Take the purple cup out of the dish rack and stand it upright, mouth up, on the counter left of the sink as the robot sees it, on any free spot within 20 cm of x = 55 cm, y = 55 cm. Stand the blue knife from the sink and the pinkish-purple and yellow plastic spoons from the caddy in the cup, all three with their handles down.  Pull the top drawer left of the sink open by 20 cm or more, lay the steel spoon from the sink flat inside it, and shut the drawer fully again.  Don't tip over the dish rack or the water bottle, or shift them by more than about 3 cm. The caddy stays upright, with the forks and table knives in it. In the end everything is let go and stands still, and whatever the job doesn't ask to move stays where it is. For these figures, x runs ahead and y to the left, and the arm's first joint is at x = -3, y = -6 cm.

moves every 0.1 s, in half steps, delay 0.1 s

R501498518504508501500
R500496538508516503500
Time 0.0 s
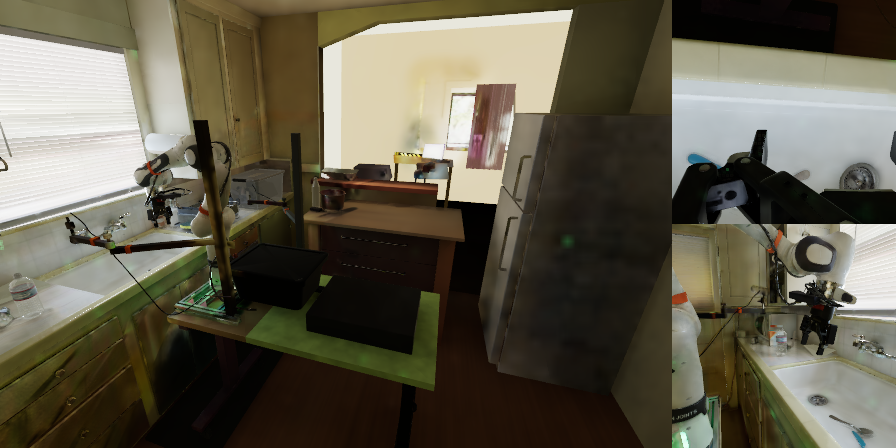C521 R259661654515597480475484405083e351556617

R503492585517534507500
R503488628525550510500
R507484671533566511500
R509480697536578514500
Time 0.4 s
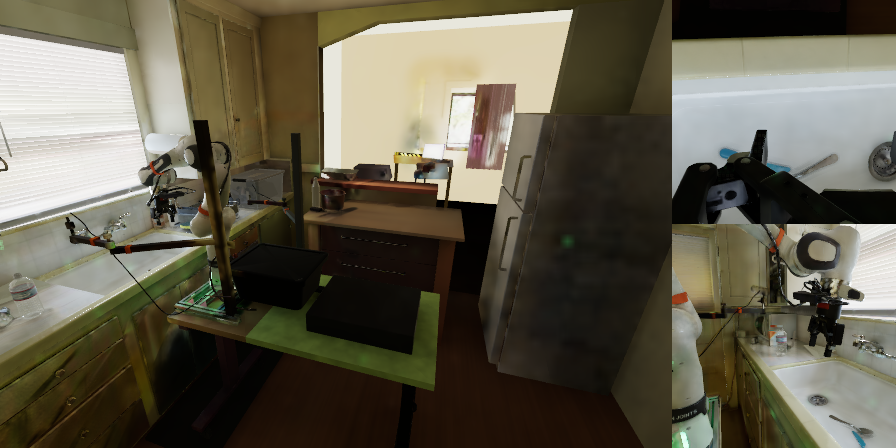C521 R260661669508599487457491410083e351556617

R507476711540584514500
R504478717540588514500
R502482717541588512500
R500486718541588512500
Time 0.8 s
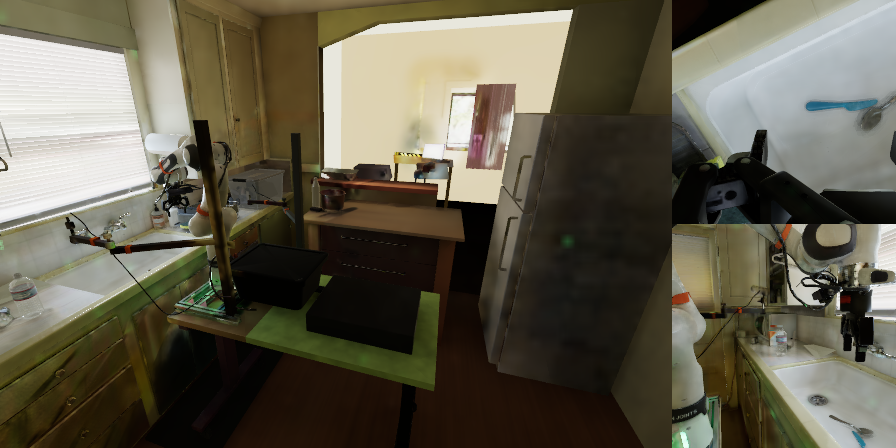C521 R262657700498600507423502437083e348556619

R499494720540586514500
R501500723540586514500
R503512725540584514500
R505522725540582516500
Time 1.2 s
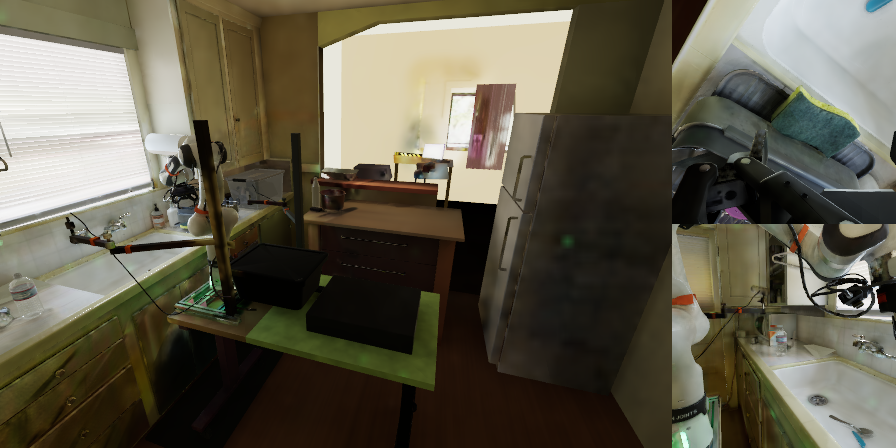C521 R264656732498596529403505477083e339558627

R503530711538574516500
R503534695534568513500
R499528656529552510500
R496520621523540508500
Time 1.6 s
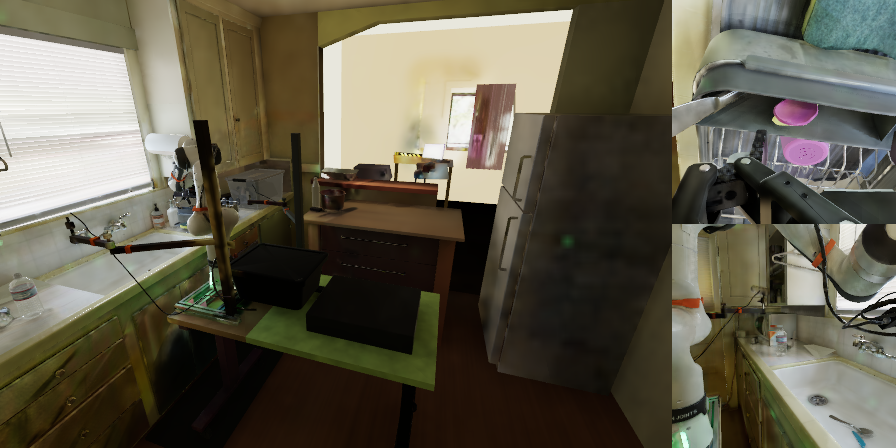C521 R267660759504589545401499512083e329562638

R492510578516524504500
R493500547510512503500
R494494527506506503500
R497492518
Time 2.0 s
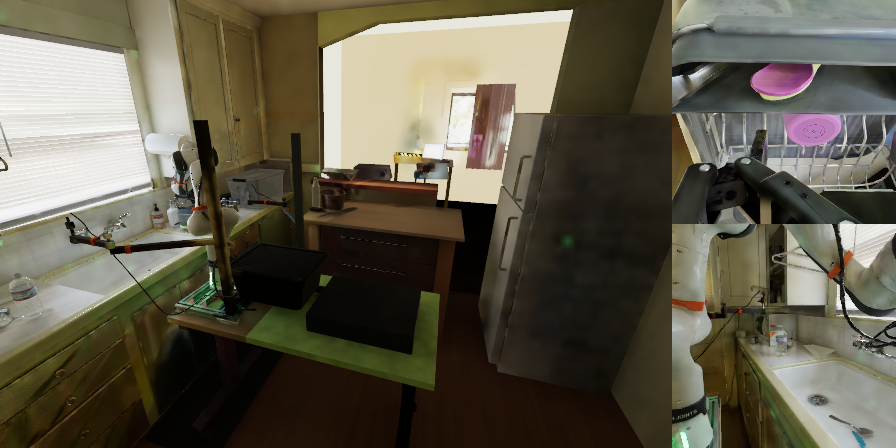C521 R266662767507587548402496521083e323565644

R498494514
R500496512
R500498510
R499500508
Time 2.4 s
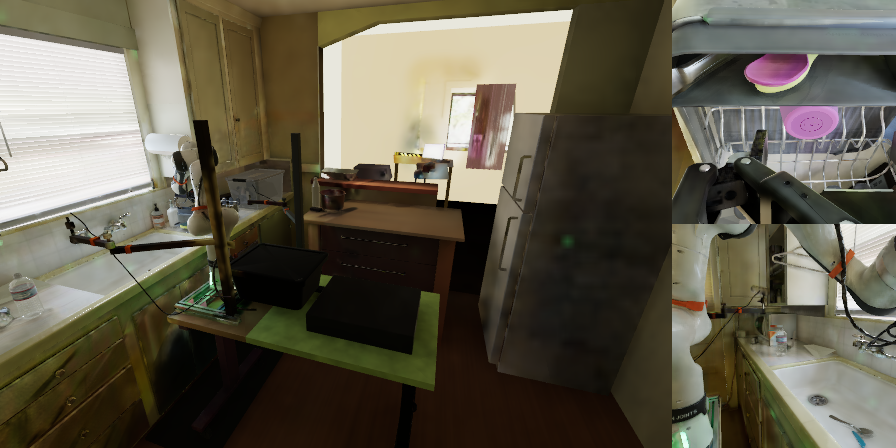C521 R266661768507587549403495522083e323565644

R499502504
hold
hold
hold
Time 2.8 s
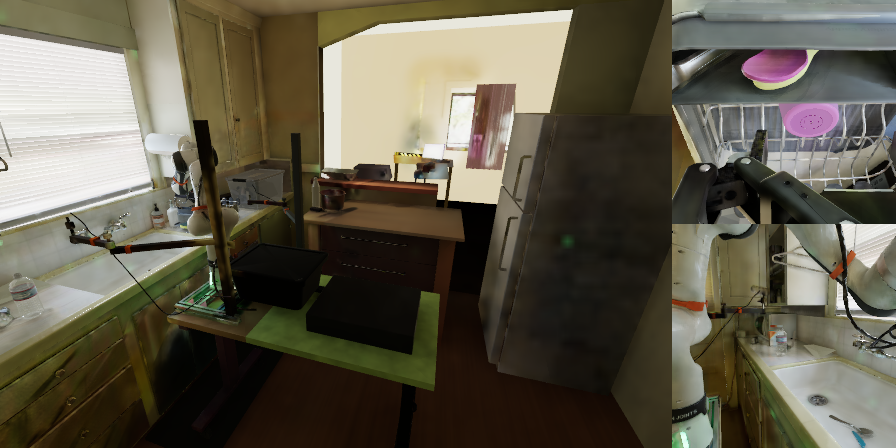C521 R266662769507587550403495522083e323566645

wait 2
R501510508496500497500
R504522517494502497500
R509546534486504496500
R513566548481506495500
R513580550481504495500
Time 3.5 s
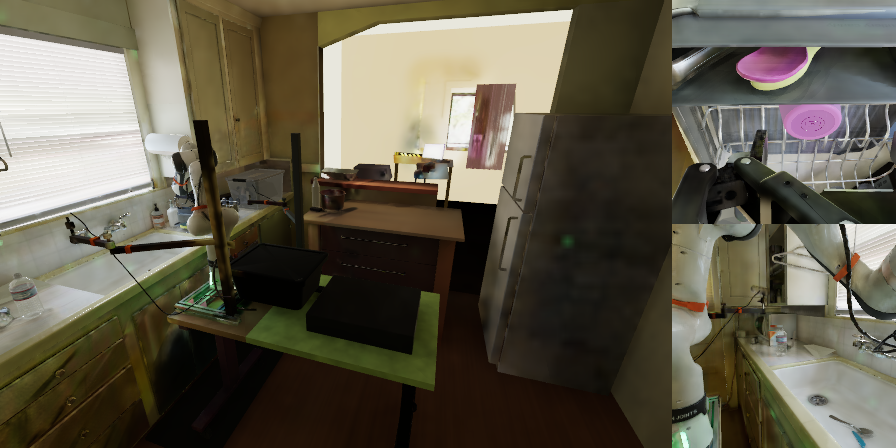C521 R267666772508588547403496525083e320568648

R511584546483502493500
R503574531486498496500
R499562520490498497500
R495536509492496499500
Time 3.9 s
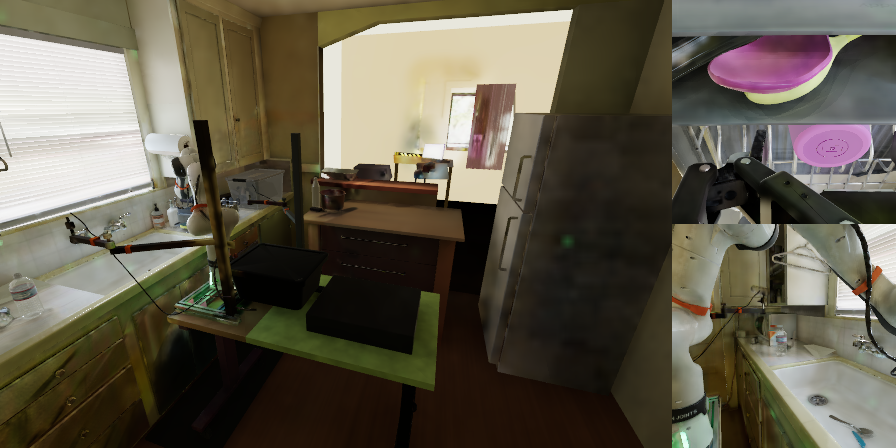C521 R269677779512589543404500527083e315574655

R493518503494496501500
R492506499495496503500
R494500497495496503500
R495500495495496503500
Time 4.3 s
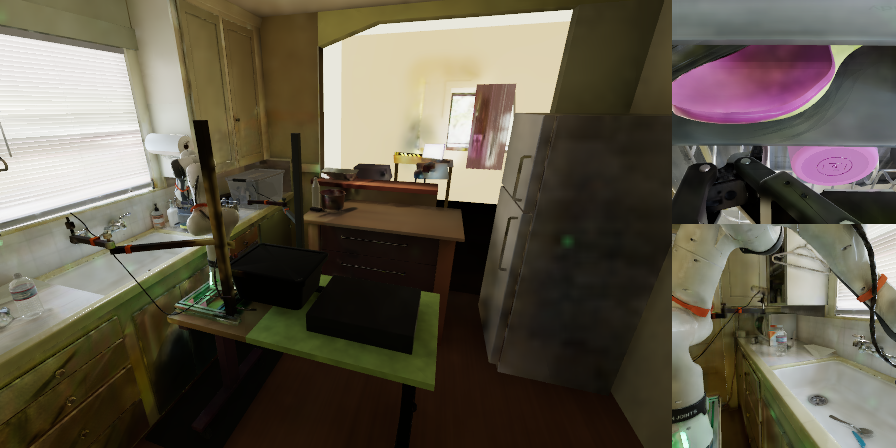C521 R269679779512589543404501527083e314576657

R497502495493496503500
R497502495495496503500
hold
hold
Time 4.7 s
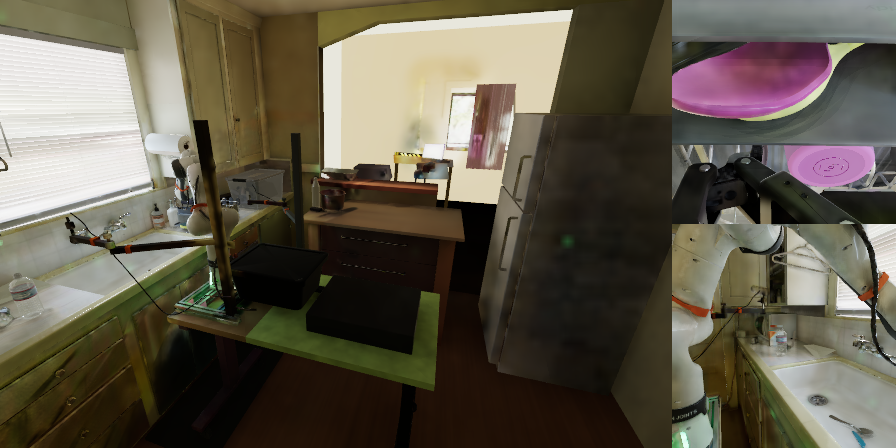C521 R268679779511590541403500525083e314576657

hold
hold
hold
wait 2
R502498498500502500460
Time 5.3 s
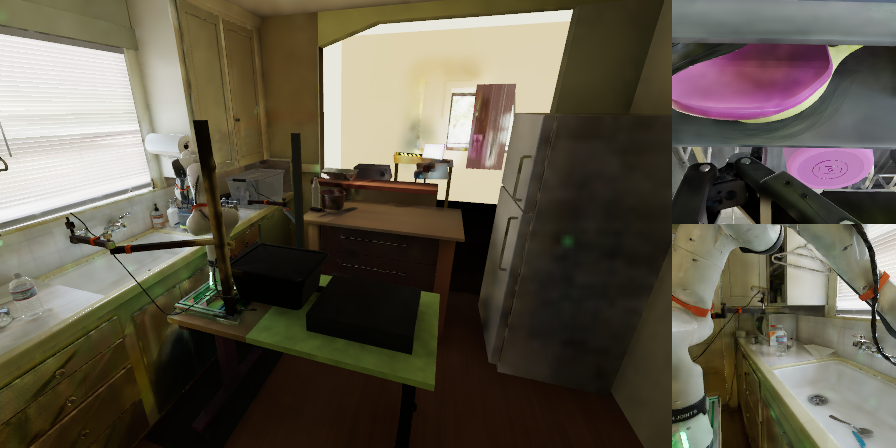C521 R268680779510591541403500525083e314576657

R502498498500502500460
R502498498500502500460
R502498498500502500460
R502482500500502500460
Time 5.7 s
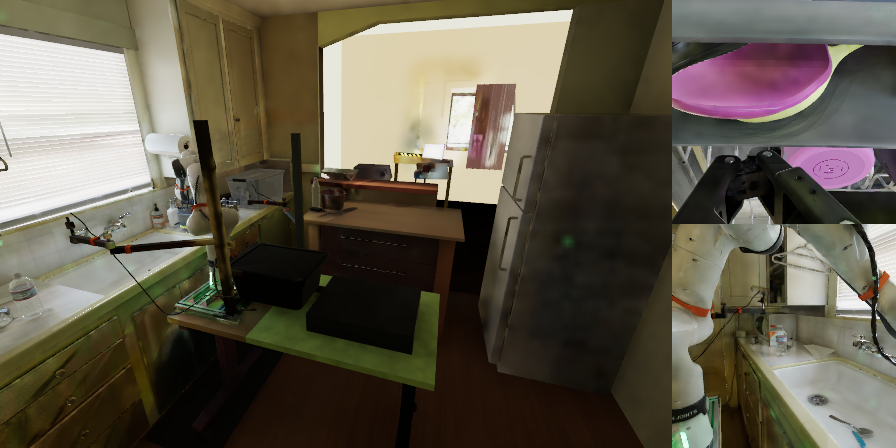C521 R268679779510591541403500525059e315576657

R504468501500502500460
R498430502506498503460
R494398499513496506460
R485356492527490512490
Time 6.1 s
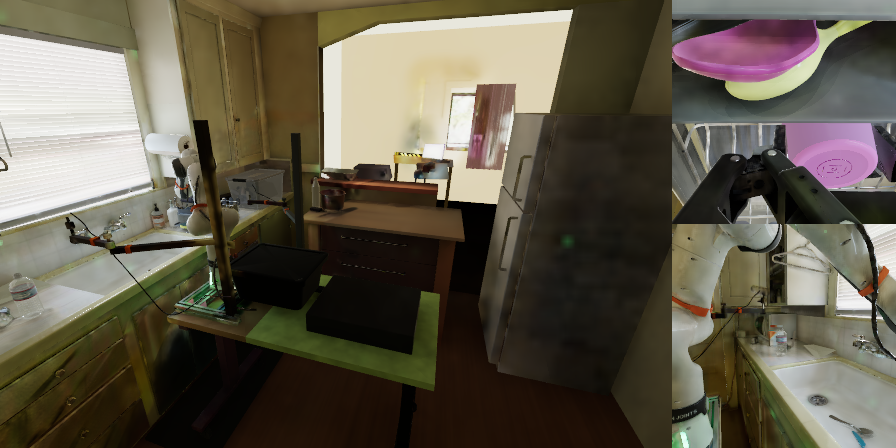C521 R267672780507590544403496525059e317573654

R476328482540486518490
R478348444530486517490
R486380407516490515490
R494432353489496506490
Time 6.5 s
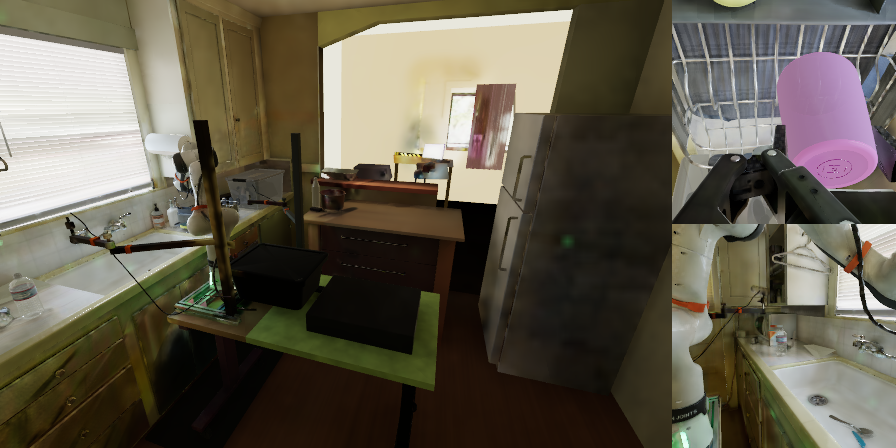C521 R262648778497582557402485516059e324566645

R501468316468502499490
R508498287451506493490
R508508273441506491490
R510520273436502494490
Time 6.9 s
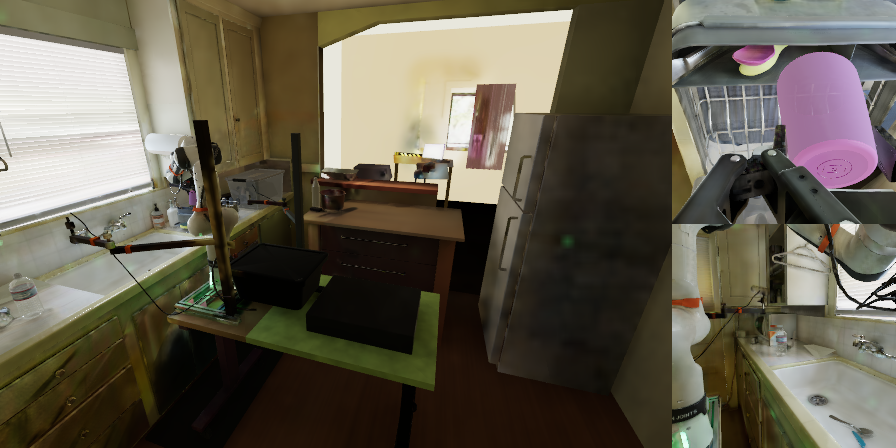C521 R260644751498591541403488520059e333559633

R513530277436500498490
R516544284433500502490
R518552288433500504490
R515560292432500508490
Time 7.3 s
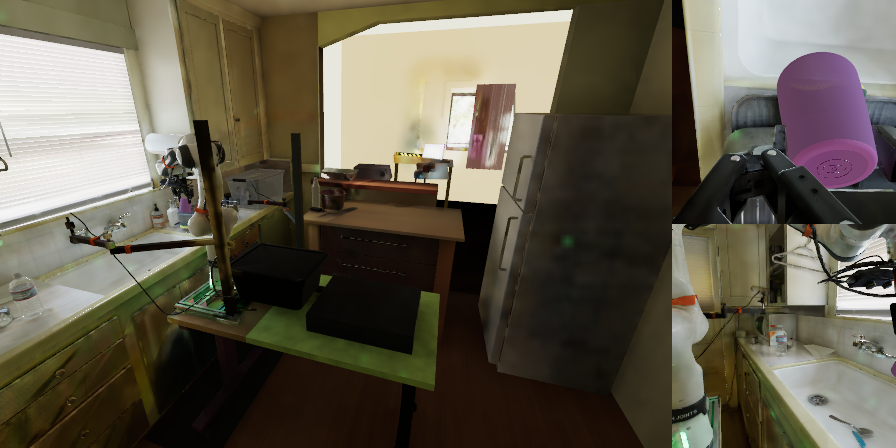C521 R260649719496600507403495524059e340557626

R513564294431502512490
R514568296429502514490
R516572296429502516490
R516572298429502518490
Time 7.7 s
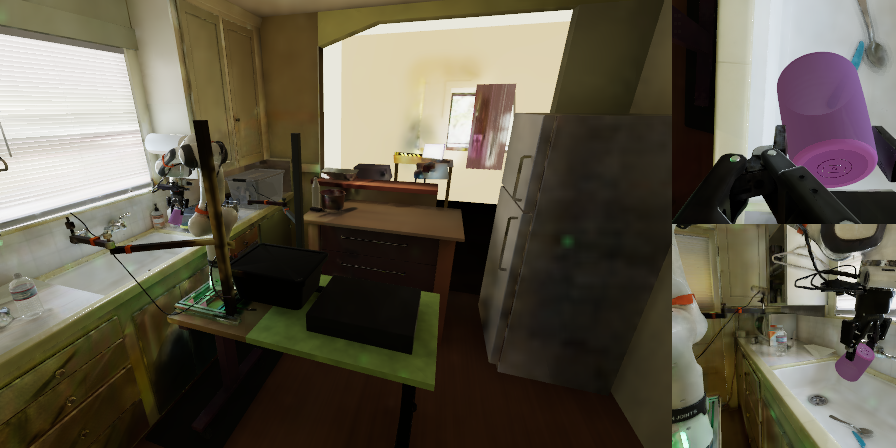C521 R260659688489595471403497526059e343556623

R516572300429504518490
R516570300429504518490
R516568300429504518490
R514568302429504516490
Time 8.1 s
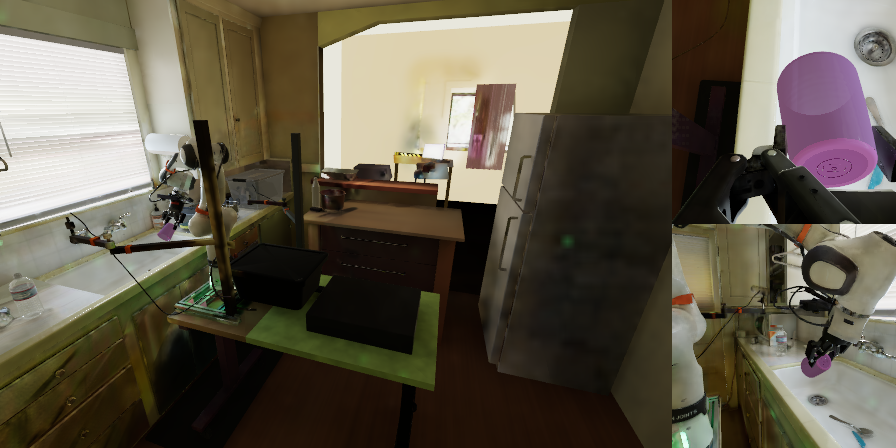C521 R261671657479576439404496528059e343557624

R511570305427504515490
R509572319431502514490
R507574333435502513490
R503574371450502507490
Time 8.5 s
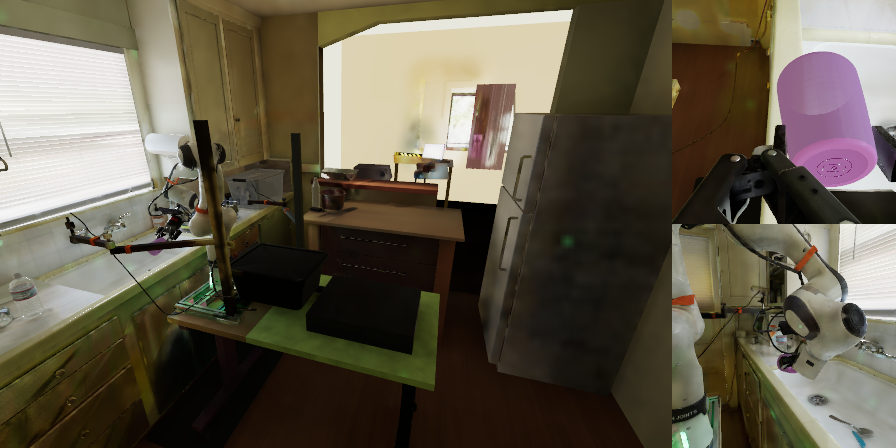C521 R261680628471547417405497531059e336558627

R500574405463502503490
R495570439476500498490
R490566458486498498490
R490558472490498497490
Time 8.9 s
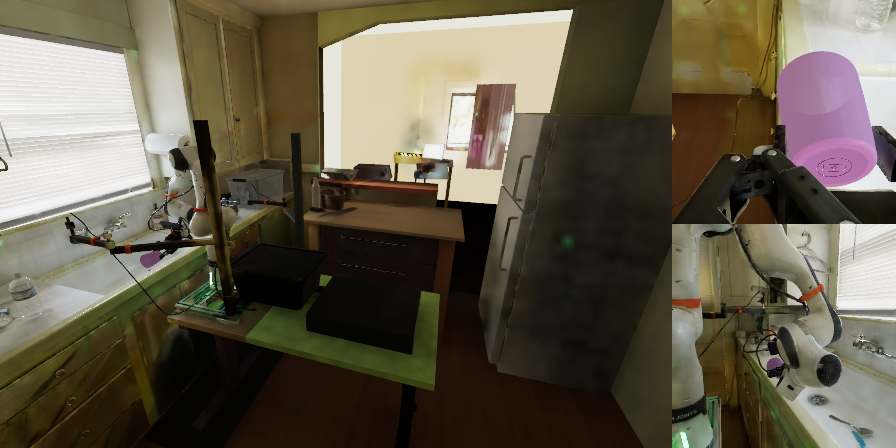C521 R262691615469534411405498532059e323562633

R487552482494498497490
R489536492497498495490
R492524499
R494514501
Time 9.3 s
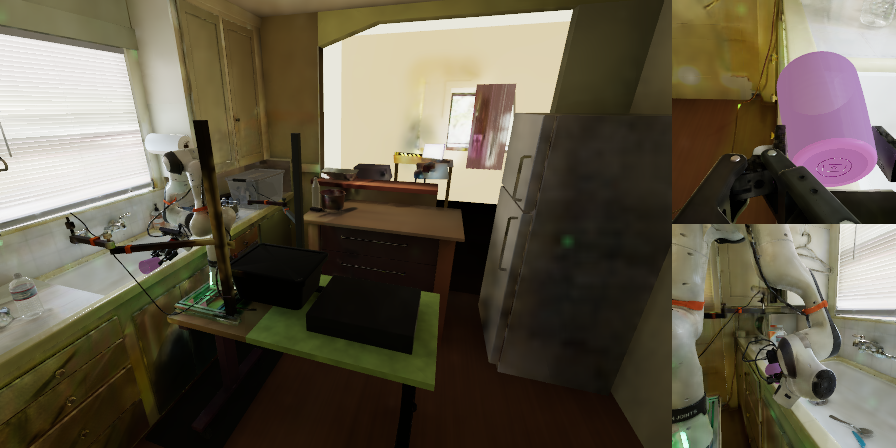C521 R261696612469532411405498532059e316565635

R493508503
R496508501
R496506499
R498506500
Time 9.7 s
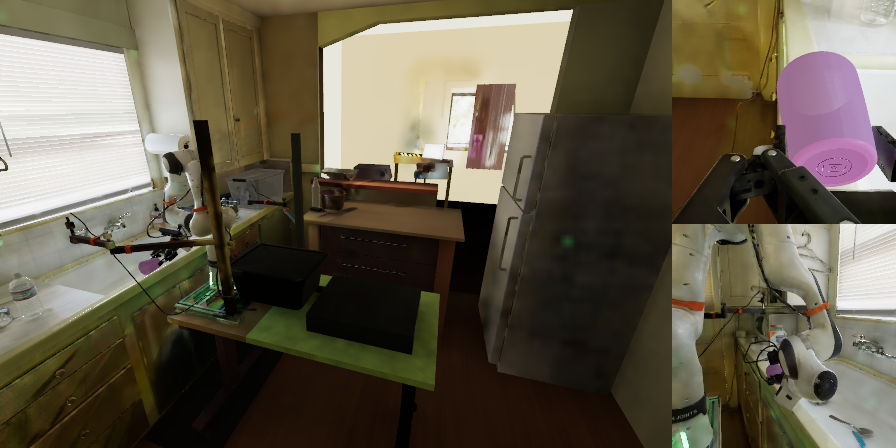C521 R260697612470533411405498532059e315565636

hold
hold
hold
hold
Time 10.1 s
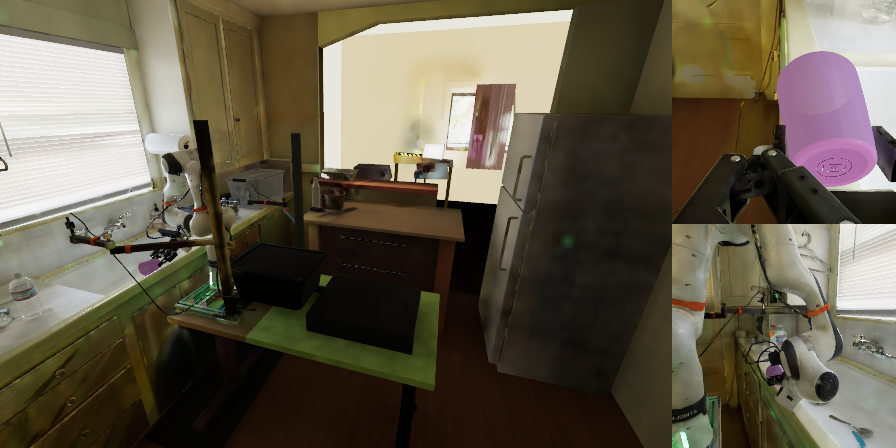C521 R260698612471533410405500531059e314566636

hold
hold
hold
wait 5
R502498498500500502526
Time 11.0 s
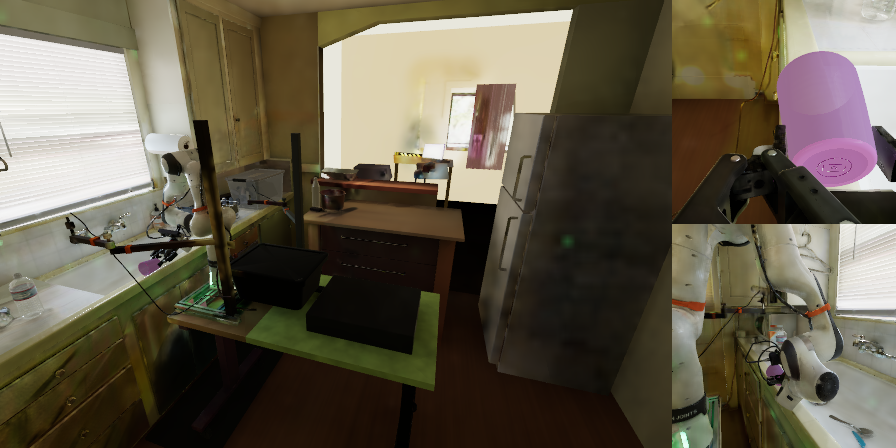C521 R260697612470533410405501532059e314566636

R502498498500500500526
R502498498500500500526
R502500498500500500519
R502500498506500499511
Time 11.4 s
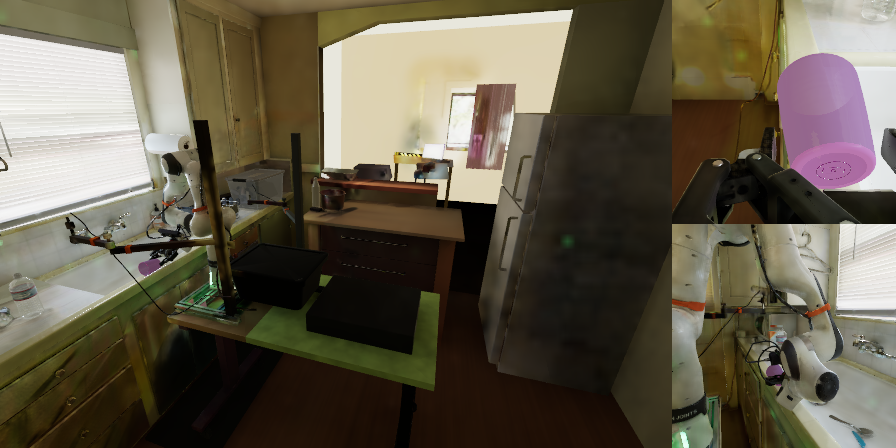C521 R260697612470532410405501532082e314566636

R502500498513500496500
R501502496527500492500
R503502496540500488500
R503500494557500482500
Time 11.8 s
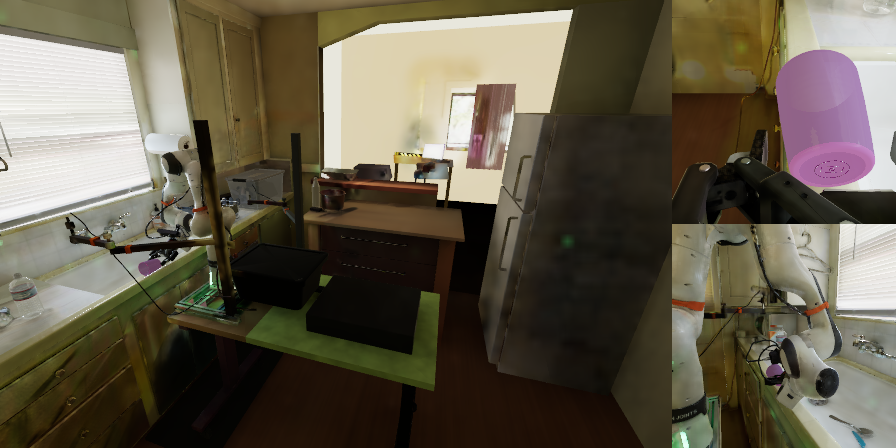C521 R259699612472540413405501531083e318564633

R505494493568500480500
R507490491576500477500
R509488493580500478500
R510488498582502480500
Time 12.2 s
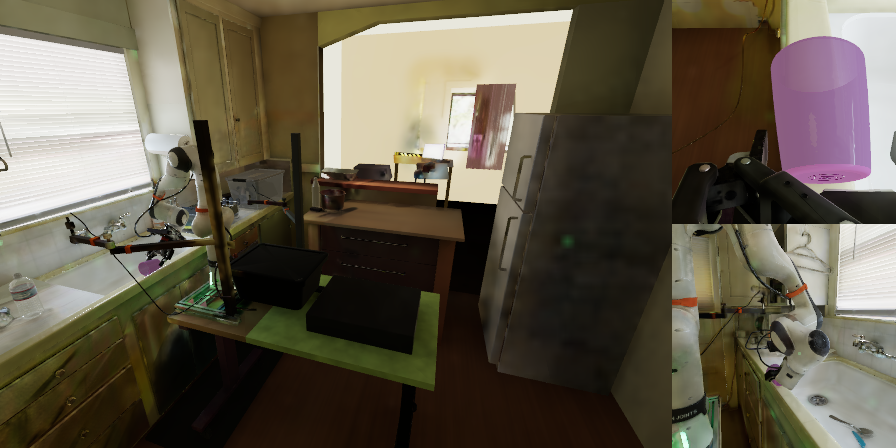C521 R258700611481569430405504530083e331558623

R510490501584502482500
R509494505582502482500
R507496509579502484500
R502496510577502485500
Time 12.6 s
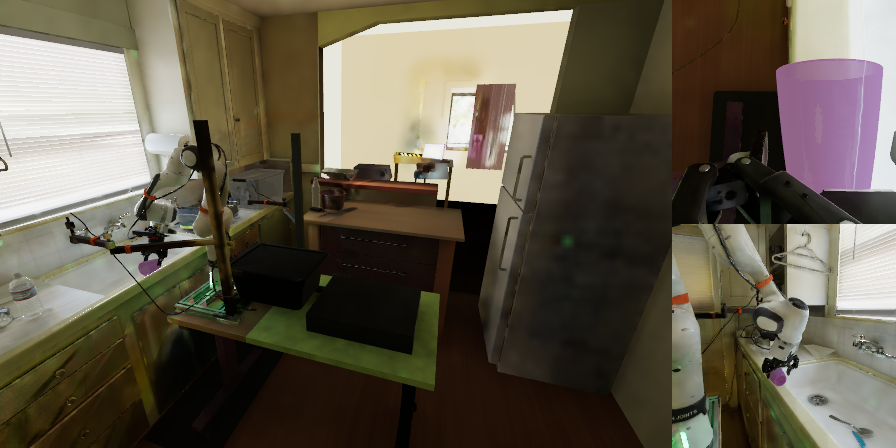C521 R259699609492593463405504530083e345556614

R500498512575502485500
R500498514575502485500
R496498516573500485500
R490496511567500486500
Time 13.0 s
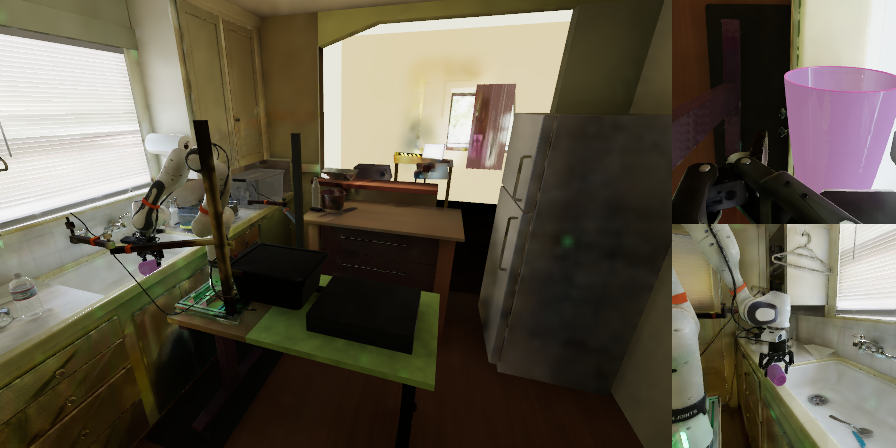C521 R261699610502600501405501531083e348557606

R491494507561500485500
R487496504546500487500
R486498498534500487500
R486502496518500491500
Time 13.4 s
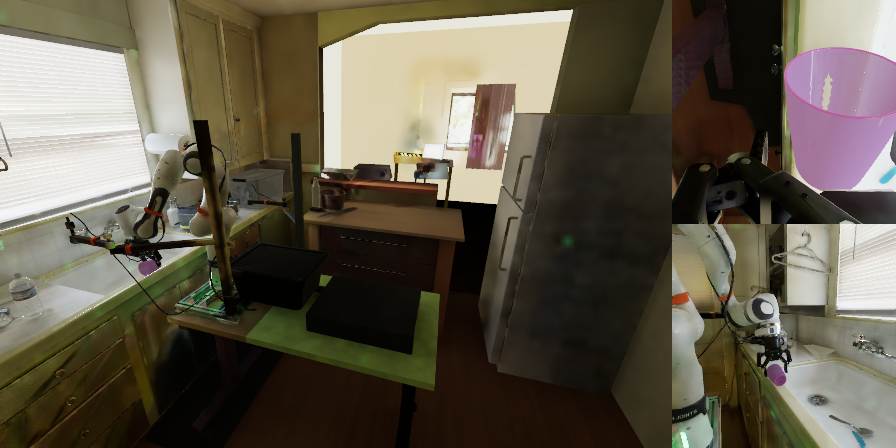C521 R261698611508595530405498532083e345557600

R487504494507498493500
R487504492
R491504493
R491502491
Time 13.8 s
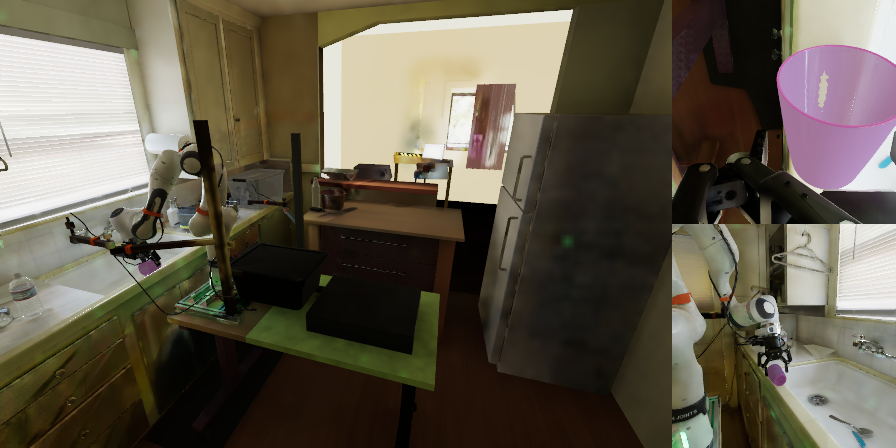C521 R260698612510594533406498533083e342557601

R491502491
R493502491
R495502495
hold
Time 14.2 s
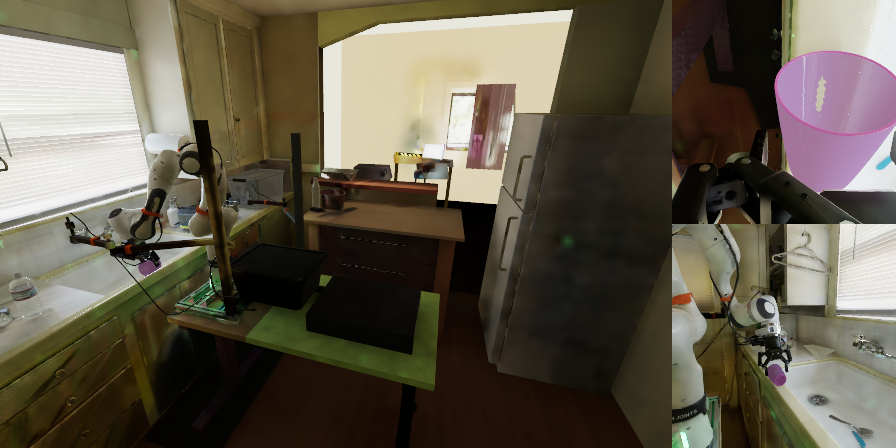C521 R259698611510594533405499531083e341557601

hold
hold
hold
hold
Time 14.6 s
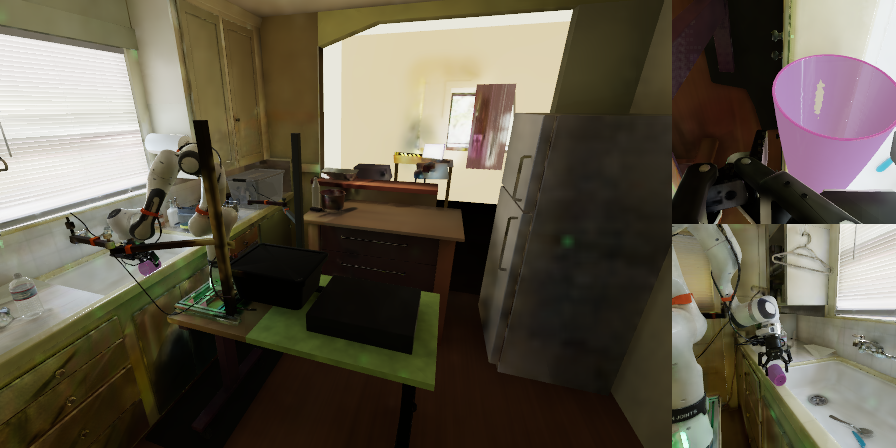C521 R259698611511594533405500531083e340557601

hold
R502500500500500500460
R502500500500500500460
R502500500500500500460
R502500500500500500460
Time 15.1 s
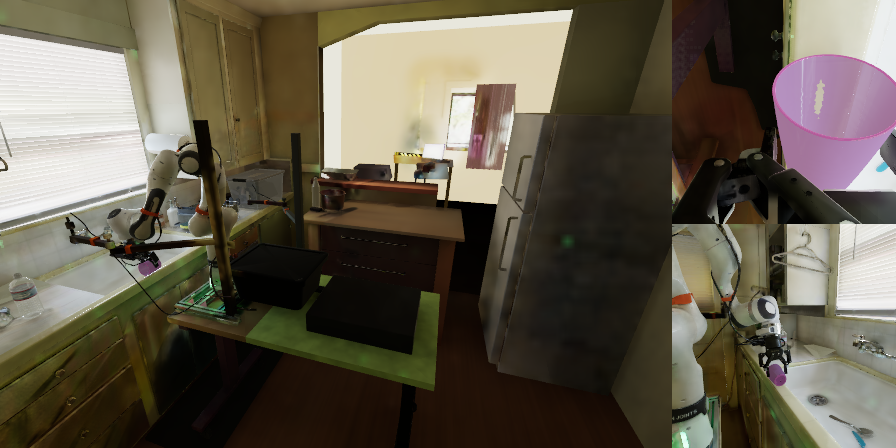C521 R259698611511594533405500531064e340557601

R491486493493500503460
R482470485487502504460
R462448470474502508460
R443428461466502513490
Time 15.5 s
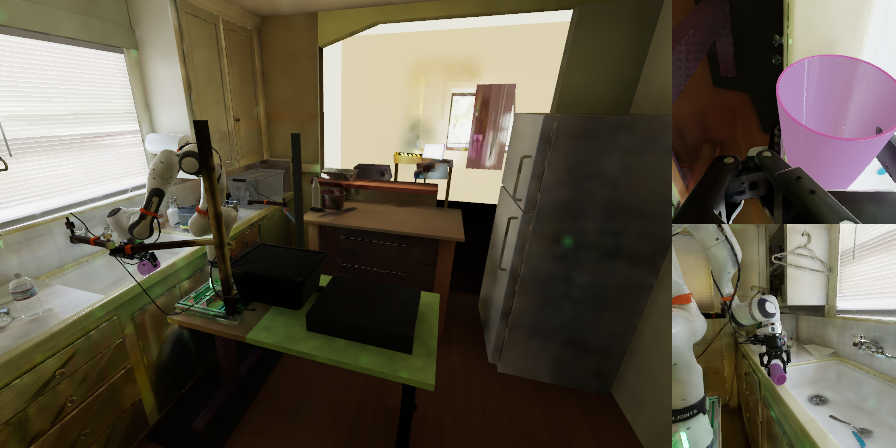C521 R257696609510595528406501533064e341557602

R413426447453504519490
R388430435442506522490
R358446420429508526490
R333462412419510528490
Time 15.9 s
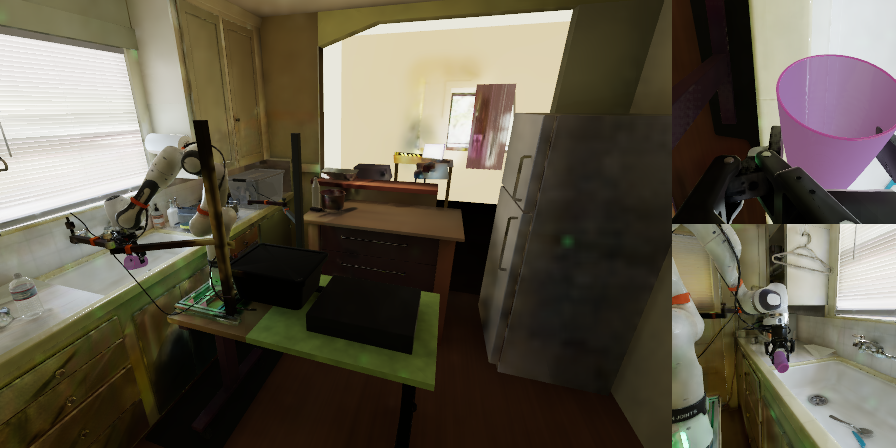C521 R243685599501600502407501536064e341557604

R316482408415512530490
R306498406415512530490
R302514406419514530490
R300524405422514533490
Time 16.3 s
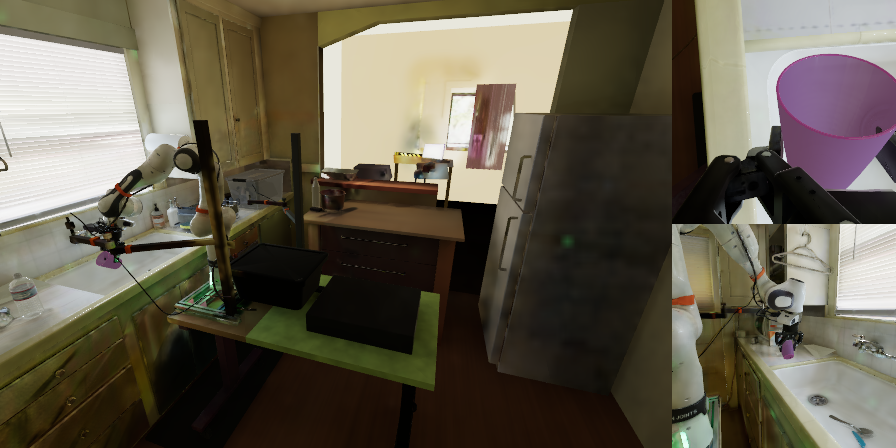C521 R219680584486590460408503540064e328559612

R300538405430514534490
R302546406436516535490
R308556406442518534490
R314562407446518534490
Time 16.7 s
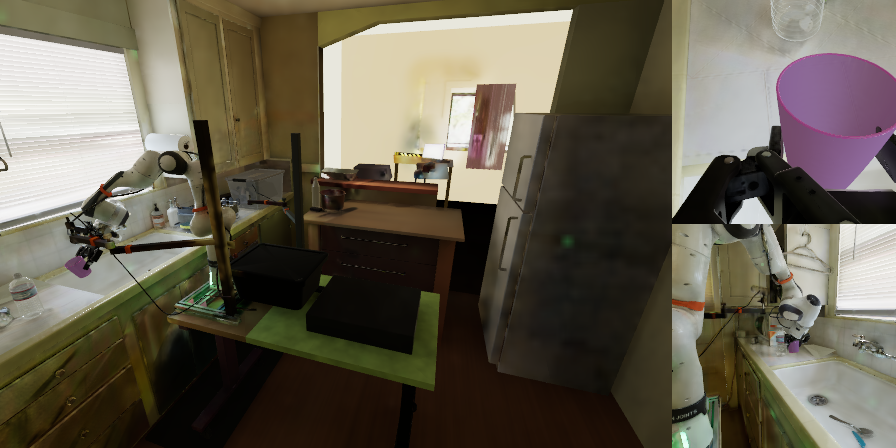C521 R193682568469566432410503543064e305569621

R341566428457518528490
R362568447466516523490
R403572475480514515490
R432572492489512508490
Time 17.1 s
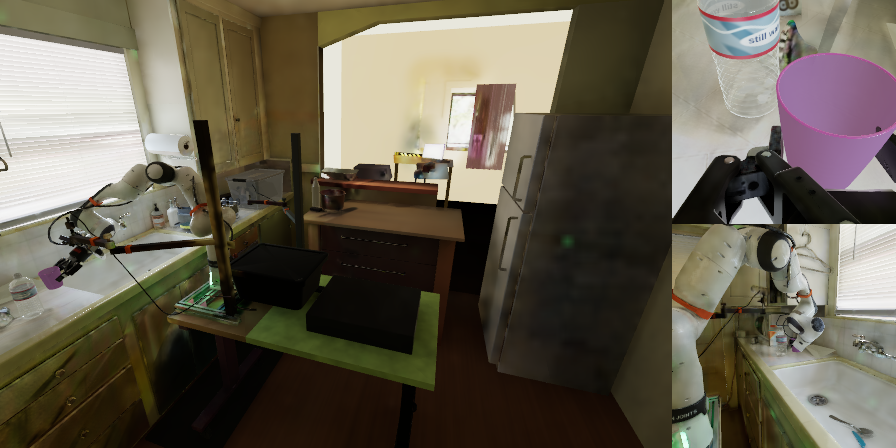C521 R175689556459545421411501547064e287583628

R459566502495510503490
R477560507500510500490
R487544508502508498490
R493534509505508497490
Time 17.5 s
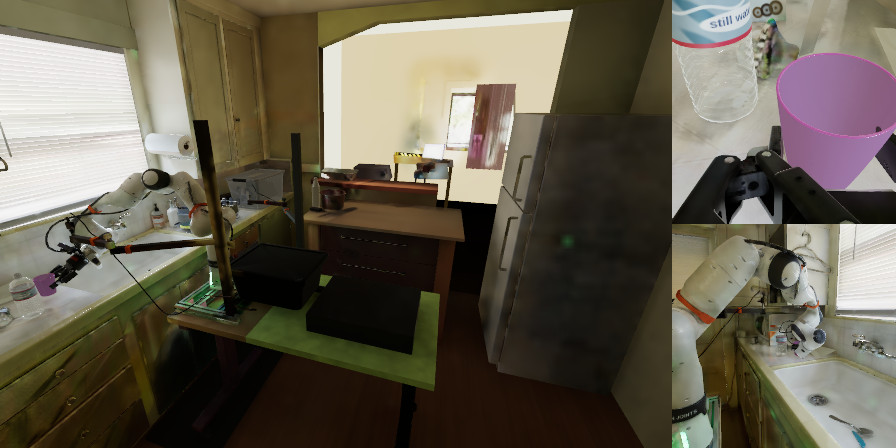C521 R170695555456541420412501548064e281592631

R495526509507506497490
R499524508507506497490
R501524508507506497490
R503528509507506497490
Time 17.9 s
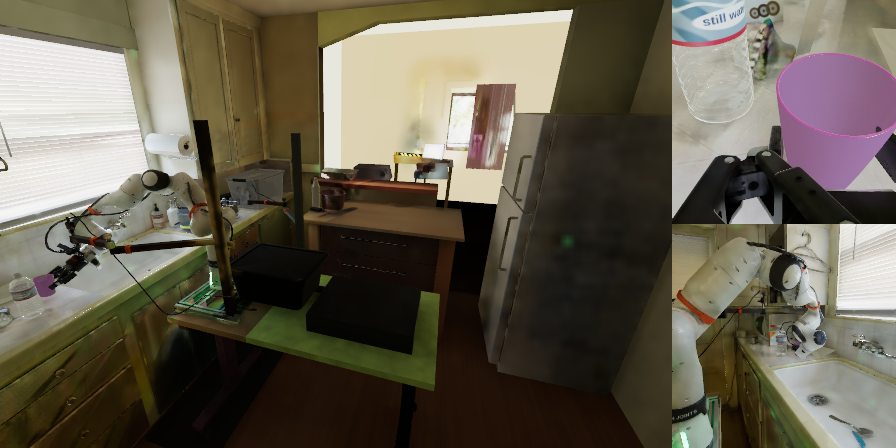C521 R169696555456541420413500548064e280593631

R503526509507506497490
R503520505505504497490
R504512503
R502504502
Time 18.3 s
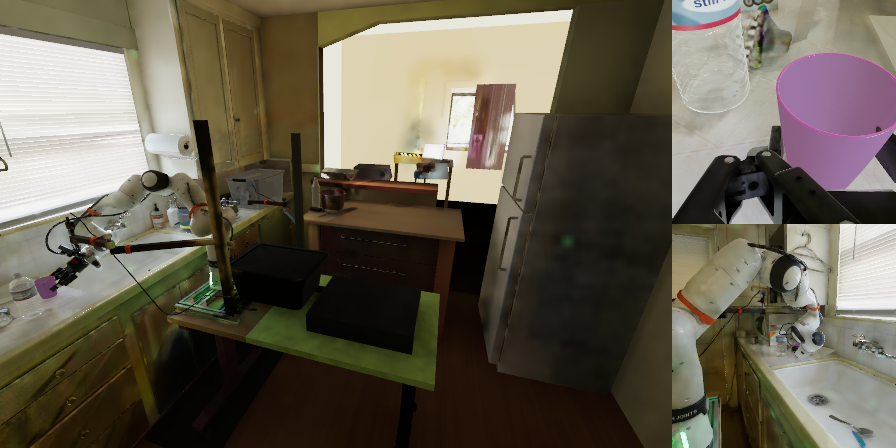C521 R170699556455543422414501551064e280593631

hold
hold
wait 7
R502500502500500500520
R500500500500500500520
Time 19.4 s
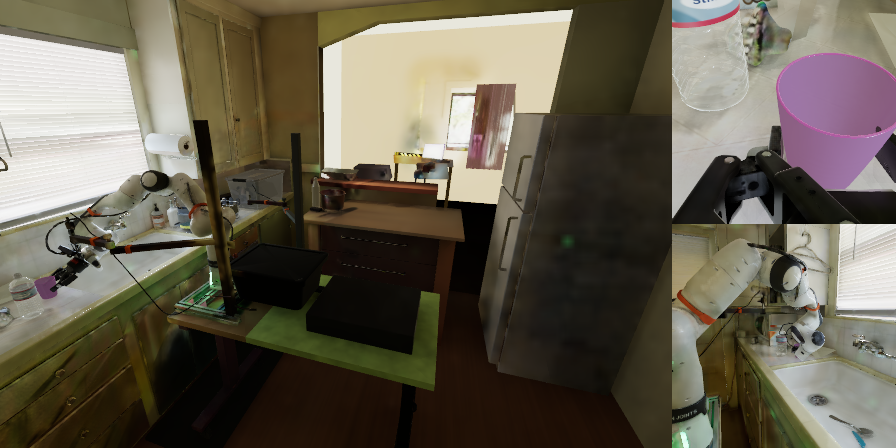C521 R169699556454543422414500551064e280593630

R502500500500500500520
R501498496500500500514
R509490507498498500505
R517484521
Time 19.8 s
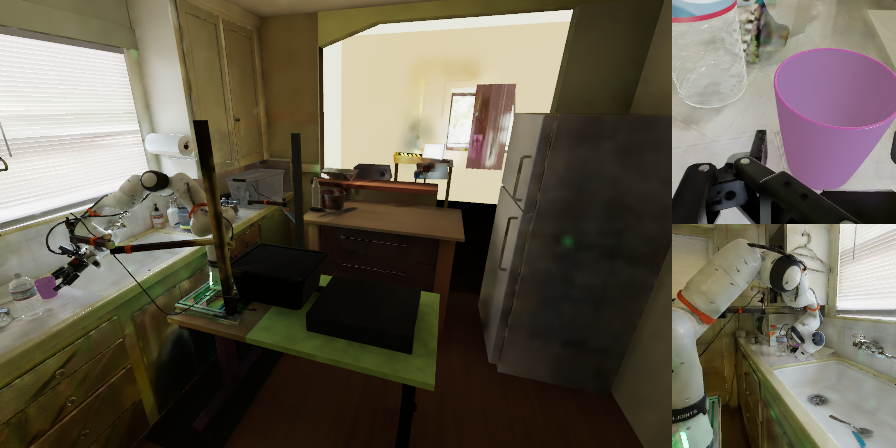C521 R169699557454544423414500551084e280593630

R536476554500498498500
R556468583503498496500
R576482613514496488460
R592498629525492480460
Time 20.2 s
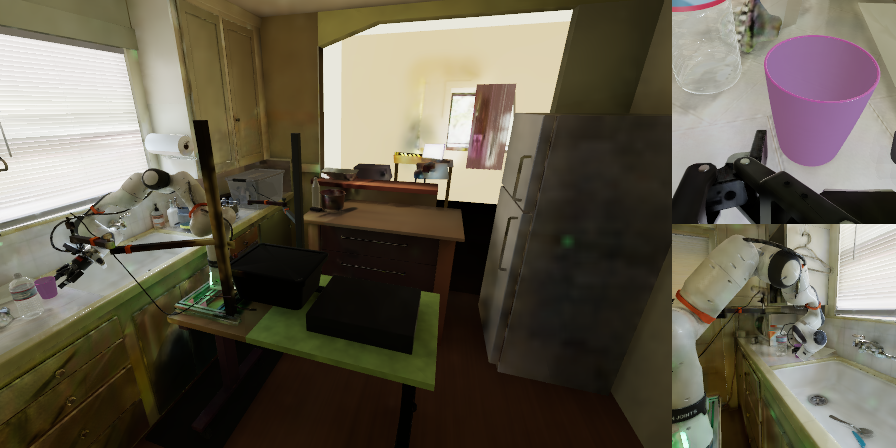C521 R172699567453547425415499553081e284589632

R605526639540490465460
R612544642551490457460
R614558642558492452469
R612566642562494449477
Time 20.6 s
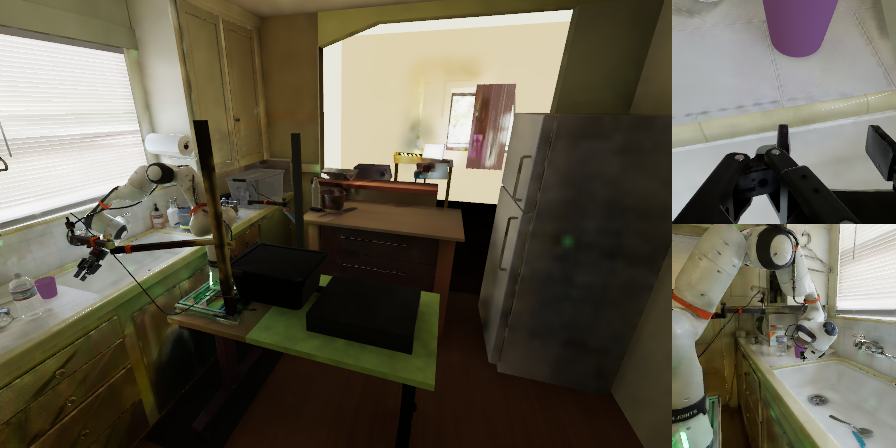C521 R185705592466571438413501549046e291581630

R610572642566496449486
R606576643566496449495
R603580647568496452500
R601582651568496452500
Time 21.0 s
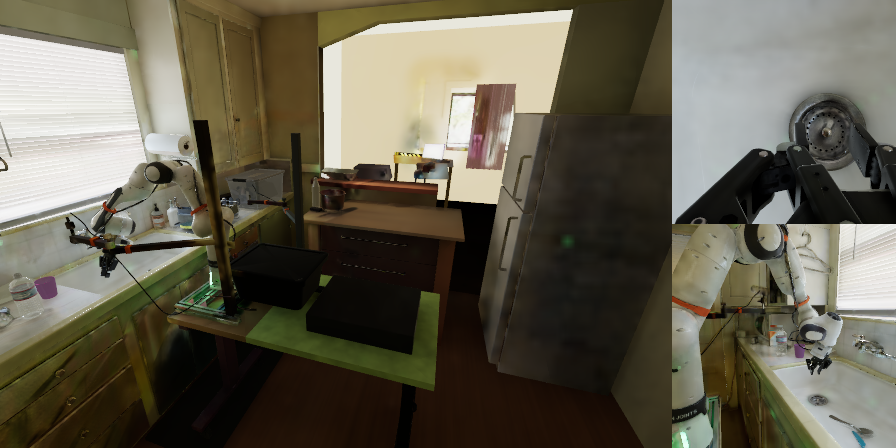C521 R198715616487594468412504548032e293577624

R596582656568496454500
R589582659568496454500
R578586665572494454500
R569586672574494454500
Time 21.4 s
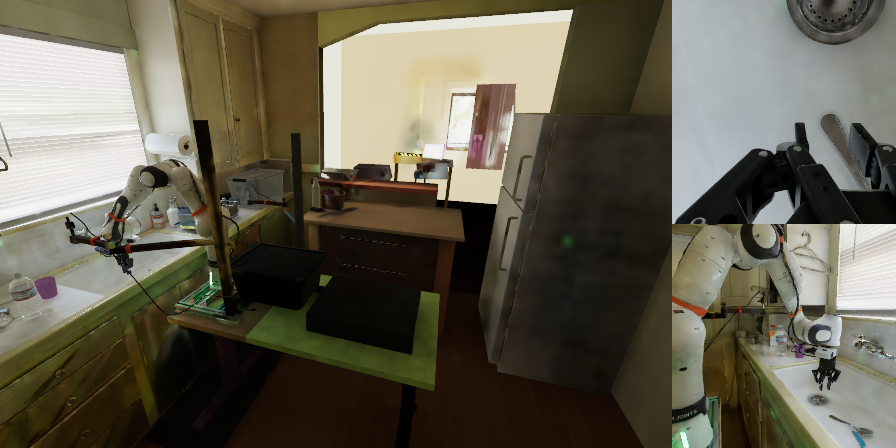C521 R210724641506600503413504549032e289580617

R552584680577494459500
R543584684579492461500
R533576669572492464500
R528570652566492467500
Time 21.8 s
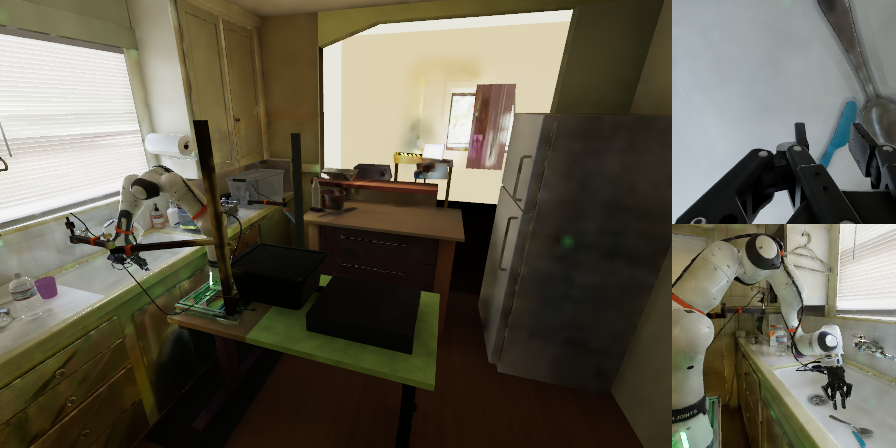C521 R217732667521590538412500548032e281590609

R520558620553494472500
R518548596542494476500
R515536561527496482500
R515526537518498485500
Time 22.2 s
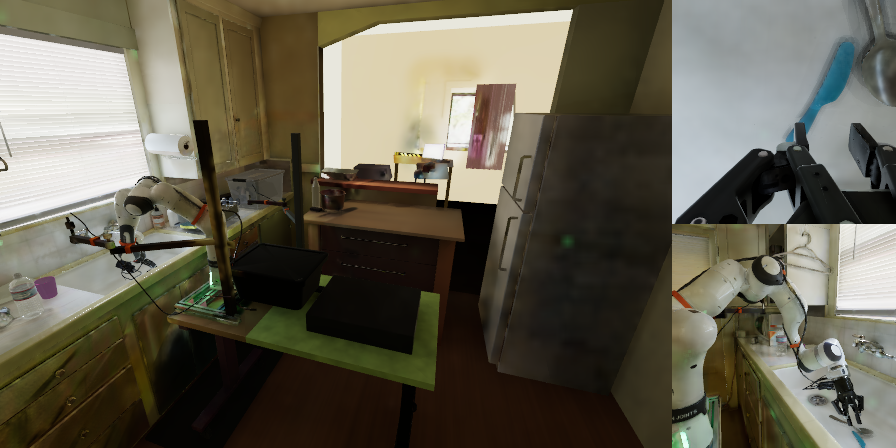C521 R218737681526578556411497546032e274602603

R515518520510498485500
R518514513508500487500
R521516511506500487500
R523518509506500487500
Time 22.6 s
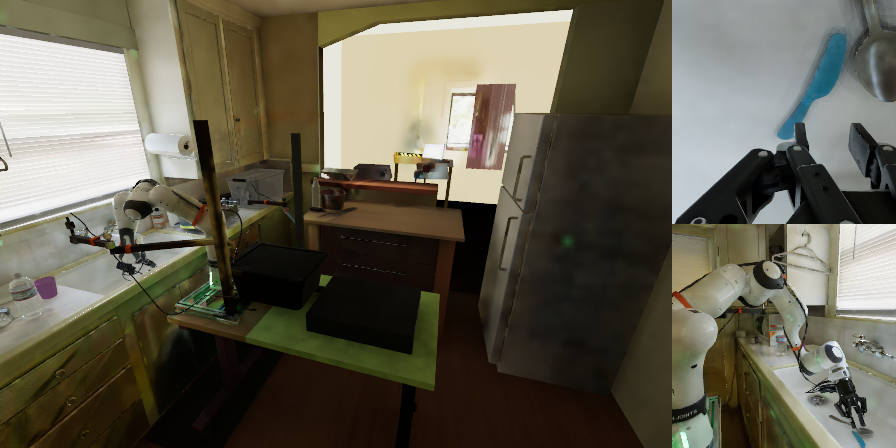C521 R218737683527576559411497546032e273605602

R519520507503500490500
R512518504501500494500
R504514499
R500506498
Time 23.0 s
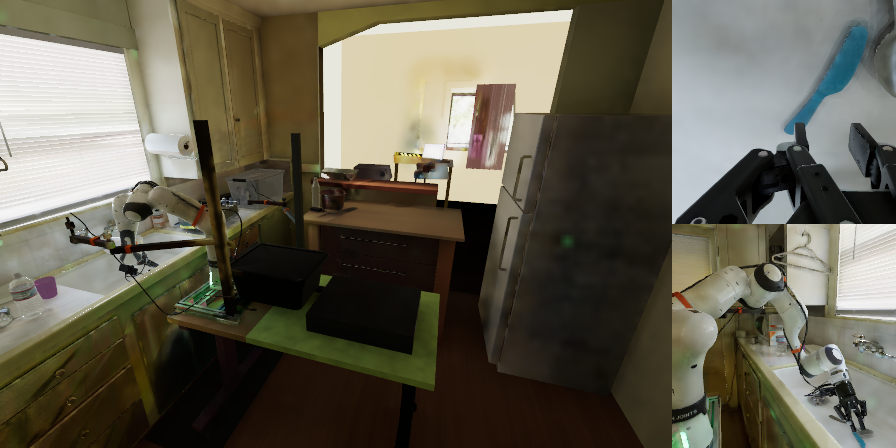C521 R220740684530574561411500545032e272607602

hold
hold
hold
R503498496
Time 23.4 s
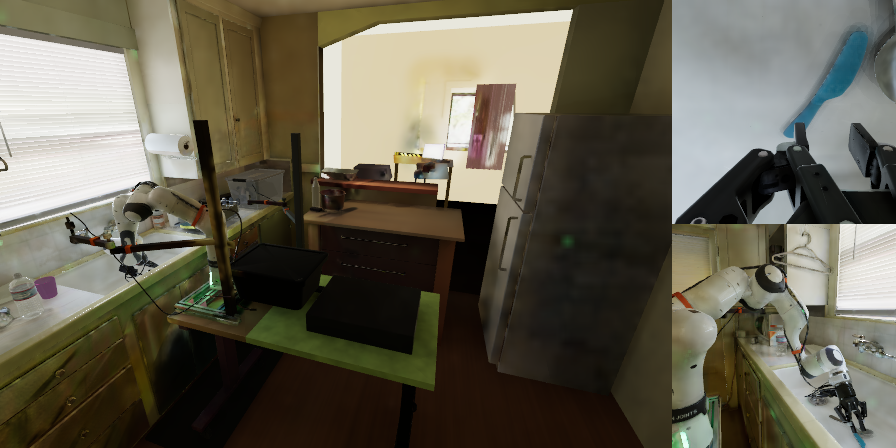C521 R220740684530574560411500545032e272608602

R503496494
R503496494
R503496496
R503496496
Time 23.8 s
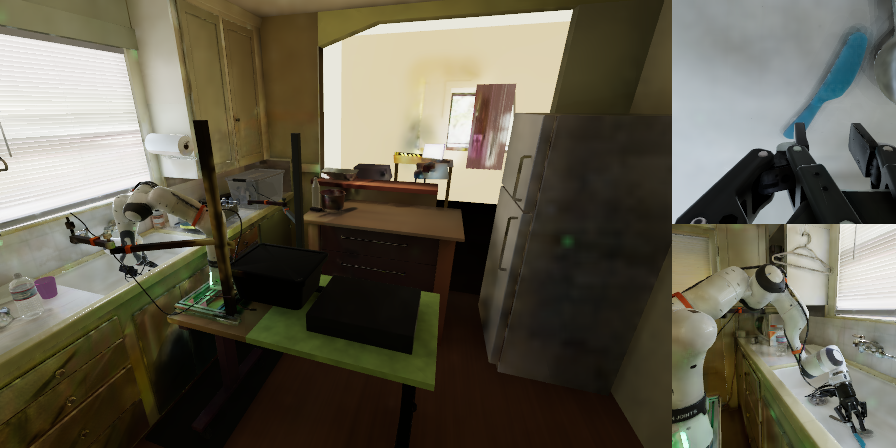C521 R220740684530574560411500545032e272607603

R502496498
R504498499
R506498499
R506500499
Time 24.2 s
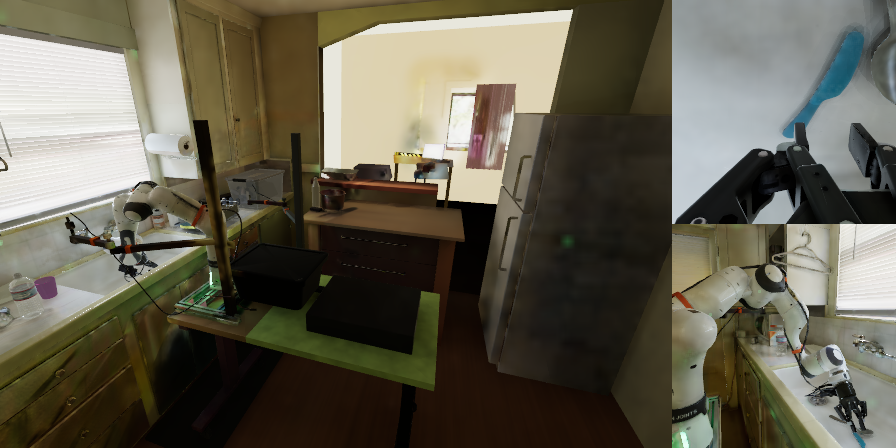C521 R220740684530574560411500546032e272607603

R504500499
hold
hold
hold
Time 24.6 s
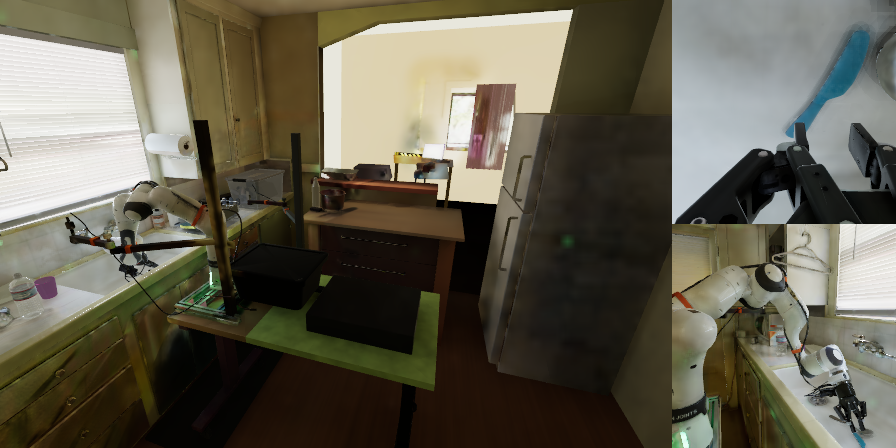C521 R220740684531574560411500546032e272607603

hold
R504512511500498500505
R509524522500496500505
R518546539500494500500
R522566556500492502500
R518570555502492502500
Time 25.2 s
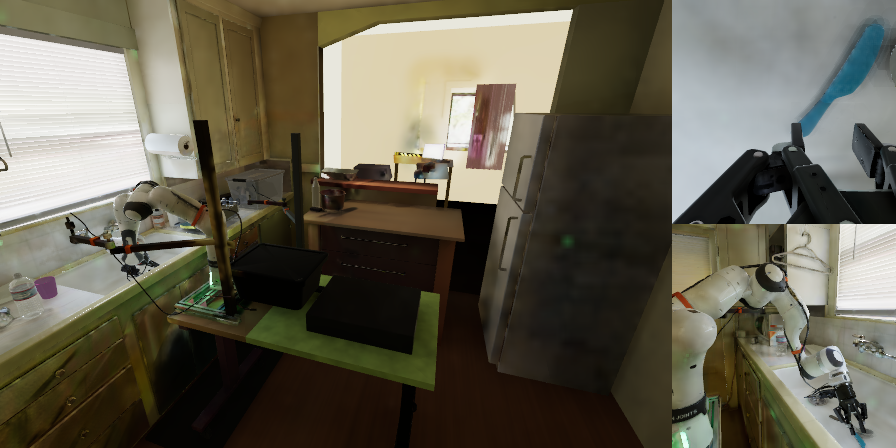C521 R224742686531574559411501545037e271608604

R511564550502492502500
R501550535502492502500
R491536523502494502500
R483524516502494502500
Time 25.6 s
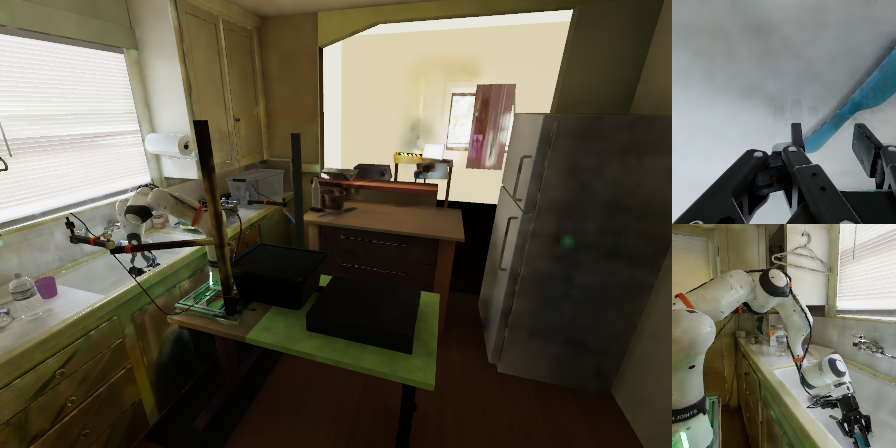C521 R228749692531574560410501545037e270612606

R480516513502494502500
R480516511502494502500
R482516511502494502500
R482516511502494502500
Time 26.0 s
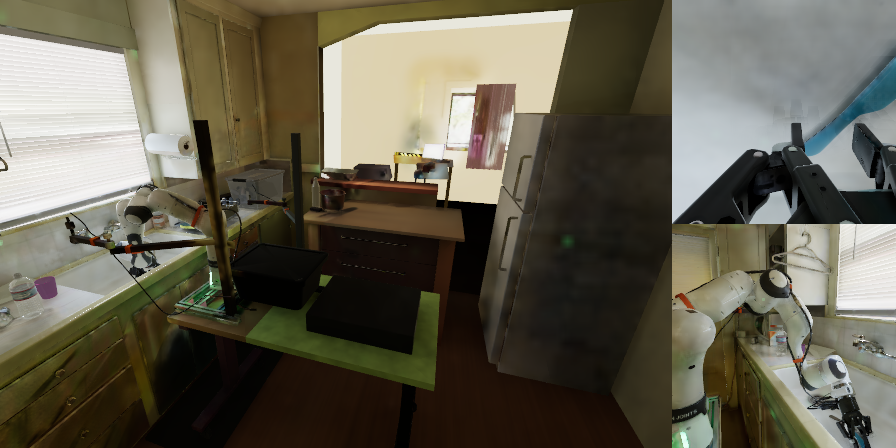C521 R227749692530574560410501544037e269613607

R484514512
R490510513
R494506511
R497506506
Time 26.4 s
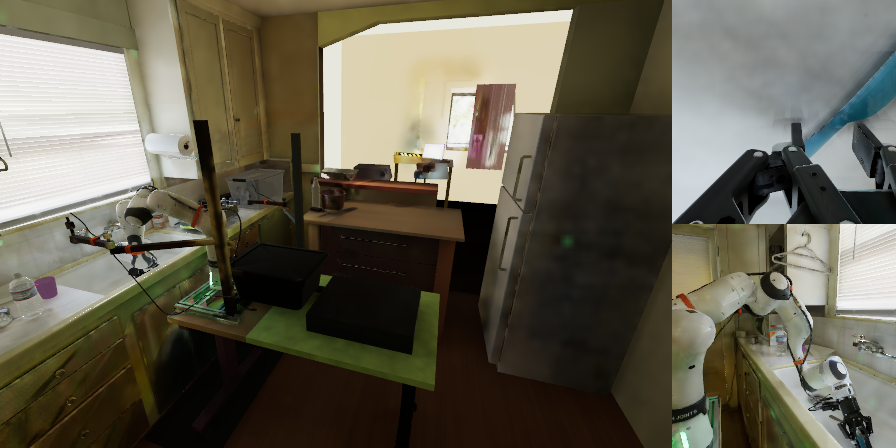C521 R225750693529574561409500542037e269614607

R500504502
R502504500
R504504499
R505504497
R505504497
R505504497
R505504497
R505504497
R505504497
R505502497500502500464
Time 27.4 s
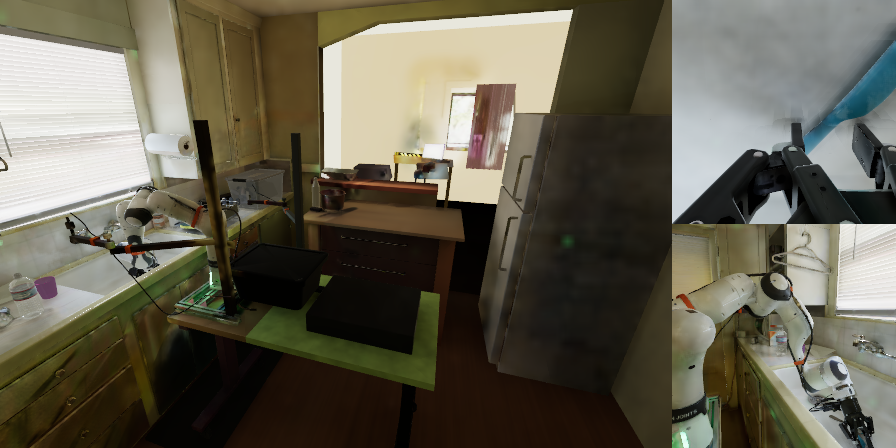C521 R225750694528574561409500542037e269615607

R505498497500502500464
R505498497500502500466
R507500495498502500475
R508486489498502500484
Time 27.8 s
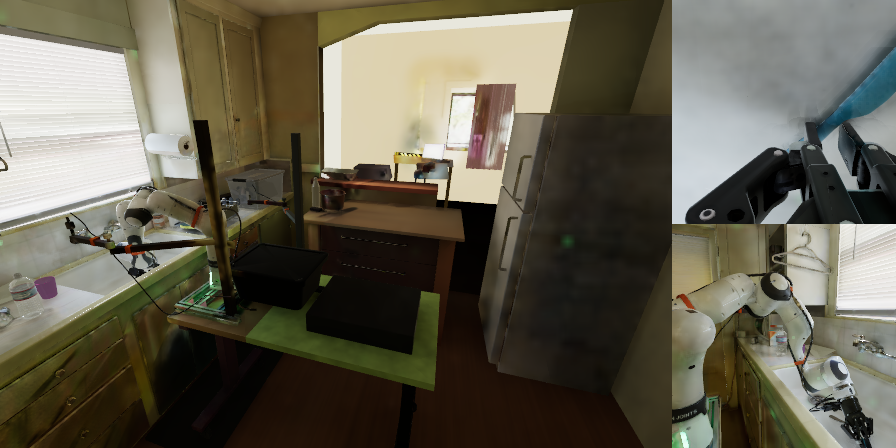C521 R224750694528574562409500542014e269615606

R506472485498502500486
R501438468498502502486
R495406451496500501486
R488384407487500506490
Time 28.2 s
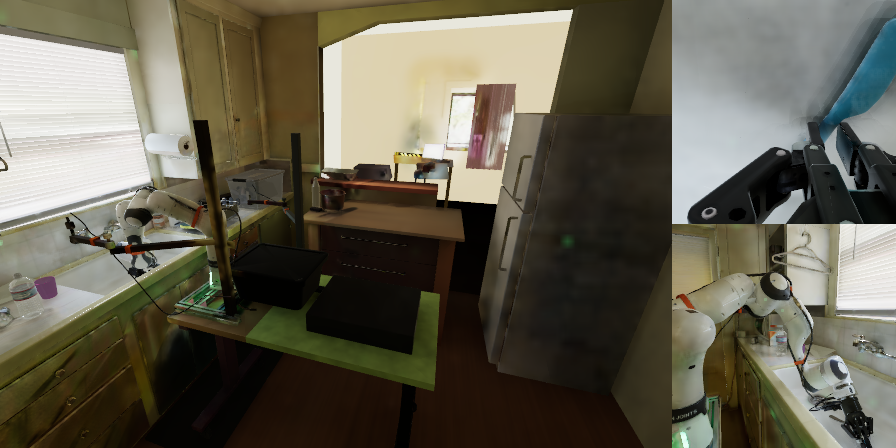C521 R222748693526574562409499540013e270612605

R485374368481500507490
R487374330472500510490
R490376310468498511490
R494382297464498511490
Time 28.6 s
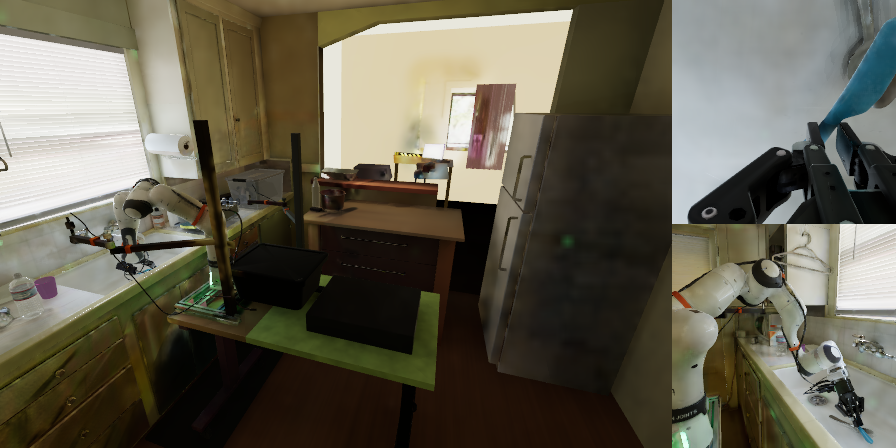C521 R213734675518580557407495536013e277599600

R496386295462496510490
R496388299460496510490
R495388305460496510490
R492384313458496508490
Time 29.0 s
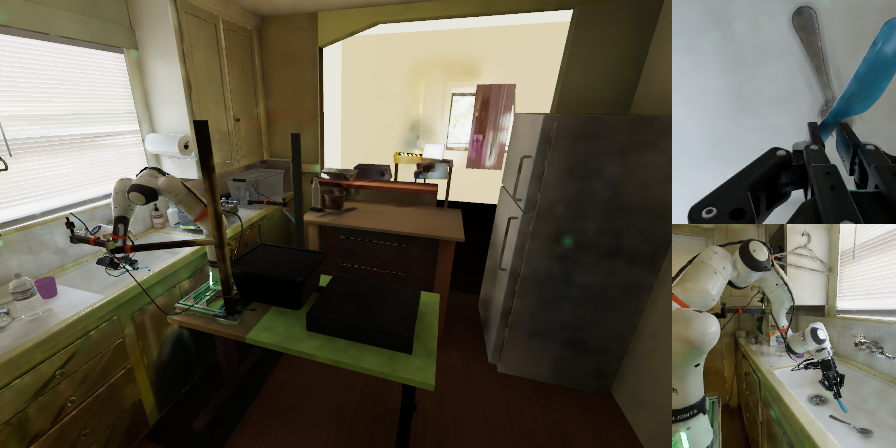C521 R206721646508590544406492533013e287585598

R489380318458494508490
R482376325455492505490
R477372331453492505490
R468368337451490505490
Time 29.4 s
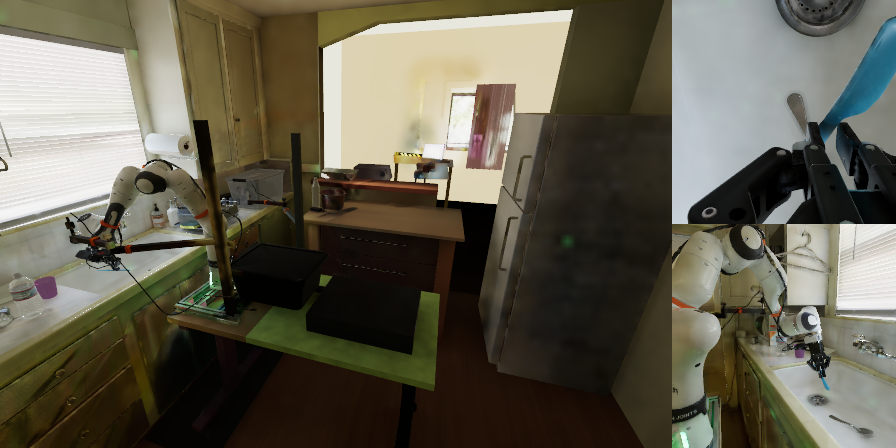C521 R198707620499597524405492530013e295576600

R458364346449488504490
R451360353445488502490
R446358358443486502490
R440354360441484499490
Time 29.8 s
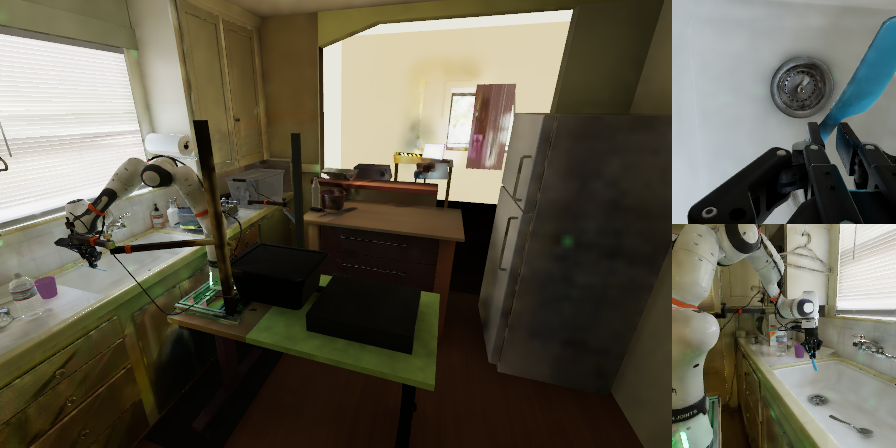C521 R188689597493600497404494526013e299572603

R438354361441482499490
R438358363443482500490
R437368367445482500490
R449398393456486499490
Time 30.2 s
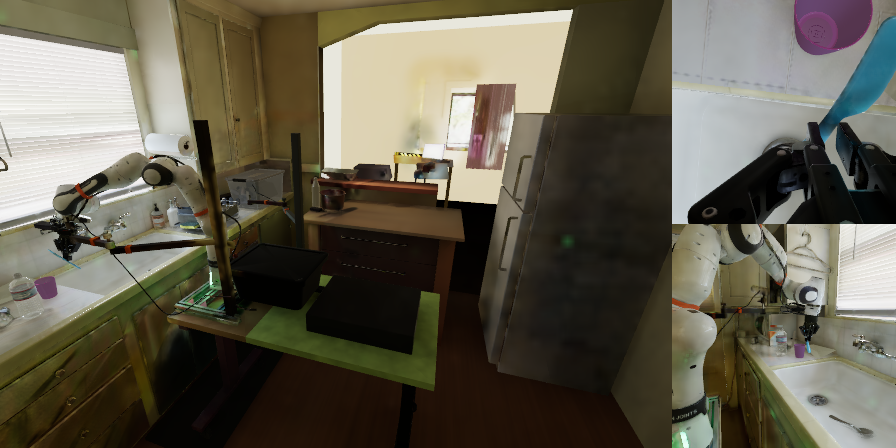C521 R177669578490594468402496520013e298573605

R462424415466488497490
R482456447479490495490
R497472465487492494490
R508480477493494493490
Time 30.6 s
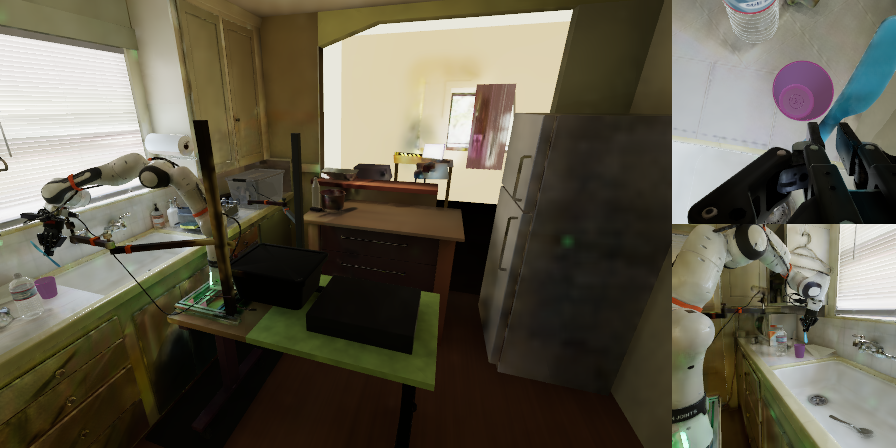C521 R170662570490589456401497516013e294576606

R515480480495496493490
R517478482495496493490
R519478483495498493490
R518480487497498493490
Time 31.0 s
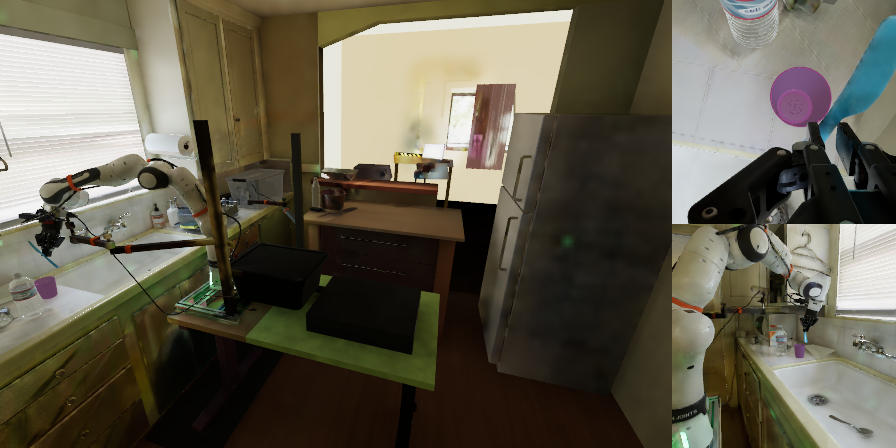C521 R170661568491589455401498515013e293577606

R513486492
R510492498
R508496499
R506498501
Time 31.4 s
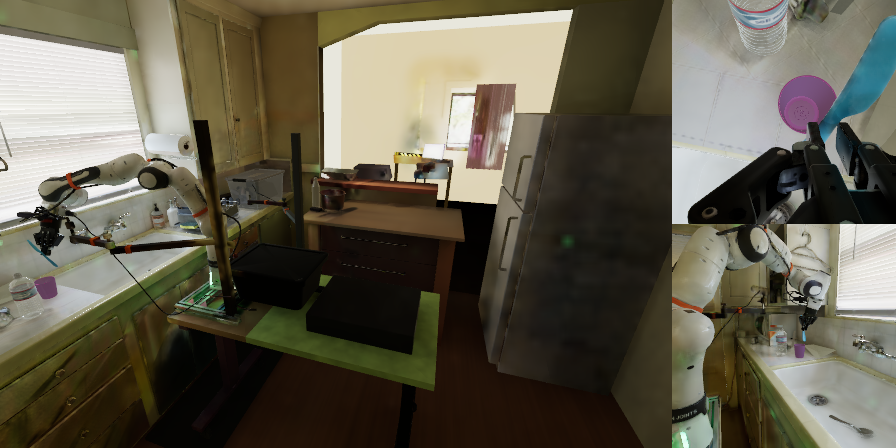C521 R171660567494589454401500513013e293577606

R506498501
R506498501
R506500501
R506502503
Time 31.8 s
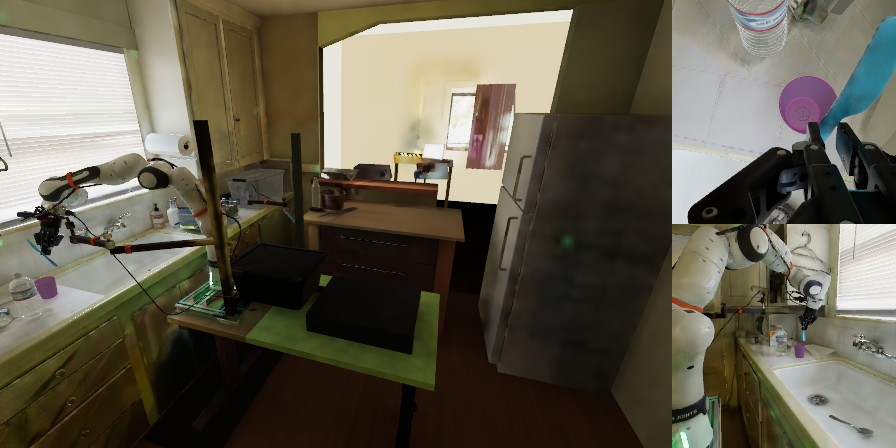C521 R171659567493589454401500514013e293577606

R506502503
R504504503
R502502502
hold
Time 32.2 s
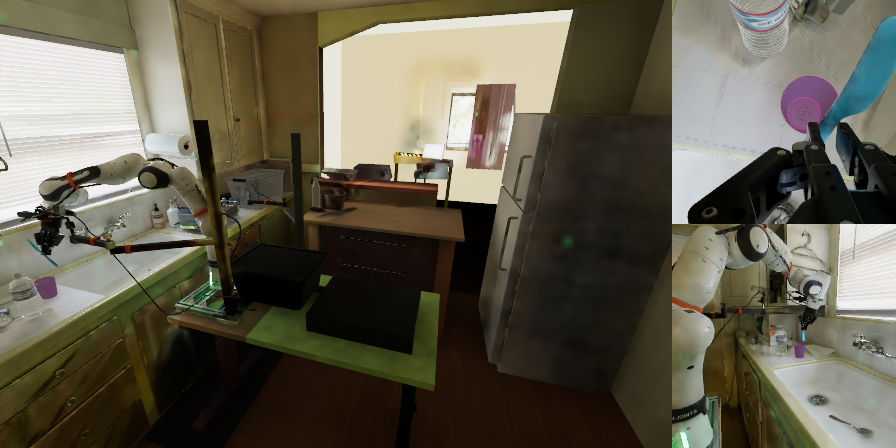C521 R172660567494589454401501515013e293576606

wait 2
R496504487499496504490
R494508473499490506490
R488516444498480512490
R479524422499472518490
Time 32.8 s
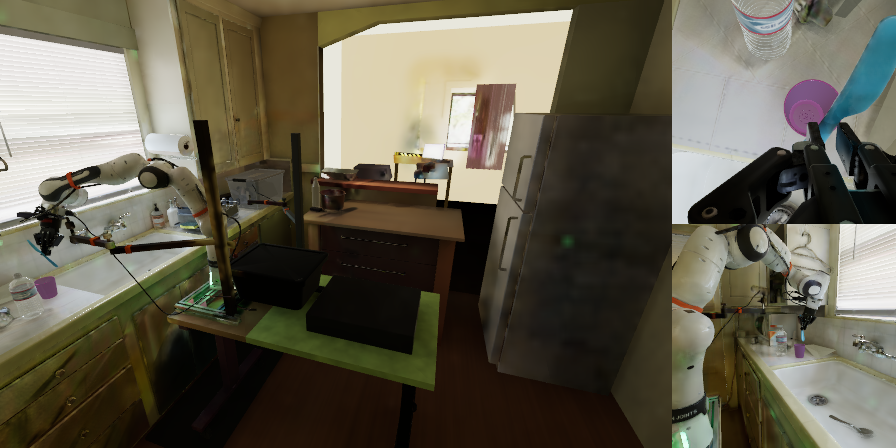C521 R173660564495588453401500512013e293577606

R473544423499472518490
R468562432499476518490
R465580462500484514490
R466592485500490512490
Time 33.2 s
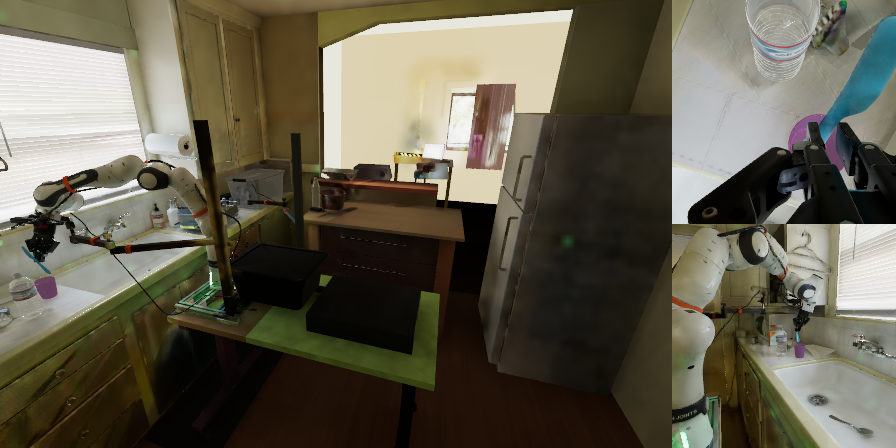C521 R173665554496588452400495500013e291579604

R467596501499494510490
R473598506497496508490
R477582505497496508490
R479566505497498508490
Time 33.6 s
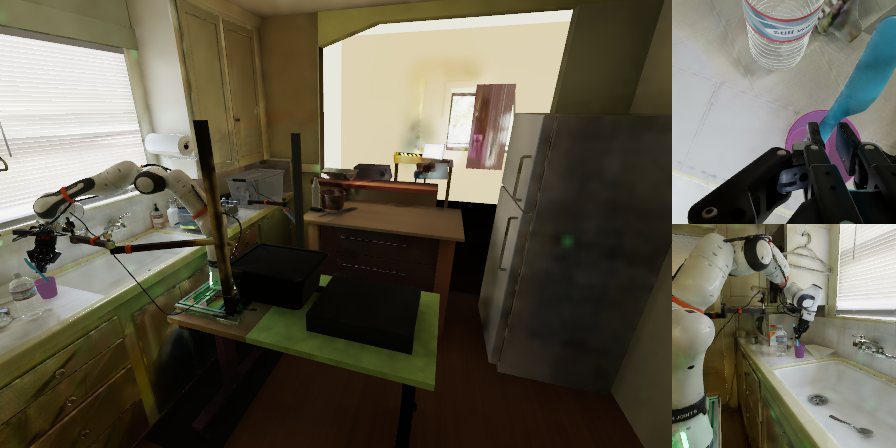C521 R172679555496588453400494498013e288582602

R478542501497498508490
R480522497495498507490
R481510495495498507490
R481508495495498507490
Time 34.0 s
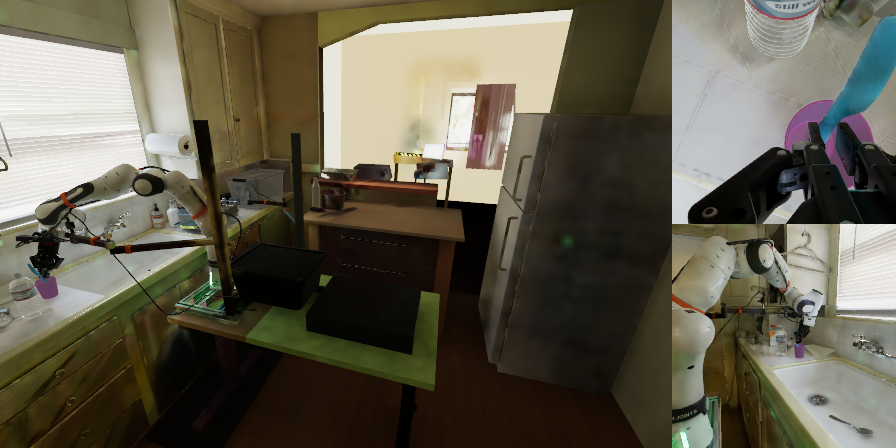C521 R172683555496588453400494497013e286584602

R481508495495500507490
R481508495495500507490
R484510498497500506490
R488510498
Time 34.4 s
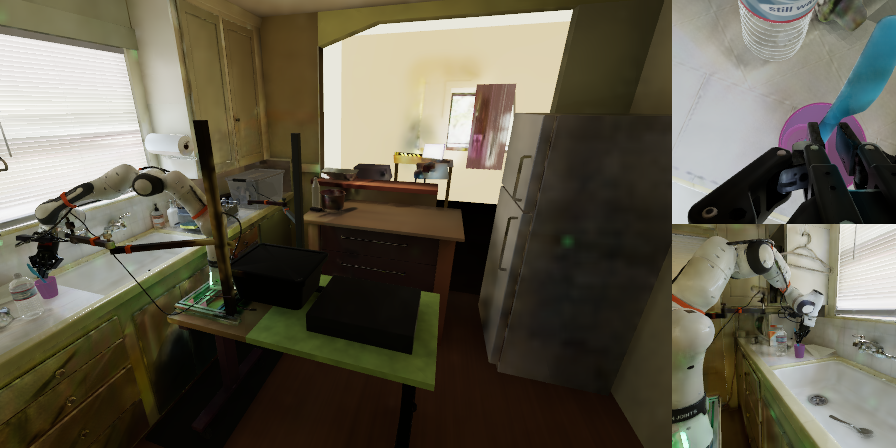C521 R170683555494587452400491498013e286584602

R492506499
R494502497
R496498497
R496496497
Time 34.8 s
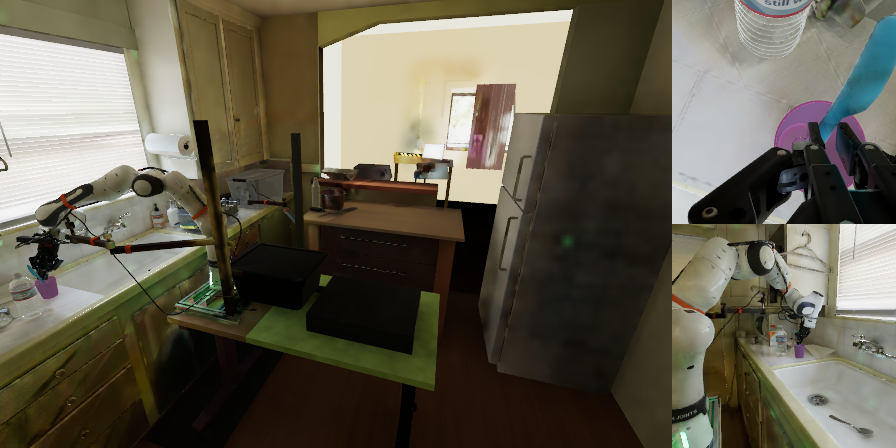C521 R170684555493587452400490497013e286585602

R496496499
R496496499
hold
hold
hold
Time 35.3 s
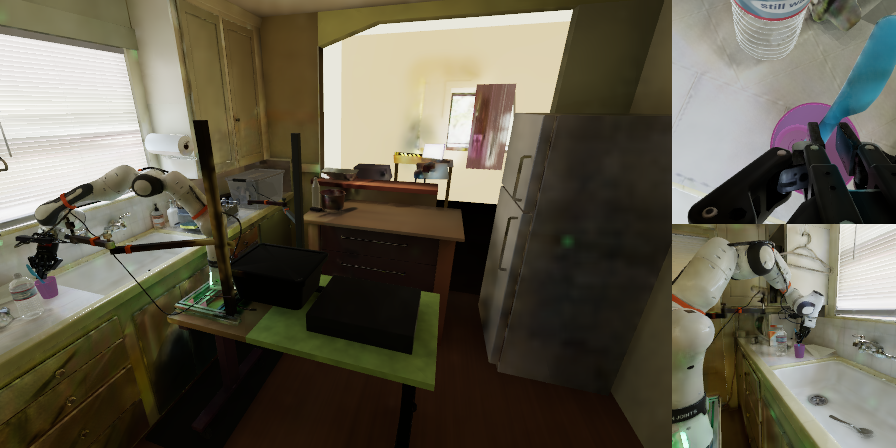C521 R169683555492587452401490497013e285585602

hold
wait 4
R504500501500500498519
R504502501500500498519
R504502501500500498518
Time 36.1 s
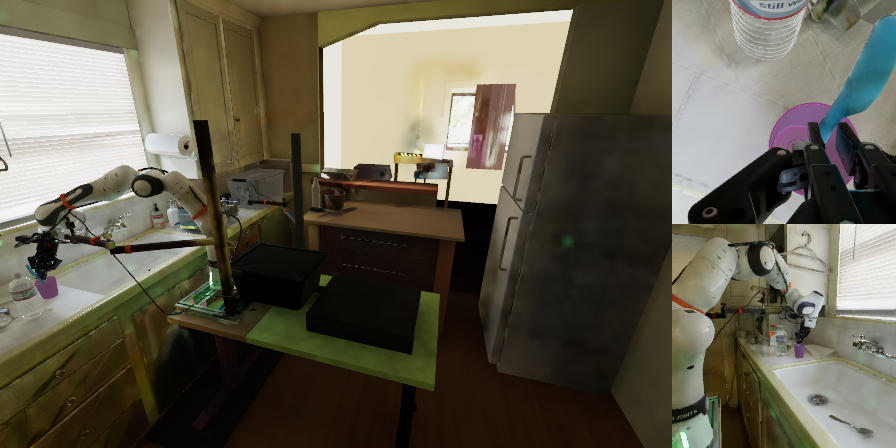C521 R169684555492587452401490497021e285585602

R504502501500500498510
R505486509
R506470517
R516444545502498498500
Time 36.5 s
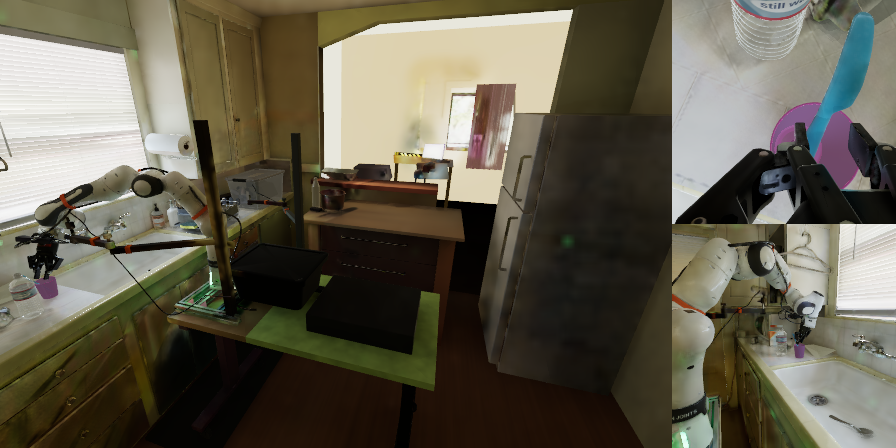C521 R169683555493587451401490497031e286585603

R528420571504496499500
R558420614511490496500
R584428644515486496500
R611446666517480494500
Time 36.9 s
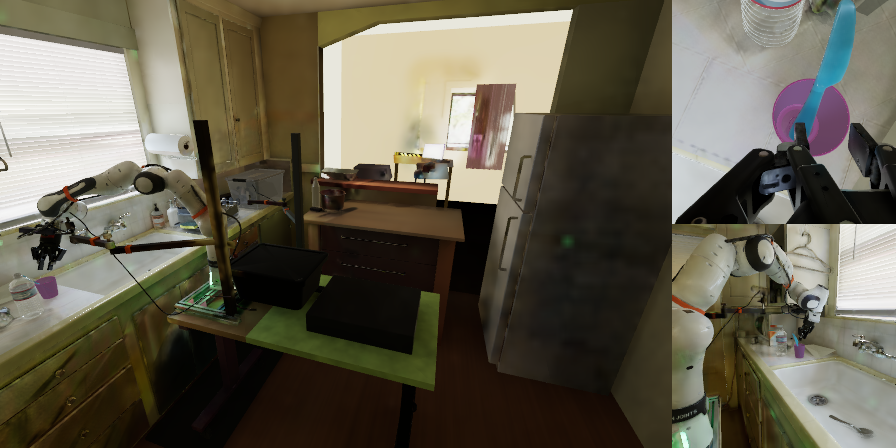C521 R171673567496589454400492495031e290580607

R627460675519478493500
R635468676519476493500
R638470672519474493500
R637470668519474495500
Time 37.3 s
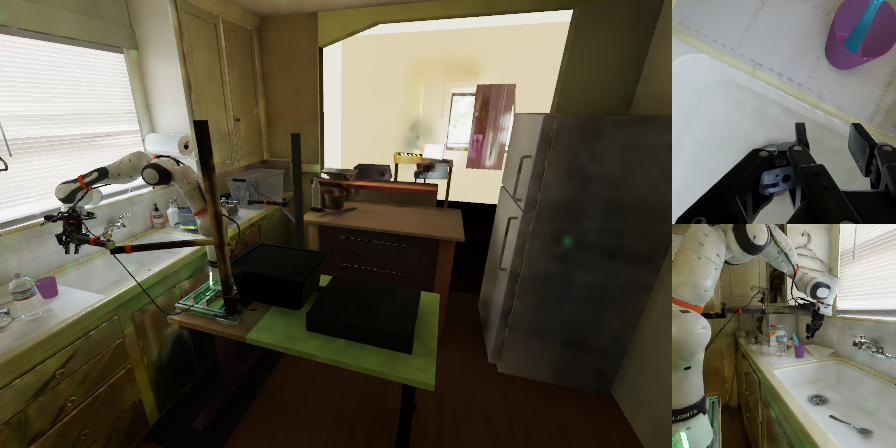C521 R186668595504593462401498485031e298572613

R635470666519474495500
R633470664519472497500
R631472663519472497500
R629472663519470497500
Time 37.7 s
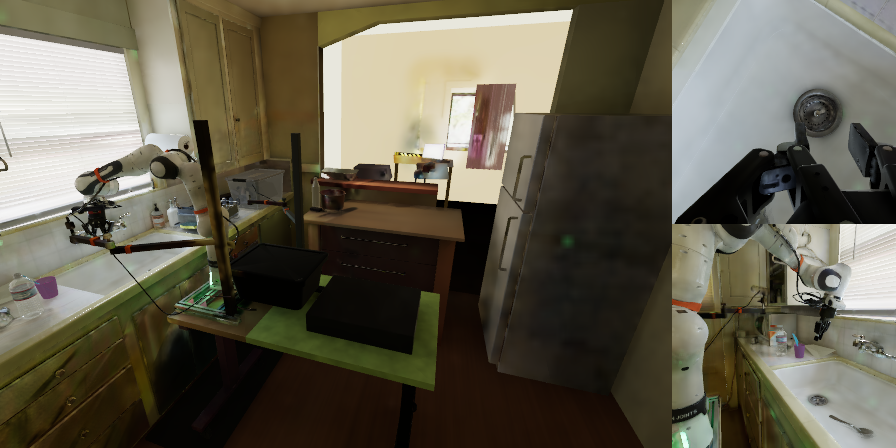C521 R202664622511596473404504474031e308566619

R625474664518468499500
R623474664518466501500
R619476663518466501500
R619478661518464501500
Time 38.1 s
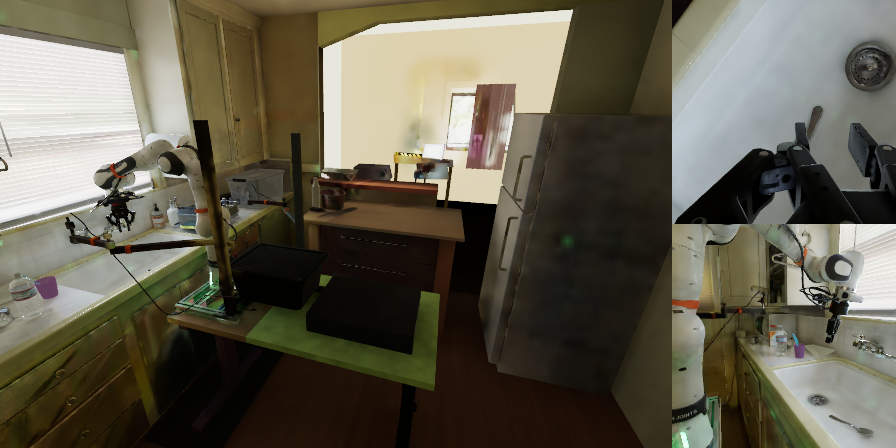C521 R217661649516598485408509461031e317562622

R615478661516464502500
R613480661516460502500
R609480662518460505500
R603482663517458507500
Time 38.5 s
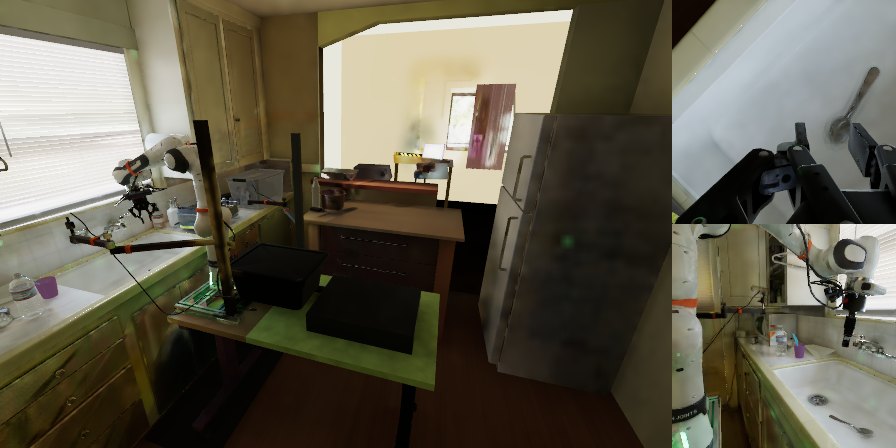C521 R234657676519598496415514448031e324560626

R595486662519456511500
R591488663519454511500
R589490665518452513500
R587490665518450513500
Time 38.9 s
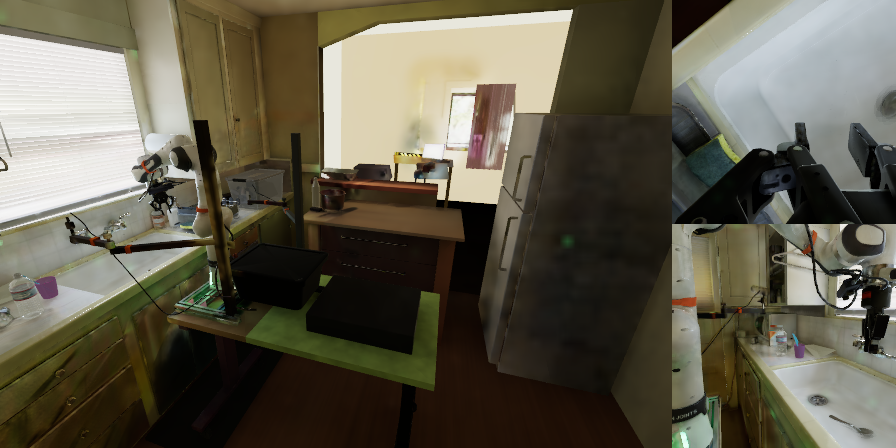C521 R248655703516598507426517435031e330559628

R584490666520450513500
R582490666521450511500
R581490664521450511500
R569490648519454509500
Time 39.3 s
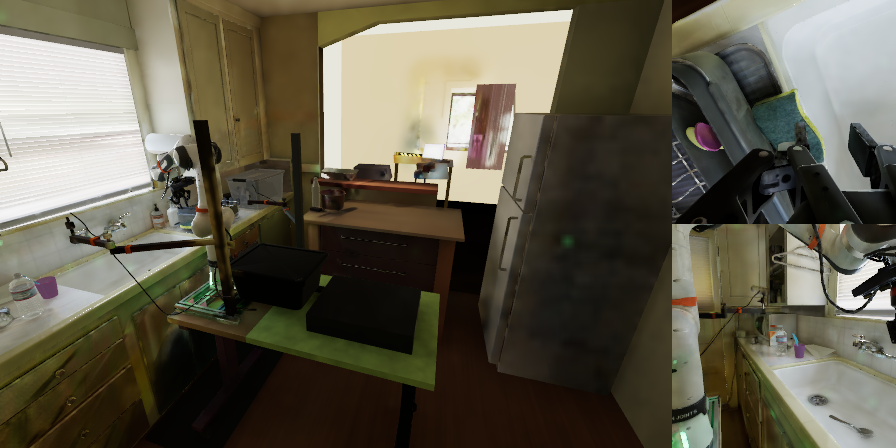C521 R262653730509598518440520423031e334559631

R559494634517458507500
R537498603515464506500
R518500580511472506500
R501500549508480503500
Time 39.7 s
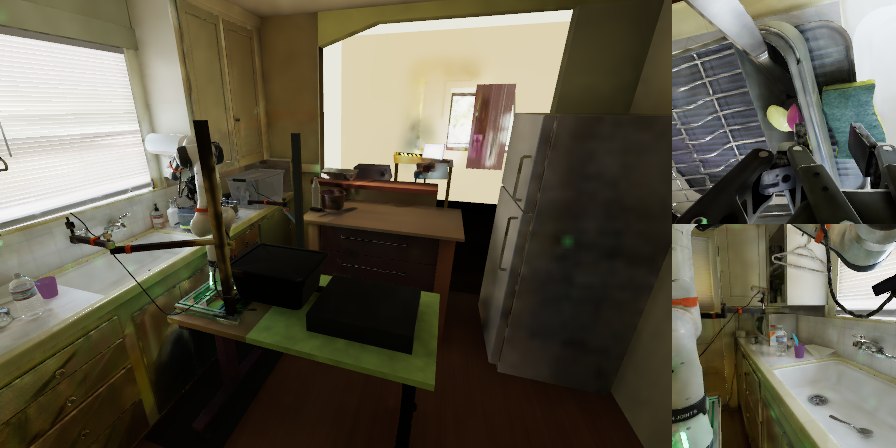C521 R273652747503597526451524416031e334559633

R490500529506484503500
R483500518506488503500
R482500513505490505500
R484500510505492505500
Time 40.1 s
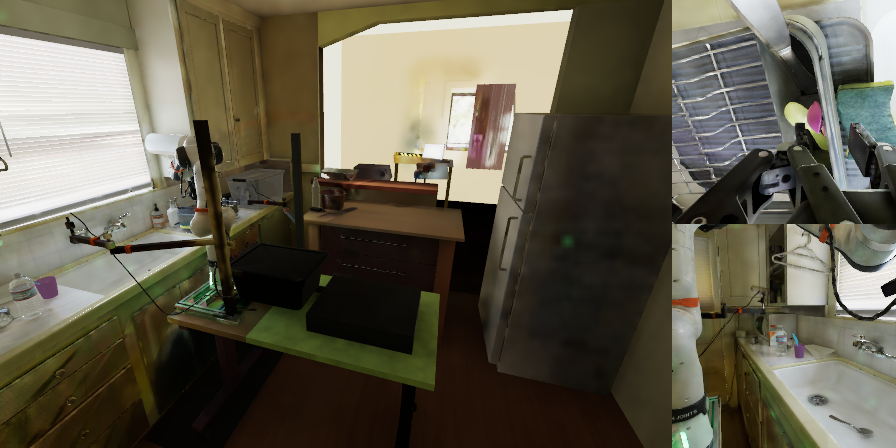C521 R273652750503596526454525415031e333559634

R486498510505492505500
R491500507504494503500
R493502503
R498502500
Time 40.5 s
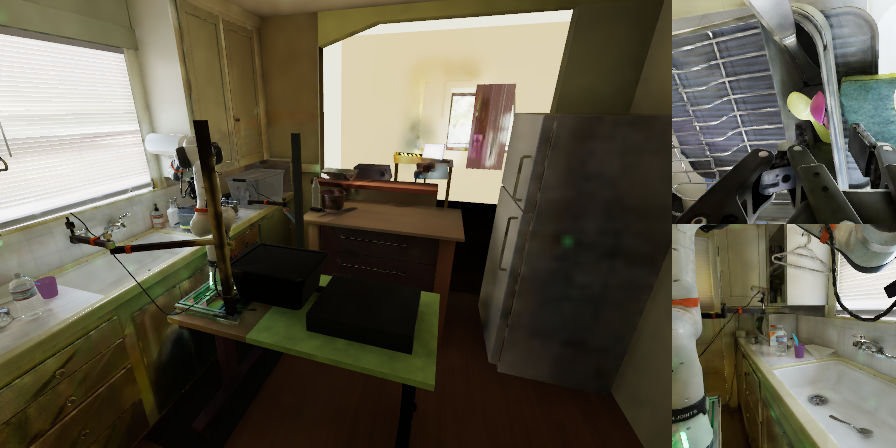C521 R271651751501596528456526414031e333560634

hold
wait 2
R501502496
hold
hold
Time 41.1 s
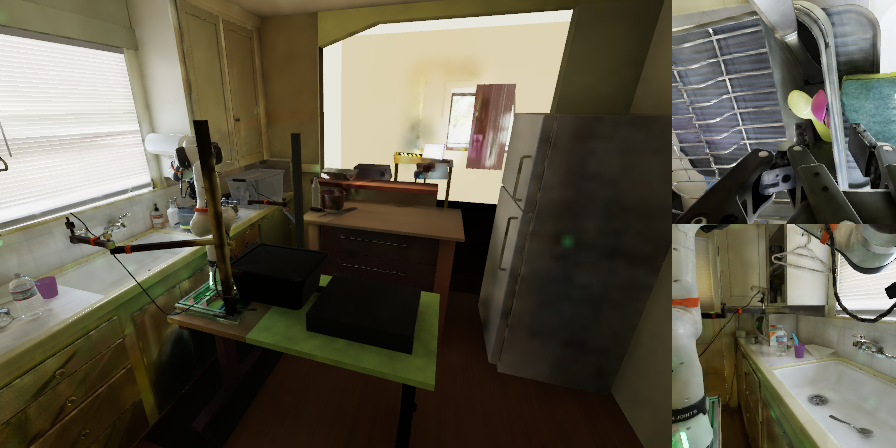C521 R271652751501596528456526414031e333560634

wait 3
R502512502
R501528506
R502554514500498500500
R503576523
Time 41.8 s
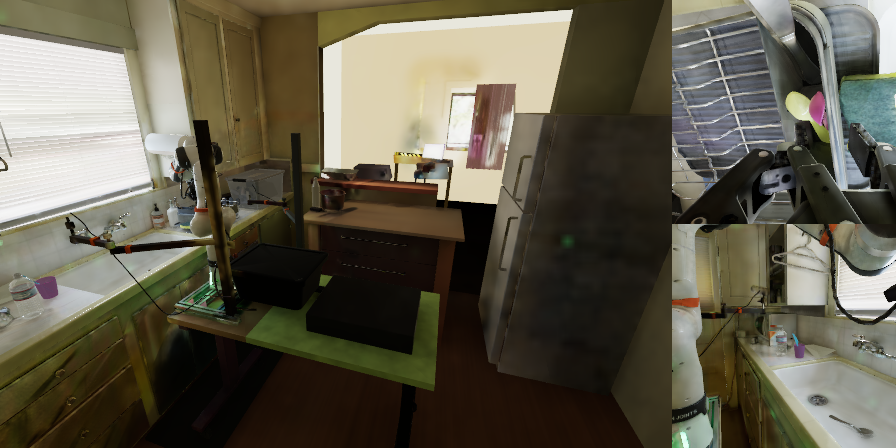C521 R271654751499596528456525414031e331560635

R504578527
R504572529
R503548523
R501524518
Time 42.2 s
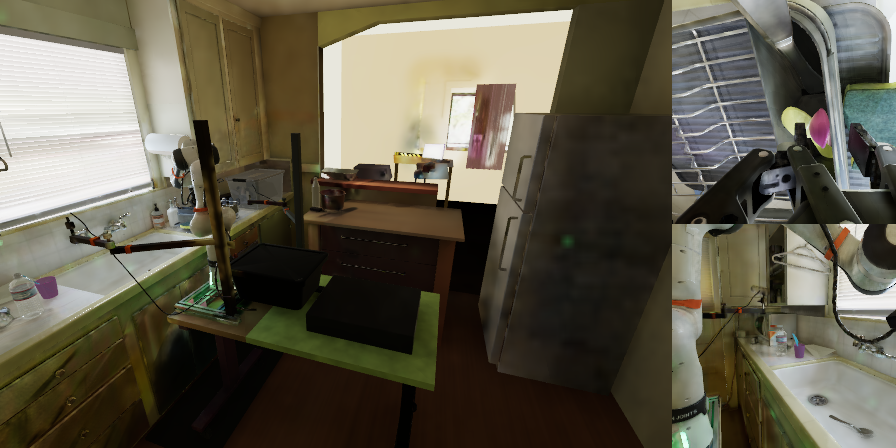C521 R272665753500596528457525413031e327562637

R502508512
R500500510
R502498510
R503498509
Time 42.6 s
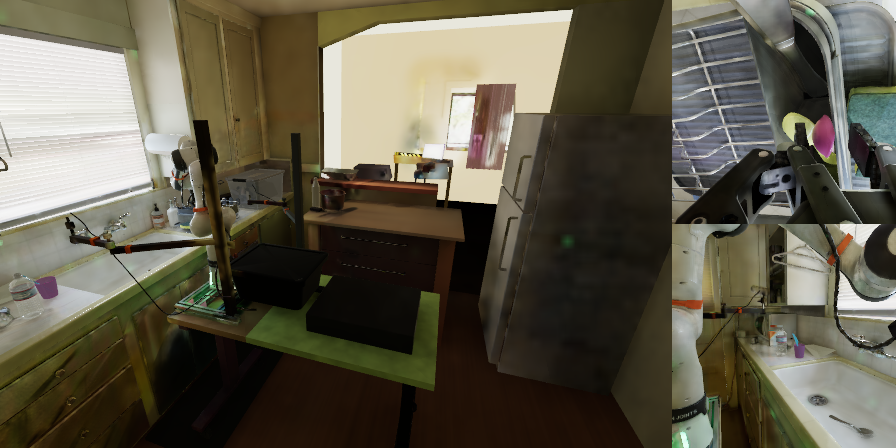C521 R272666754500596528457526413031e326562638

R501498508
R497500506
R495500503
R496502501
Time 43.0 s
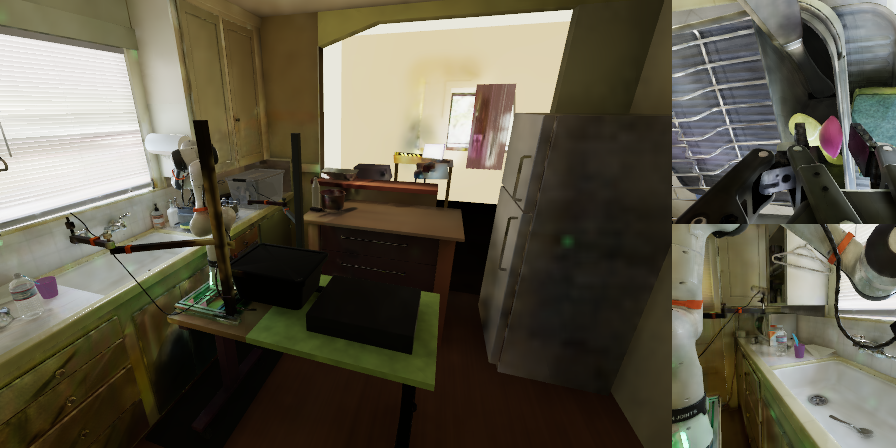C521 R272666755500596529457526413031e326562638

R498504500
hold
hold
hold
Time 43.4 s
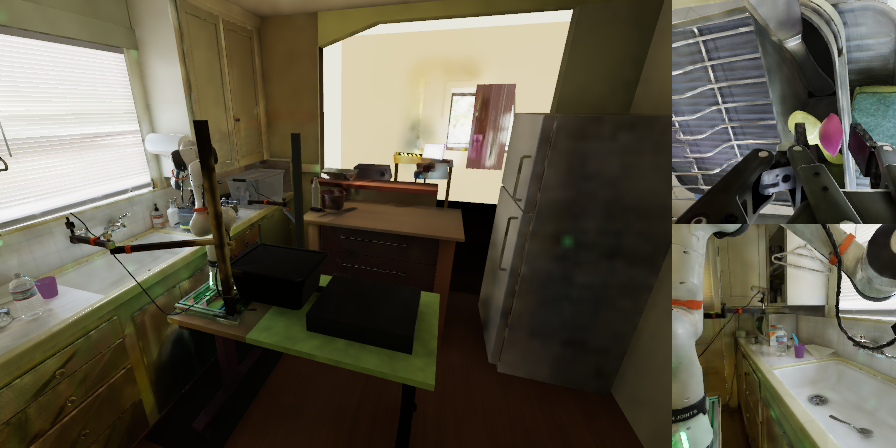C521 R272666755500596529457526413031e325563639

hold
hold
R500498498498500500469
R500500498498500500469
R500500498498500500472
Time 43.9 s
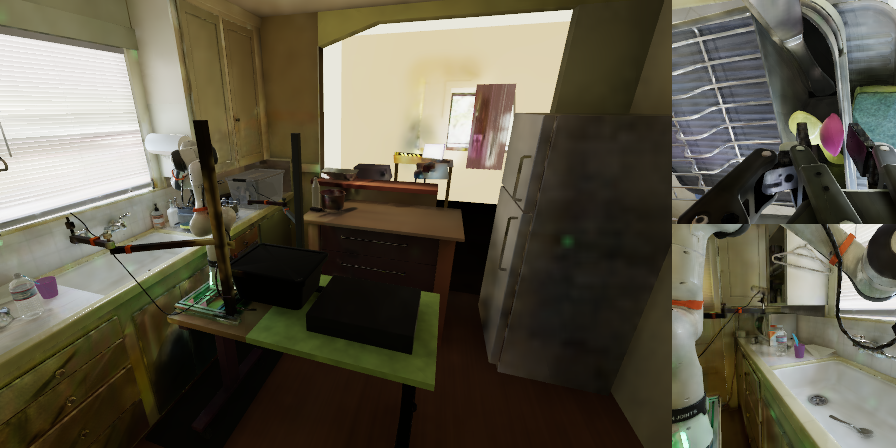C521 R272666755500596529457526413019e325563639

R502500498498500500481
R511488494498500500490
R516478486498500500493
R536446477500498500493
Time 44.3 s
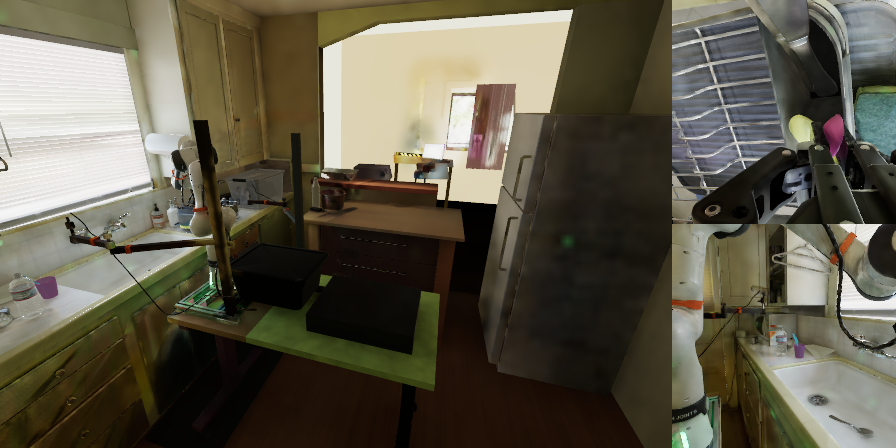C521 R272666756500596528457526413008e326562638

R555416468500498500493
R572384462
R579366457
R568354462
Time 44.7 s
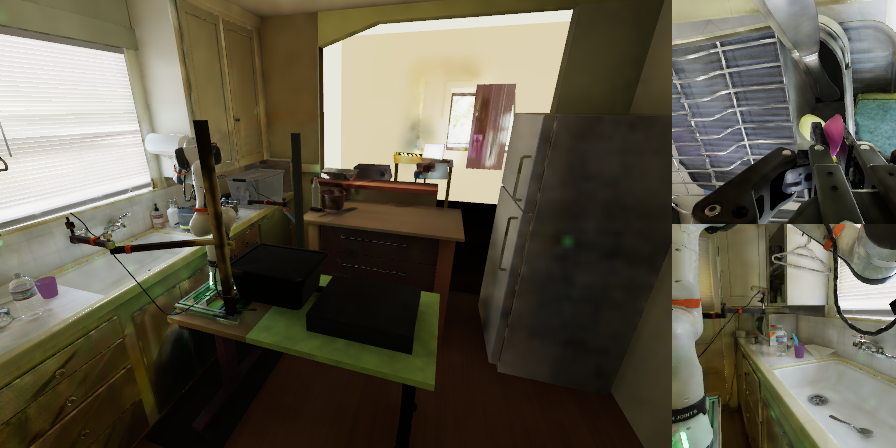C521 R279653754501596528459526413008e334560635

R553350468500504502493
R521378453496512497493
R493408436493520491493
R455454396487534482493
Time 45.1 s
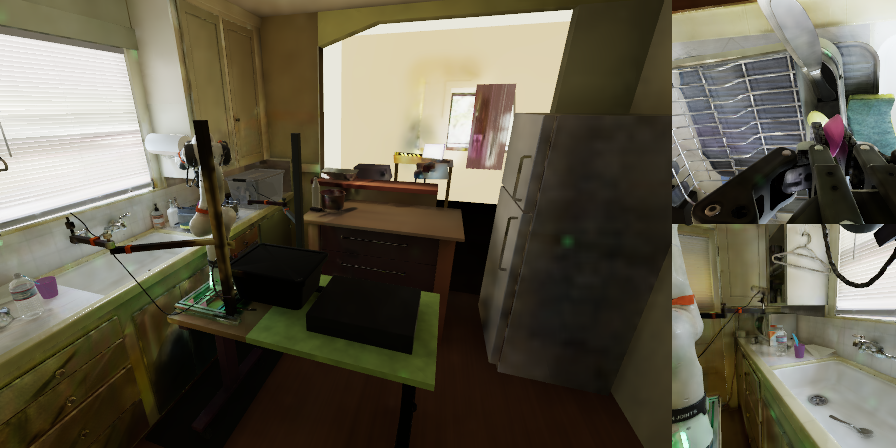C521 R285632747501597525456523413008e345557629

R427486366482544475493
R412504347478550470493
R408510347479554466493
R407512351479556466493
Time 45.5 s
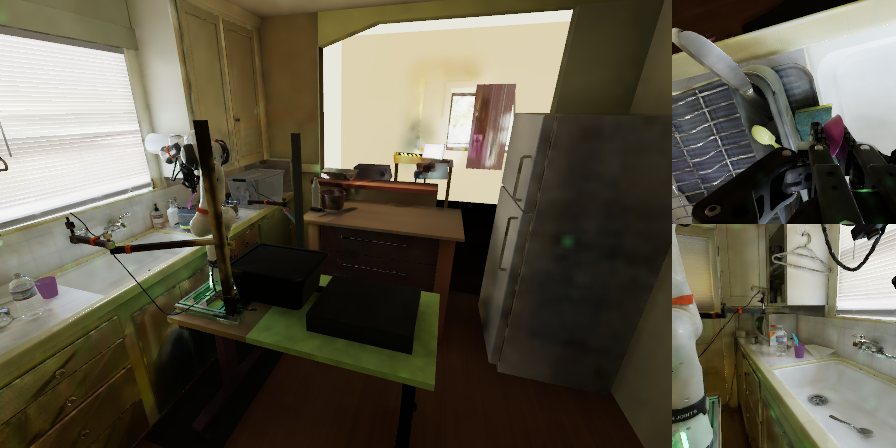C521 R272630723516598510442517420008e341557628

R405512352477558466493
R403512354478560468493
R400510356478560468493
R398510357482560469493
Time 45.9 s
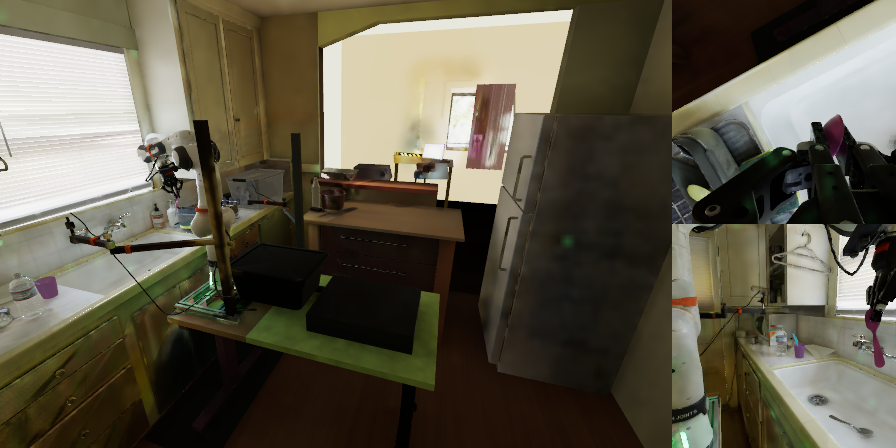C521 R258632697531594488426516435008e329560629

R394510357484560471493
R392512356486560472493
R390512356488560472493
R390512358490560474493
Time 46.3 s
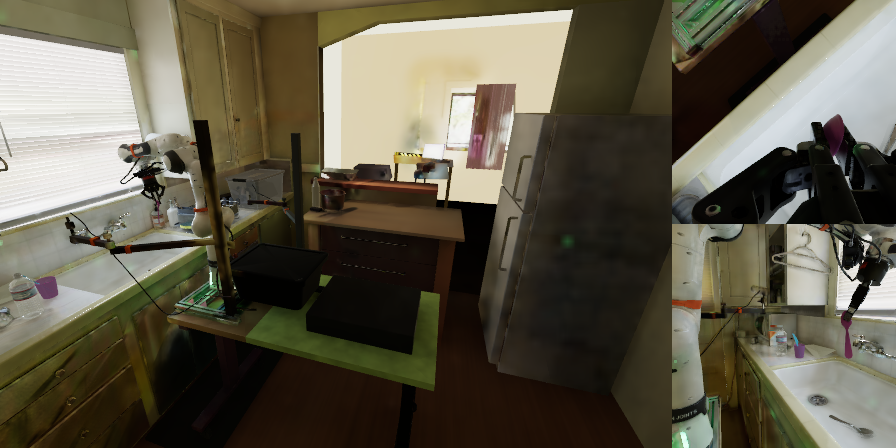C521 R242634672536588468413519455008e316564630

R388512358494560475493
R388514358495562477493
R388514358497562477493
R386516358499562480493
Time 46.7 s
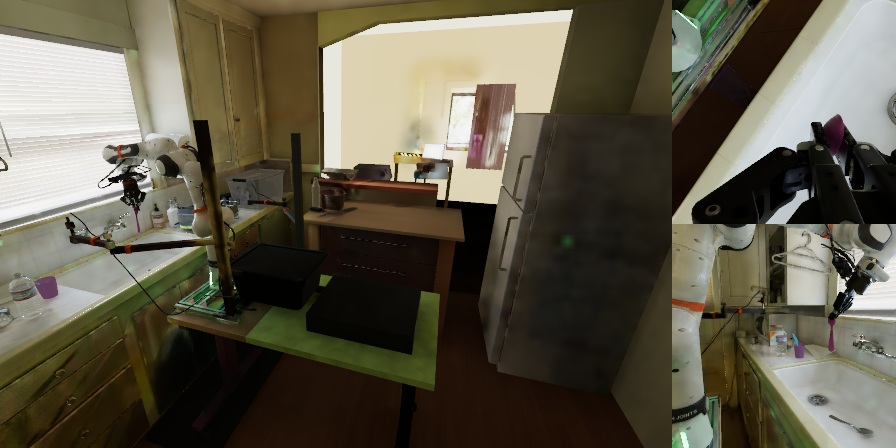C521 R224636647533581451406525478008e307568630

R381520361503562480493
R375526362507564483493
R371528361508564485493
R371530361510566485493
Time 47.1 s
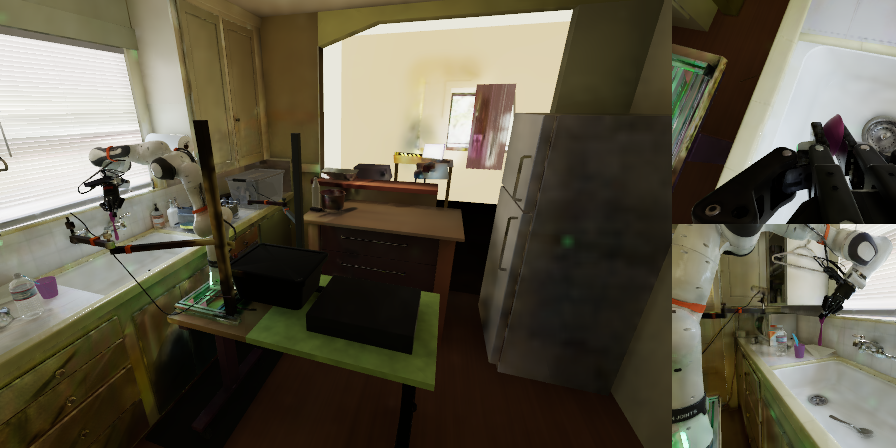C521 R207637624524578441405531503008e302570626

R371530359510566485493
R371530359508566485493
R373532362508566485493
R383530377508562487493
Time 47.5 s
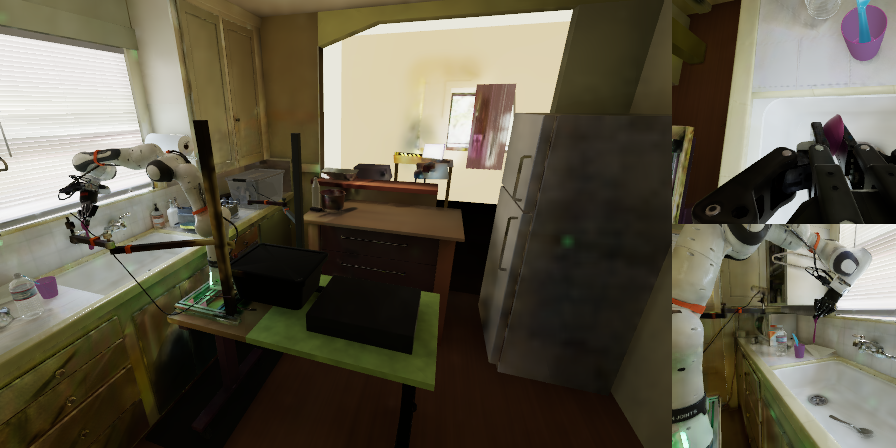C521 R189640600510578438412536530008e298572621

R391528391506556489493
R413524420505546491493
R429520445505538491493
R451516474505528493493
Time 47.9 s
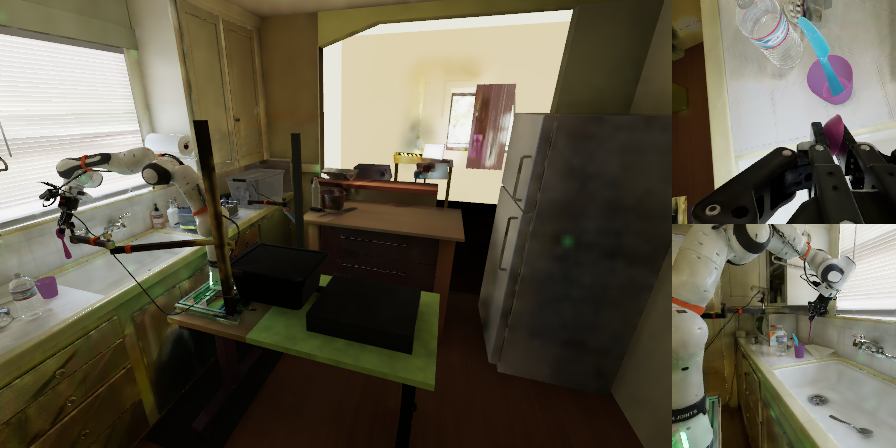C521 R176643584501578438421539547008e295575616

R466512495505522495493
R477510505505516497493
R483508508505514497493
R485508508505514497493
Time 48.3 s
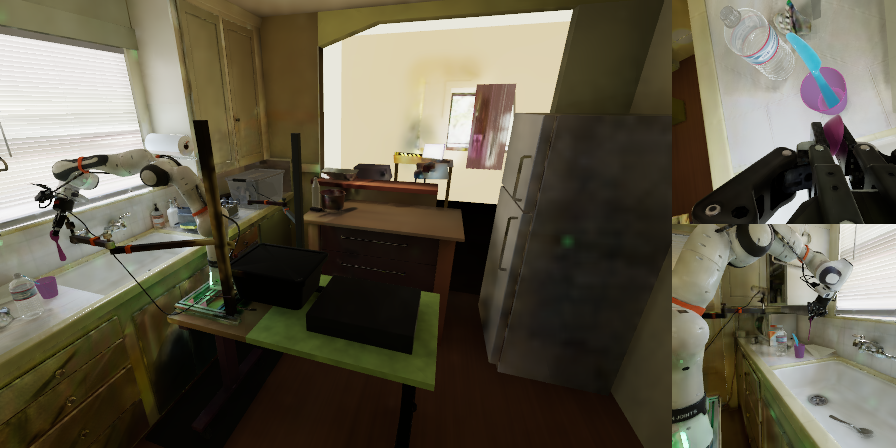C521 R174643582499578438423539550008e294576615

R485510508505512497493
R487510506504510499493
R493510503502506498493
R498506502
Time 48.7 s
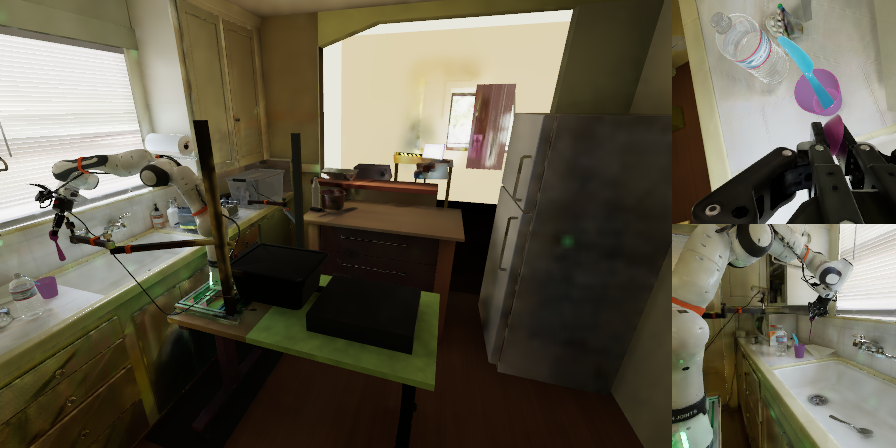C521 R172644583497579438426540554008e293576615

R500504502
hold
hold
hold
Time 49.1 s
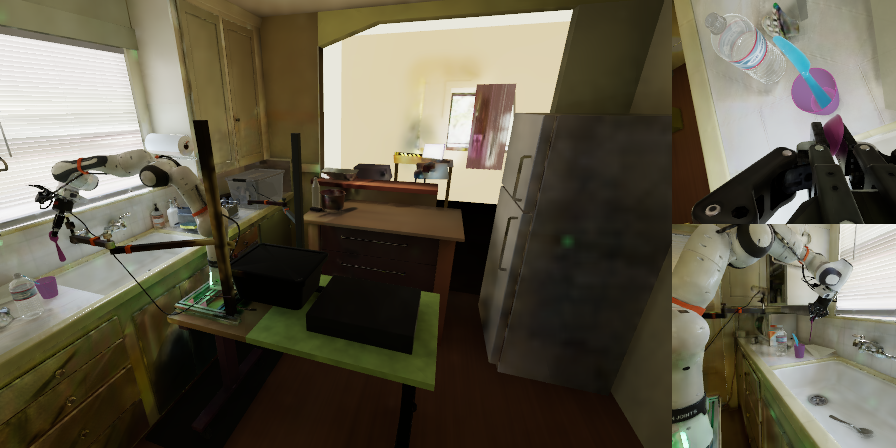C521 R172644583497579439427540555008e293576614

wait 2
R498500486
R494502471
R483508437
R473512409498500498493
R465518384497500495493
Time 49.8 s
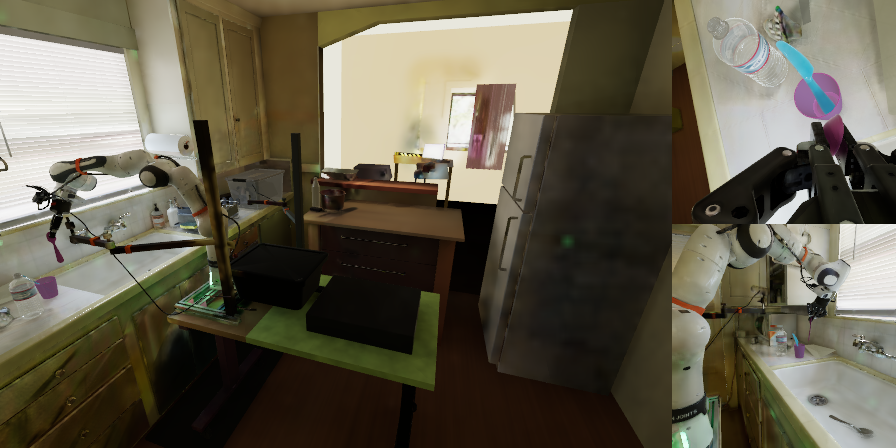C521 R171645577497579439426539555008e292577612

R458522372495498495493
R459536395
R461546421
R469564461
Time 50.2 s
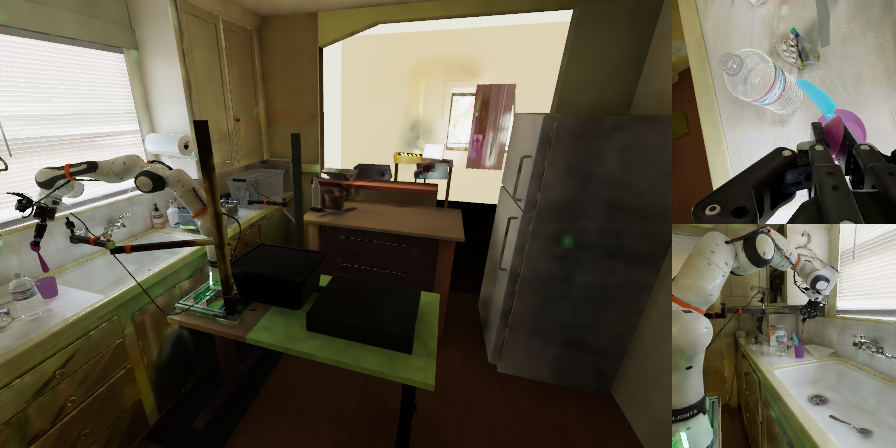C521 R167650559500579439426541554008e287582607

R477574489
R485580504
R491582509
R497570510494498501493
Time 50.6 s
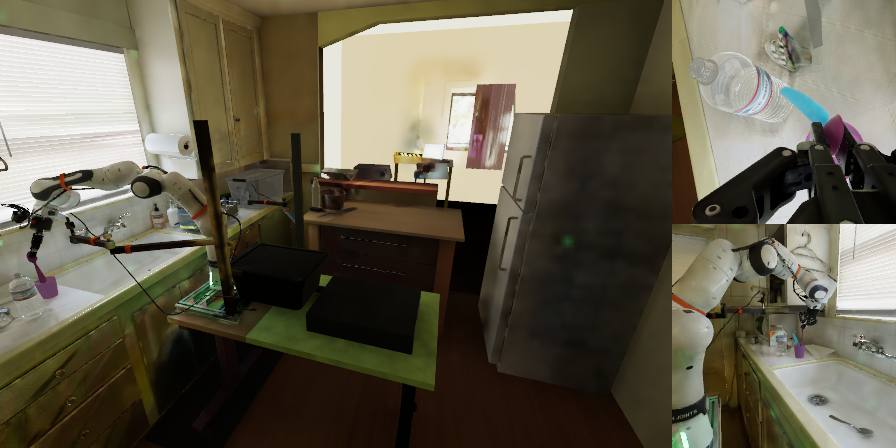C521 R164662558499580440428542556008e283587606

R501558508493498503493
R503534505493498503493
R506514501493496503493
R506500499493496503493
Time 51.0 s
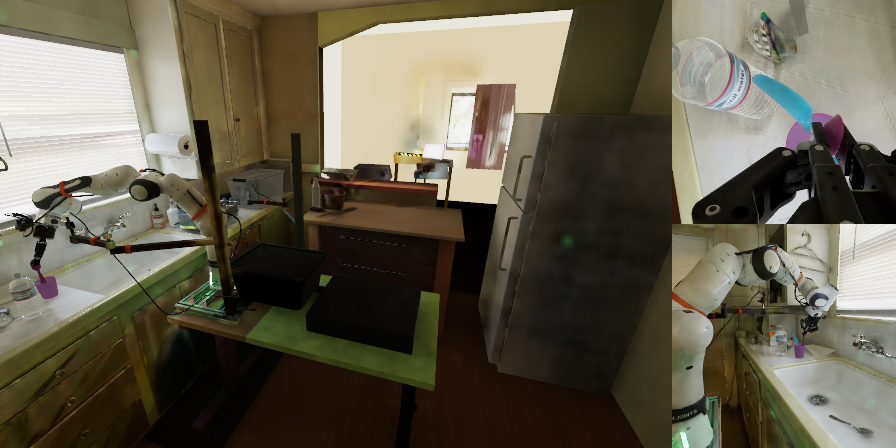C521 R164670560500580440429542556008e281590606

R507494497493496503493
R507494497493496503493
R507494497493496503493
R506496499495498503493
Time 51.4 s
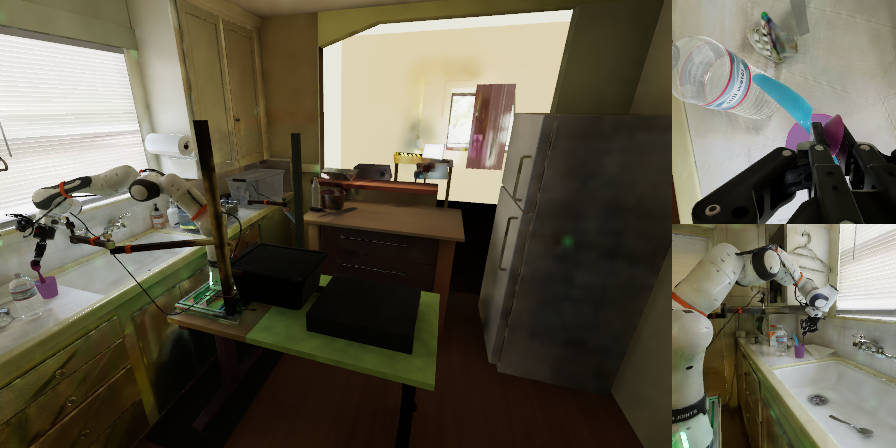C521 R164670559500579439428542555008e281590606

R506496501
R508498501
R508496499
R506494499
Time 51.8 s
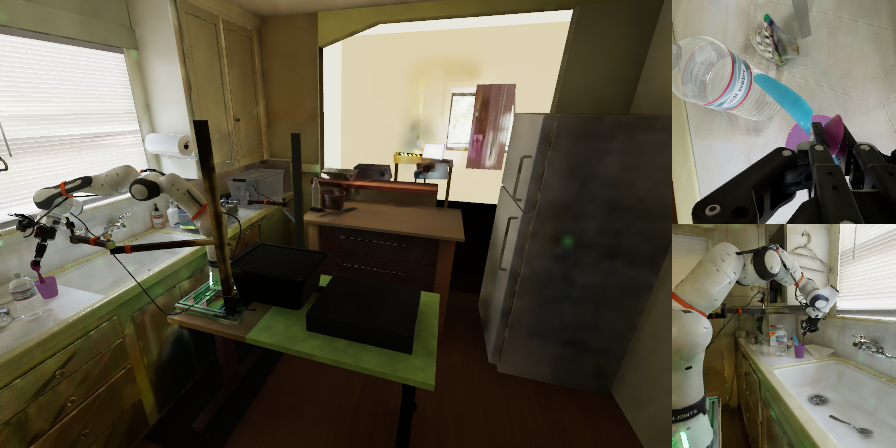C521 R164670559499578437427542554008e281590607

R504496501
hold
hold
hold
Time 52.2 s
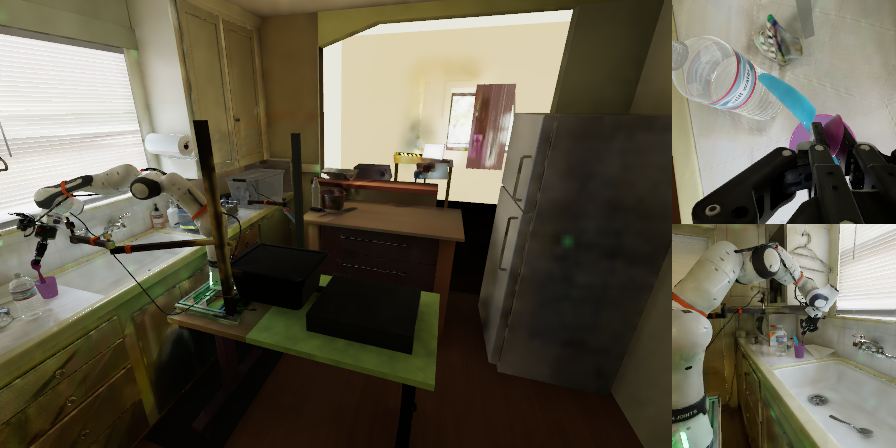C521 R165669559499578437427542554008e282589607

hold
hold
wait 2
R498502500500500500525
R498502500500500500525
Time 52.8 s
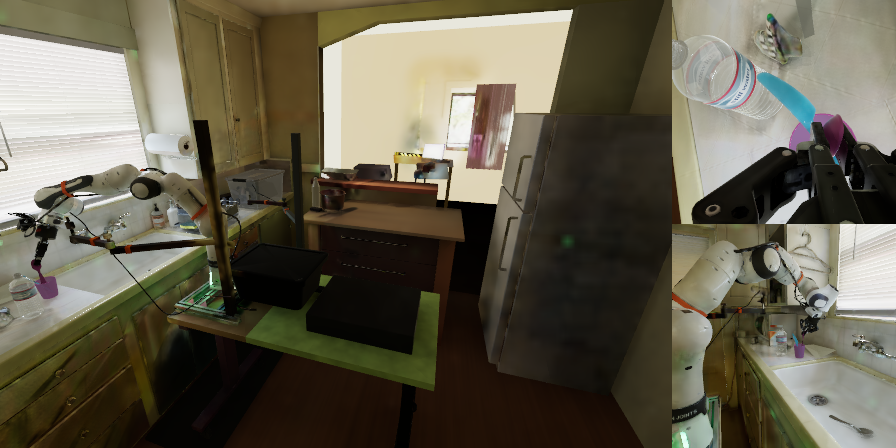C521 R165669559499578437427542554009e282588607

R498502500500500500524
R498502500500500500515
R498486512500500500507
R498472524
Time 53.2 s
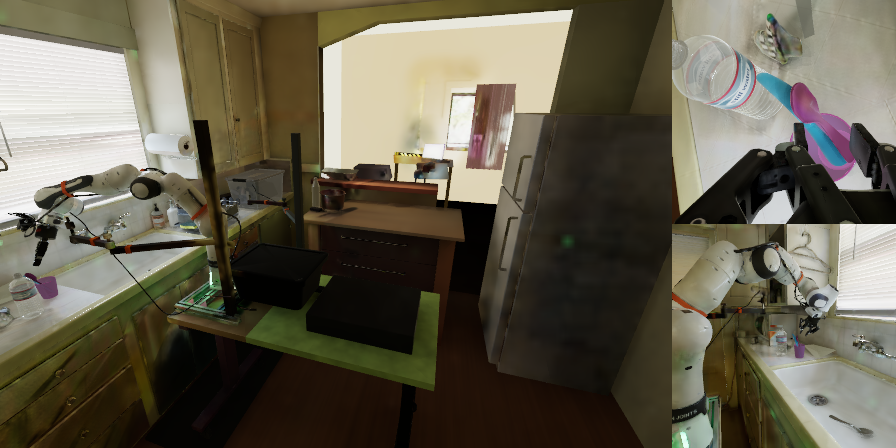C521 R165669559499578437427542554033e282588607

R510452558502496500518
R525434589506494501518
R560438628512486500515
R592448655516480500506
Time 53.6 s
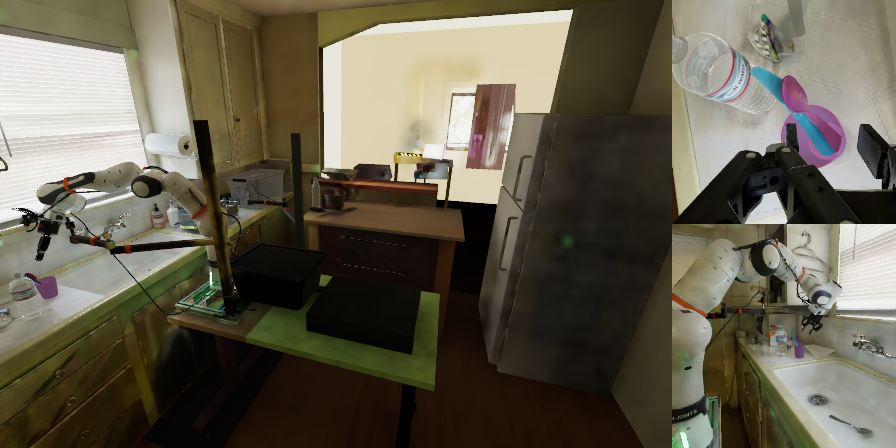C521 R165663569497579439426539554051e285585610

R620462672520474501500
R635472676520472501500
R642476673522472501500
R645478669522472501500
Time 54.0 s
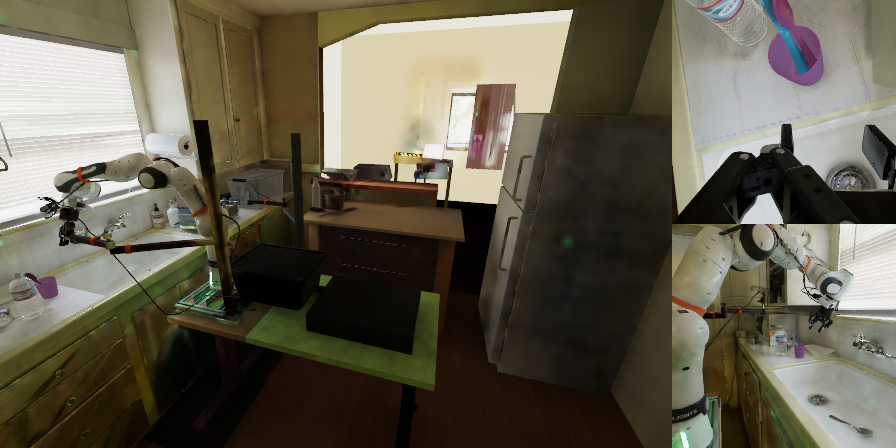C521 R178658596501585448418531549050e294576616

R645478667522472501500
R643478665522472503500
R641478667522474503500
R639478666522474503500
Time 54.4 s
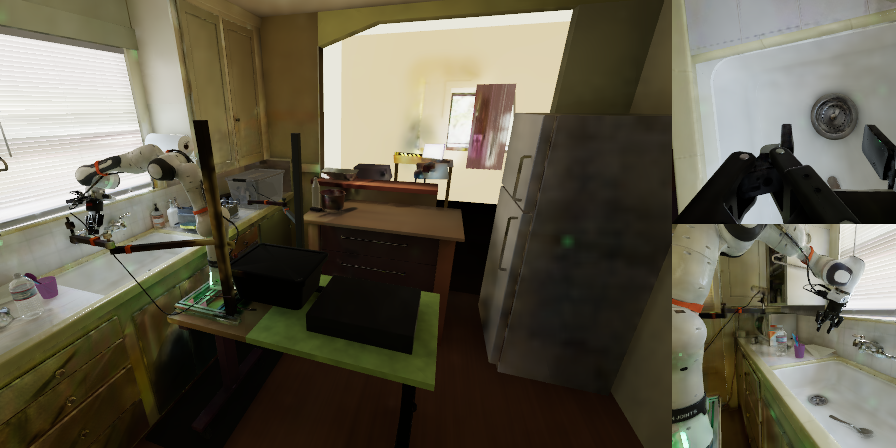C521 R195656623503591459412522542050e305568621

R637478666522476503500
R635478664524478504500
R631480665525480506500
R627482665525482508500
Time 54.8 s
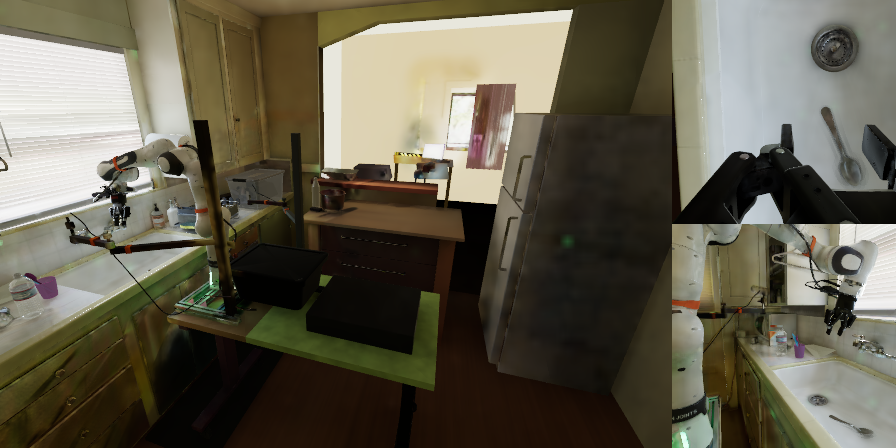C521 R213654650505595471407515534050e317562624

R621484666527484510500
R618486667528484512500
R614488669530486513500
R612490668532488513500
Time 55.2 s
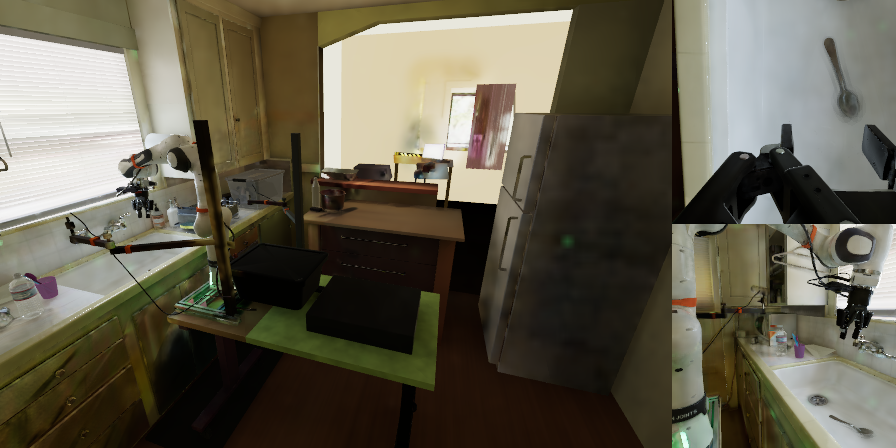C521 R229652677501599484404506529050e329559626

R612490670532490515500
R610492670532492515500
R610492670534494517500
R610492672534494517500
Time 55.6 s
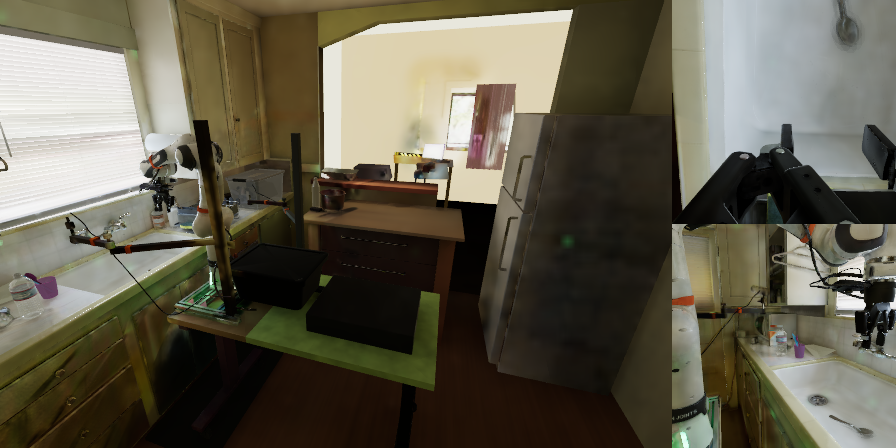C521 R245652704493600500404493526050e338557627

R608492670534494515500
R608492672534494515500
R602498671532496513500
R598502670530496513500
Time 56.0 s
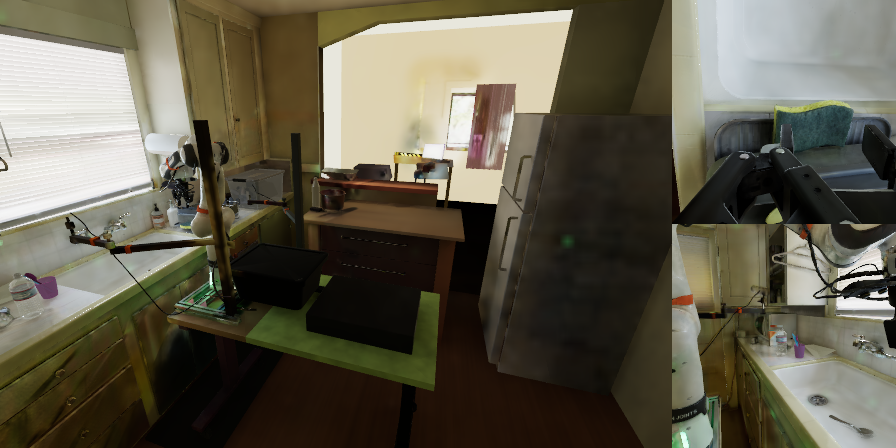C521 R262652730484597516405480522050e343557629

R576518651523496508500
R556534636516496504500
R532540610510498500500
R516536593507498495500
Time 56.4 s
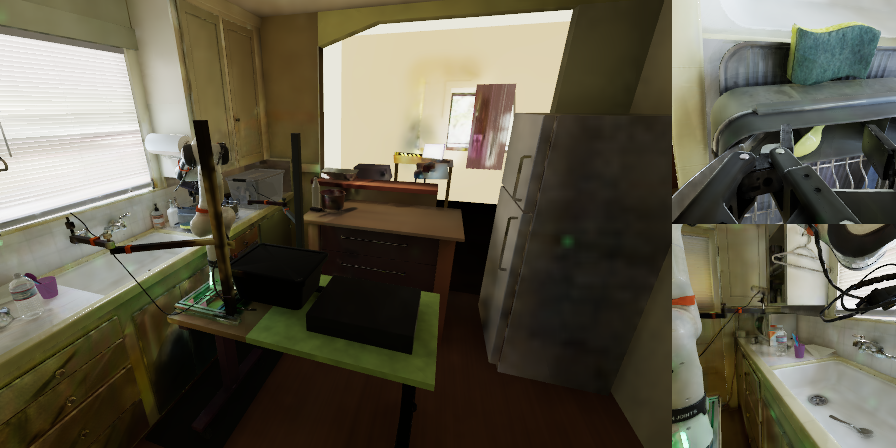C521 R274656748477594524406472520050e340558632

R502520569507498493500
R495506550505498493500
R493494535505498495500
R494488527
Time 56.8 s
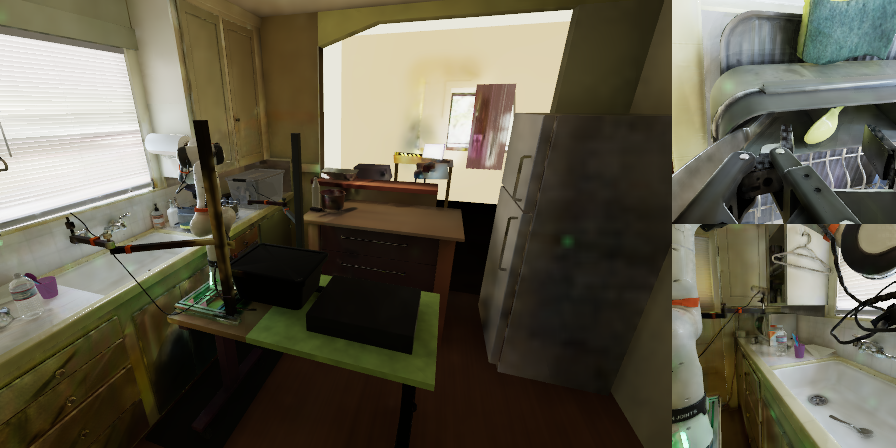C521 R275660754479595525405474519050e334560635

R496486524
R497488522
R499492518
R500498512
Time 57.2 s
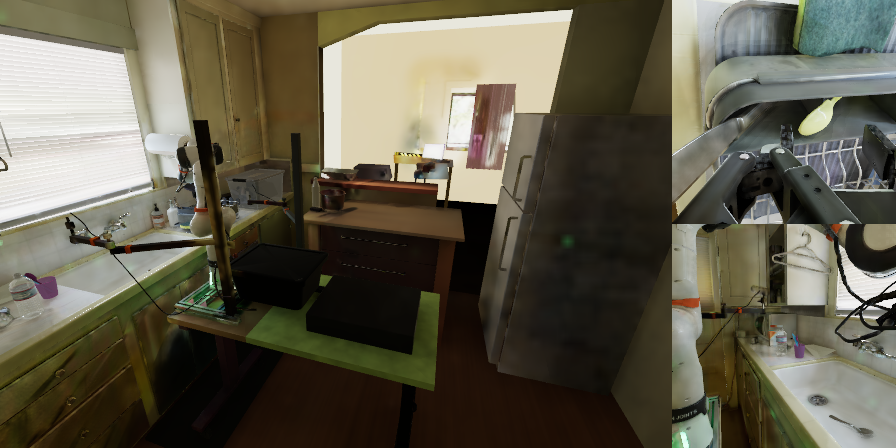C521 R274659756479594526405474518050e333560636

R501502506
hold
hold
R501500496
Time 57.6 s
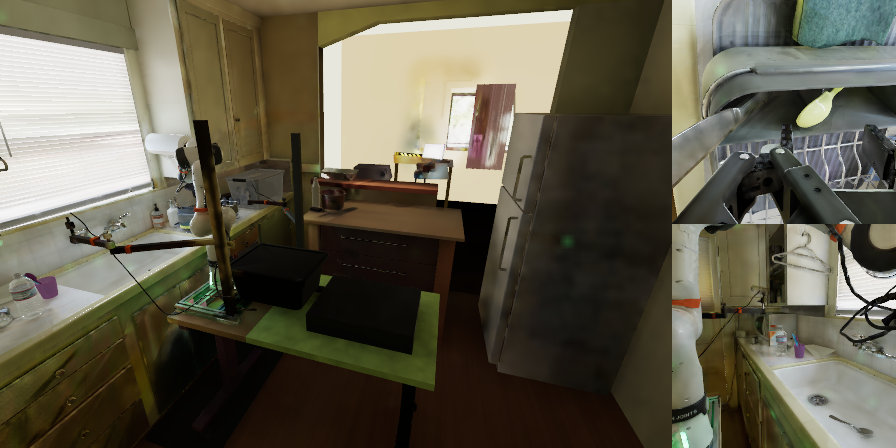C521 R274659757480594527405475518050e332560637

R501498494
R501498494
R501498494
R501498496
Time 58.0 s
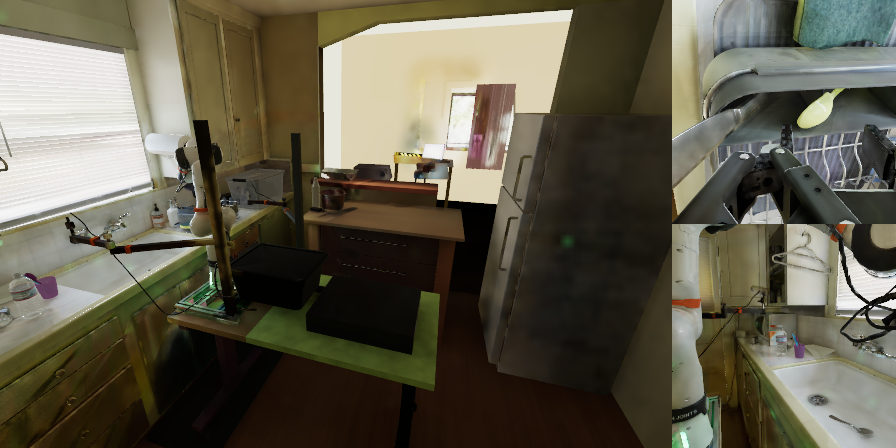C521 R274659757480594526405475518050e331560637

R501498496
R501498496
R501498496
R498512502
R493526505
R486556514
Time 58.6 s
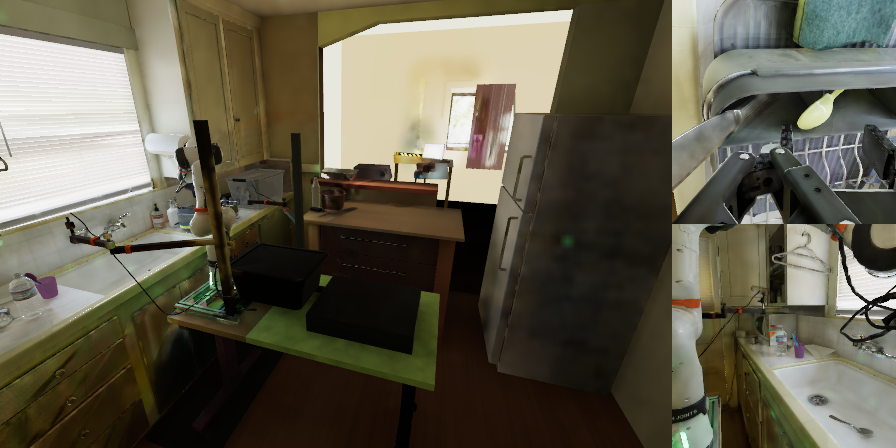C521 R274659757479594526405474518050e330561637

R483582522
R482588528
R481582536505500497500
R485556532507502497500
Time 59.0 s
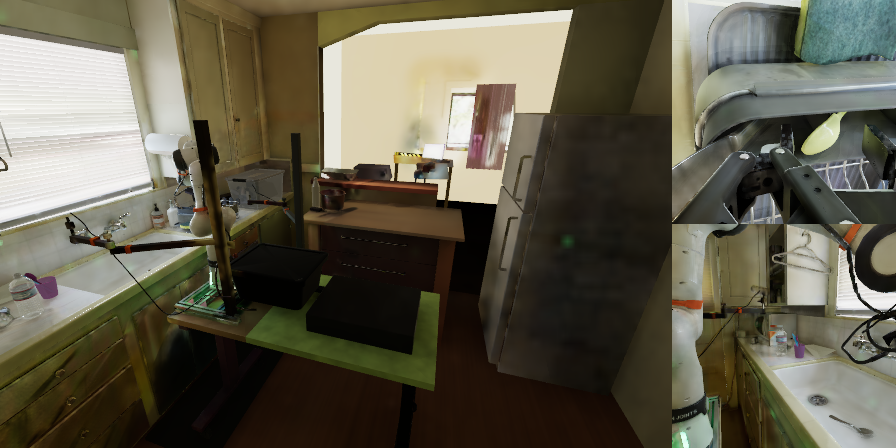C521 R272670757479595523405474519050e325563640

R490530529508502499500
R492512525508502499500
R495504519508500501500
R487494520510500501500
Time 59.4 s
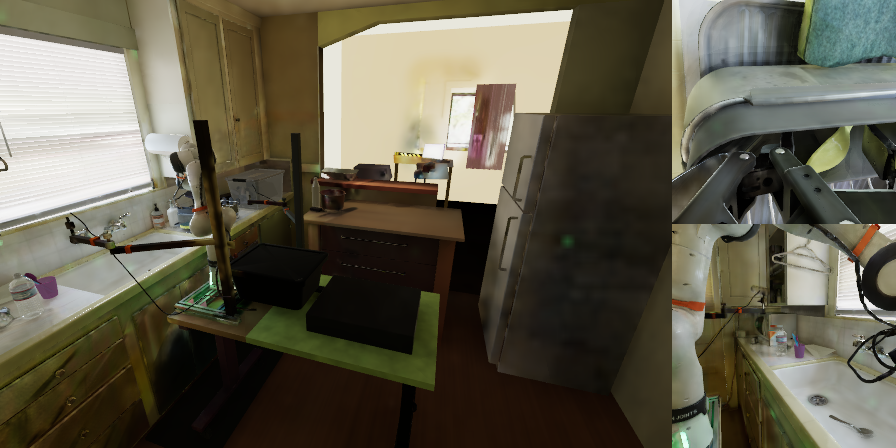C521 R271673759479595523405475519050e321565642

R479488521512500504500
R463478521515498506500
R452468523517498509500
R446464524519498511500
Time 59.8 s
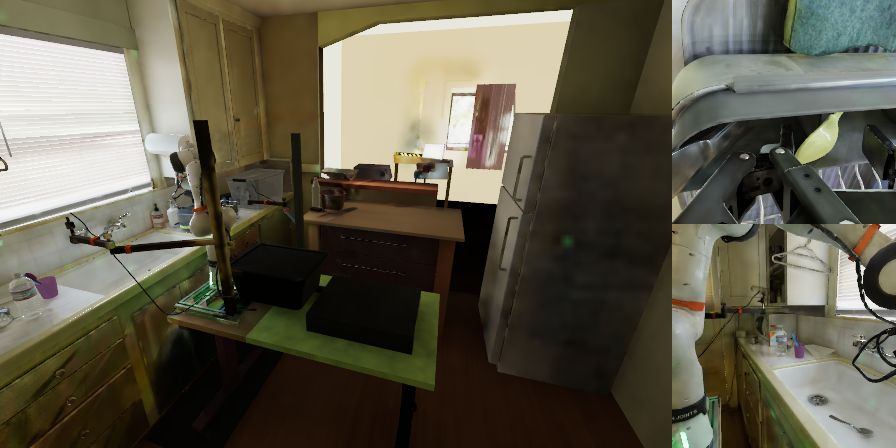C521 R267670761477593528406471516050e321565642

R444462526521496511500
R443464528521496511500
R441468530523496511500
R449476529519496511500
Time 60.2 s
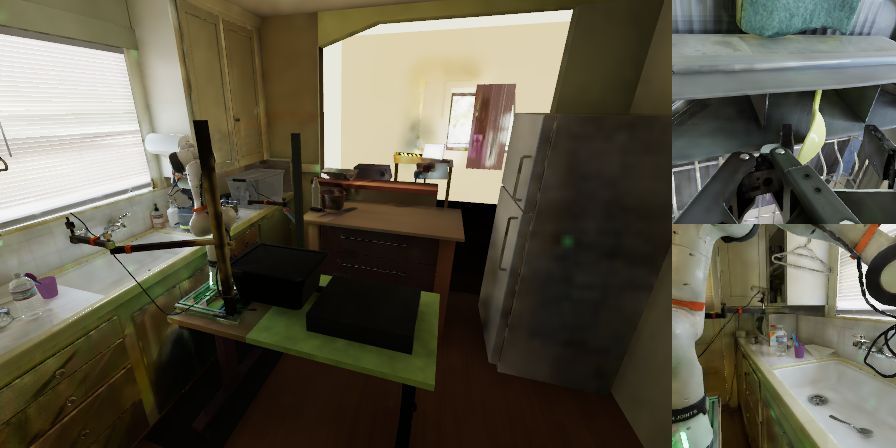C521 R259663765470588536407464512050e320565642

R455484528517496509500
R474494522512498504500
R487502518508500501500
R494506515506502499500
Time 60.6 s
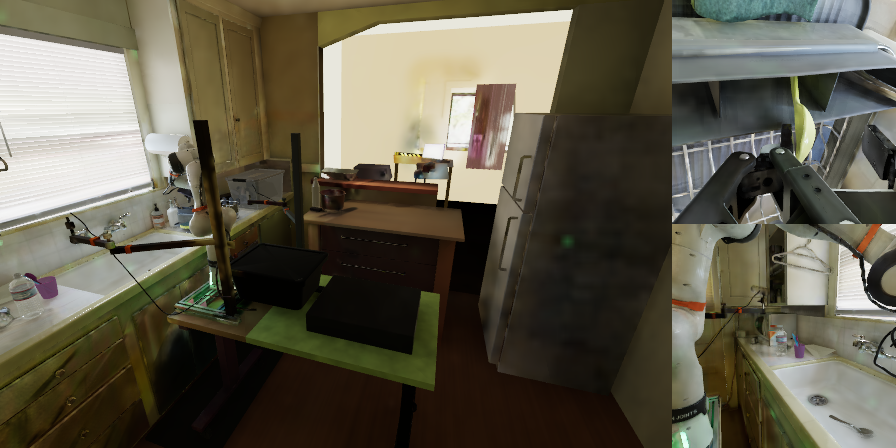C521 R254661767466585539409460508050e319566642

R496506512
R497506510
R497506510
R497506508
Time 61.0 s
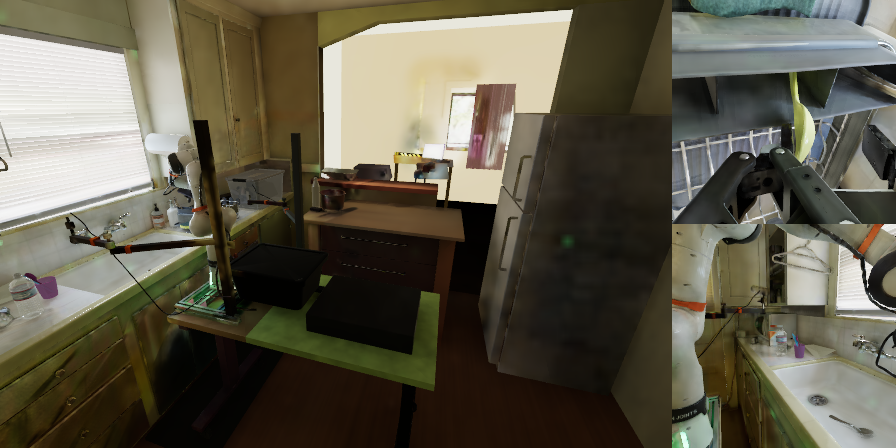C521 R253661768466585541409460508050e319566642

R497504506
hold
hold
hold
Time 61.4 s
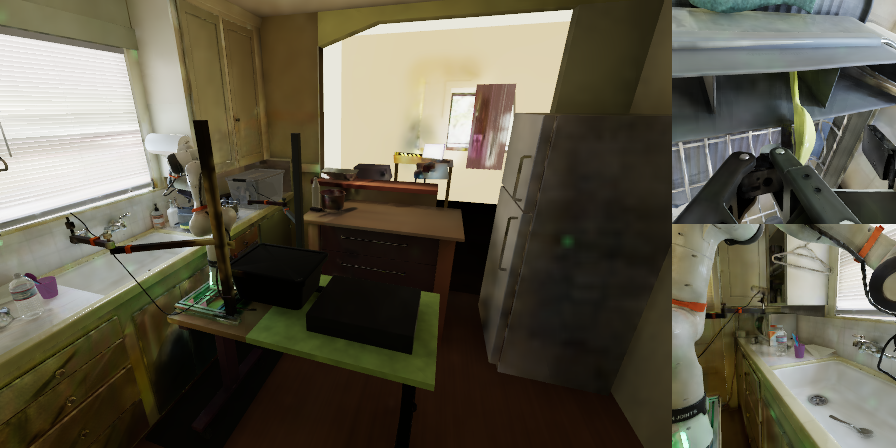C521 R253662768467585542408461507050e318567643

hold
hold
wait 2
R501500496500500500460
R500502498500500500460
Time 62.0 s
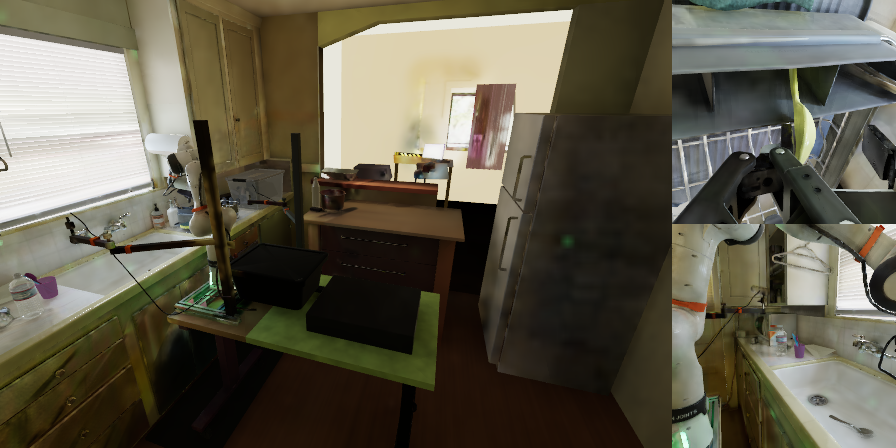C521 R253661768467584542408461507047e318567643

R500502498500500500460
R500502498500500500462
R500500498500500500471
R502500498500500500479
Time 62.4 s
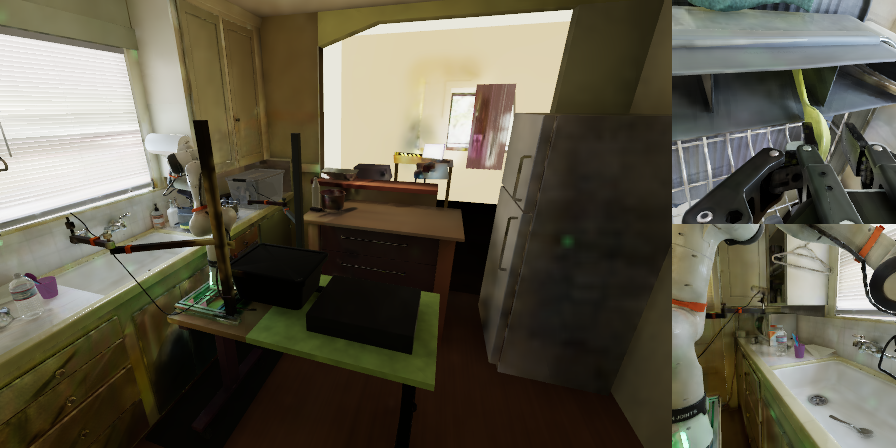C521 R253661768467584542408460507012e318567643

R509484497500500502488
R517468494500500502493
R534428491499500504493
R549392485499498504493
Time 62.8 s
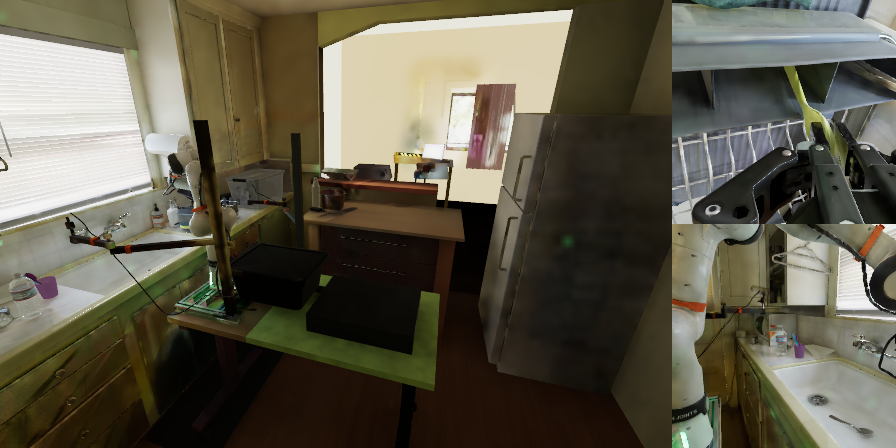C521 R254659769467584543409460508008e320565642

R567356474499498506493
R579338461497498508493
R568352439495490507493
R553378419491482507493
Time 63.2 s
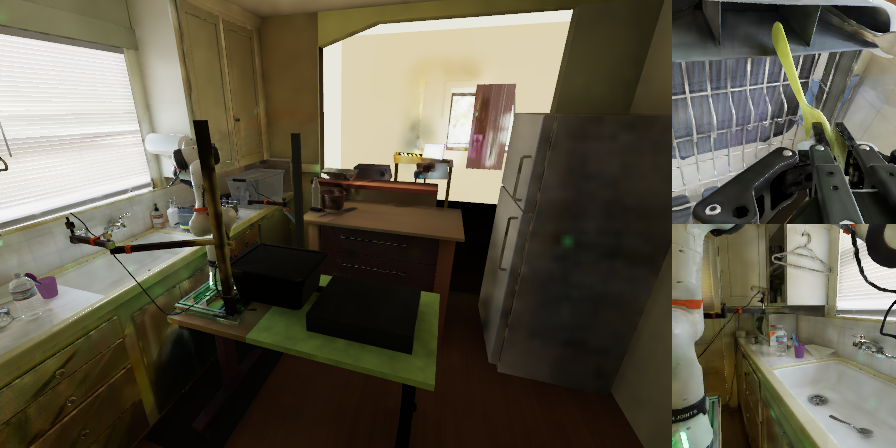C521 R262636770465581546410457506007e332561636

R512432378489466504493
R480472349488450502493
R449506316490434500493
R434520296490422500493
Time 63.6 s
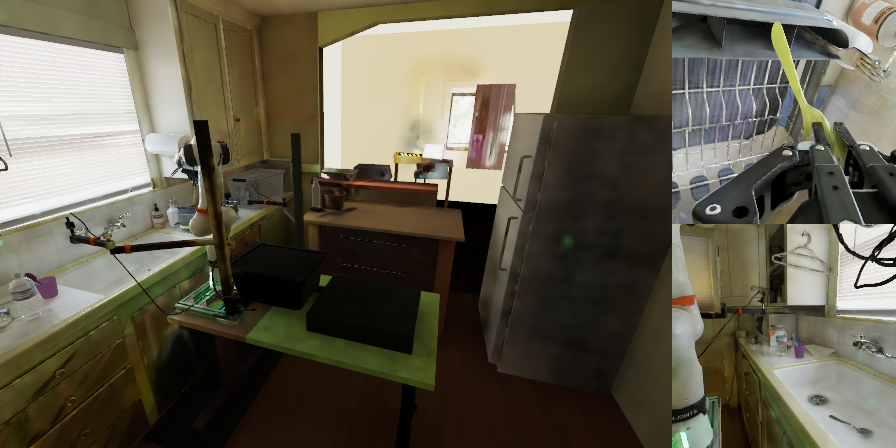C521 R262626755456582537411456492007e346557629

R427522285490416502493
R428518281490414502493
R430514281491414505493
R431512283491414505493
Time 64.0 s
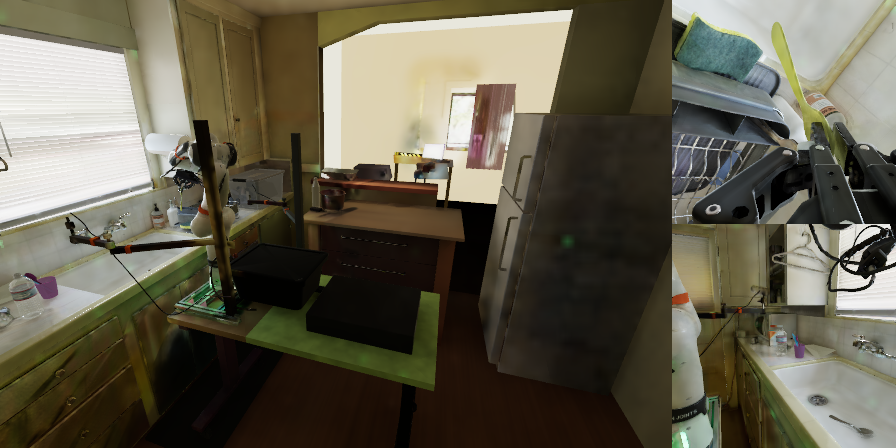C521 R249629726447584514420456460007e355557625

R431514285493414507493
R430514289493414509493
R430516293495414509493
R429516297494414511493
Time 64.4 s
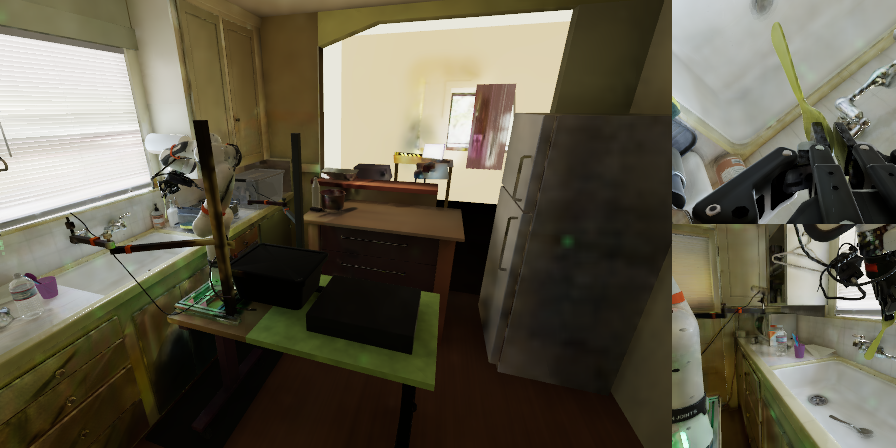C521 R236631696445583489443453432007e360558625

R427516301496416514493
R426514303496416514493
R424516309498418516493
R421520314497418518493
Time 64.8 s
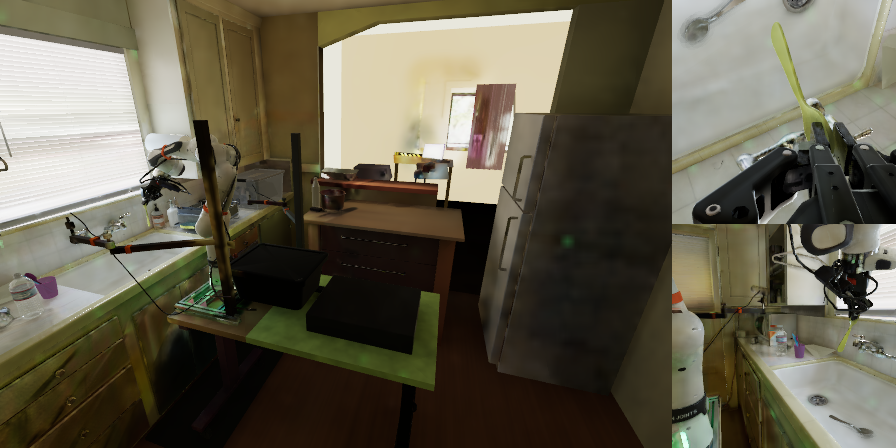C521 R224633666449579467477450416007e357558627

R416522320499420520493
R411522325501422522493
R406522330502422525493
R402522332502424527493
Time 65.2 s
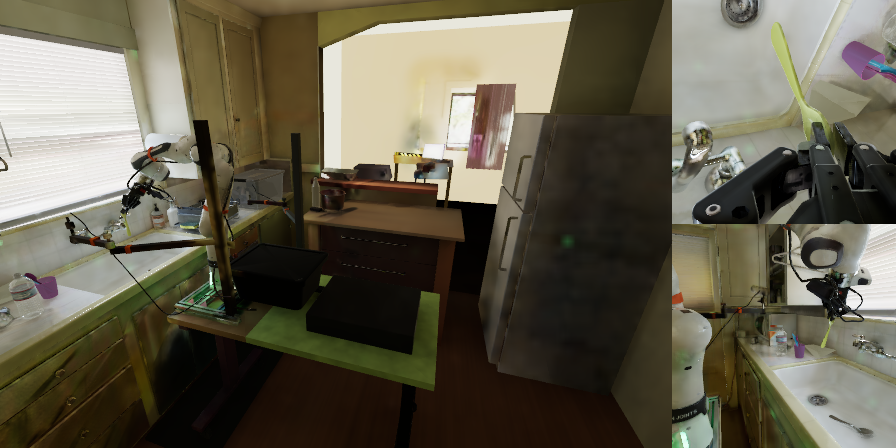C521 R212637637457574449515450415007e347557627

R398522333502424529493
R393522334501424531493
R391524334503424531493
R389524334503424533494
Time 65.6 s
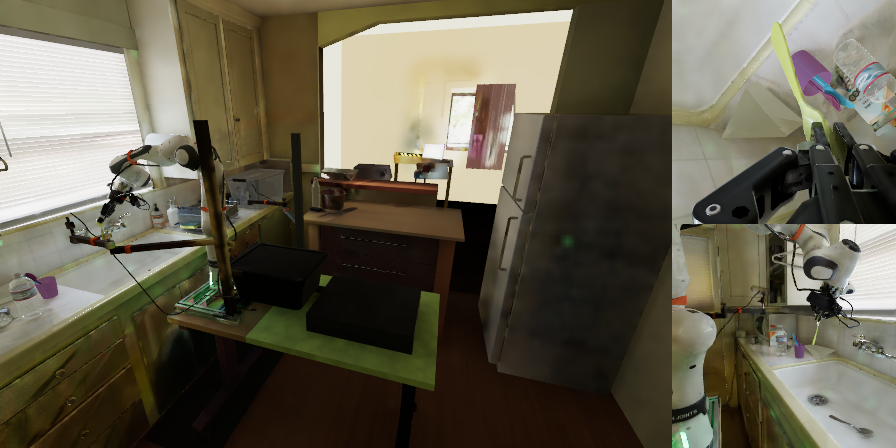C521 R199640611468569435551455427007e330559622

R395524349503430531494
R403522364502436529494
R422516399503450523494
R439508424501460518494
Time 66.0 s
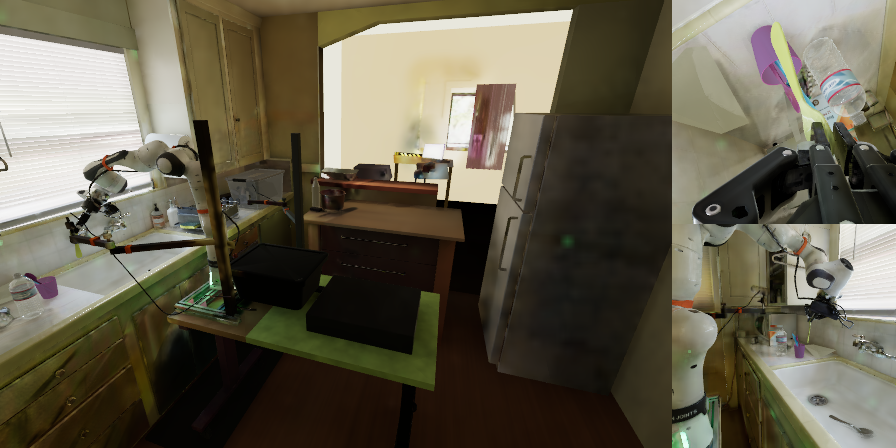C521 R186645588480567429576465446007e313563615

R462498458500474512494
R479490479497482510494
R489488492497488508494
R496486497495490505494
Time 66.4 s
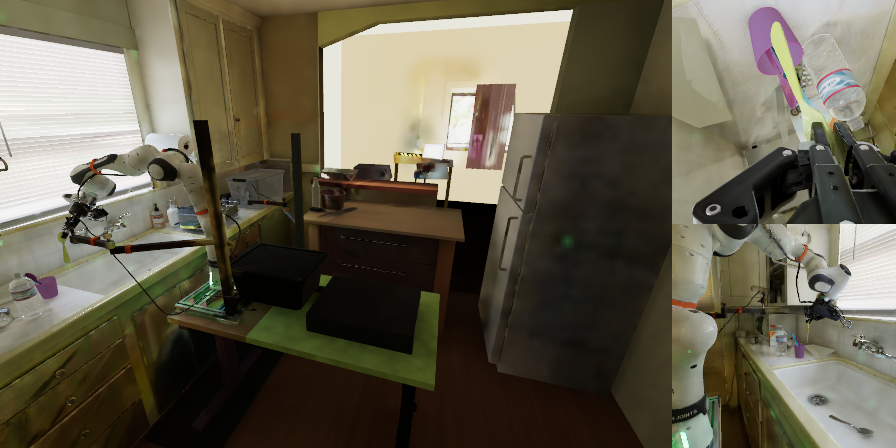C521 R181646583483567428582469452007e306567612

R498488498495492503494
R501490496495492503494
R498494498497494504494
hold
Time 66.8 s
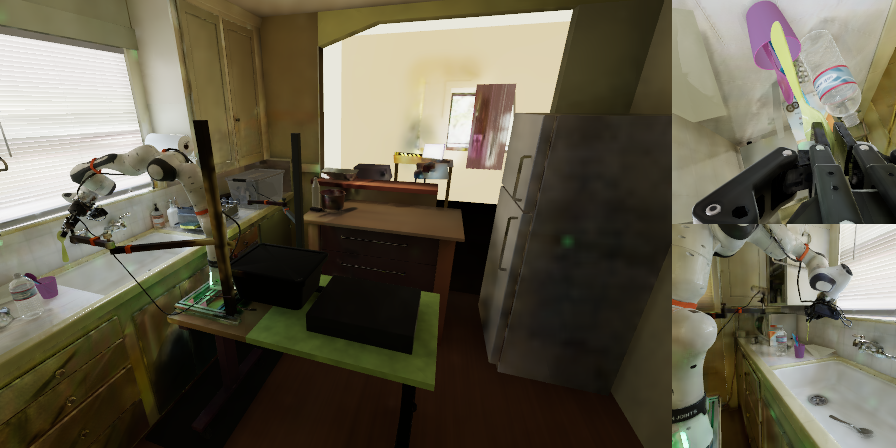C521 R181644583484566426583469454007e305567612

hold
hold
hold
hold
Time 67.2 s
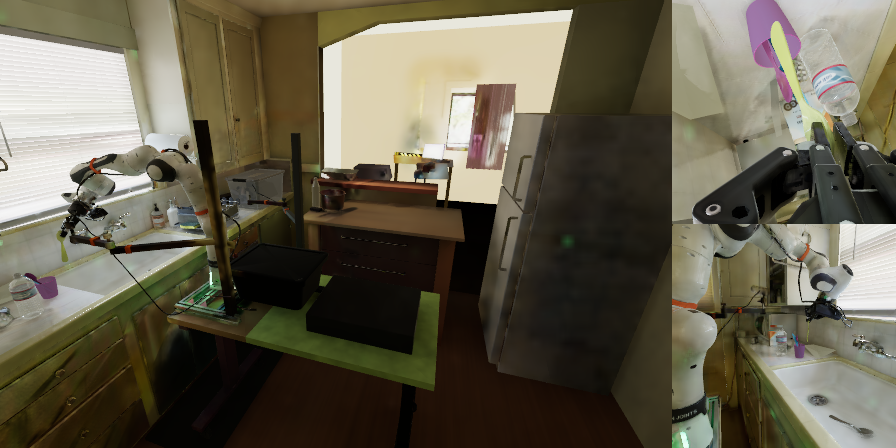C521 R181644583485566426584469455007e305568612

hold
hold
R497502481
R493504465
R485510425498498502494
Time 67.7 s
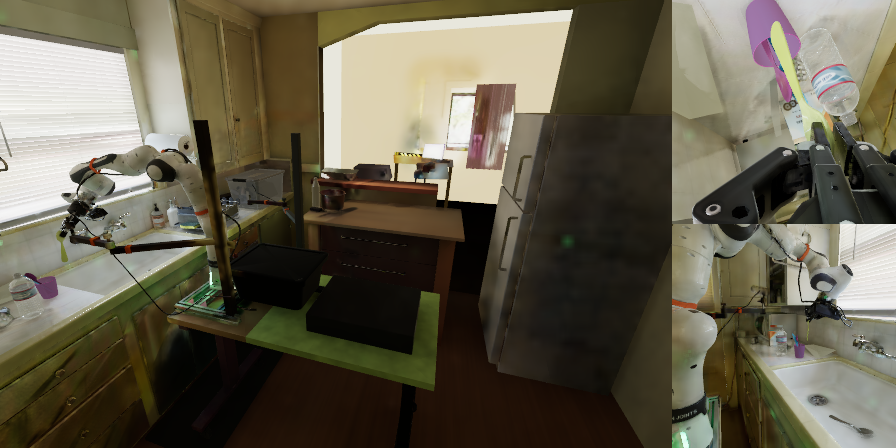C521 R181644582485565426584469456007e304568611

R474516391497498504494
R467530382499498506494
R465542385501500506494
R471564425
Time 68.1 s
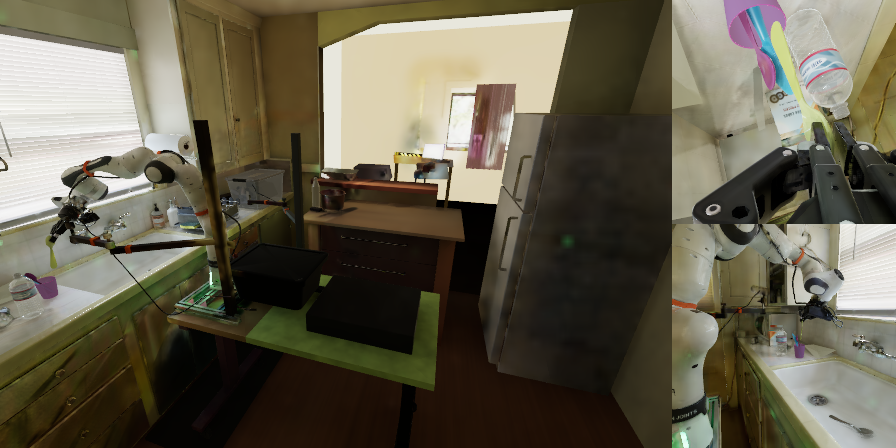C521 R179647565487563424587469460007e302570607

R478580460503504505494
R485594494501504504494
R493602509501506504494
R498590514502506502494
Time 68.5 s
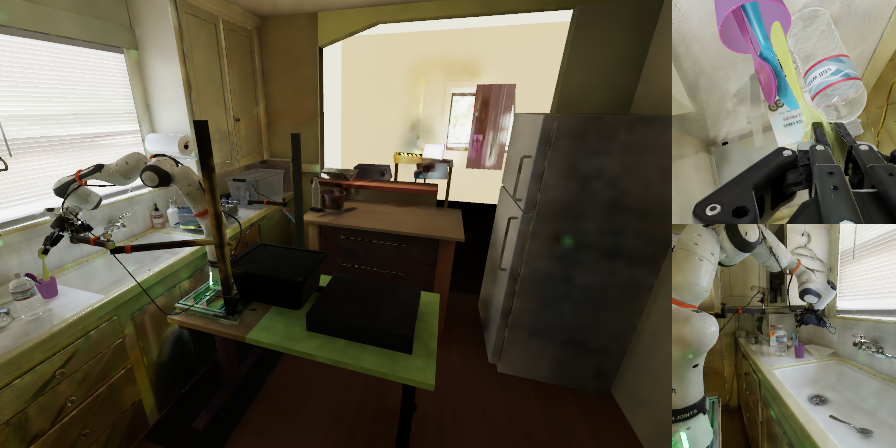C521 R177659559487563424587470460007e298573604

R502578512
R501546508
R499522504
R500506502501504504494
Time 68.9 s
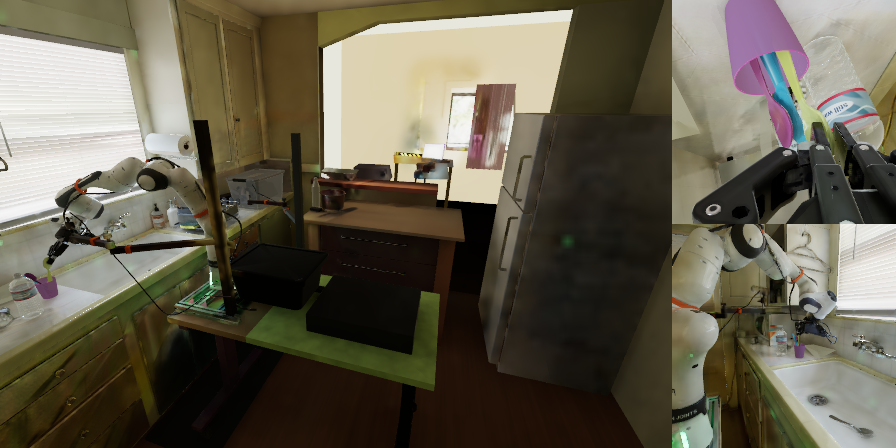C521 R178669560487564424587470460007e294576603

R500500502501504504494
R499500504501504504494
hold
R506498503
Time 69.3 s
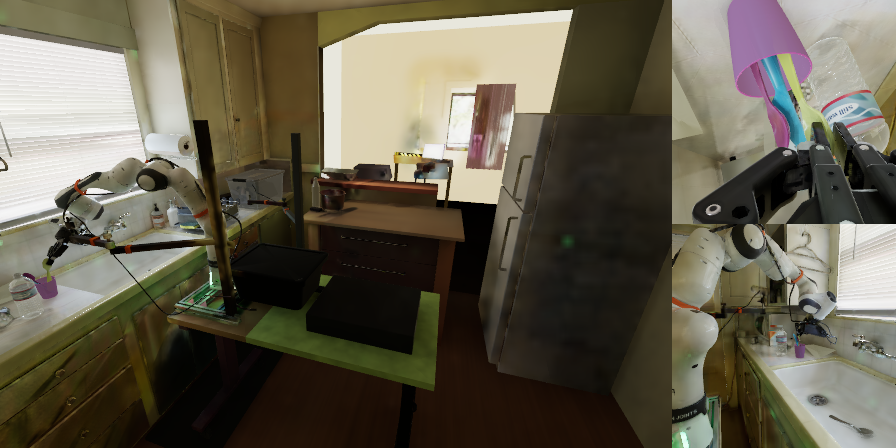C521 R177669560486564425587471459007e294576603

R508496503
R508494501
R506496501
hold
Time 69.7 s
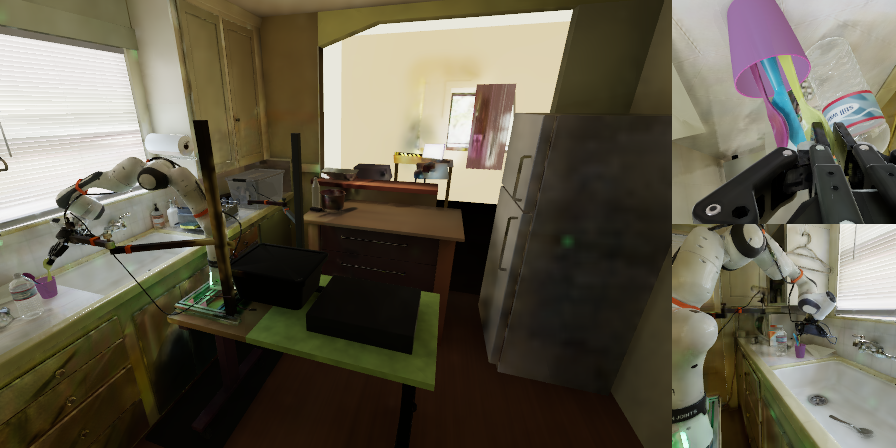C521 R177668561485564425586472458007e295575604

hold
hold
hold
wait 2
R498502500500500500526
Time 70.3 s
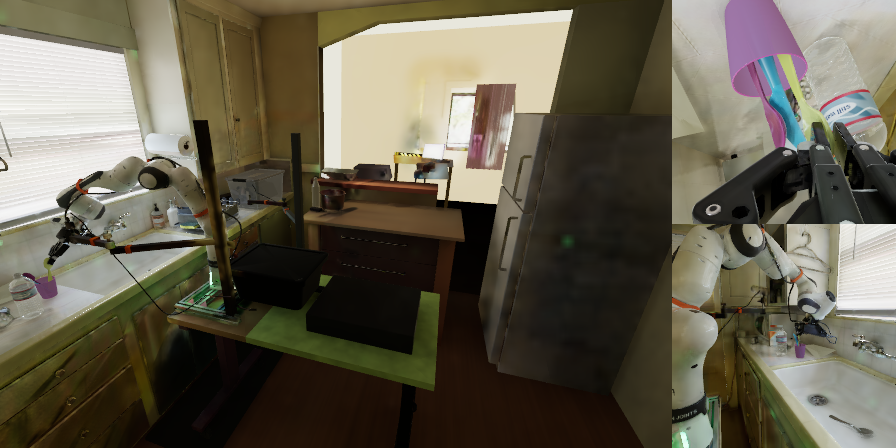C521 R178668561485564424586472458007e296575604

R498504498500500500526
R498504498500500500524
R498504500500500500515
R502488516500500500507
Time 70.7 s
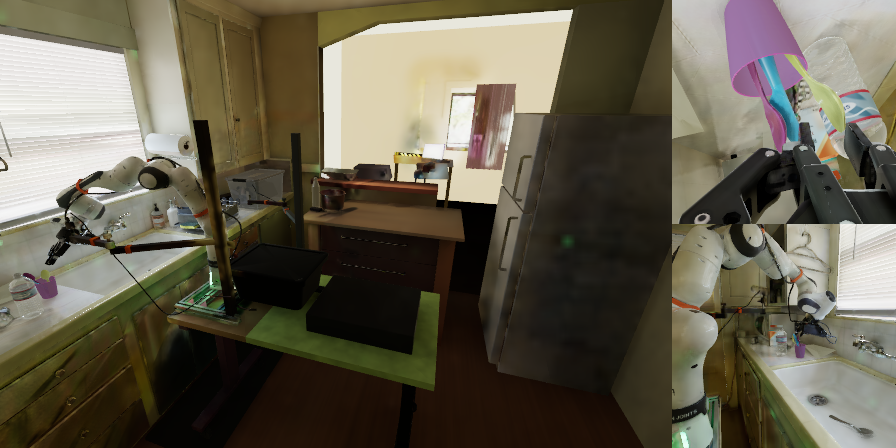C521 R178668561485564424586471459032e296575604

R505472535
R527466565510510498523
R553460589519518495523
R599478606538536488520
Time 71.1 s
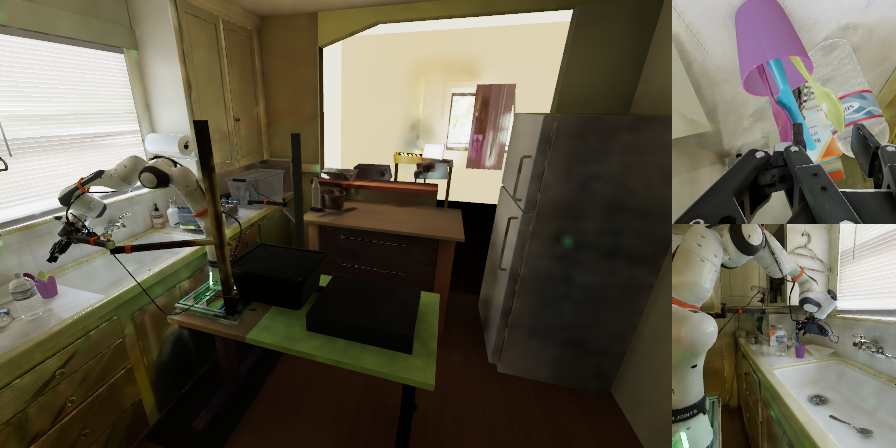C521 R178667568482567428585474455043e300572606

R639492612553554484512
R659504601557560482500
R669508586553560484500
R656510576546556487500
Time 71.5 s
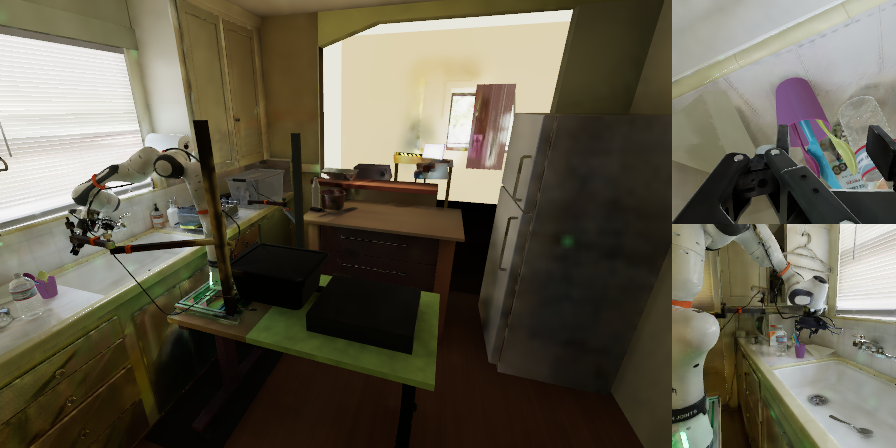C521 R194668585472587459568487428055e317562611

R641514574540552490500
R625514571537550493500
R615516568535548495500
R611518567539550498500
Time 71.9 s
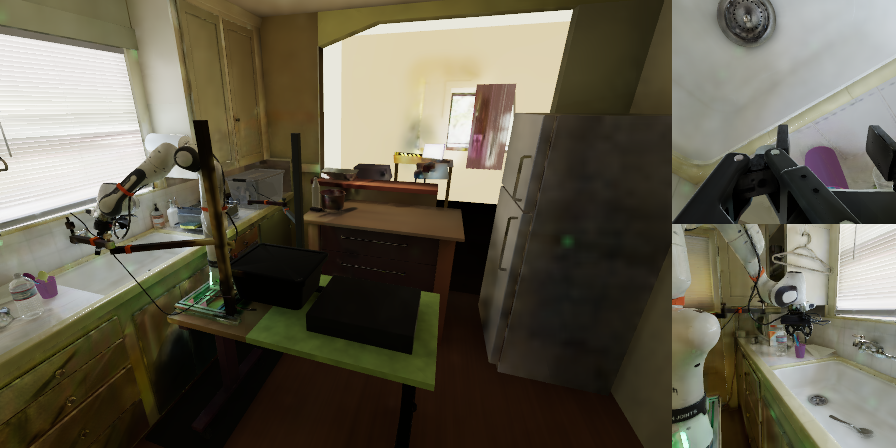C521 R212672596470595488550504413055e334557617

R611520567540554500500
R605524556541554508500
R602528548542552514500
R587528527539546524500
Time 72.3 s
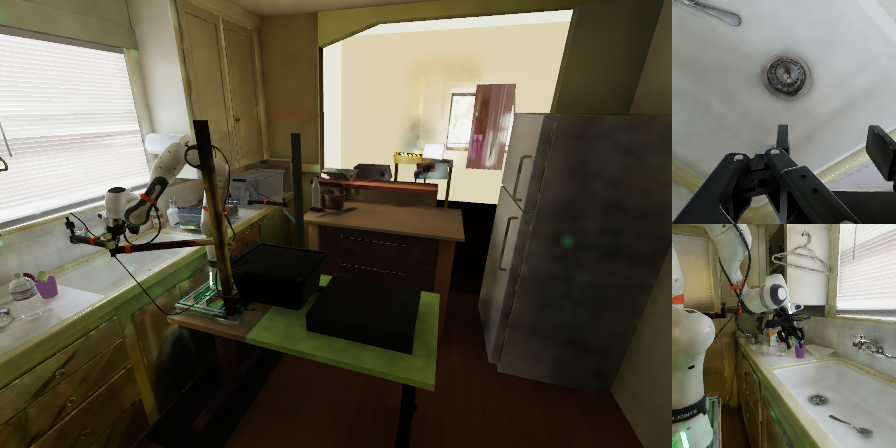C521 R227677602467593515529525408055e343556616

R569528510535538534500
R541522486528526543500
R519520466521518548500
R490516444514506555500
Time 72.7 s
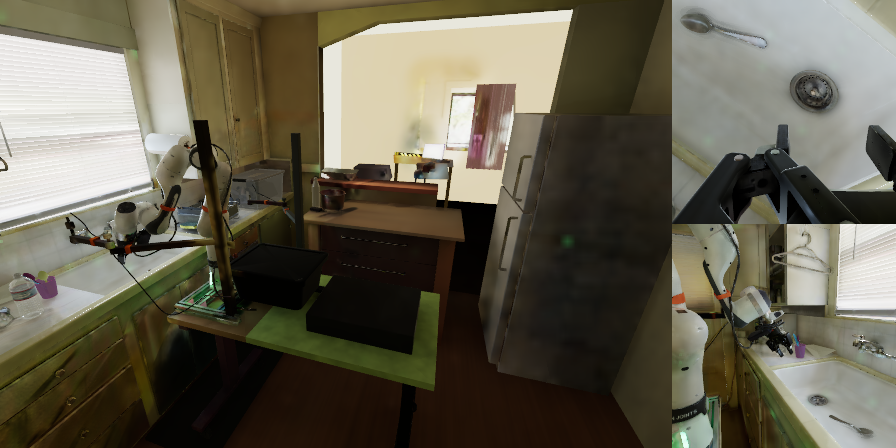C521 R236683597454583532514542410055e347556611

R471514427507498560500
R455518398500490567500
R444520374493484572500
R445520338482474578500
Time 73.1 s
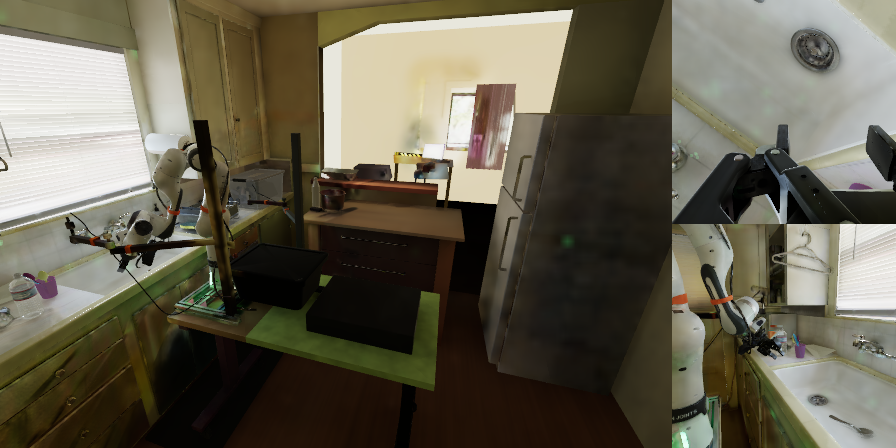C521 R236687584429564531508550414055e341557606

R454522305472466581500
R479520287456460574500
R503520280447456569500
R533516282435454557500
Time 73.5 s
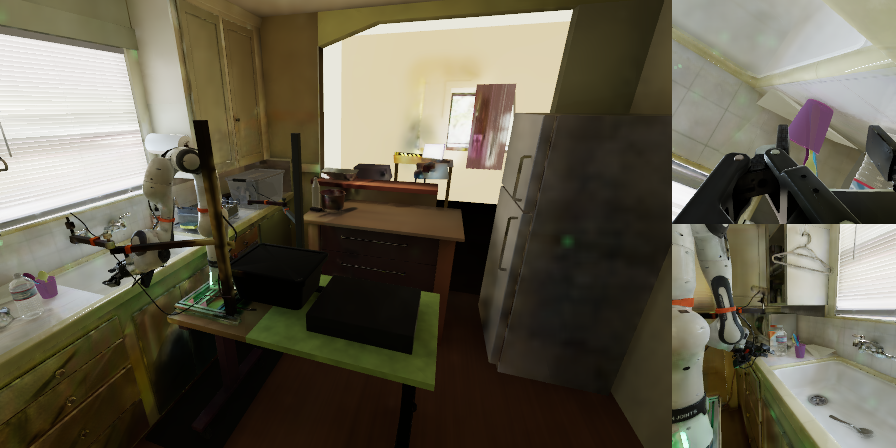C521 R235689557406534505510542410055e324561600

R556514286426454546500
R558522302423462527500
R551530320426470511500
R528540351434484496500e379602460
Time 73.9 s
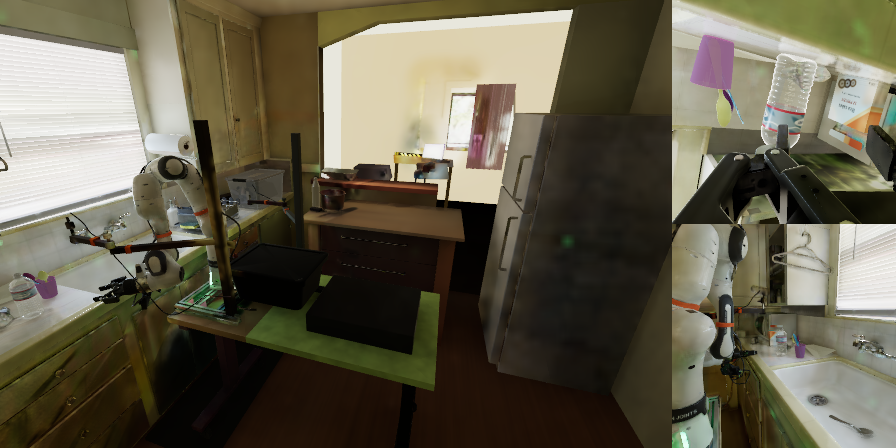C521 R247692527405514474528514405055e306571591

R508544376442494485500e384600481
R490562393444506469500
R474576401444514455500
R462594405444522439500e360638570
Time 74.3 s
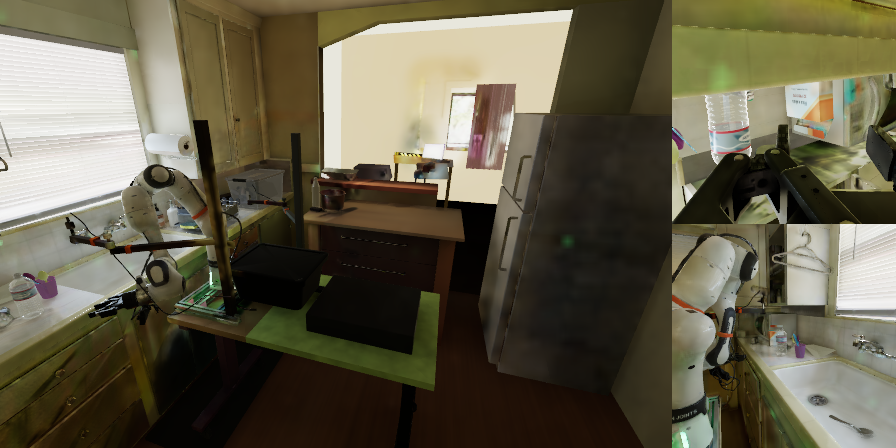C521 R252700509408518465533486406055e292584590

R451612410448526426500e359656592
R437626418450532414500
R431636421451534406500
R435634423455534408500e405694593
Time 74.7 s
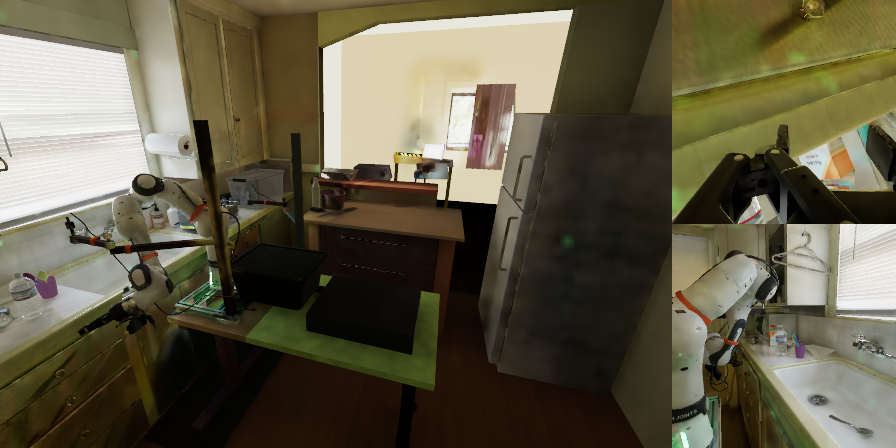C521 R248715497418546466513457411055e276601600

R442630429459534411500e423706581
R454610443469528427500
R464596456478524442500
R474570474487516464500e477626531
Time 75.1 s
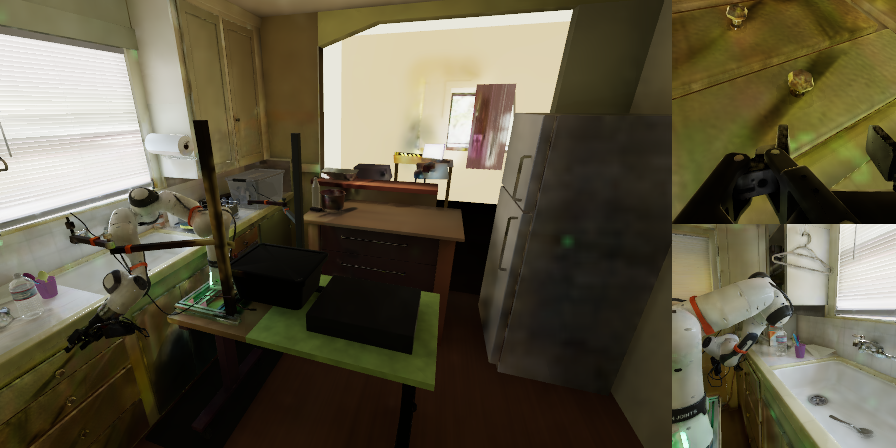C521 R243728488437568464484442420055e267620610

R482546483495512479500e487588516
R487532494498508488500
R484524502501508494500
R481520507503508496500
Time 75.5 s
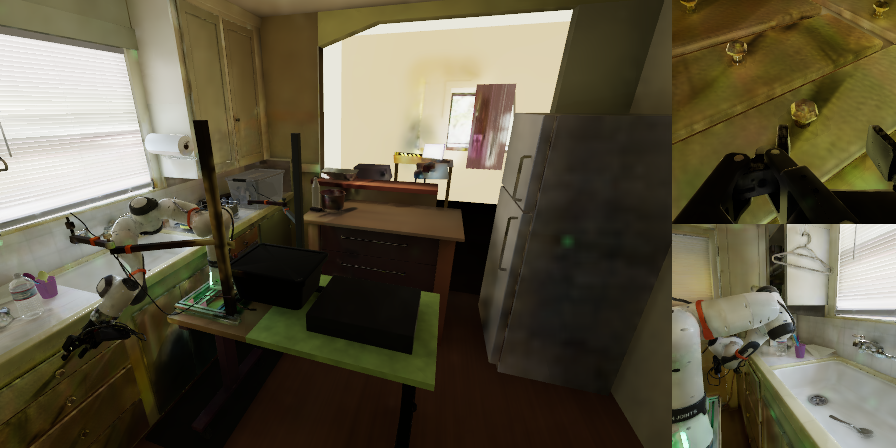C521 R243731485442572463477441422055e265631613

R478518509502508498500
R480516509504506499500
R489514508
R495512507
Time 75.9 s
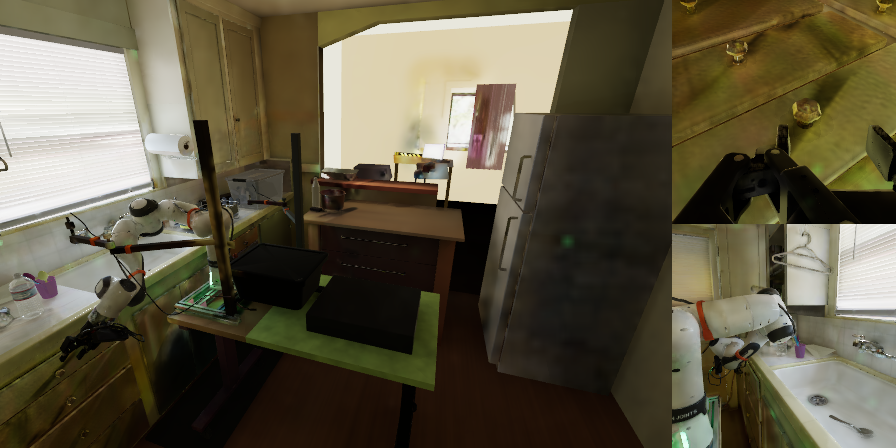C521 R241733485442573464475442423055e265633613

R499508506
R501506506
R499502504
hold
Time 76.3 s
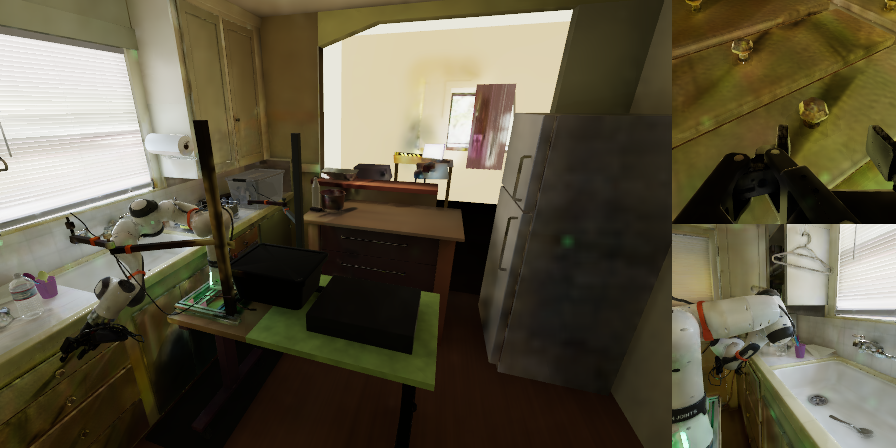C521 R240734486442574466474443422055e265633613

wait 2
R493510493
R482524487
R465546477e500556484
R453564465e502574474
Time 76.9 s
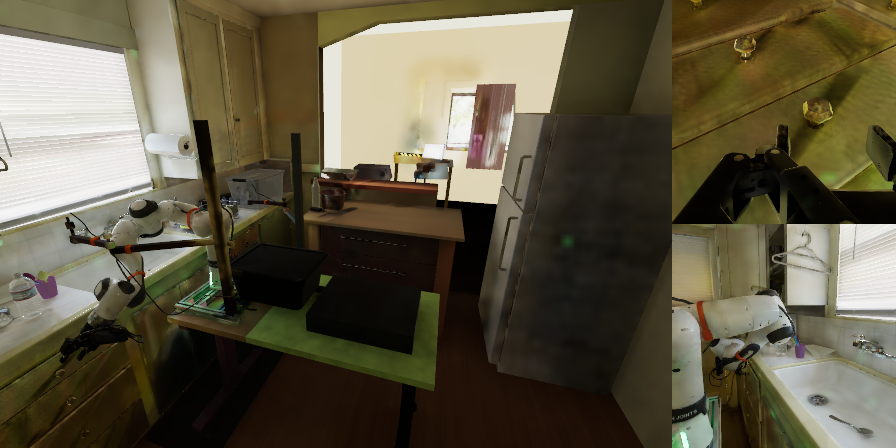C521 R238736486441574467474444421055e265635612

R453566461
R461566462
R477546466494496499500
R488526474492496499500
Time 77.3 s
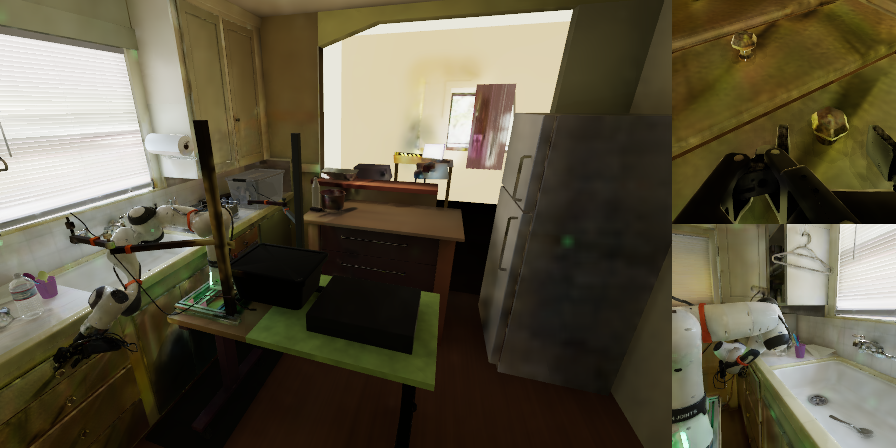C521 R232744483440574469473445421055e265642609

R495510479492496499500
R496504483494494499500
R498500486494494501500
R498500488494494501500
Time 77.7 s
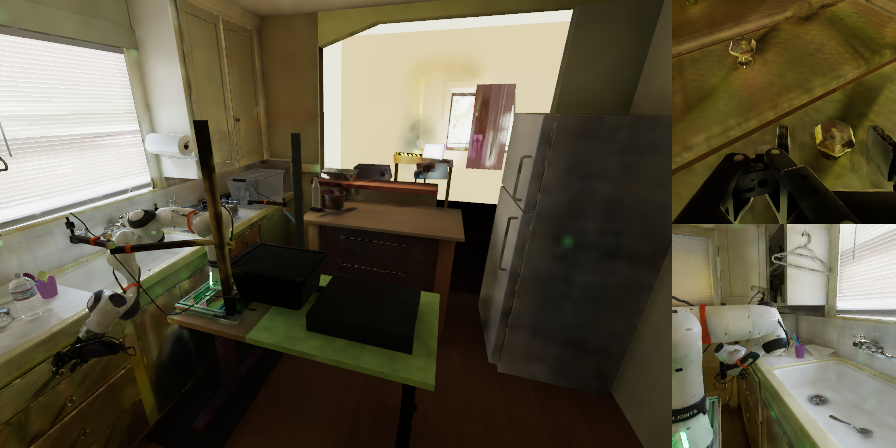C521 R232746481440574468473444421055e266644607

R500502490494496499460
R501504496496498499460
R500504498498500500460e501496496
R500502502498500500460e501492496
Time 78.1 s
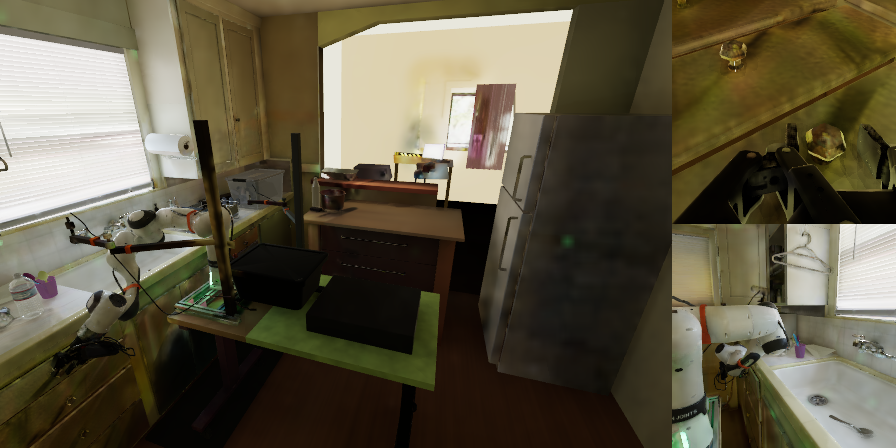C521 R232746480441573466475443422035e266645607

R515500496500500500466
R532498491500502500472
R572498478500502500472
R615498465500502500472
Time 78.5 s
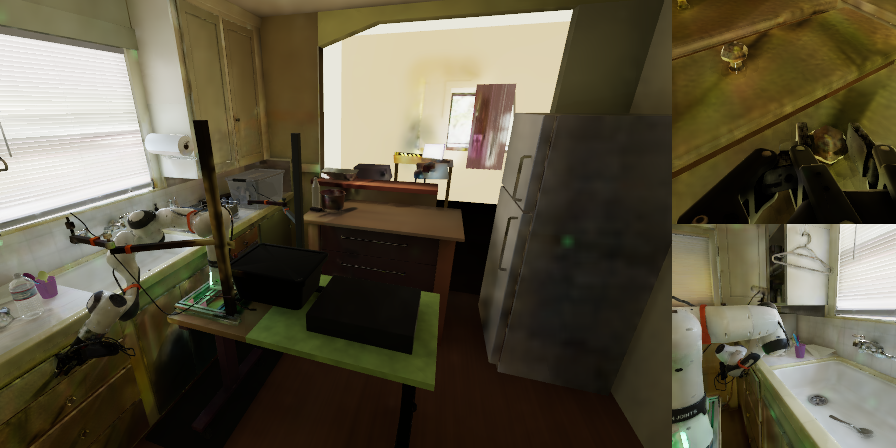C521 R232746480441573465475443422028e266645606

R659496449
R693496440
R708496436
R710494436
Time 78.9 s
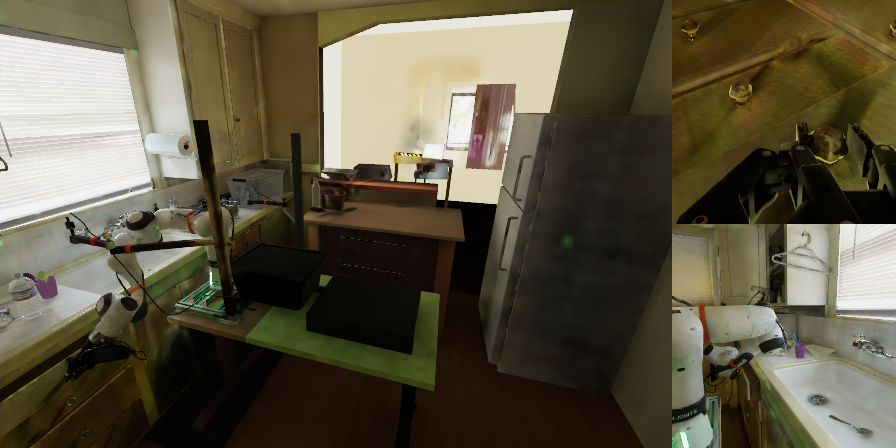C521 R252746473440572466475443422028e267645599

R691494442
R671494449
R633494461
R599494472
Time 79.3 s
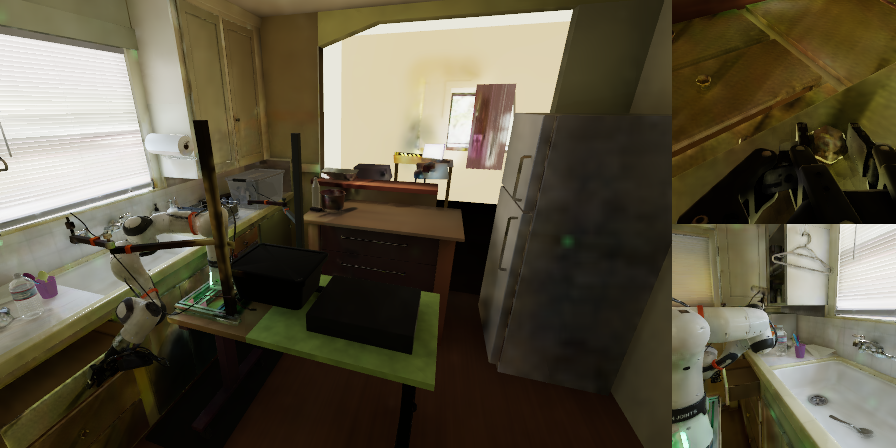C521 R278746465441572465476443422028e270648588

R557494486
R527494496
R508494503
R501494504
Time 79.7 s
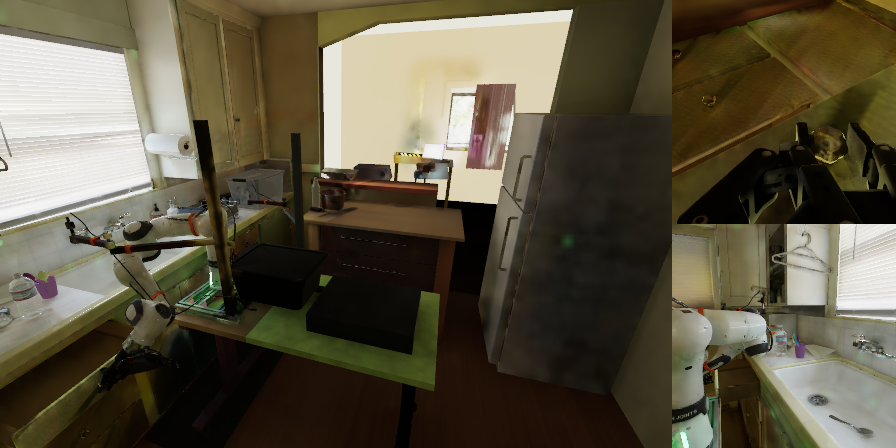C521 R285746463441573465476442422028e272652584

R501494504
R501494504
R501494504
R501494504
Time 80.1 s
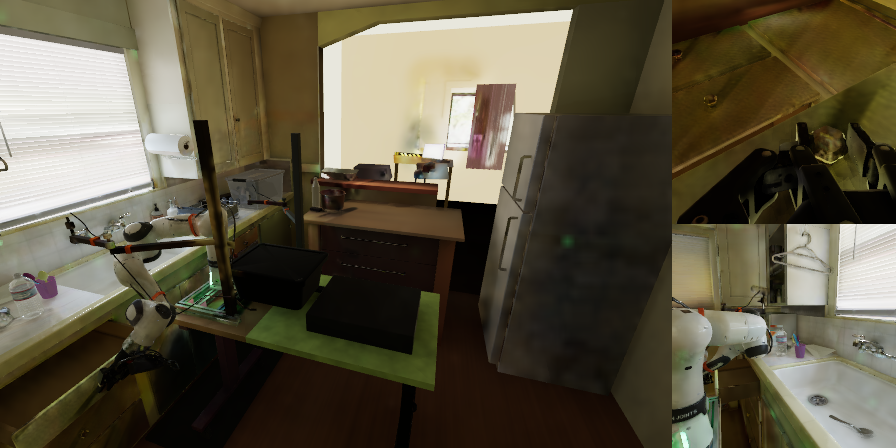C521 R285746463441573466475443422028e273653584

R501494504
R501494504
R501494504
R501494504
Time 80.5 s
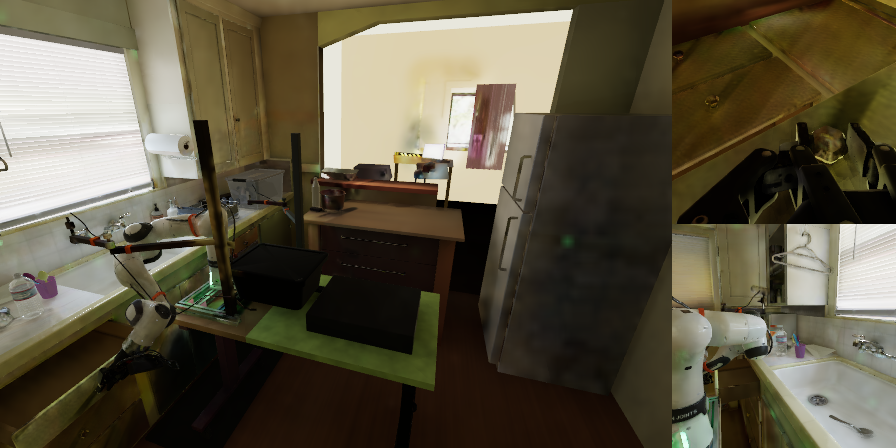C521 R285746463441573466474443422028e273654585

R501494504
R501494504500498500527
R501494504500498500527
R501494504500498500527
R497500504500500502519
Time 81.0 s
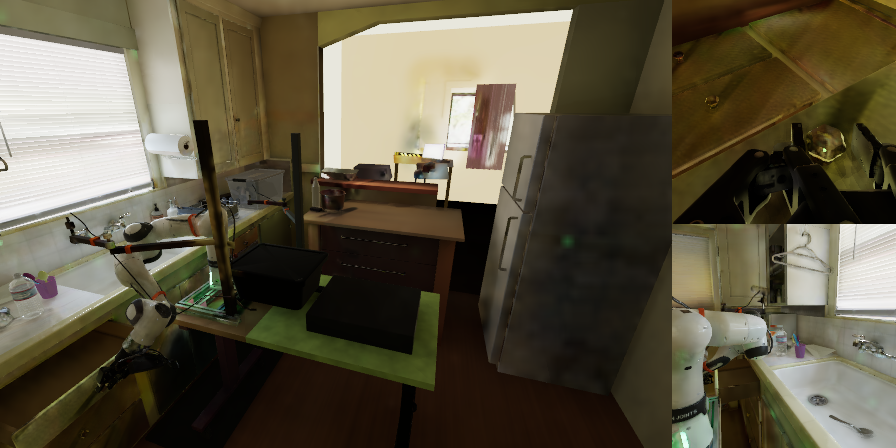C521 R286745463441573465474442423044e272654585

R505492509502500502511
R514480512
R532460529497494495500
R544444545492490489500
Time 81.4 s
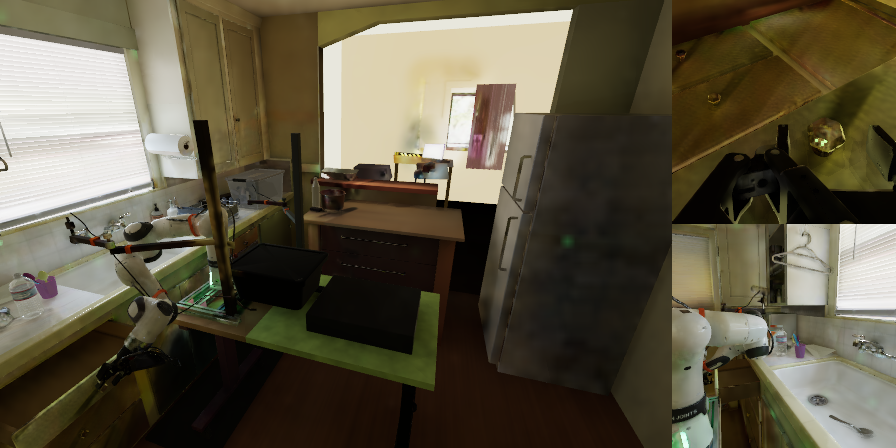C521 R288742465441573465474442423055e271653589

R548438574485482478500
R546436598478474468500
R544438612473466462500
R541440619472464459500
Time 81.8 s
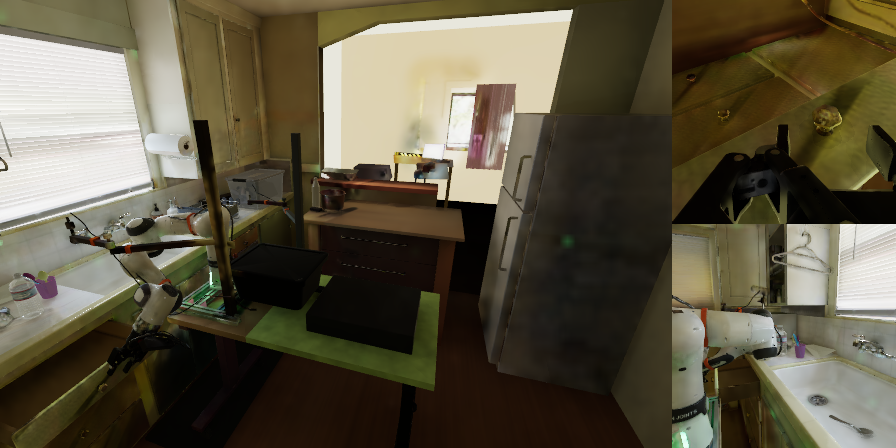C521 R296733474456577454472439426055e268652606

R527442631475468462500
R518442634479470465500
R499440643489478468475e547428701
R483438653499482469475e563402687
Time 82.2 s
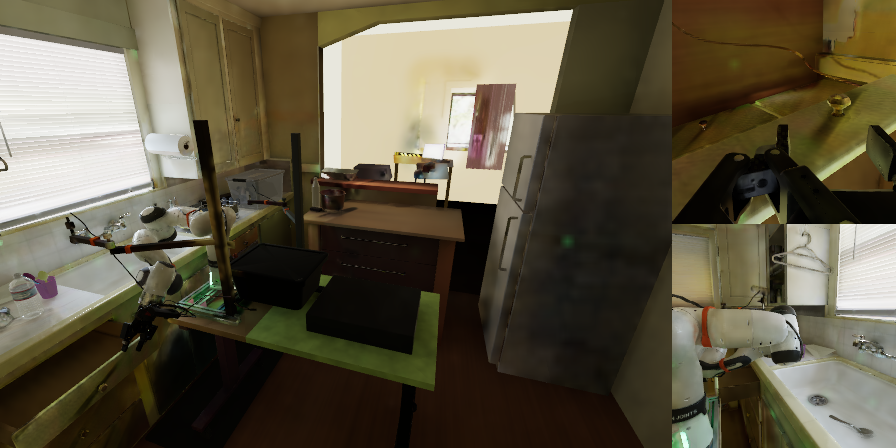C521 R299724494480578440469437429052e270646638

R460436662510490475478
R441432667515496480487
R420430670524502487500
R407430674529504492500
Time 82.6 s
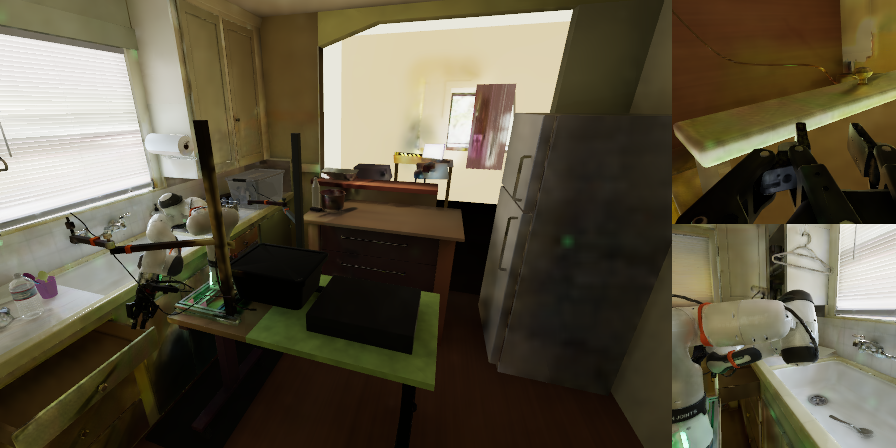C521 R292715517494583444461446425030e283632663

R397436677537508495500
R390440678539512498500
R387448675541518498500
R383454675541522498500
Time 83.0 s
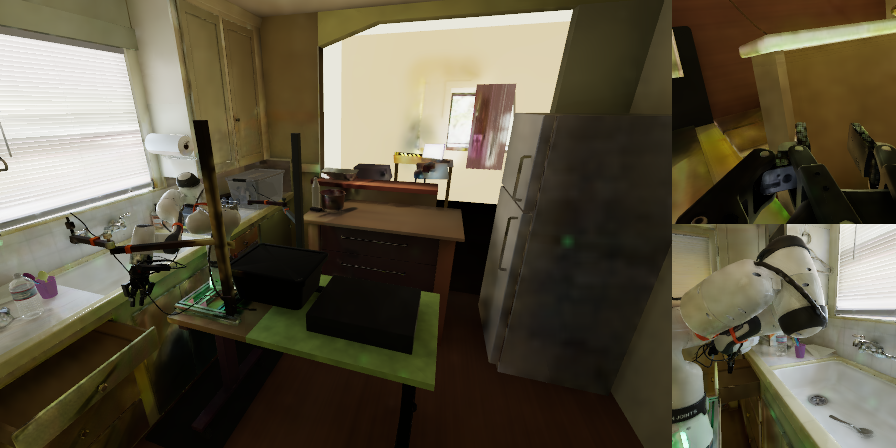C521 R278705543496592460453463420030e302610676

R381462676543526498500
R375466671543530498500e589404485
R368470668543536498500e561410469
R358472667543540498500
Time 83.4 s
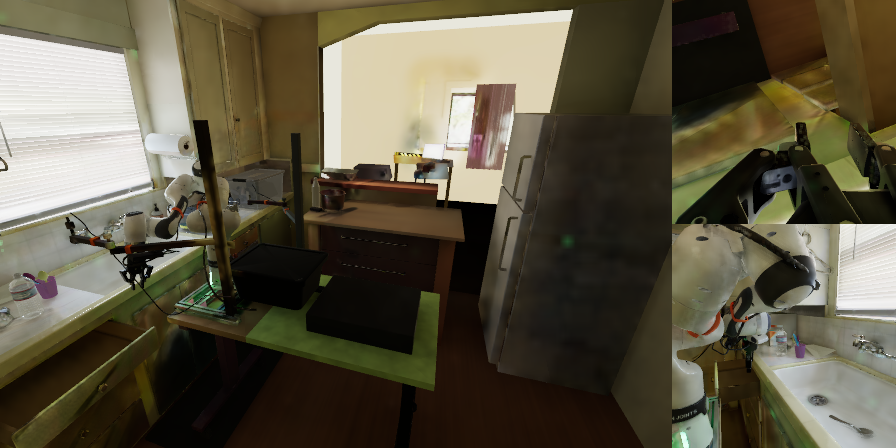C521 R264702570496598483439484422030e318596678

R351478668545544499500
R347482669546548501500
R348492667546550503500e469414408
R348504667544554505500e452422402
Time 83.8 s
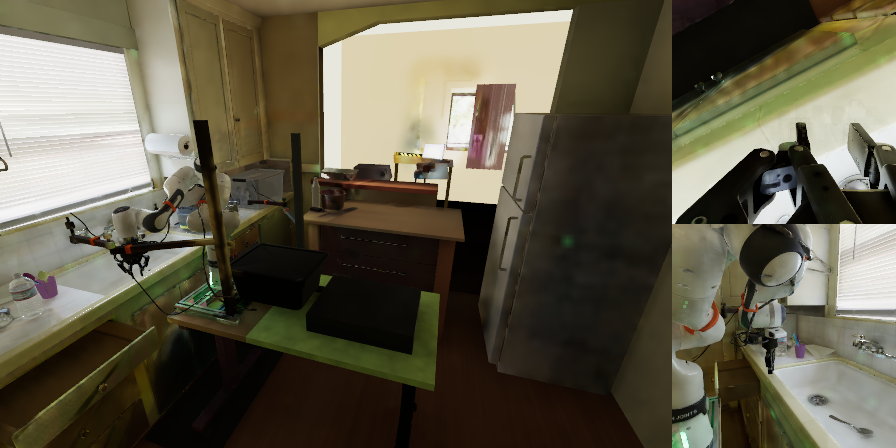C521 R248702596499600505423502436030e321588674

R352520666541554508500
R352530664541552512500
R357542661536548516500
R361554661534546519500
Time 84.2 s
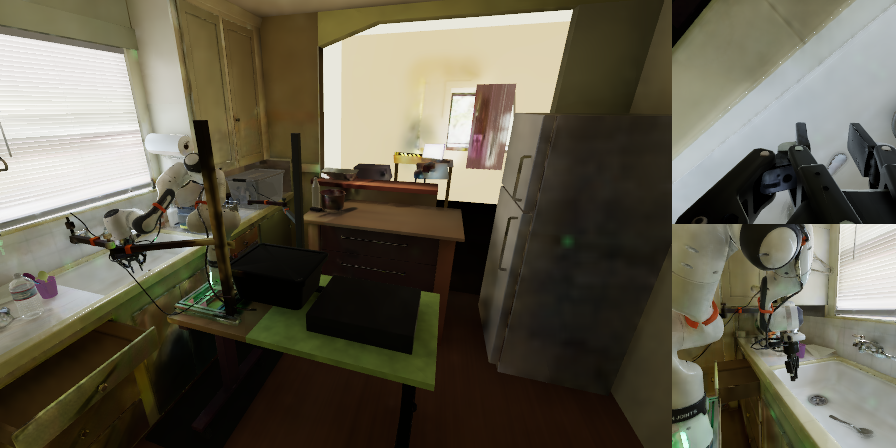C521 R233709620503597523410513459030e314584666

R367572658529542523500e417534473
R374588655525540524500e419554488
R377598645518538525500
R377608635514536528500
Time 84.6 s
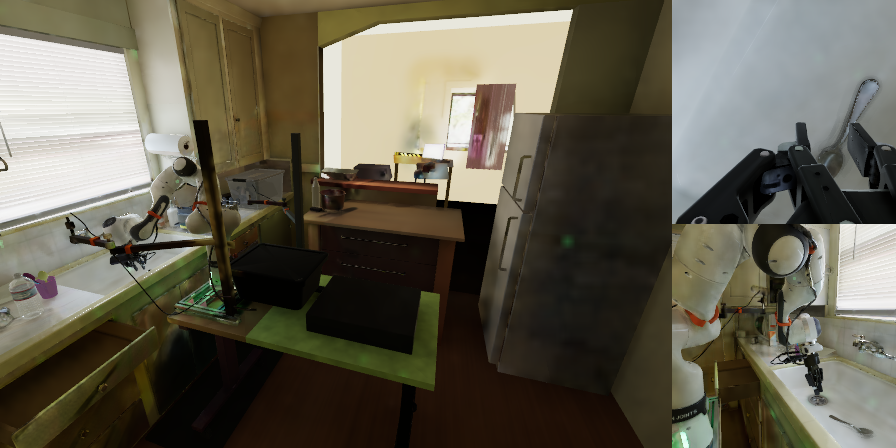C521 R221721645503592538403511481030e304589664

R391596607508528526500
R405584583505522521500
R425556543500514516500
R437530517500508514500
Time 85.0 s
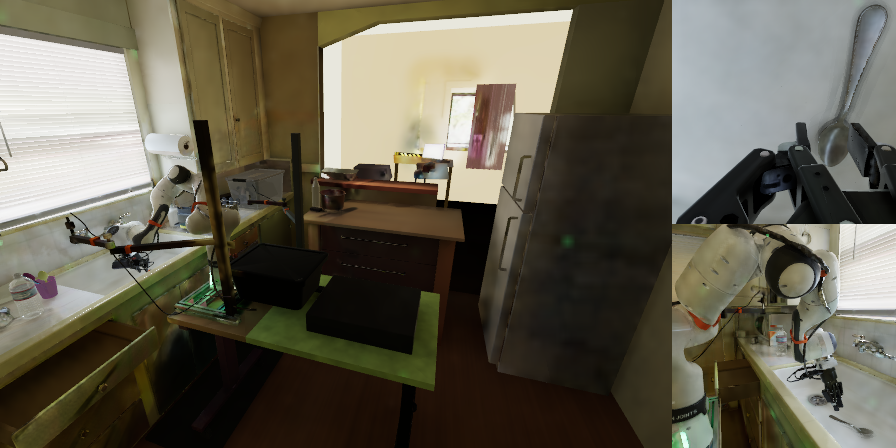C521 R213734661502590543400505494030e298598667

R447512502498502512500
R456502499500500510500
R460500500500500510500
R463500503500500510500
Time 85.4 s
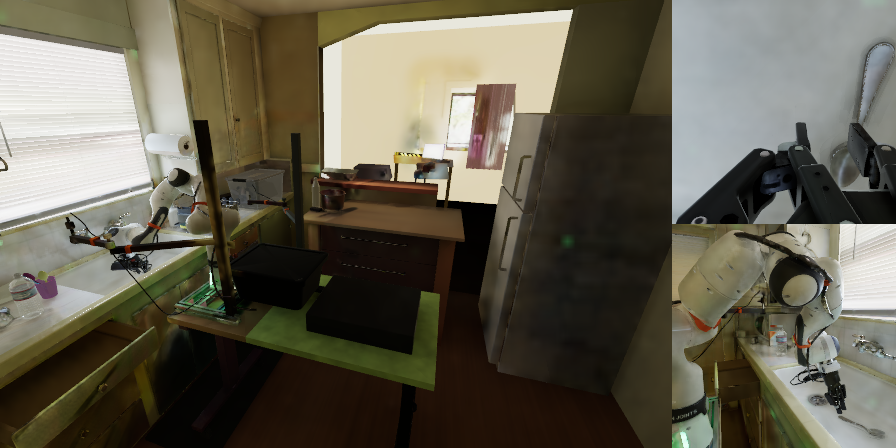C521 R210735661501591542400503495030e296601667

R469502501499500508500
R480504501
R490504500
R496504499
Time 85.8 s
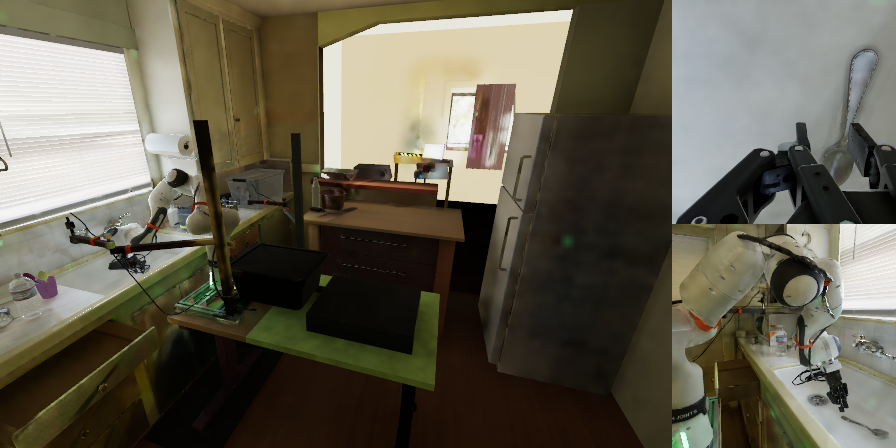C521 R206735661498591542400500495030e295602666

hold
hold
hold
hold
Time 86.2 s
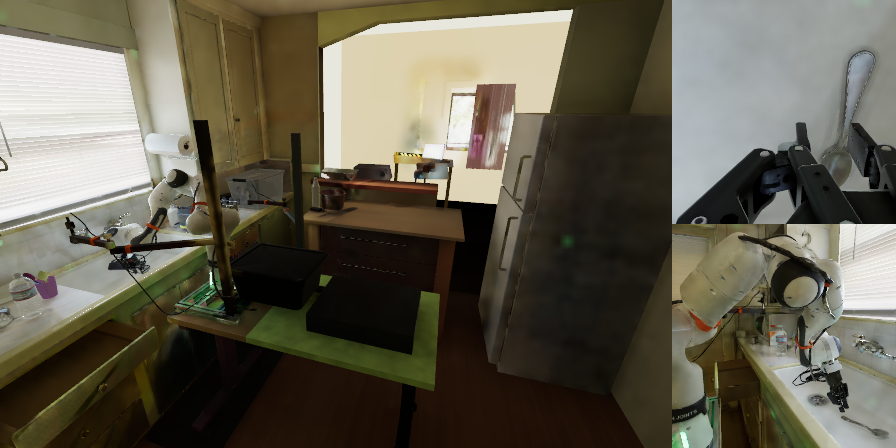C521 R206736661498591542400500495030e294602666

hold
R491504507504496501500
R480512513508494501500
R455530528514488500500
R438546537518482501500
R441564544516484500500
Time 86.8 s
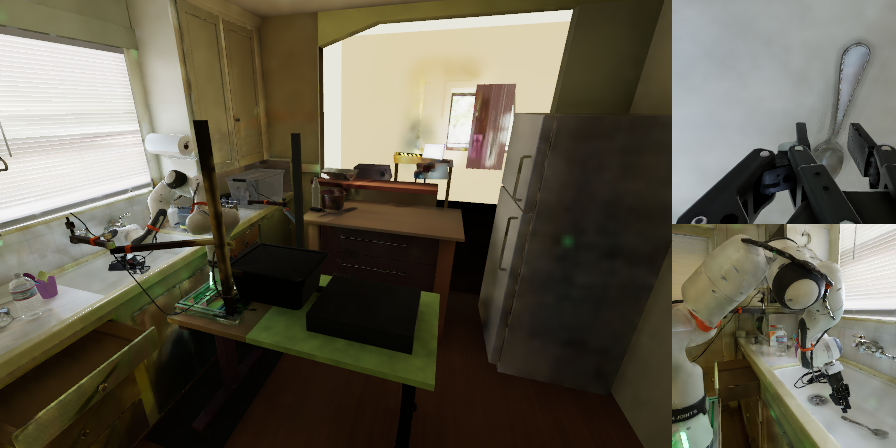C521 R201738664494588547401498490030e292605666

R454580548512488498500
R471574542507494497500
R481562536
R487540522
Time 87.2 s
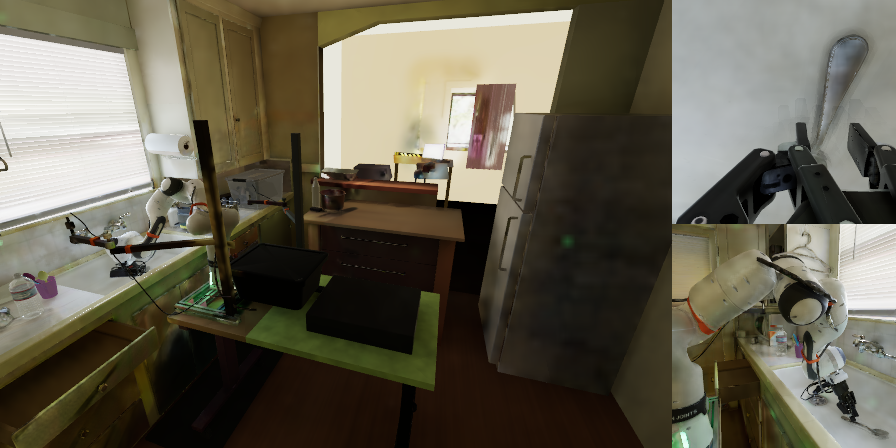C521 R197748671492585552401498487030e287613665

R488522514
R491510507499496496500
R491502503499494496500
R494500501499494496500e493496491
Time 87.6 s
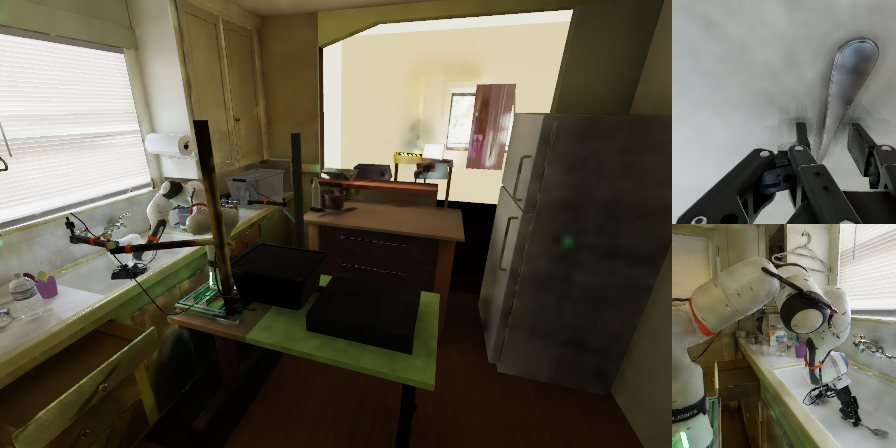C521 R196751672492585551401498487030e286617666

R498500500499496496500e495496491
hold
hold
R504500501
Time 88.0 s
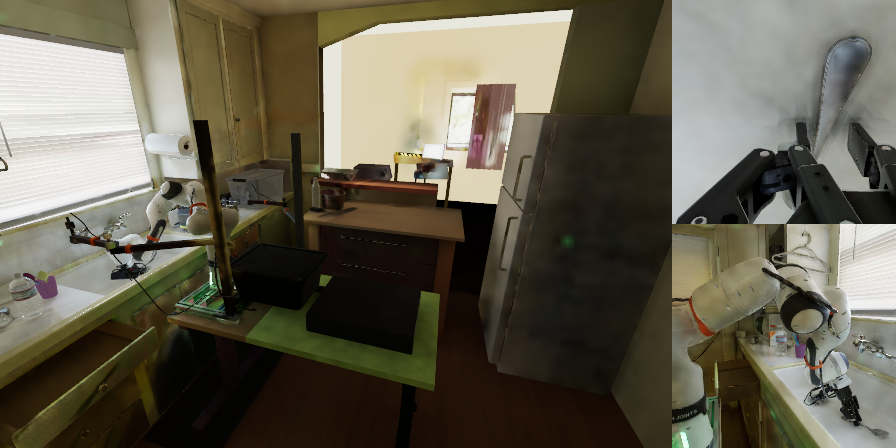C521 R195751672491586551401498486030e286617665

R504500501
R506500501
R506500501
R506500501
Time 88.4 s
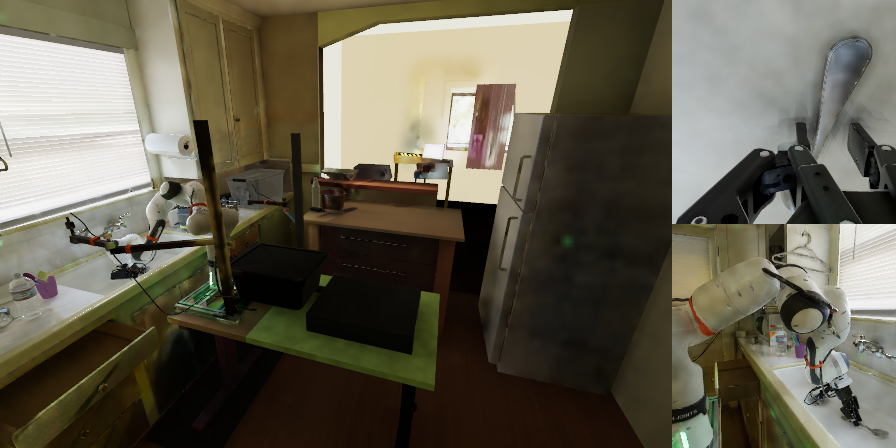C521 R195751672492586551401500485030e286617665

R504500501
R504500501
R504498501502500500470
R504498501502500500470
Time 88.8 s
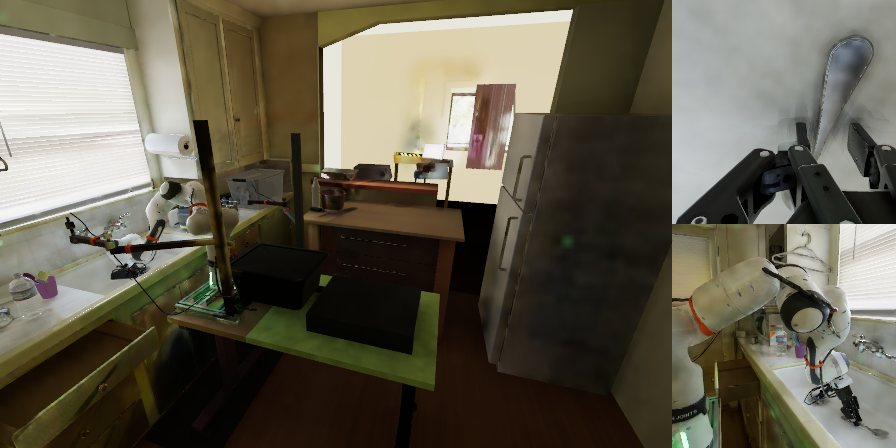C521 R195751672492586551401500485028e286617665

R504498501500500500473
R502500498500500500482
R506486489500500500489
R509470479500500500490
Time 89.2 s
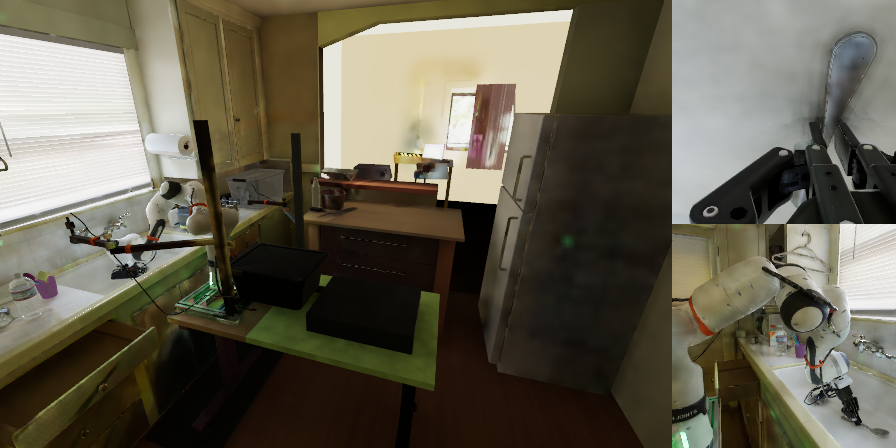C521 R195751673492586551401500485011e286616664

R517438452494496499490
R523406429490492499490
R526386391475476492490
R533380363460462486490
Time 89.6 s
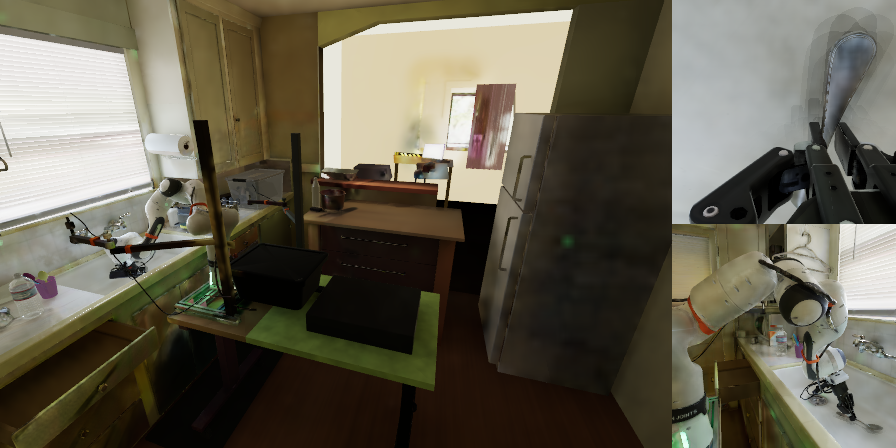C521 R197744663493589545402501482011e288610664

R539382348450448482490
R543388345444442482490e574420519
R549388350450434484490e574428519
R552384356455430489490
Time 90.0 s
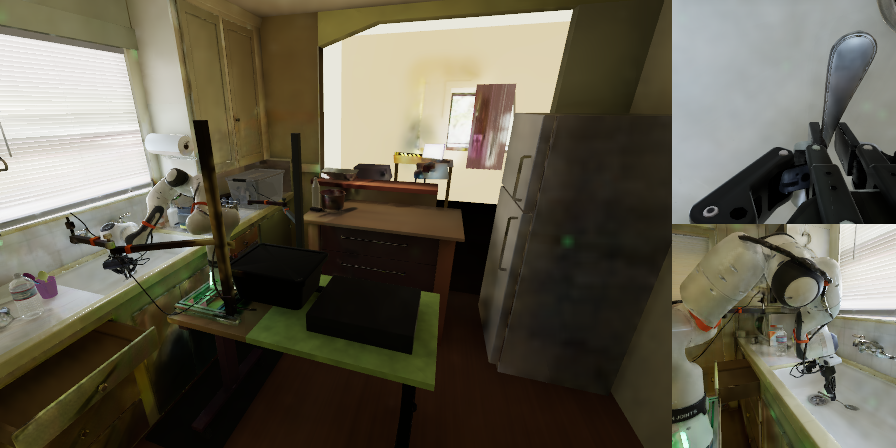C521 R203729638494599516410502456011e297599666

R557376365466424495490
R562370372472420500490
R568364385479416505490
R574360396484412510490e594432504
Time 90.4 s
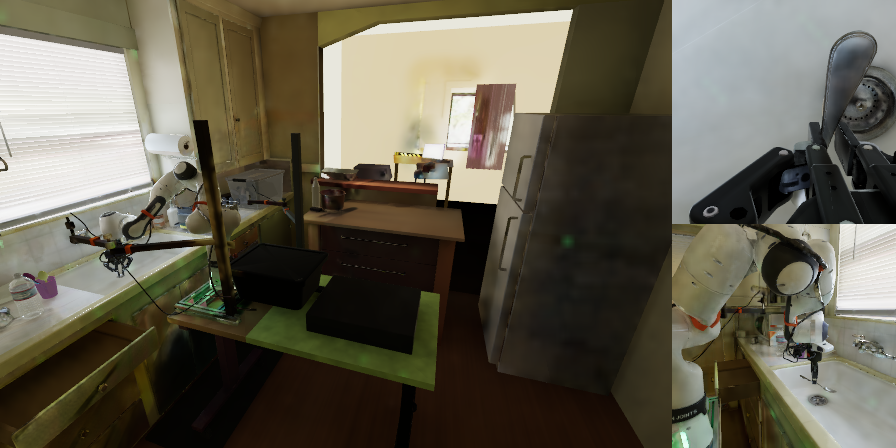C521 R211713615495600494434493425011e306592669

R579358407492410515490e601432503
R580360413497410520490
R582372413498410524490
R582384411500410526490
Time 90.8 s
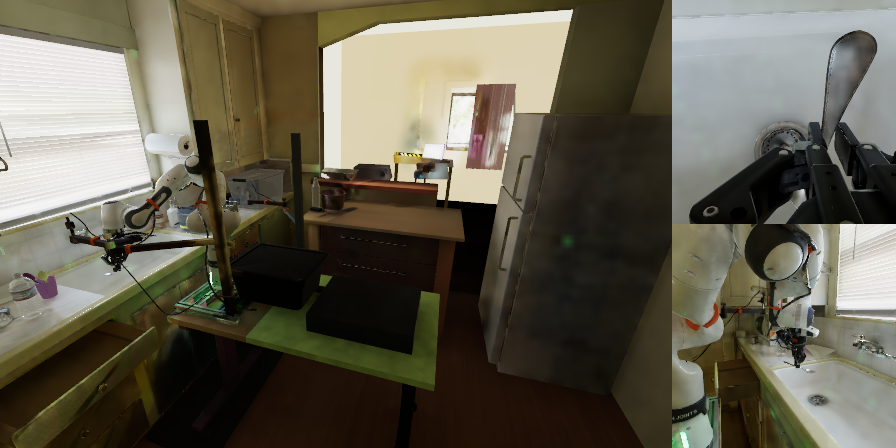C521 R224695596493598483475482405011e317587671

R581404405500412528490
R576416398496412530490
R573436388493412533490e532522531
R566448383490412537490e514528528
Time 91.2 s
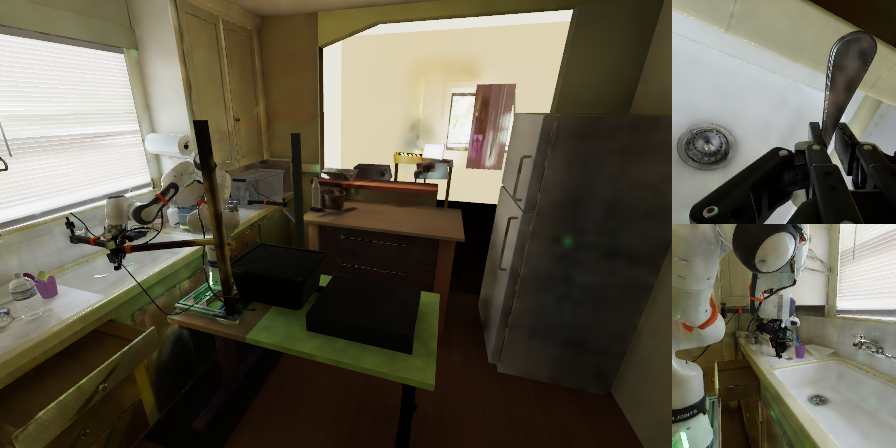C521 R239686578492597478521480404011e323585673

R561470374488414543490
R561486365487416547490
R558504353485418548490
R558520345485418548490
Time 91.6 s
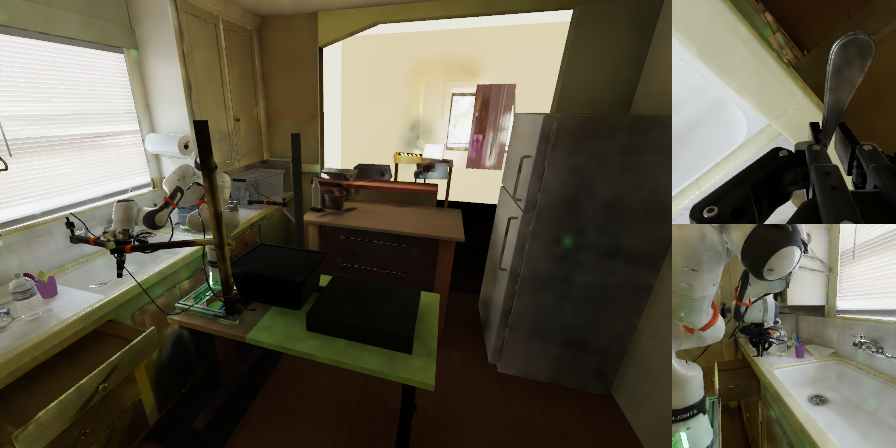C521 R254688558487593467563482424011e318588672

R543536345485426546490
R531546347487434547490
R508556354490448543490
R490558353490458539490
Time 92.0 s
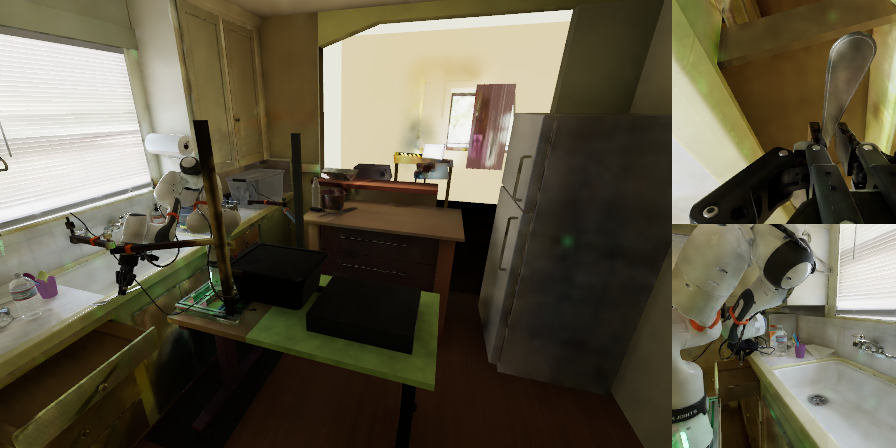C521 R269698535487588454588490455011e301591662

R468566348489470535490e355568377
R455572340487478532490e359610388
R442586332484490526490
R433604328483498520490
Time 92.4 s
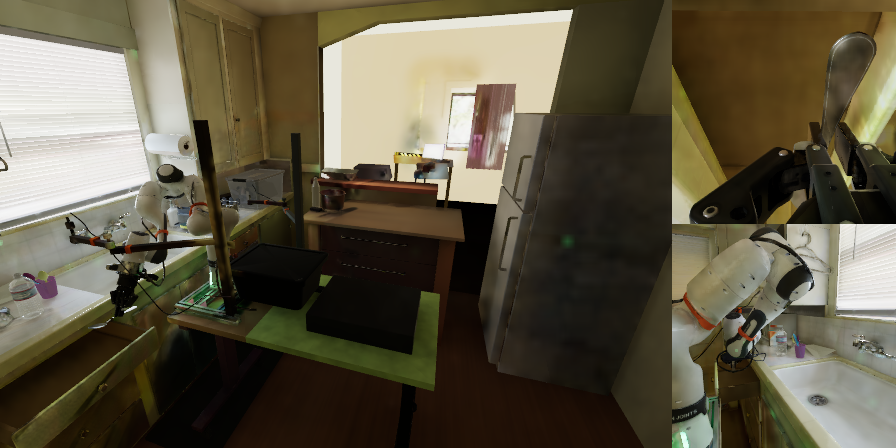C521 R271712517483585450596502471011e282600644

R428610331482506515490
R428614335480510511490
R432590362482512509490
R436566387483512508490
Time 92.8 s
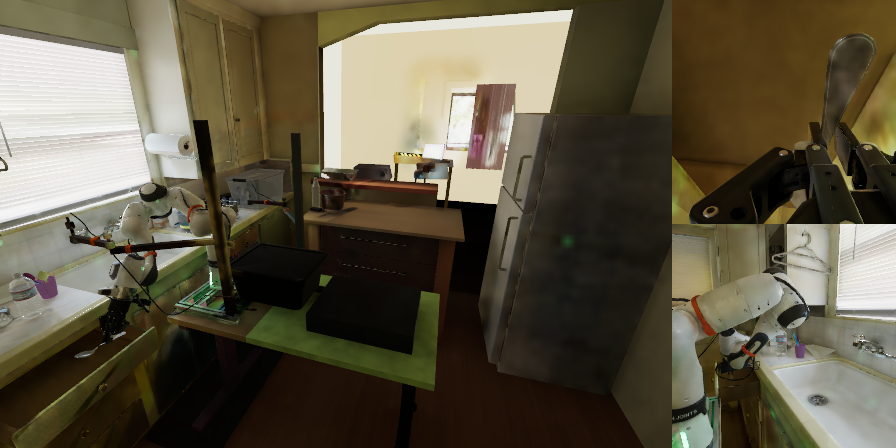C521 R267731497479582446596506473011e269621631

R441530424487512506490
R440502453489512506490
R442484471491512507490
R444476480493510509490
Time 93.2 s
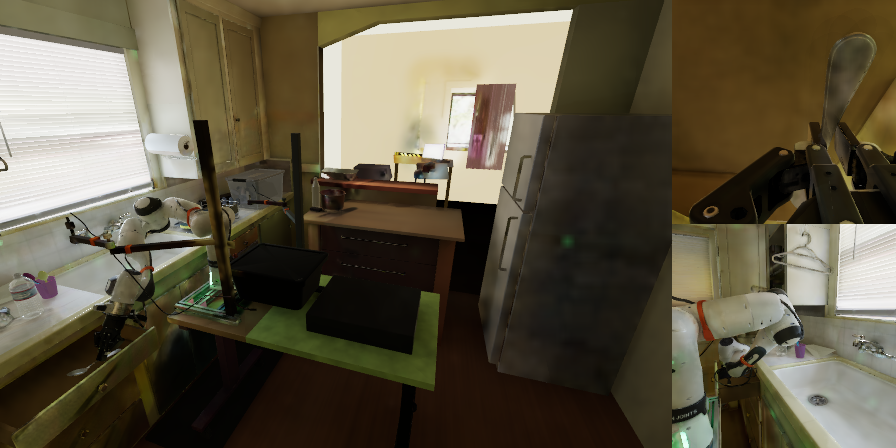C521 R266738490480580444596504471011e266633625

R448474482495508509490
R450474482495508509490
R458476484495508507490
R472482488495508505490
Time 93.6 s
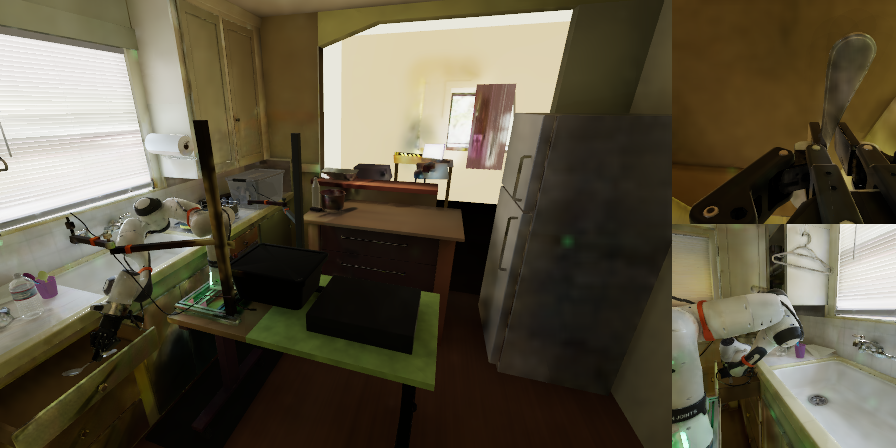C521 R261736488476579443595507469011e266634625

R487490494
hold
R504502501
R504502503
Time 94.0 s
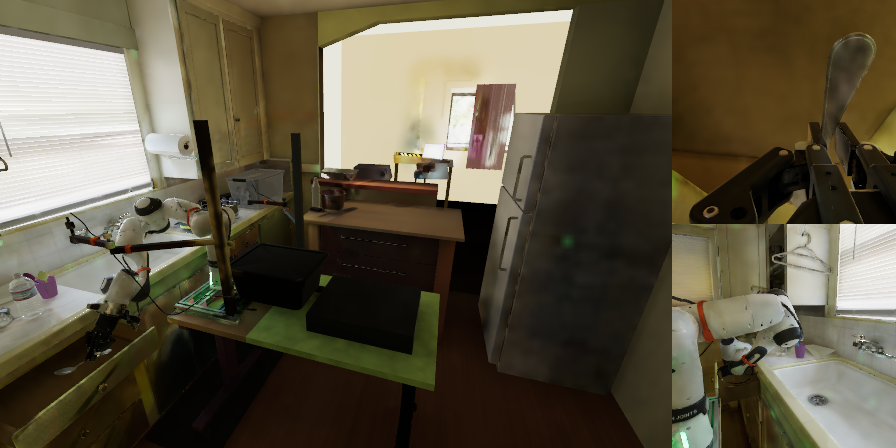C521 R259734487474577443594507467011e266634625

R504502503
hold
hold
hold
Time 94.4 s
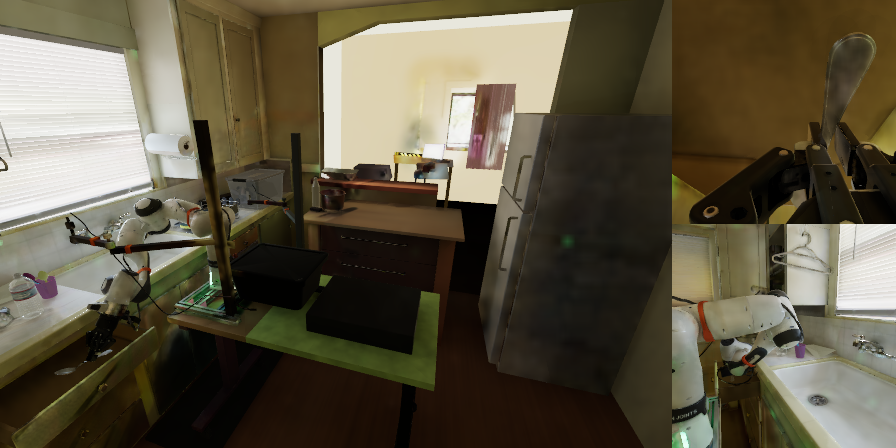C521 R260735487474578442594507466011e266635625

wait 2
R498510500507500497490
R492522497511502496490
R485546490520504489490
R477570480529506484490
R476578474529504484490
R474578470526504486490
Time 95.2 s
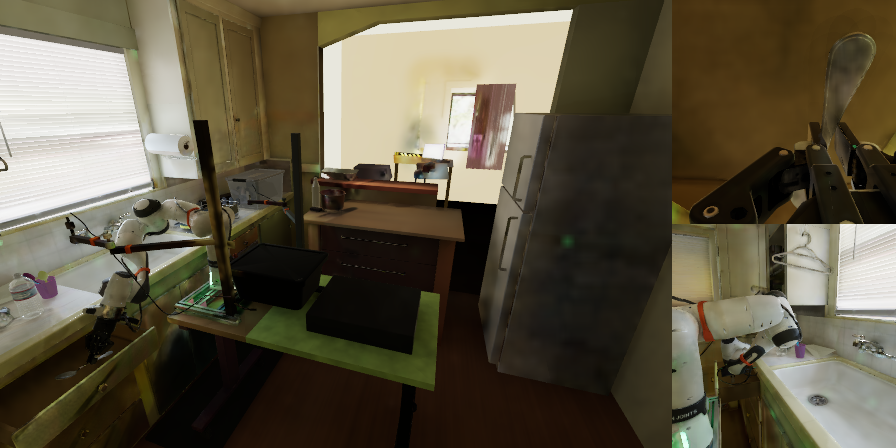C521 R258741487477585452593503463011e265635620

R482560475518500491490e499504425
R488546484511498494490e500504445
R491532493505498497490
R492522497
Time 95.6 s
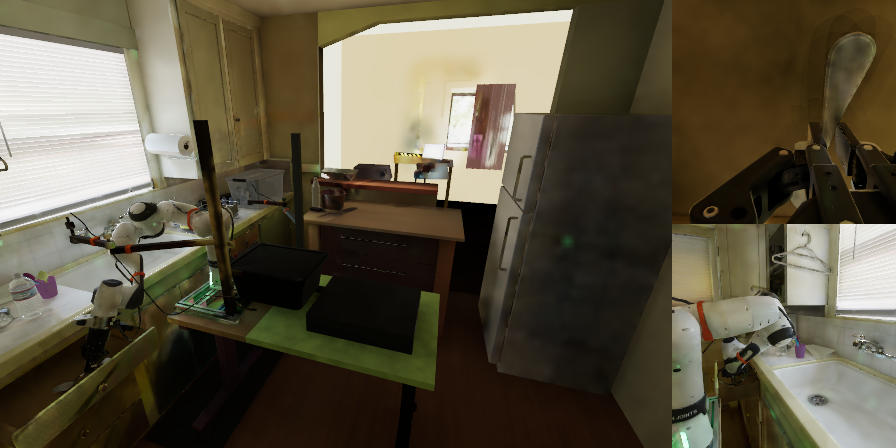C521 R256747484479589459592504461011e265636613

R494514499
R496512497
R499512496
R501510496
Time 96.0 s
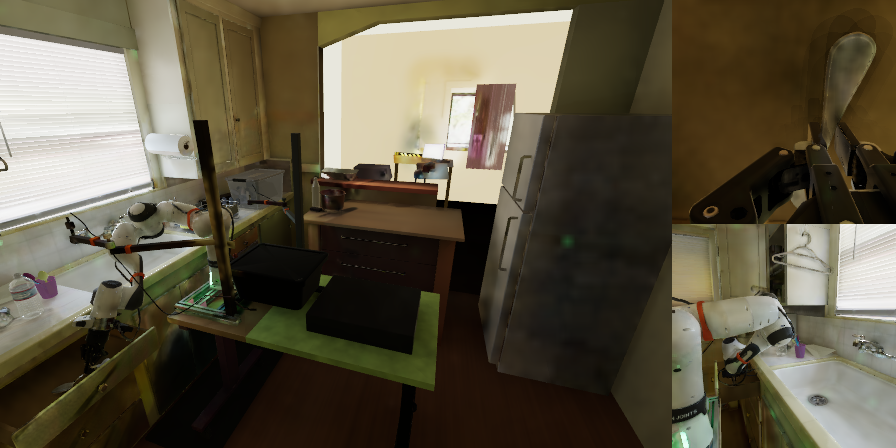C521 R255748485479589459592504461011e265636612

R501510494
R501506492
R501502494
R501500496
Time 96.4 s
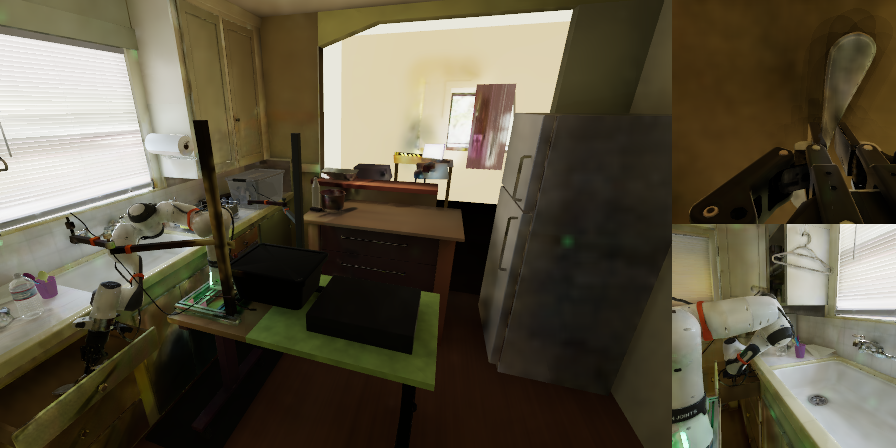C521 R255749484481589459592502462011e265636611

hold
hold
hold
hold
R500500502502500500516
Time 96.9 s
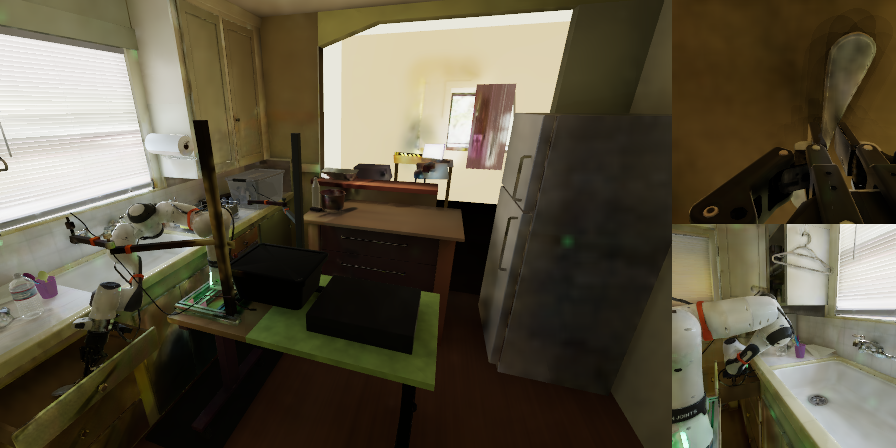C521 R256749484481589459593502462011e265636610

R500500502502500500516
R500500502502500500515
R500498502500500500507
R499484504
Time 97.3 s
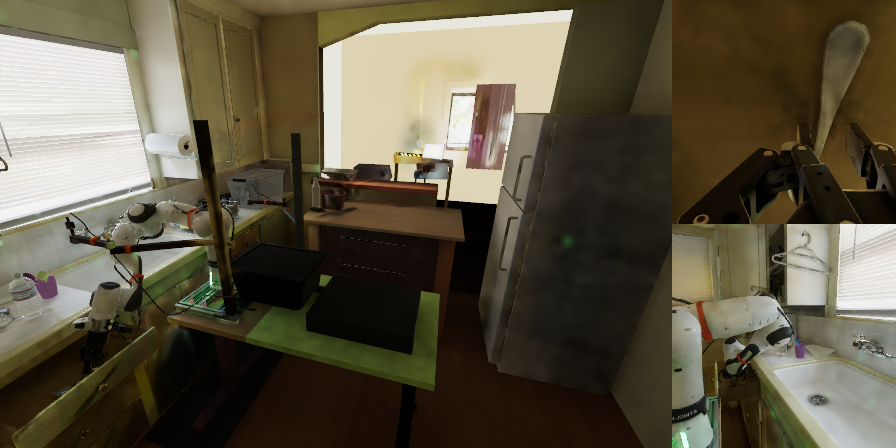C521 R256749484481589459593502462026e265636610

R501468506
R512440516499504504474
R525414524499506508474
R566390542496522516477
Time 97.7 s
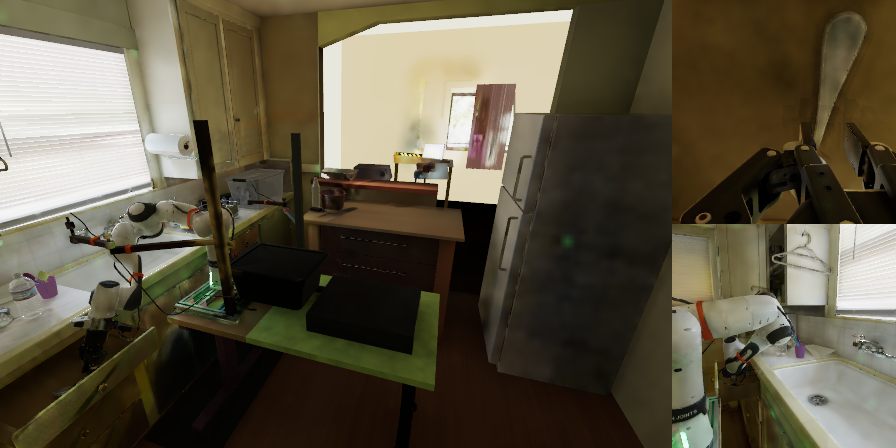C521 R257745483481588457593501463015e265633612

R598376561494538523486
R634384563491556523494e522376515
R655396558485566520500e524390487
R657420544480576515500
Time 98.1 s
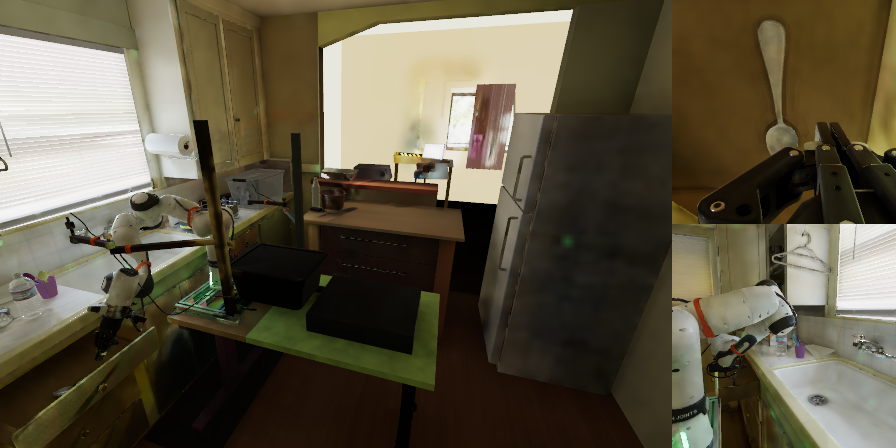C521 R275731488468586460583505444000e267623612

R650436526472582512500
R615478515470588512500
R590518507470590510500
R546548503474586510500
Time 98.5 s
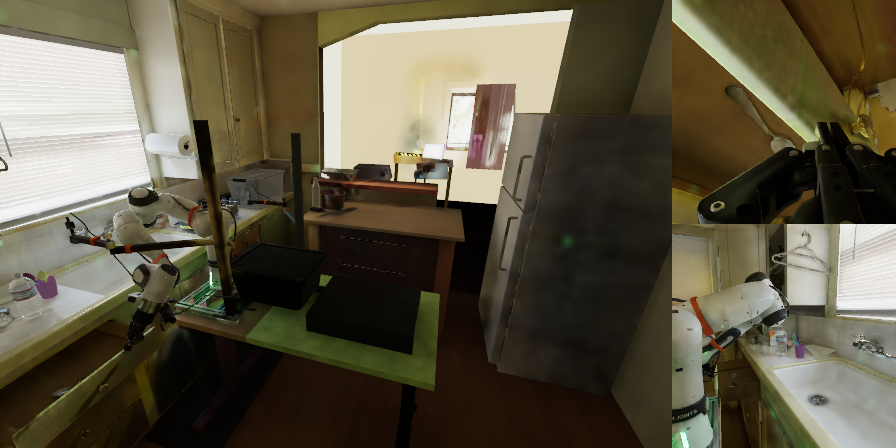C521 R297727493449581469554502416000e269619600

R518568501477578507500
R490564502484562502500e508572434
R471552506486548498500e500558472
R456526510490532499500
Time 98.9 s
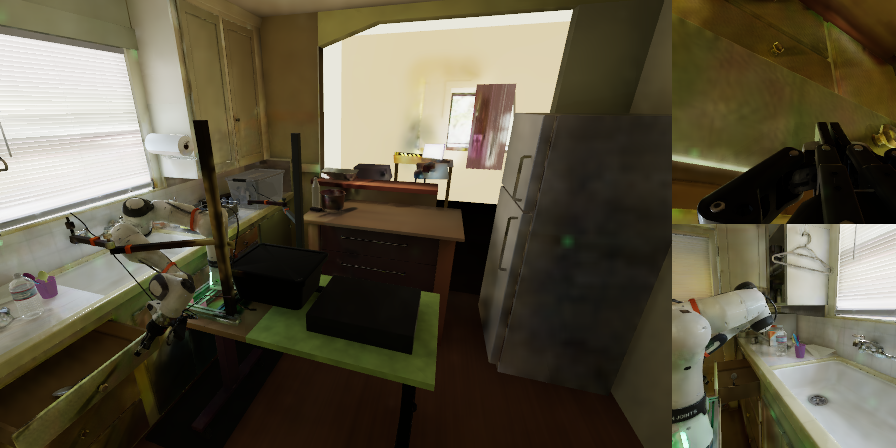C521 R300737494439577480526497404000e271625587

R448508512492522499500
R446496512494514499500
R448492512492510499500
R433492516492506499500
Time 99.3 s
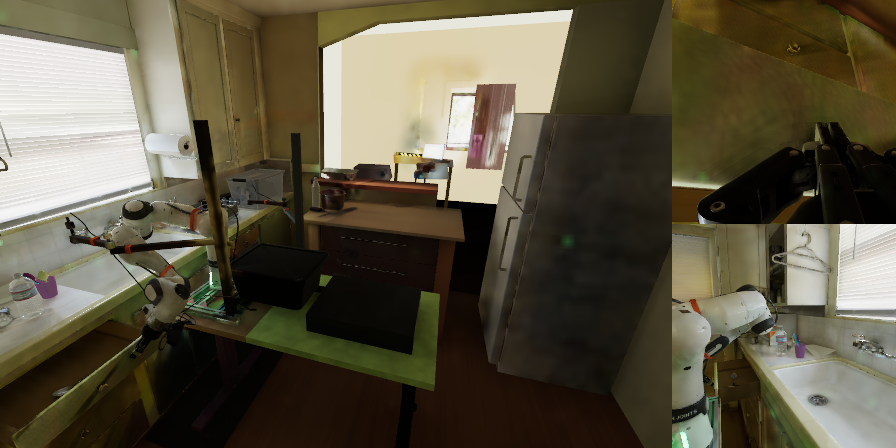C521 R293739496438577485519496402000e270627589

R410490523494504501500
R376488534495502503500
R348486544495502505500
R331484551495502507500e491450602
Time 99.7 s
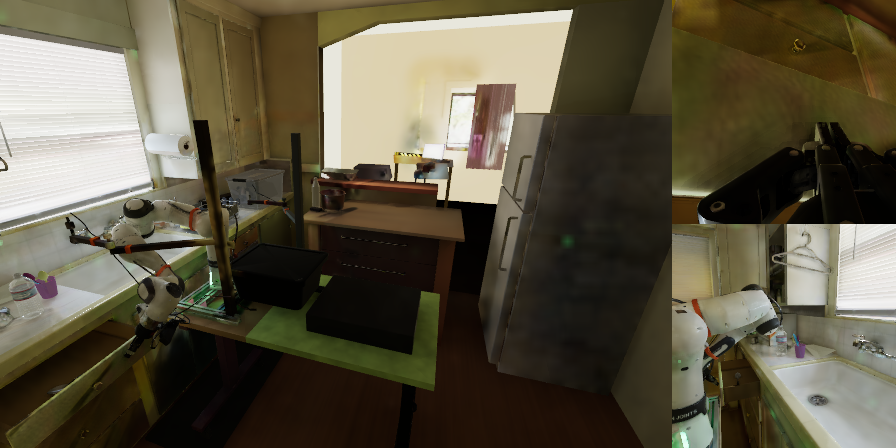C521 R283740499440579484518494402000e268626597

R322482554497502508500e495446598
R324480555497500508500
R329480551499500510500
R356480541499500510500
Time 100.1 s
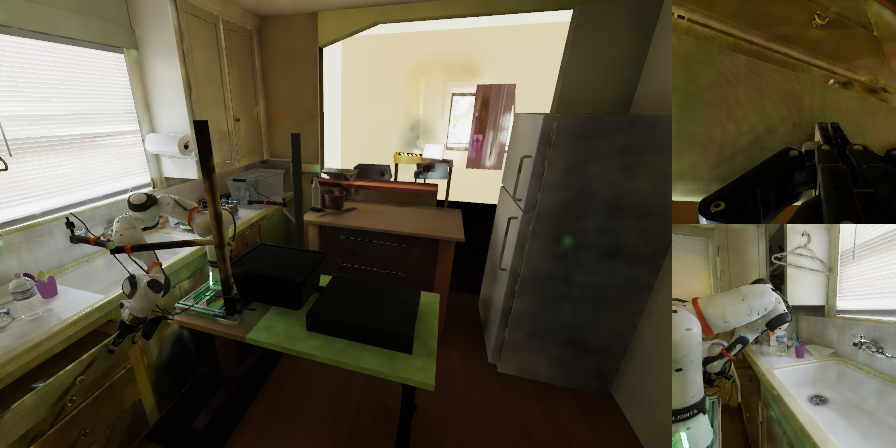C521 R260740507441579484517493402000e267622610

R382480533499500510500
R408482521497500508500
R425482513497498508500
R438484509497498508500
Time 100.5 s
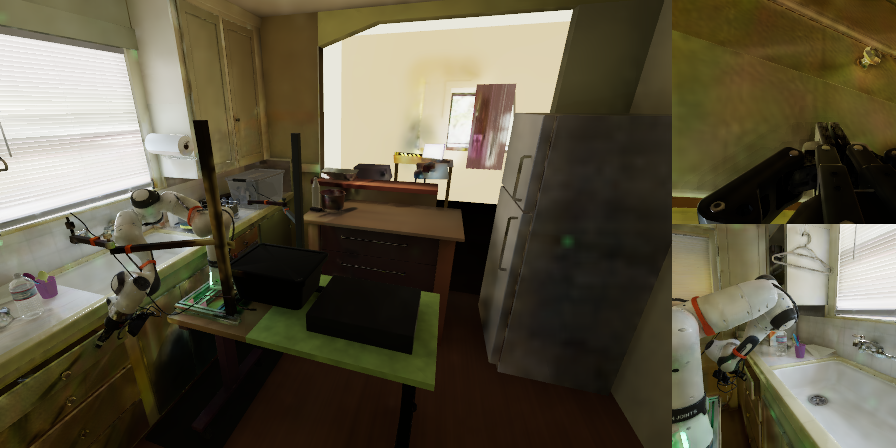C521 R246740512440578485516494402000e267620617

R442484508497498508500
R455484503497498508500
R464484501495498507500
R470484500495498505500
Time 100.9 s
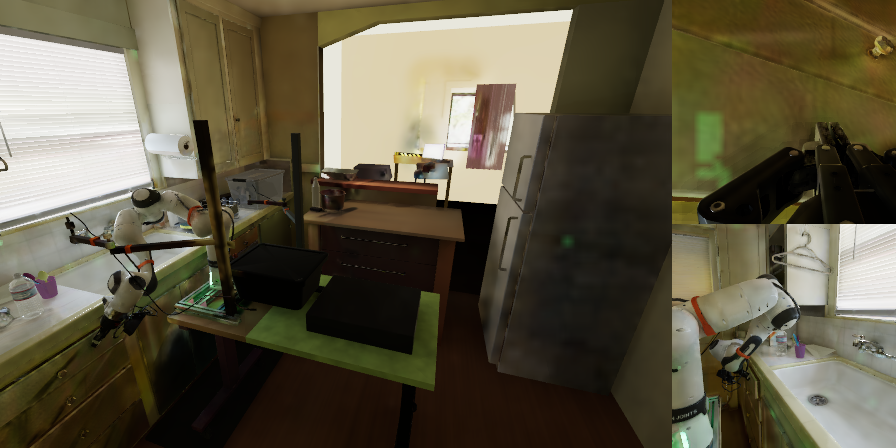C521 R242740513439578485517494402000e267619618

R474484498497498506500e504486503
R476484500497498506500e504484501
R476484500497500508500
R478484501497500508500
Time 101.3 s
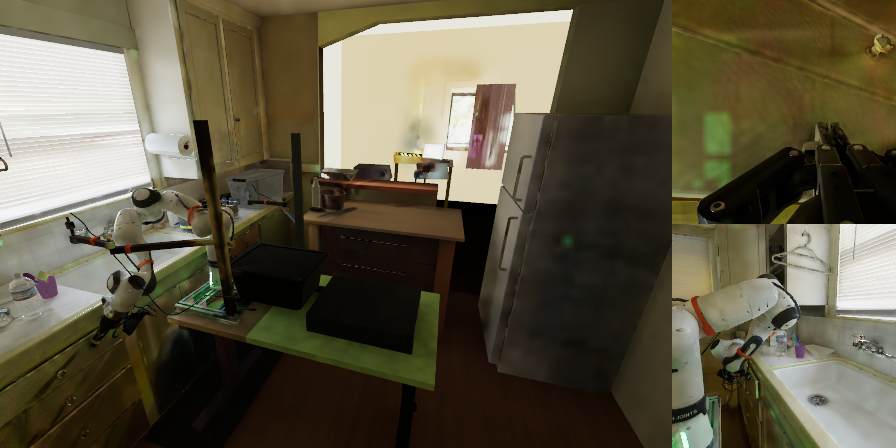C521 R242740513440578484518494402000e267619619

R482486501497500506500
R488490500
R496496501
R495498503
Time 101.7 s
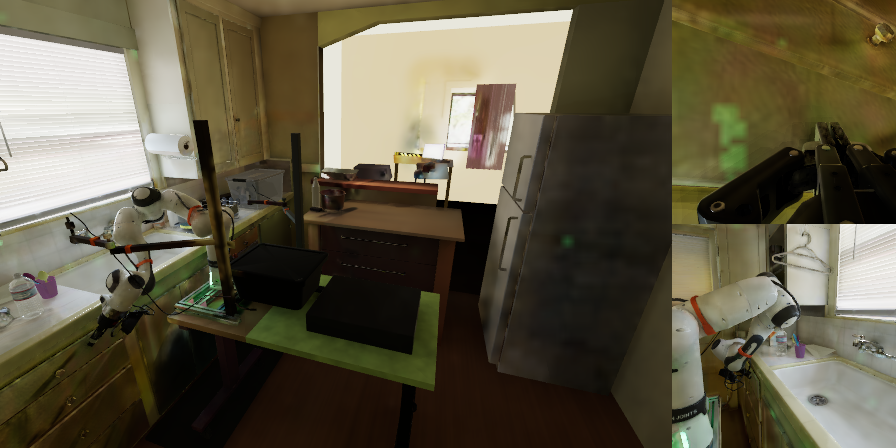C521 R240738512438577483519493402000e268618619

R495498503
R495498503
R495498503
R495498503
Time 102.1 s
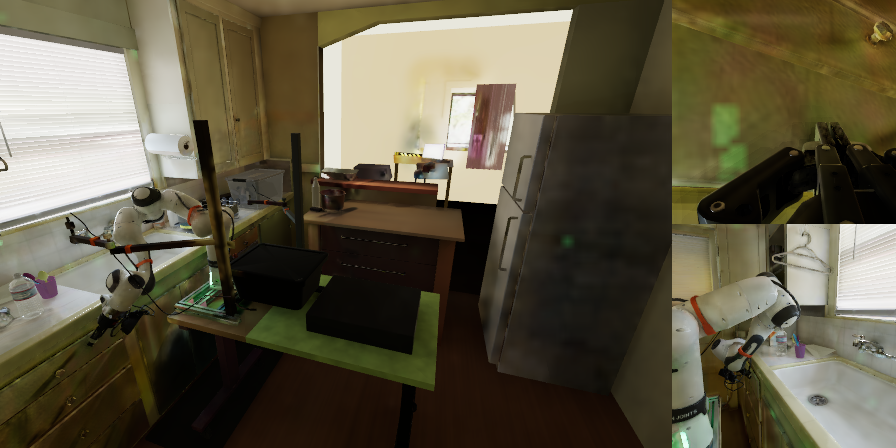C521 R240738512438577483518493402000e268617619

R495498503
R495498503
R495498503
R495498503
R512496500
R527494494
R564488489497504493540
R599482485492506485540
R614482483491506480540
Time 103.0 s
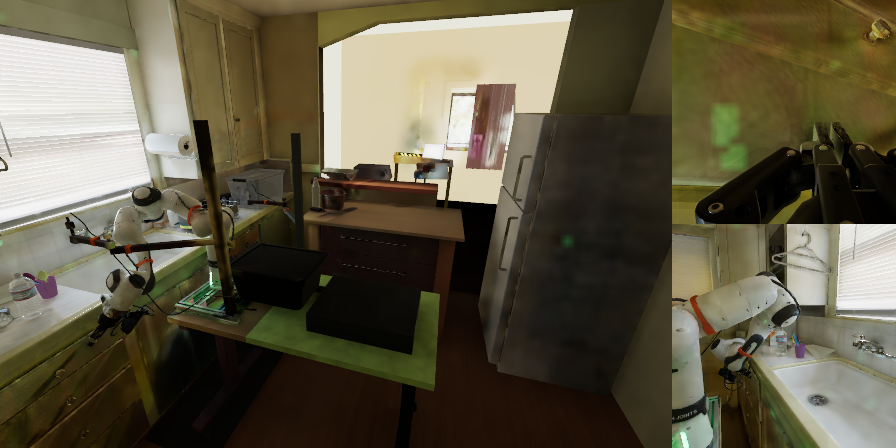C521 R242737511439577481517490402011e268617619

R613484489493506479540
R583490498496506483540
R558496503500504488540
R544498505501504490540
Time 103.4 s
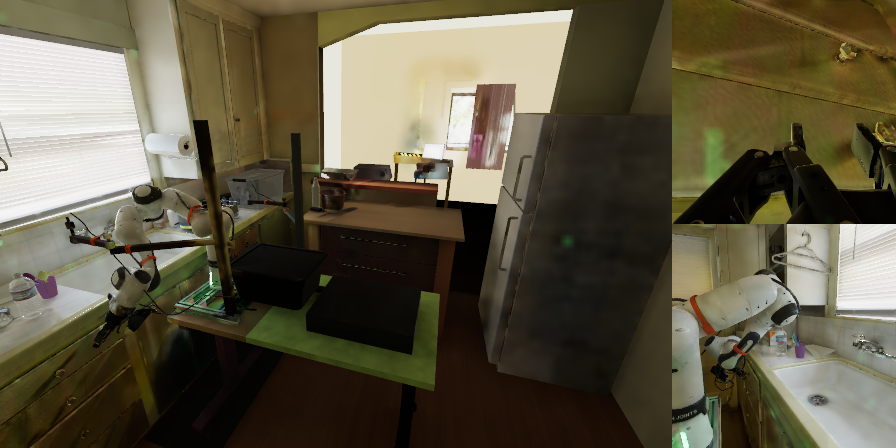C521 R252735510443579479515485402044e268615619

R538500504503504492540
R538498500503502492532
R537498497503502492524
R533498497503500494515
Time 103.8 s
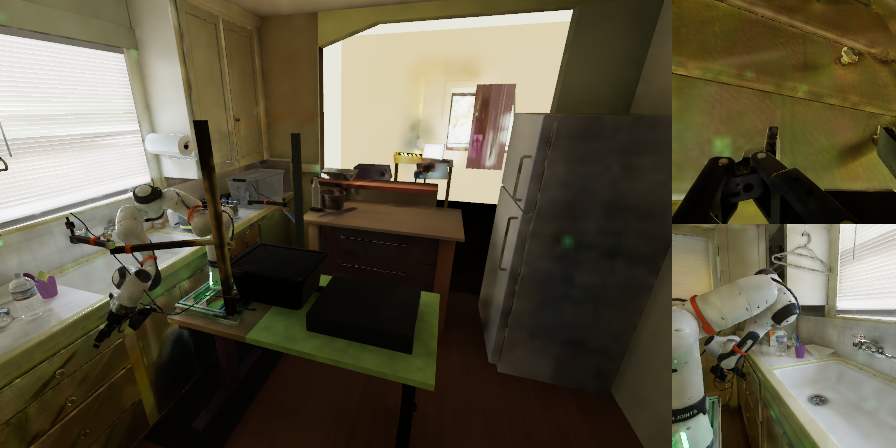C521 R254735510444581480513485402077e268615619

R521500497501500496507
R510504498
R502506498
R500506498
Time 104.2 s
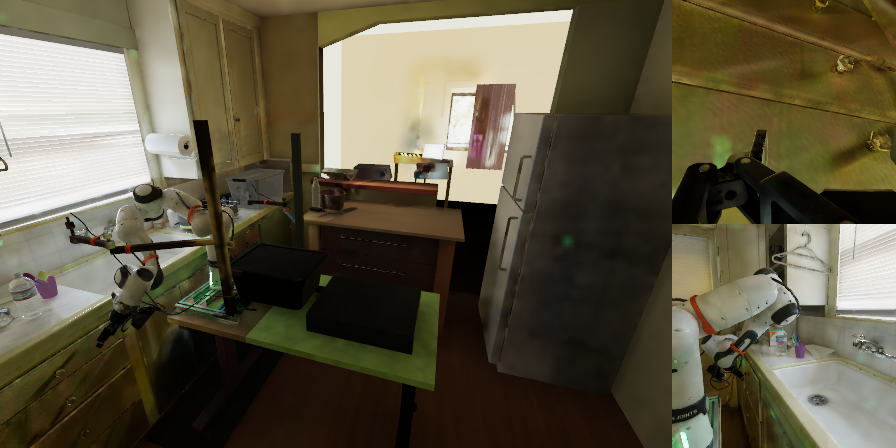C521 R256734510445581481513486402083e268615619

R500506498
R498504498
R499502496
R497500495
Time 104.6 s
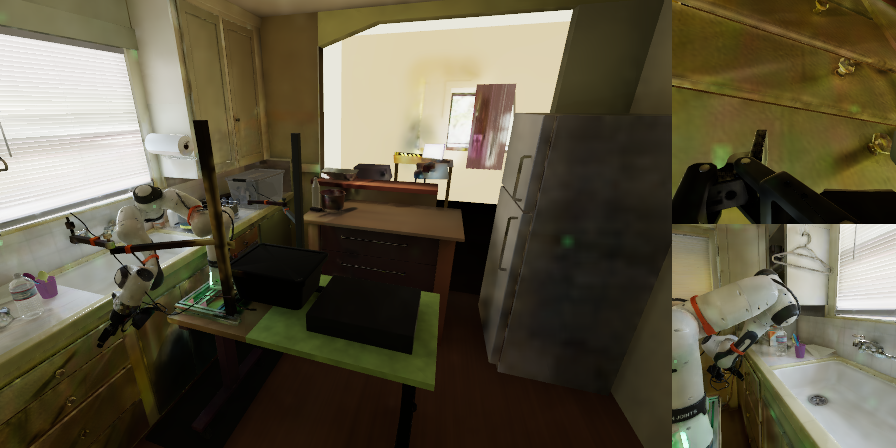C521 R257735511446582481512485402083e268616620

R497500495
R497500495
R496500497
hold
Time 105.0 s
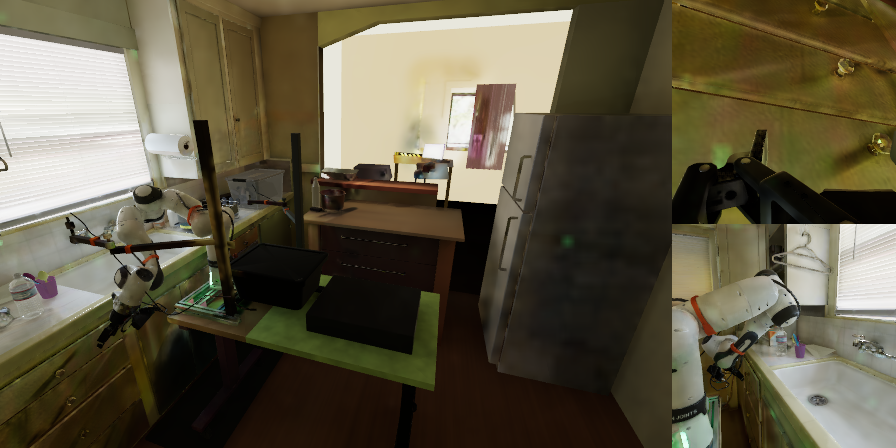C521 R257735510446582481512485402083e268616620

hold
hold
hold
hold
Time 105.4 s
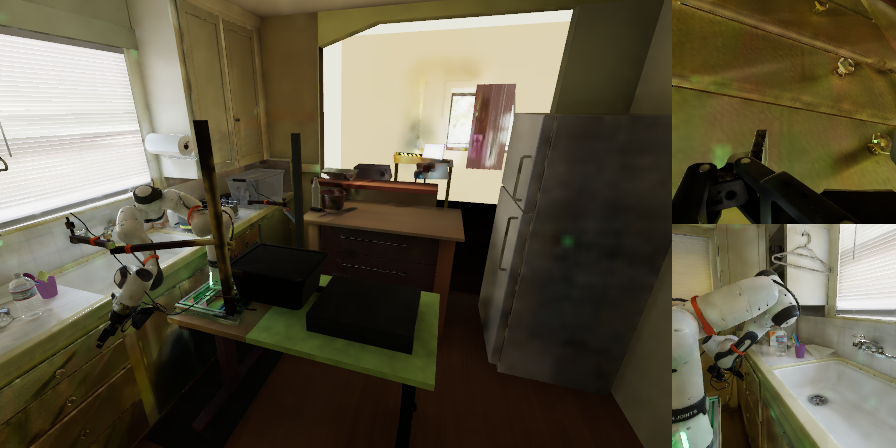C521 R256735510446582481513485402083e268616620

hold
hold
hold
hold
hold
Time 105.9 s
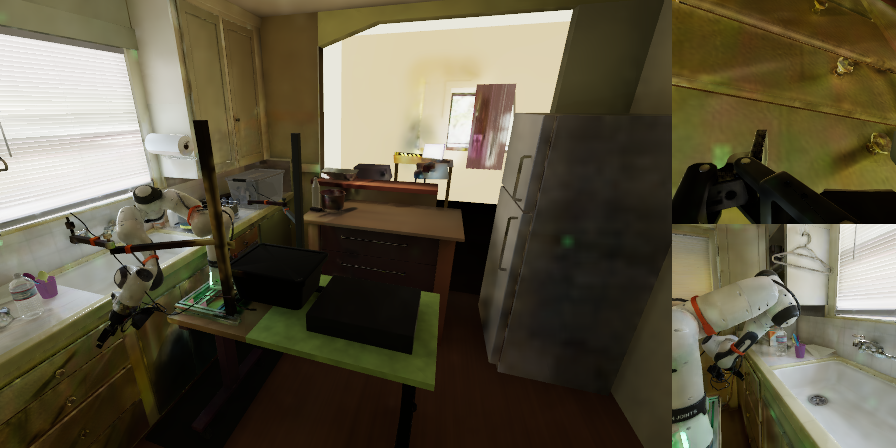C521 R256735510445581480513485402083e268617620

hold
hold
hold
hold
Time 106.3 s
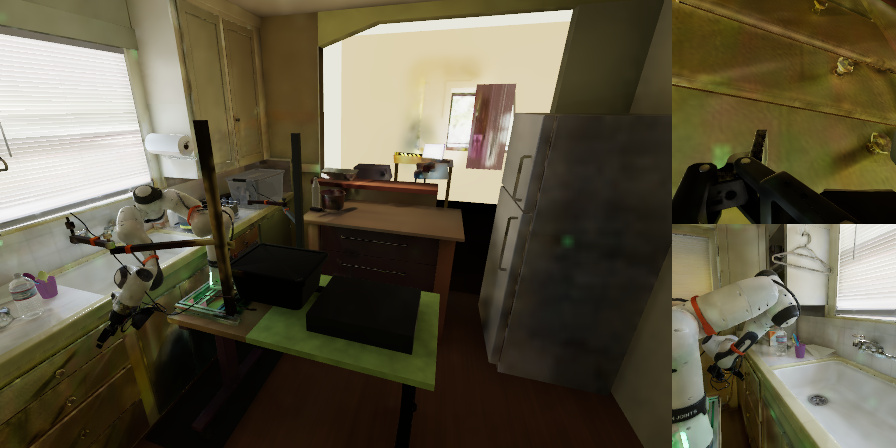C521 R256735510445581480513485402083e268617620

hold
hold
hold
hold
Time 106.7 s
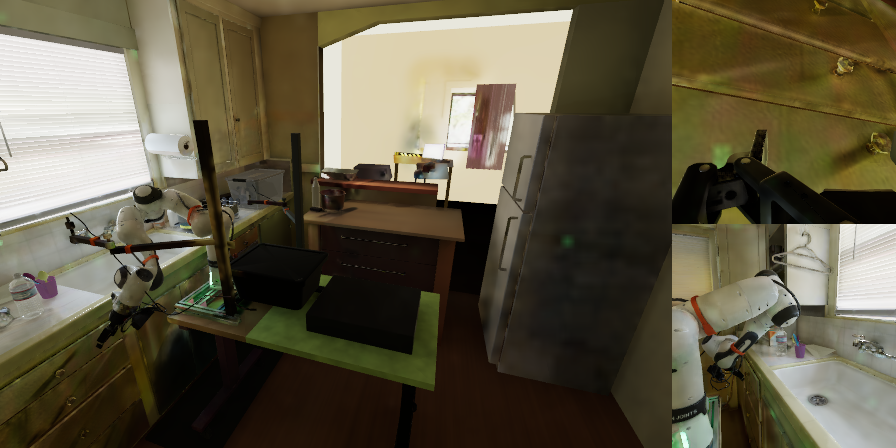C521 R256735510445581480513485402083e268617620

done
